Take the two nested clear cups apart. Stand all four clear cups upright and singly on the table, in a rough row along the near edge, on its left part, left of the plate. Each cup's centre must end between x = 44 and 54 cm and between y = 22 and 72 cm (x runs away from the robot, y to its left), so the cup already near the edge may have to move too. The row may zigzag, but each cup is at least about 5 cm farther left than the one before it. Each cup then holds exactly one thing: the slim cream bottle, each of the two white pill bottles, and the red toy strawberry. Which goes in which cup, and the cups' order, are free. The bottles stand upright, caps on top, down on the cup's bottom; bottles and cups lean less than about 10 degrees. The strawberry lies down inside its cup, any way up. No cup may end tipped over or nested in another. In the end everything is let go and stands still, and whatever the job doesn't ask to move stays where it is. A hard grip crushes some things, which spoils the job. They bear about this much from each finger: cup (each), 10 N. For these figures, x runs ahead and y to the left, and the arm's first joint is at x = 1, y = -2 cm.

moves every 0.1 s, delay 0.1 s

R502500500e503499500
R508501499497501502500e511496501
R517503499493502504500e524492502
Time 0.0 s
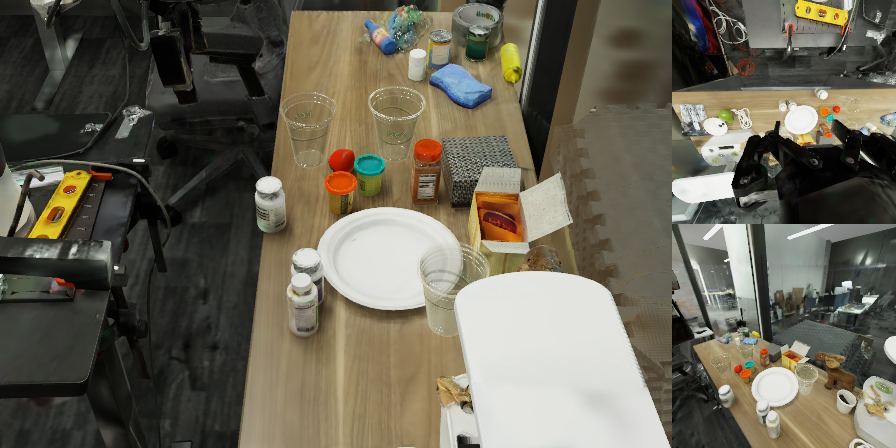C543 R460629449510599509499491600081e339546474

R530506499488503506500e540487504
R544510501484503507500e558484505
R557516506482503508500e575483506
R569524514481502509500e590486506
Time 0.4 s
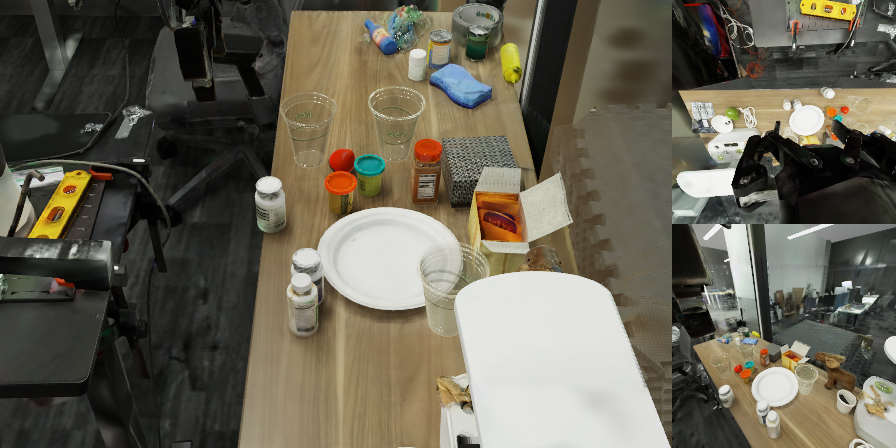C543 R467631450505600498501502600081e347544475

R578534524481501509500e602491506
R586545537482500507500e611499506
R590557552485499505500e616510505
R589568568489498503500e618521503
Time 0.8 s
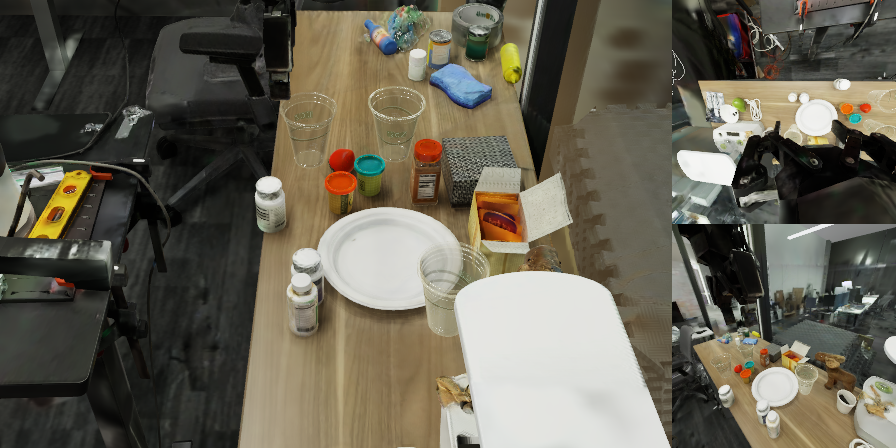C543 R486640459499598480499520598081e371541477

R585576583494497502500e616532501
R562556561497498501500e585528499
R556559569501499500500e580535498
R552560578504500498500e576542497
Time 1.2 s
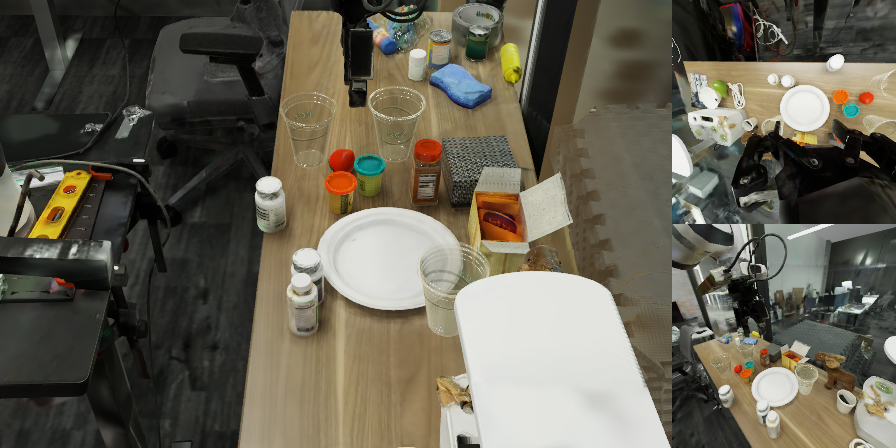C543 R506660483497596472494528596081e400547478

R549565596508501497500e577550497
R542568609511502497500e577558497
R535566609514504498500e571562496
R530557600516506499500e563563495
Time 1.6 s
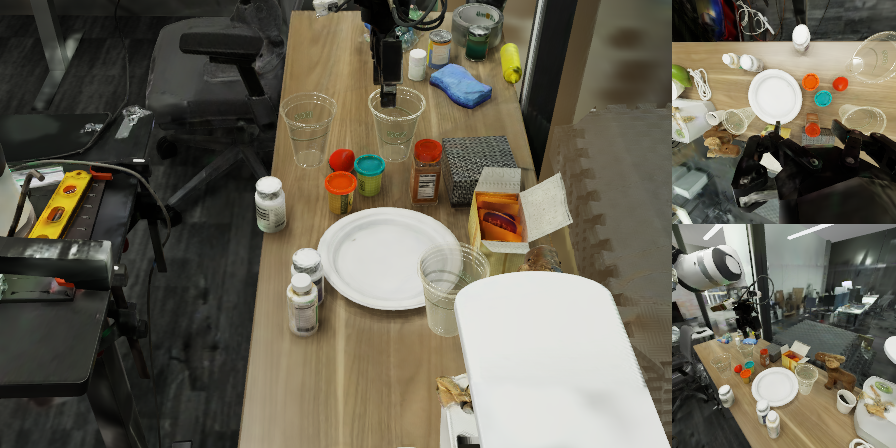C543 R517678511500598478493522597081e420559478

R526546587516508499500e552559494
R523535571515509499500e541552494
R519524554512508499500e531542495
R515515536509507500500e520530495
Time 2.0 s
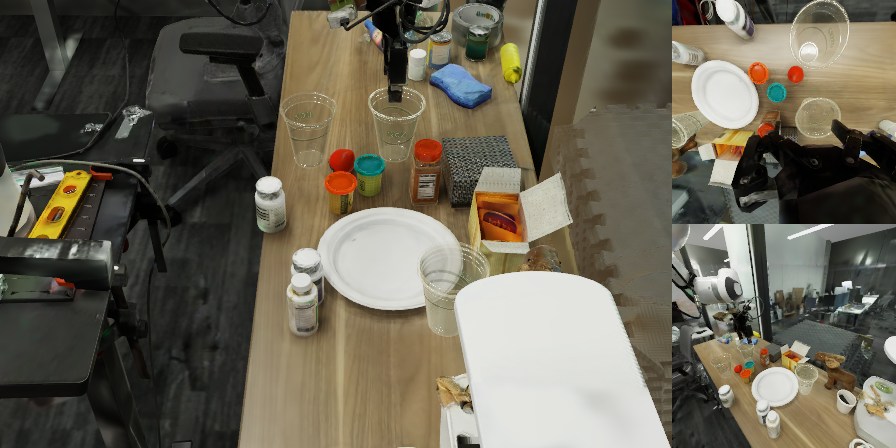C543 R522692537500600492498508600081e434574478

R511507519506505500500e512518496
R508501508503503499500
R506498502
R504497500
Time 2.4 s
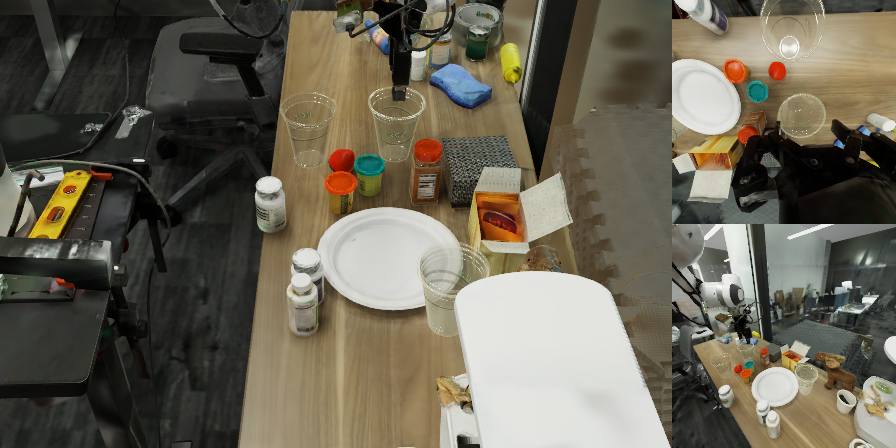C543 R524695544499600498502502600081e438580478

R503498500
R502499500
hold
hold
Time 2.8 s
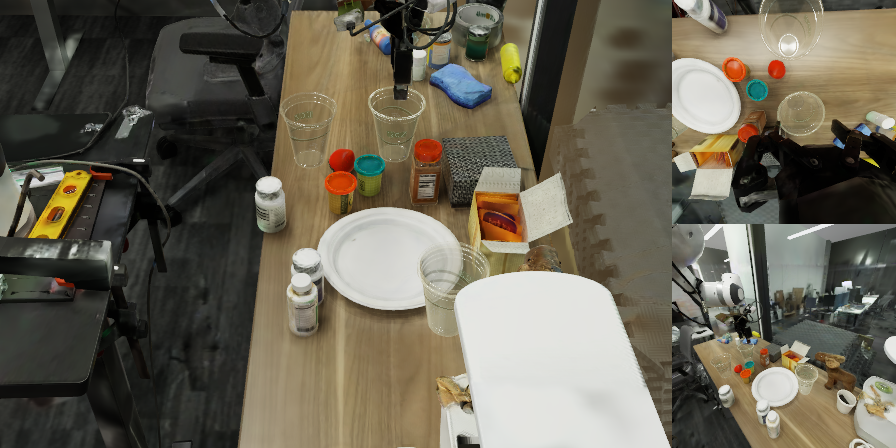C543 R525695544500600498502502600081e438580477

hold
hold
hold
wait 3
R499505499500500500476
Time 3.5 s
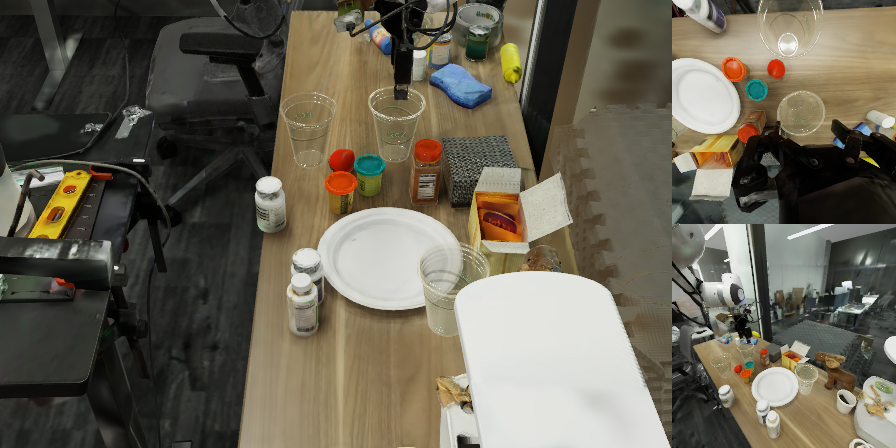C543 R525695544500600499503501600081e438580477

R498511499500500500476
R497517498500500500478
R497521498500500500488
R497523497
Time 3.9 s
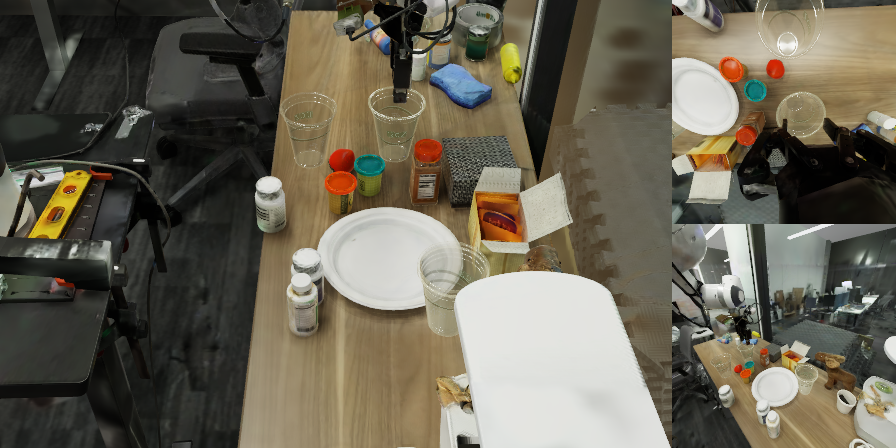C543 R525697545500600499503501600058e439582477

R498523496
R498521496
R499518497
R499515498
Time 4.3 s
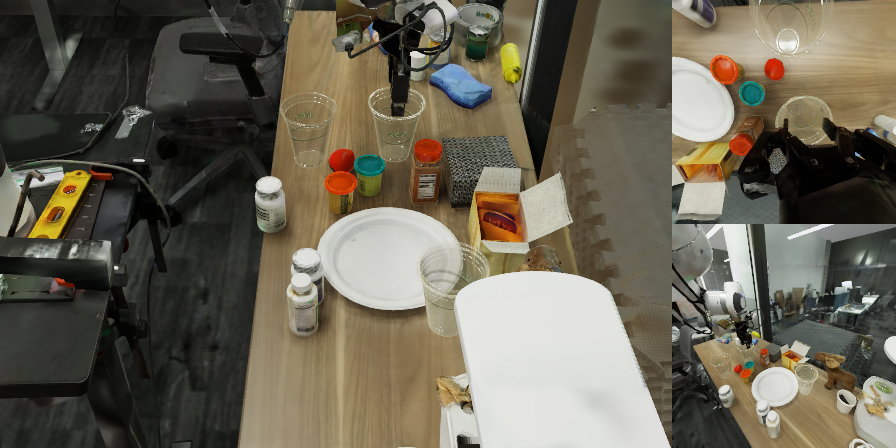C543 R524704544500600500503500600057e441585476

R500510498
R500508498
R501508498
R501509498
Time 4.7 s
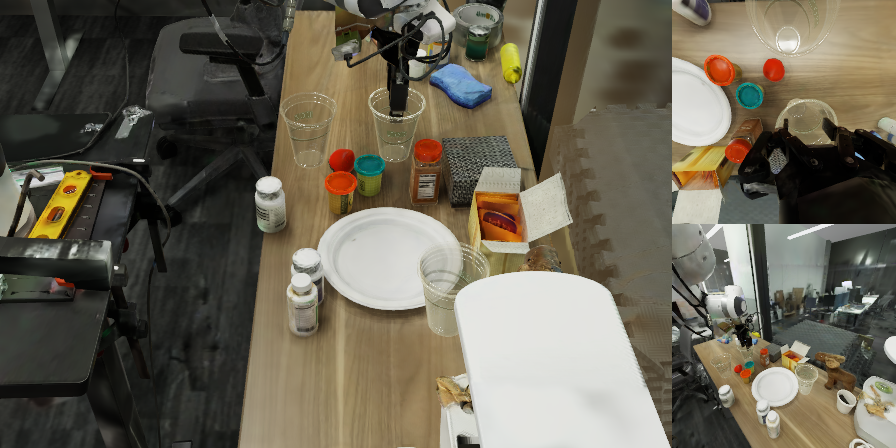C543 R524707544499600501503499600057e442586476

R501511498
R501509498
R502507498
R501506498
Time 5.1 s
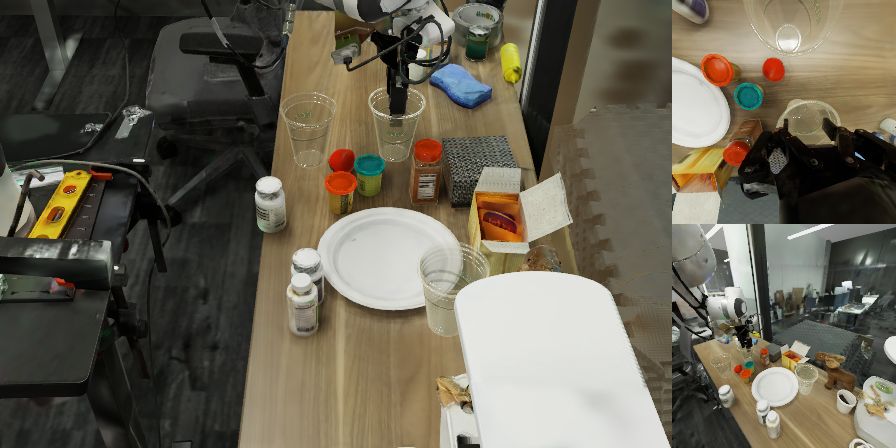C543 R524708544500600500503500600057e442587477

R501506498
R501506498
R501506498
R501505498
R500504499
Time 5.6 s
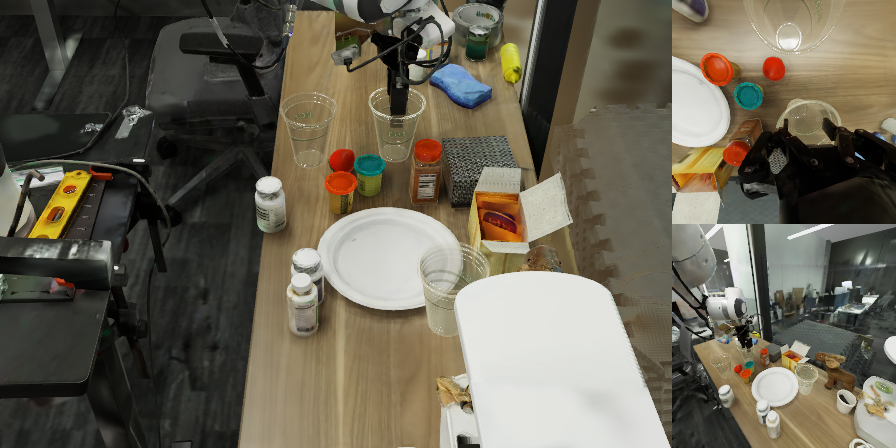C543 R524709544500600500503500600057e442587477

R500504498
R499504498
R499504498
R498488499
R498473501
R491462516
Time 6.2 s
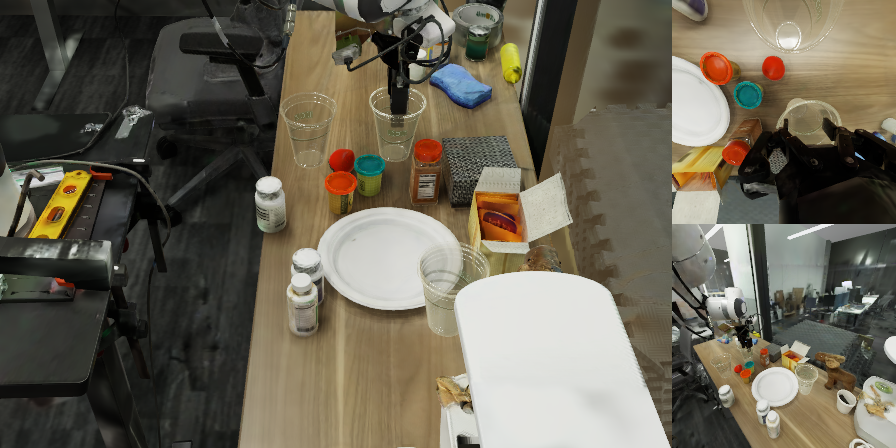C543 R524708545501600500503500600057e442587478

R483453530
R475461538
R470473541497500502500
R469484537497501503500
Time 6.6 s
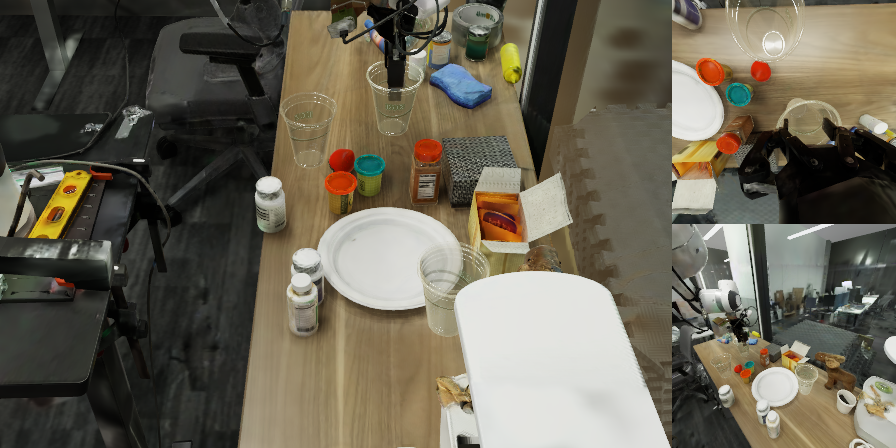C543 R523700554502600501502499600057e440584480

R470492536498501503500
R472494535498501503500
R475494533498501503500
R476495535498501503500
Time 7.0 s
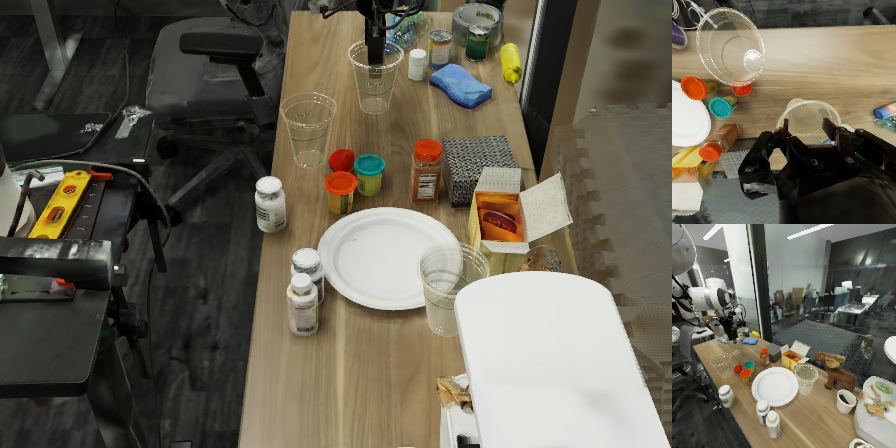C543 R515699568502600500502500600057e439583487

R477495537499501503500
R479496537
R479499538
R480501538499501502500
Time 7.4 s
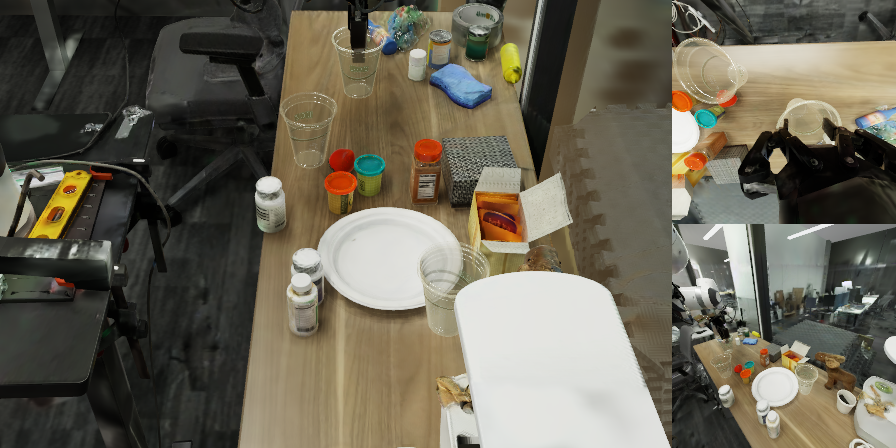C543 R508698579502600500502500600057e438584493

R482503535498501502500
R488502525498501502500
R493507516
R498511508
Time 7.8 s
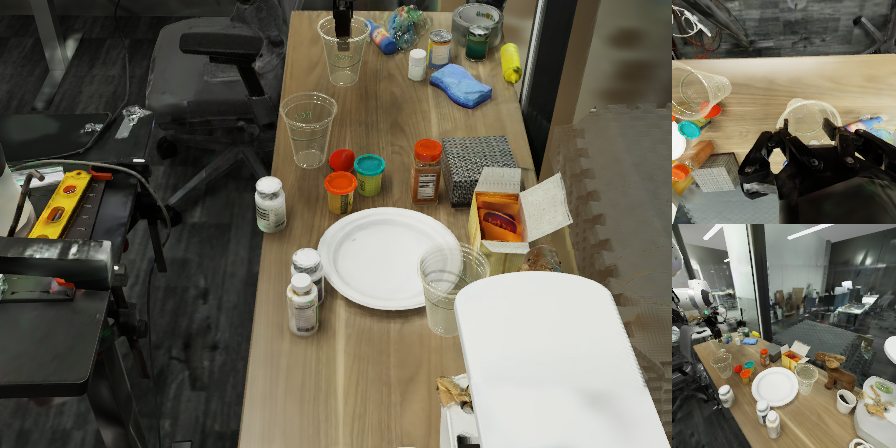C543 R502700591501600500502500600057e438586500

R500514504
R500514503
R500511504
R501508505
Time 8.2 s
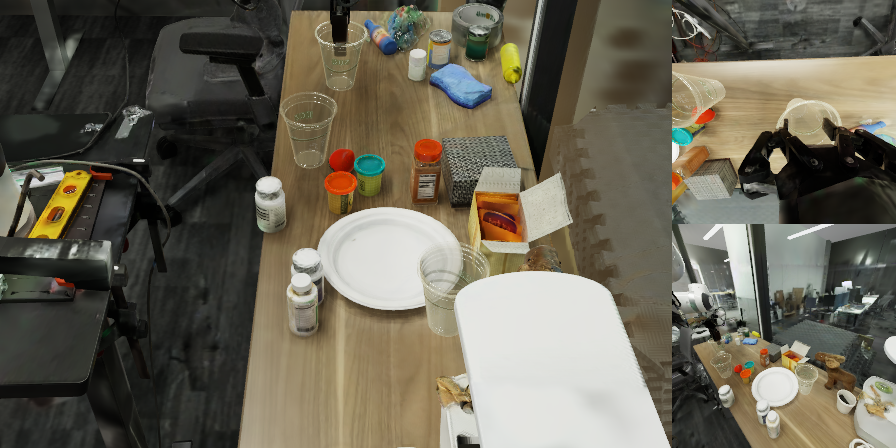C543 R501704592500600500503500600057e439589502

R501506505
R502505505
R501506504
R502504503
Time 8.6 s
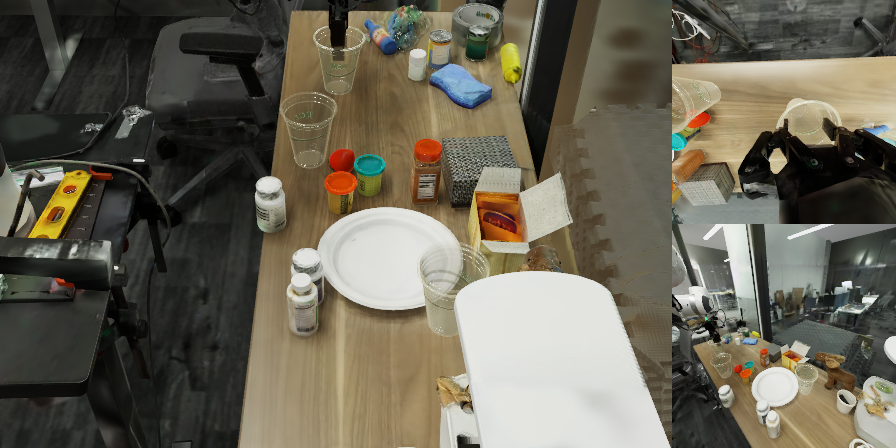C543 R500707594500600499503501600057e439591504

R502502502
R503500502
R503499501
R503499500
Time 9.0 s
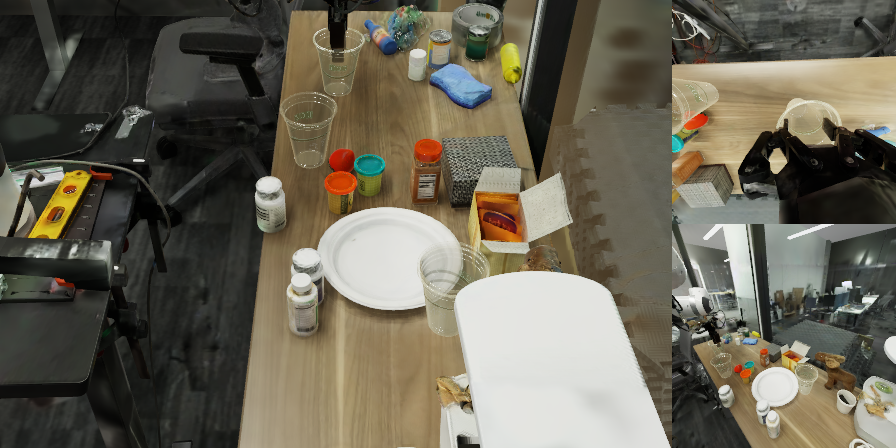C543 R500708595500600499503501600057e439592504

R503499500
R502499500
hold
hold
hold
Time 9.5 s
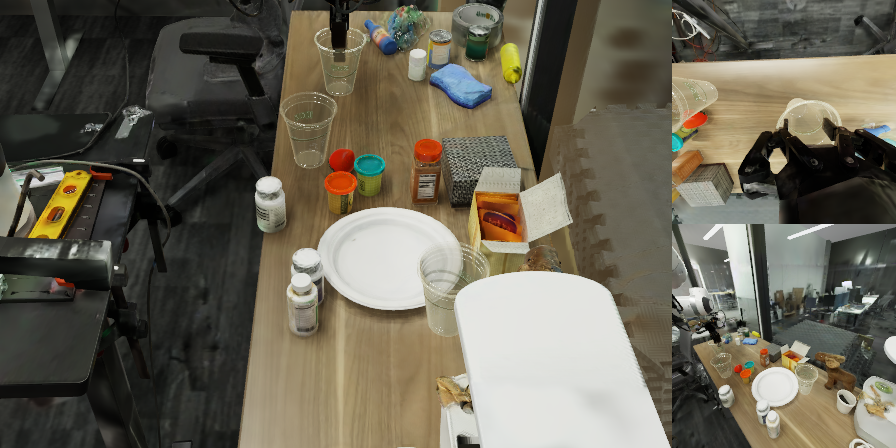C543 R501708595500600499503501600057e439592505

hold
hold
R499499499500500501489
R499499499500500501489
R499499499500500501491
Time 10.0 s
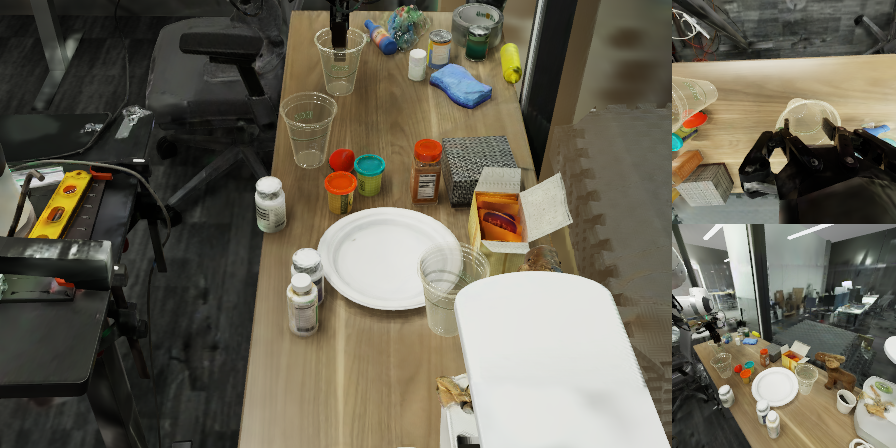C543 R501708595500600499503501600050e439592505

hold
hold
R500500500500500500500
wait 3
R500484500
R500469500
R497452491
R493439481
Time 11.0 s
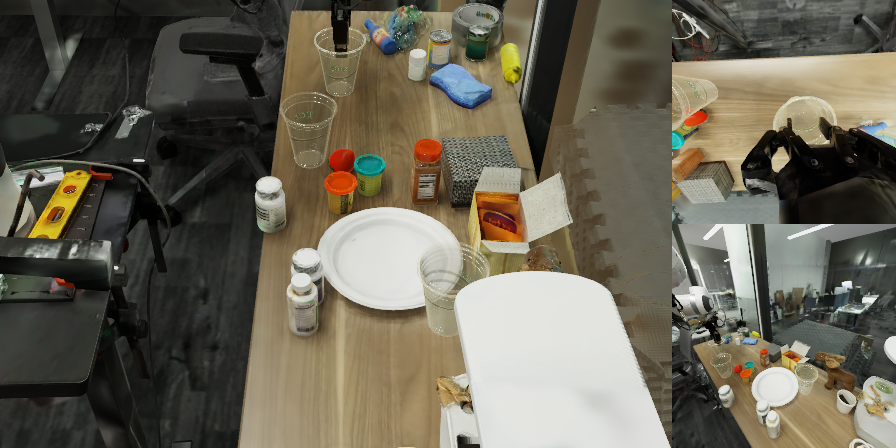C543 R502706595501600499504501600046e439591504

R489450465
R483467450
R479485445
R476498442
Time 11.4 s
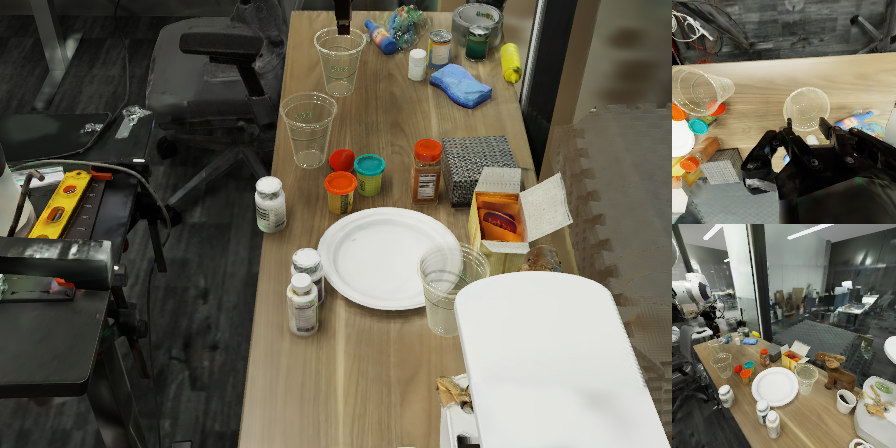C543 R502692589501600499505501600046e436582498

R475502445
R475503448
R476501449
R476499448
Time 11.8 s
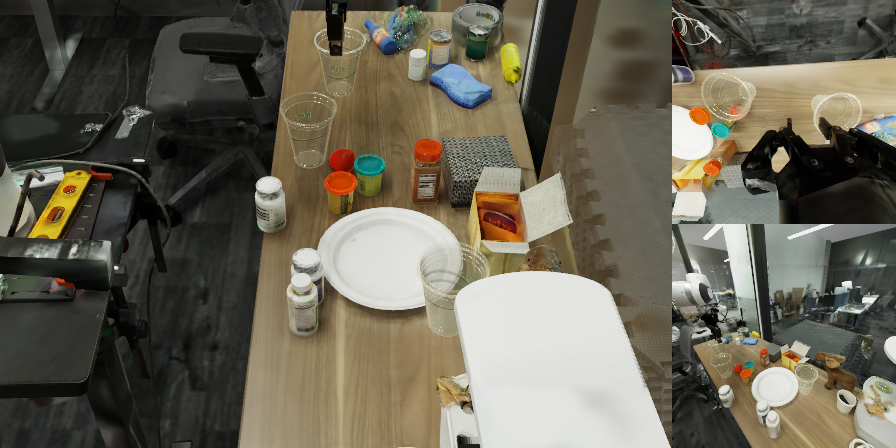C543 R499694574499600498505502600046e434576489

R477498450
R477498450
R477498450
R478498454
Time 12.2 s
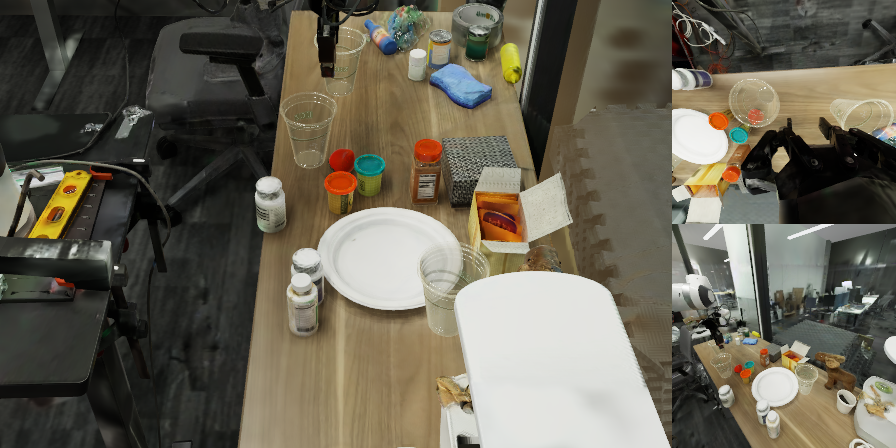C543 R495696561499600498505502600046e431570482

R481496465
R483495471
R484494476
R485494478
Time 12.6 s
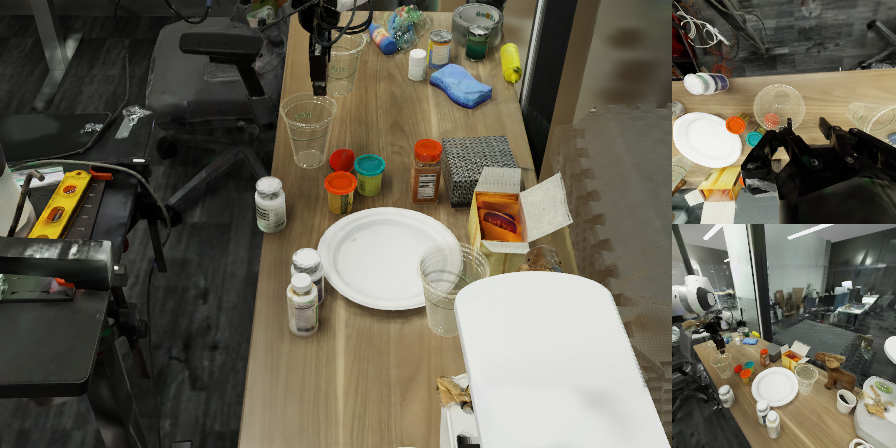C543 R492698550499600498505502600046e428566477

R487495480
R488495483
R489494486
R489494488
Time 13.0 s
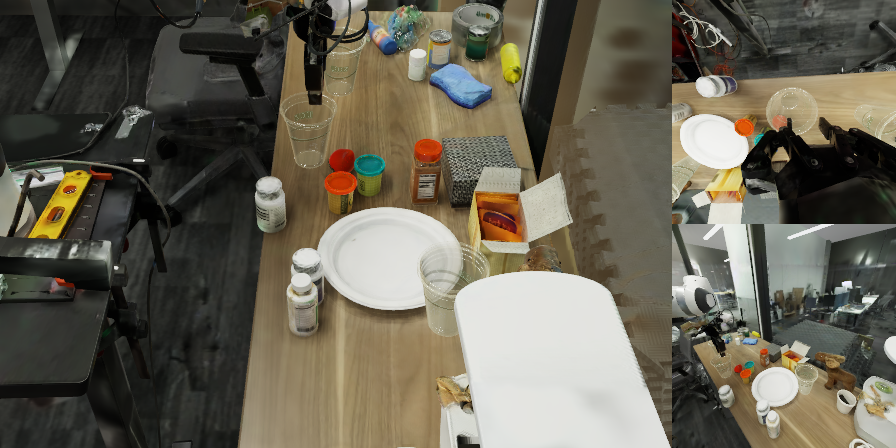C543 R490698545499600498505502600046e426564474

R490494489
R490494489
R491494490
R491493493
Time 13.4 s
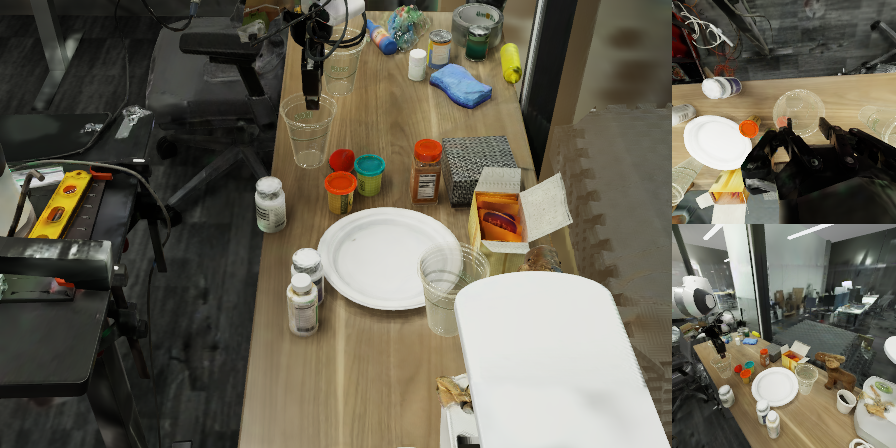C543 R489699542499600498505502600046e425563473

R492493496
R493493498
R493493499
R493493499
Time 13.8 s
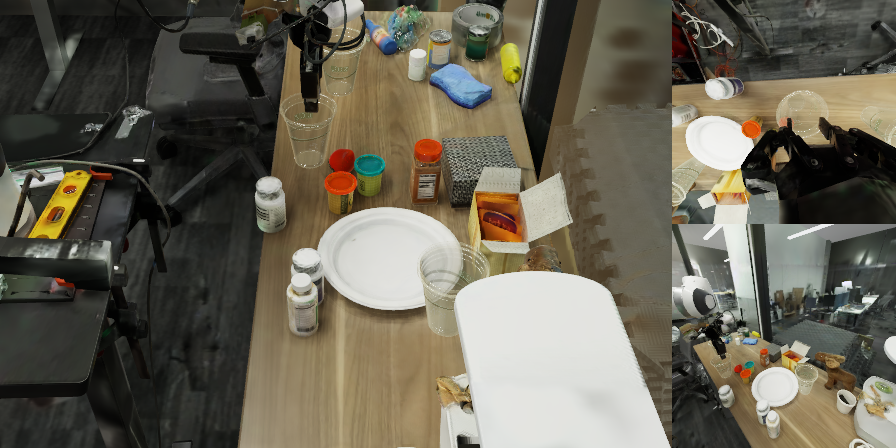C543 R489699541499600498505502600046e424563473

R494494498
R495495498
R498497498
hold
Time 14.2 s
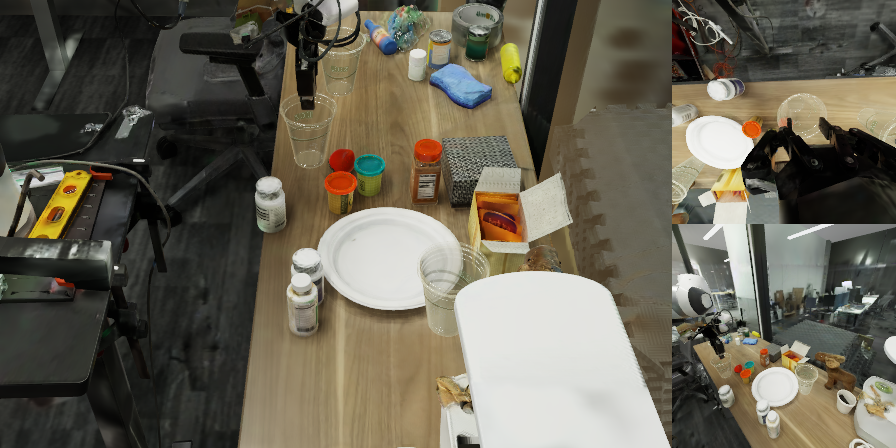C543 R487697540500600499503501600046e422561473

hold
R501501502
R501501502
R501501502
R501501502
R501501502
R501501502
R501501502
R501501502
R501502502
R501502502
R501502502
R502501501
R502501501
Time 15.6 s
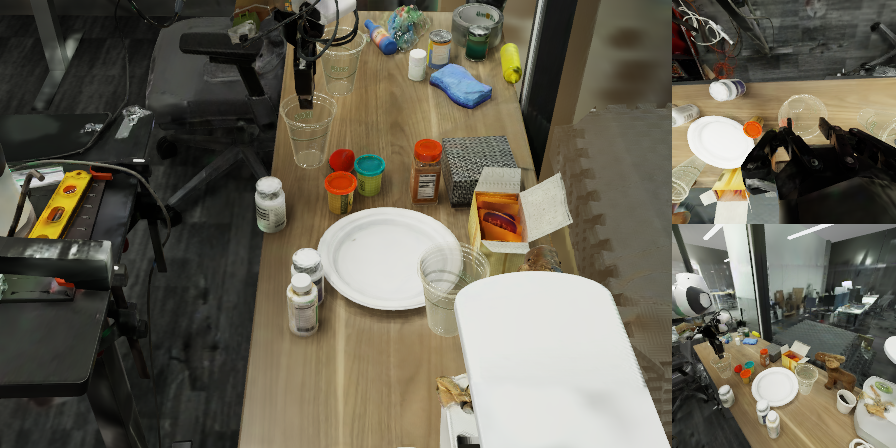C543 R487697540501600499503501600046e421560473

R502500501
hold
hold
hold
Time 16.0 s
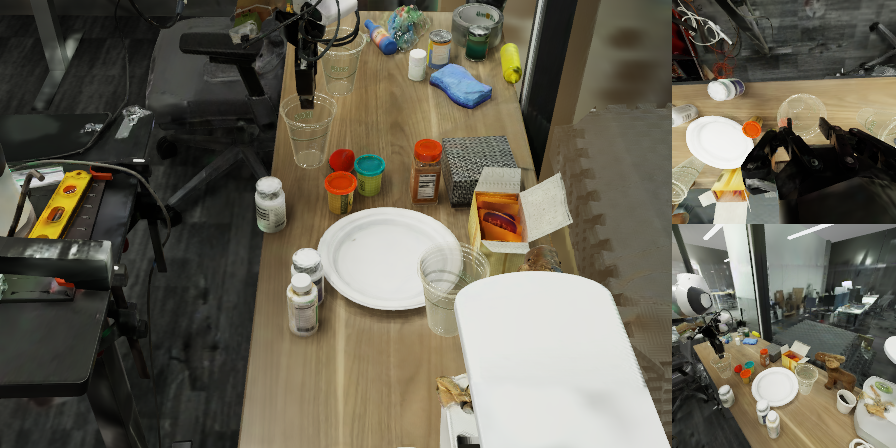C543 R487697540500600499503501600046e422561473

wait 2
R500505499499500501511
R501510499499500501511
R501515499499500501509
R502519499
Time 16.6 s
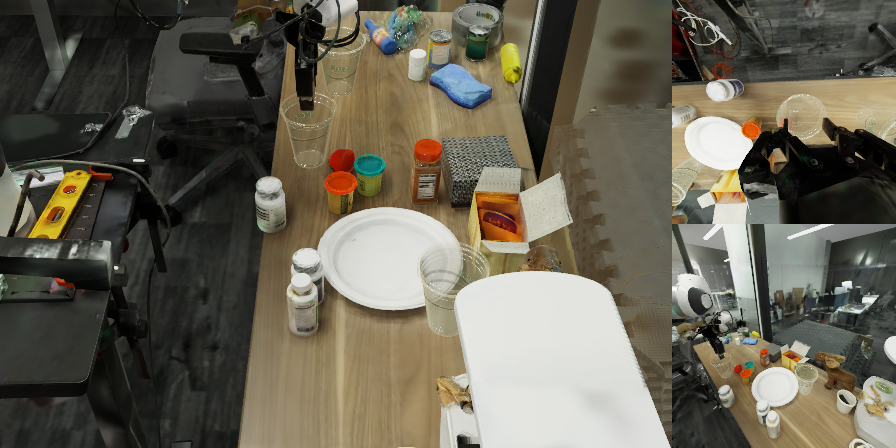C543 R487698541500600500503500600057e422561472

R503520498
R504521499
R504515500
R504514500
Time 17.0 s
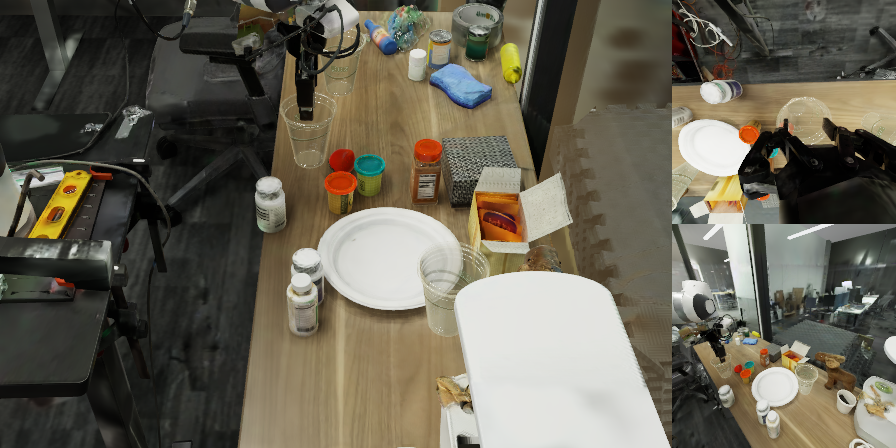C543 R487703540498600499502501600057e425564472

R504513500
R504512499
R503513499
R503513500
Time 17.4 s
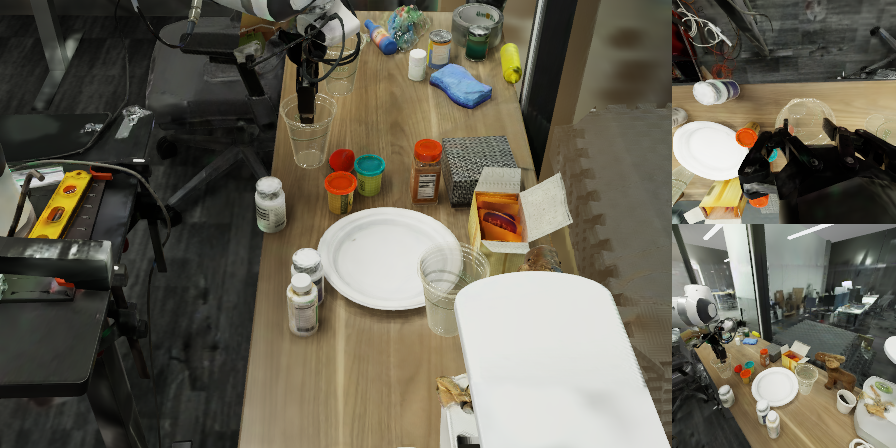C543 R487706540498600499502501600057e427566473

R503513500
R503511500
R503508500
R503505499
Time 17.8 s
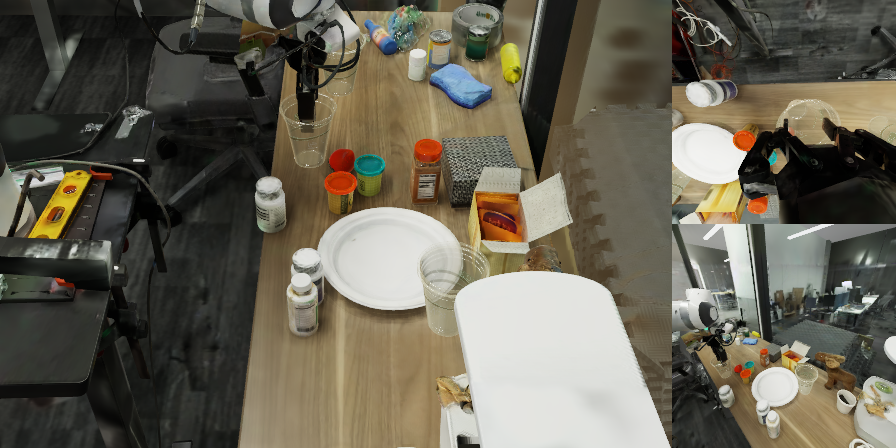C543 R487708540498600499502501600057e429567473

R502505499
R502505499
R501504499
R500504499
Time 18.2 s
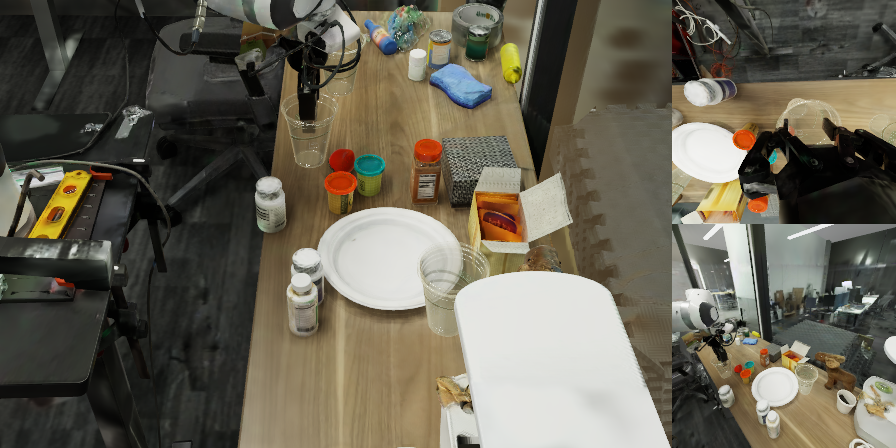C543 R488709541499600499503501600057e429568474

R500503498
R499503498
R499503498
R498487502
R497471507
R494461524
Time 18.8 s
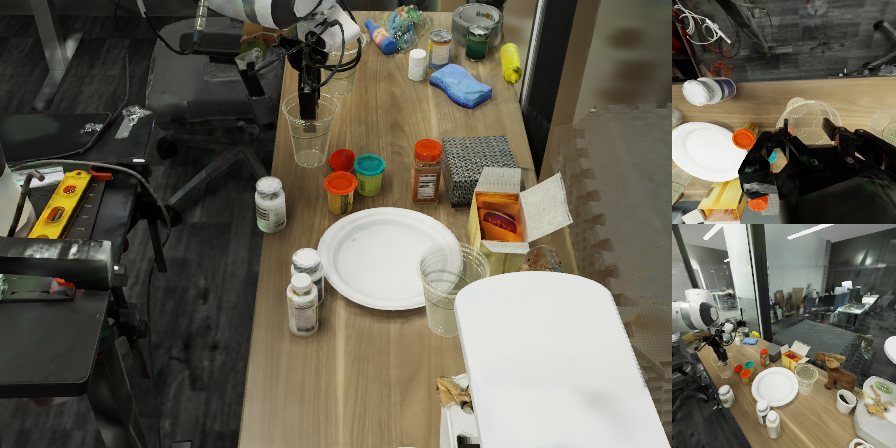C543 R488708541500600499503501600057e429567474

R491452538
R488459544
R487470545
R487481543497500501500
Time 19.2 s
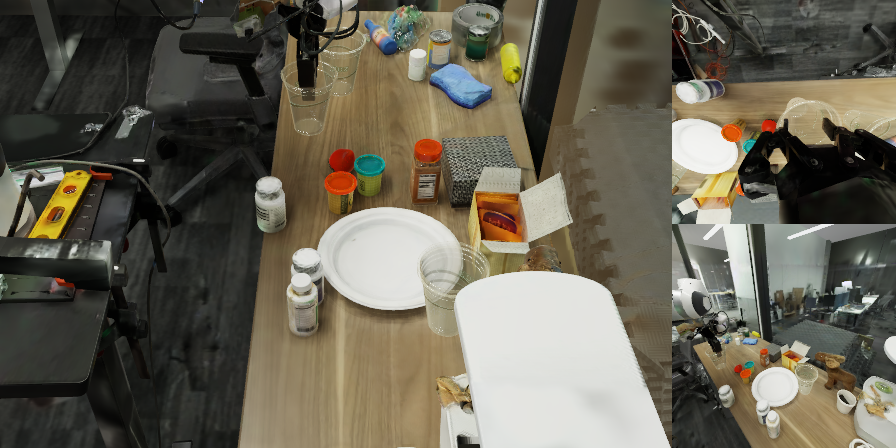C543 R487699554501600501503499600057e427565477

R488493541
R490501540
R492507538
R496508527
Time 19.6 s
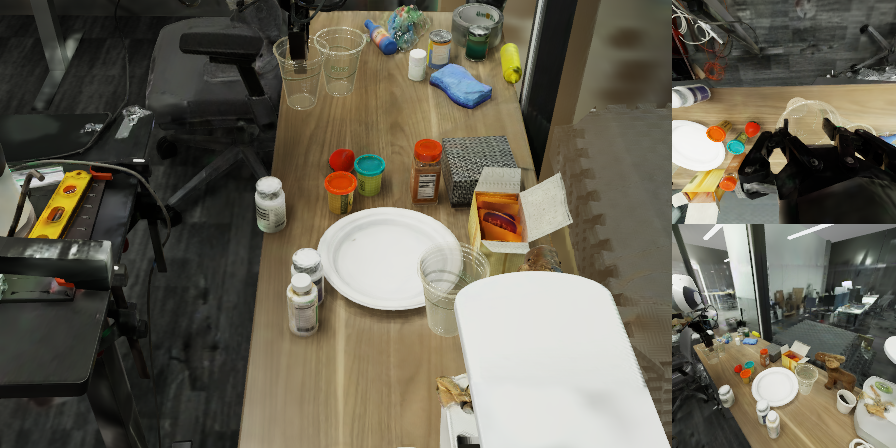C543 R483696567501600500502500600057e427566484

R499514518
R502516509
R503518505
R502516504
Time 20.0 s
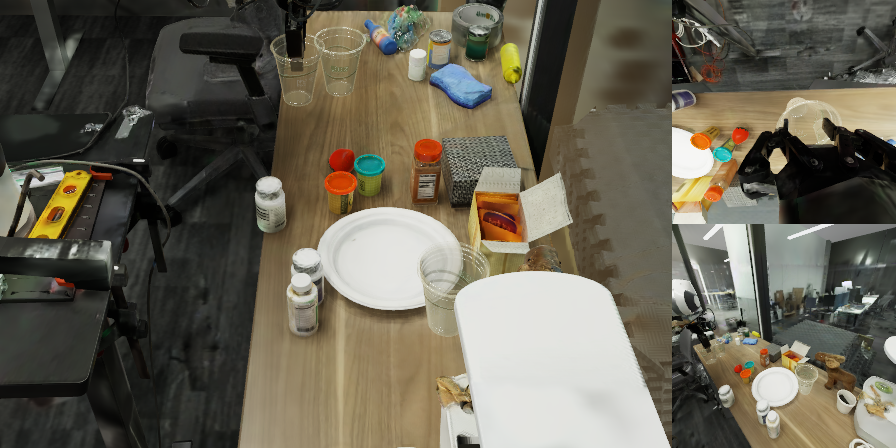C543 R482701574500600500502500600057e430570489

R502513505
R501509505
R502507504
R502506504
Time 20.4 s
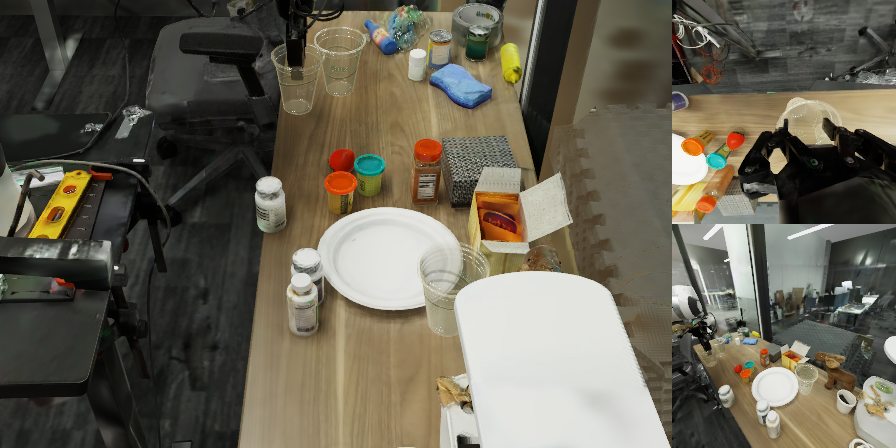C543 R482706575499600499503501600057e433574491

R502506504
R502505504
R502503503
R502500502
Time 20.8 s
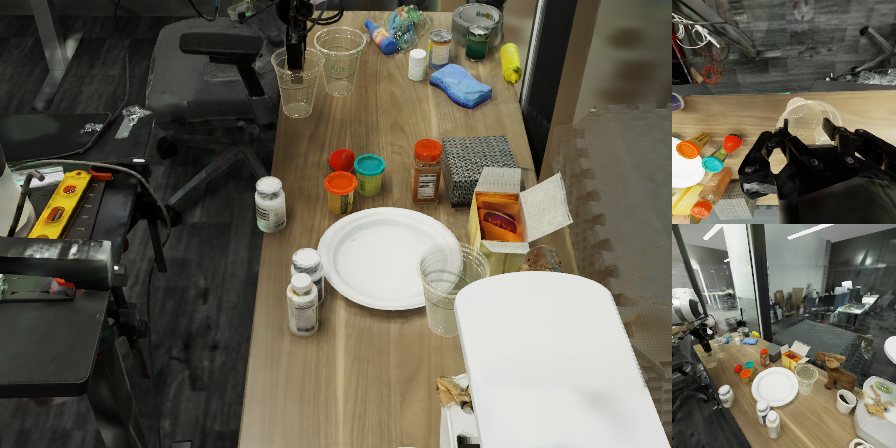C543 R482708576499600499503501600057e434576492

R502498501
R502499500
R502499500
R502499500
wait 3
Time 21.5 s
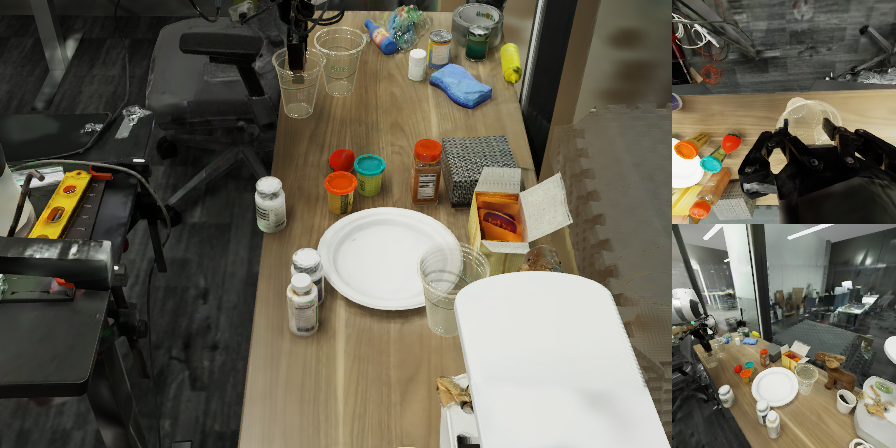C543 R482708577499600499503501600057e434576492

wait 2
R499499500500500500489
R499499500500500500489
R499499500500500500491
hold
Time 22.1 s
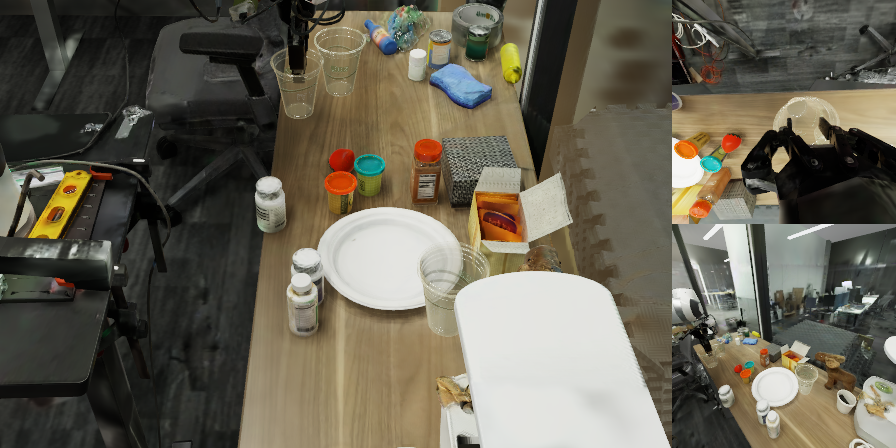C543 R482708577499600499503501600045e434576492

hold
R500500500
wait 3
R500485499
R501469499
R503452491
R505438480
R508446463
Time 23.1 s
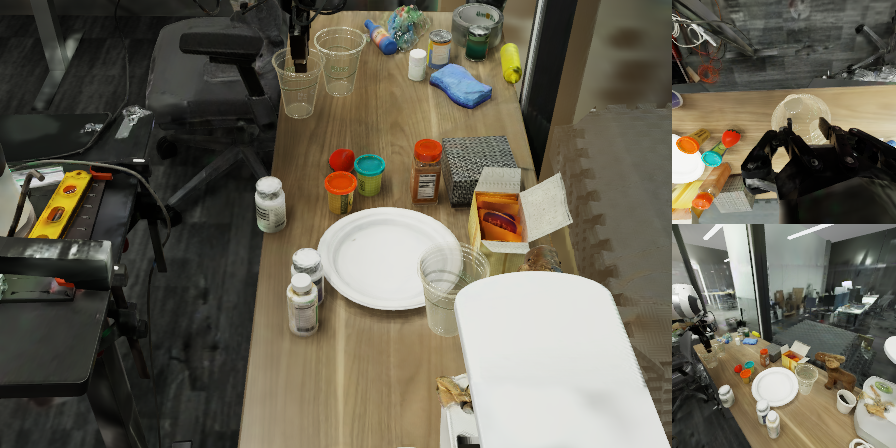C543 R484702579500600501504499600045e433574491

R509460451498501501500
R506477448497501502500
R504493447498501503500
R503503449498501503500
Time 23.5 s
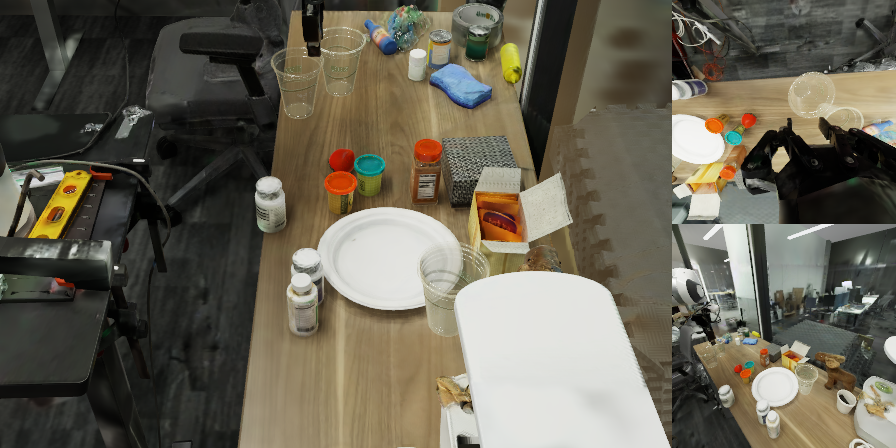C543 R491690568502600500506500600045e428567484

R502507453
R504510454500501502500
R507511454
R509511456500501500500
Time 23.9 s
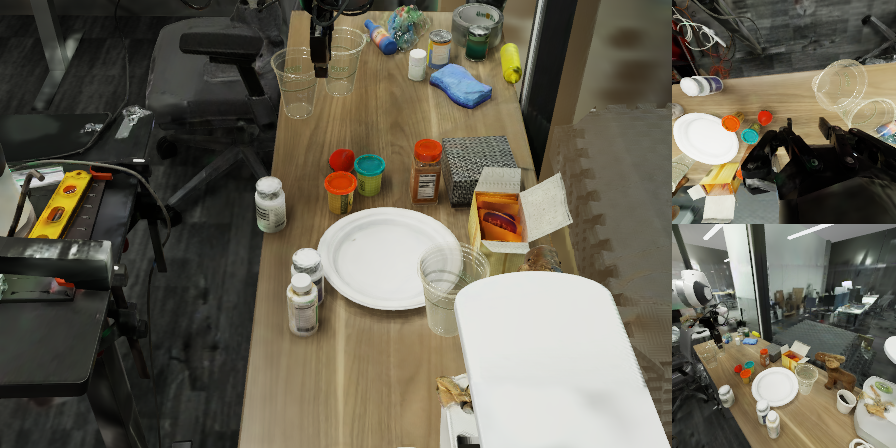C543 R494693555500600499509501600045e428566478

R510514456
R510515458500501500500
R508516462
R505512472
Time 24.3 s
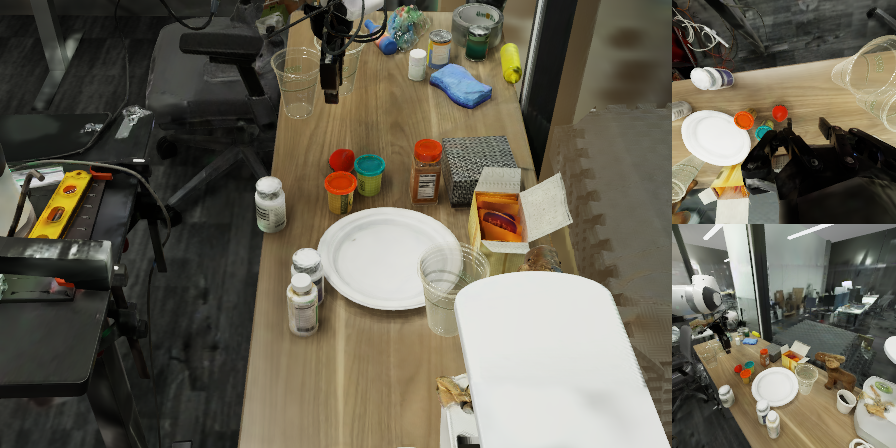C543 R498698543500600498512502599045e428566474

R503515480
R501516485
R500517488
R500517490
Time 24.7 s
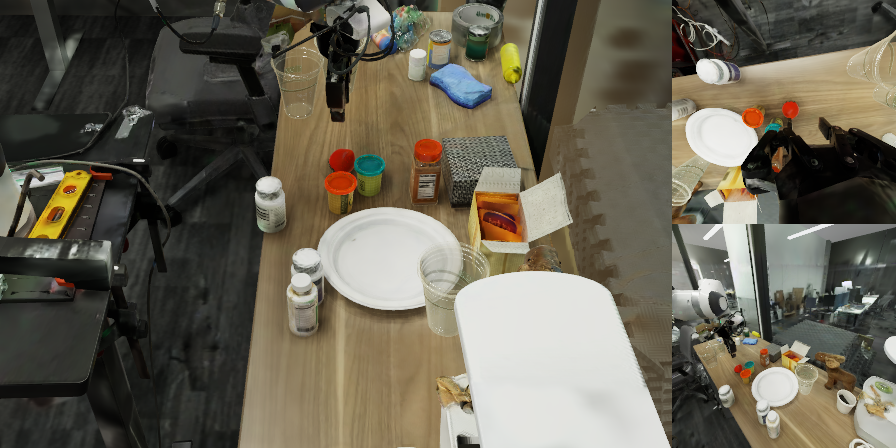C543 R500701536500600498513502599045e429568472

R500515491
R500512492
R500511493
R501510493
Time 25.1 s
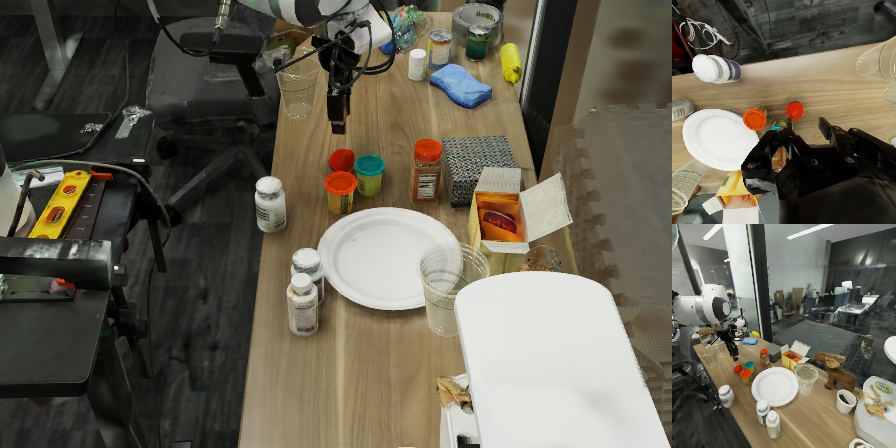C543 R501705534500600498513502599045e430569471

R501510493
R501508494
R501506496
R501504498
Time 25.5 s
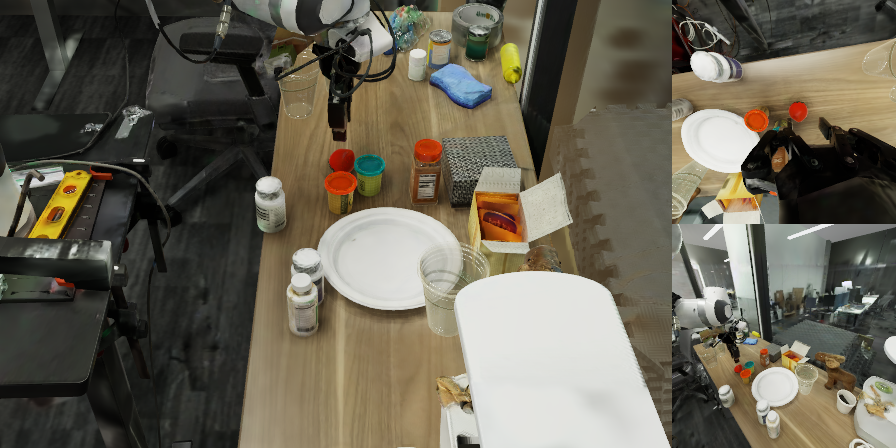C543 R501708532500600498513502599045e431570471

R501503499
R501502499
R501502499
R501502499
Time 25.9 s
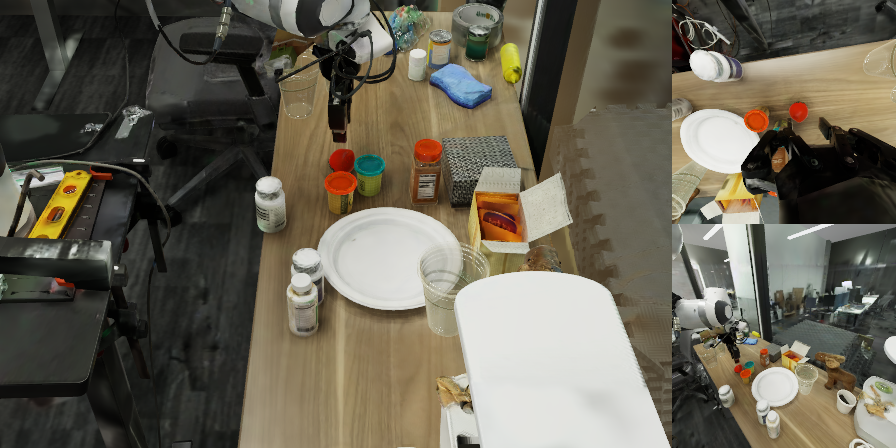C543 R501708532500600498513502599045e431571471

hold
hold
hold
hold
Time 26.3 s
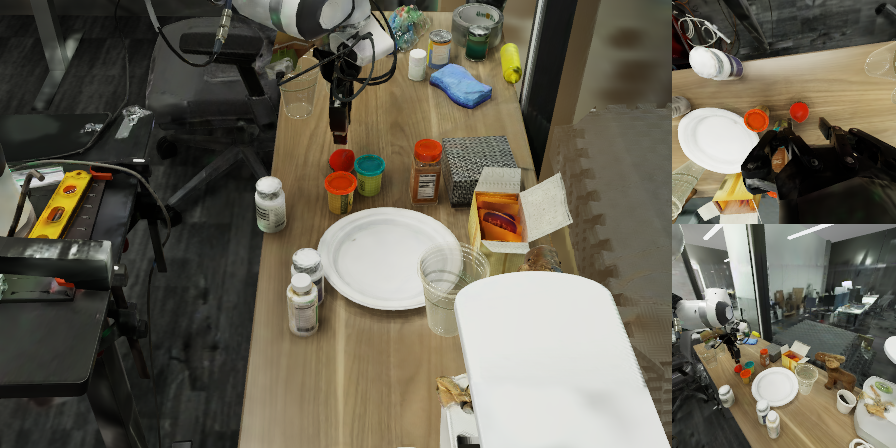C543 R501708532500600499511501599045e432571470

hold
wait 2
R499510500500501500512
R500518499500501500512
R500521498500501500509
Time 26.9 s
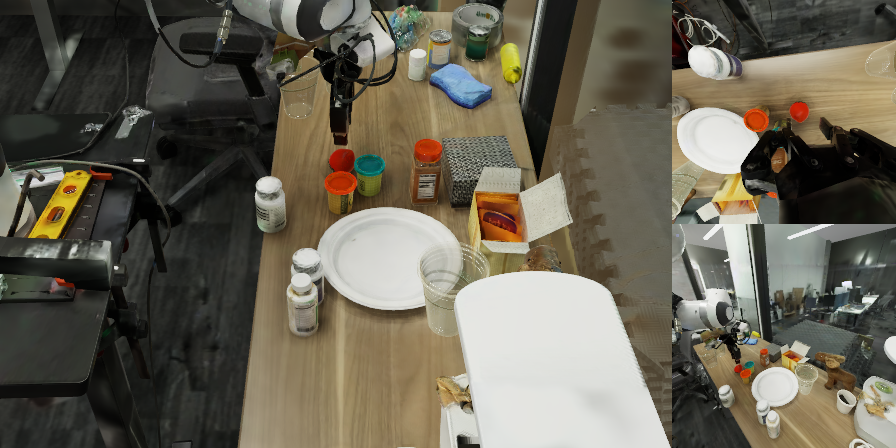C543 R501709532500600499511501599052e432572470

R501523499
R501521500
R502518502
R502515502
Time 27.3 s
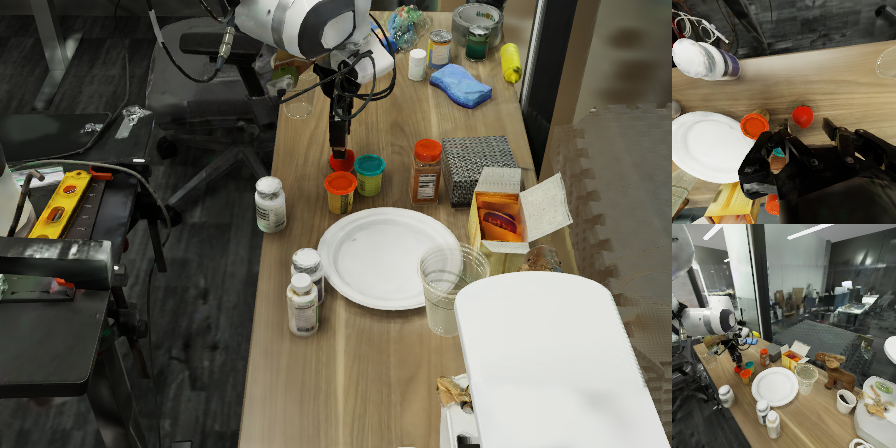C543 R501715531499600500510500599057e435575470

R502513502
R502511501
R502511501
R502511501
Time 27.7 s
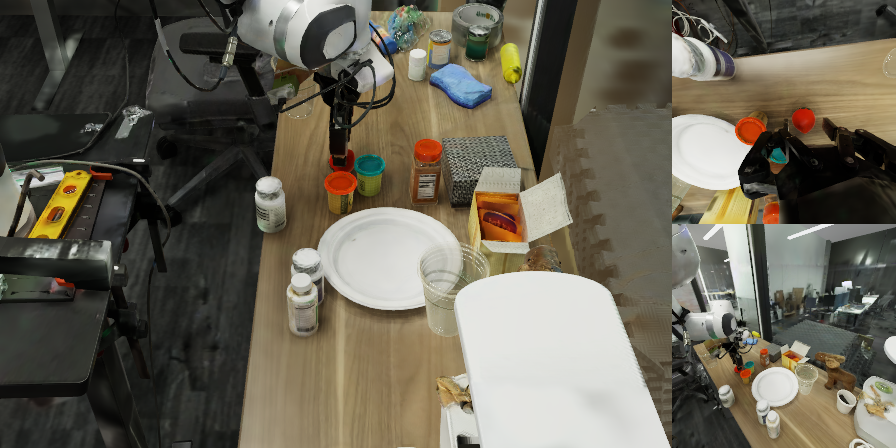C543 R501719531499600500510500599057e436578470

R502509501
R502506501
R502503500
hold
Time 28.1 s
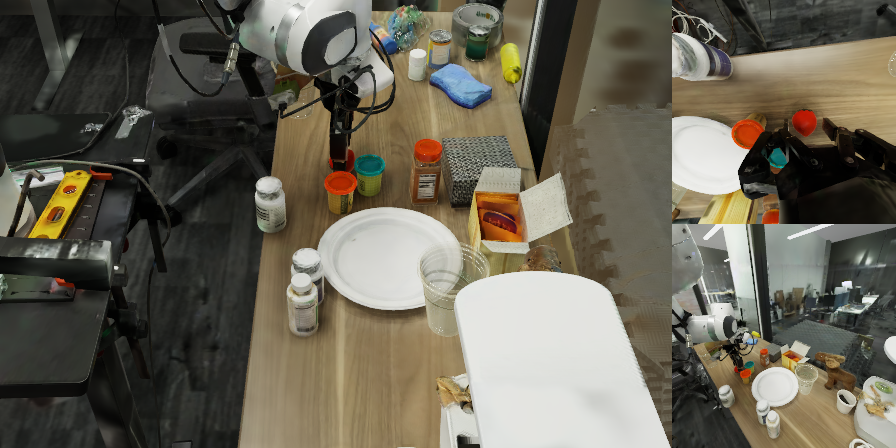C543 R501721531499600500510500599057e437579471

hold
hold
hold
hold
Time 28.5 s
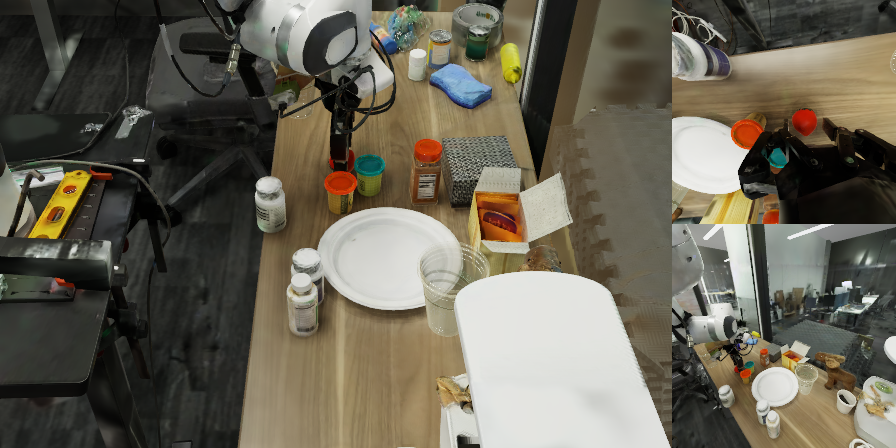C543 R501722531499600499512501599057e437579471

hold
hold
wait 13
R498500500
R498500500
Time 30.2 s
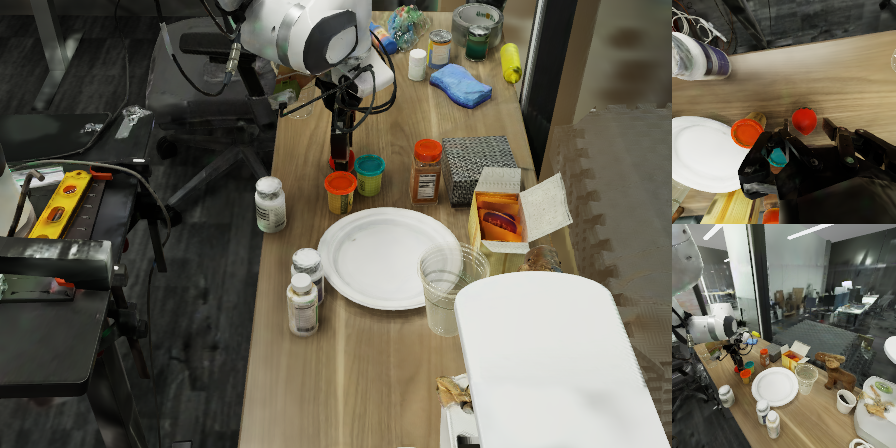C543 R502721531500600499512501599057e437579472

R498500500
R498500500500500500460
R498500500500500500460
R498500500500500500460
R498500500500500500460
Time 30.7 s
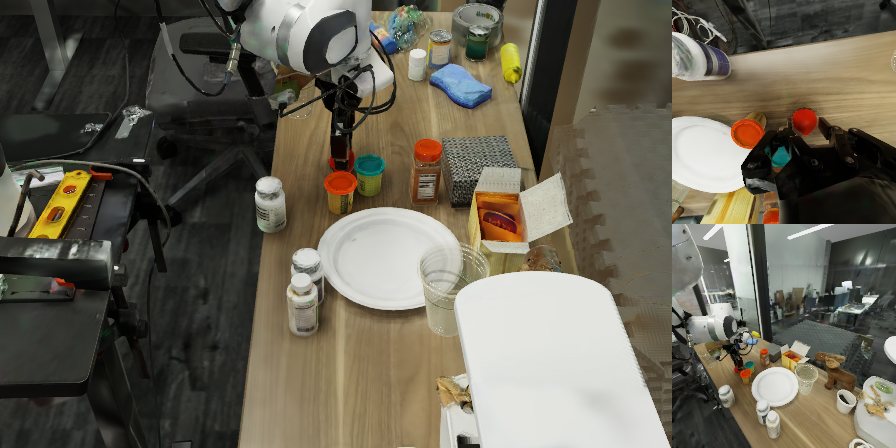C543 R502721531500600499512501599041e437579472

R499500500500500500464
R499500500500500500464
R500500500500500500464
hold
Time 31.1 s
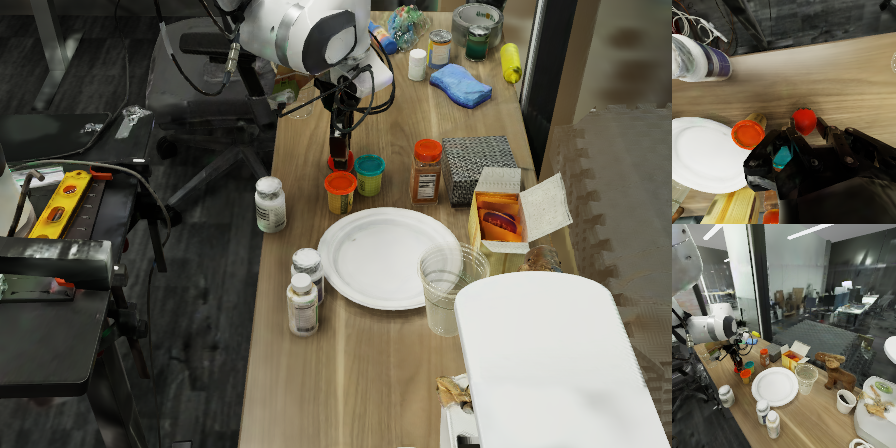C543 R501721531500600499512501599037e437579472

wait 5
R500484501
R500469501
R497450506
R492438508
R485435517
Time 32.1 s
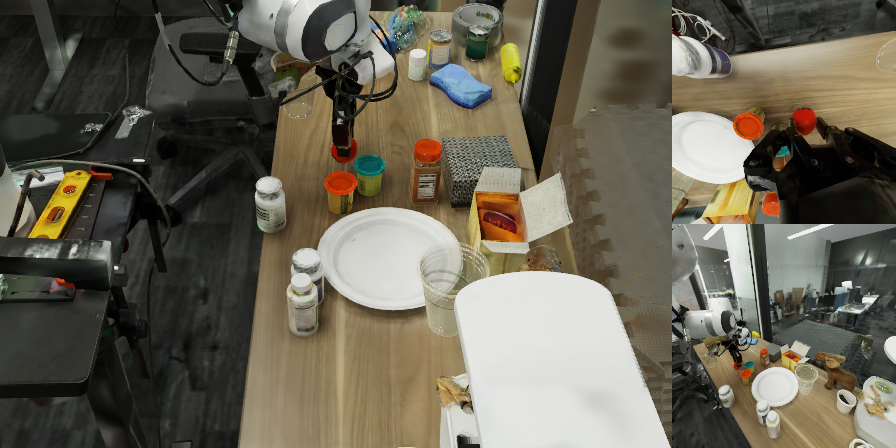C543 R503714533502600500512499599037e435575471

R479437526498498502490
R475451533498497502490
R474464536498496503490
R477476533499497503490
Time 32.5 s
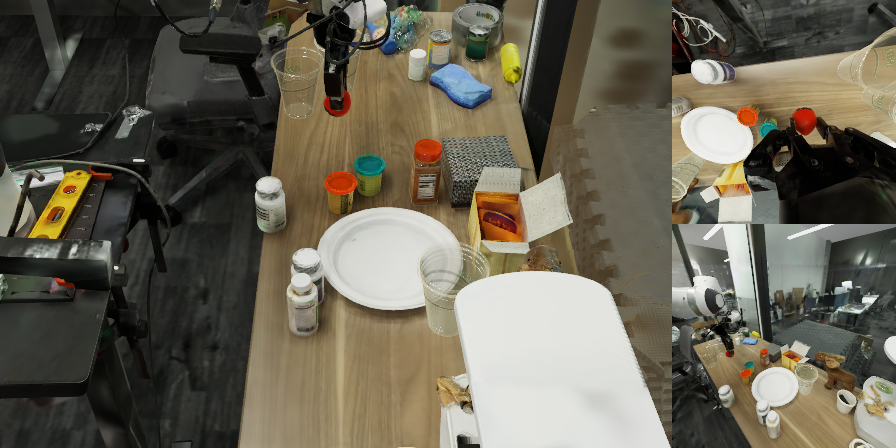C543 R499697542502600500511500599037e427566473

R478484535499498503490
R479488538499498503490
R480490539499499503490
R481489542499499503490
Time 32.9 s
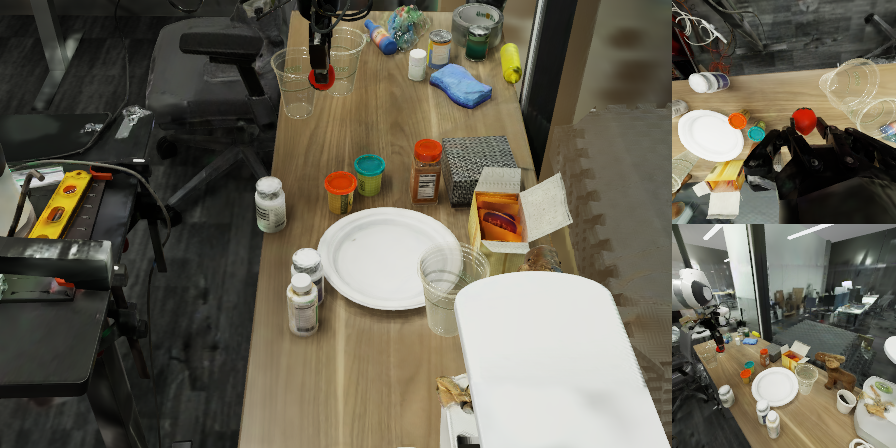C543 R492692553502600499506501600037e425563478

R484488542500499502490
R487489541500498502490
R492491531
R494495527
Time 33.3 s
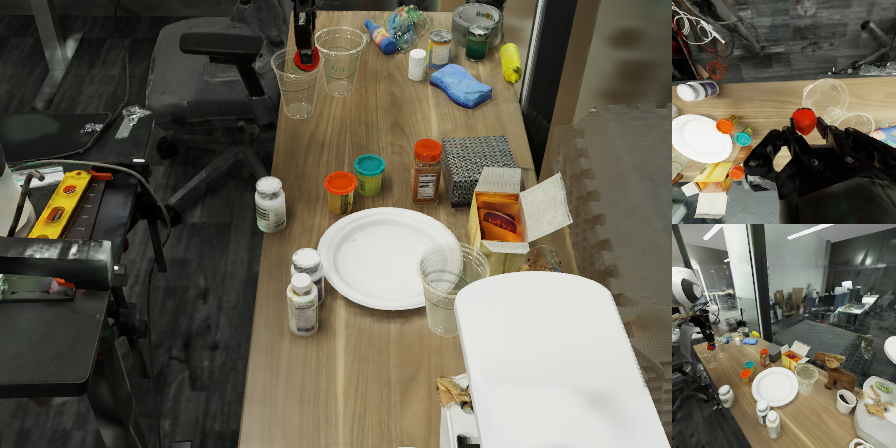C543 R486690564503600499503501600037e424563482

R496498523500501503490
R497500522500501503490
R498502521500501503490
R499503520500501504490
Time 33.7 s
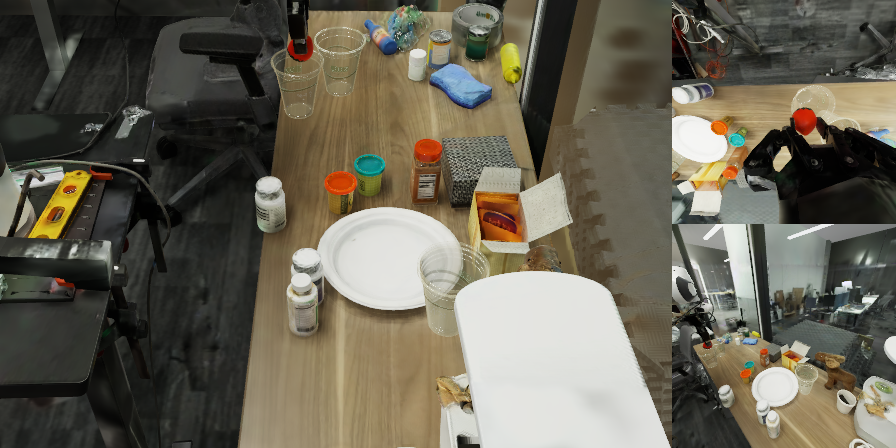C543 R484689570503600499502501600037e424563485

R500504518500502504490
R501504516500502503490
R501504516500502503490
R502505515500501503490
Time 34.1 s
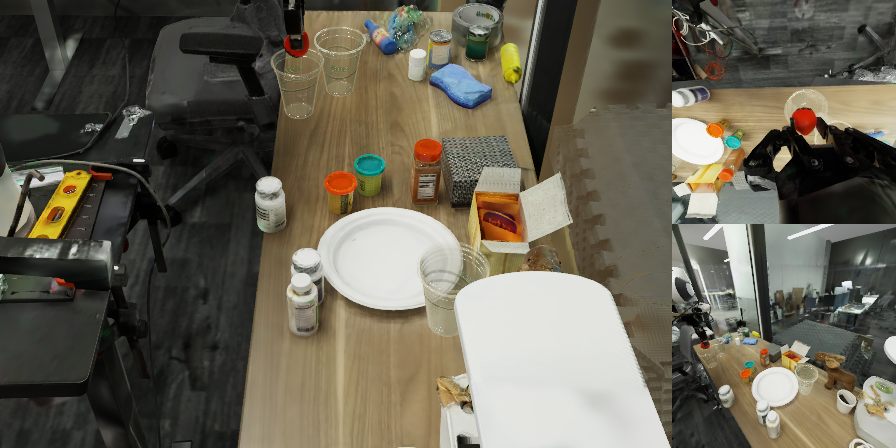C543 R482689573502600499502501600037e425564487

R503504513
R504504511
R505503508
R506503507
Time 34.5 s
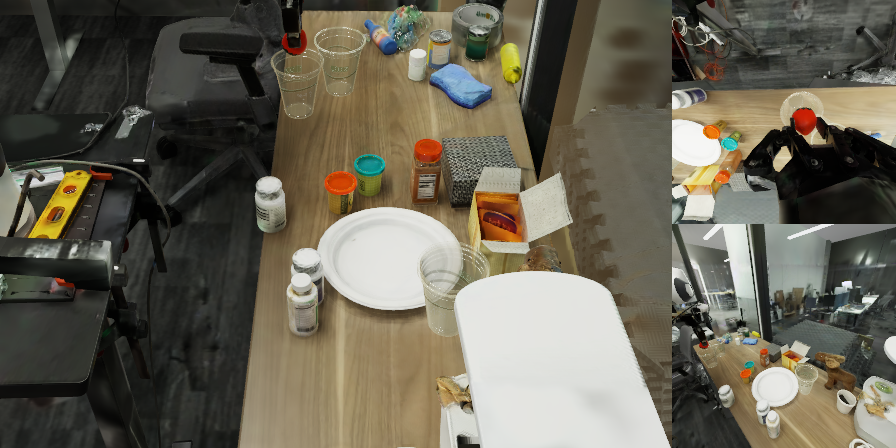C543 R481690575502600499502501600037e425565488

R506503506
R505503506
R504503506
R503502505
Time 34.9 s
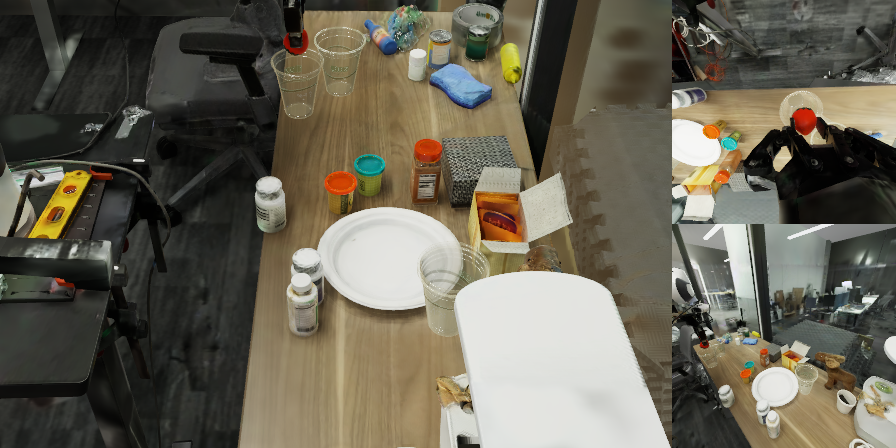C543 R482690576501600499502501600037e426566488

R502501503
hold
hold
R498499499
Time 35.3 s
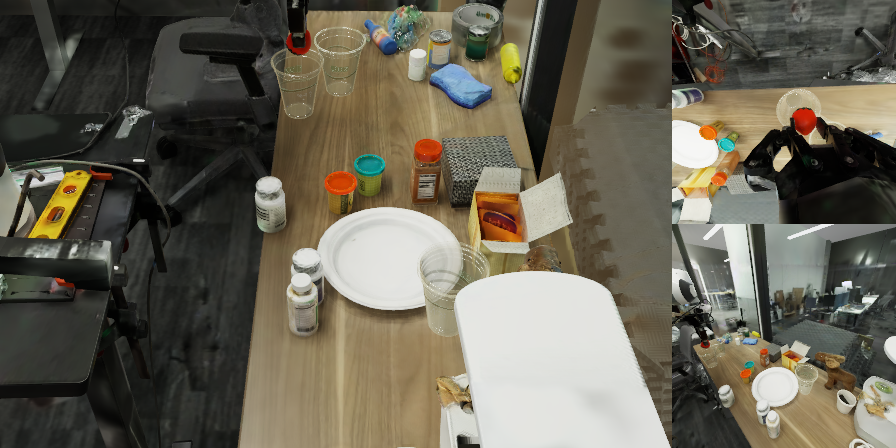C543 R483691577500600499503501600037e428567489

R498498499
R498498499
R498498498
R499498498
R499498498
R499499498
R499499498
R499498498
R499499498
R499499498
R499499498
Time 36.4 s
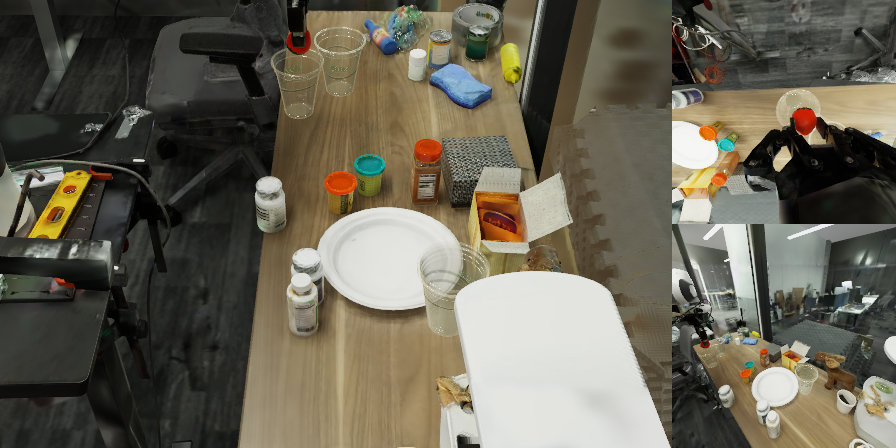C543 R483691577500600499503501600037e428567489

R498500498
R499500498
hold
hold
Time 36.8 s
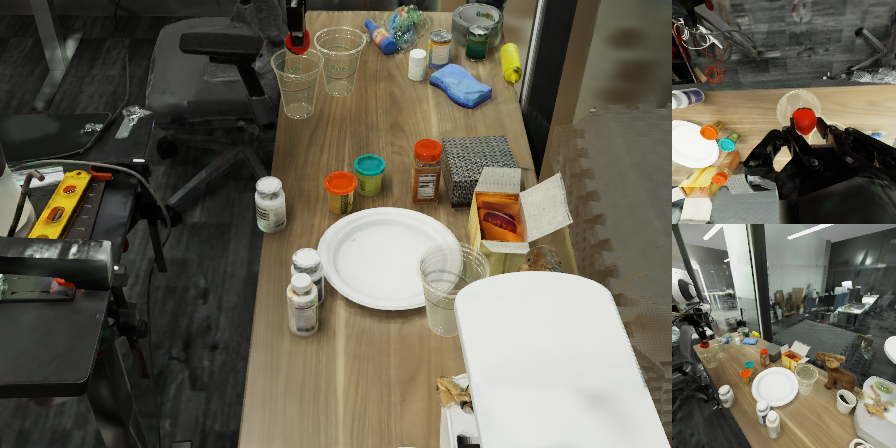C543 R482690577500600499503501600037e427567489

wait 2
R500515499
R500528499
R500534500
R501538505
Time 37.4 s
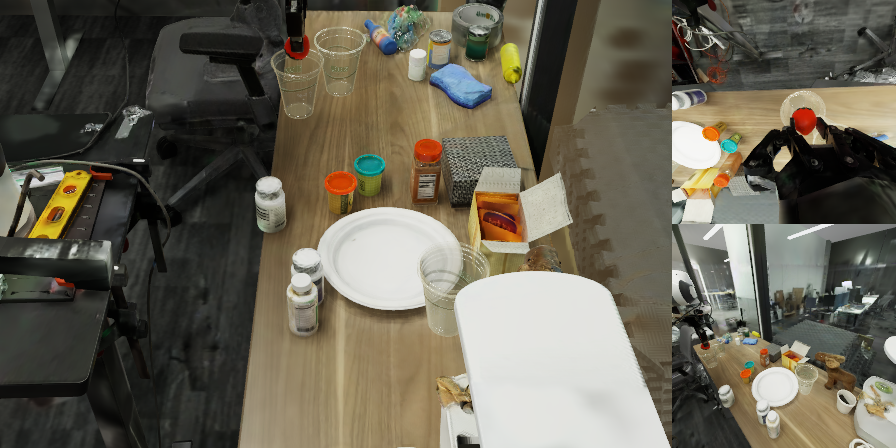C543 R482693575499600497503503600037e428567489

R501537509
R502533511
R502529511
R504525512
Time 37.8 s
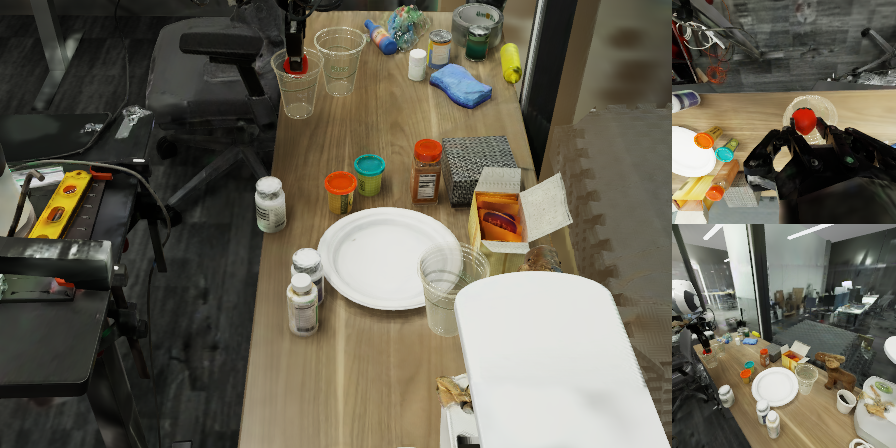C543 R481701574499600497502503600036e430570490

R505521512
R505519512
R506518513
R506518513
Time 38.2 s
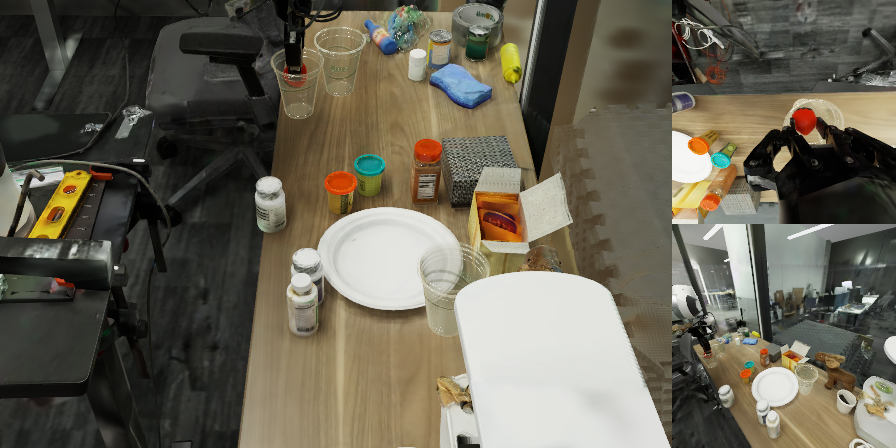C543 R481706573499600497502503600036e432573491

R506519513
R506517513
R505514513
R505511513
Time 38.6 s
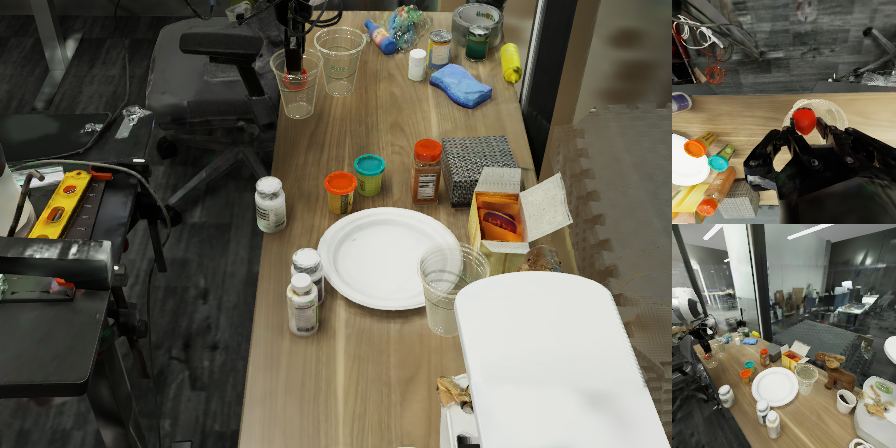C543 R481708573499600497502503600036e433574491

R506510513
R506509513
R505509512
R504509511
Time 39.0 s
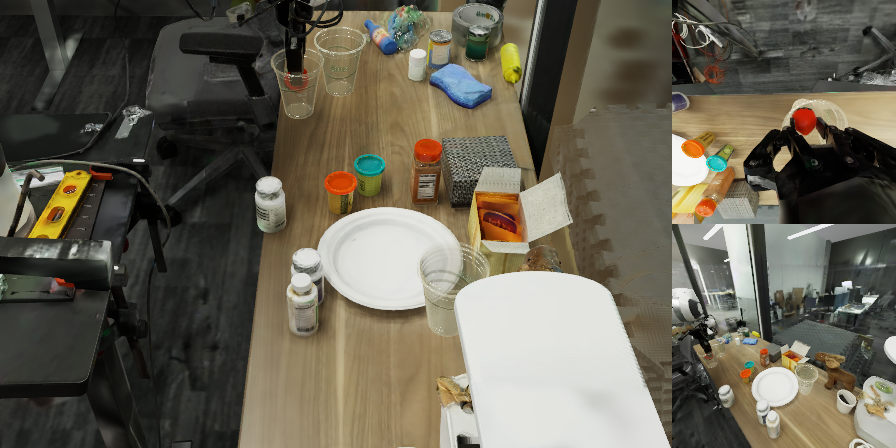C543 R481708574499600498502503600036e433575492

R503508508
R502504504
R502501501
R501498499
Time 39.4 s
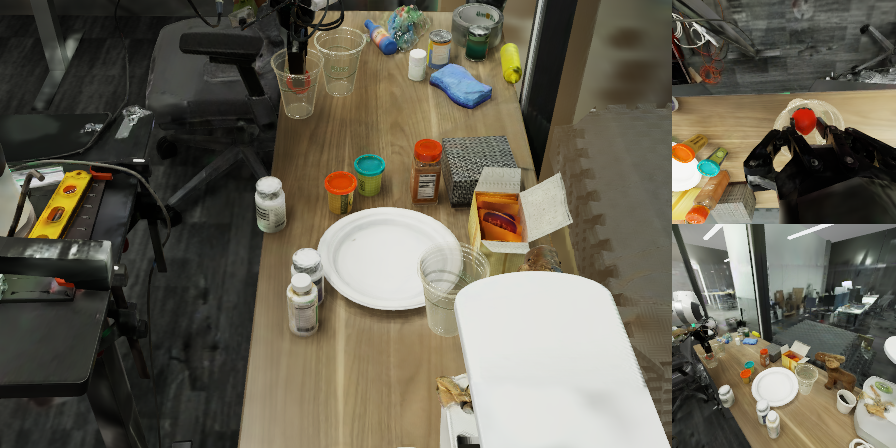C543 R482711577500600499503501600036e435577493

R499498498
R498498498
R498498498
R498498498
R498498498
R498498498
R498498498
R498498498
R498498498
R498498498
R498498498
R499498498
R499498499
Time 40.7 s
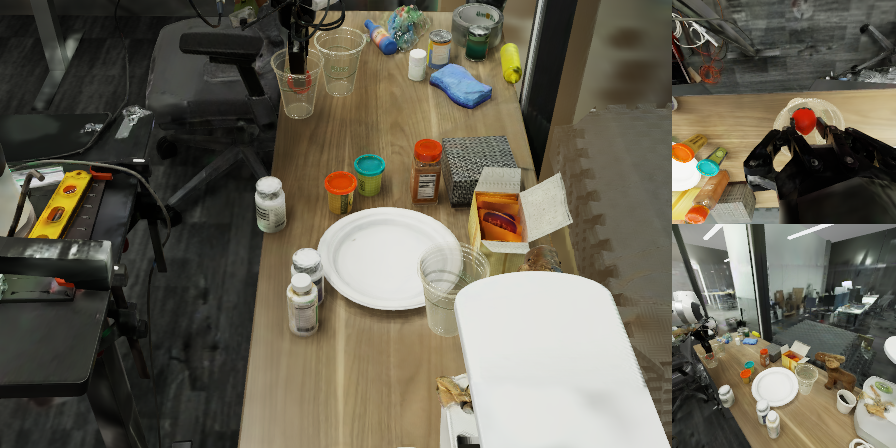C543 R482711577500600499503501600036e435578493

hold
hold
hold
hold
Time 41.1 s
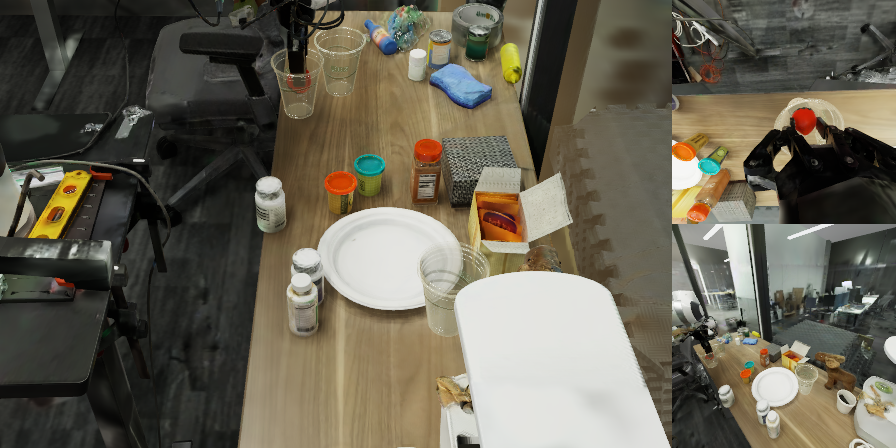C543 R482710576500600499503501600036e435577493

hold
R500501500500500500514
R500501500500500500511
R500501500500500500511
R500501500500500500505
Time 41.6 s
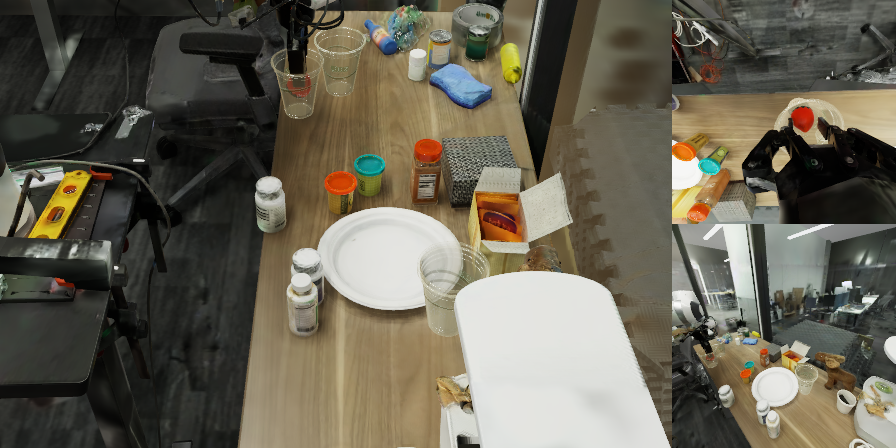C543 R482710576500600499503501600045e435577493

hold
hold
hold
hold
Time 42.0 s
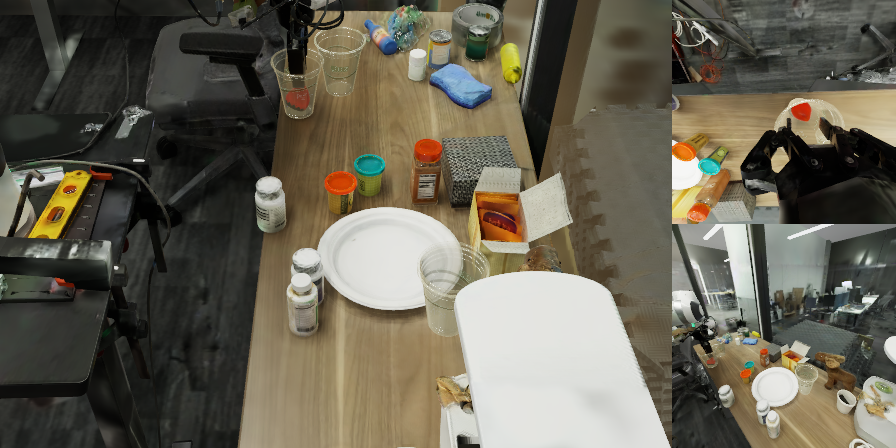C543 R482710576500600499503501600047e434576492

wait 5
R501483499
R501466499
R501446492
R501432483
R501440467
R501455455
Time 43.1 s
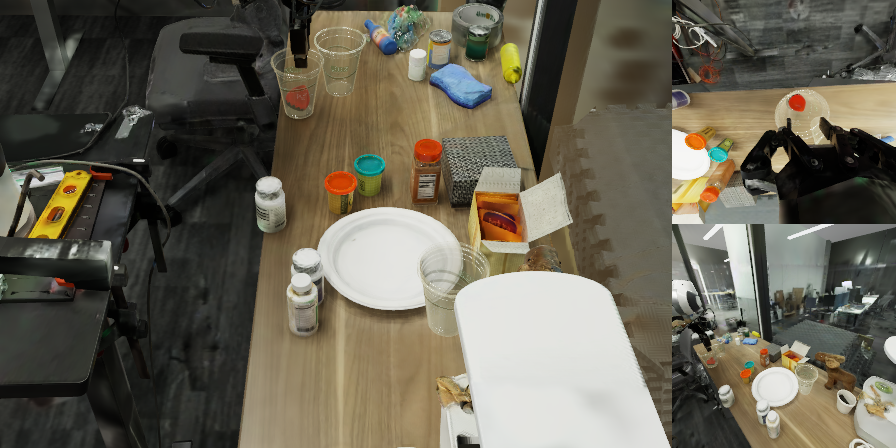C543 R484698576501600501504499600047e431571489

R500471450
R497488447
R497498449
R497503451
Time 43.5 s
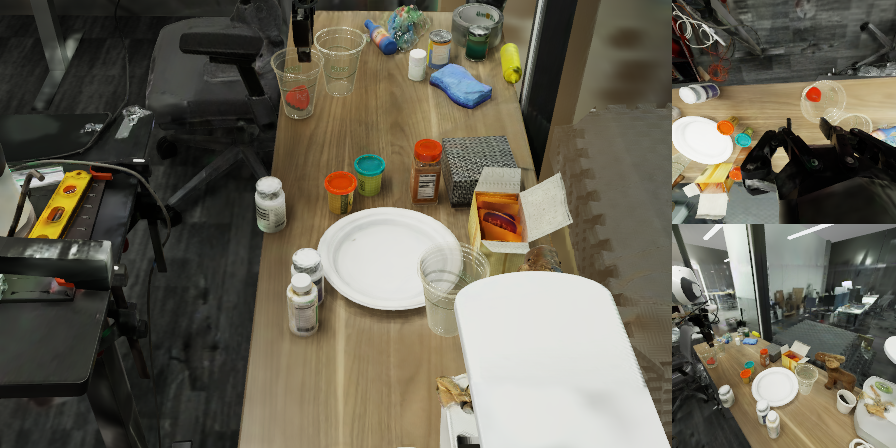C543 R486690562501600498505502600047e424563481

R495504454
R494503455
R493502455
R491501455
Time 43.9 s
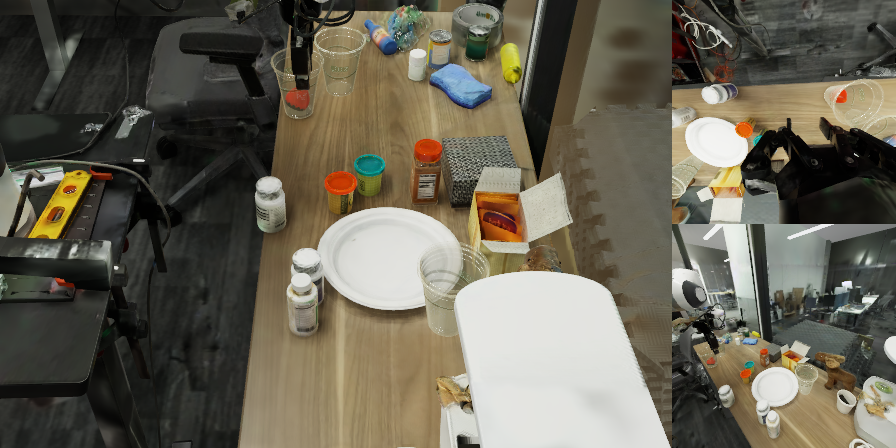C543 R485693547500600498505502600047e421560475

R490501456
R489501456
R488500457
R487500457
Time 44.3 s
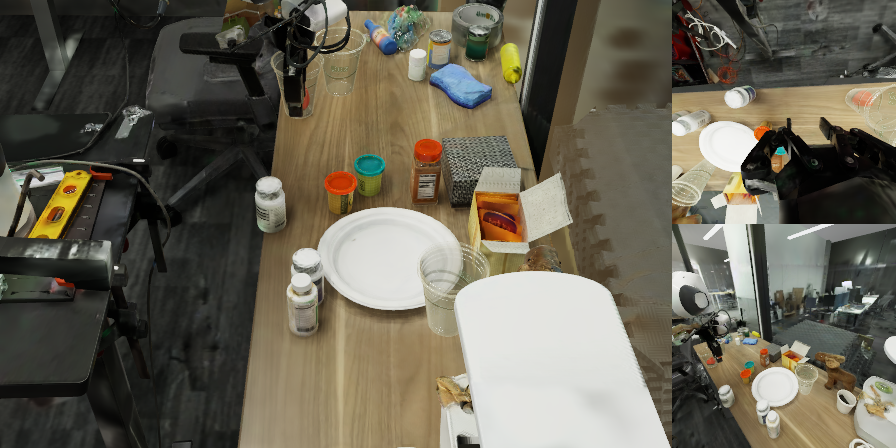C543 R483697532499600498505502600047e417557470

R487500457
R488500457
R488501457
R490500460
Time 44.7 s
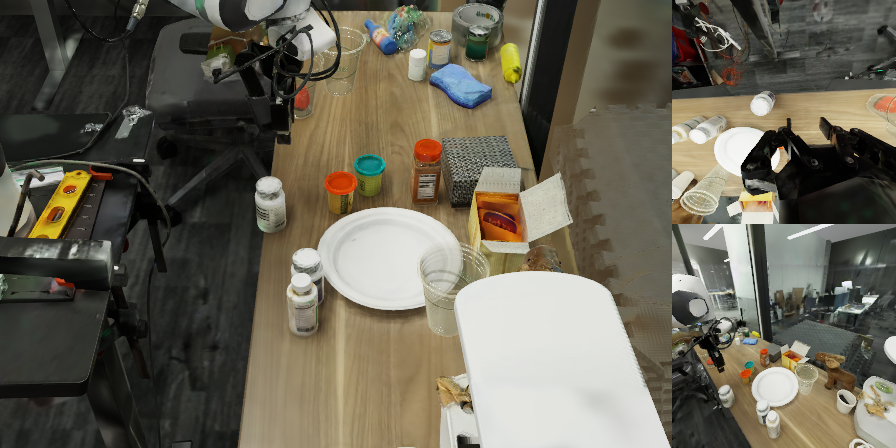C543 R478699518499600498505502600047e412554466

R494498471
R496497476
R498497480
R499497482
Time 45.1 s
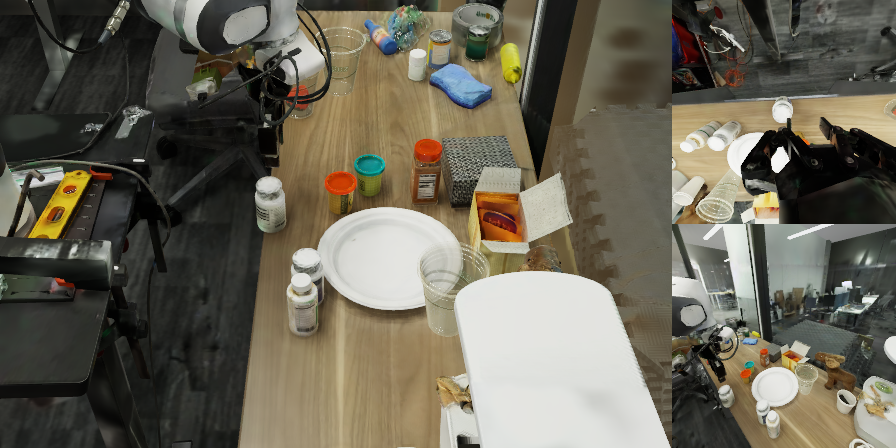C543 R475701508498600499505502600047e409552463

R501497484
R502496486
R504496489500498498500
R504496490500498498500
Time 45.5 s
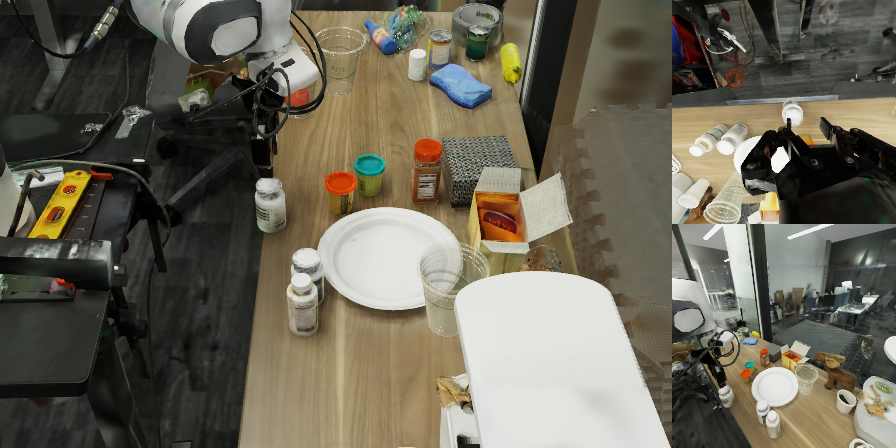C543 R473702502498600499505502600047e407552463

R505496491500498498500
R505496491501497498500
R505496491501497498500
R506495494501497498500
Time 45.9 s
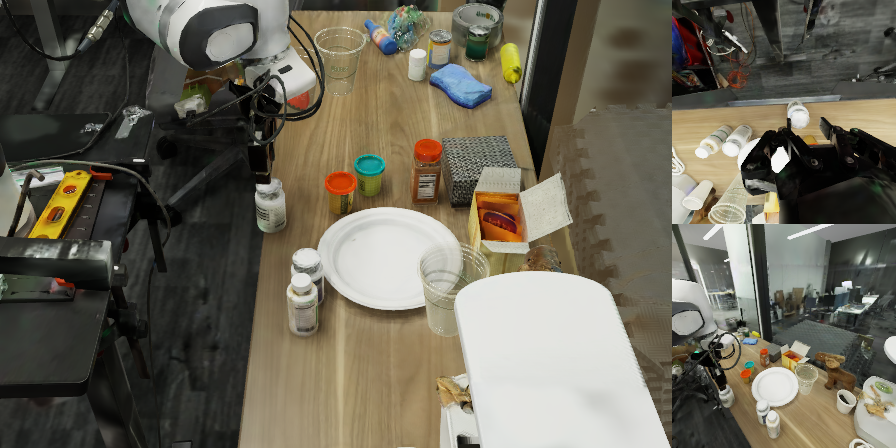C543 R472703500498600498505502600047e406551462

R506495497500497498500
R507494500500497498500
R507494501500497497500
R507494501500498497500
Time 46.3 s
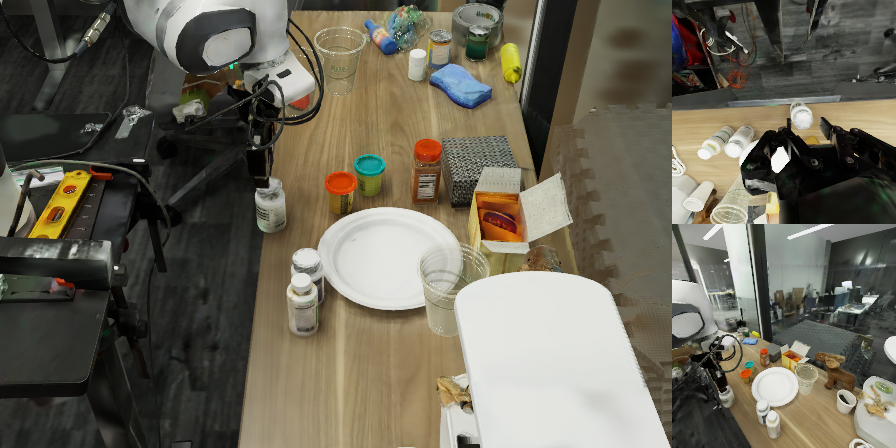C543 R471703498498600499505501600047e406551461

R507494501500498497500
R506495501
R504496501
R502498501
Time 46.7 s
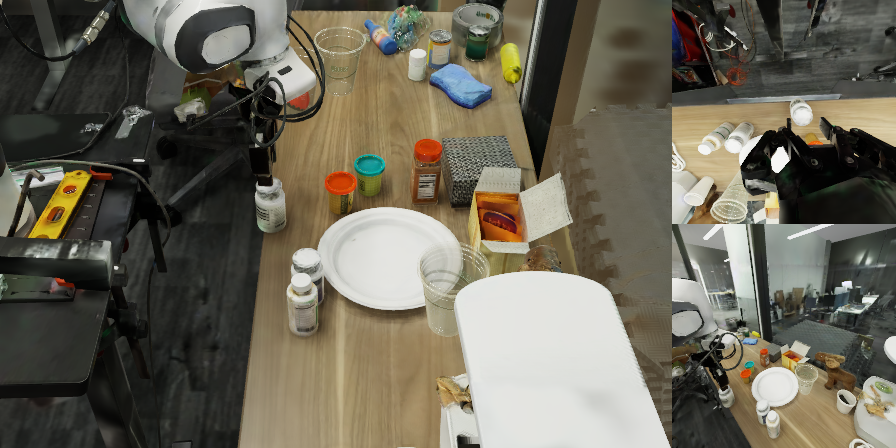C543 R473702498500600499504501600047e405551462

hold
hold
hold
hold
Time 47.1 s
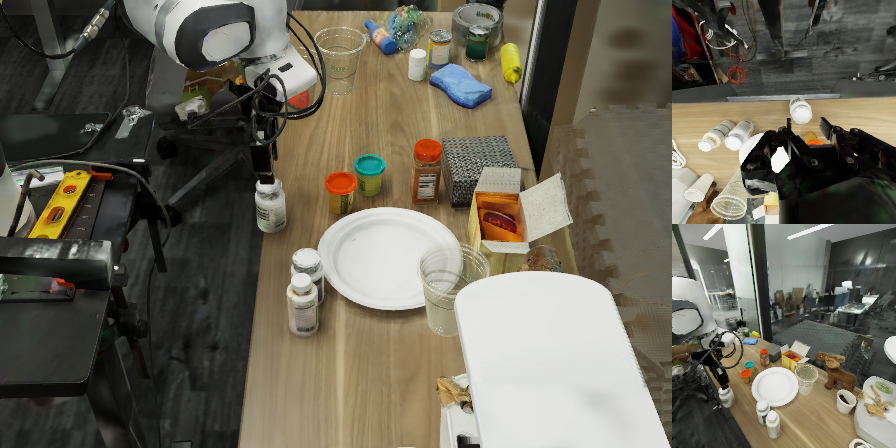C543 R473701498501600498503502600047e405550463

hold
hold
R500509501500500501513
R500515502500500501513
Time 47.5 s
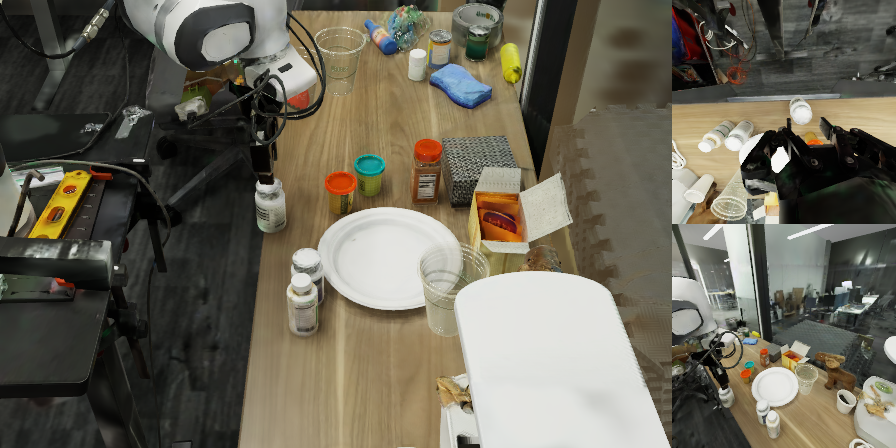C543 R473701498500600498503502600048e405551463

R501517503501499501511
R502519505
R503519505
R505519505
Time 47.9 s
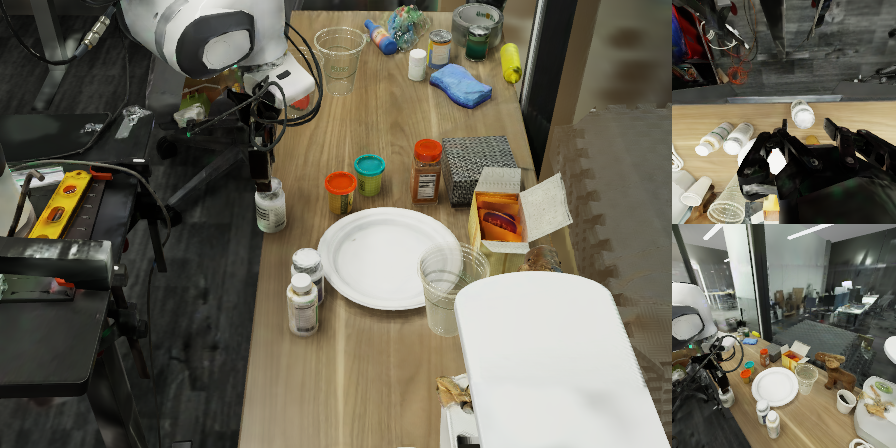C543 R472704498500600498502502600060e407552463

R506518505
R506517505
R506517505
R506516505
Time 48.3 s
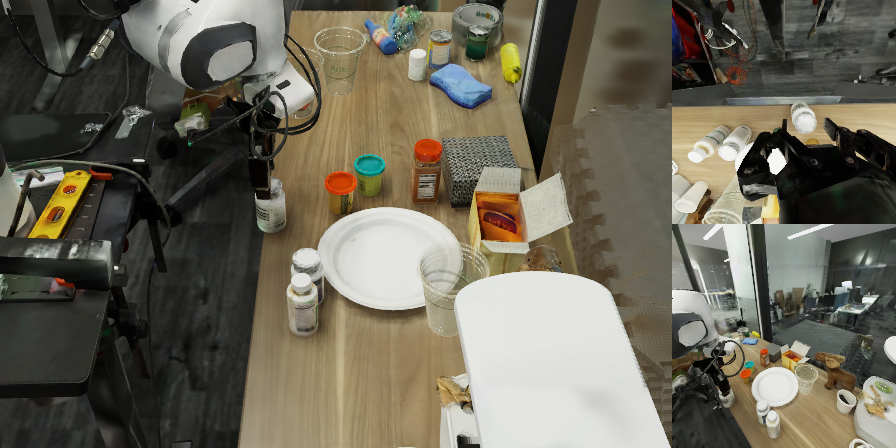C543 R472708498500600498502502600060e410554462

R506513504
R506510504
R506508504
R506507503
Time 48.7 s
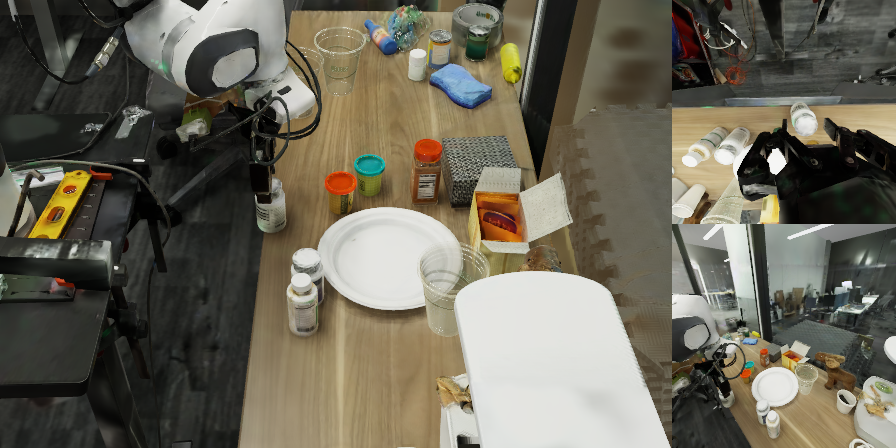C543 R472710498500600499502501600060e412555461

R505507503
R504507503
R502506502
R501503501
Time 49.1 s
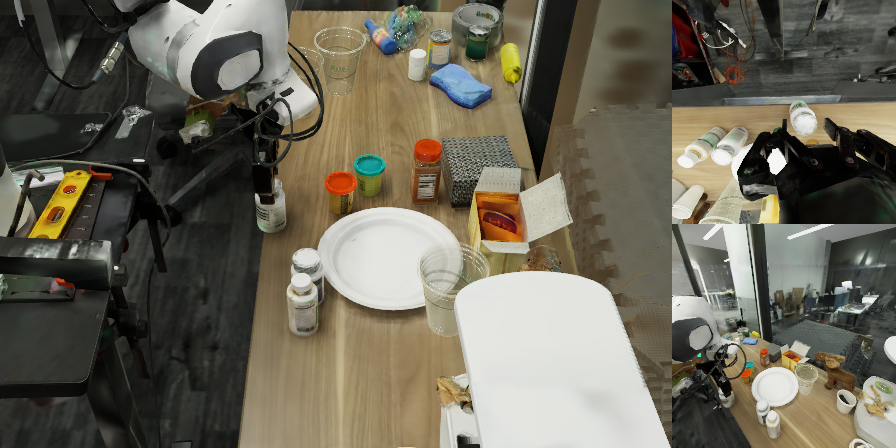C543 R473711499500600499502501600060e414556460

hold
hold
R499498498
R499498497
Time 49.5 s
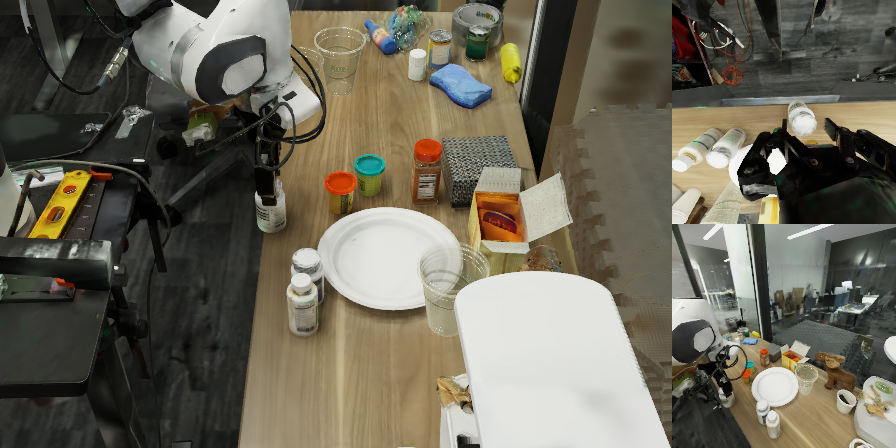C543 R474712499500600500503500600060e415558459

R499498498
R499498498
R499498499
R499498499
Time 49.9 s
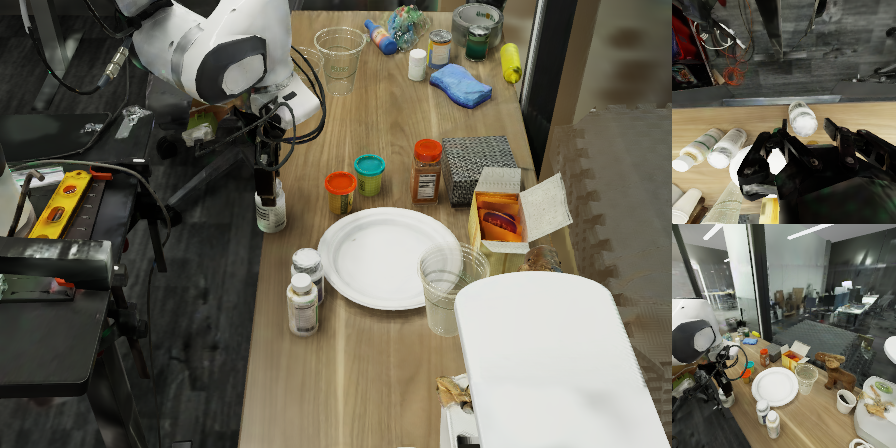C543 R473712499499600500503500600060e415558459

R500498499
R500498499
R500498499
R499498500
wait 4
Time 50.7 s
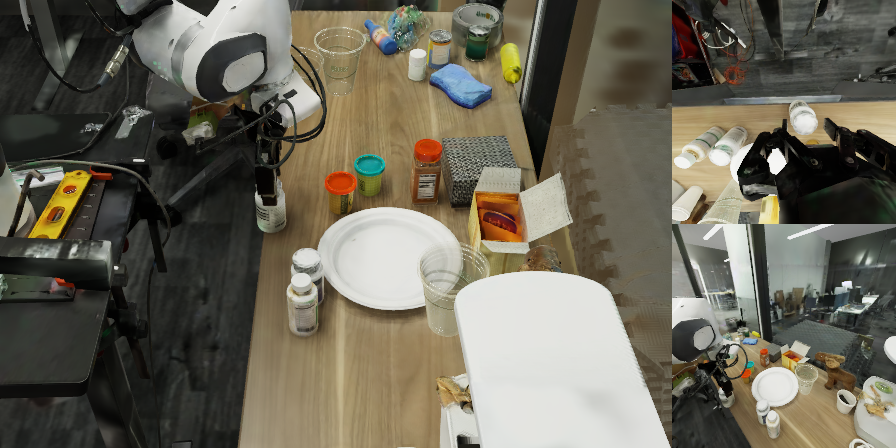C543 R474711499500600499502501600060e415557459

R498500500
R498500500500501500460
R498500500500501500460
R499500500500500500460
R500500500500500500460
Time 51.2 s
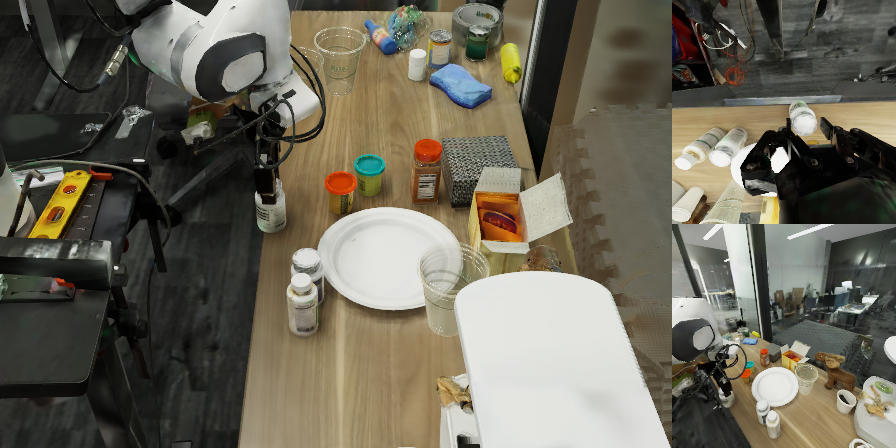C543 R473711499499600499503501600044e415557460

R500500500500500500461
R500500500500500500461
R500500500500500500461
hold
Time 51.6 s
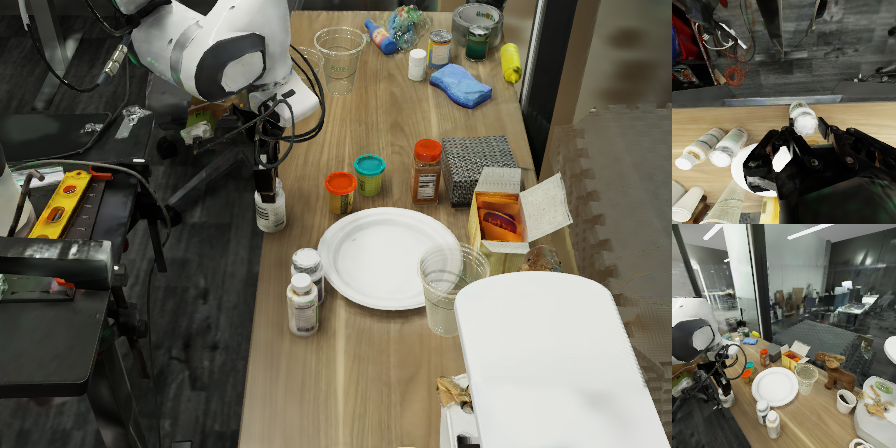C543 R473711499499600499503501600040e414557460

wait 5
R502483506
R504467513
R509455530
R512450541
R513458545
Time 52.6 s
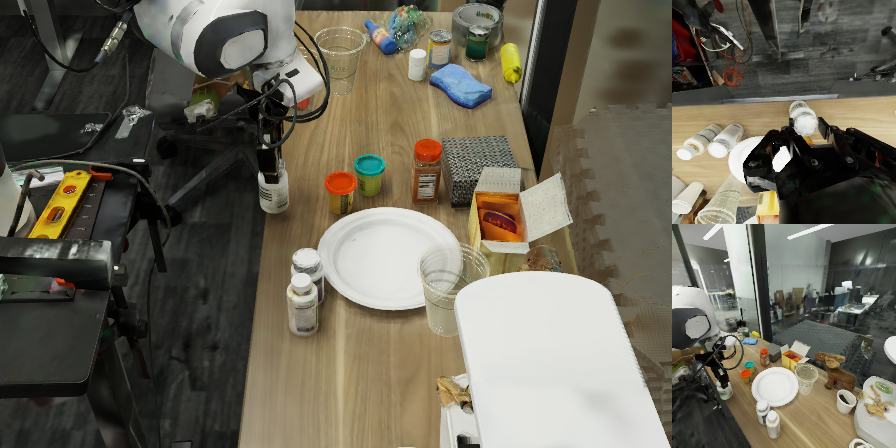C543 R475704505499600500504500600040e411554462

R515467545
R518475543
R517484533
R518486535
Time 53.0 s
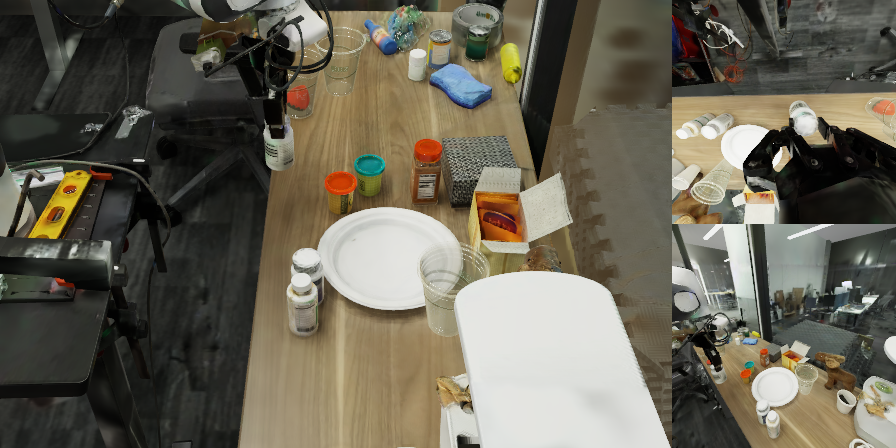C543 R477694518501600497502503600040e406550469

R518487539503501501490
R519486546503502502490
R516489540503502502490
R517489543504502503490
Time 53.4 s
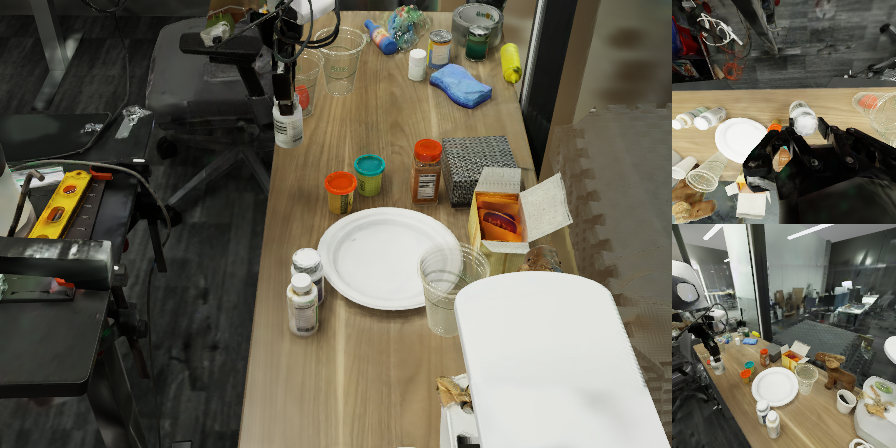C543 R480690527502600496502504600040e408551472

R518489544504501503490
R519488549504501503490
R517492541504502503490
R517492542504502504490
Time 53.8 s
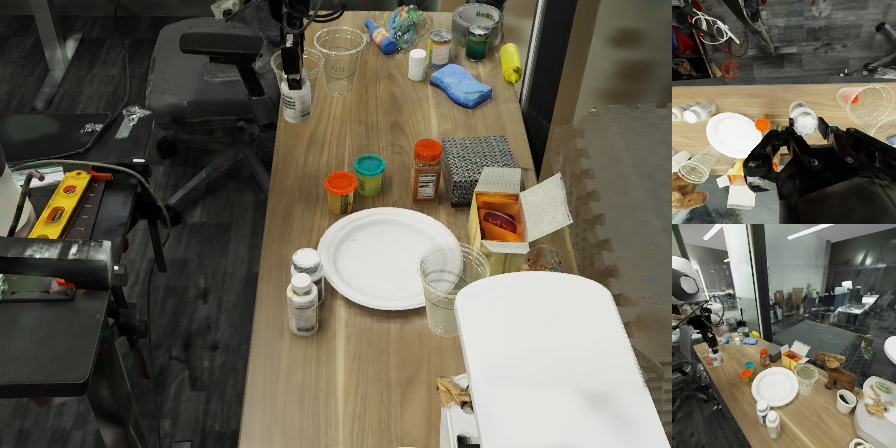C543 R483685539503600496502504600040e410552474

R518492543503502504490
R521491546503502504490
R519494539503502503490
R519494539503501503490
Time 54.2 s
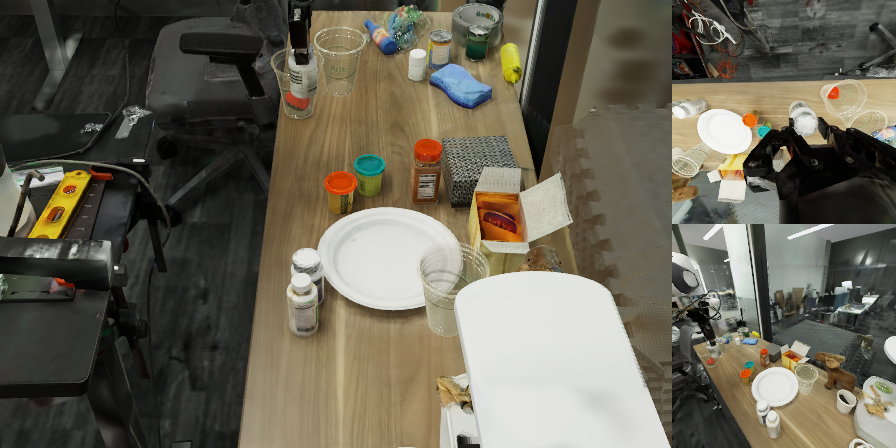C543 R486681550502600496502504600040e414555477

R520495540503501503490
R522494543503501503490
R521497535502502503490
R521497537502502503490
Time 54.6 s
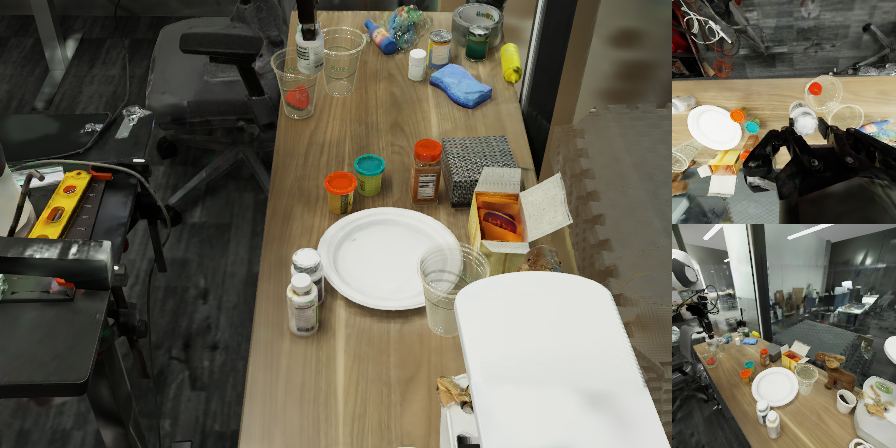C543 R488677562502600497502503600040e418557481

R522497538502502503490
R524496542502501503490
R522499534501501503490
R523502536501501503490
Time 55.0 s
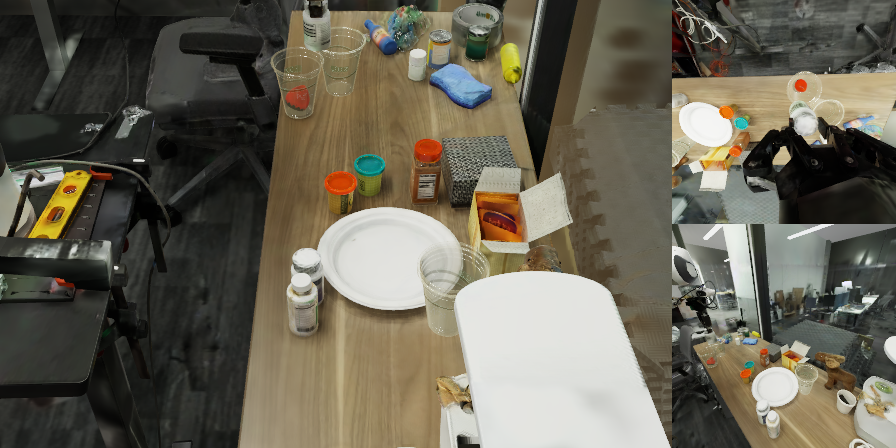C543 R491673573502600498502502600040e422561486

R524505538501502503490
R525507540501502503490
R523509535501502503490
R521518527501502503490
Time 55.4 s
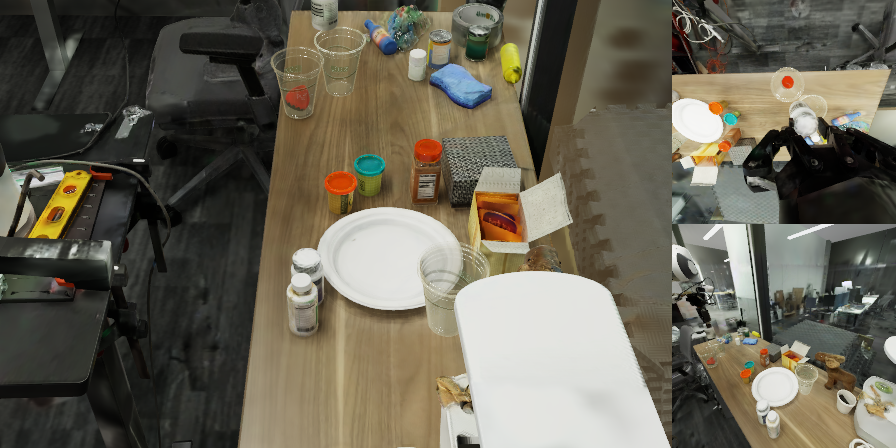C543 R494670584502600498502502600040e426566491

R520525519500502503490
R518529513500502503490
R517530510500502503490
R515528508500501503490
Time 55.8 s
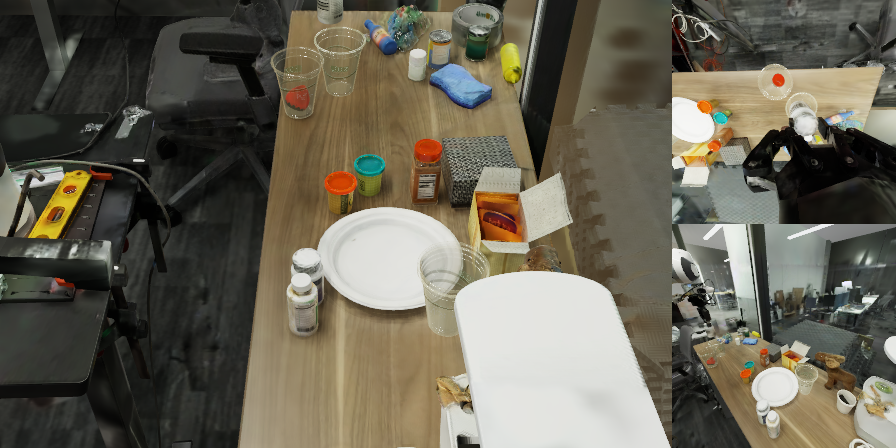C543 R496672591502600499502501600040e429571496

R514525506500501503490
R514523505
R513521504
R513521503
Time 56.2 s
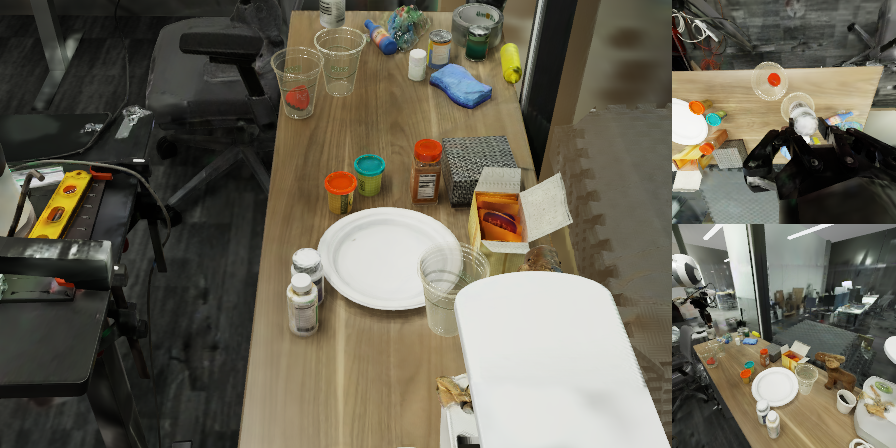C543 R497675594501600499502501600040e431575499

R512521502
R512520500
R511518498
R511517496
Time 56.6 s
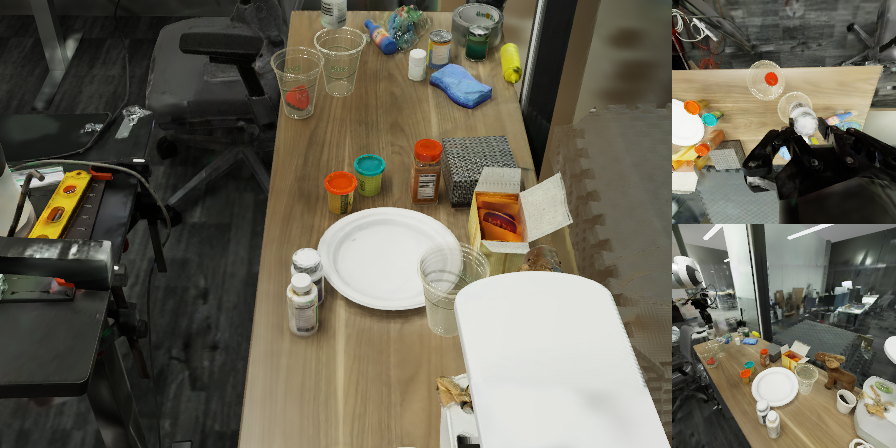C543 R498677596501600499502501600040e432576500

R511516495
R510516495
R510516495
R508514497
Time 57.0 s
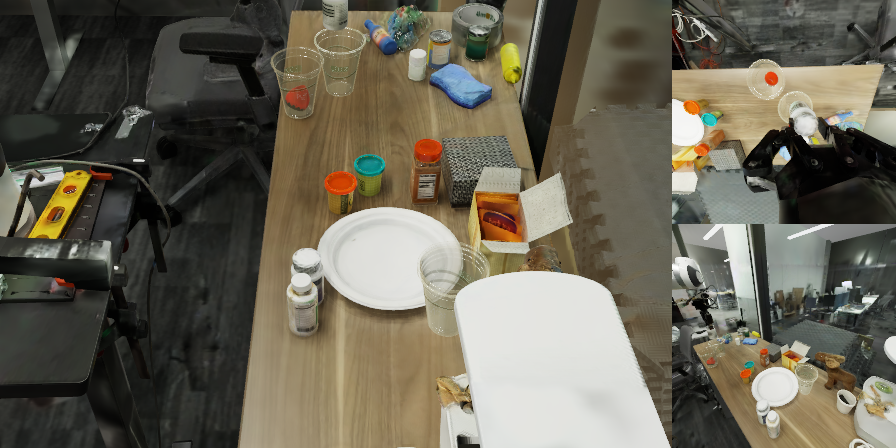C543 R499678595501600499502501600040e433577500

R506511499
R503505500
hold
R499497500
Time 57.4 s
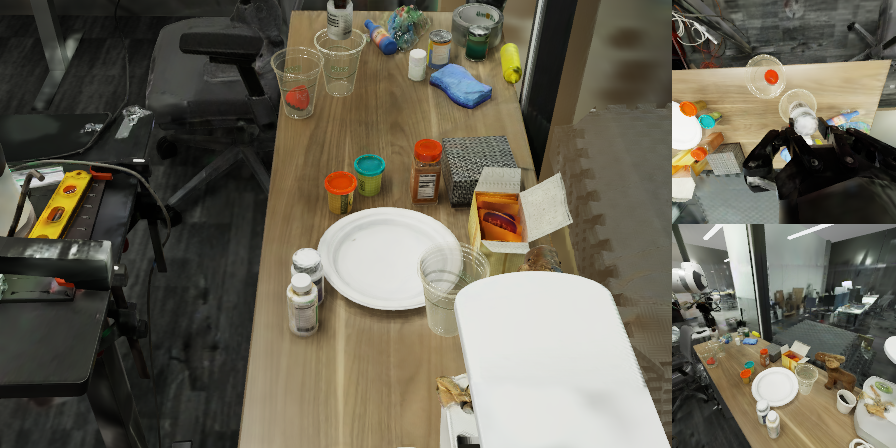C543 R501682595499600499504501600040e435580501

R499496500
R498497499
R499497498
R499498497
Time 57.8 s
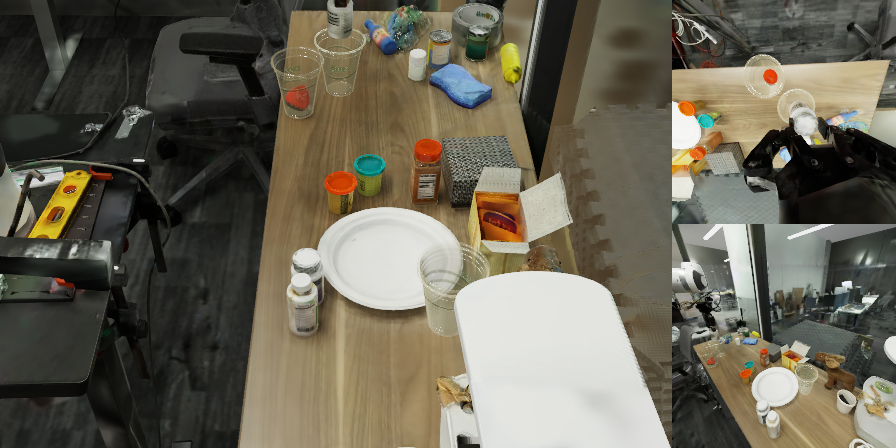C543 R501681595499600499503501600040e435581501

R499498497
R499498497
R499498497
R499498497
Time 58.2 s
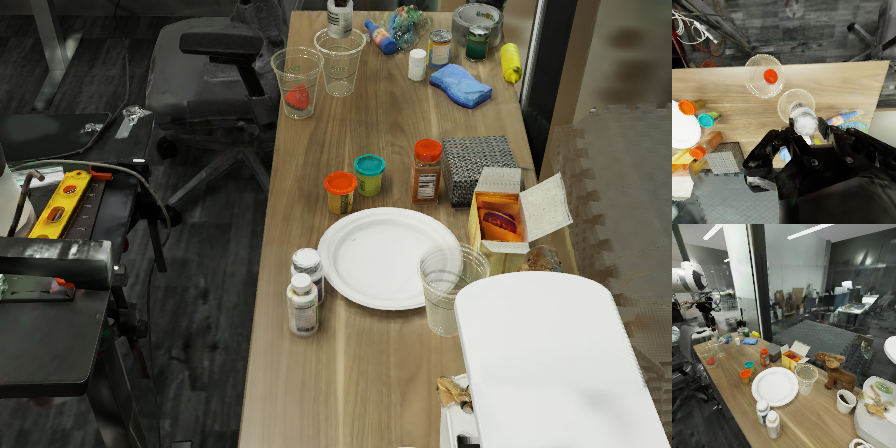C543 R501681595499600499503501600040e435581501

R499499497
R498500498
R498501498
R497501498
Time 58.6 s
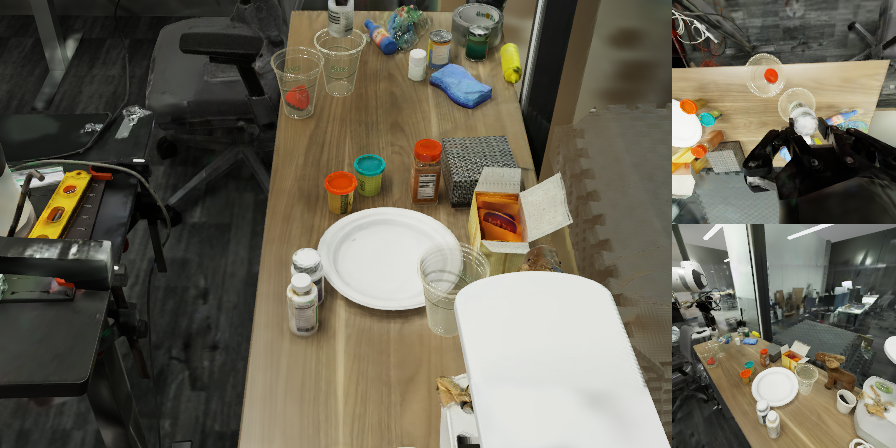C543 R501681595500600499503501600040e434580501

R498501499
hold
hold
hold
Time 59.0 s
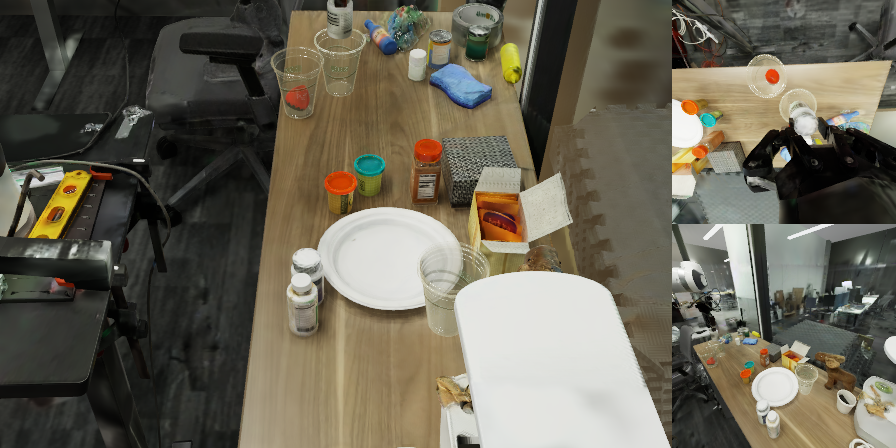C543 R501681594499600498503502600040e434580501

hold
R499515501
R499530500
R500532501
R501541503
R503546506
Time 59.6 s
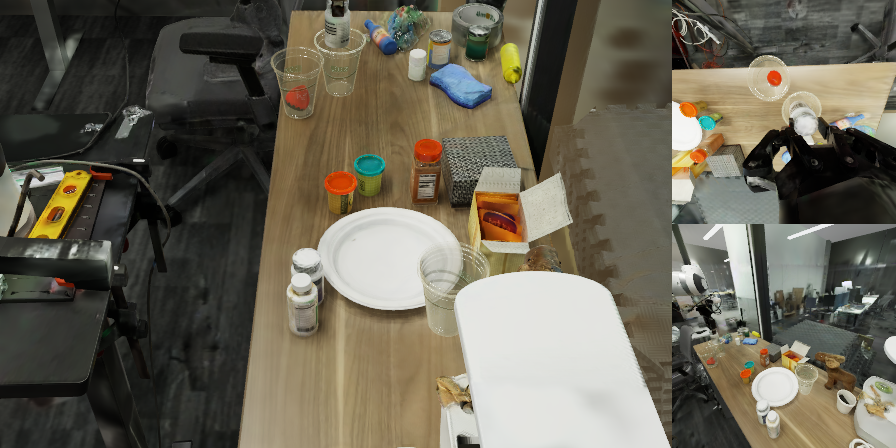C543 R500686593498600497502503600040e435581501

R504548508
R504540509
R504536510
R505530510
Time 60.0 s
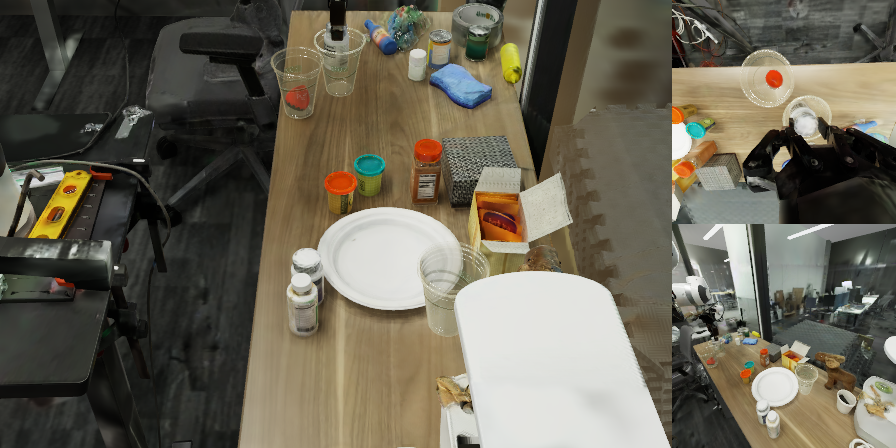C543 R499697592498600498502502600040e437585501

R506527510501502498490
R506525510501502498490
R506523511501502498490
R506521511
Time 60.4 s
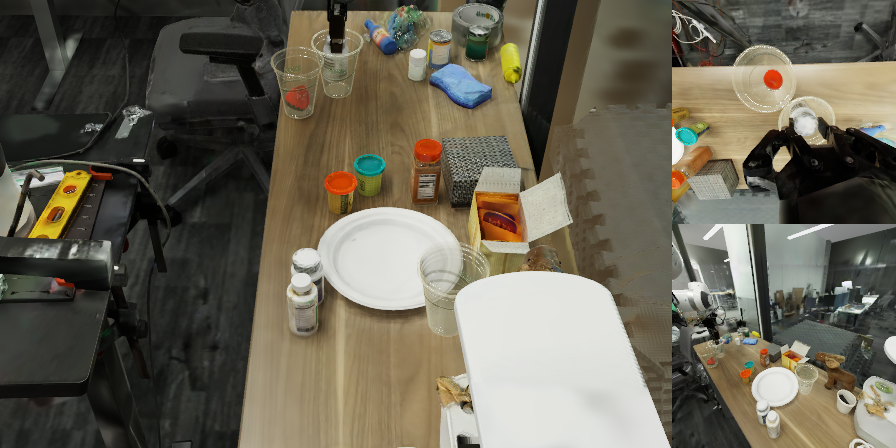C543 R499703592498600498502502600040e438588502

R506520511
R507519511
R507519511
R507518511
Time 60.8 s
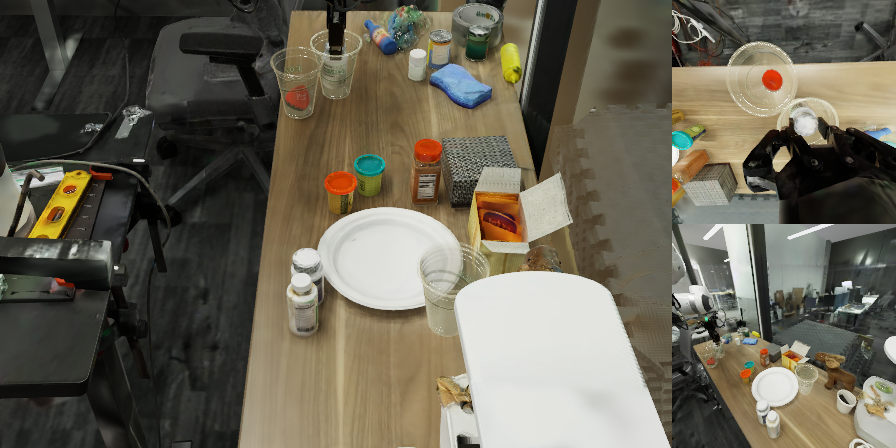C543 R499706591498600498502502600040e439590502

R507515511
R508512512
R508510512
R508509512
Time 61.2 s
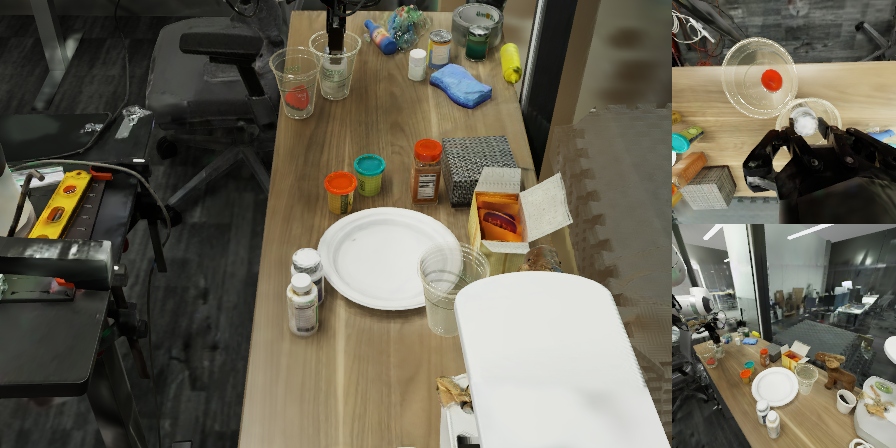C543 R499708591498600498502502600039e439591503

R508509511
R506509510
R505507507
R503504504
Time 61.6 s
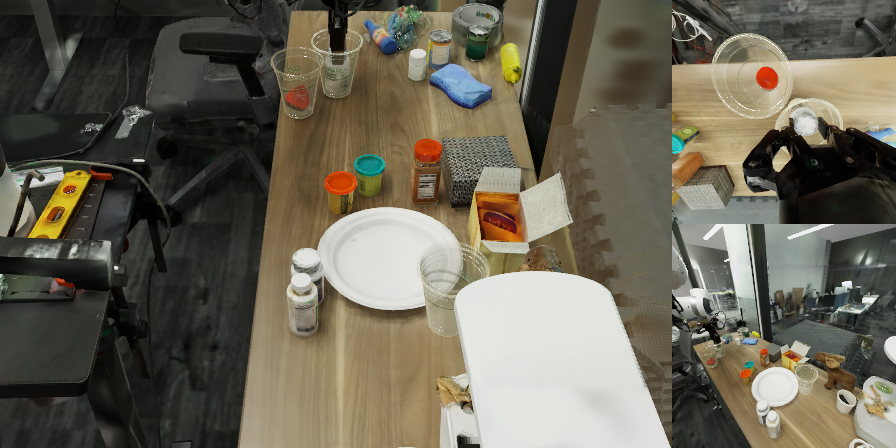C543 R500709594499600498503502600039e440593504

R502504501
R500504500
R499504499
R499504499
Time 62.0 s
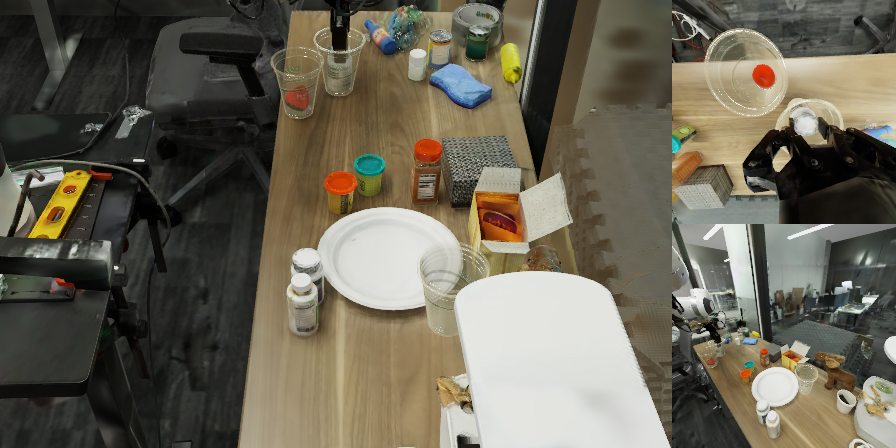C543 R501709595500600499503501600039e440593505

R499504499
R499504499500500500514
R499504499500500500508
R499504499500500500508
R499503499
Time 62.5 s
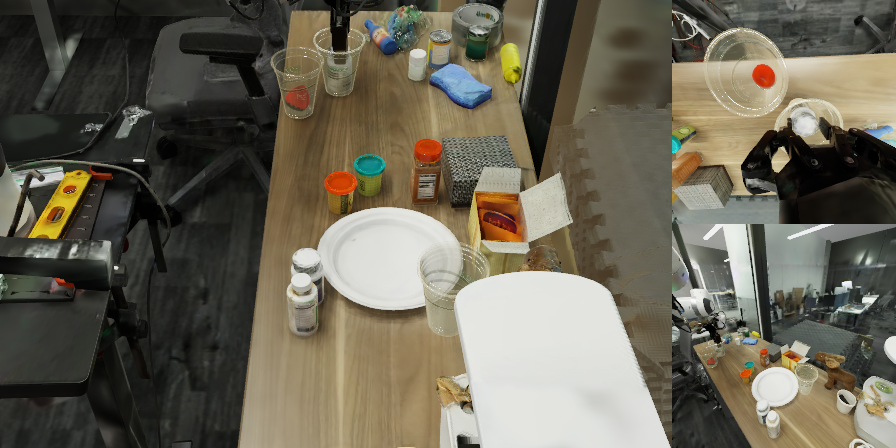C543 R501710594500600499503501600046e440594505

hold
R499498499
R499498499
R499498499
R499498499
R499498499
R499498499
R499498499
R499498499
R499480499
R499462499
R499440496
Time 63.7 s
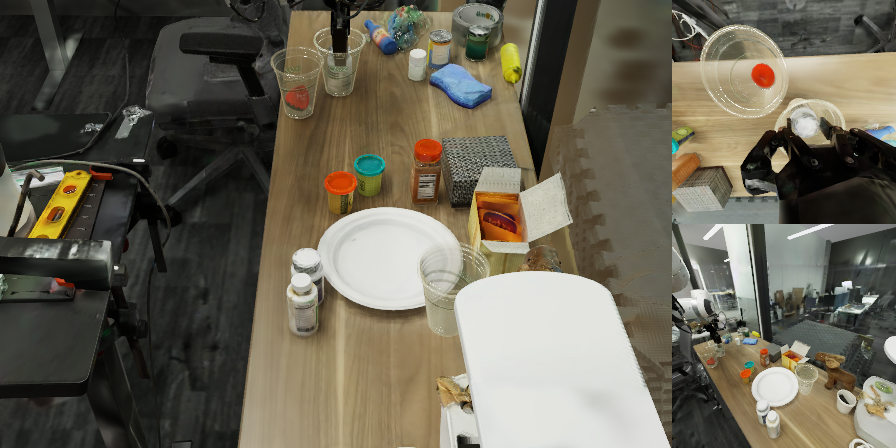C543 R501710595500600499503501600047e440593504

R498424490
R498433473498500502500
R498450458497499502500
R499468448497498503500
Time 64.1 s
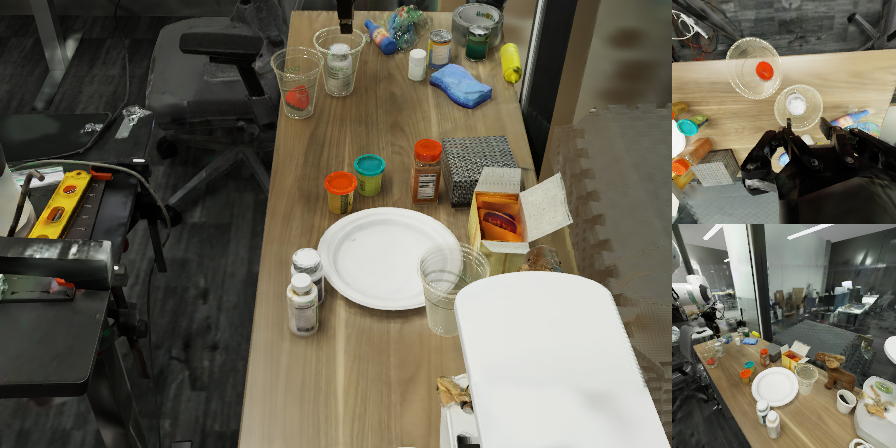C543 R504692594502600501505499600047e438586501

R499485443498498504500
R499494443499498504500
R499497445499498503500
R496496461500497502500
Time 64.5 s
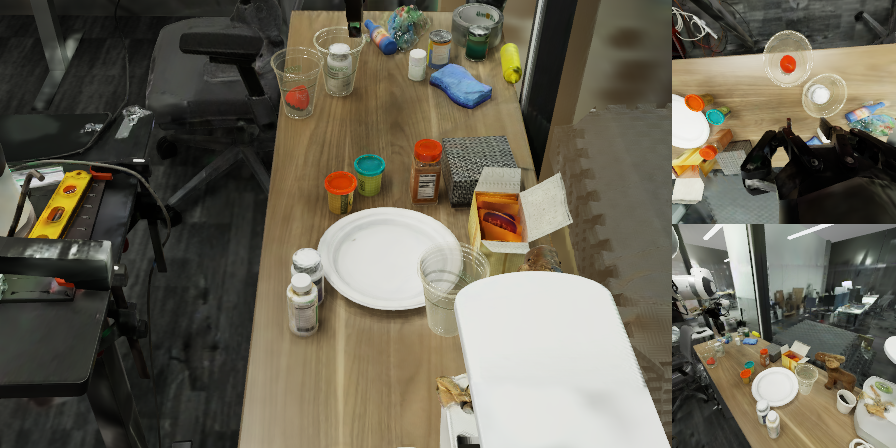C543 R508688579501600498506501600047e436579493

R496495463500497502500
R497494462501497502500
R500494457
R499494465
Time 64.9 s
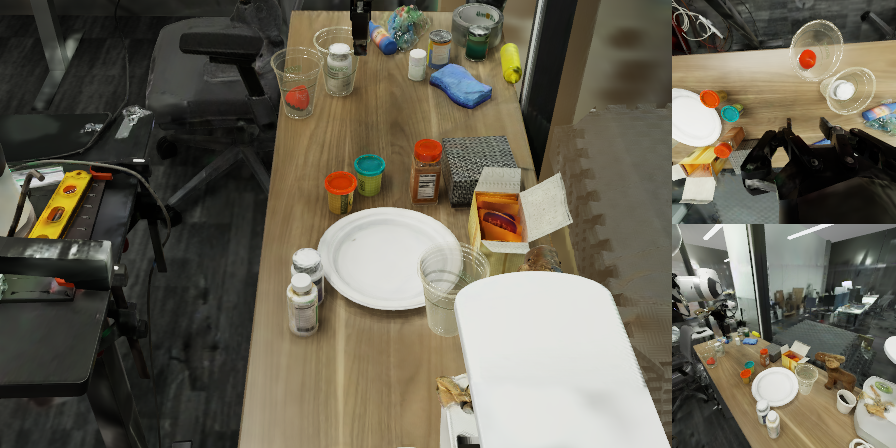C543 R510689567500600498505502600047e435576486

R500494463
R500494463
R501494459
R500493467
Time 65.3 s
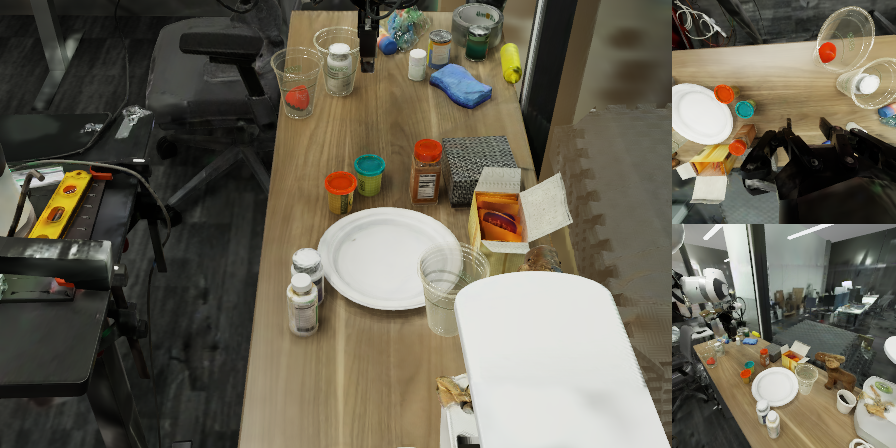C543 R512690555500600498505502600047e434574480

R500493465
R501493463
R502493459
R501493468
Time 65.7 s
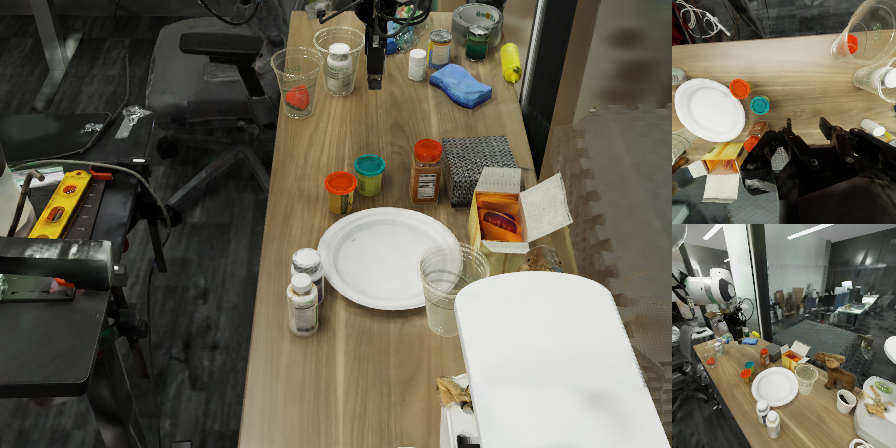C543 R515691544500600498505502600047e433573474

R501493466
R502494465
R503494460
R502493468
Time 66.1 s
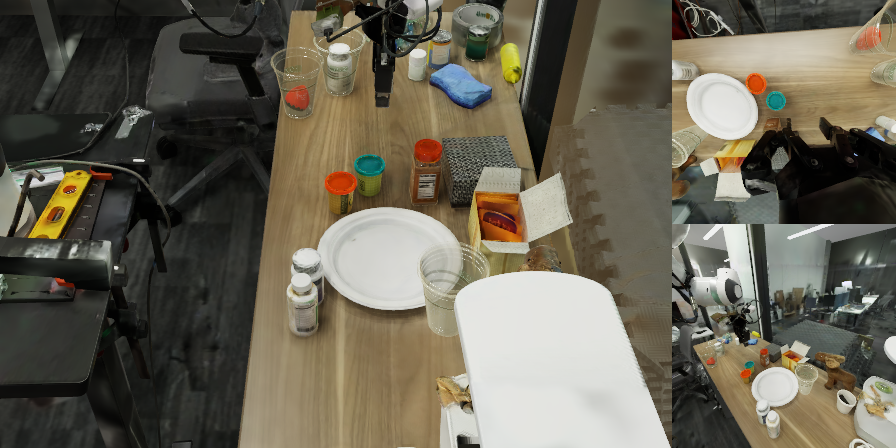C543 R518692532500600498505502600047e432572469

R503494466
R503494464
R505494460
R503494468
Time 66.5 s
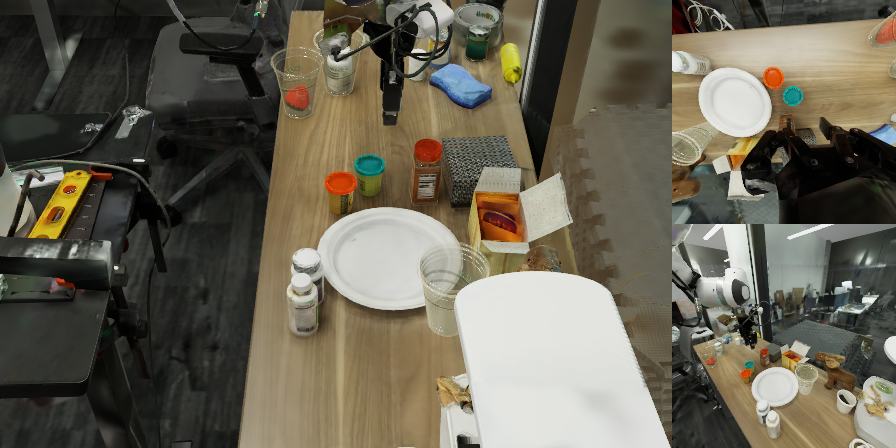C543 R520692521499600498505502600047e431572464

R504494466
R505495464
R506495459
R504495467
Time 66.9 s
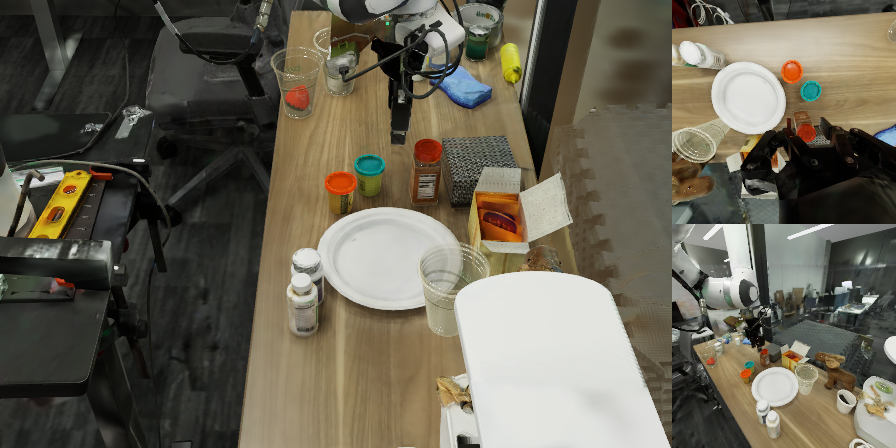C543 R523693510499600498505502600047e430572460

R506495466
R507495465
R509495460
R508494469
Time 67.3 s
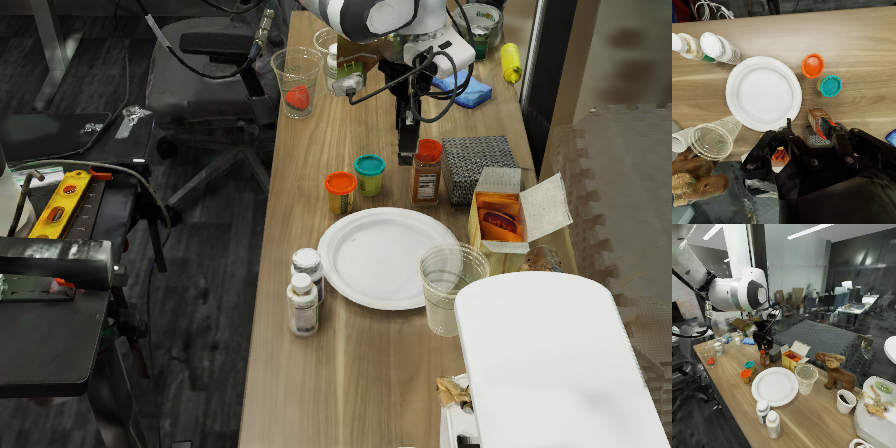C543 R525694498499600498505502600047e429572456

R510494467
R511495466
R514496461
R512496469
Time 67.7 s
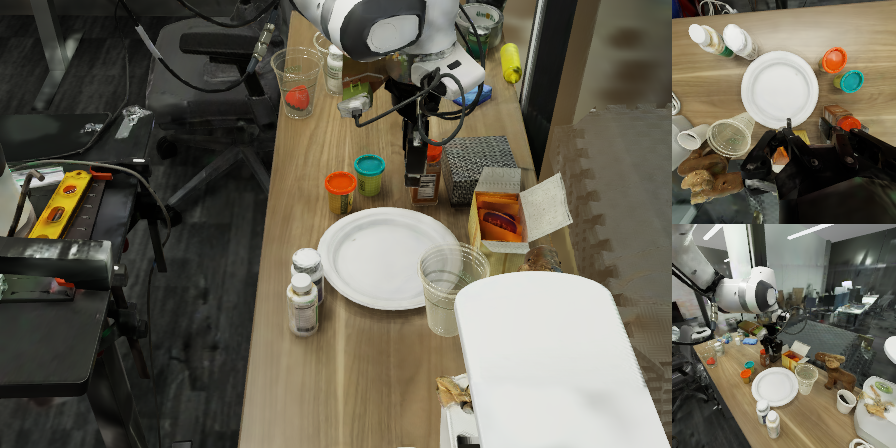C543 R526694486499600498505503600047e427572452

R513497468
R514499467
R515500463
R513501471503498501500
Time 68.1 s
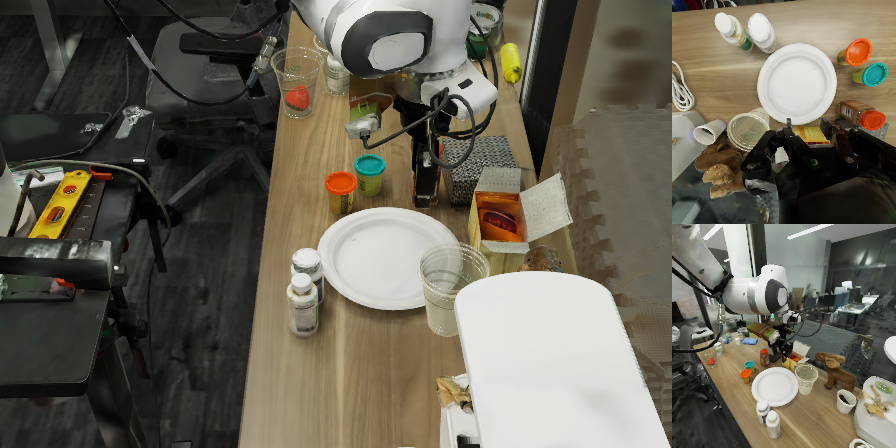C543 R529694475500600497505503600047e426573449

R513501469503498501500
R514501467503498501500
R515501464502498501500
R513501470502499502500
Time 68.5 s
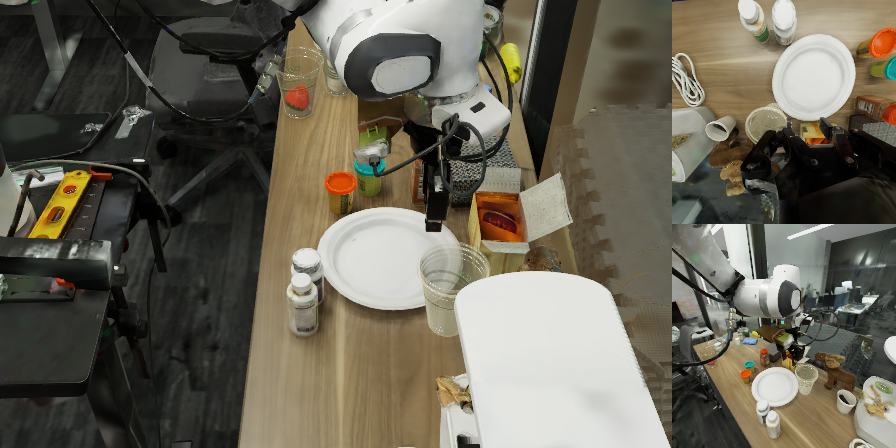C543 R532694464501600497505503600047e426575445

R511501474502499502500
R510501479502498502500
R509500481502498502500
R508500483502498502500
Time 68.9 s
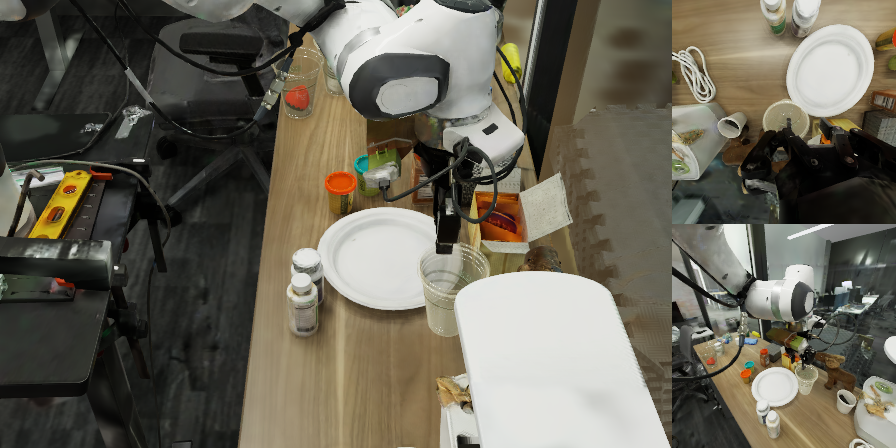C543 R535695454502600497505503600047e427577442

R507499486503498503500
R506499489503498503500
R506499491503498502500
R506500492502498502500
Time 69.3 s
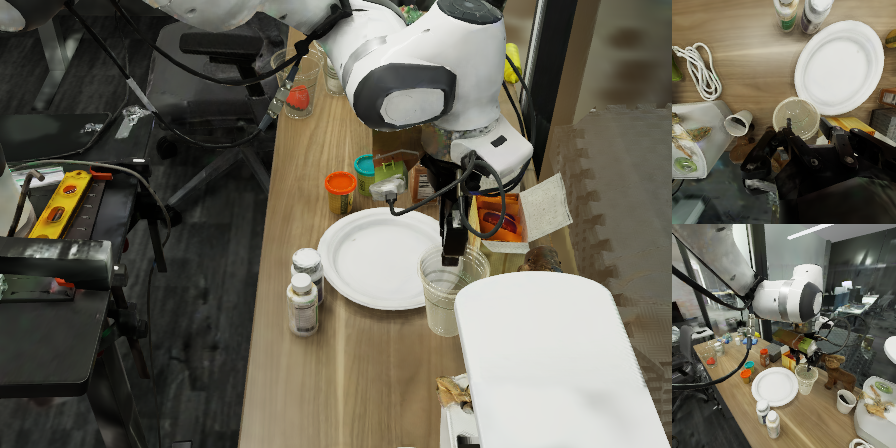C543 R536695449501600497505503600047e427579441

R505500492502498502500
R504500492502499502500
R504499494502499502500
R503499496502498502500
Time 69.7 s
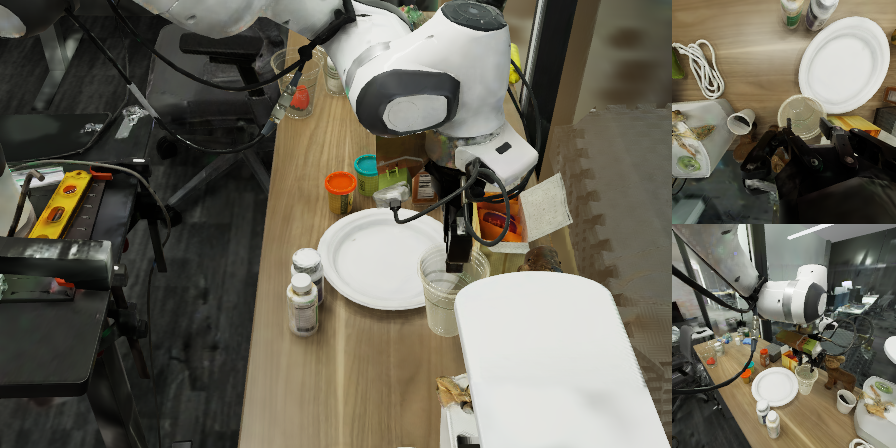C543 R537696447502600497505503600047e427580440

R502499499502498502500
R501499500502498502500
R501499501502498502500
R501498501502498502500
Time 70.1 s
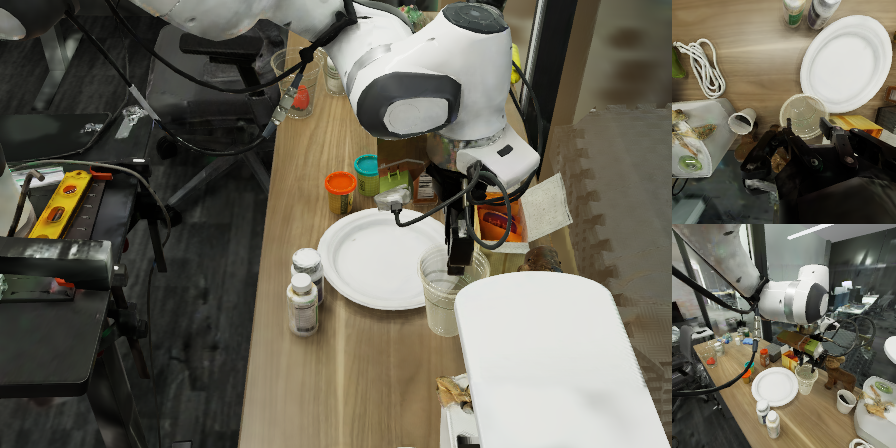C543 R537696446502600497504503600047e427580440

R502498501502499502500
R502499502
R502499503
R501500503
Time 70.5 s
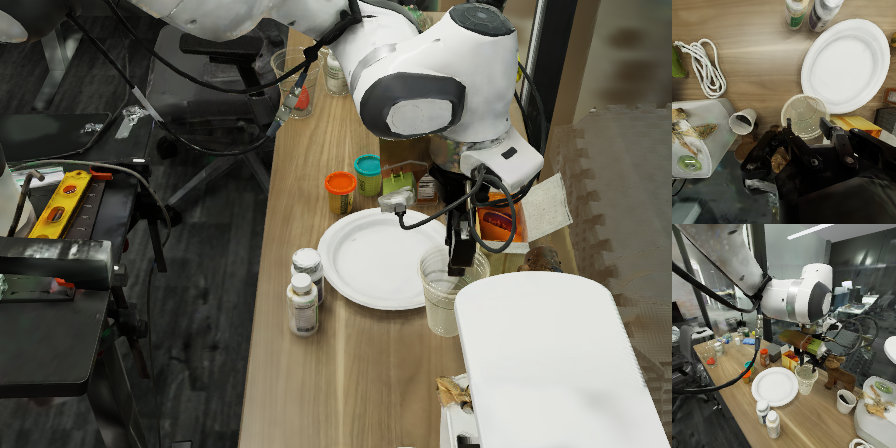C543 R537695446500600499503501600047e428581440

R501500503
hold
hold
hold
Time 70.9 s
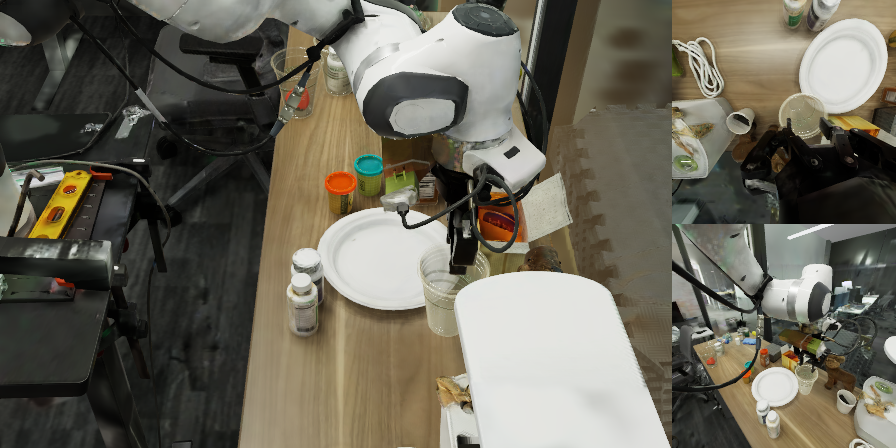C543 R538695447500600499503501600047e428581440

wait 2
R499505500500500500510
R499510502500500500510
R499515502500500500508
R499518502
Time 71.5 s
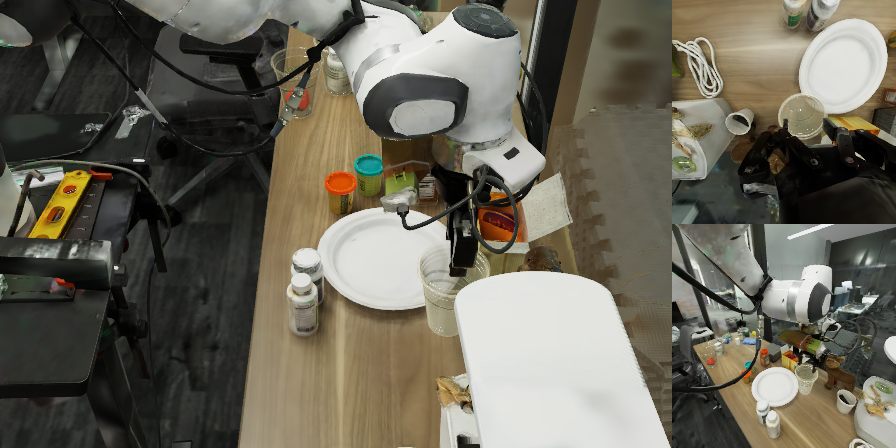C543 R537696447499600500503500600058e428582440

R500519500
R502520498
R504519497498500498500
R506517496498500497500
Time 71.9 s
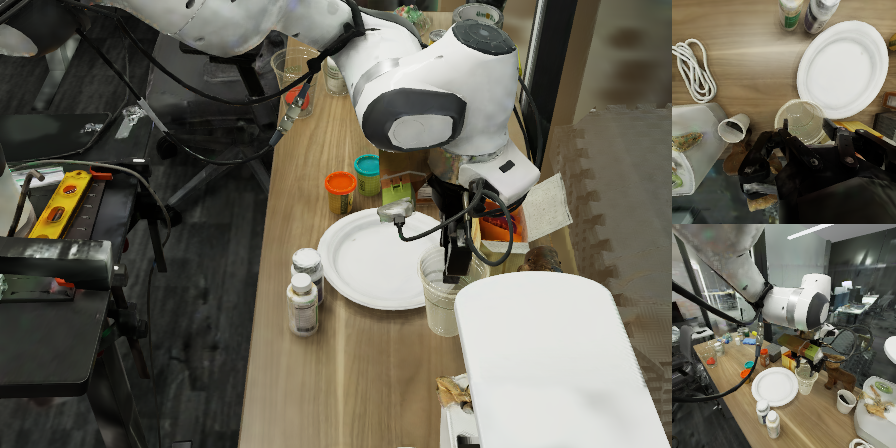C543 R536701448497600501503499600057e429584439

R506515496497500497500
R506513495497500497500
R506513495497500497500
R506513495497500497500
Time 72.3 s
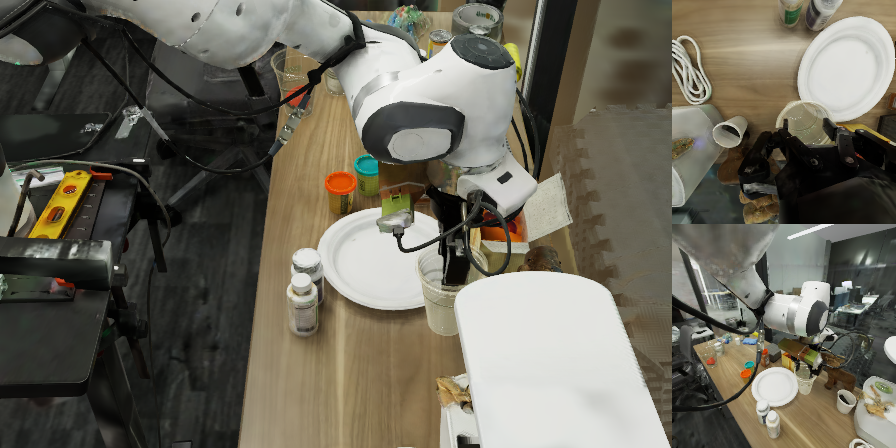C543 R536705448497600502503499600057e430586439

R506511495497501497500
R506509496497501497500
R505507496497501497500
R504507497497501498500
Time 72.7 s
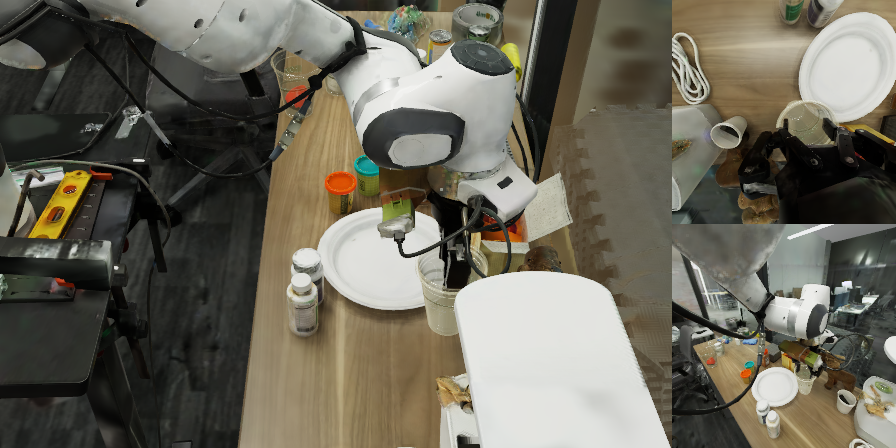C543 R536706448498600501503499600057e431587439

R504507496497501498500
R504507496497501498500
R503506497
R502505498
R500505499
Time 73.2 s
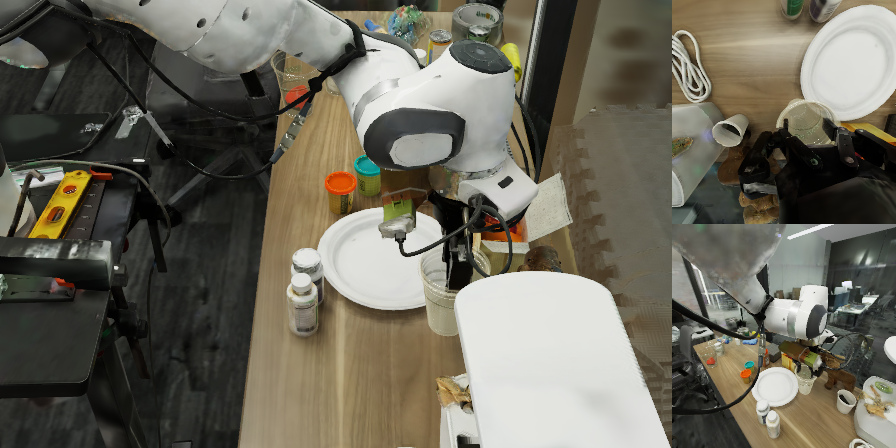C543 R537707447499600499503501600057e431587439

R499504500
R499504500
R497486500
R494469500
R495446500
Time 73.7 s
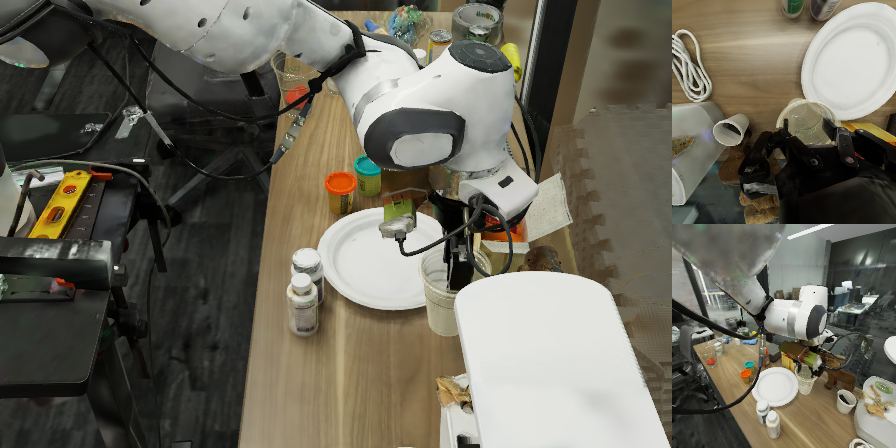C543 R538707447500600498504502600057e431586440

R495425501
R491411505
R488429505
R485430509501498503500
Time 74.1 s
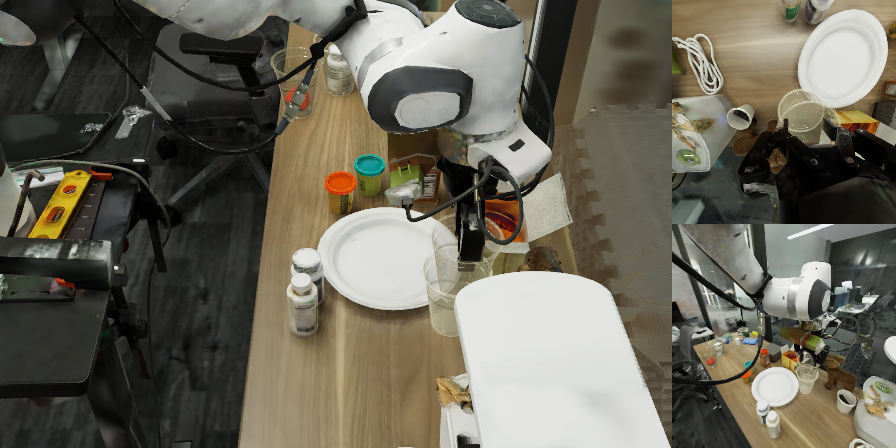C543 R541691447502600498505502600057e428581441

R478442526501497503500
R471447542502497503500
R466463550501497503500
R462478551500498503500
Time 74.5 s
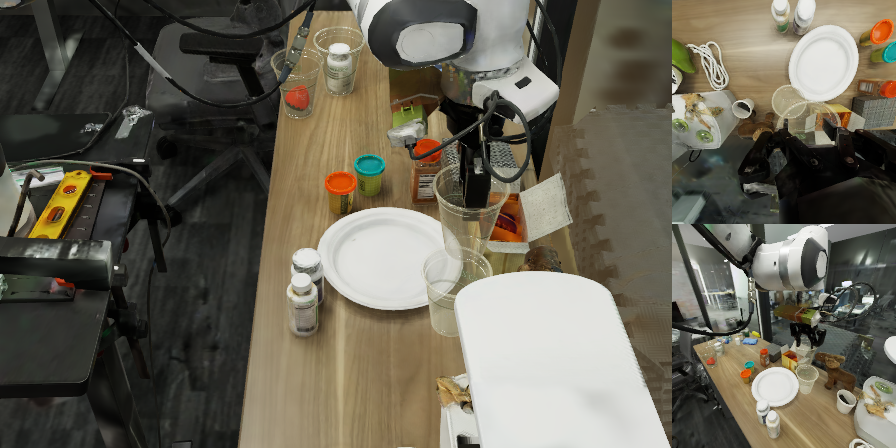C543 R540676454503600499504501600057e424573444

R460491548500499504500
R467496533500500503500
R470499533
R472501534
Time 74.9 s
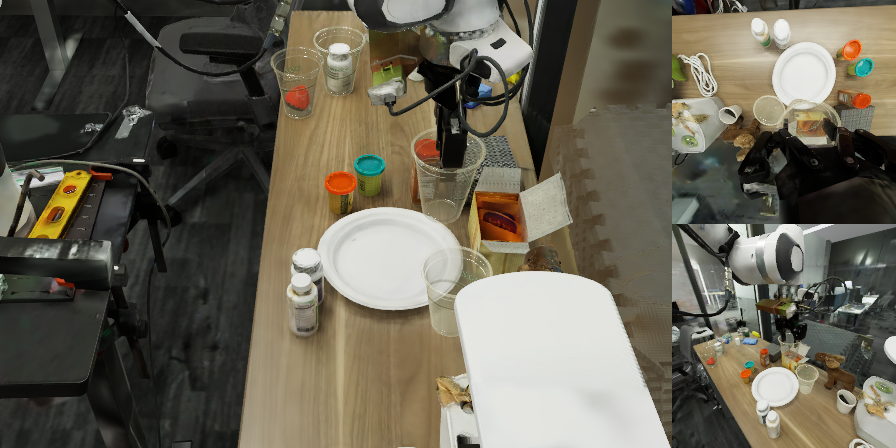C543 R534674468500600499503501600057e422568448

R471502541
R475499532
R475499534
R475499534
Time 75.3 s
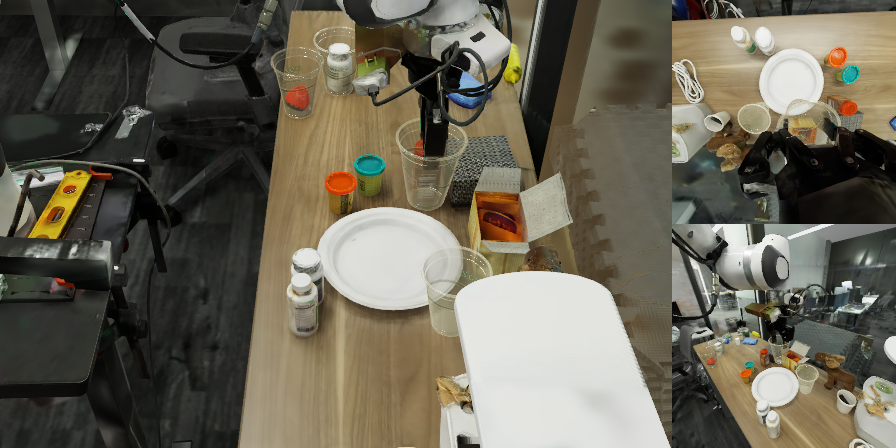C543 R530678479500600500503500600057e422567450

R473501539
R476498530
R476499531
R476499531
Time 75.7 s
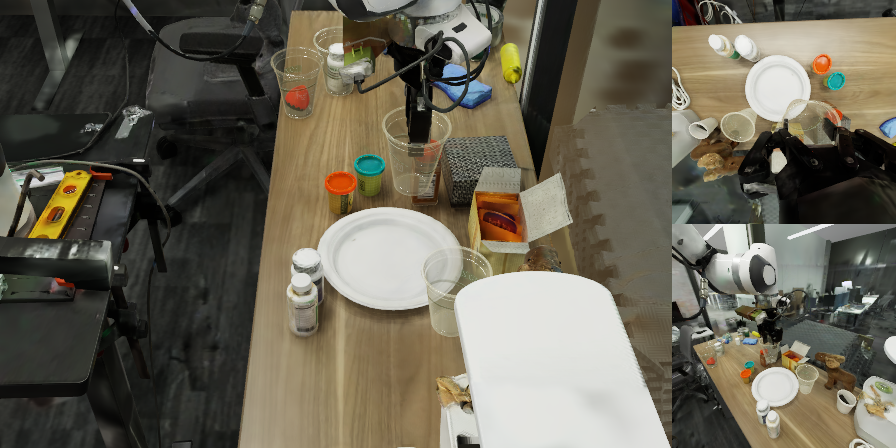C543 R526681490499600501503499600057e422566454

R475501536
R478499527
R478499529
R478500530
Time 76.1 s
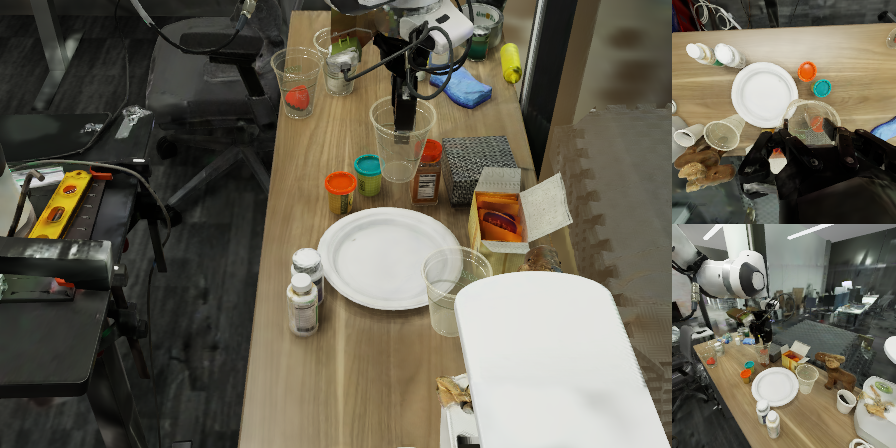C543 R522683501499600501503499600057e423566457

R476502535
R479500527
R479501528
R480502529
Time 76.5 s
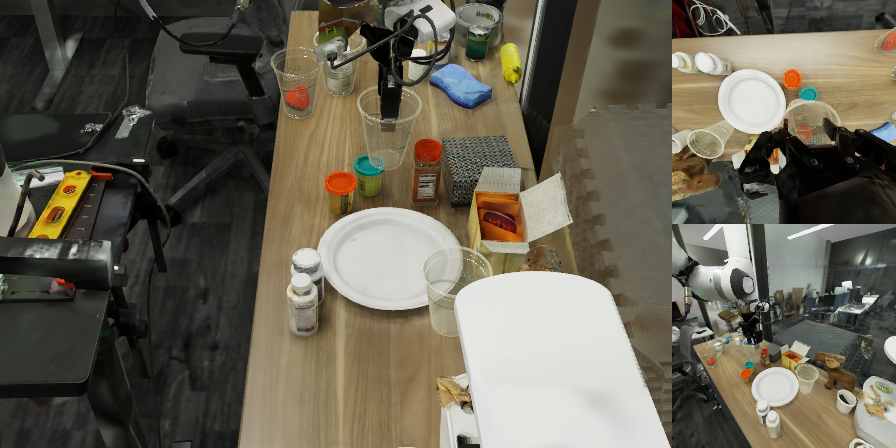C543 R518686512499600501503499600057e424565460

R479504534
R482502526
R483504528
R483506530
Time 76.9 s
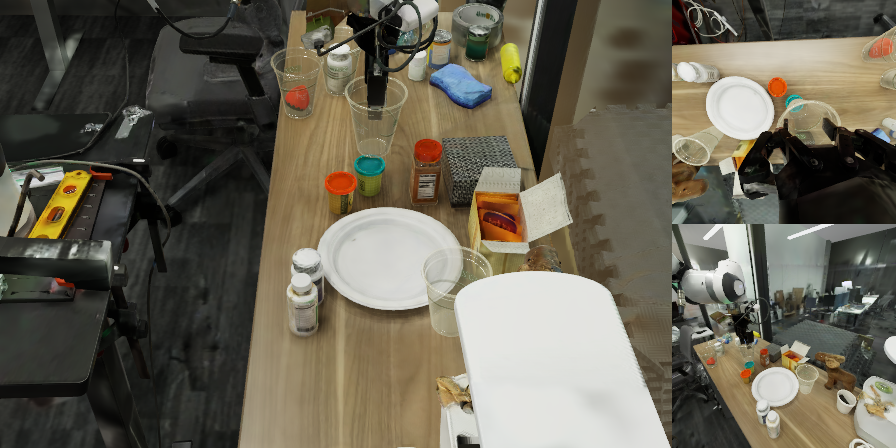C543 R513688522499600500503500600057e426566464

R482508535
R484506528
R484507529
R484507531
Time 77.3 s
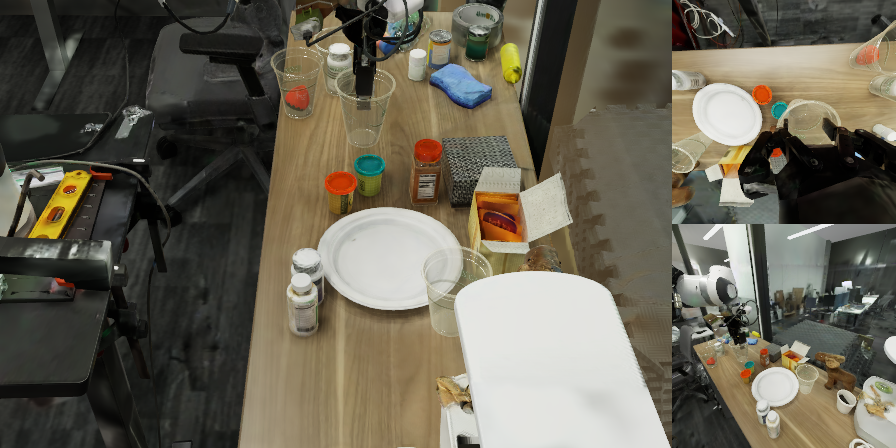C543 R509691532499600500503500600057e428567468

R483509535
R487506528
R487509529
R489511530
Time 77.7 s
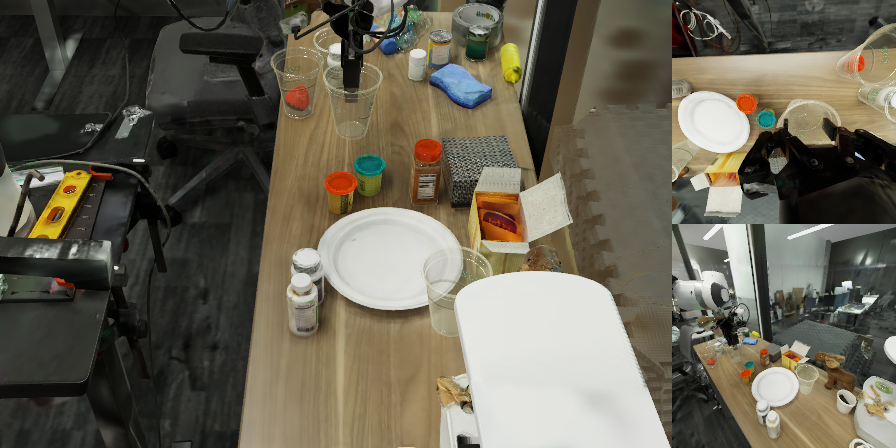C543 R505695542499600499503501600057e430568473

R490513532
R492511528
R495513523
R498513516
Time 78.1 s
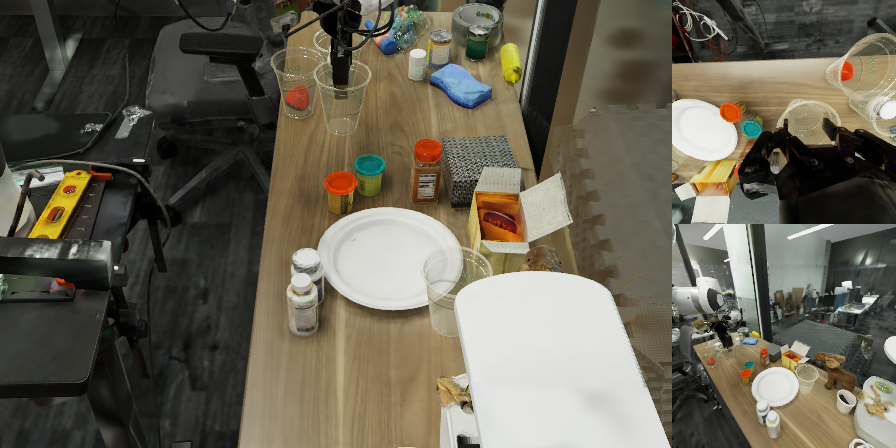C543 R501699551499600499503501600057e432571477

R500513511
R500512509
R500509508
R500506507
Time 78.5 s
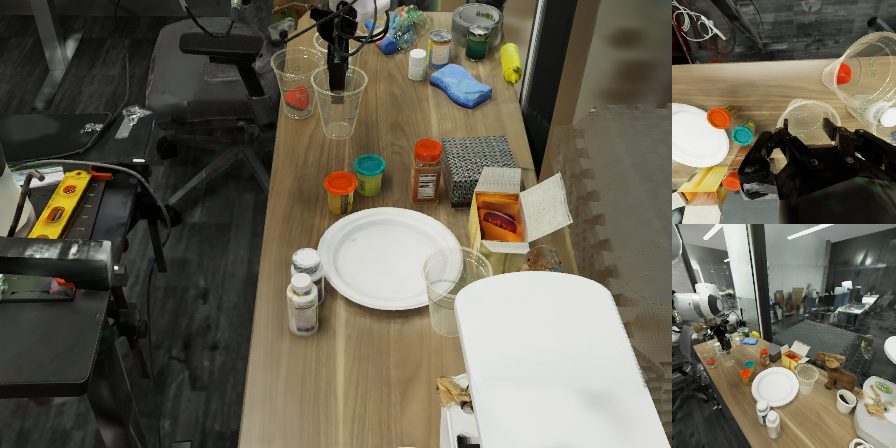C543 R500705555499600499503501600057e434574480

R501504507
R501503506
R501503506
R500503506
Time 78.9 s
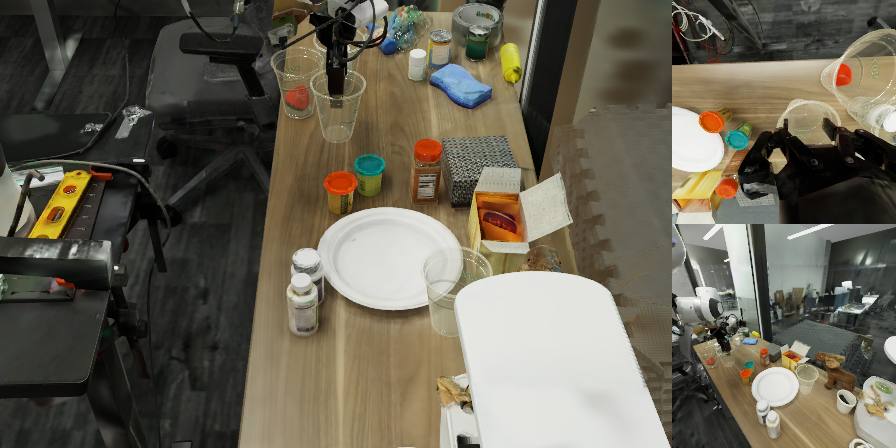C543 R499708557499600499503501600057e436576481

R501500504
R501498503
R501498501
R501498501
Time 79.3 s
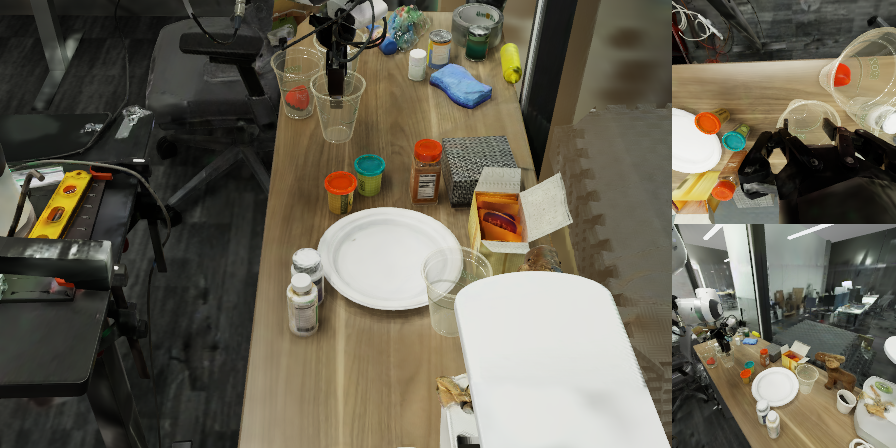C543 R499708558500600499503501600057e436577482

R501498501
R501498501
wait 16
R499499498
R499499498
R499499498
R499499498500500500489
R499499498500500500489
R499499498500500500491
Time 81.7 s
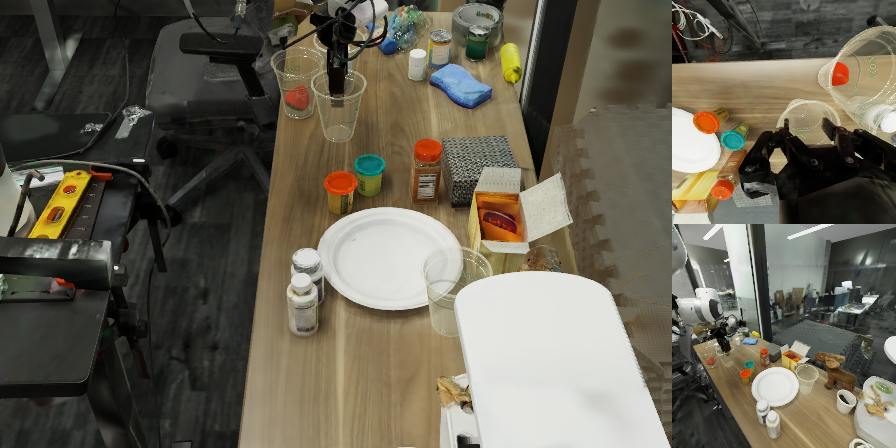C543 R500708558500600499503501600051e436577482

R499499498
R499499498
R500500500
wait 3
R500484500
R500467500
R499451489
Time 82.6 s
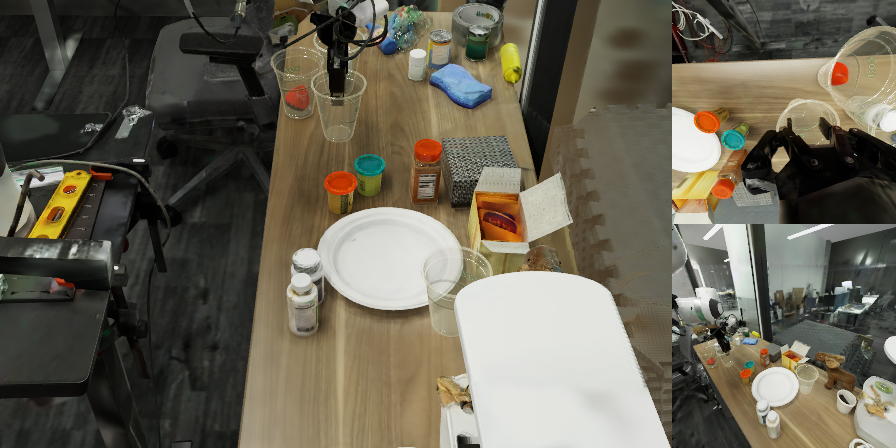C543 R500707558500600499503501600046e436576481

R497441478
R493455462500507501500
R489473451500514501500
R488490461500512501500
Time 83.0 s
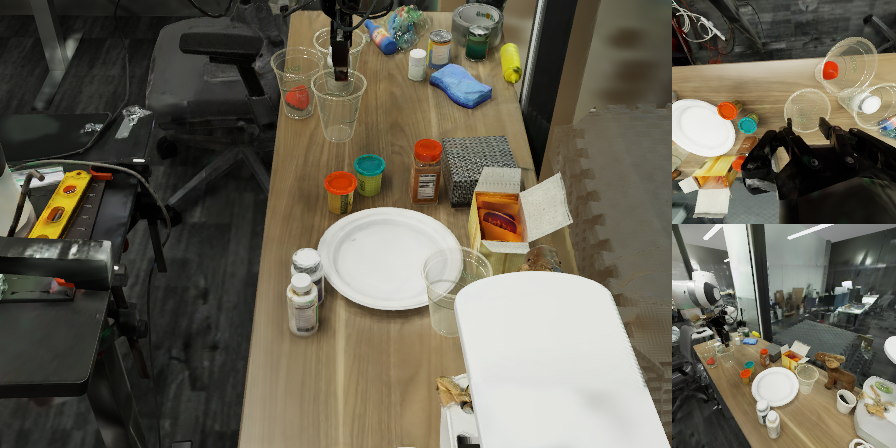C543 R501692553501600499507501600046e430569477

R487501462501512501500
R488504465502513500500
R489505462503514500500
R491504457502515499500
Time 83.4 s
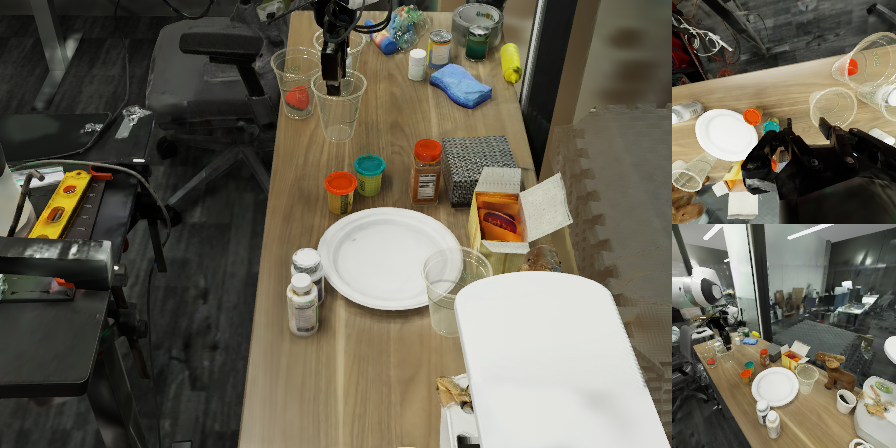C543 R498692540499600497518503598046e425563473

R493503455502516498500
R494503455502516498500
R493502455502516498500
R493502455502516498500
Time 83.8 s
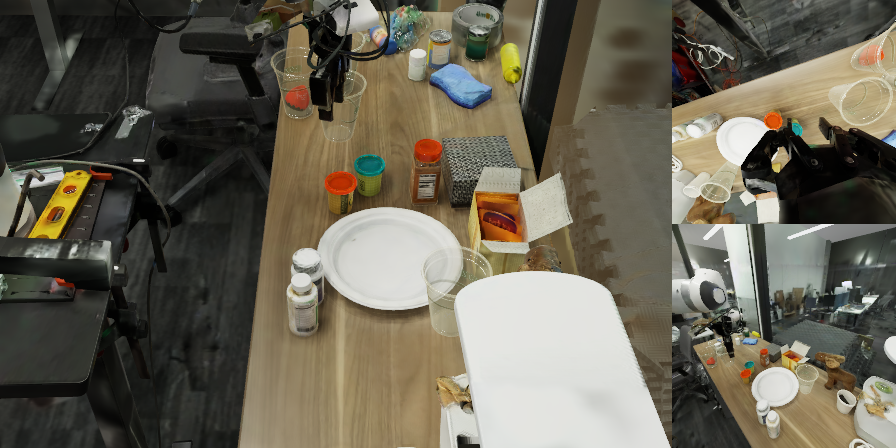C543 R496694526498600497531503595046e421560468

R494502456502515498500
R494502456502515498500
R495502456502515498500
R495501457502515497500
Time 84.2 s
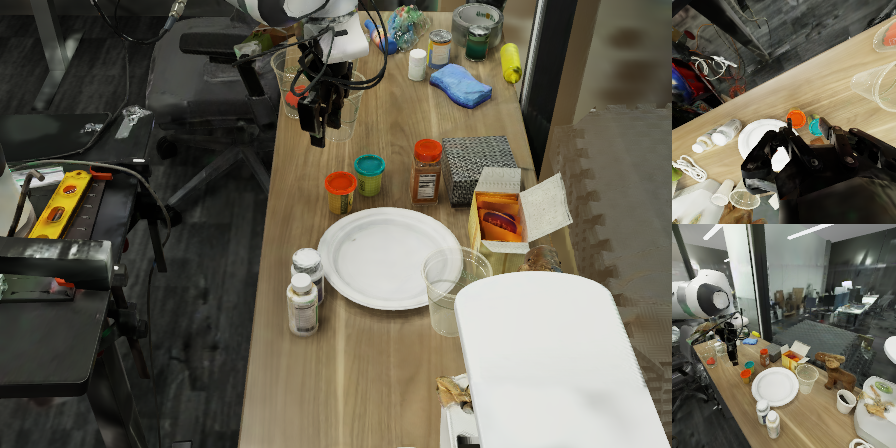C543 R494696511497600497544504590046e417557465

R496501457502516497500
R496501456502516497500
R496501457502516497500
R497502457502515497500
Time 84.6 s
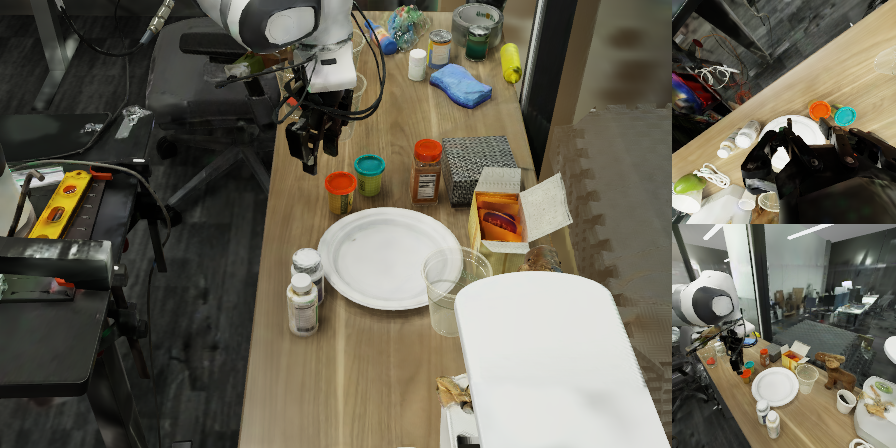C543 R492698497497600497556504583046e413556462

R497502457502515497500
R497502458502515497500
R497502458502515497500
R498502458502516497500
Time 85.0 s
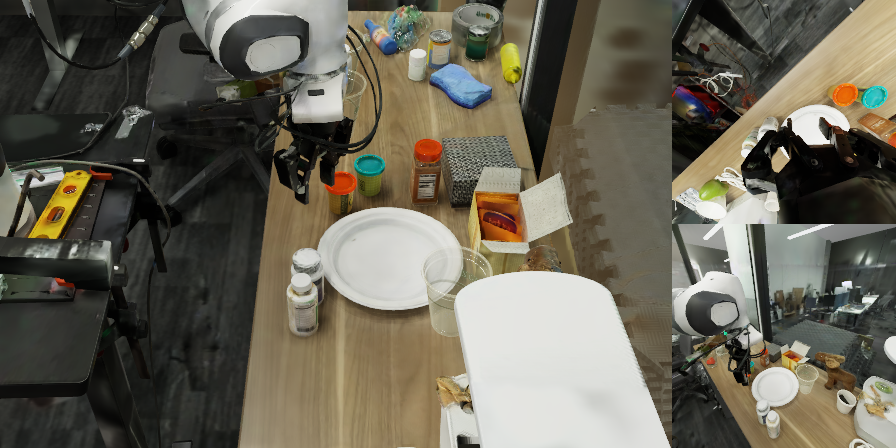C543 R490699482497600498567504574046e410554459

R498501460501515497500
R500500472501511497500
R501500478501510497500
R502499482502509497500
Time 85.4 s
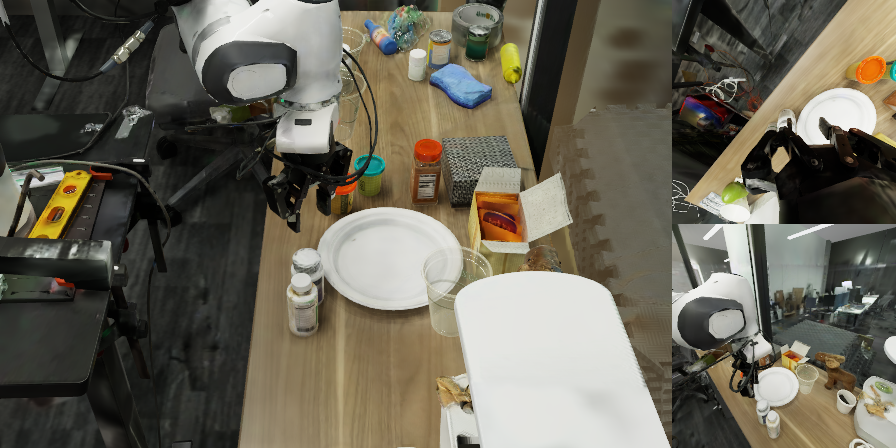C543 R489701469497600498575504566046e408554456

R502499484502508497500
R502499485502507497500
R502499487501506497500
R502499490501506497500
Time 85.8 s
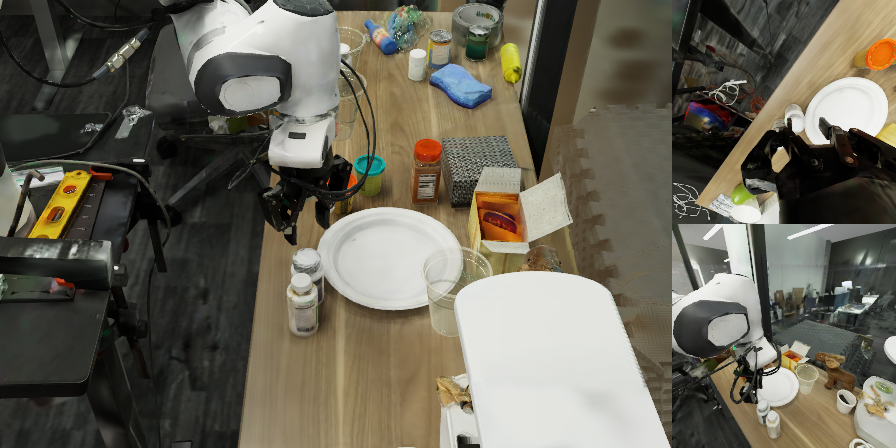C543 R488701464497600498579504561046e408554455

R503499492501505497500
R503499492501505497500
R503499492502505497500
R503498492502505497500
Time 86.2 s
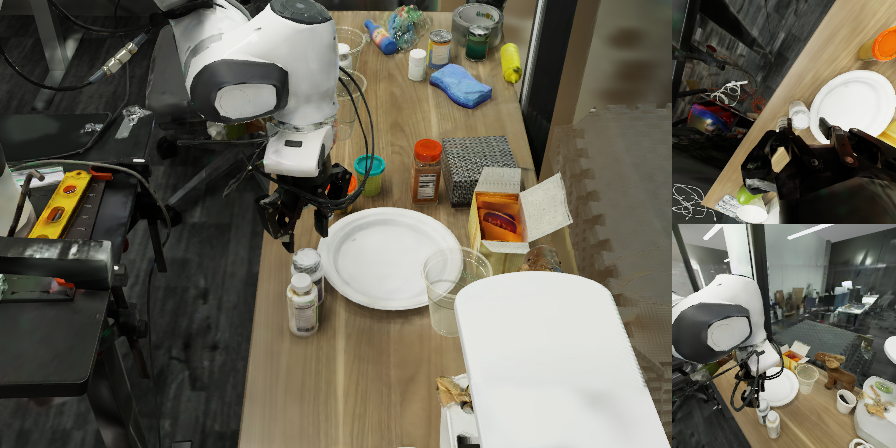C543 R488702460497600498581504558046e407554454

R504498496502504497500
R504498499501503498500
R504498501501502498500
R504498502501502498500
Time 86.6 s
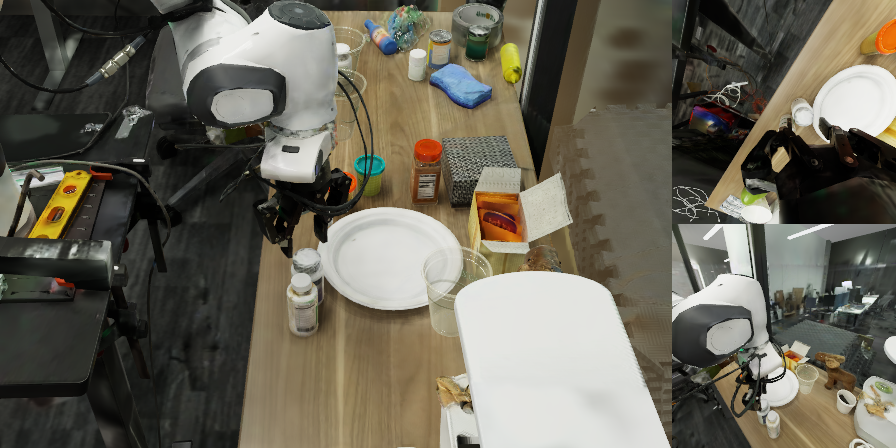C543 R487702458497600498583504556046e407554453

R504498502501501498500
R504498502501501498500
R504498502
R503499501
hold
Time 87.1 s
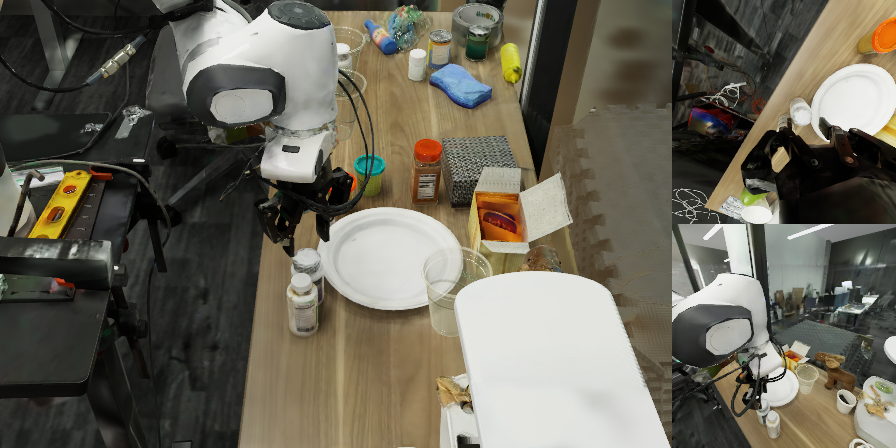C543 R488702459498600499584502555046e407554453

hold
hold
hold
hold
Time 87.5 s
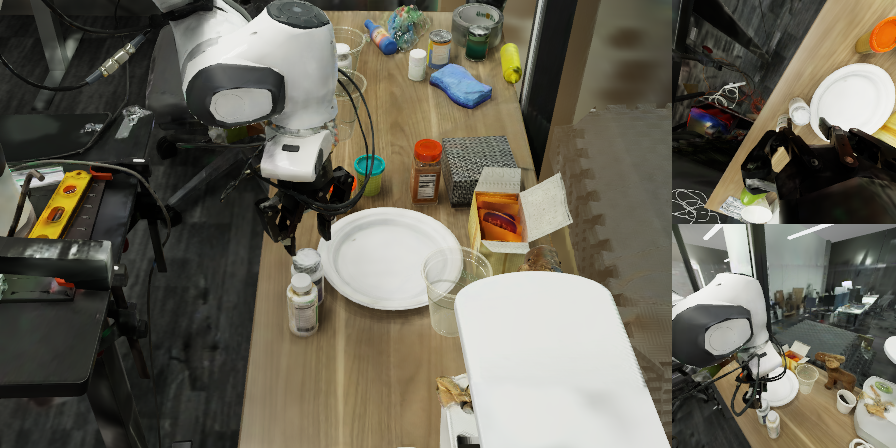C543 R488702459499600499584502555046e407554454

hold
R500508500500500500515
R501514500500500500515
R501517500501500500512
R502520501
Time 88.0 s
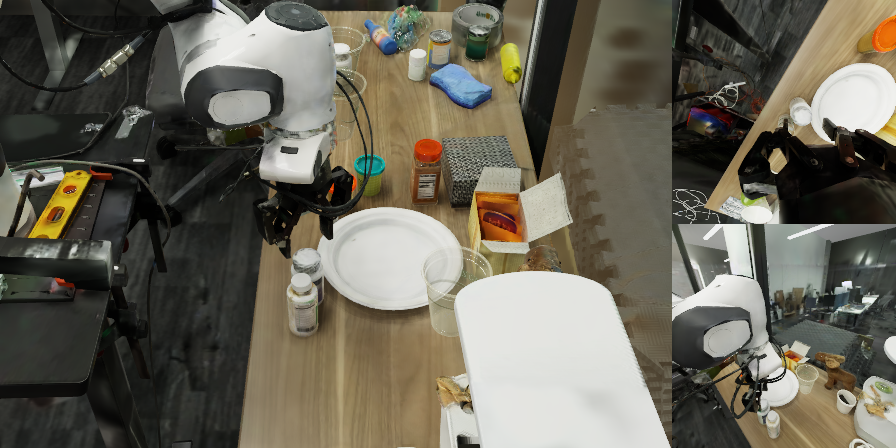C543 R488702459499600499584502555059e407554454

R503521501
R504521501
R505520502
R506518502
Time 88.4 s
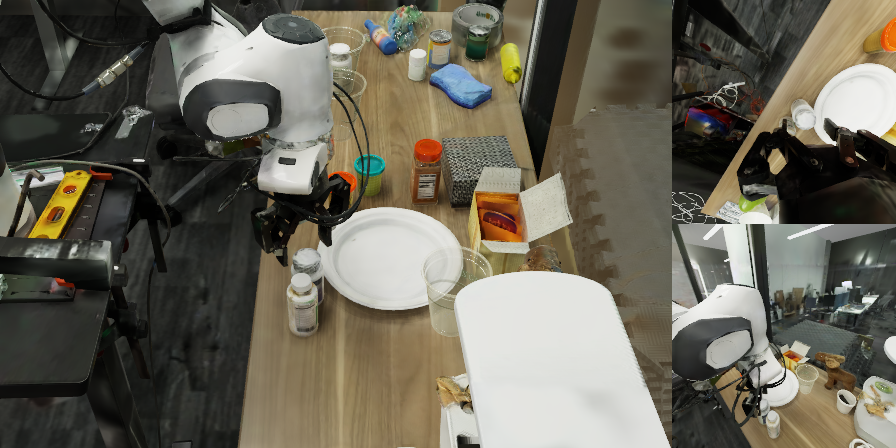C543 R487706458499600500583501556061e409556453

R507518502
R507517501
R508514501
R508512500
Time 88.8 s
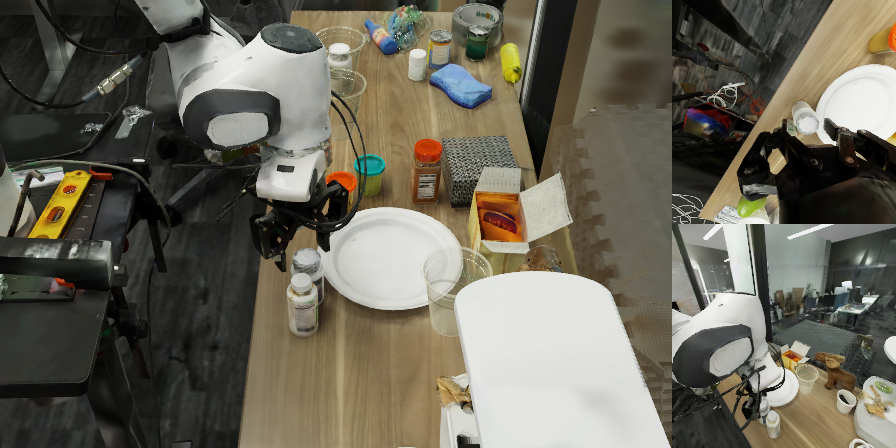C543 R486709459499600500583501556061e411557452

R509510500
R509509500
R509508500
R508508501
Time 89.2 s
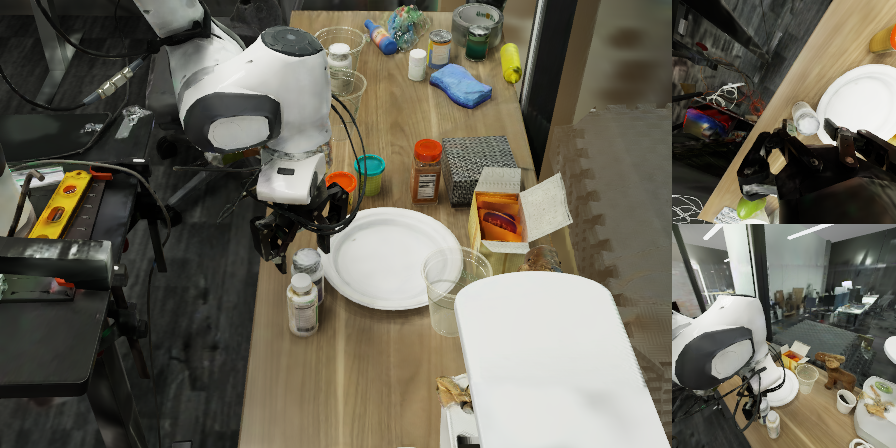C543 R487709459499600500583501556061e412558452

R507508501
R504507501
R502504500
hold
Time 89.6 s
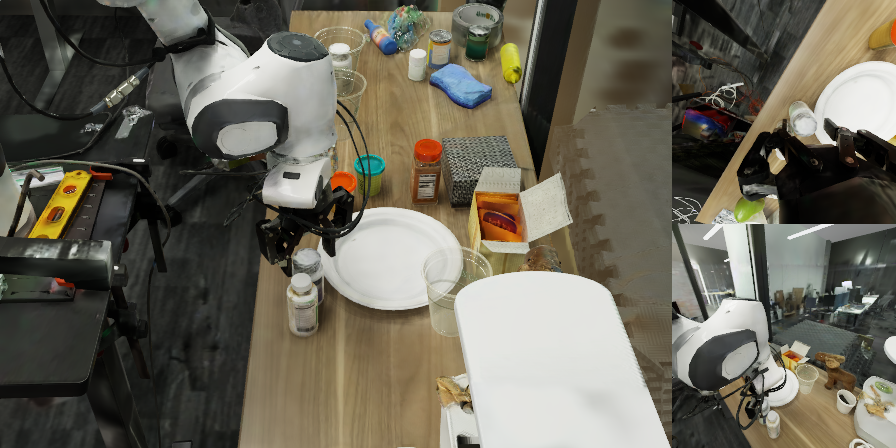C543 R489712459499600500583501555061e413560450

R499498499
R499497499
R498497499
R498497499
R498497499
R498497499
R498497499
R498497499
R498497499
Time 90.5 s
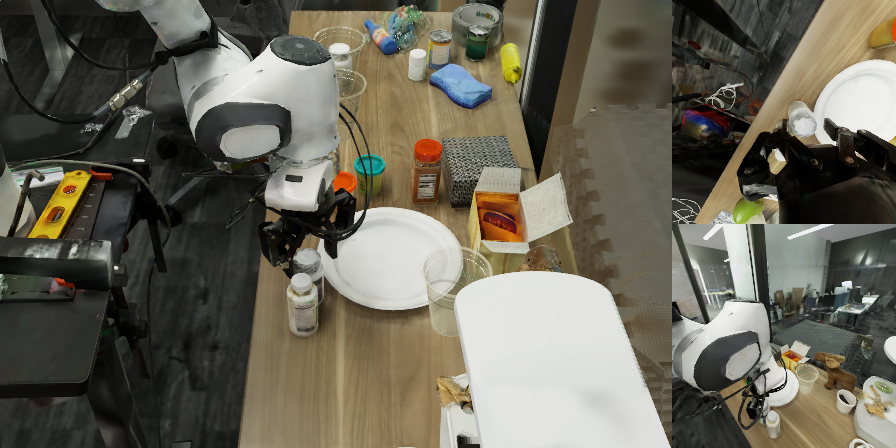C543 R489712459499600500584501555061e414560450

R498498500
R498499501
R498500502
R498500502
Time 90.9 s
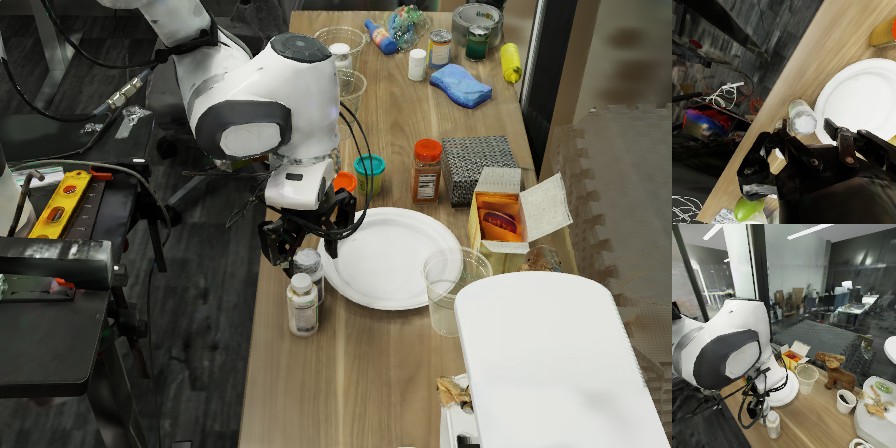C543 R489711458499600500584501555061e414560450

R498500502
R498500502
R498500501
hold
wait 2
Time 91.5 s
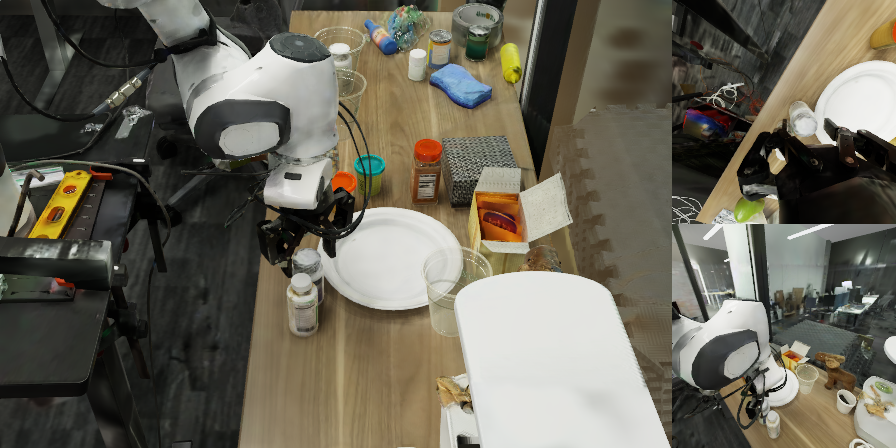C543 R488712459498600500583502555061e414560450

hold
R501500500500500499460
R501500500500500499460
R501500500500500499460
R501500500500500499460
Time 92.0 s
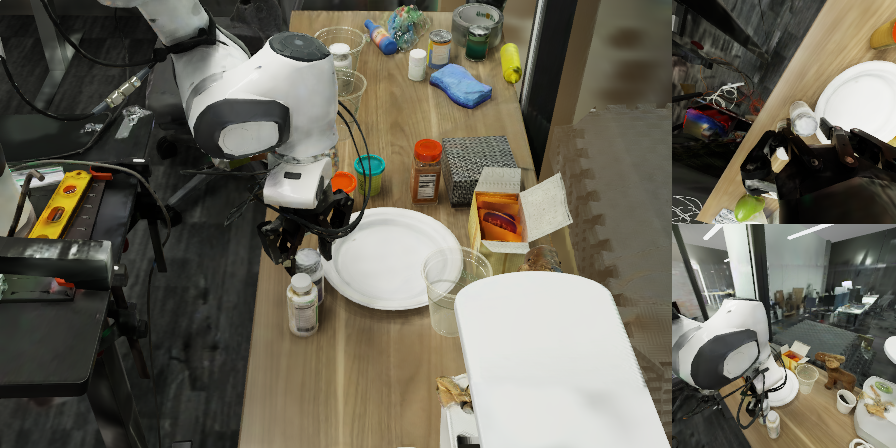C543 R488711459498600499583502555044e414560450

R501501500500500499461
R501501500500500499461
R501501500500500499461
hold
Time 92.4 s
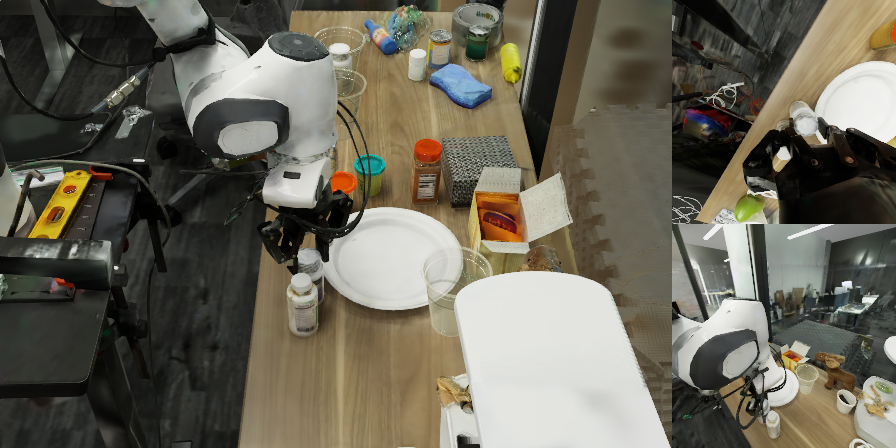C543 R488711459499600500583501555040e413560450

hold
hold
hold
hold
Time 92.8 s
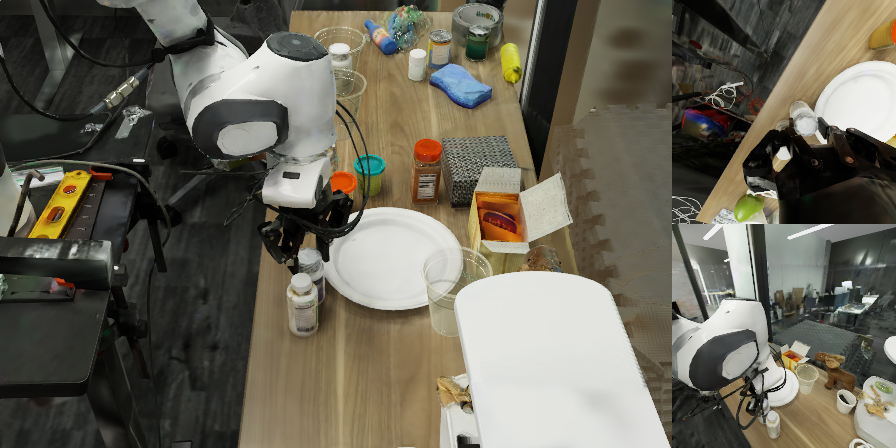C543 R489711459499600500583501555040e413559451

hold
R500484500
R500467501
R500447508
R498432514
R496432526499497502490
R494438536499494502490
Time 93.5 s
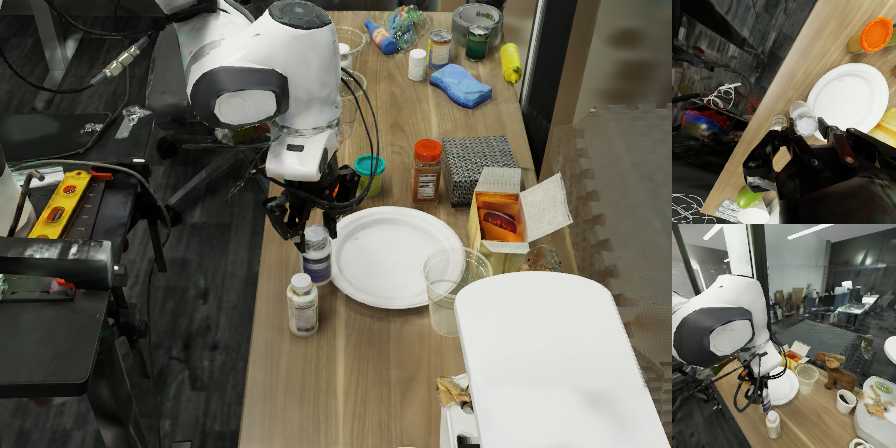C543 R492699462501600501584499554040e407554455

R493454543499487503490
R494468546499481503490
R494482531500484503490
R497489532501486502490
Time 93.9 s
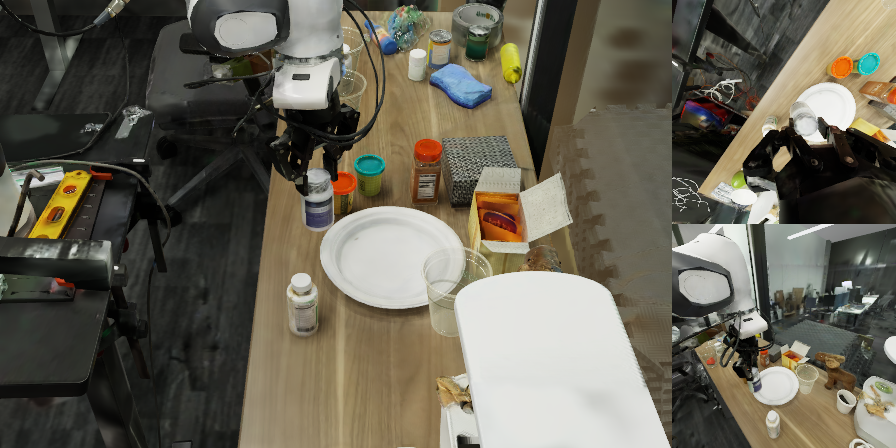C543 R492686474501600498578500563040e399548465

R499493536502486502490
R501493544502485502490
R503492550502484503490
R504492553501484503490
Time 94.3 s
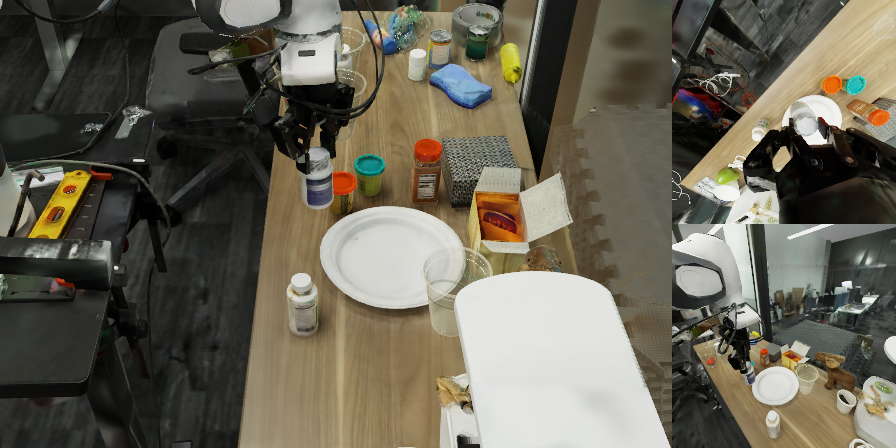C543 R491684484501600498569501573040e399547468

R507491552501485503490
R510491552501485502490
R512492552502485502490
R513494552502485503490
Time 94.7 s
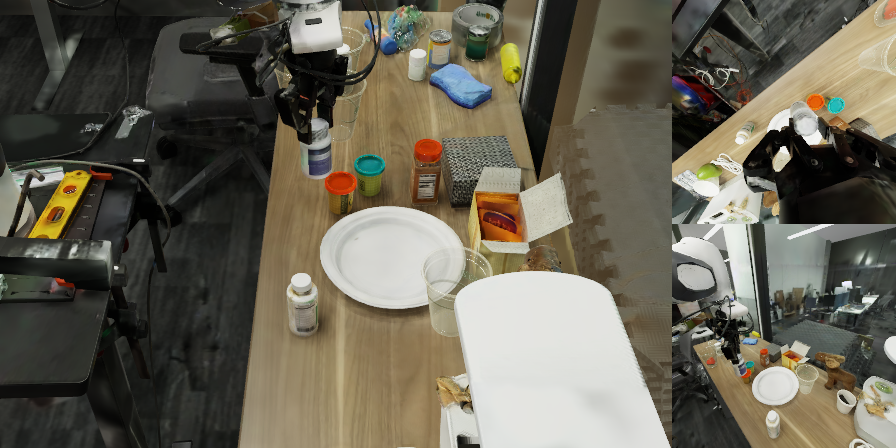C543 R491682499502600497557502582040e400547471

R513495553502485503490
R513495554503485503490
R513495554503485503490
R513494554502485503490
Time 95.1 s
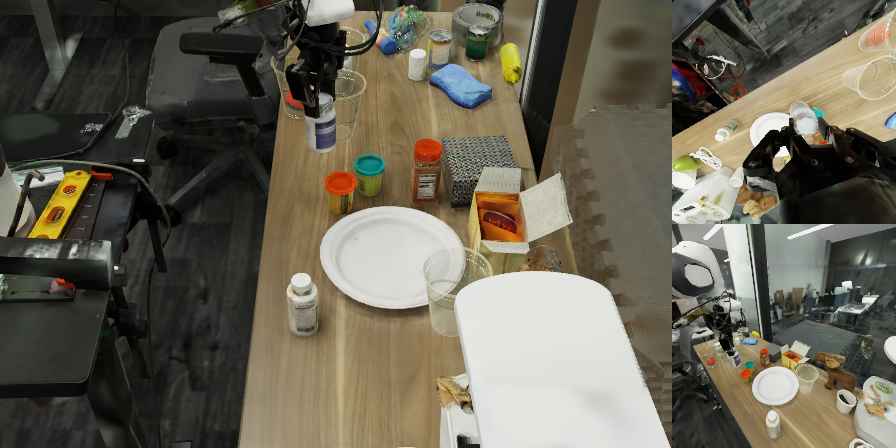C543 R493681513502600497545502589040e403549472

R513494554502485503490
R513494555502486503490
R513494555502485503490
R513494555502484504490
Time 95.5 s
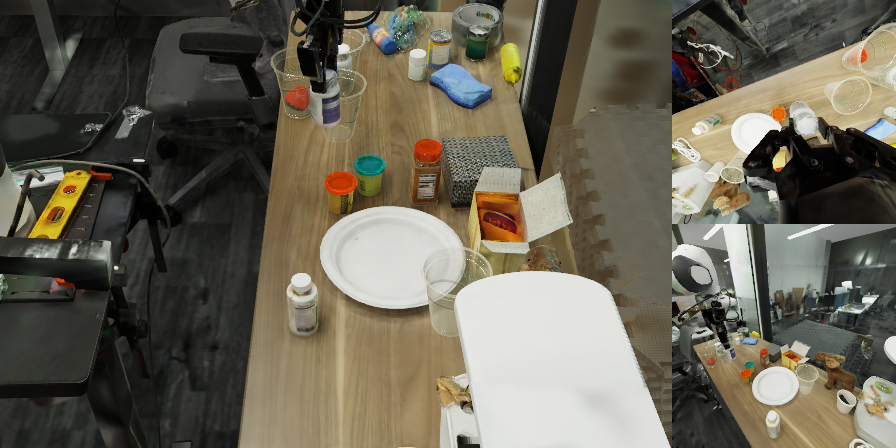C543 R495680528503600497531502595040e409551473

R513495551502484504490
R513496549502481504490
R513497545502478504490
R511498534502482504490
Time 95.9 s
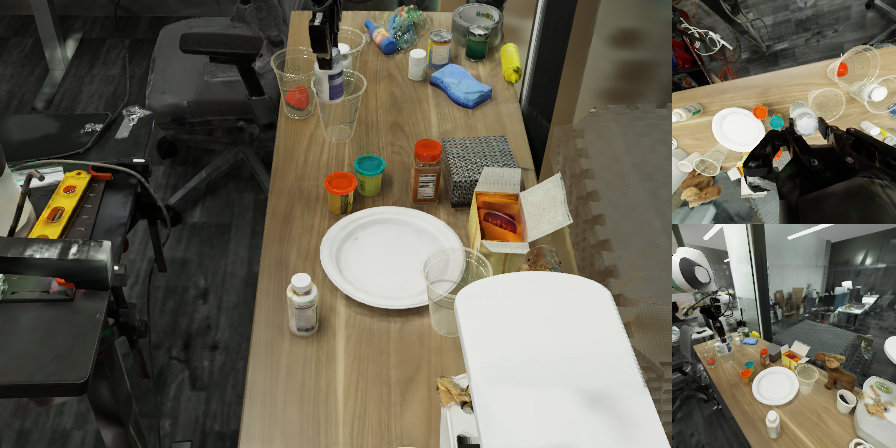C543 R496679542503600497516503599040e415555476

R510500530502489504490
R510502526502494503490
R509502524502496503490
R509502522502498503490
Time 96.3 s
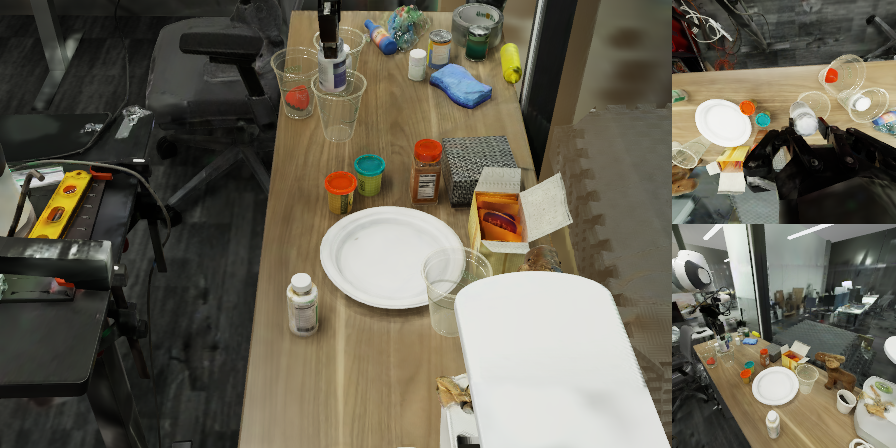C543 R497679550503600498504502600040e419558477

R509502518501499503490
R509502515
R509502514
R509502513
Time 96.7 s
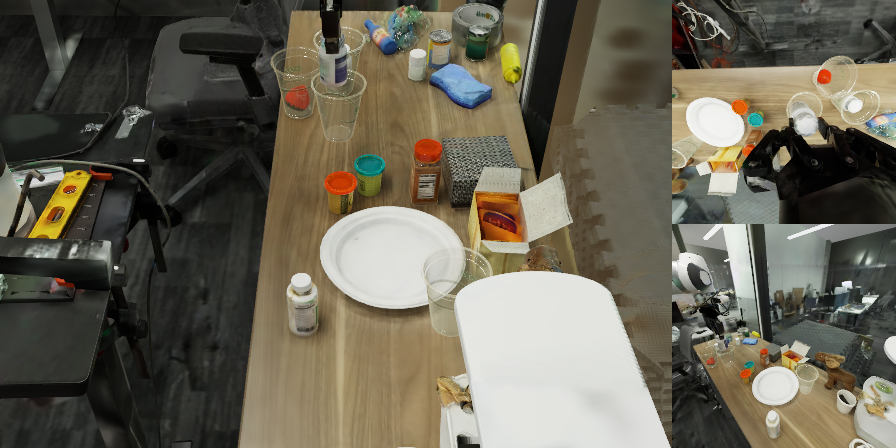C543 R498680555502600498502502600040e422560478

R508501513
R508501511
R507500508
R507500505
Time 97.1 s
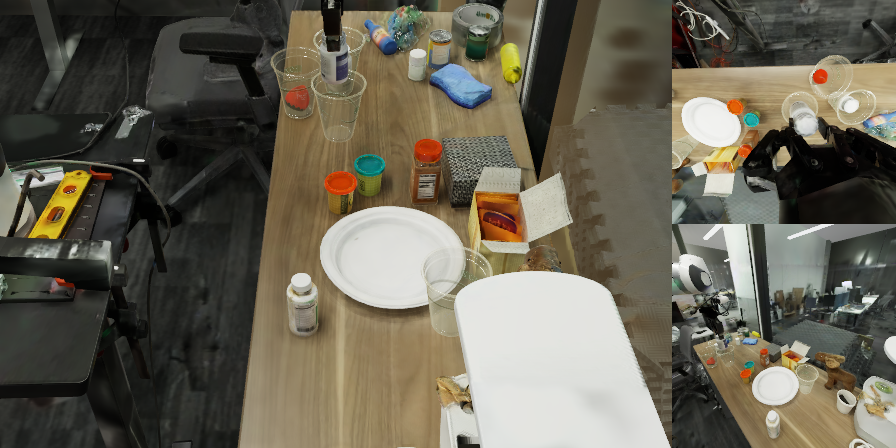C543 R498681558502600499502501600040e423562479

R507499503
R507499502
R507499502
R506499503
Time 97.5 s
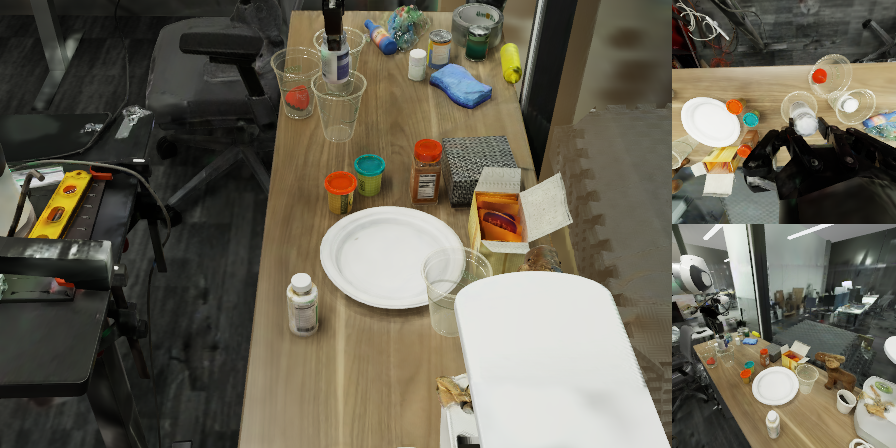C543 R499681558501600498502502600040e424563480

R503500503
R501500503
hold
hold
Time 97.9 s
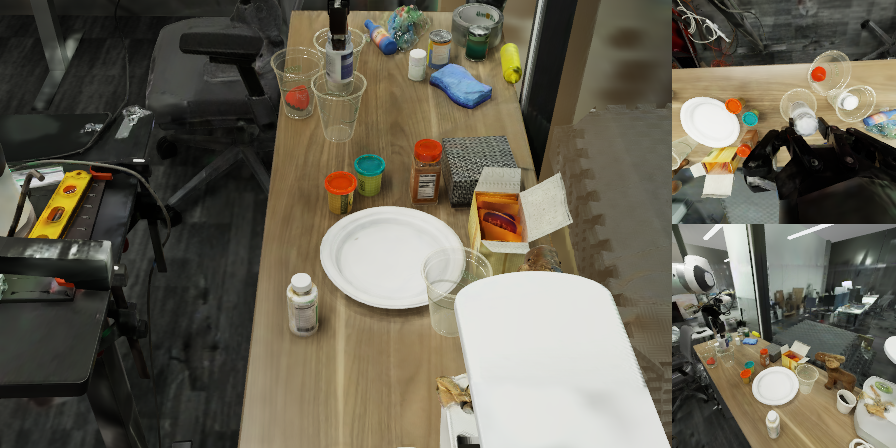C543 R500681558500600499503501600040e426564480

R498499500
R498498499
R498499499
R499499498
R499499498
R499499498
R499499498
R499499498
R499499498
R499499498
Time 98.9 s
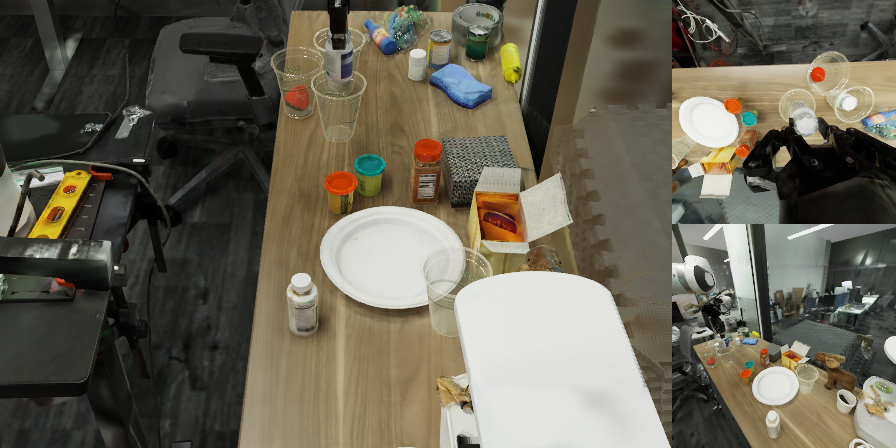C543 R500681559500600499503501600040e426564480

R498500499
R498500499
R498500499
R498500499
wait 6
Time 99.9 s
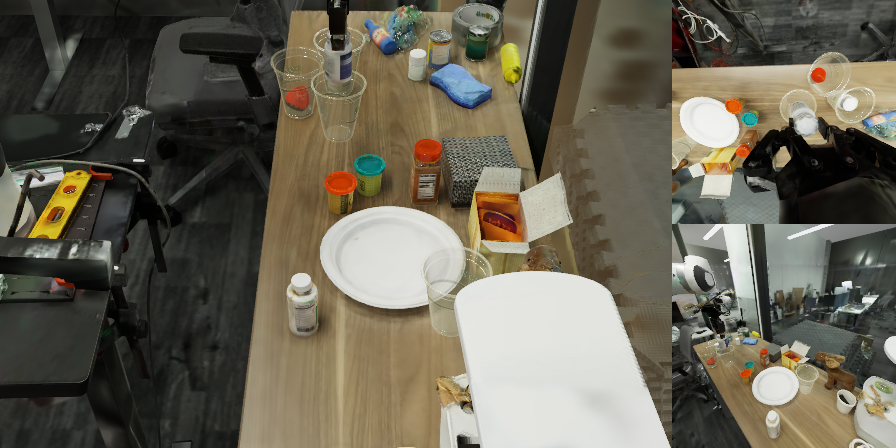C543 R500681558500600499503501600040e426564479

R500515500
R500530500
R501532501
R504542503
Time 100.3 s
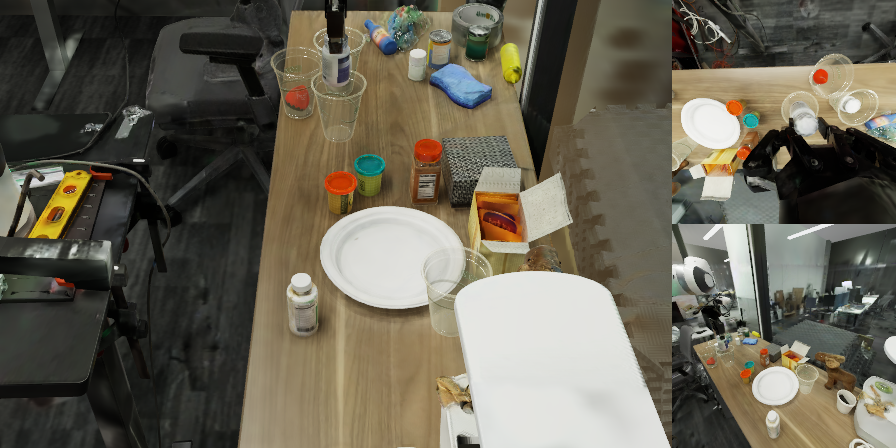C543 R499683557499600498502502600040e426564479

R506548506
R506551508
R506543509
R506539509
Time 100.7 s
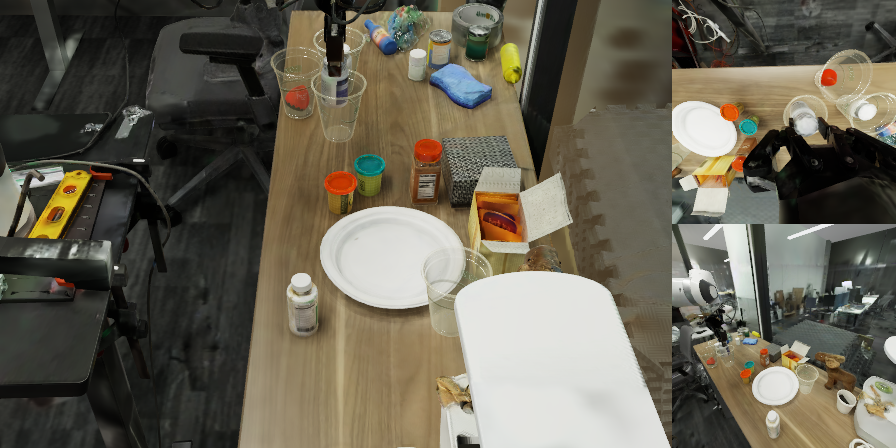C543 R498693556499600498502502600040e430568480

R507534509
R508531509
R509528509
R509526509
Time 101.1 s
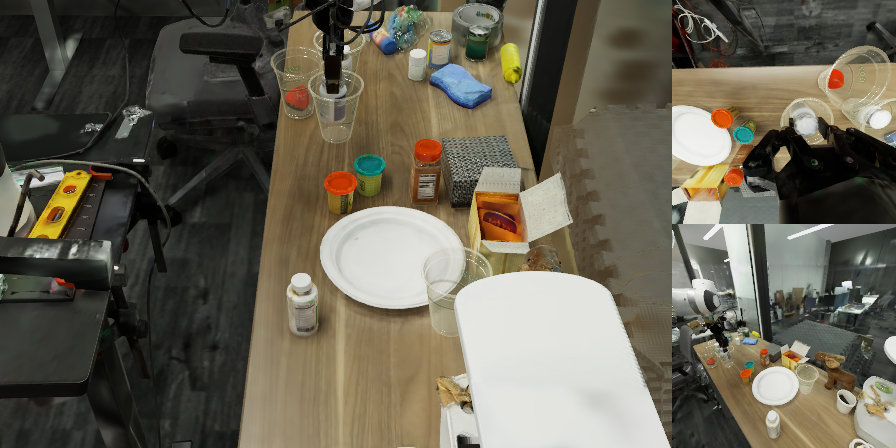C543 R497701556498600498502502600040e433572481

R510524509
R510522509
R510522510
R509522510
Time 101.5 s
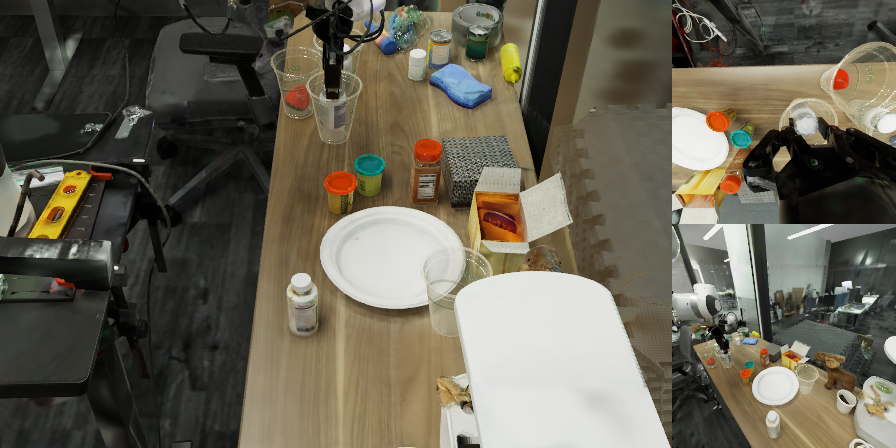C543 R497705556498600498502502600040e434574481

R509521510
R509519509
R509516509
R509514508
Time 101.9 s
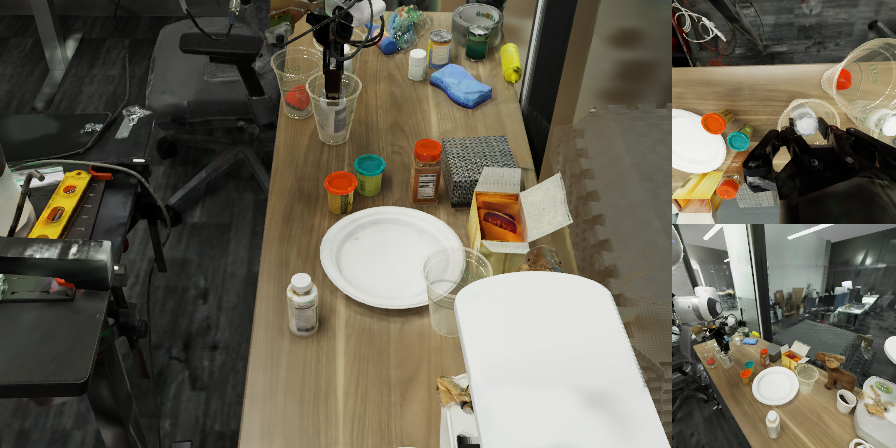C543 R497707556498600498502502600040e435575482

R509512508
R509512508
R507511508
R504509506
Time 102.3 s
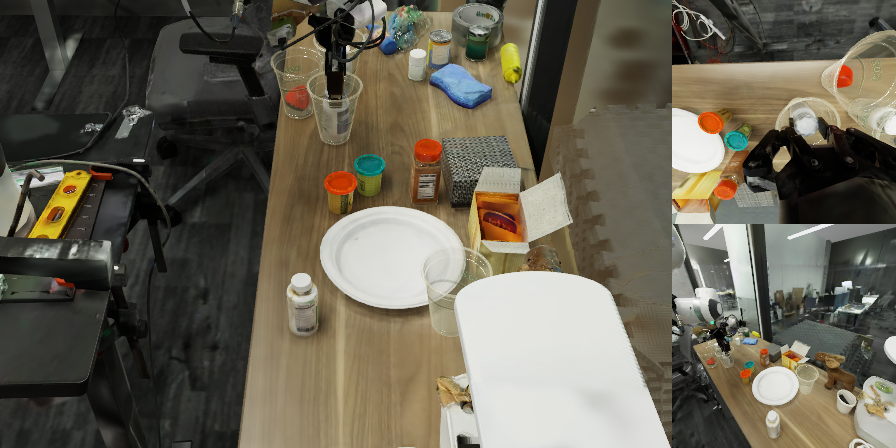C543 R499709557499600498502502600040e436577482

R503505504
R500504501
R498504499
R498504498
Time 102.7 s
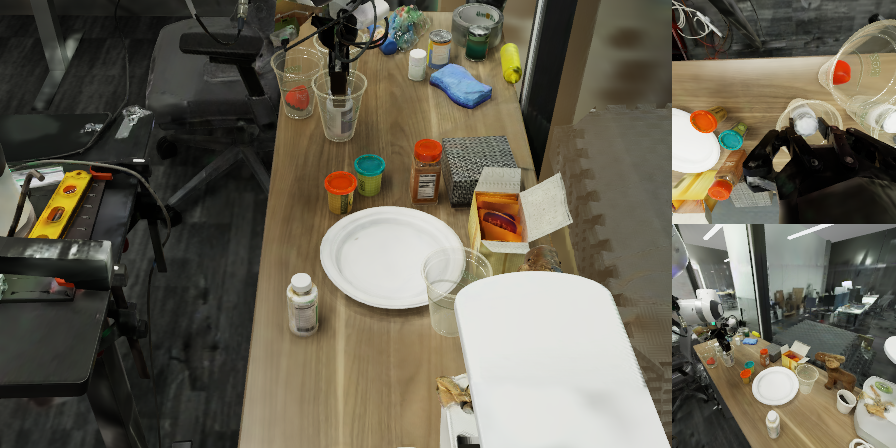C543 R500709559500600499503501600040e437578483

R498504498
R498504498500500501514
R498504498500500501508
R497504498500500501508
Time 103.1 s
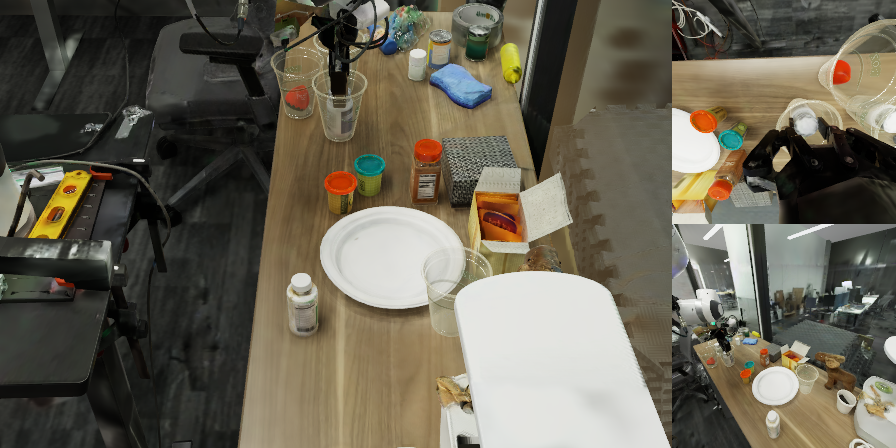C543 R500710559500600499503501600042e437578483

R498503499
hold
R500497499
R500497499
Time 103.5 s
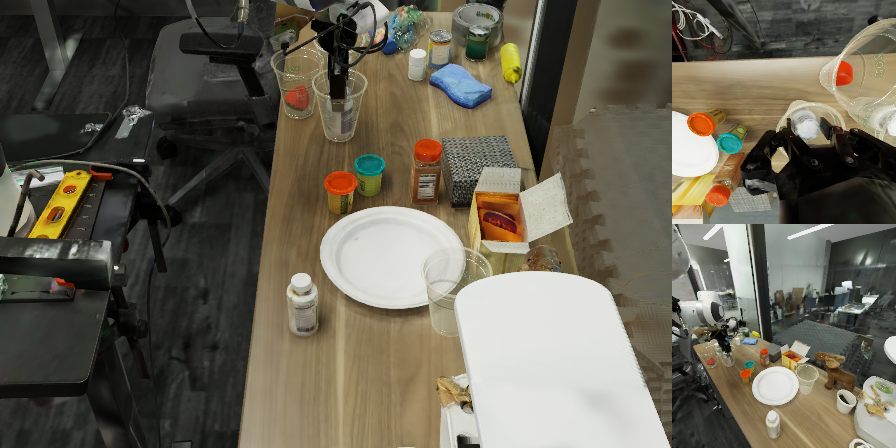C543 R500711559500600499503501600047e437579483

R500497499
R500497499
R500497499
R499497499
R499497499
R499497499
R499479499
R499461499
R500440495
R498426489
R500438474
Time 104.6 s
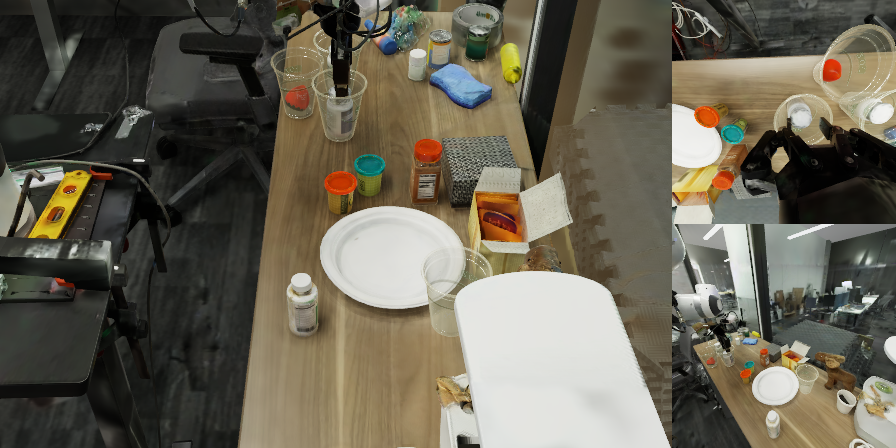C543 R502702560501600500503500600047e435575481

R501456460
R501474451
R501491448
R502500449
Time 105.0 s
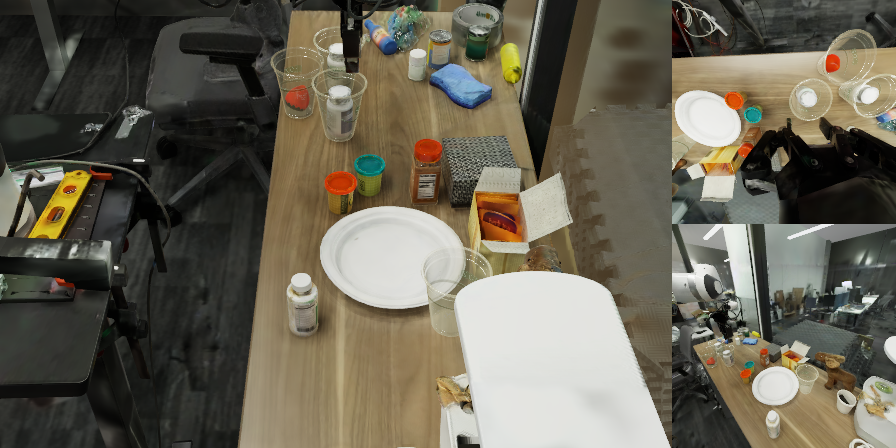C543 R506687550502600499504501600047e429567477

R503503451
R500502466
R501501467
R503501466
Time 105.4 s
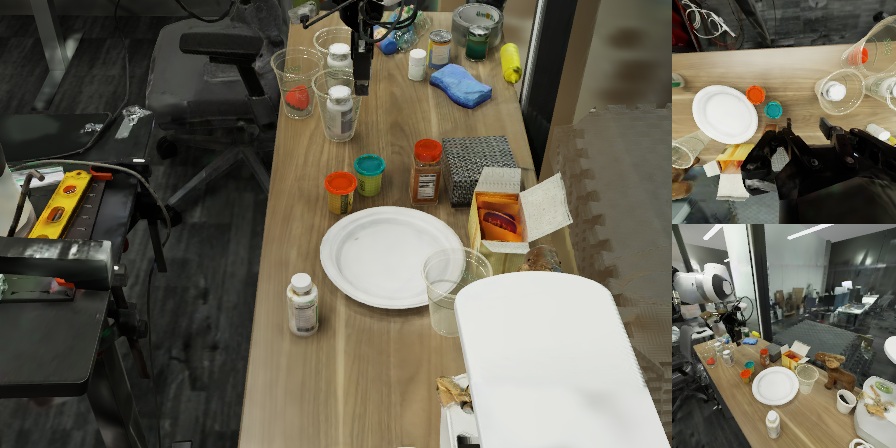C543 R509688536500600498504502600047e427566470

R506502461
R504501468
R505502466
R506502465
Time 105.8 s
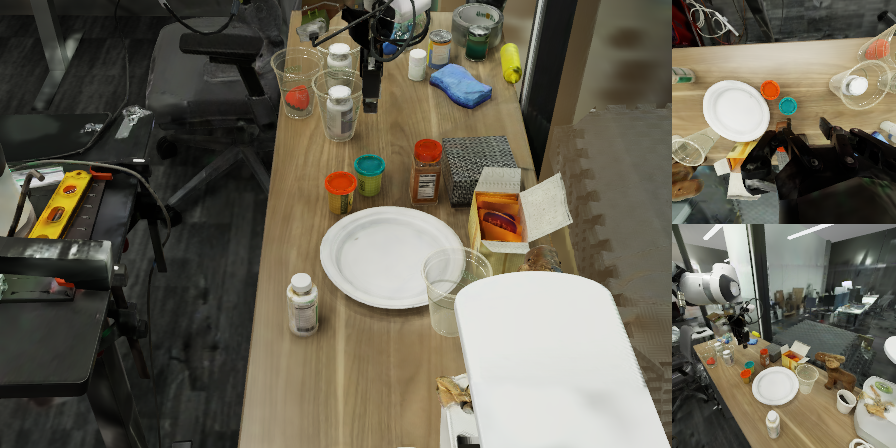C543 R513689525500600497504503600047e427566466

R508503460
R506503469
R507503467
R508503466
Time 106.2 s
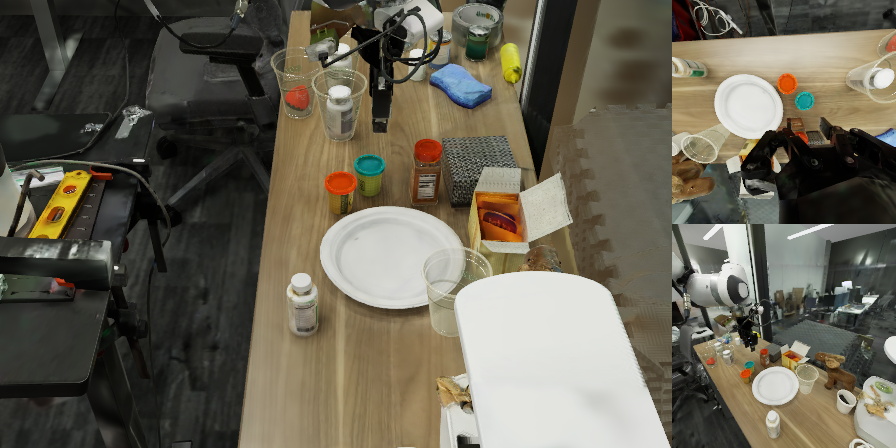C543 R516690514500600497504503600047e426566462

R510504462
R509503470
R511503469
R513504468
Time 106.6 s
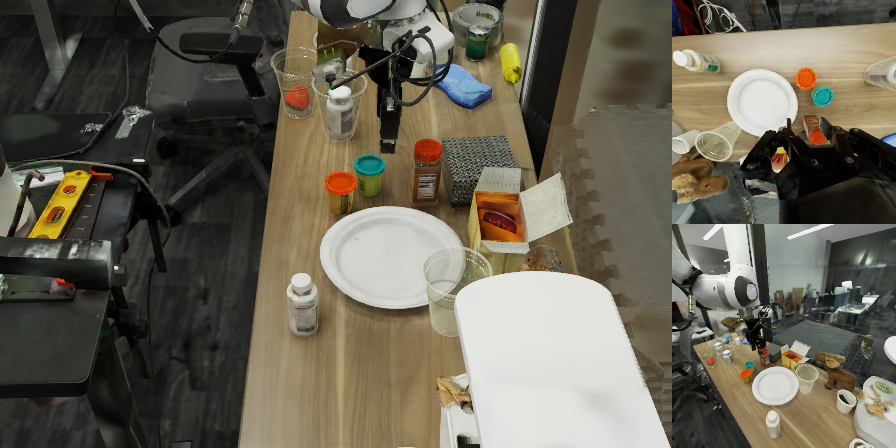C543 R518691502500600497503503600047e425567458

R516505463
R514505472503500500500
R515507471503500500500
R515508470504499500500
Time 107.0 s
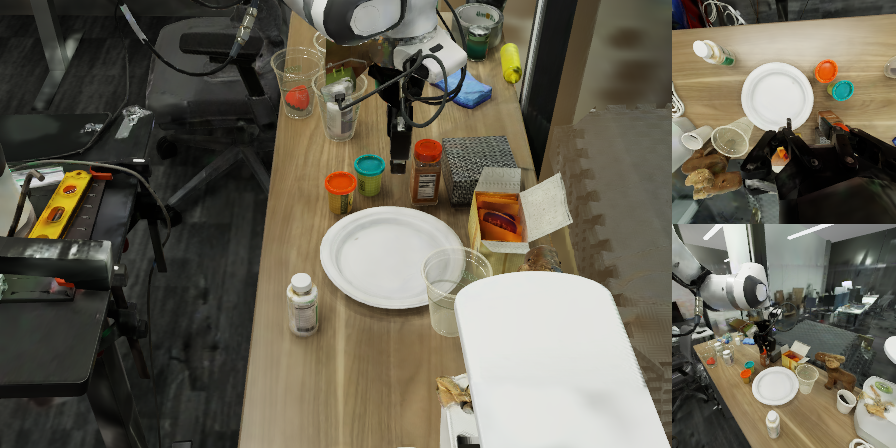C543 R521691491500600496504504600047e424567455

R517509465504499500500
R515508472504499500500
R516508470504499501500
R517509469503499501500
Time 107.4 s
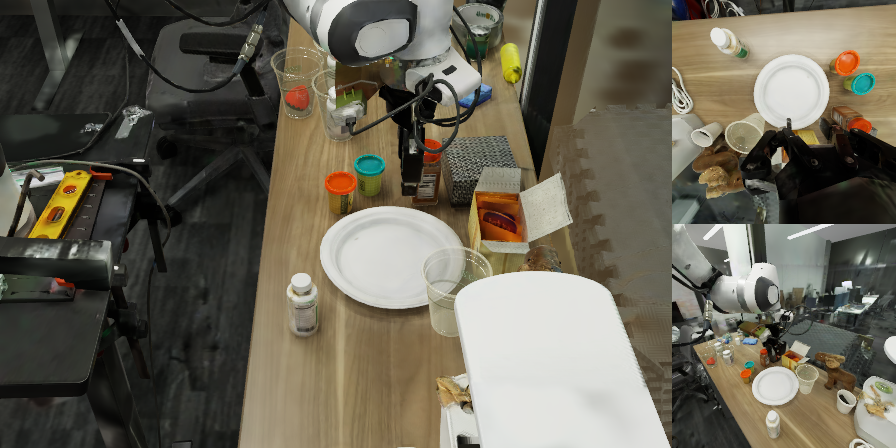C543 R525693480501600496503504600047e424569451

R519509464503499501500
R514508472503500501500
R514509470503500502500
R514509467503500502500
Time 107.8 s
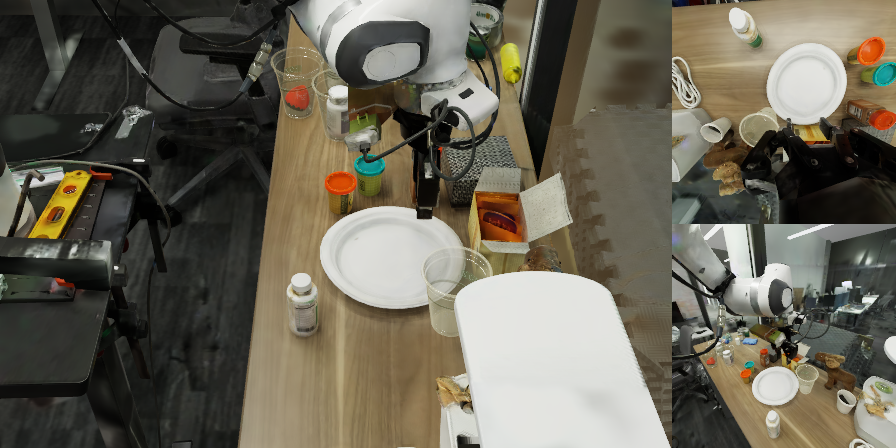C543 R529694469502600497504503600047e425572447

R515509464502499502500
R513509470502499502500
R512509474503499502500
R511509479503499502500
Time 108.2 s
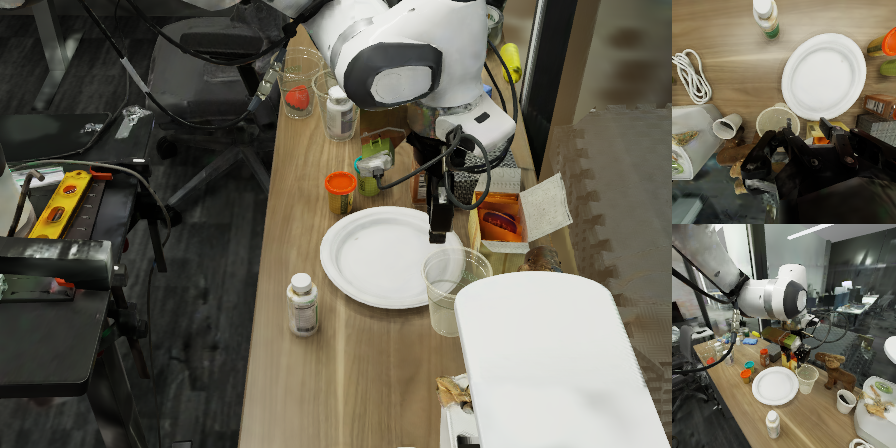C543 R533695459502600497504503600047e426575444

R510508481503499502500
R508507483502500502500
R507507486502500502500
R505507489502500502500
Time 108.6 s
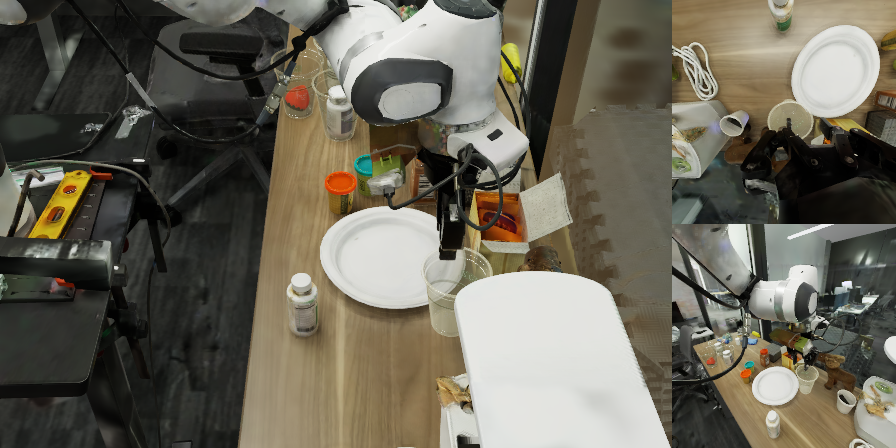C543 R535695452502600497503503600047e427578442

R504507491502499502500
R504507492503499502500
R503507492503499502500
R503507491503499502500
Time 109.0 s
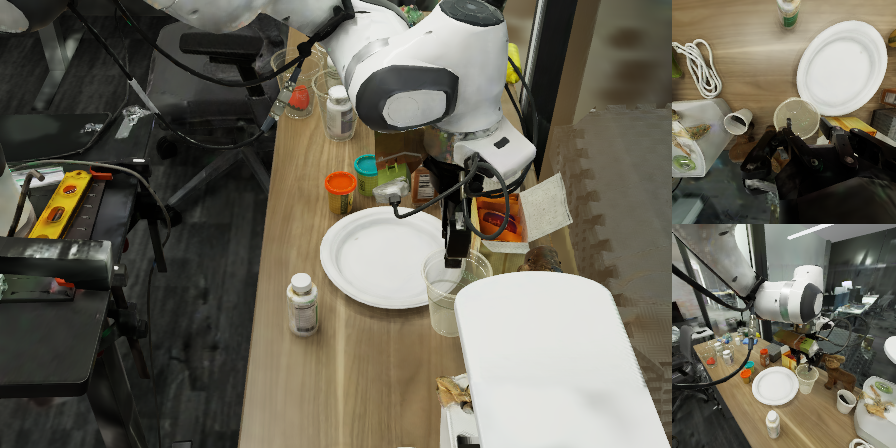C543 R537696449502600497503503600047e428579441

R502506494502500502500
R501506497502500502500
R500506500502500502500
R500506501502499502500
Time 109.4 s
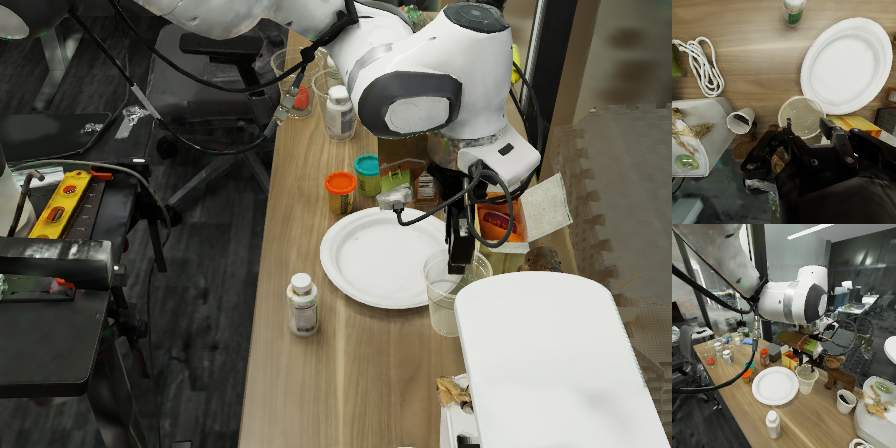C543 R538696447502600497503503600047e428580440

R500505501502499502500
R500505501502499502500
R500505502
R501504502
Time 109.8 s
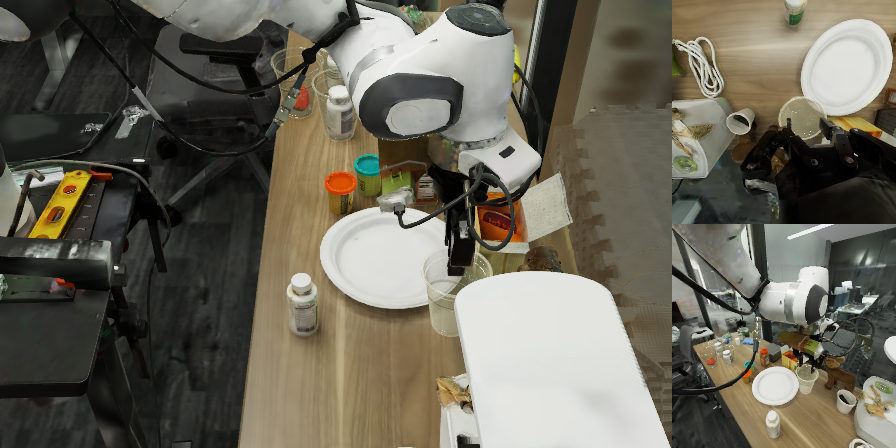C543 R537697447501600498503502600047e428581440

R501502502
hold
hold
hold
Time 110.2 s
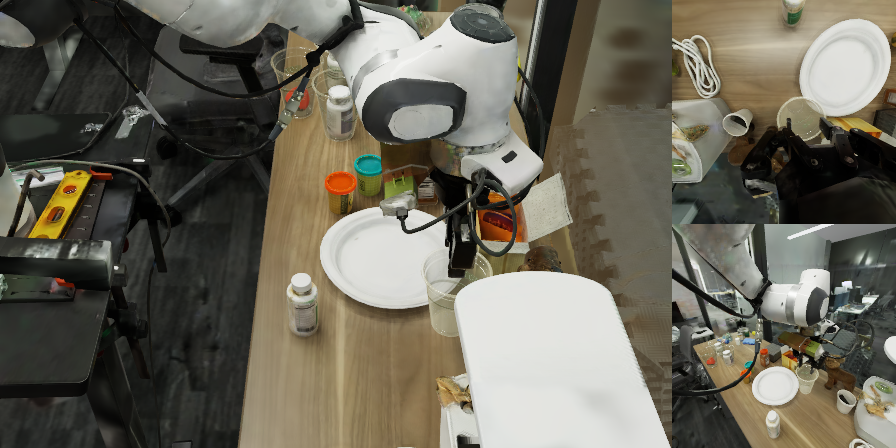C543 R538698447500600499502501600047e429582440

hold
R499499499
R498499499
R498499499
R498499499
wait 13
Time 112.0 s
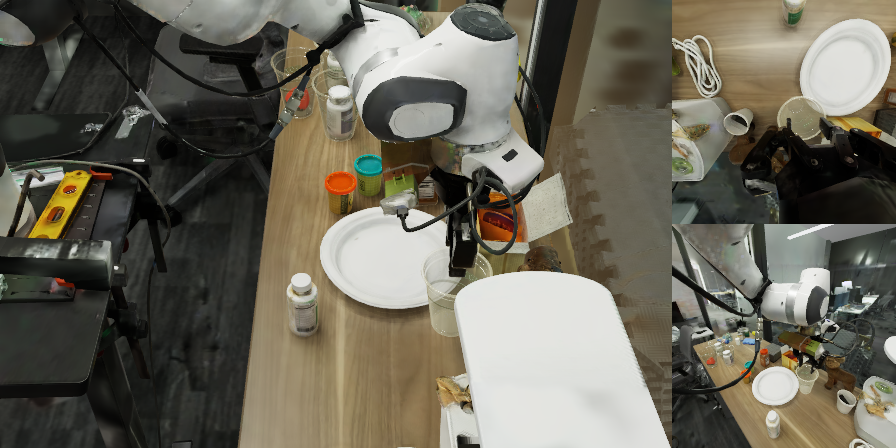C543 R538697447500600499502501600047e429582440

hold
hold
R502505499500501500510
R504510498500501500510
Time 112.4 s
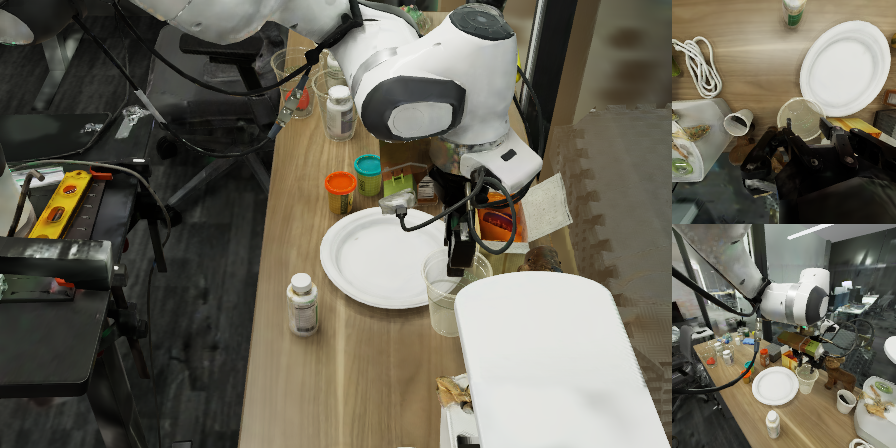C543 R537697447500600499502501600048e429582440

R505514498501501500508
R506518500
R508522502
R509524503
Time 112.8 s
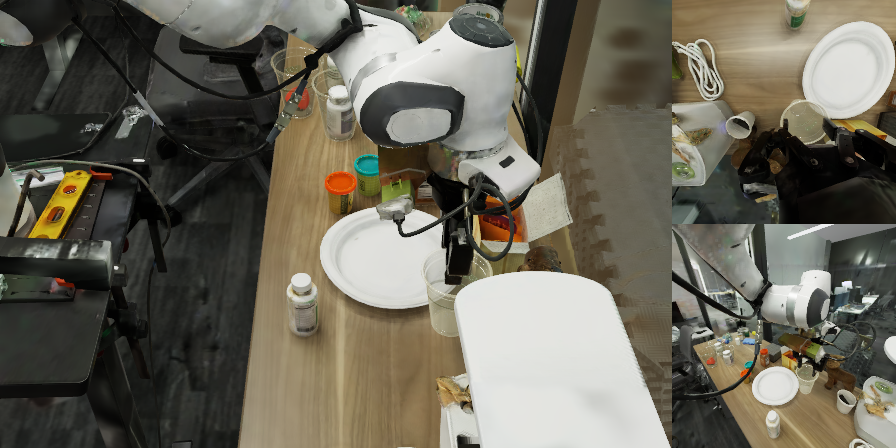C543 R536699446498600498503502600057e429582440

R511520504
R512519503
R513517502
R513517502
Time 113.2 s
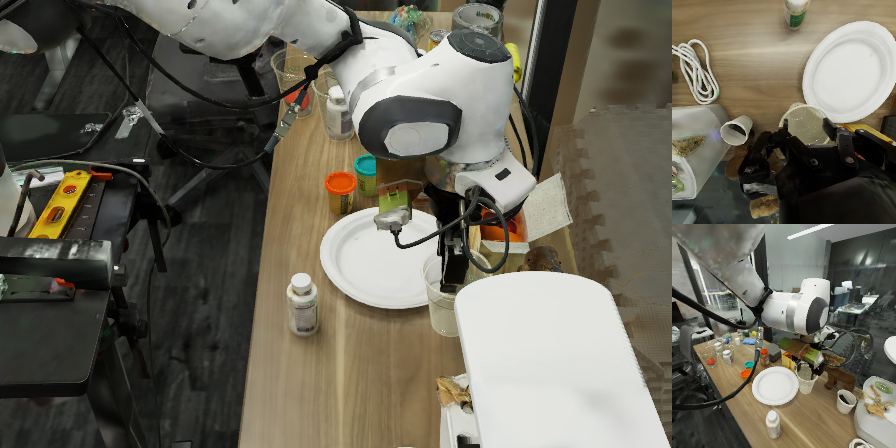C543 R535703446497600499503501600057e430584440

R514518501
R514518501
R514519501
R515517501
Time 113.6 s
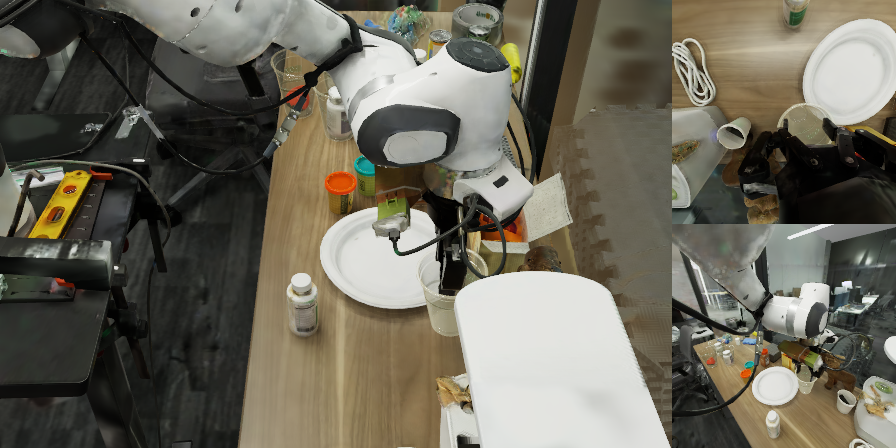C543 R535706447497600500503500600057e430585440

R515514501499500497500
R515511500499500497500
R515510500499500497500
R514509500
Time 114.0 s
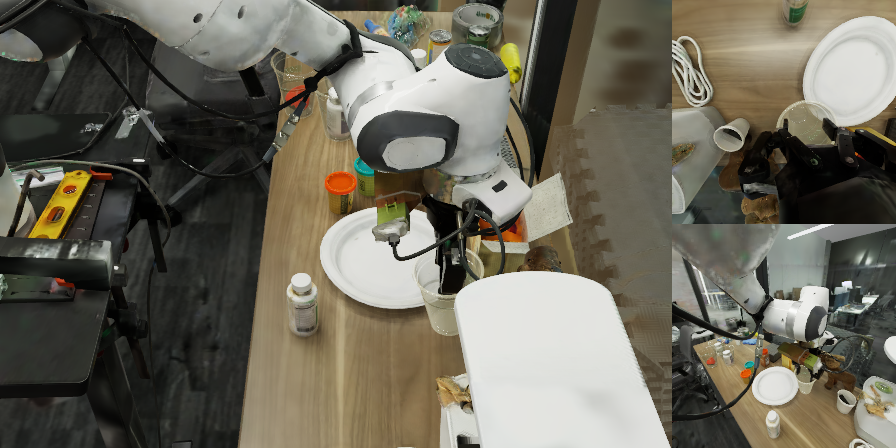C543 R535707447498600500503500600057e431586440

R514509500
R512509500
R509508501
R504507501
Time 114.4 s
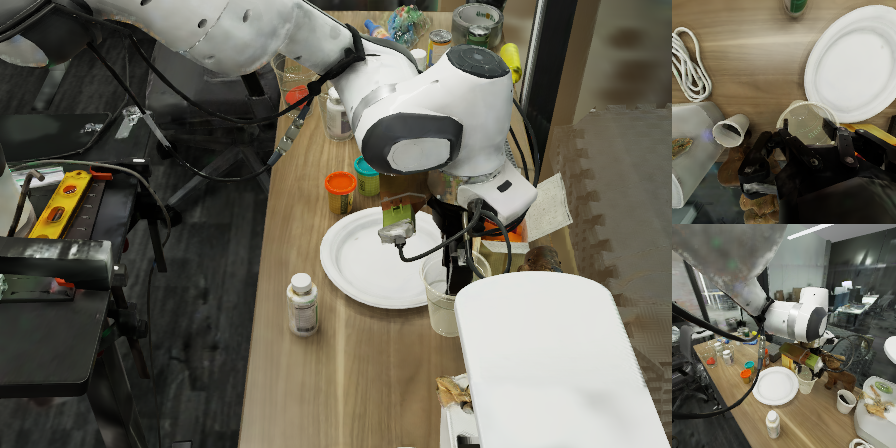C543 R538708447500600499503501600057e432587440

R501506500
R499505500
R499504500
R498504500
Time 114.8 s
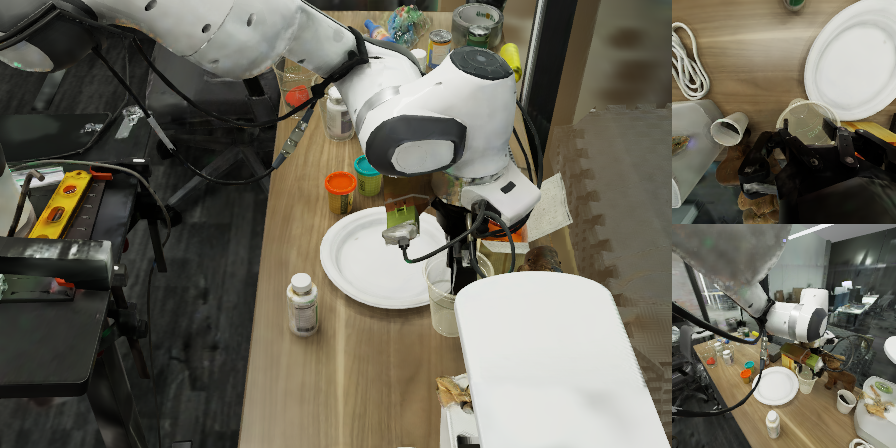C543 R539709447500600499503501600057e432588440

R498504500
R498487500
R498469500
R494448505
R489430510
R477434521
R466447530500500503500
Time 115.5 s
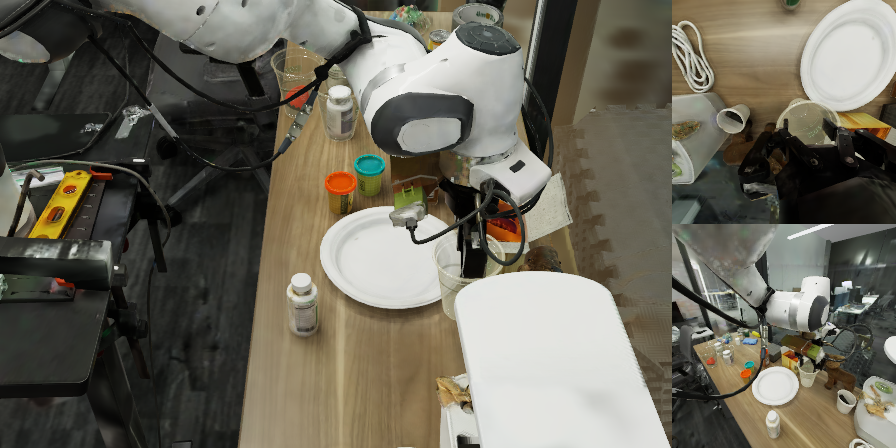C543 R542699448503600499503501600057e431585440

R456464537500499504500
R450479541500500504500
R449487542500500504500
R450490541
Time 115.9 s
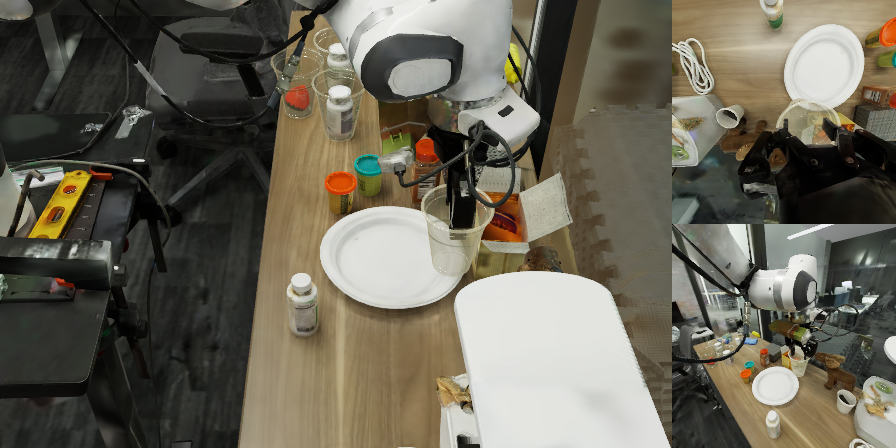C543 R537689459502600499503501600057e427576444

R459490529
R460490528
R460489529
R458489535
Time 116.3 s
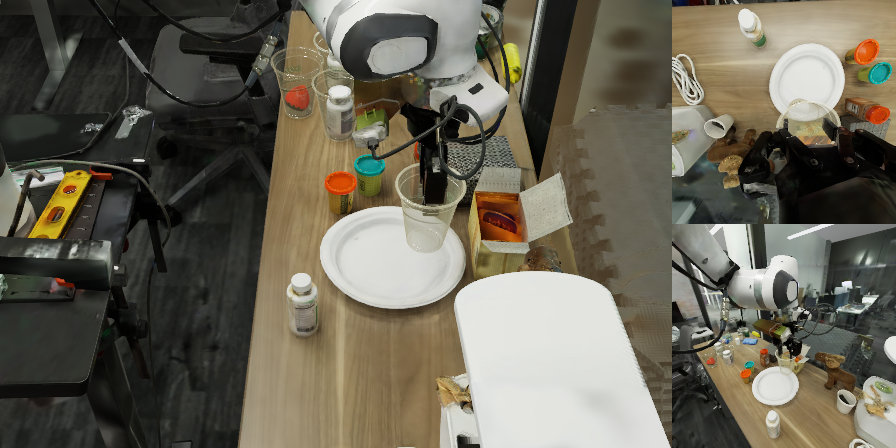C543 R530689469501600499502501600057e424571447

R463489527
R462489528
R461489529
R459490534
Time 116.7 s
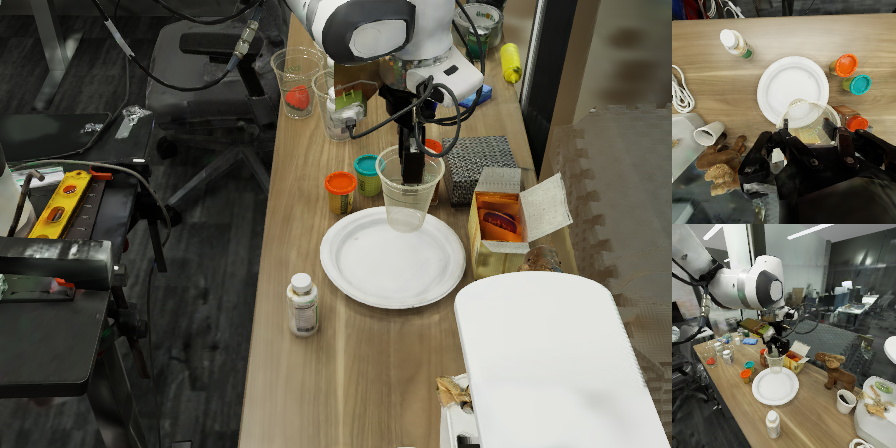C543 R523689479501600500502500600057e422567449

R465490526
R464490527
R463490529
R461490534
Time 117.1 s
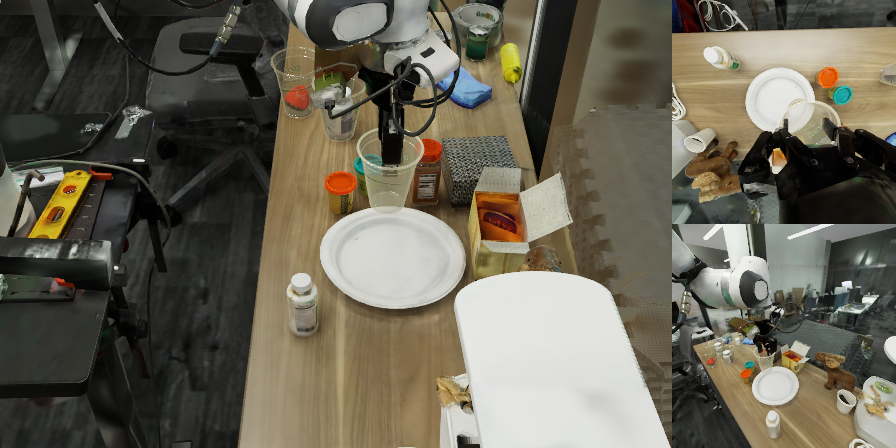C543 R517689489500600500502500600057e420564452

R466490525
R465490526
R464490527
R461491532
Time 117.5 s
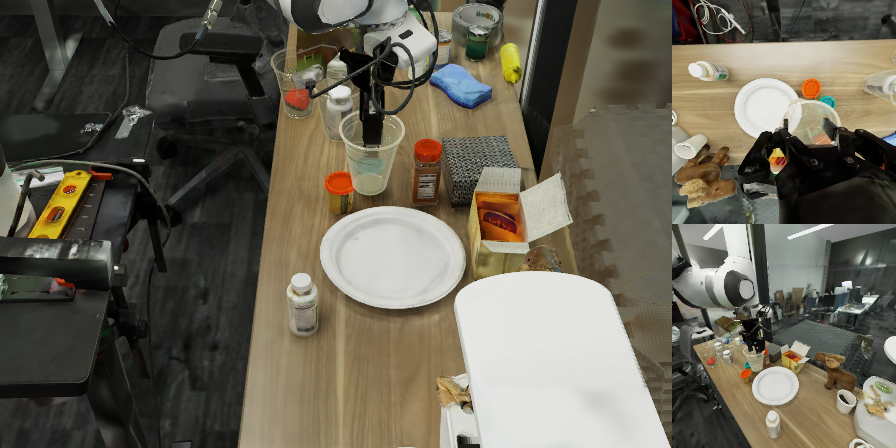C543 R511688500500600501502499600057e418561456

R467492523
R466492524
R466491525
R463492531
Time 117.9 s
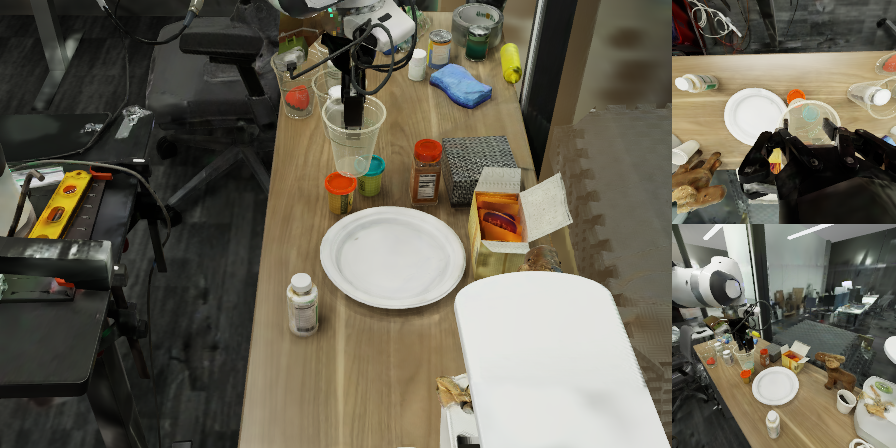C543 R504688510500600501502499600057e417559460

R468492522
R467492523
R466492524
R464493529
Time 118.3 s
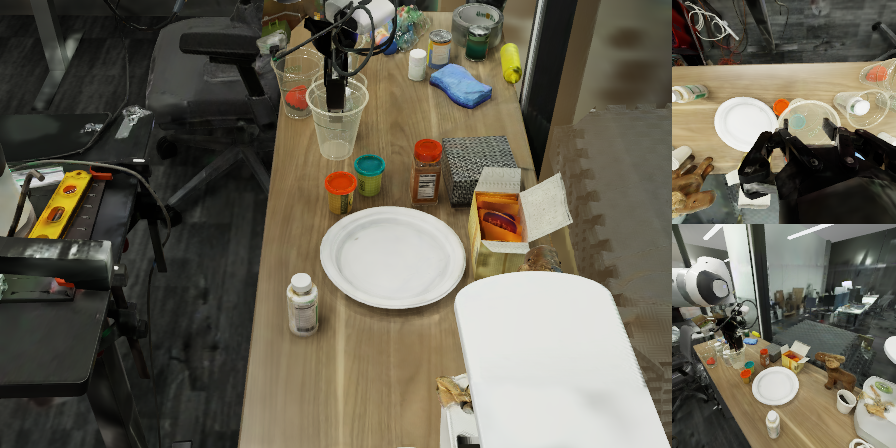C543 R498687520500600501502499600057e416557464

R469493521
R468495522
R468496523
R465498528
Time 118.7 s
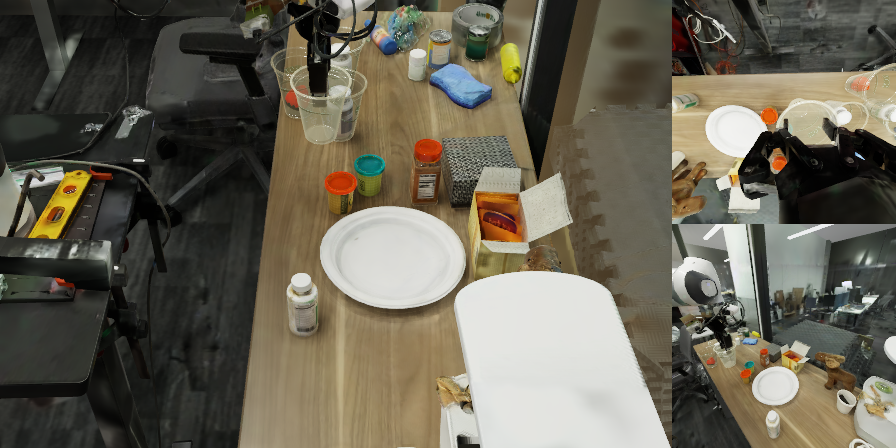C543 R492687530500600501502499600057e415556467

R471498520
R475510514
R479522508497501499500
R482531505497501499500
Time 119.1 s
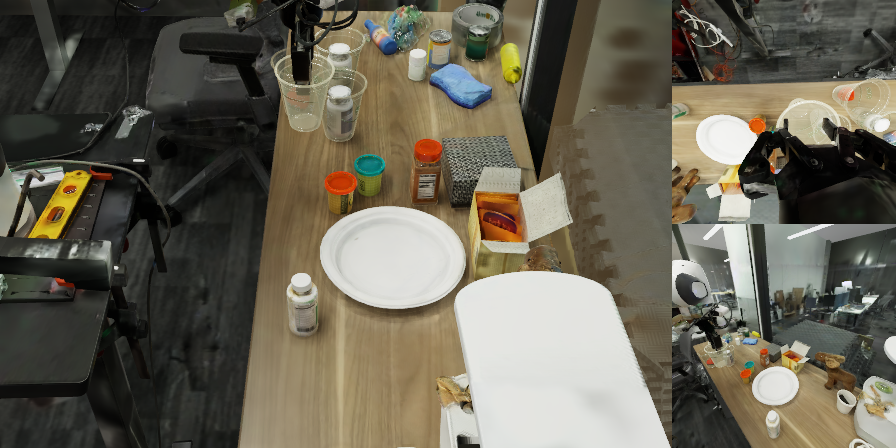C543 R486689539499600501502499600057e416556471

R485527504
R488527502
R493524498
R496522496
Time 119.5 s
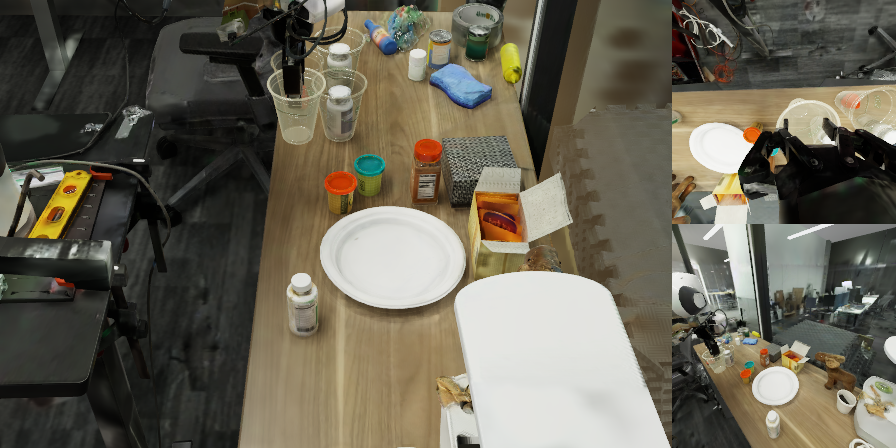C543 R482697541500600499503501600057e420559473

R497519496
R498515498
R498512499
R499509499
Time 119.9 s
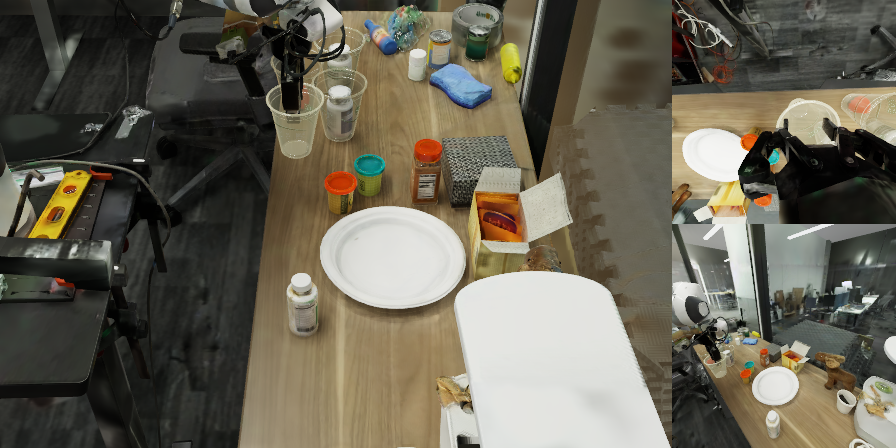C543 R482704540499600499503501600057e423562474

R499508499
R499507499
R499507498
R499505498
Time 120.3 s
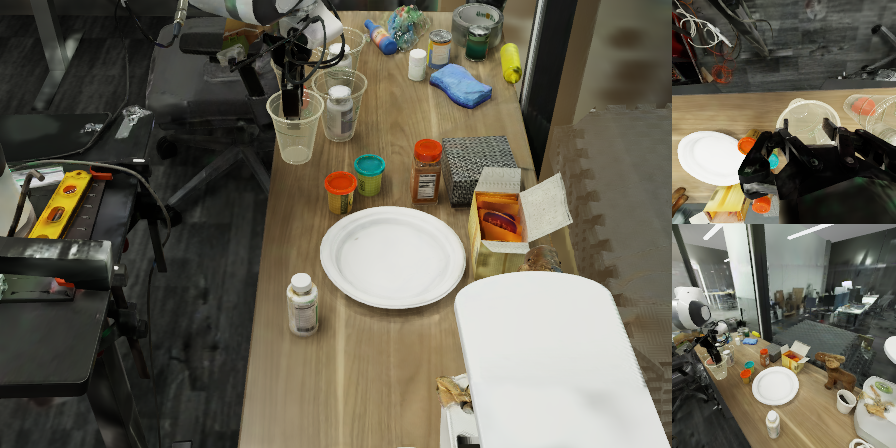C543 R482707540499600499503501600057e425564474

R499502498
hold
R499498498
R498498498
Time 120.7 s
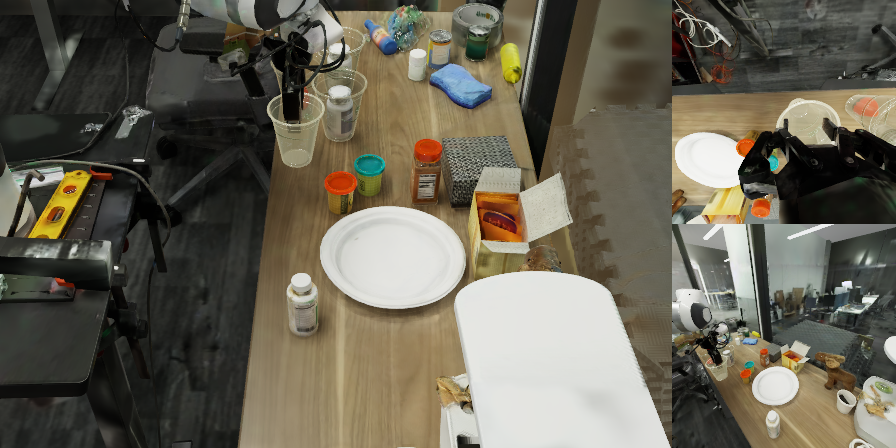C543 R482708540499600499503501600057e426565474

R498498498
R498498498
R498498498
R498498498
R498498498
R498498498
R498498498
R498498498
R498498498
R499498498
R499498499
hold
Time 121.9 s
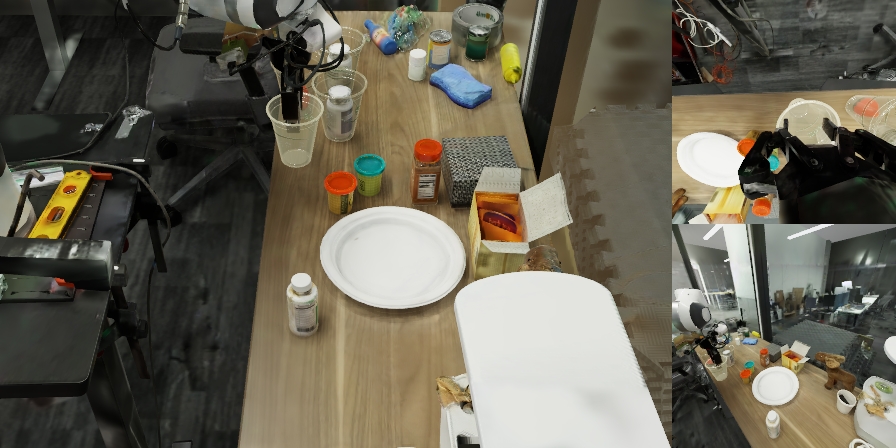C543 R481708540500600499503501600057e426564474

hold
hold
hold
hold
R500501501501500500489
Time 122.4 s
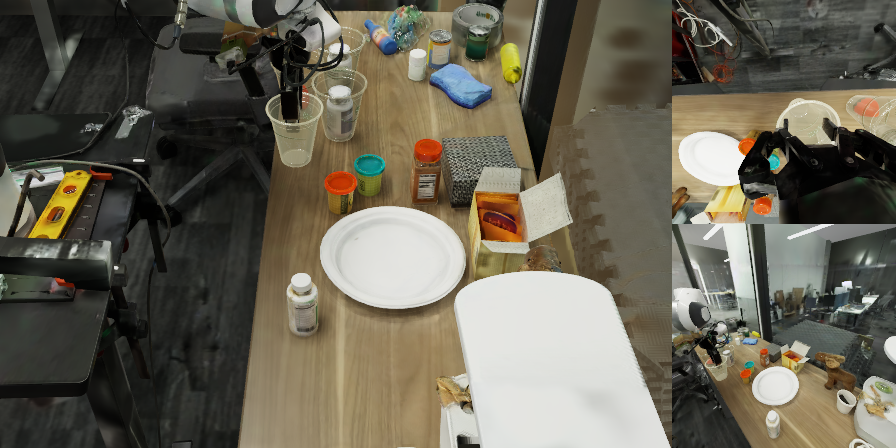C543 R481708540500600498503502600057e425564474

R500501501501500500489
R500501501501500500491
hold
hold
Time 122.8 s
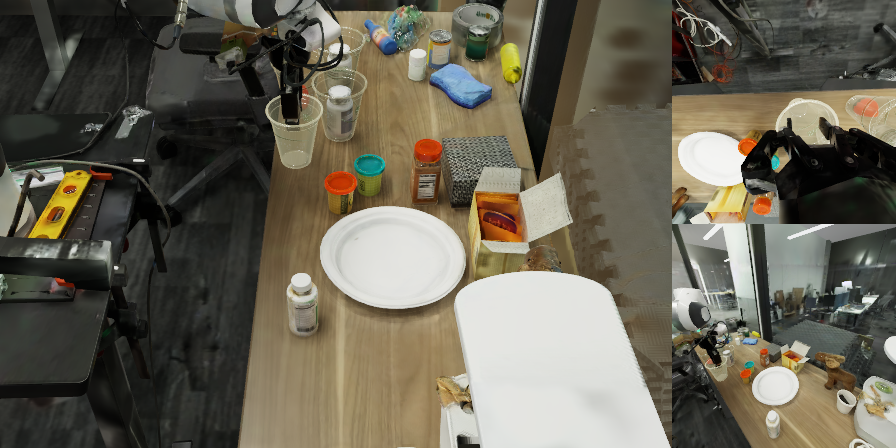C543 R481708540500600499503501600046e425564474

R500500500
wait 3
R500483500
R500466500
R500449488
R500439473
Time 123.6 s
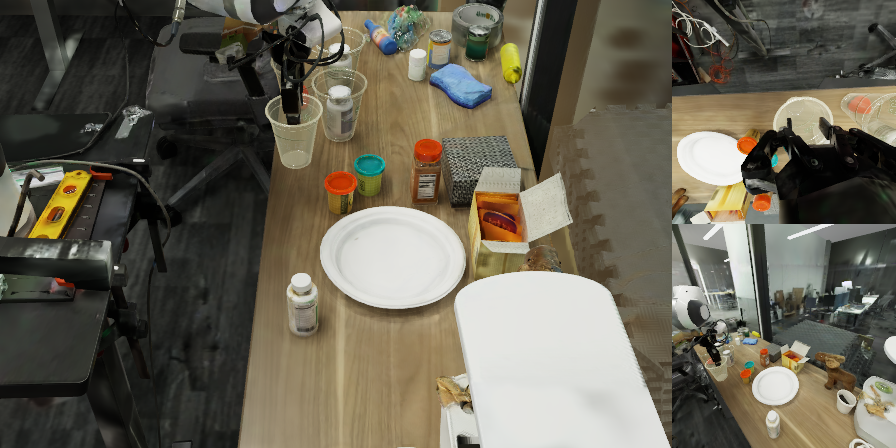C543 R482704541500600501504499600046e423562473

R499453456496498500500
R498471446495498500500
R496488443496498501500
R495497446497498502500
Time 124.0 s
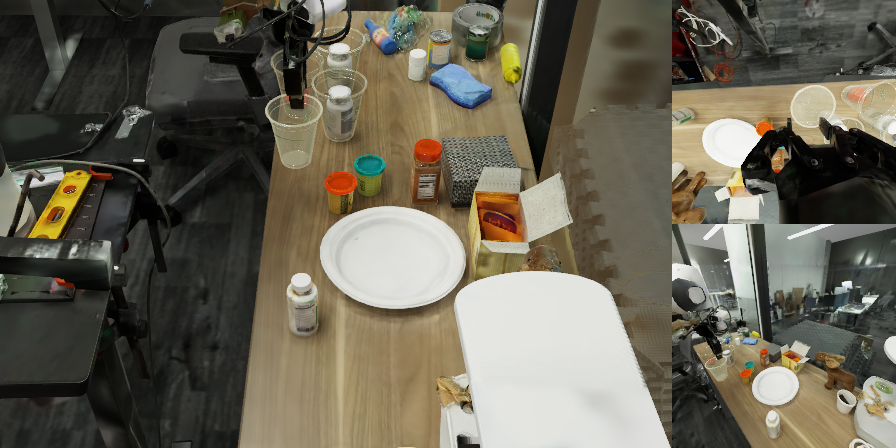C543 R484691531501600500505500600046e413554470

R497500450
R500500453
R501500455
R502499455
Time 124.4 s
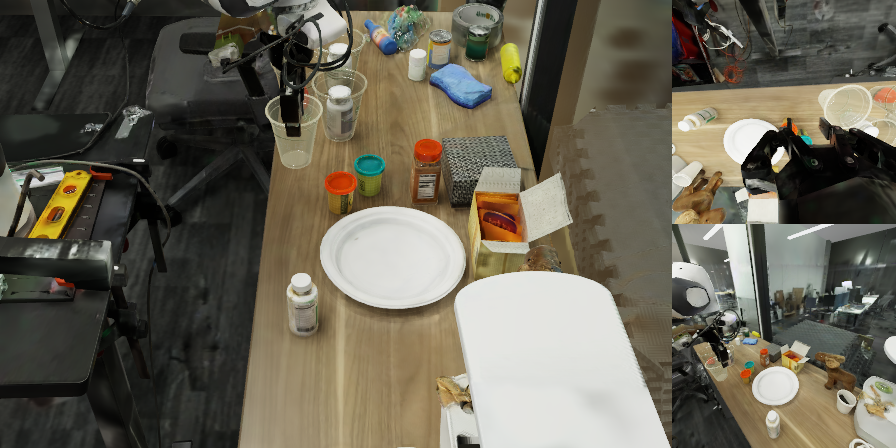C543 R483693514499600498505502600046e408552466

R503499455
R503497469
R503498469
R504498467
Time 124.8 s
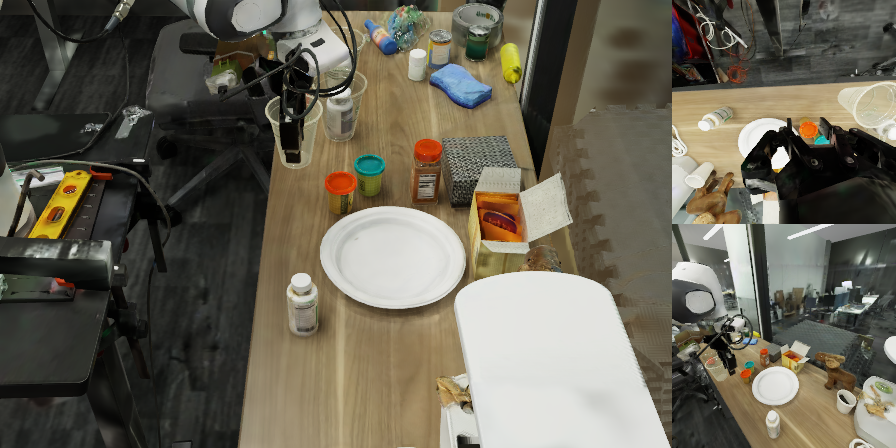C543 R483694501499600498505502600046e405551462

R505499460
R506500454
R506500452
R506501452
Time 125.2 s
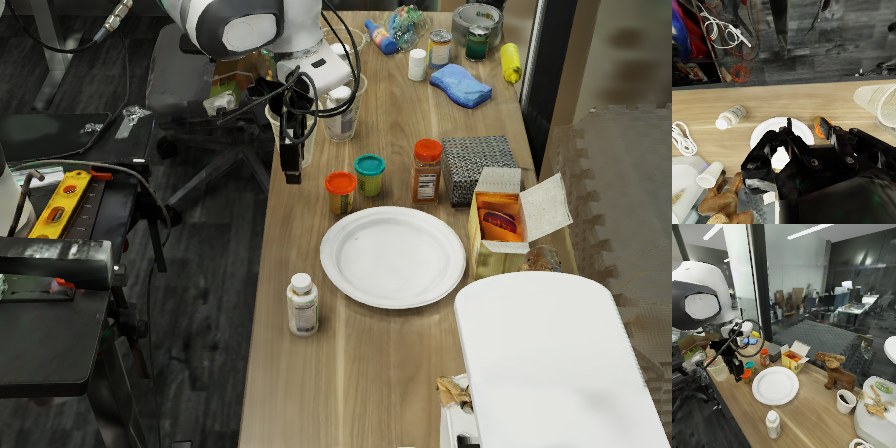C543 R484695488499600498505502600046e403551459

R506501453
R506501454
R507501454
R508502454
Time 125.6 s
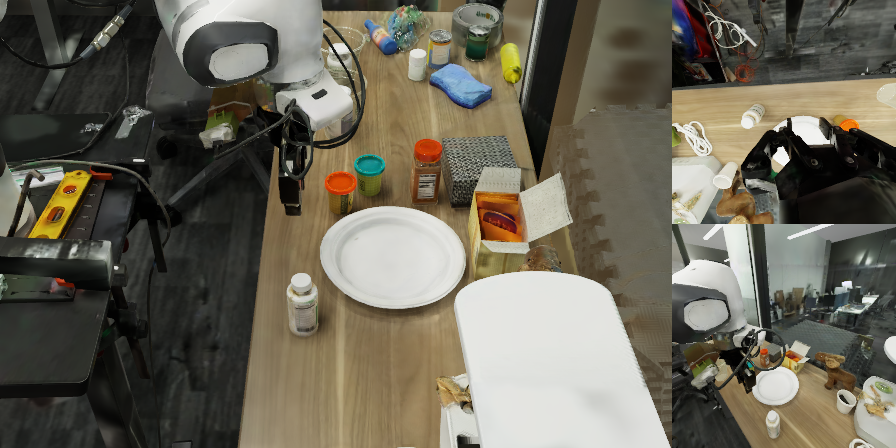C543 R484696473499600498505502600046e402551455

R509502454
R511502456501497499500
R512501468501497499500
R513502474502497499500
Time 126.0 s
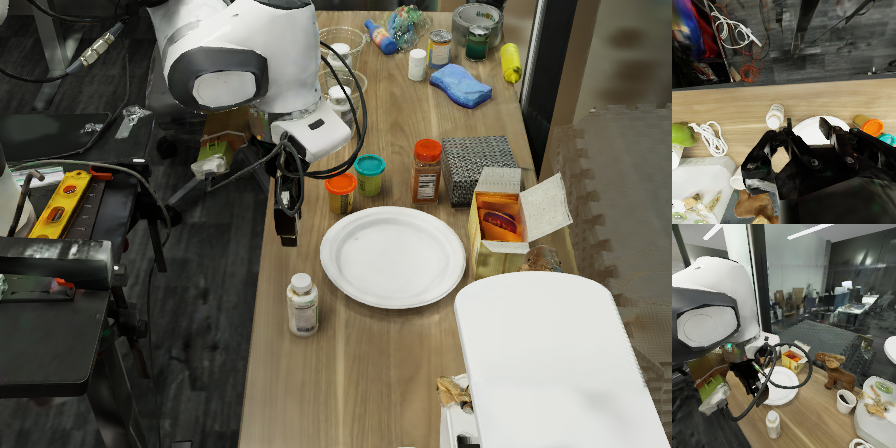C543 R484697459499600497505503600046e400551452

R513503479502497499500
R513503480502497499500
R512504482502497500500
R512504484502497500500
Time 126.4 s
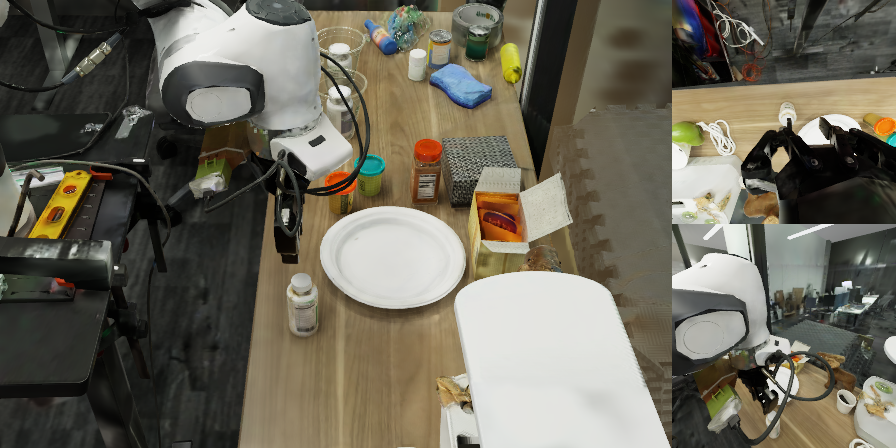C543 R484697452500600497505503600046e399552449

R512503487501497500500
R511503488
R510503489
R510503489
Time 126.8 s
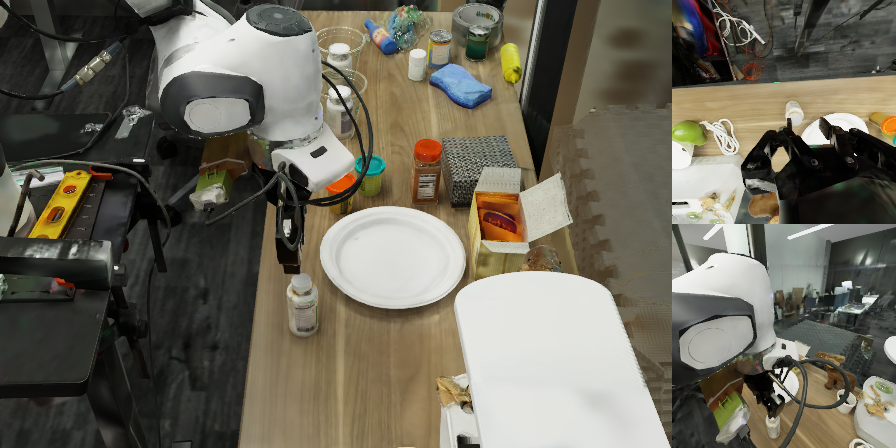C543 R485697448500600498505502600046e399553447

R509503489
R509502491
R509502494
R509502496
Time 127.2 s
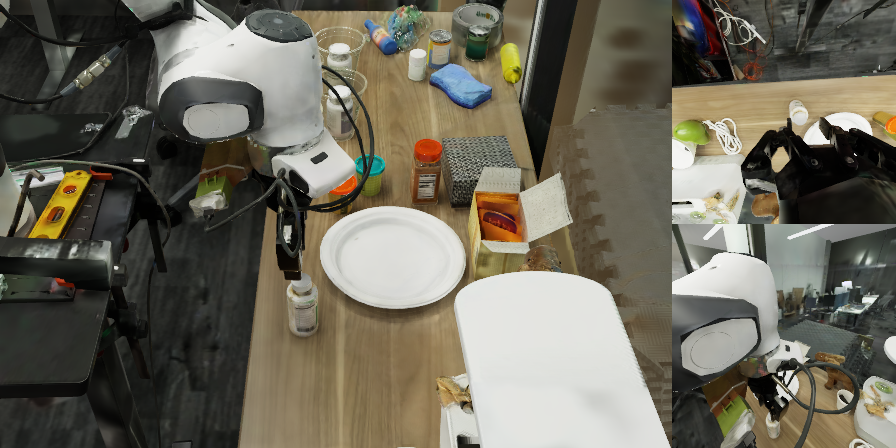C543 R485698446500600498505502600046e399553447

R508502497
R508502497
R508502497
R507502498
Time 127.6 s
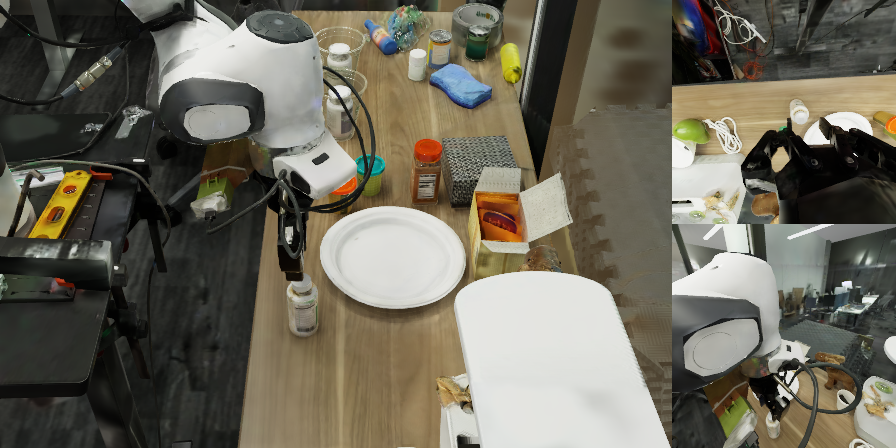C543 R486698445501600498504502600046e400554446

R504502499
R502502500
hold
hold
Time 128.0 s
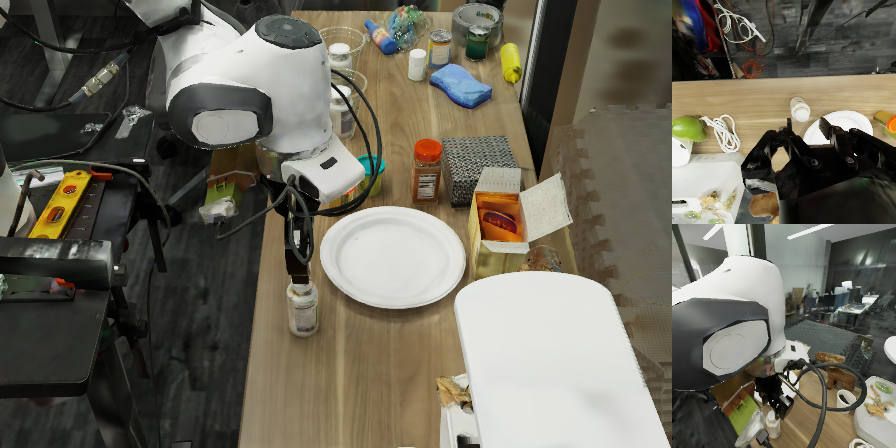C543 R487698445500600499503501600046e400555444

hold
R499498500
R499498500
R499498500
R499498500
R499498500
R499498500
R499498499
R499498499
R499498499
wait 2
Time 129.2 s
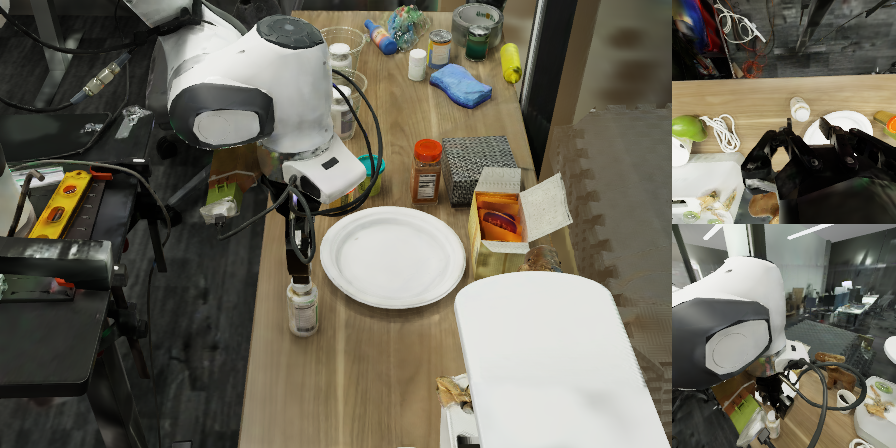C543 R488698445500600499502501600046e401555444

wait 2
R498501501
R498501501
R498508501
R498514501
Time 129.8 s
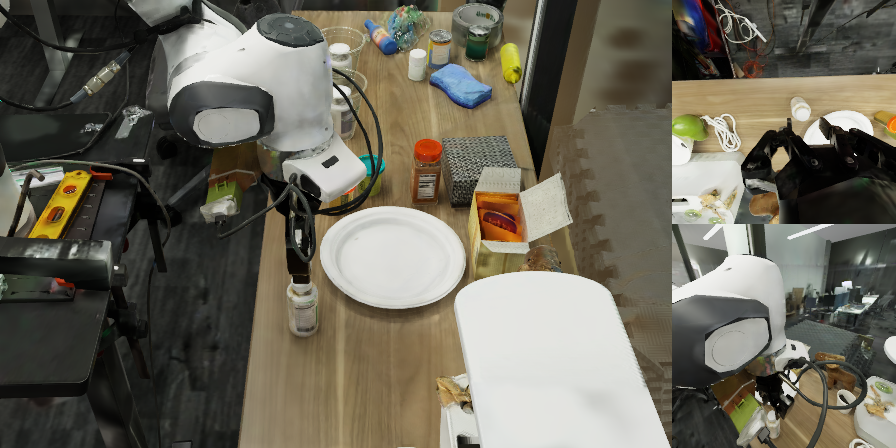C543 R487698445500600498502502600046e401555444

R499518501
R501519503
R504519504
R505519505503501498500
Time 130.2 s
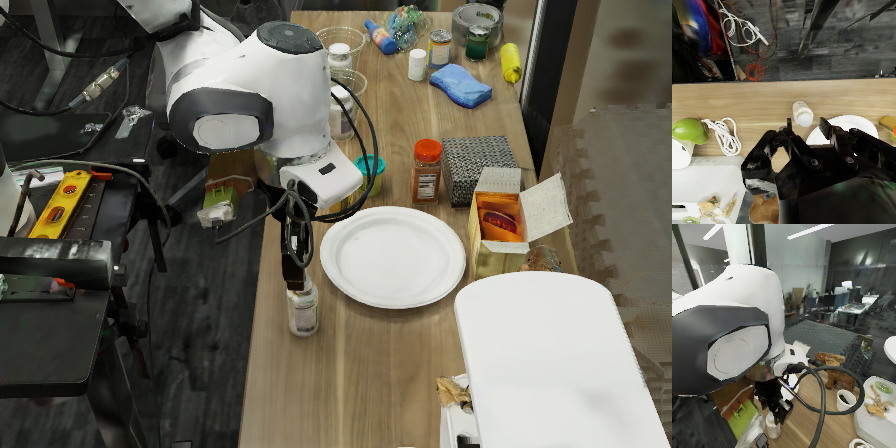C543 R486701444498600497502503600046e402555444

R507518504503501497500
R507518504503501497500
R508518504502501497500
R508514504502501498500
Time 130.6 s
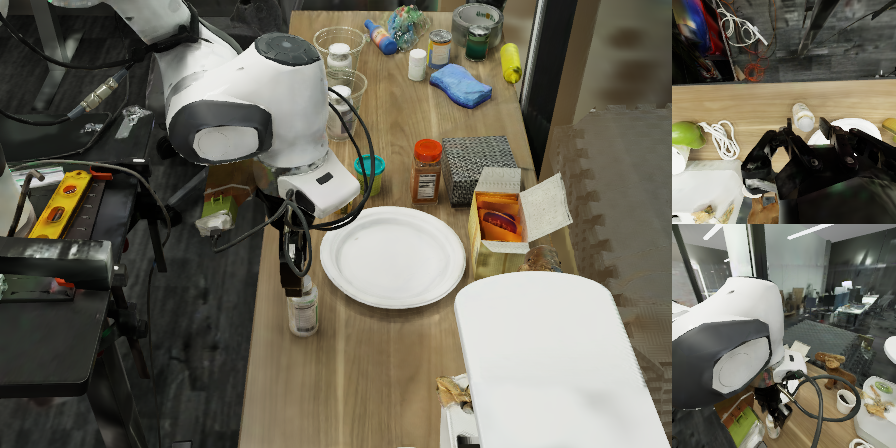C543 R485704444498600497502503600046e403557443

R509511504502501498500
R510508504502501498500
R510507503502501497500
R510507503502500497500
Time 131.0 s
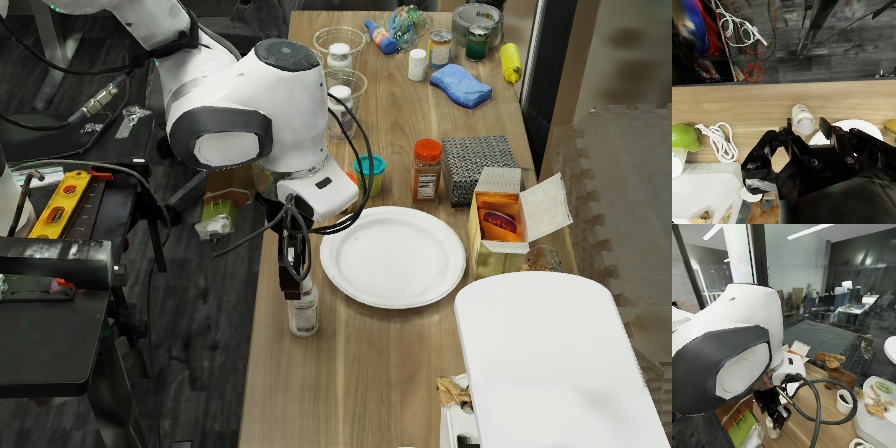C543 R485705444498600497503503600046e404558442

R509507502502500497500
R508507502
R506506502
R504503501
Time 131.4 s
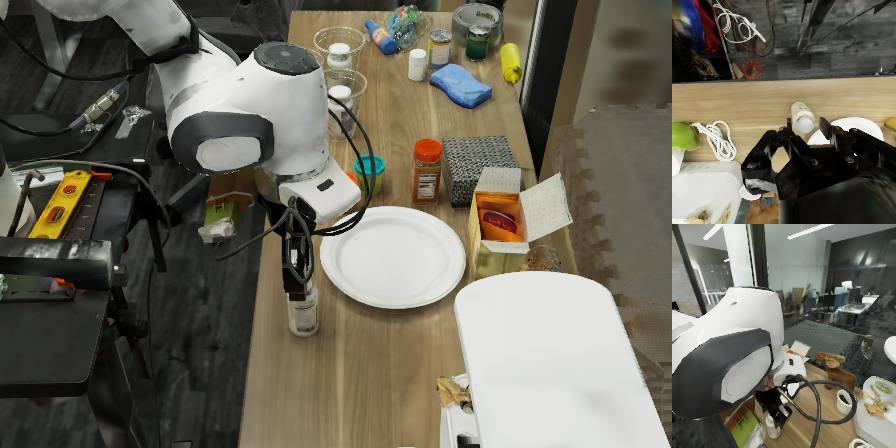C543 R486707445500600498503502600046e405559441

hold
hold
R499498499
R498498499
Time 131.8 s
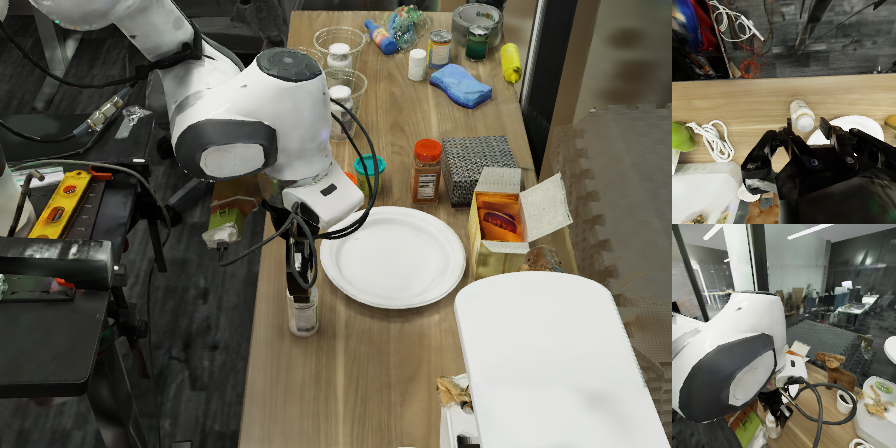C543 R487708445500600500503500600046e406560440

R498498499
R498498499
R498498500
R498498500
R498498499
R498498499
R498498500
R498498500
R498499500
R497499501
R497500501
R497500501
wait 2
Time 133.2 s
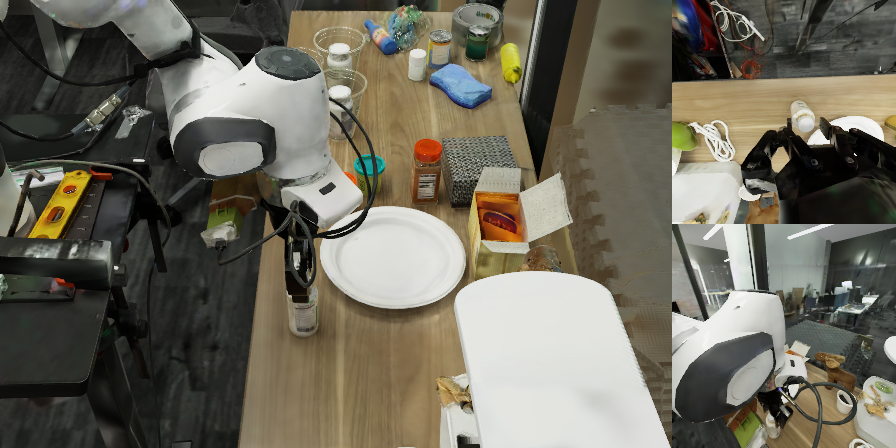C543 R487707445500600499503501600046e405560440

hold
hold
hold
R501500501500500500460
R501500500500500500460
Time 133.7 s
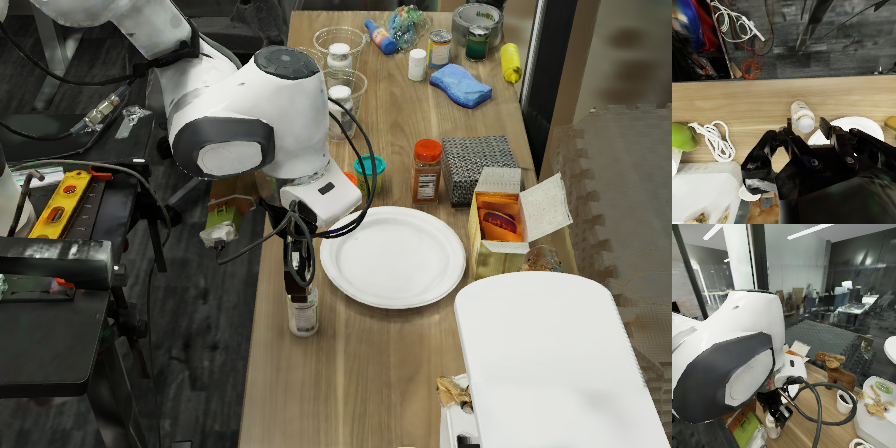C543 R487707445500600499503501600045e405560440

R501500500500500500460
R501500500500500500466
R501500500500500500474
R501500500500500500474
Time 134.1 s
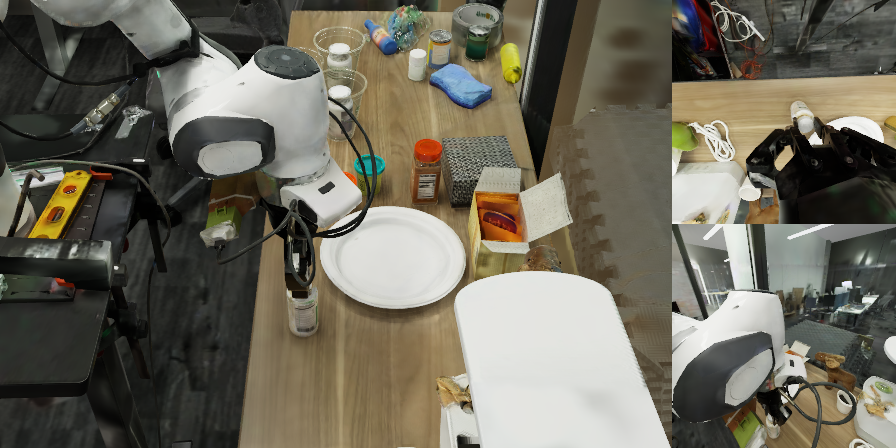C543 R487707445500600499503501600027e405560440

R501500500500500500474
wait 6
R500485506
R500470512
R497458528
R491453540
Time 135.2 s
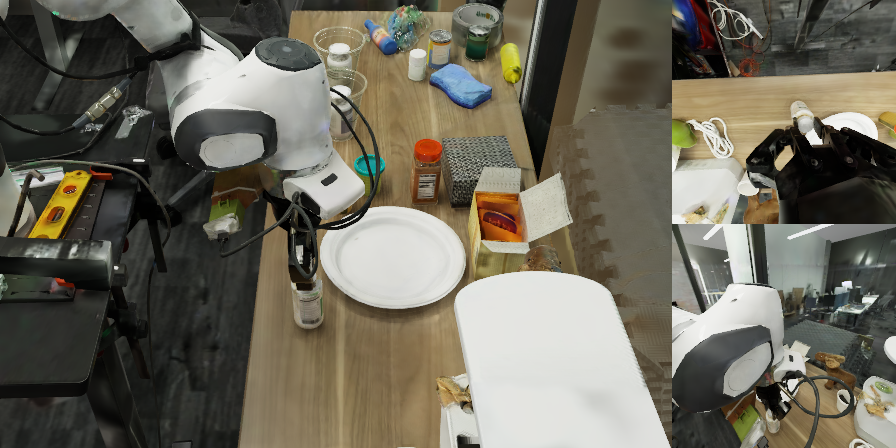C543 R489704448502600500503500600027e404558442

R486460546498499503490
R484468546497499503490
R484476542498500503490
R486481540498501502490
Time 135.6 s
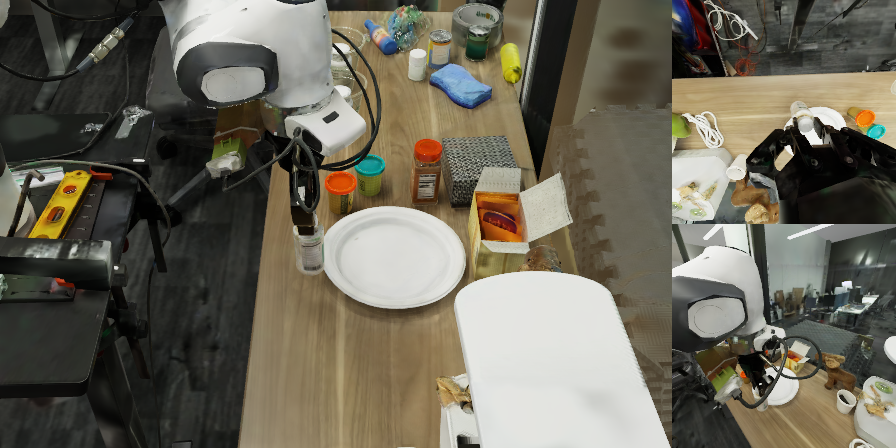C543 R488692463502600501502499600027e399551451

R488483540
R490484541
R492484542
R493483543
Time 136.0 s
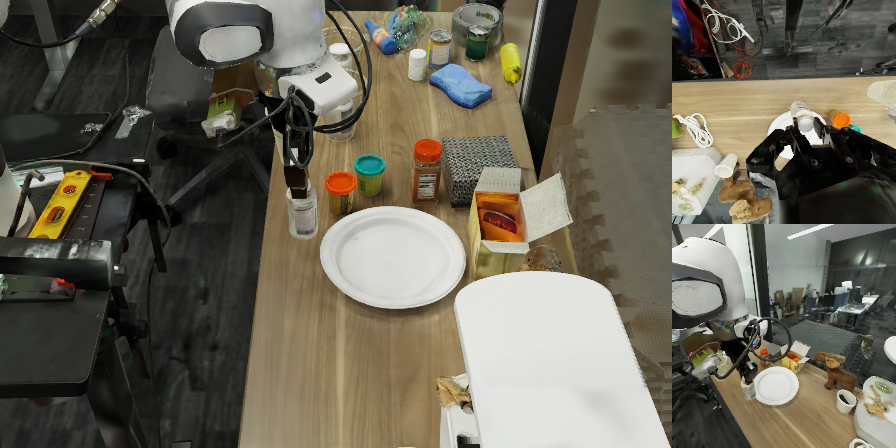C543 R486688476501600501502499600027e397548459

R494483543
R494482543
R495482543
R495482543
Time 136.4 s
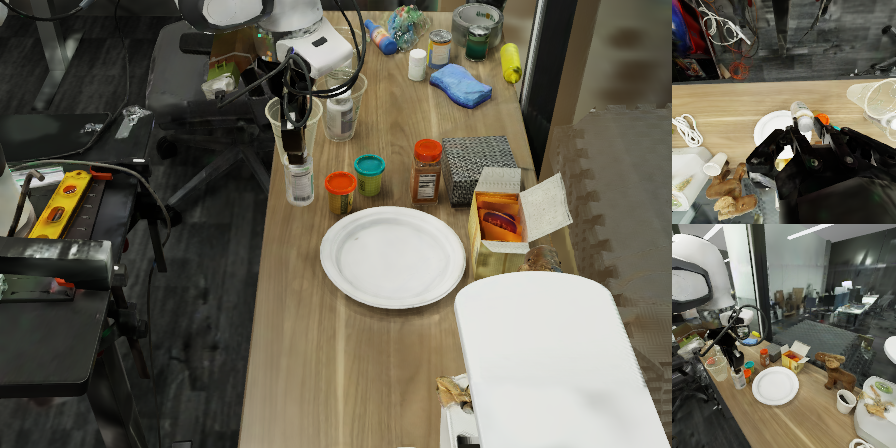C543 R485684490501600500502500600027e395546466

R496482544
R497481545
R498481545
R500479546
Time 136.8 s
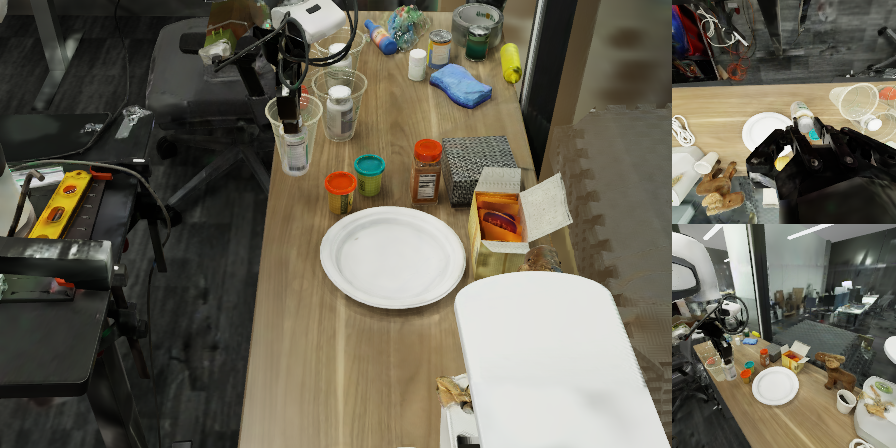C543 R482681503501600499502501600027e393544473

R501478547
R502478548
R502479549
R502481549
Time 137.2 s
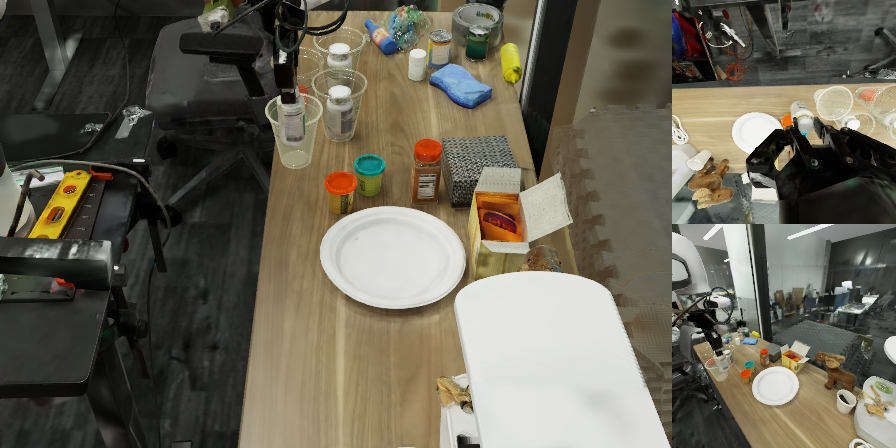C543 R481677517501600498502502600027e392544477

R502483546
R503487537
R504494532
R505499526502500503490
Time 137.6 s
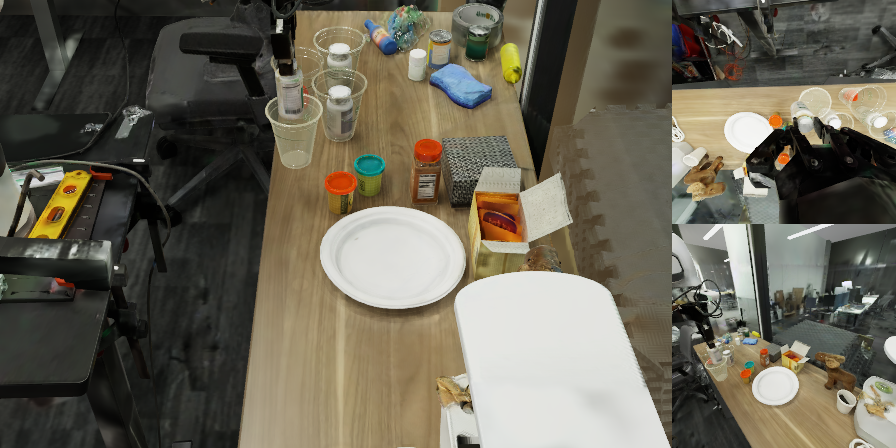C543 R480674529502600497503503600027e393544479

R505503523503500503490
R505505521503500503490
R505504519503501503490
R505503517503501503490
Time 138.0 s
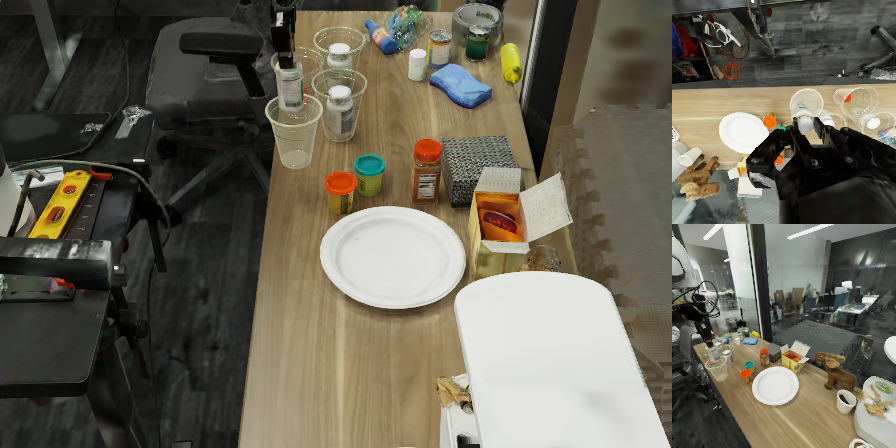C543 R480675534502600497503503600027e397545477

R505502516502501503490
R506502515
R506502514
R505501512
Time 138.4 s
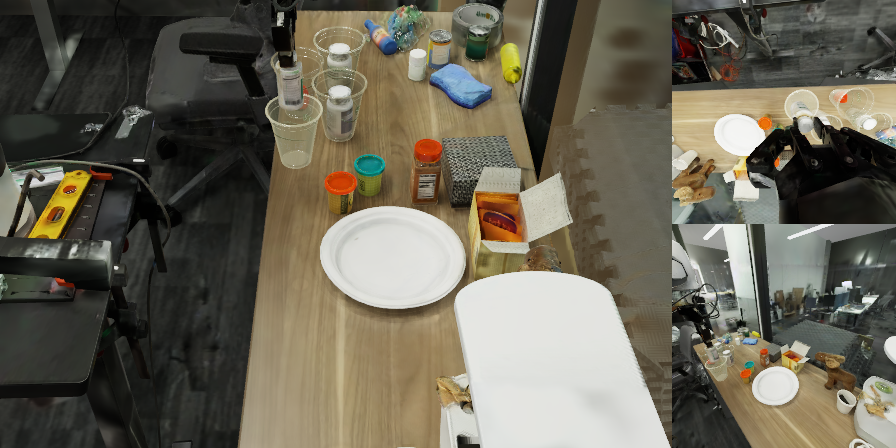C543 R480676537502600498503502600027e400547476

R505500509
R505499506
R506499504
R506499504
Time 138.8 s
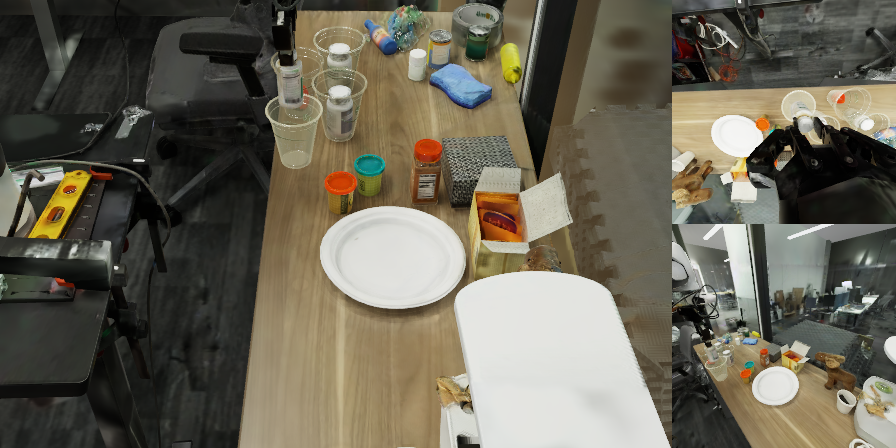C543 R480677539501600498503502600027e402548475

R505499504
R503500504
R501500502
hold
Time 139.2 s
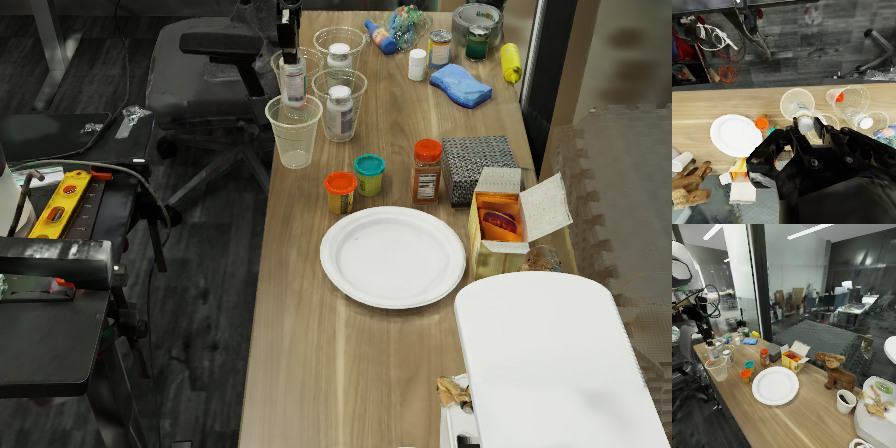C543 R481676540500600499503501600027e404549474

hold
hold
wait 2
R499514499
R499529499
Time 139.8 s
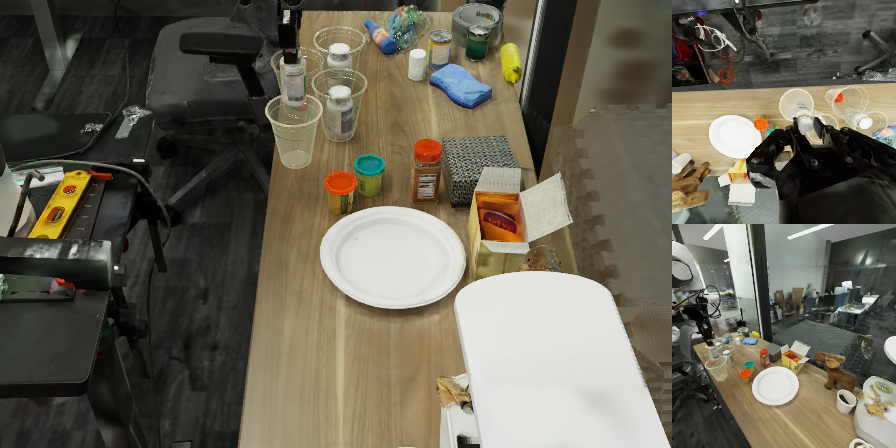C543 R481677540499600499504501600027e405549474

R499532500
R498541504
R498545506504500500490
R499547506504500500490
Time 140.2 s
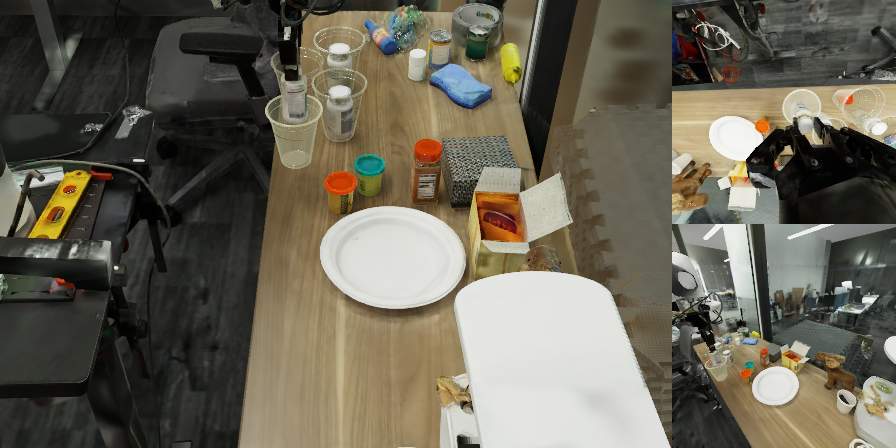C543 R482685538500600496503504600027e410552473

R498537507504500500490
R498532507503500501490
R500526507503500500490
R502523507
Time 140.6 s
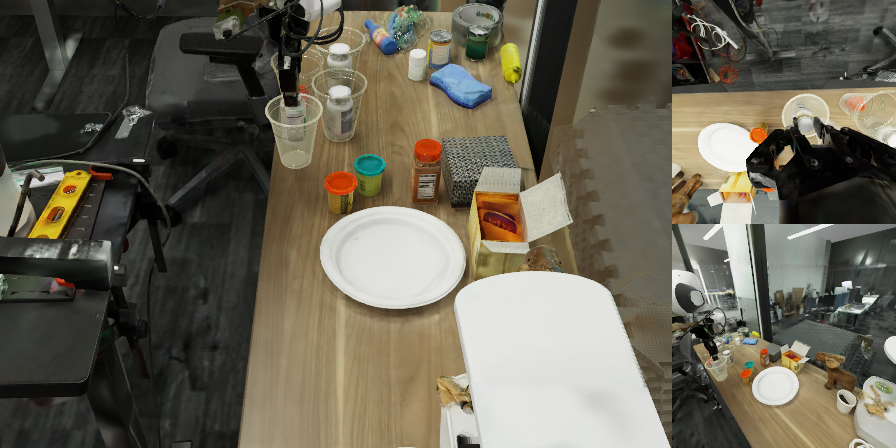C543 R481696538499600496503504600027e418557473

R501521507503500499490
R501518507503500499490
R500515507503500500490
R501513507
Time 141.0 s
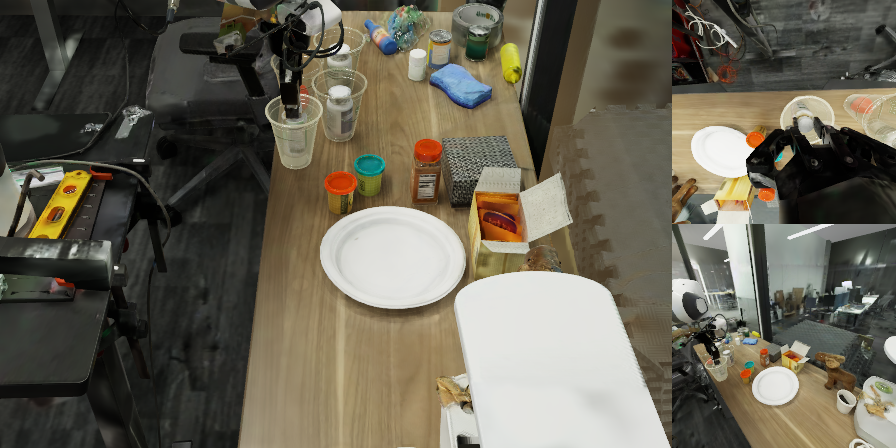C543 R481702538499600496503504600027e422560473

R501512507
R501512507503501499490
R500512506503501499490
R499509506503508499490
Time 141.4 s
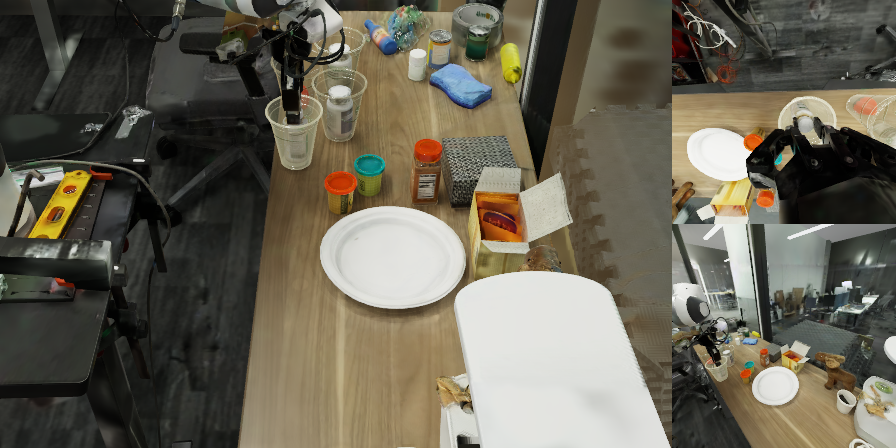C543 R481705538499600497503503600027e424562473

R499506506503516499490
R499504506502522499490
R497504504502525500490
R496504503502527500490
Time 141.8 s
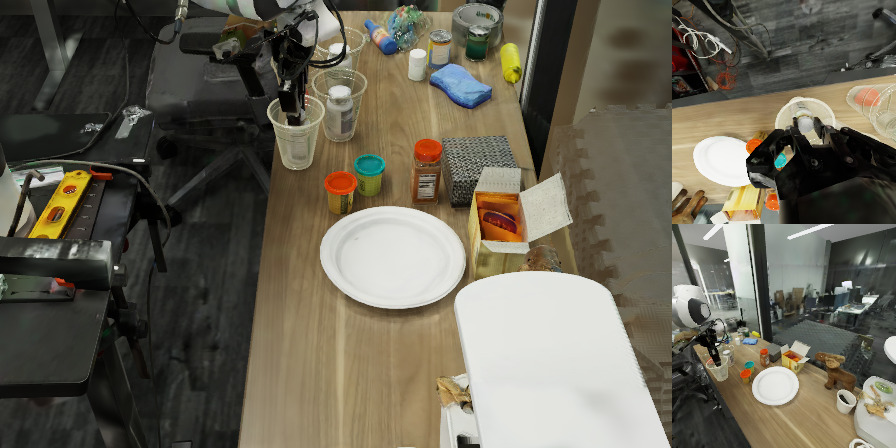C543 R482705539500600497518503598027e424563474

R495504502503528501490
R494504501503528501490
R494504500502528501490
R493504499502520501490
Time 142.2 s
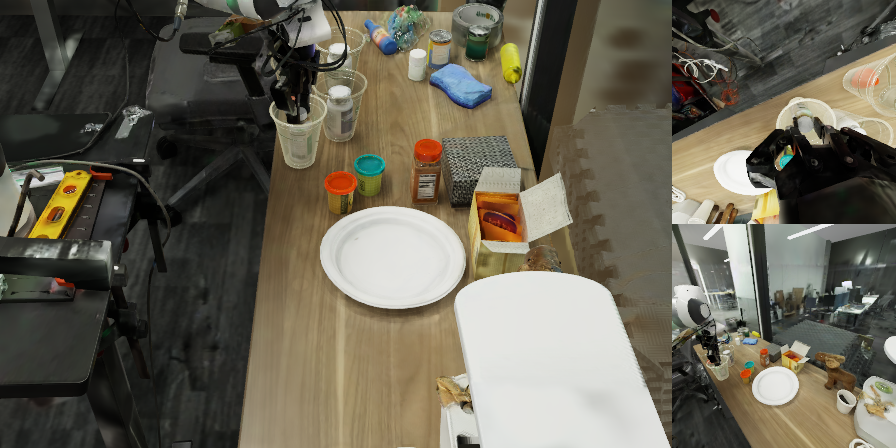C543 R483706540500600498543502590027e424562477

R492504499502512501490
R492504499502506501490
R492504499502504501490
R492504498502503501490
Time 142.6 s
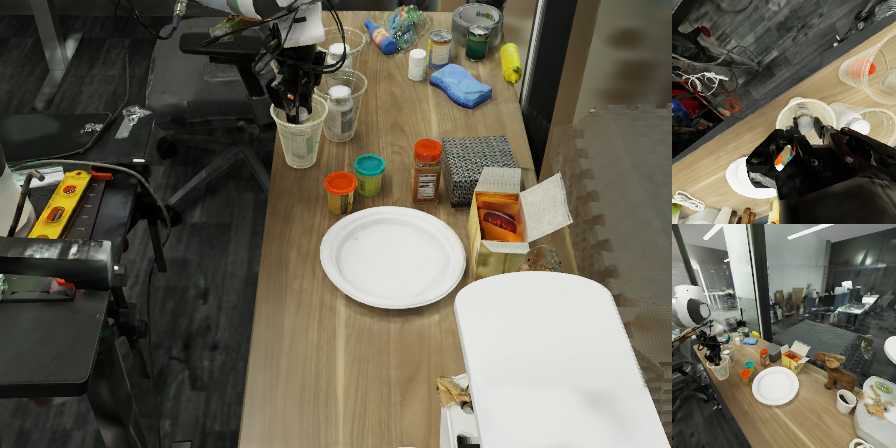C543 R483706540500600498554502584027e424562478

R491504498
R491504498
R491504498
R491504498502501501517
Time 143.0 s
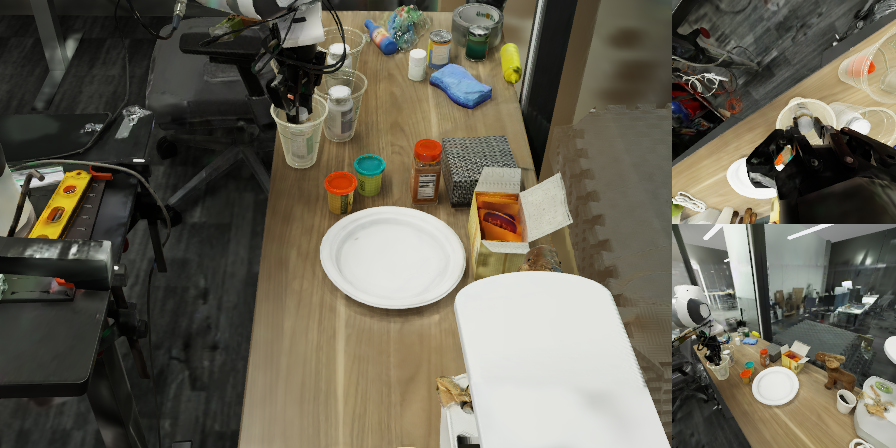C543 R483706540500600498555502584027e424562478

R491504498502501501517
R491503498502501501517
R491503499502501501511
R492501501
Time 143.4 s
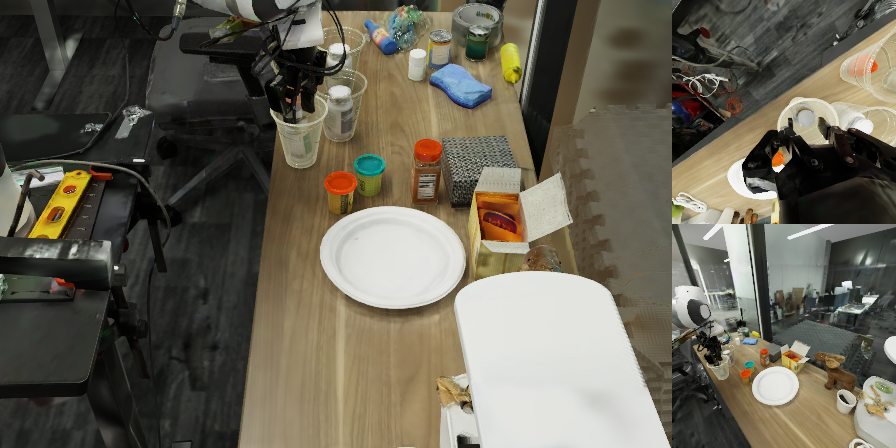C543 R483706539500600498555502583043e424562478

R494500501
R497498501
R499497499
R500497498
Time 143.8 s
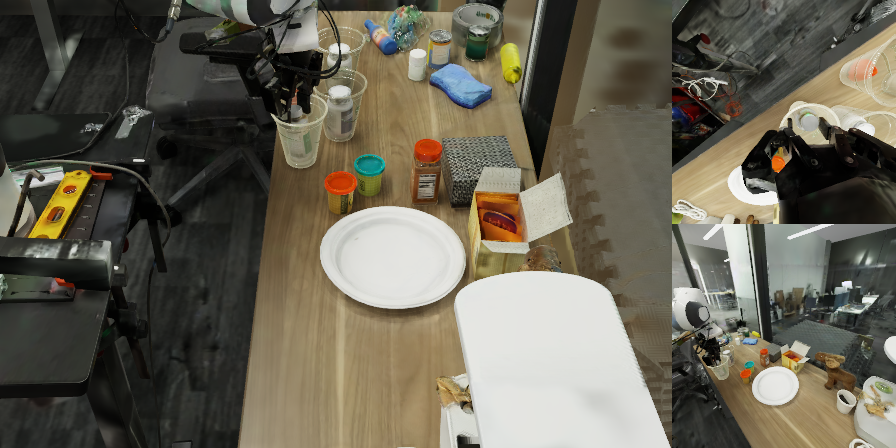C543 R481707540499600500556501583044e424562478

R500498498
R501498499
R500499499
hold
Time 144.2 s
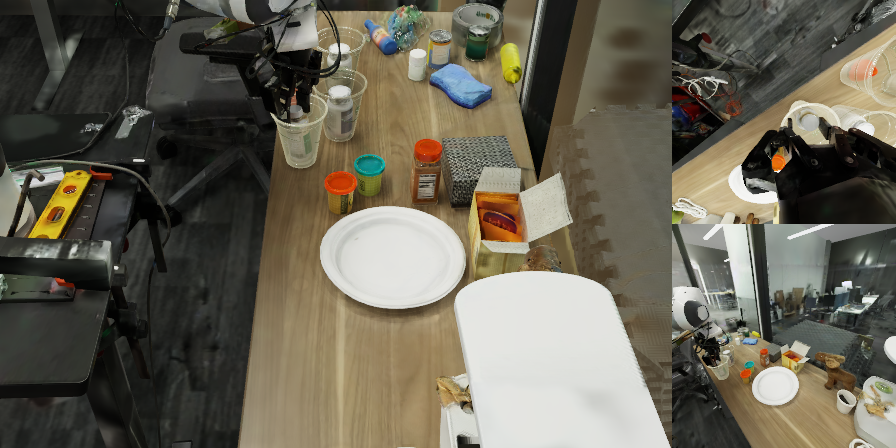C543 R481706540500600499556501583044e423561478

hold
R502487501
R504473502
R511456504
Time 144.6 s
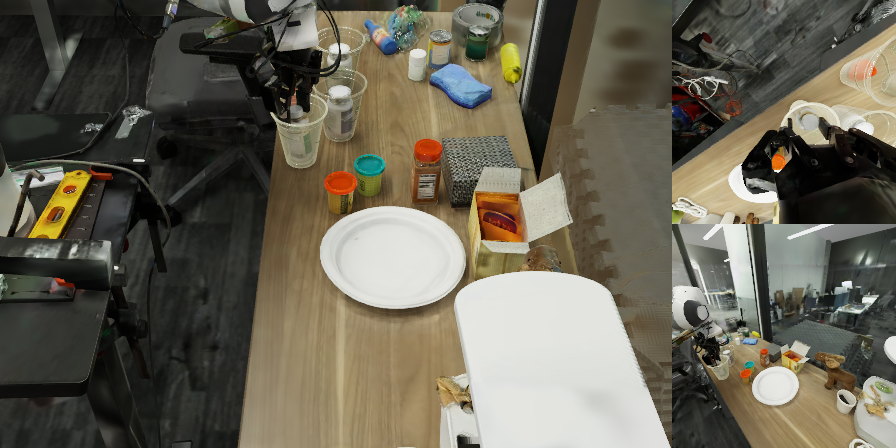C543 R481705540500600500556500583044e422560478

R515444504
R523439505
R529439507
R534442511
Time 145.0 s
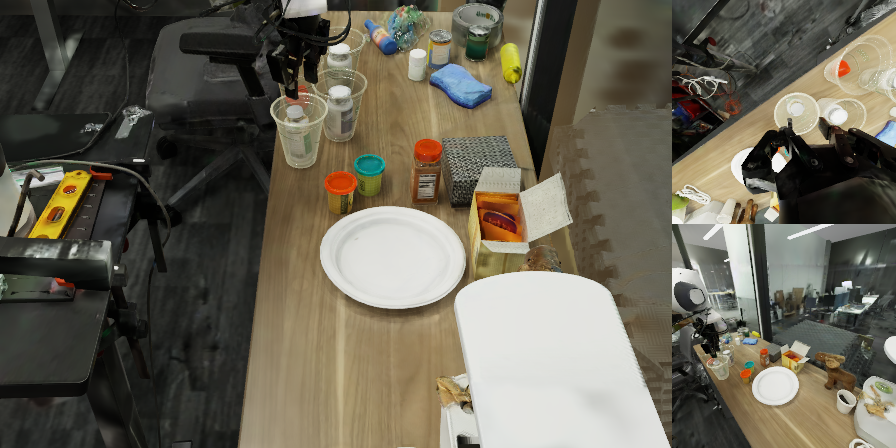C543 R486691542500600500556499583044e416555478

R537445513
R539448515
R541449515
R531465511500501503500
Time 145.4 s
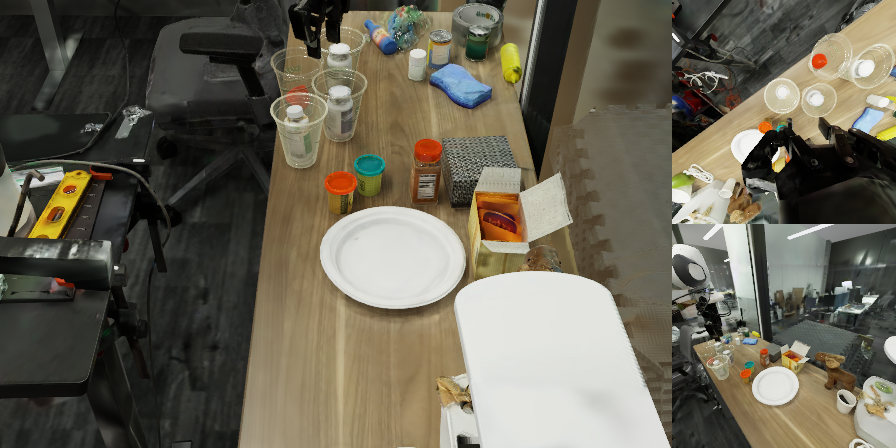C543 R495675545502600499555500583044e412553479

R520480508501501503500
R510495506501500504500
R505503505501500504500
R504504504501500504500
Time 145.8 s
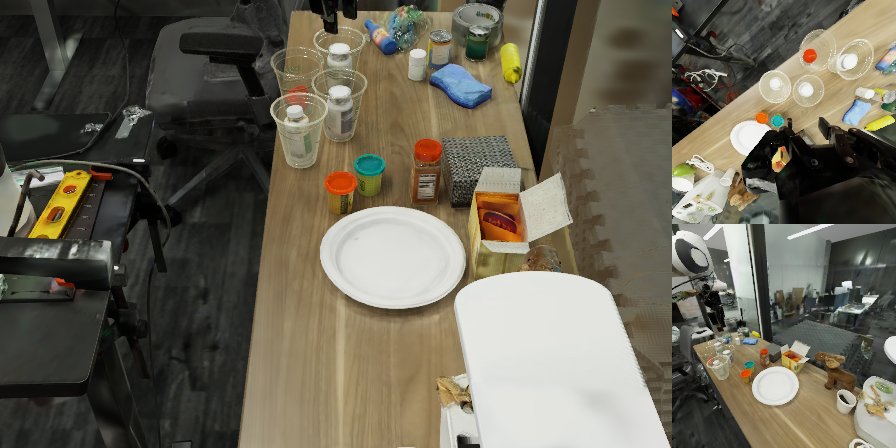C543 R500667547503600498555500583044e412553480

R505503504501501504500
R506502503501501503500
R505501502
R503501501
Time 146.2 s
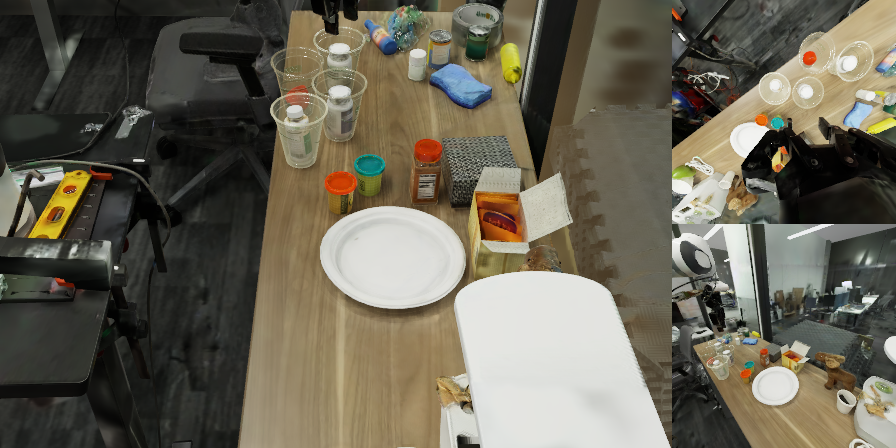C543 R501668548499600499556501583044e414555479

hold
R500499498
R500499497
R500499497
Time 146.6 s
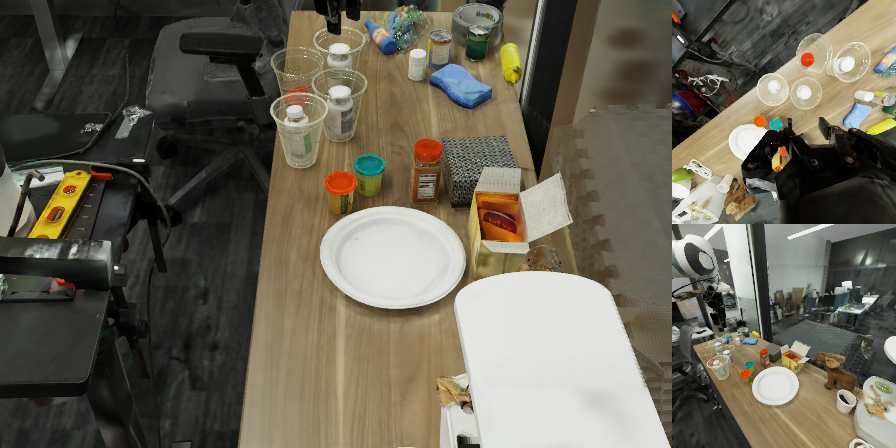C543 R502668548498600500556501583044e416556478

R499499497
R499499497
R499499498
R499499498
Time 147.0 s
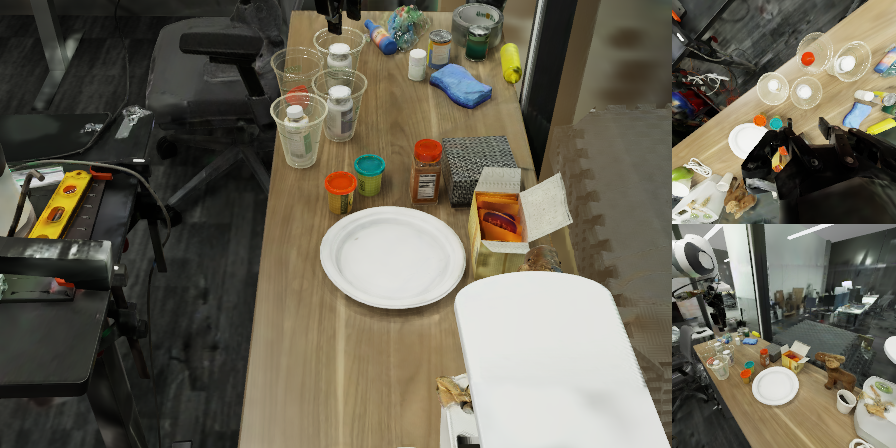C543 R502668548499600500556501583044e416556478

R498499498
R498499498
R498499498
R498499498
R498500498
R498500499
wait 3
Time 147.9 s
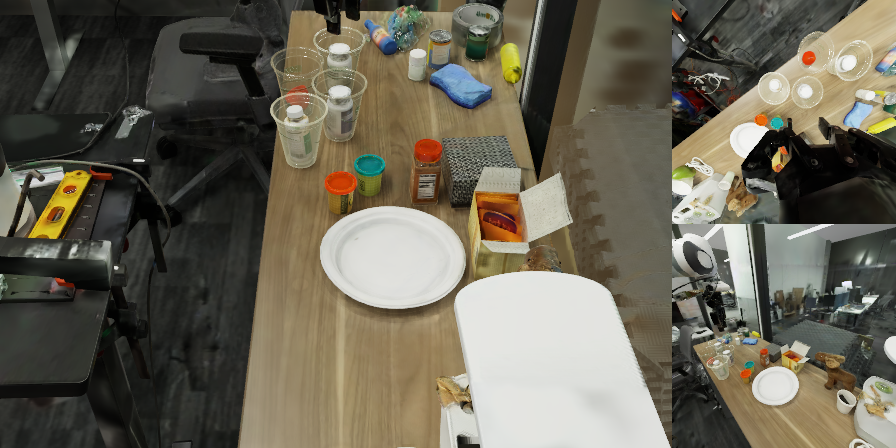C543 R501668548499600499556502583044e415555478

hold
hold
hold
hold
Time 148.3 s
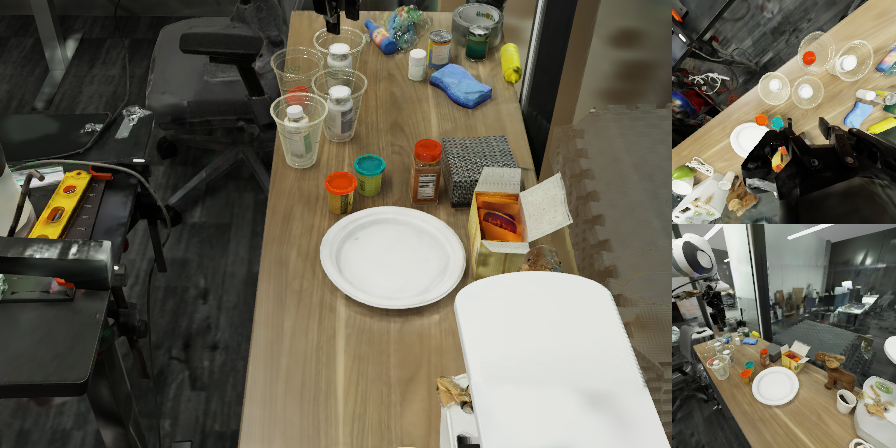C543 R501668547499600499556502583044e415555478

hold
hold
hold
hold
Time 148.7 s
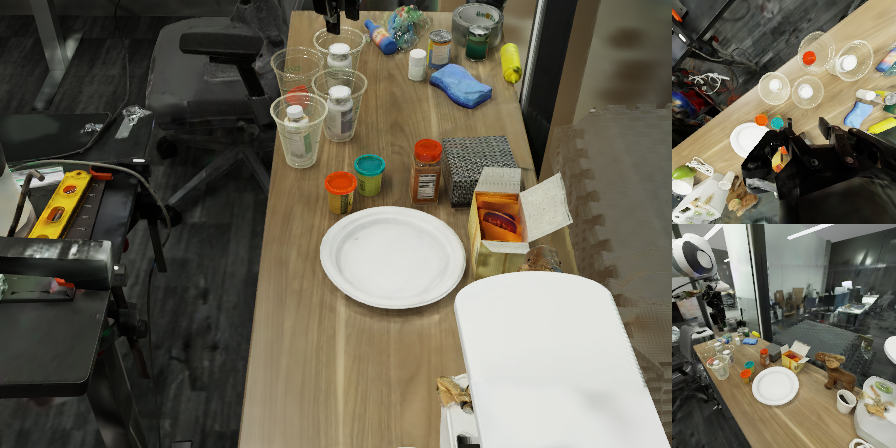C543 R501668547499600499556502583044e415555478

hold
hold
hold
hold
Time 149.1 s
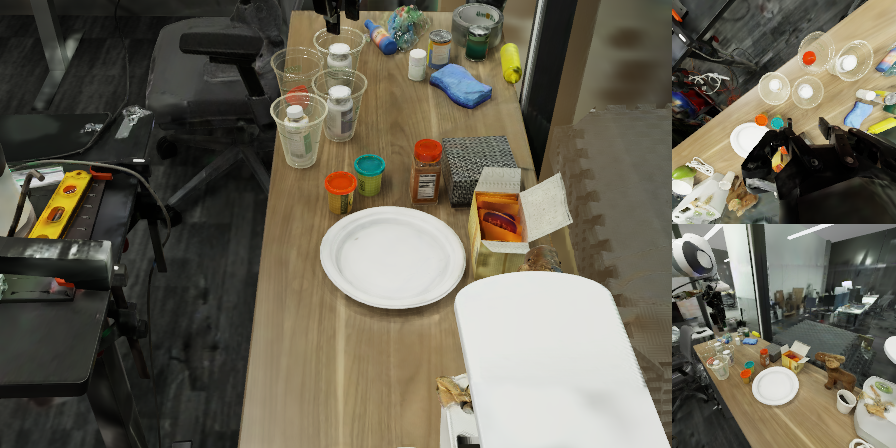C543 R501668547499600499556502583044e415555478

done
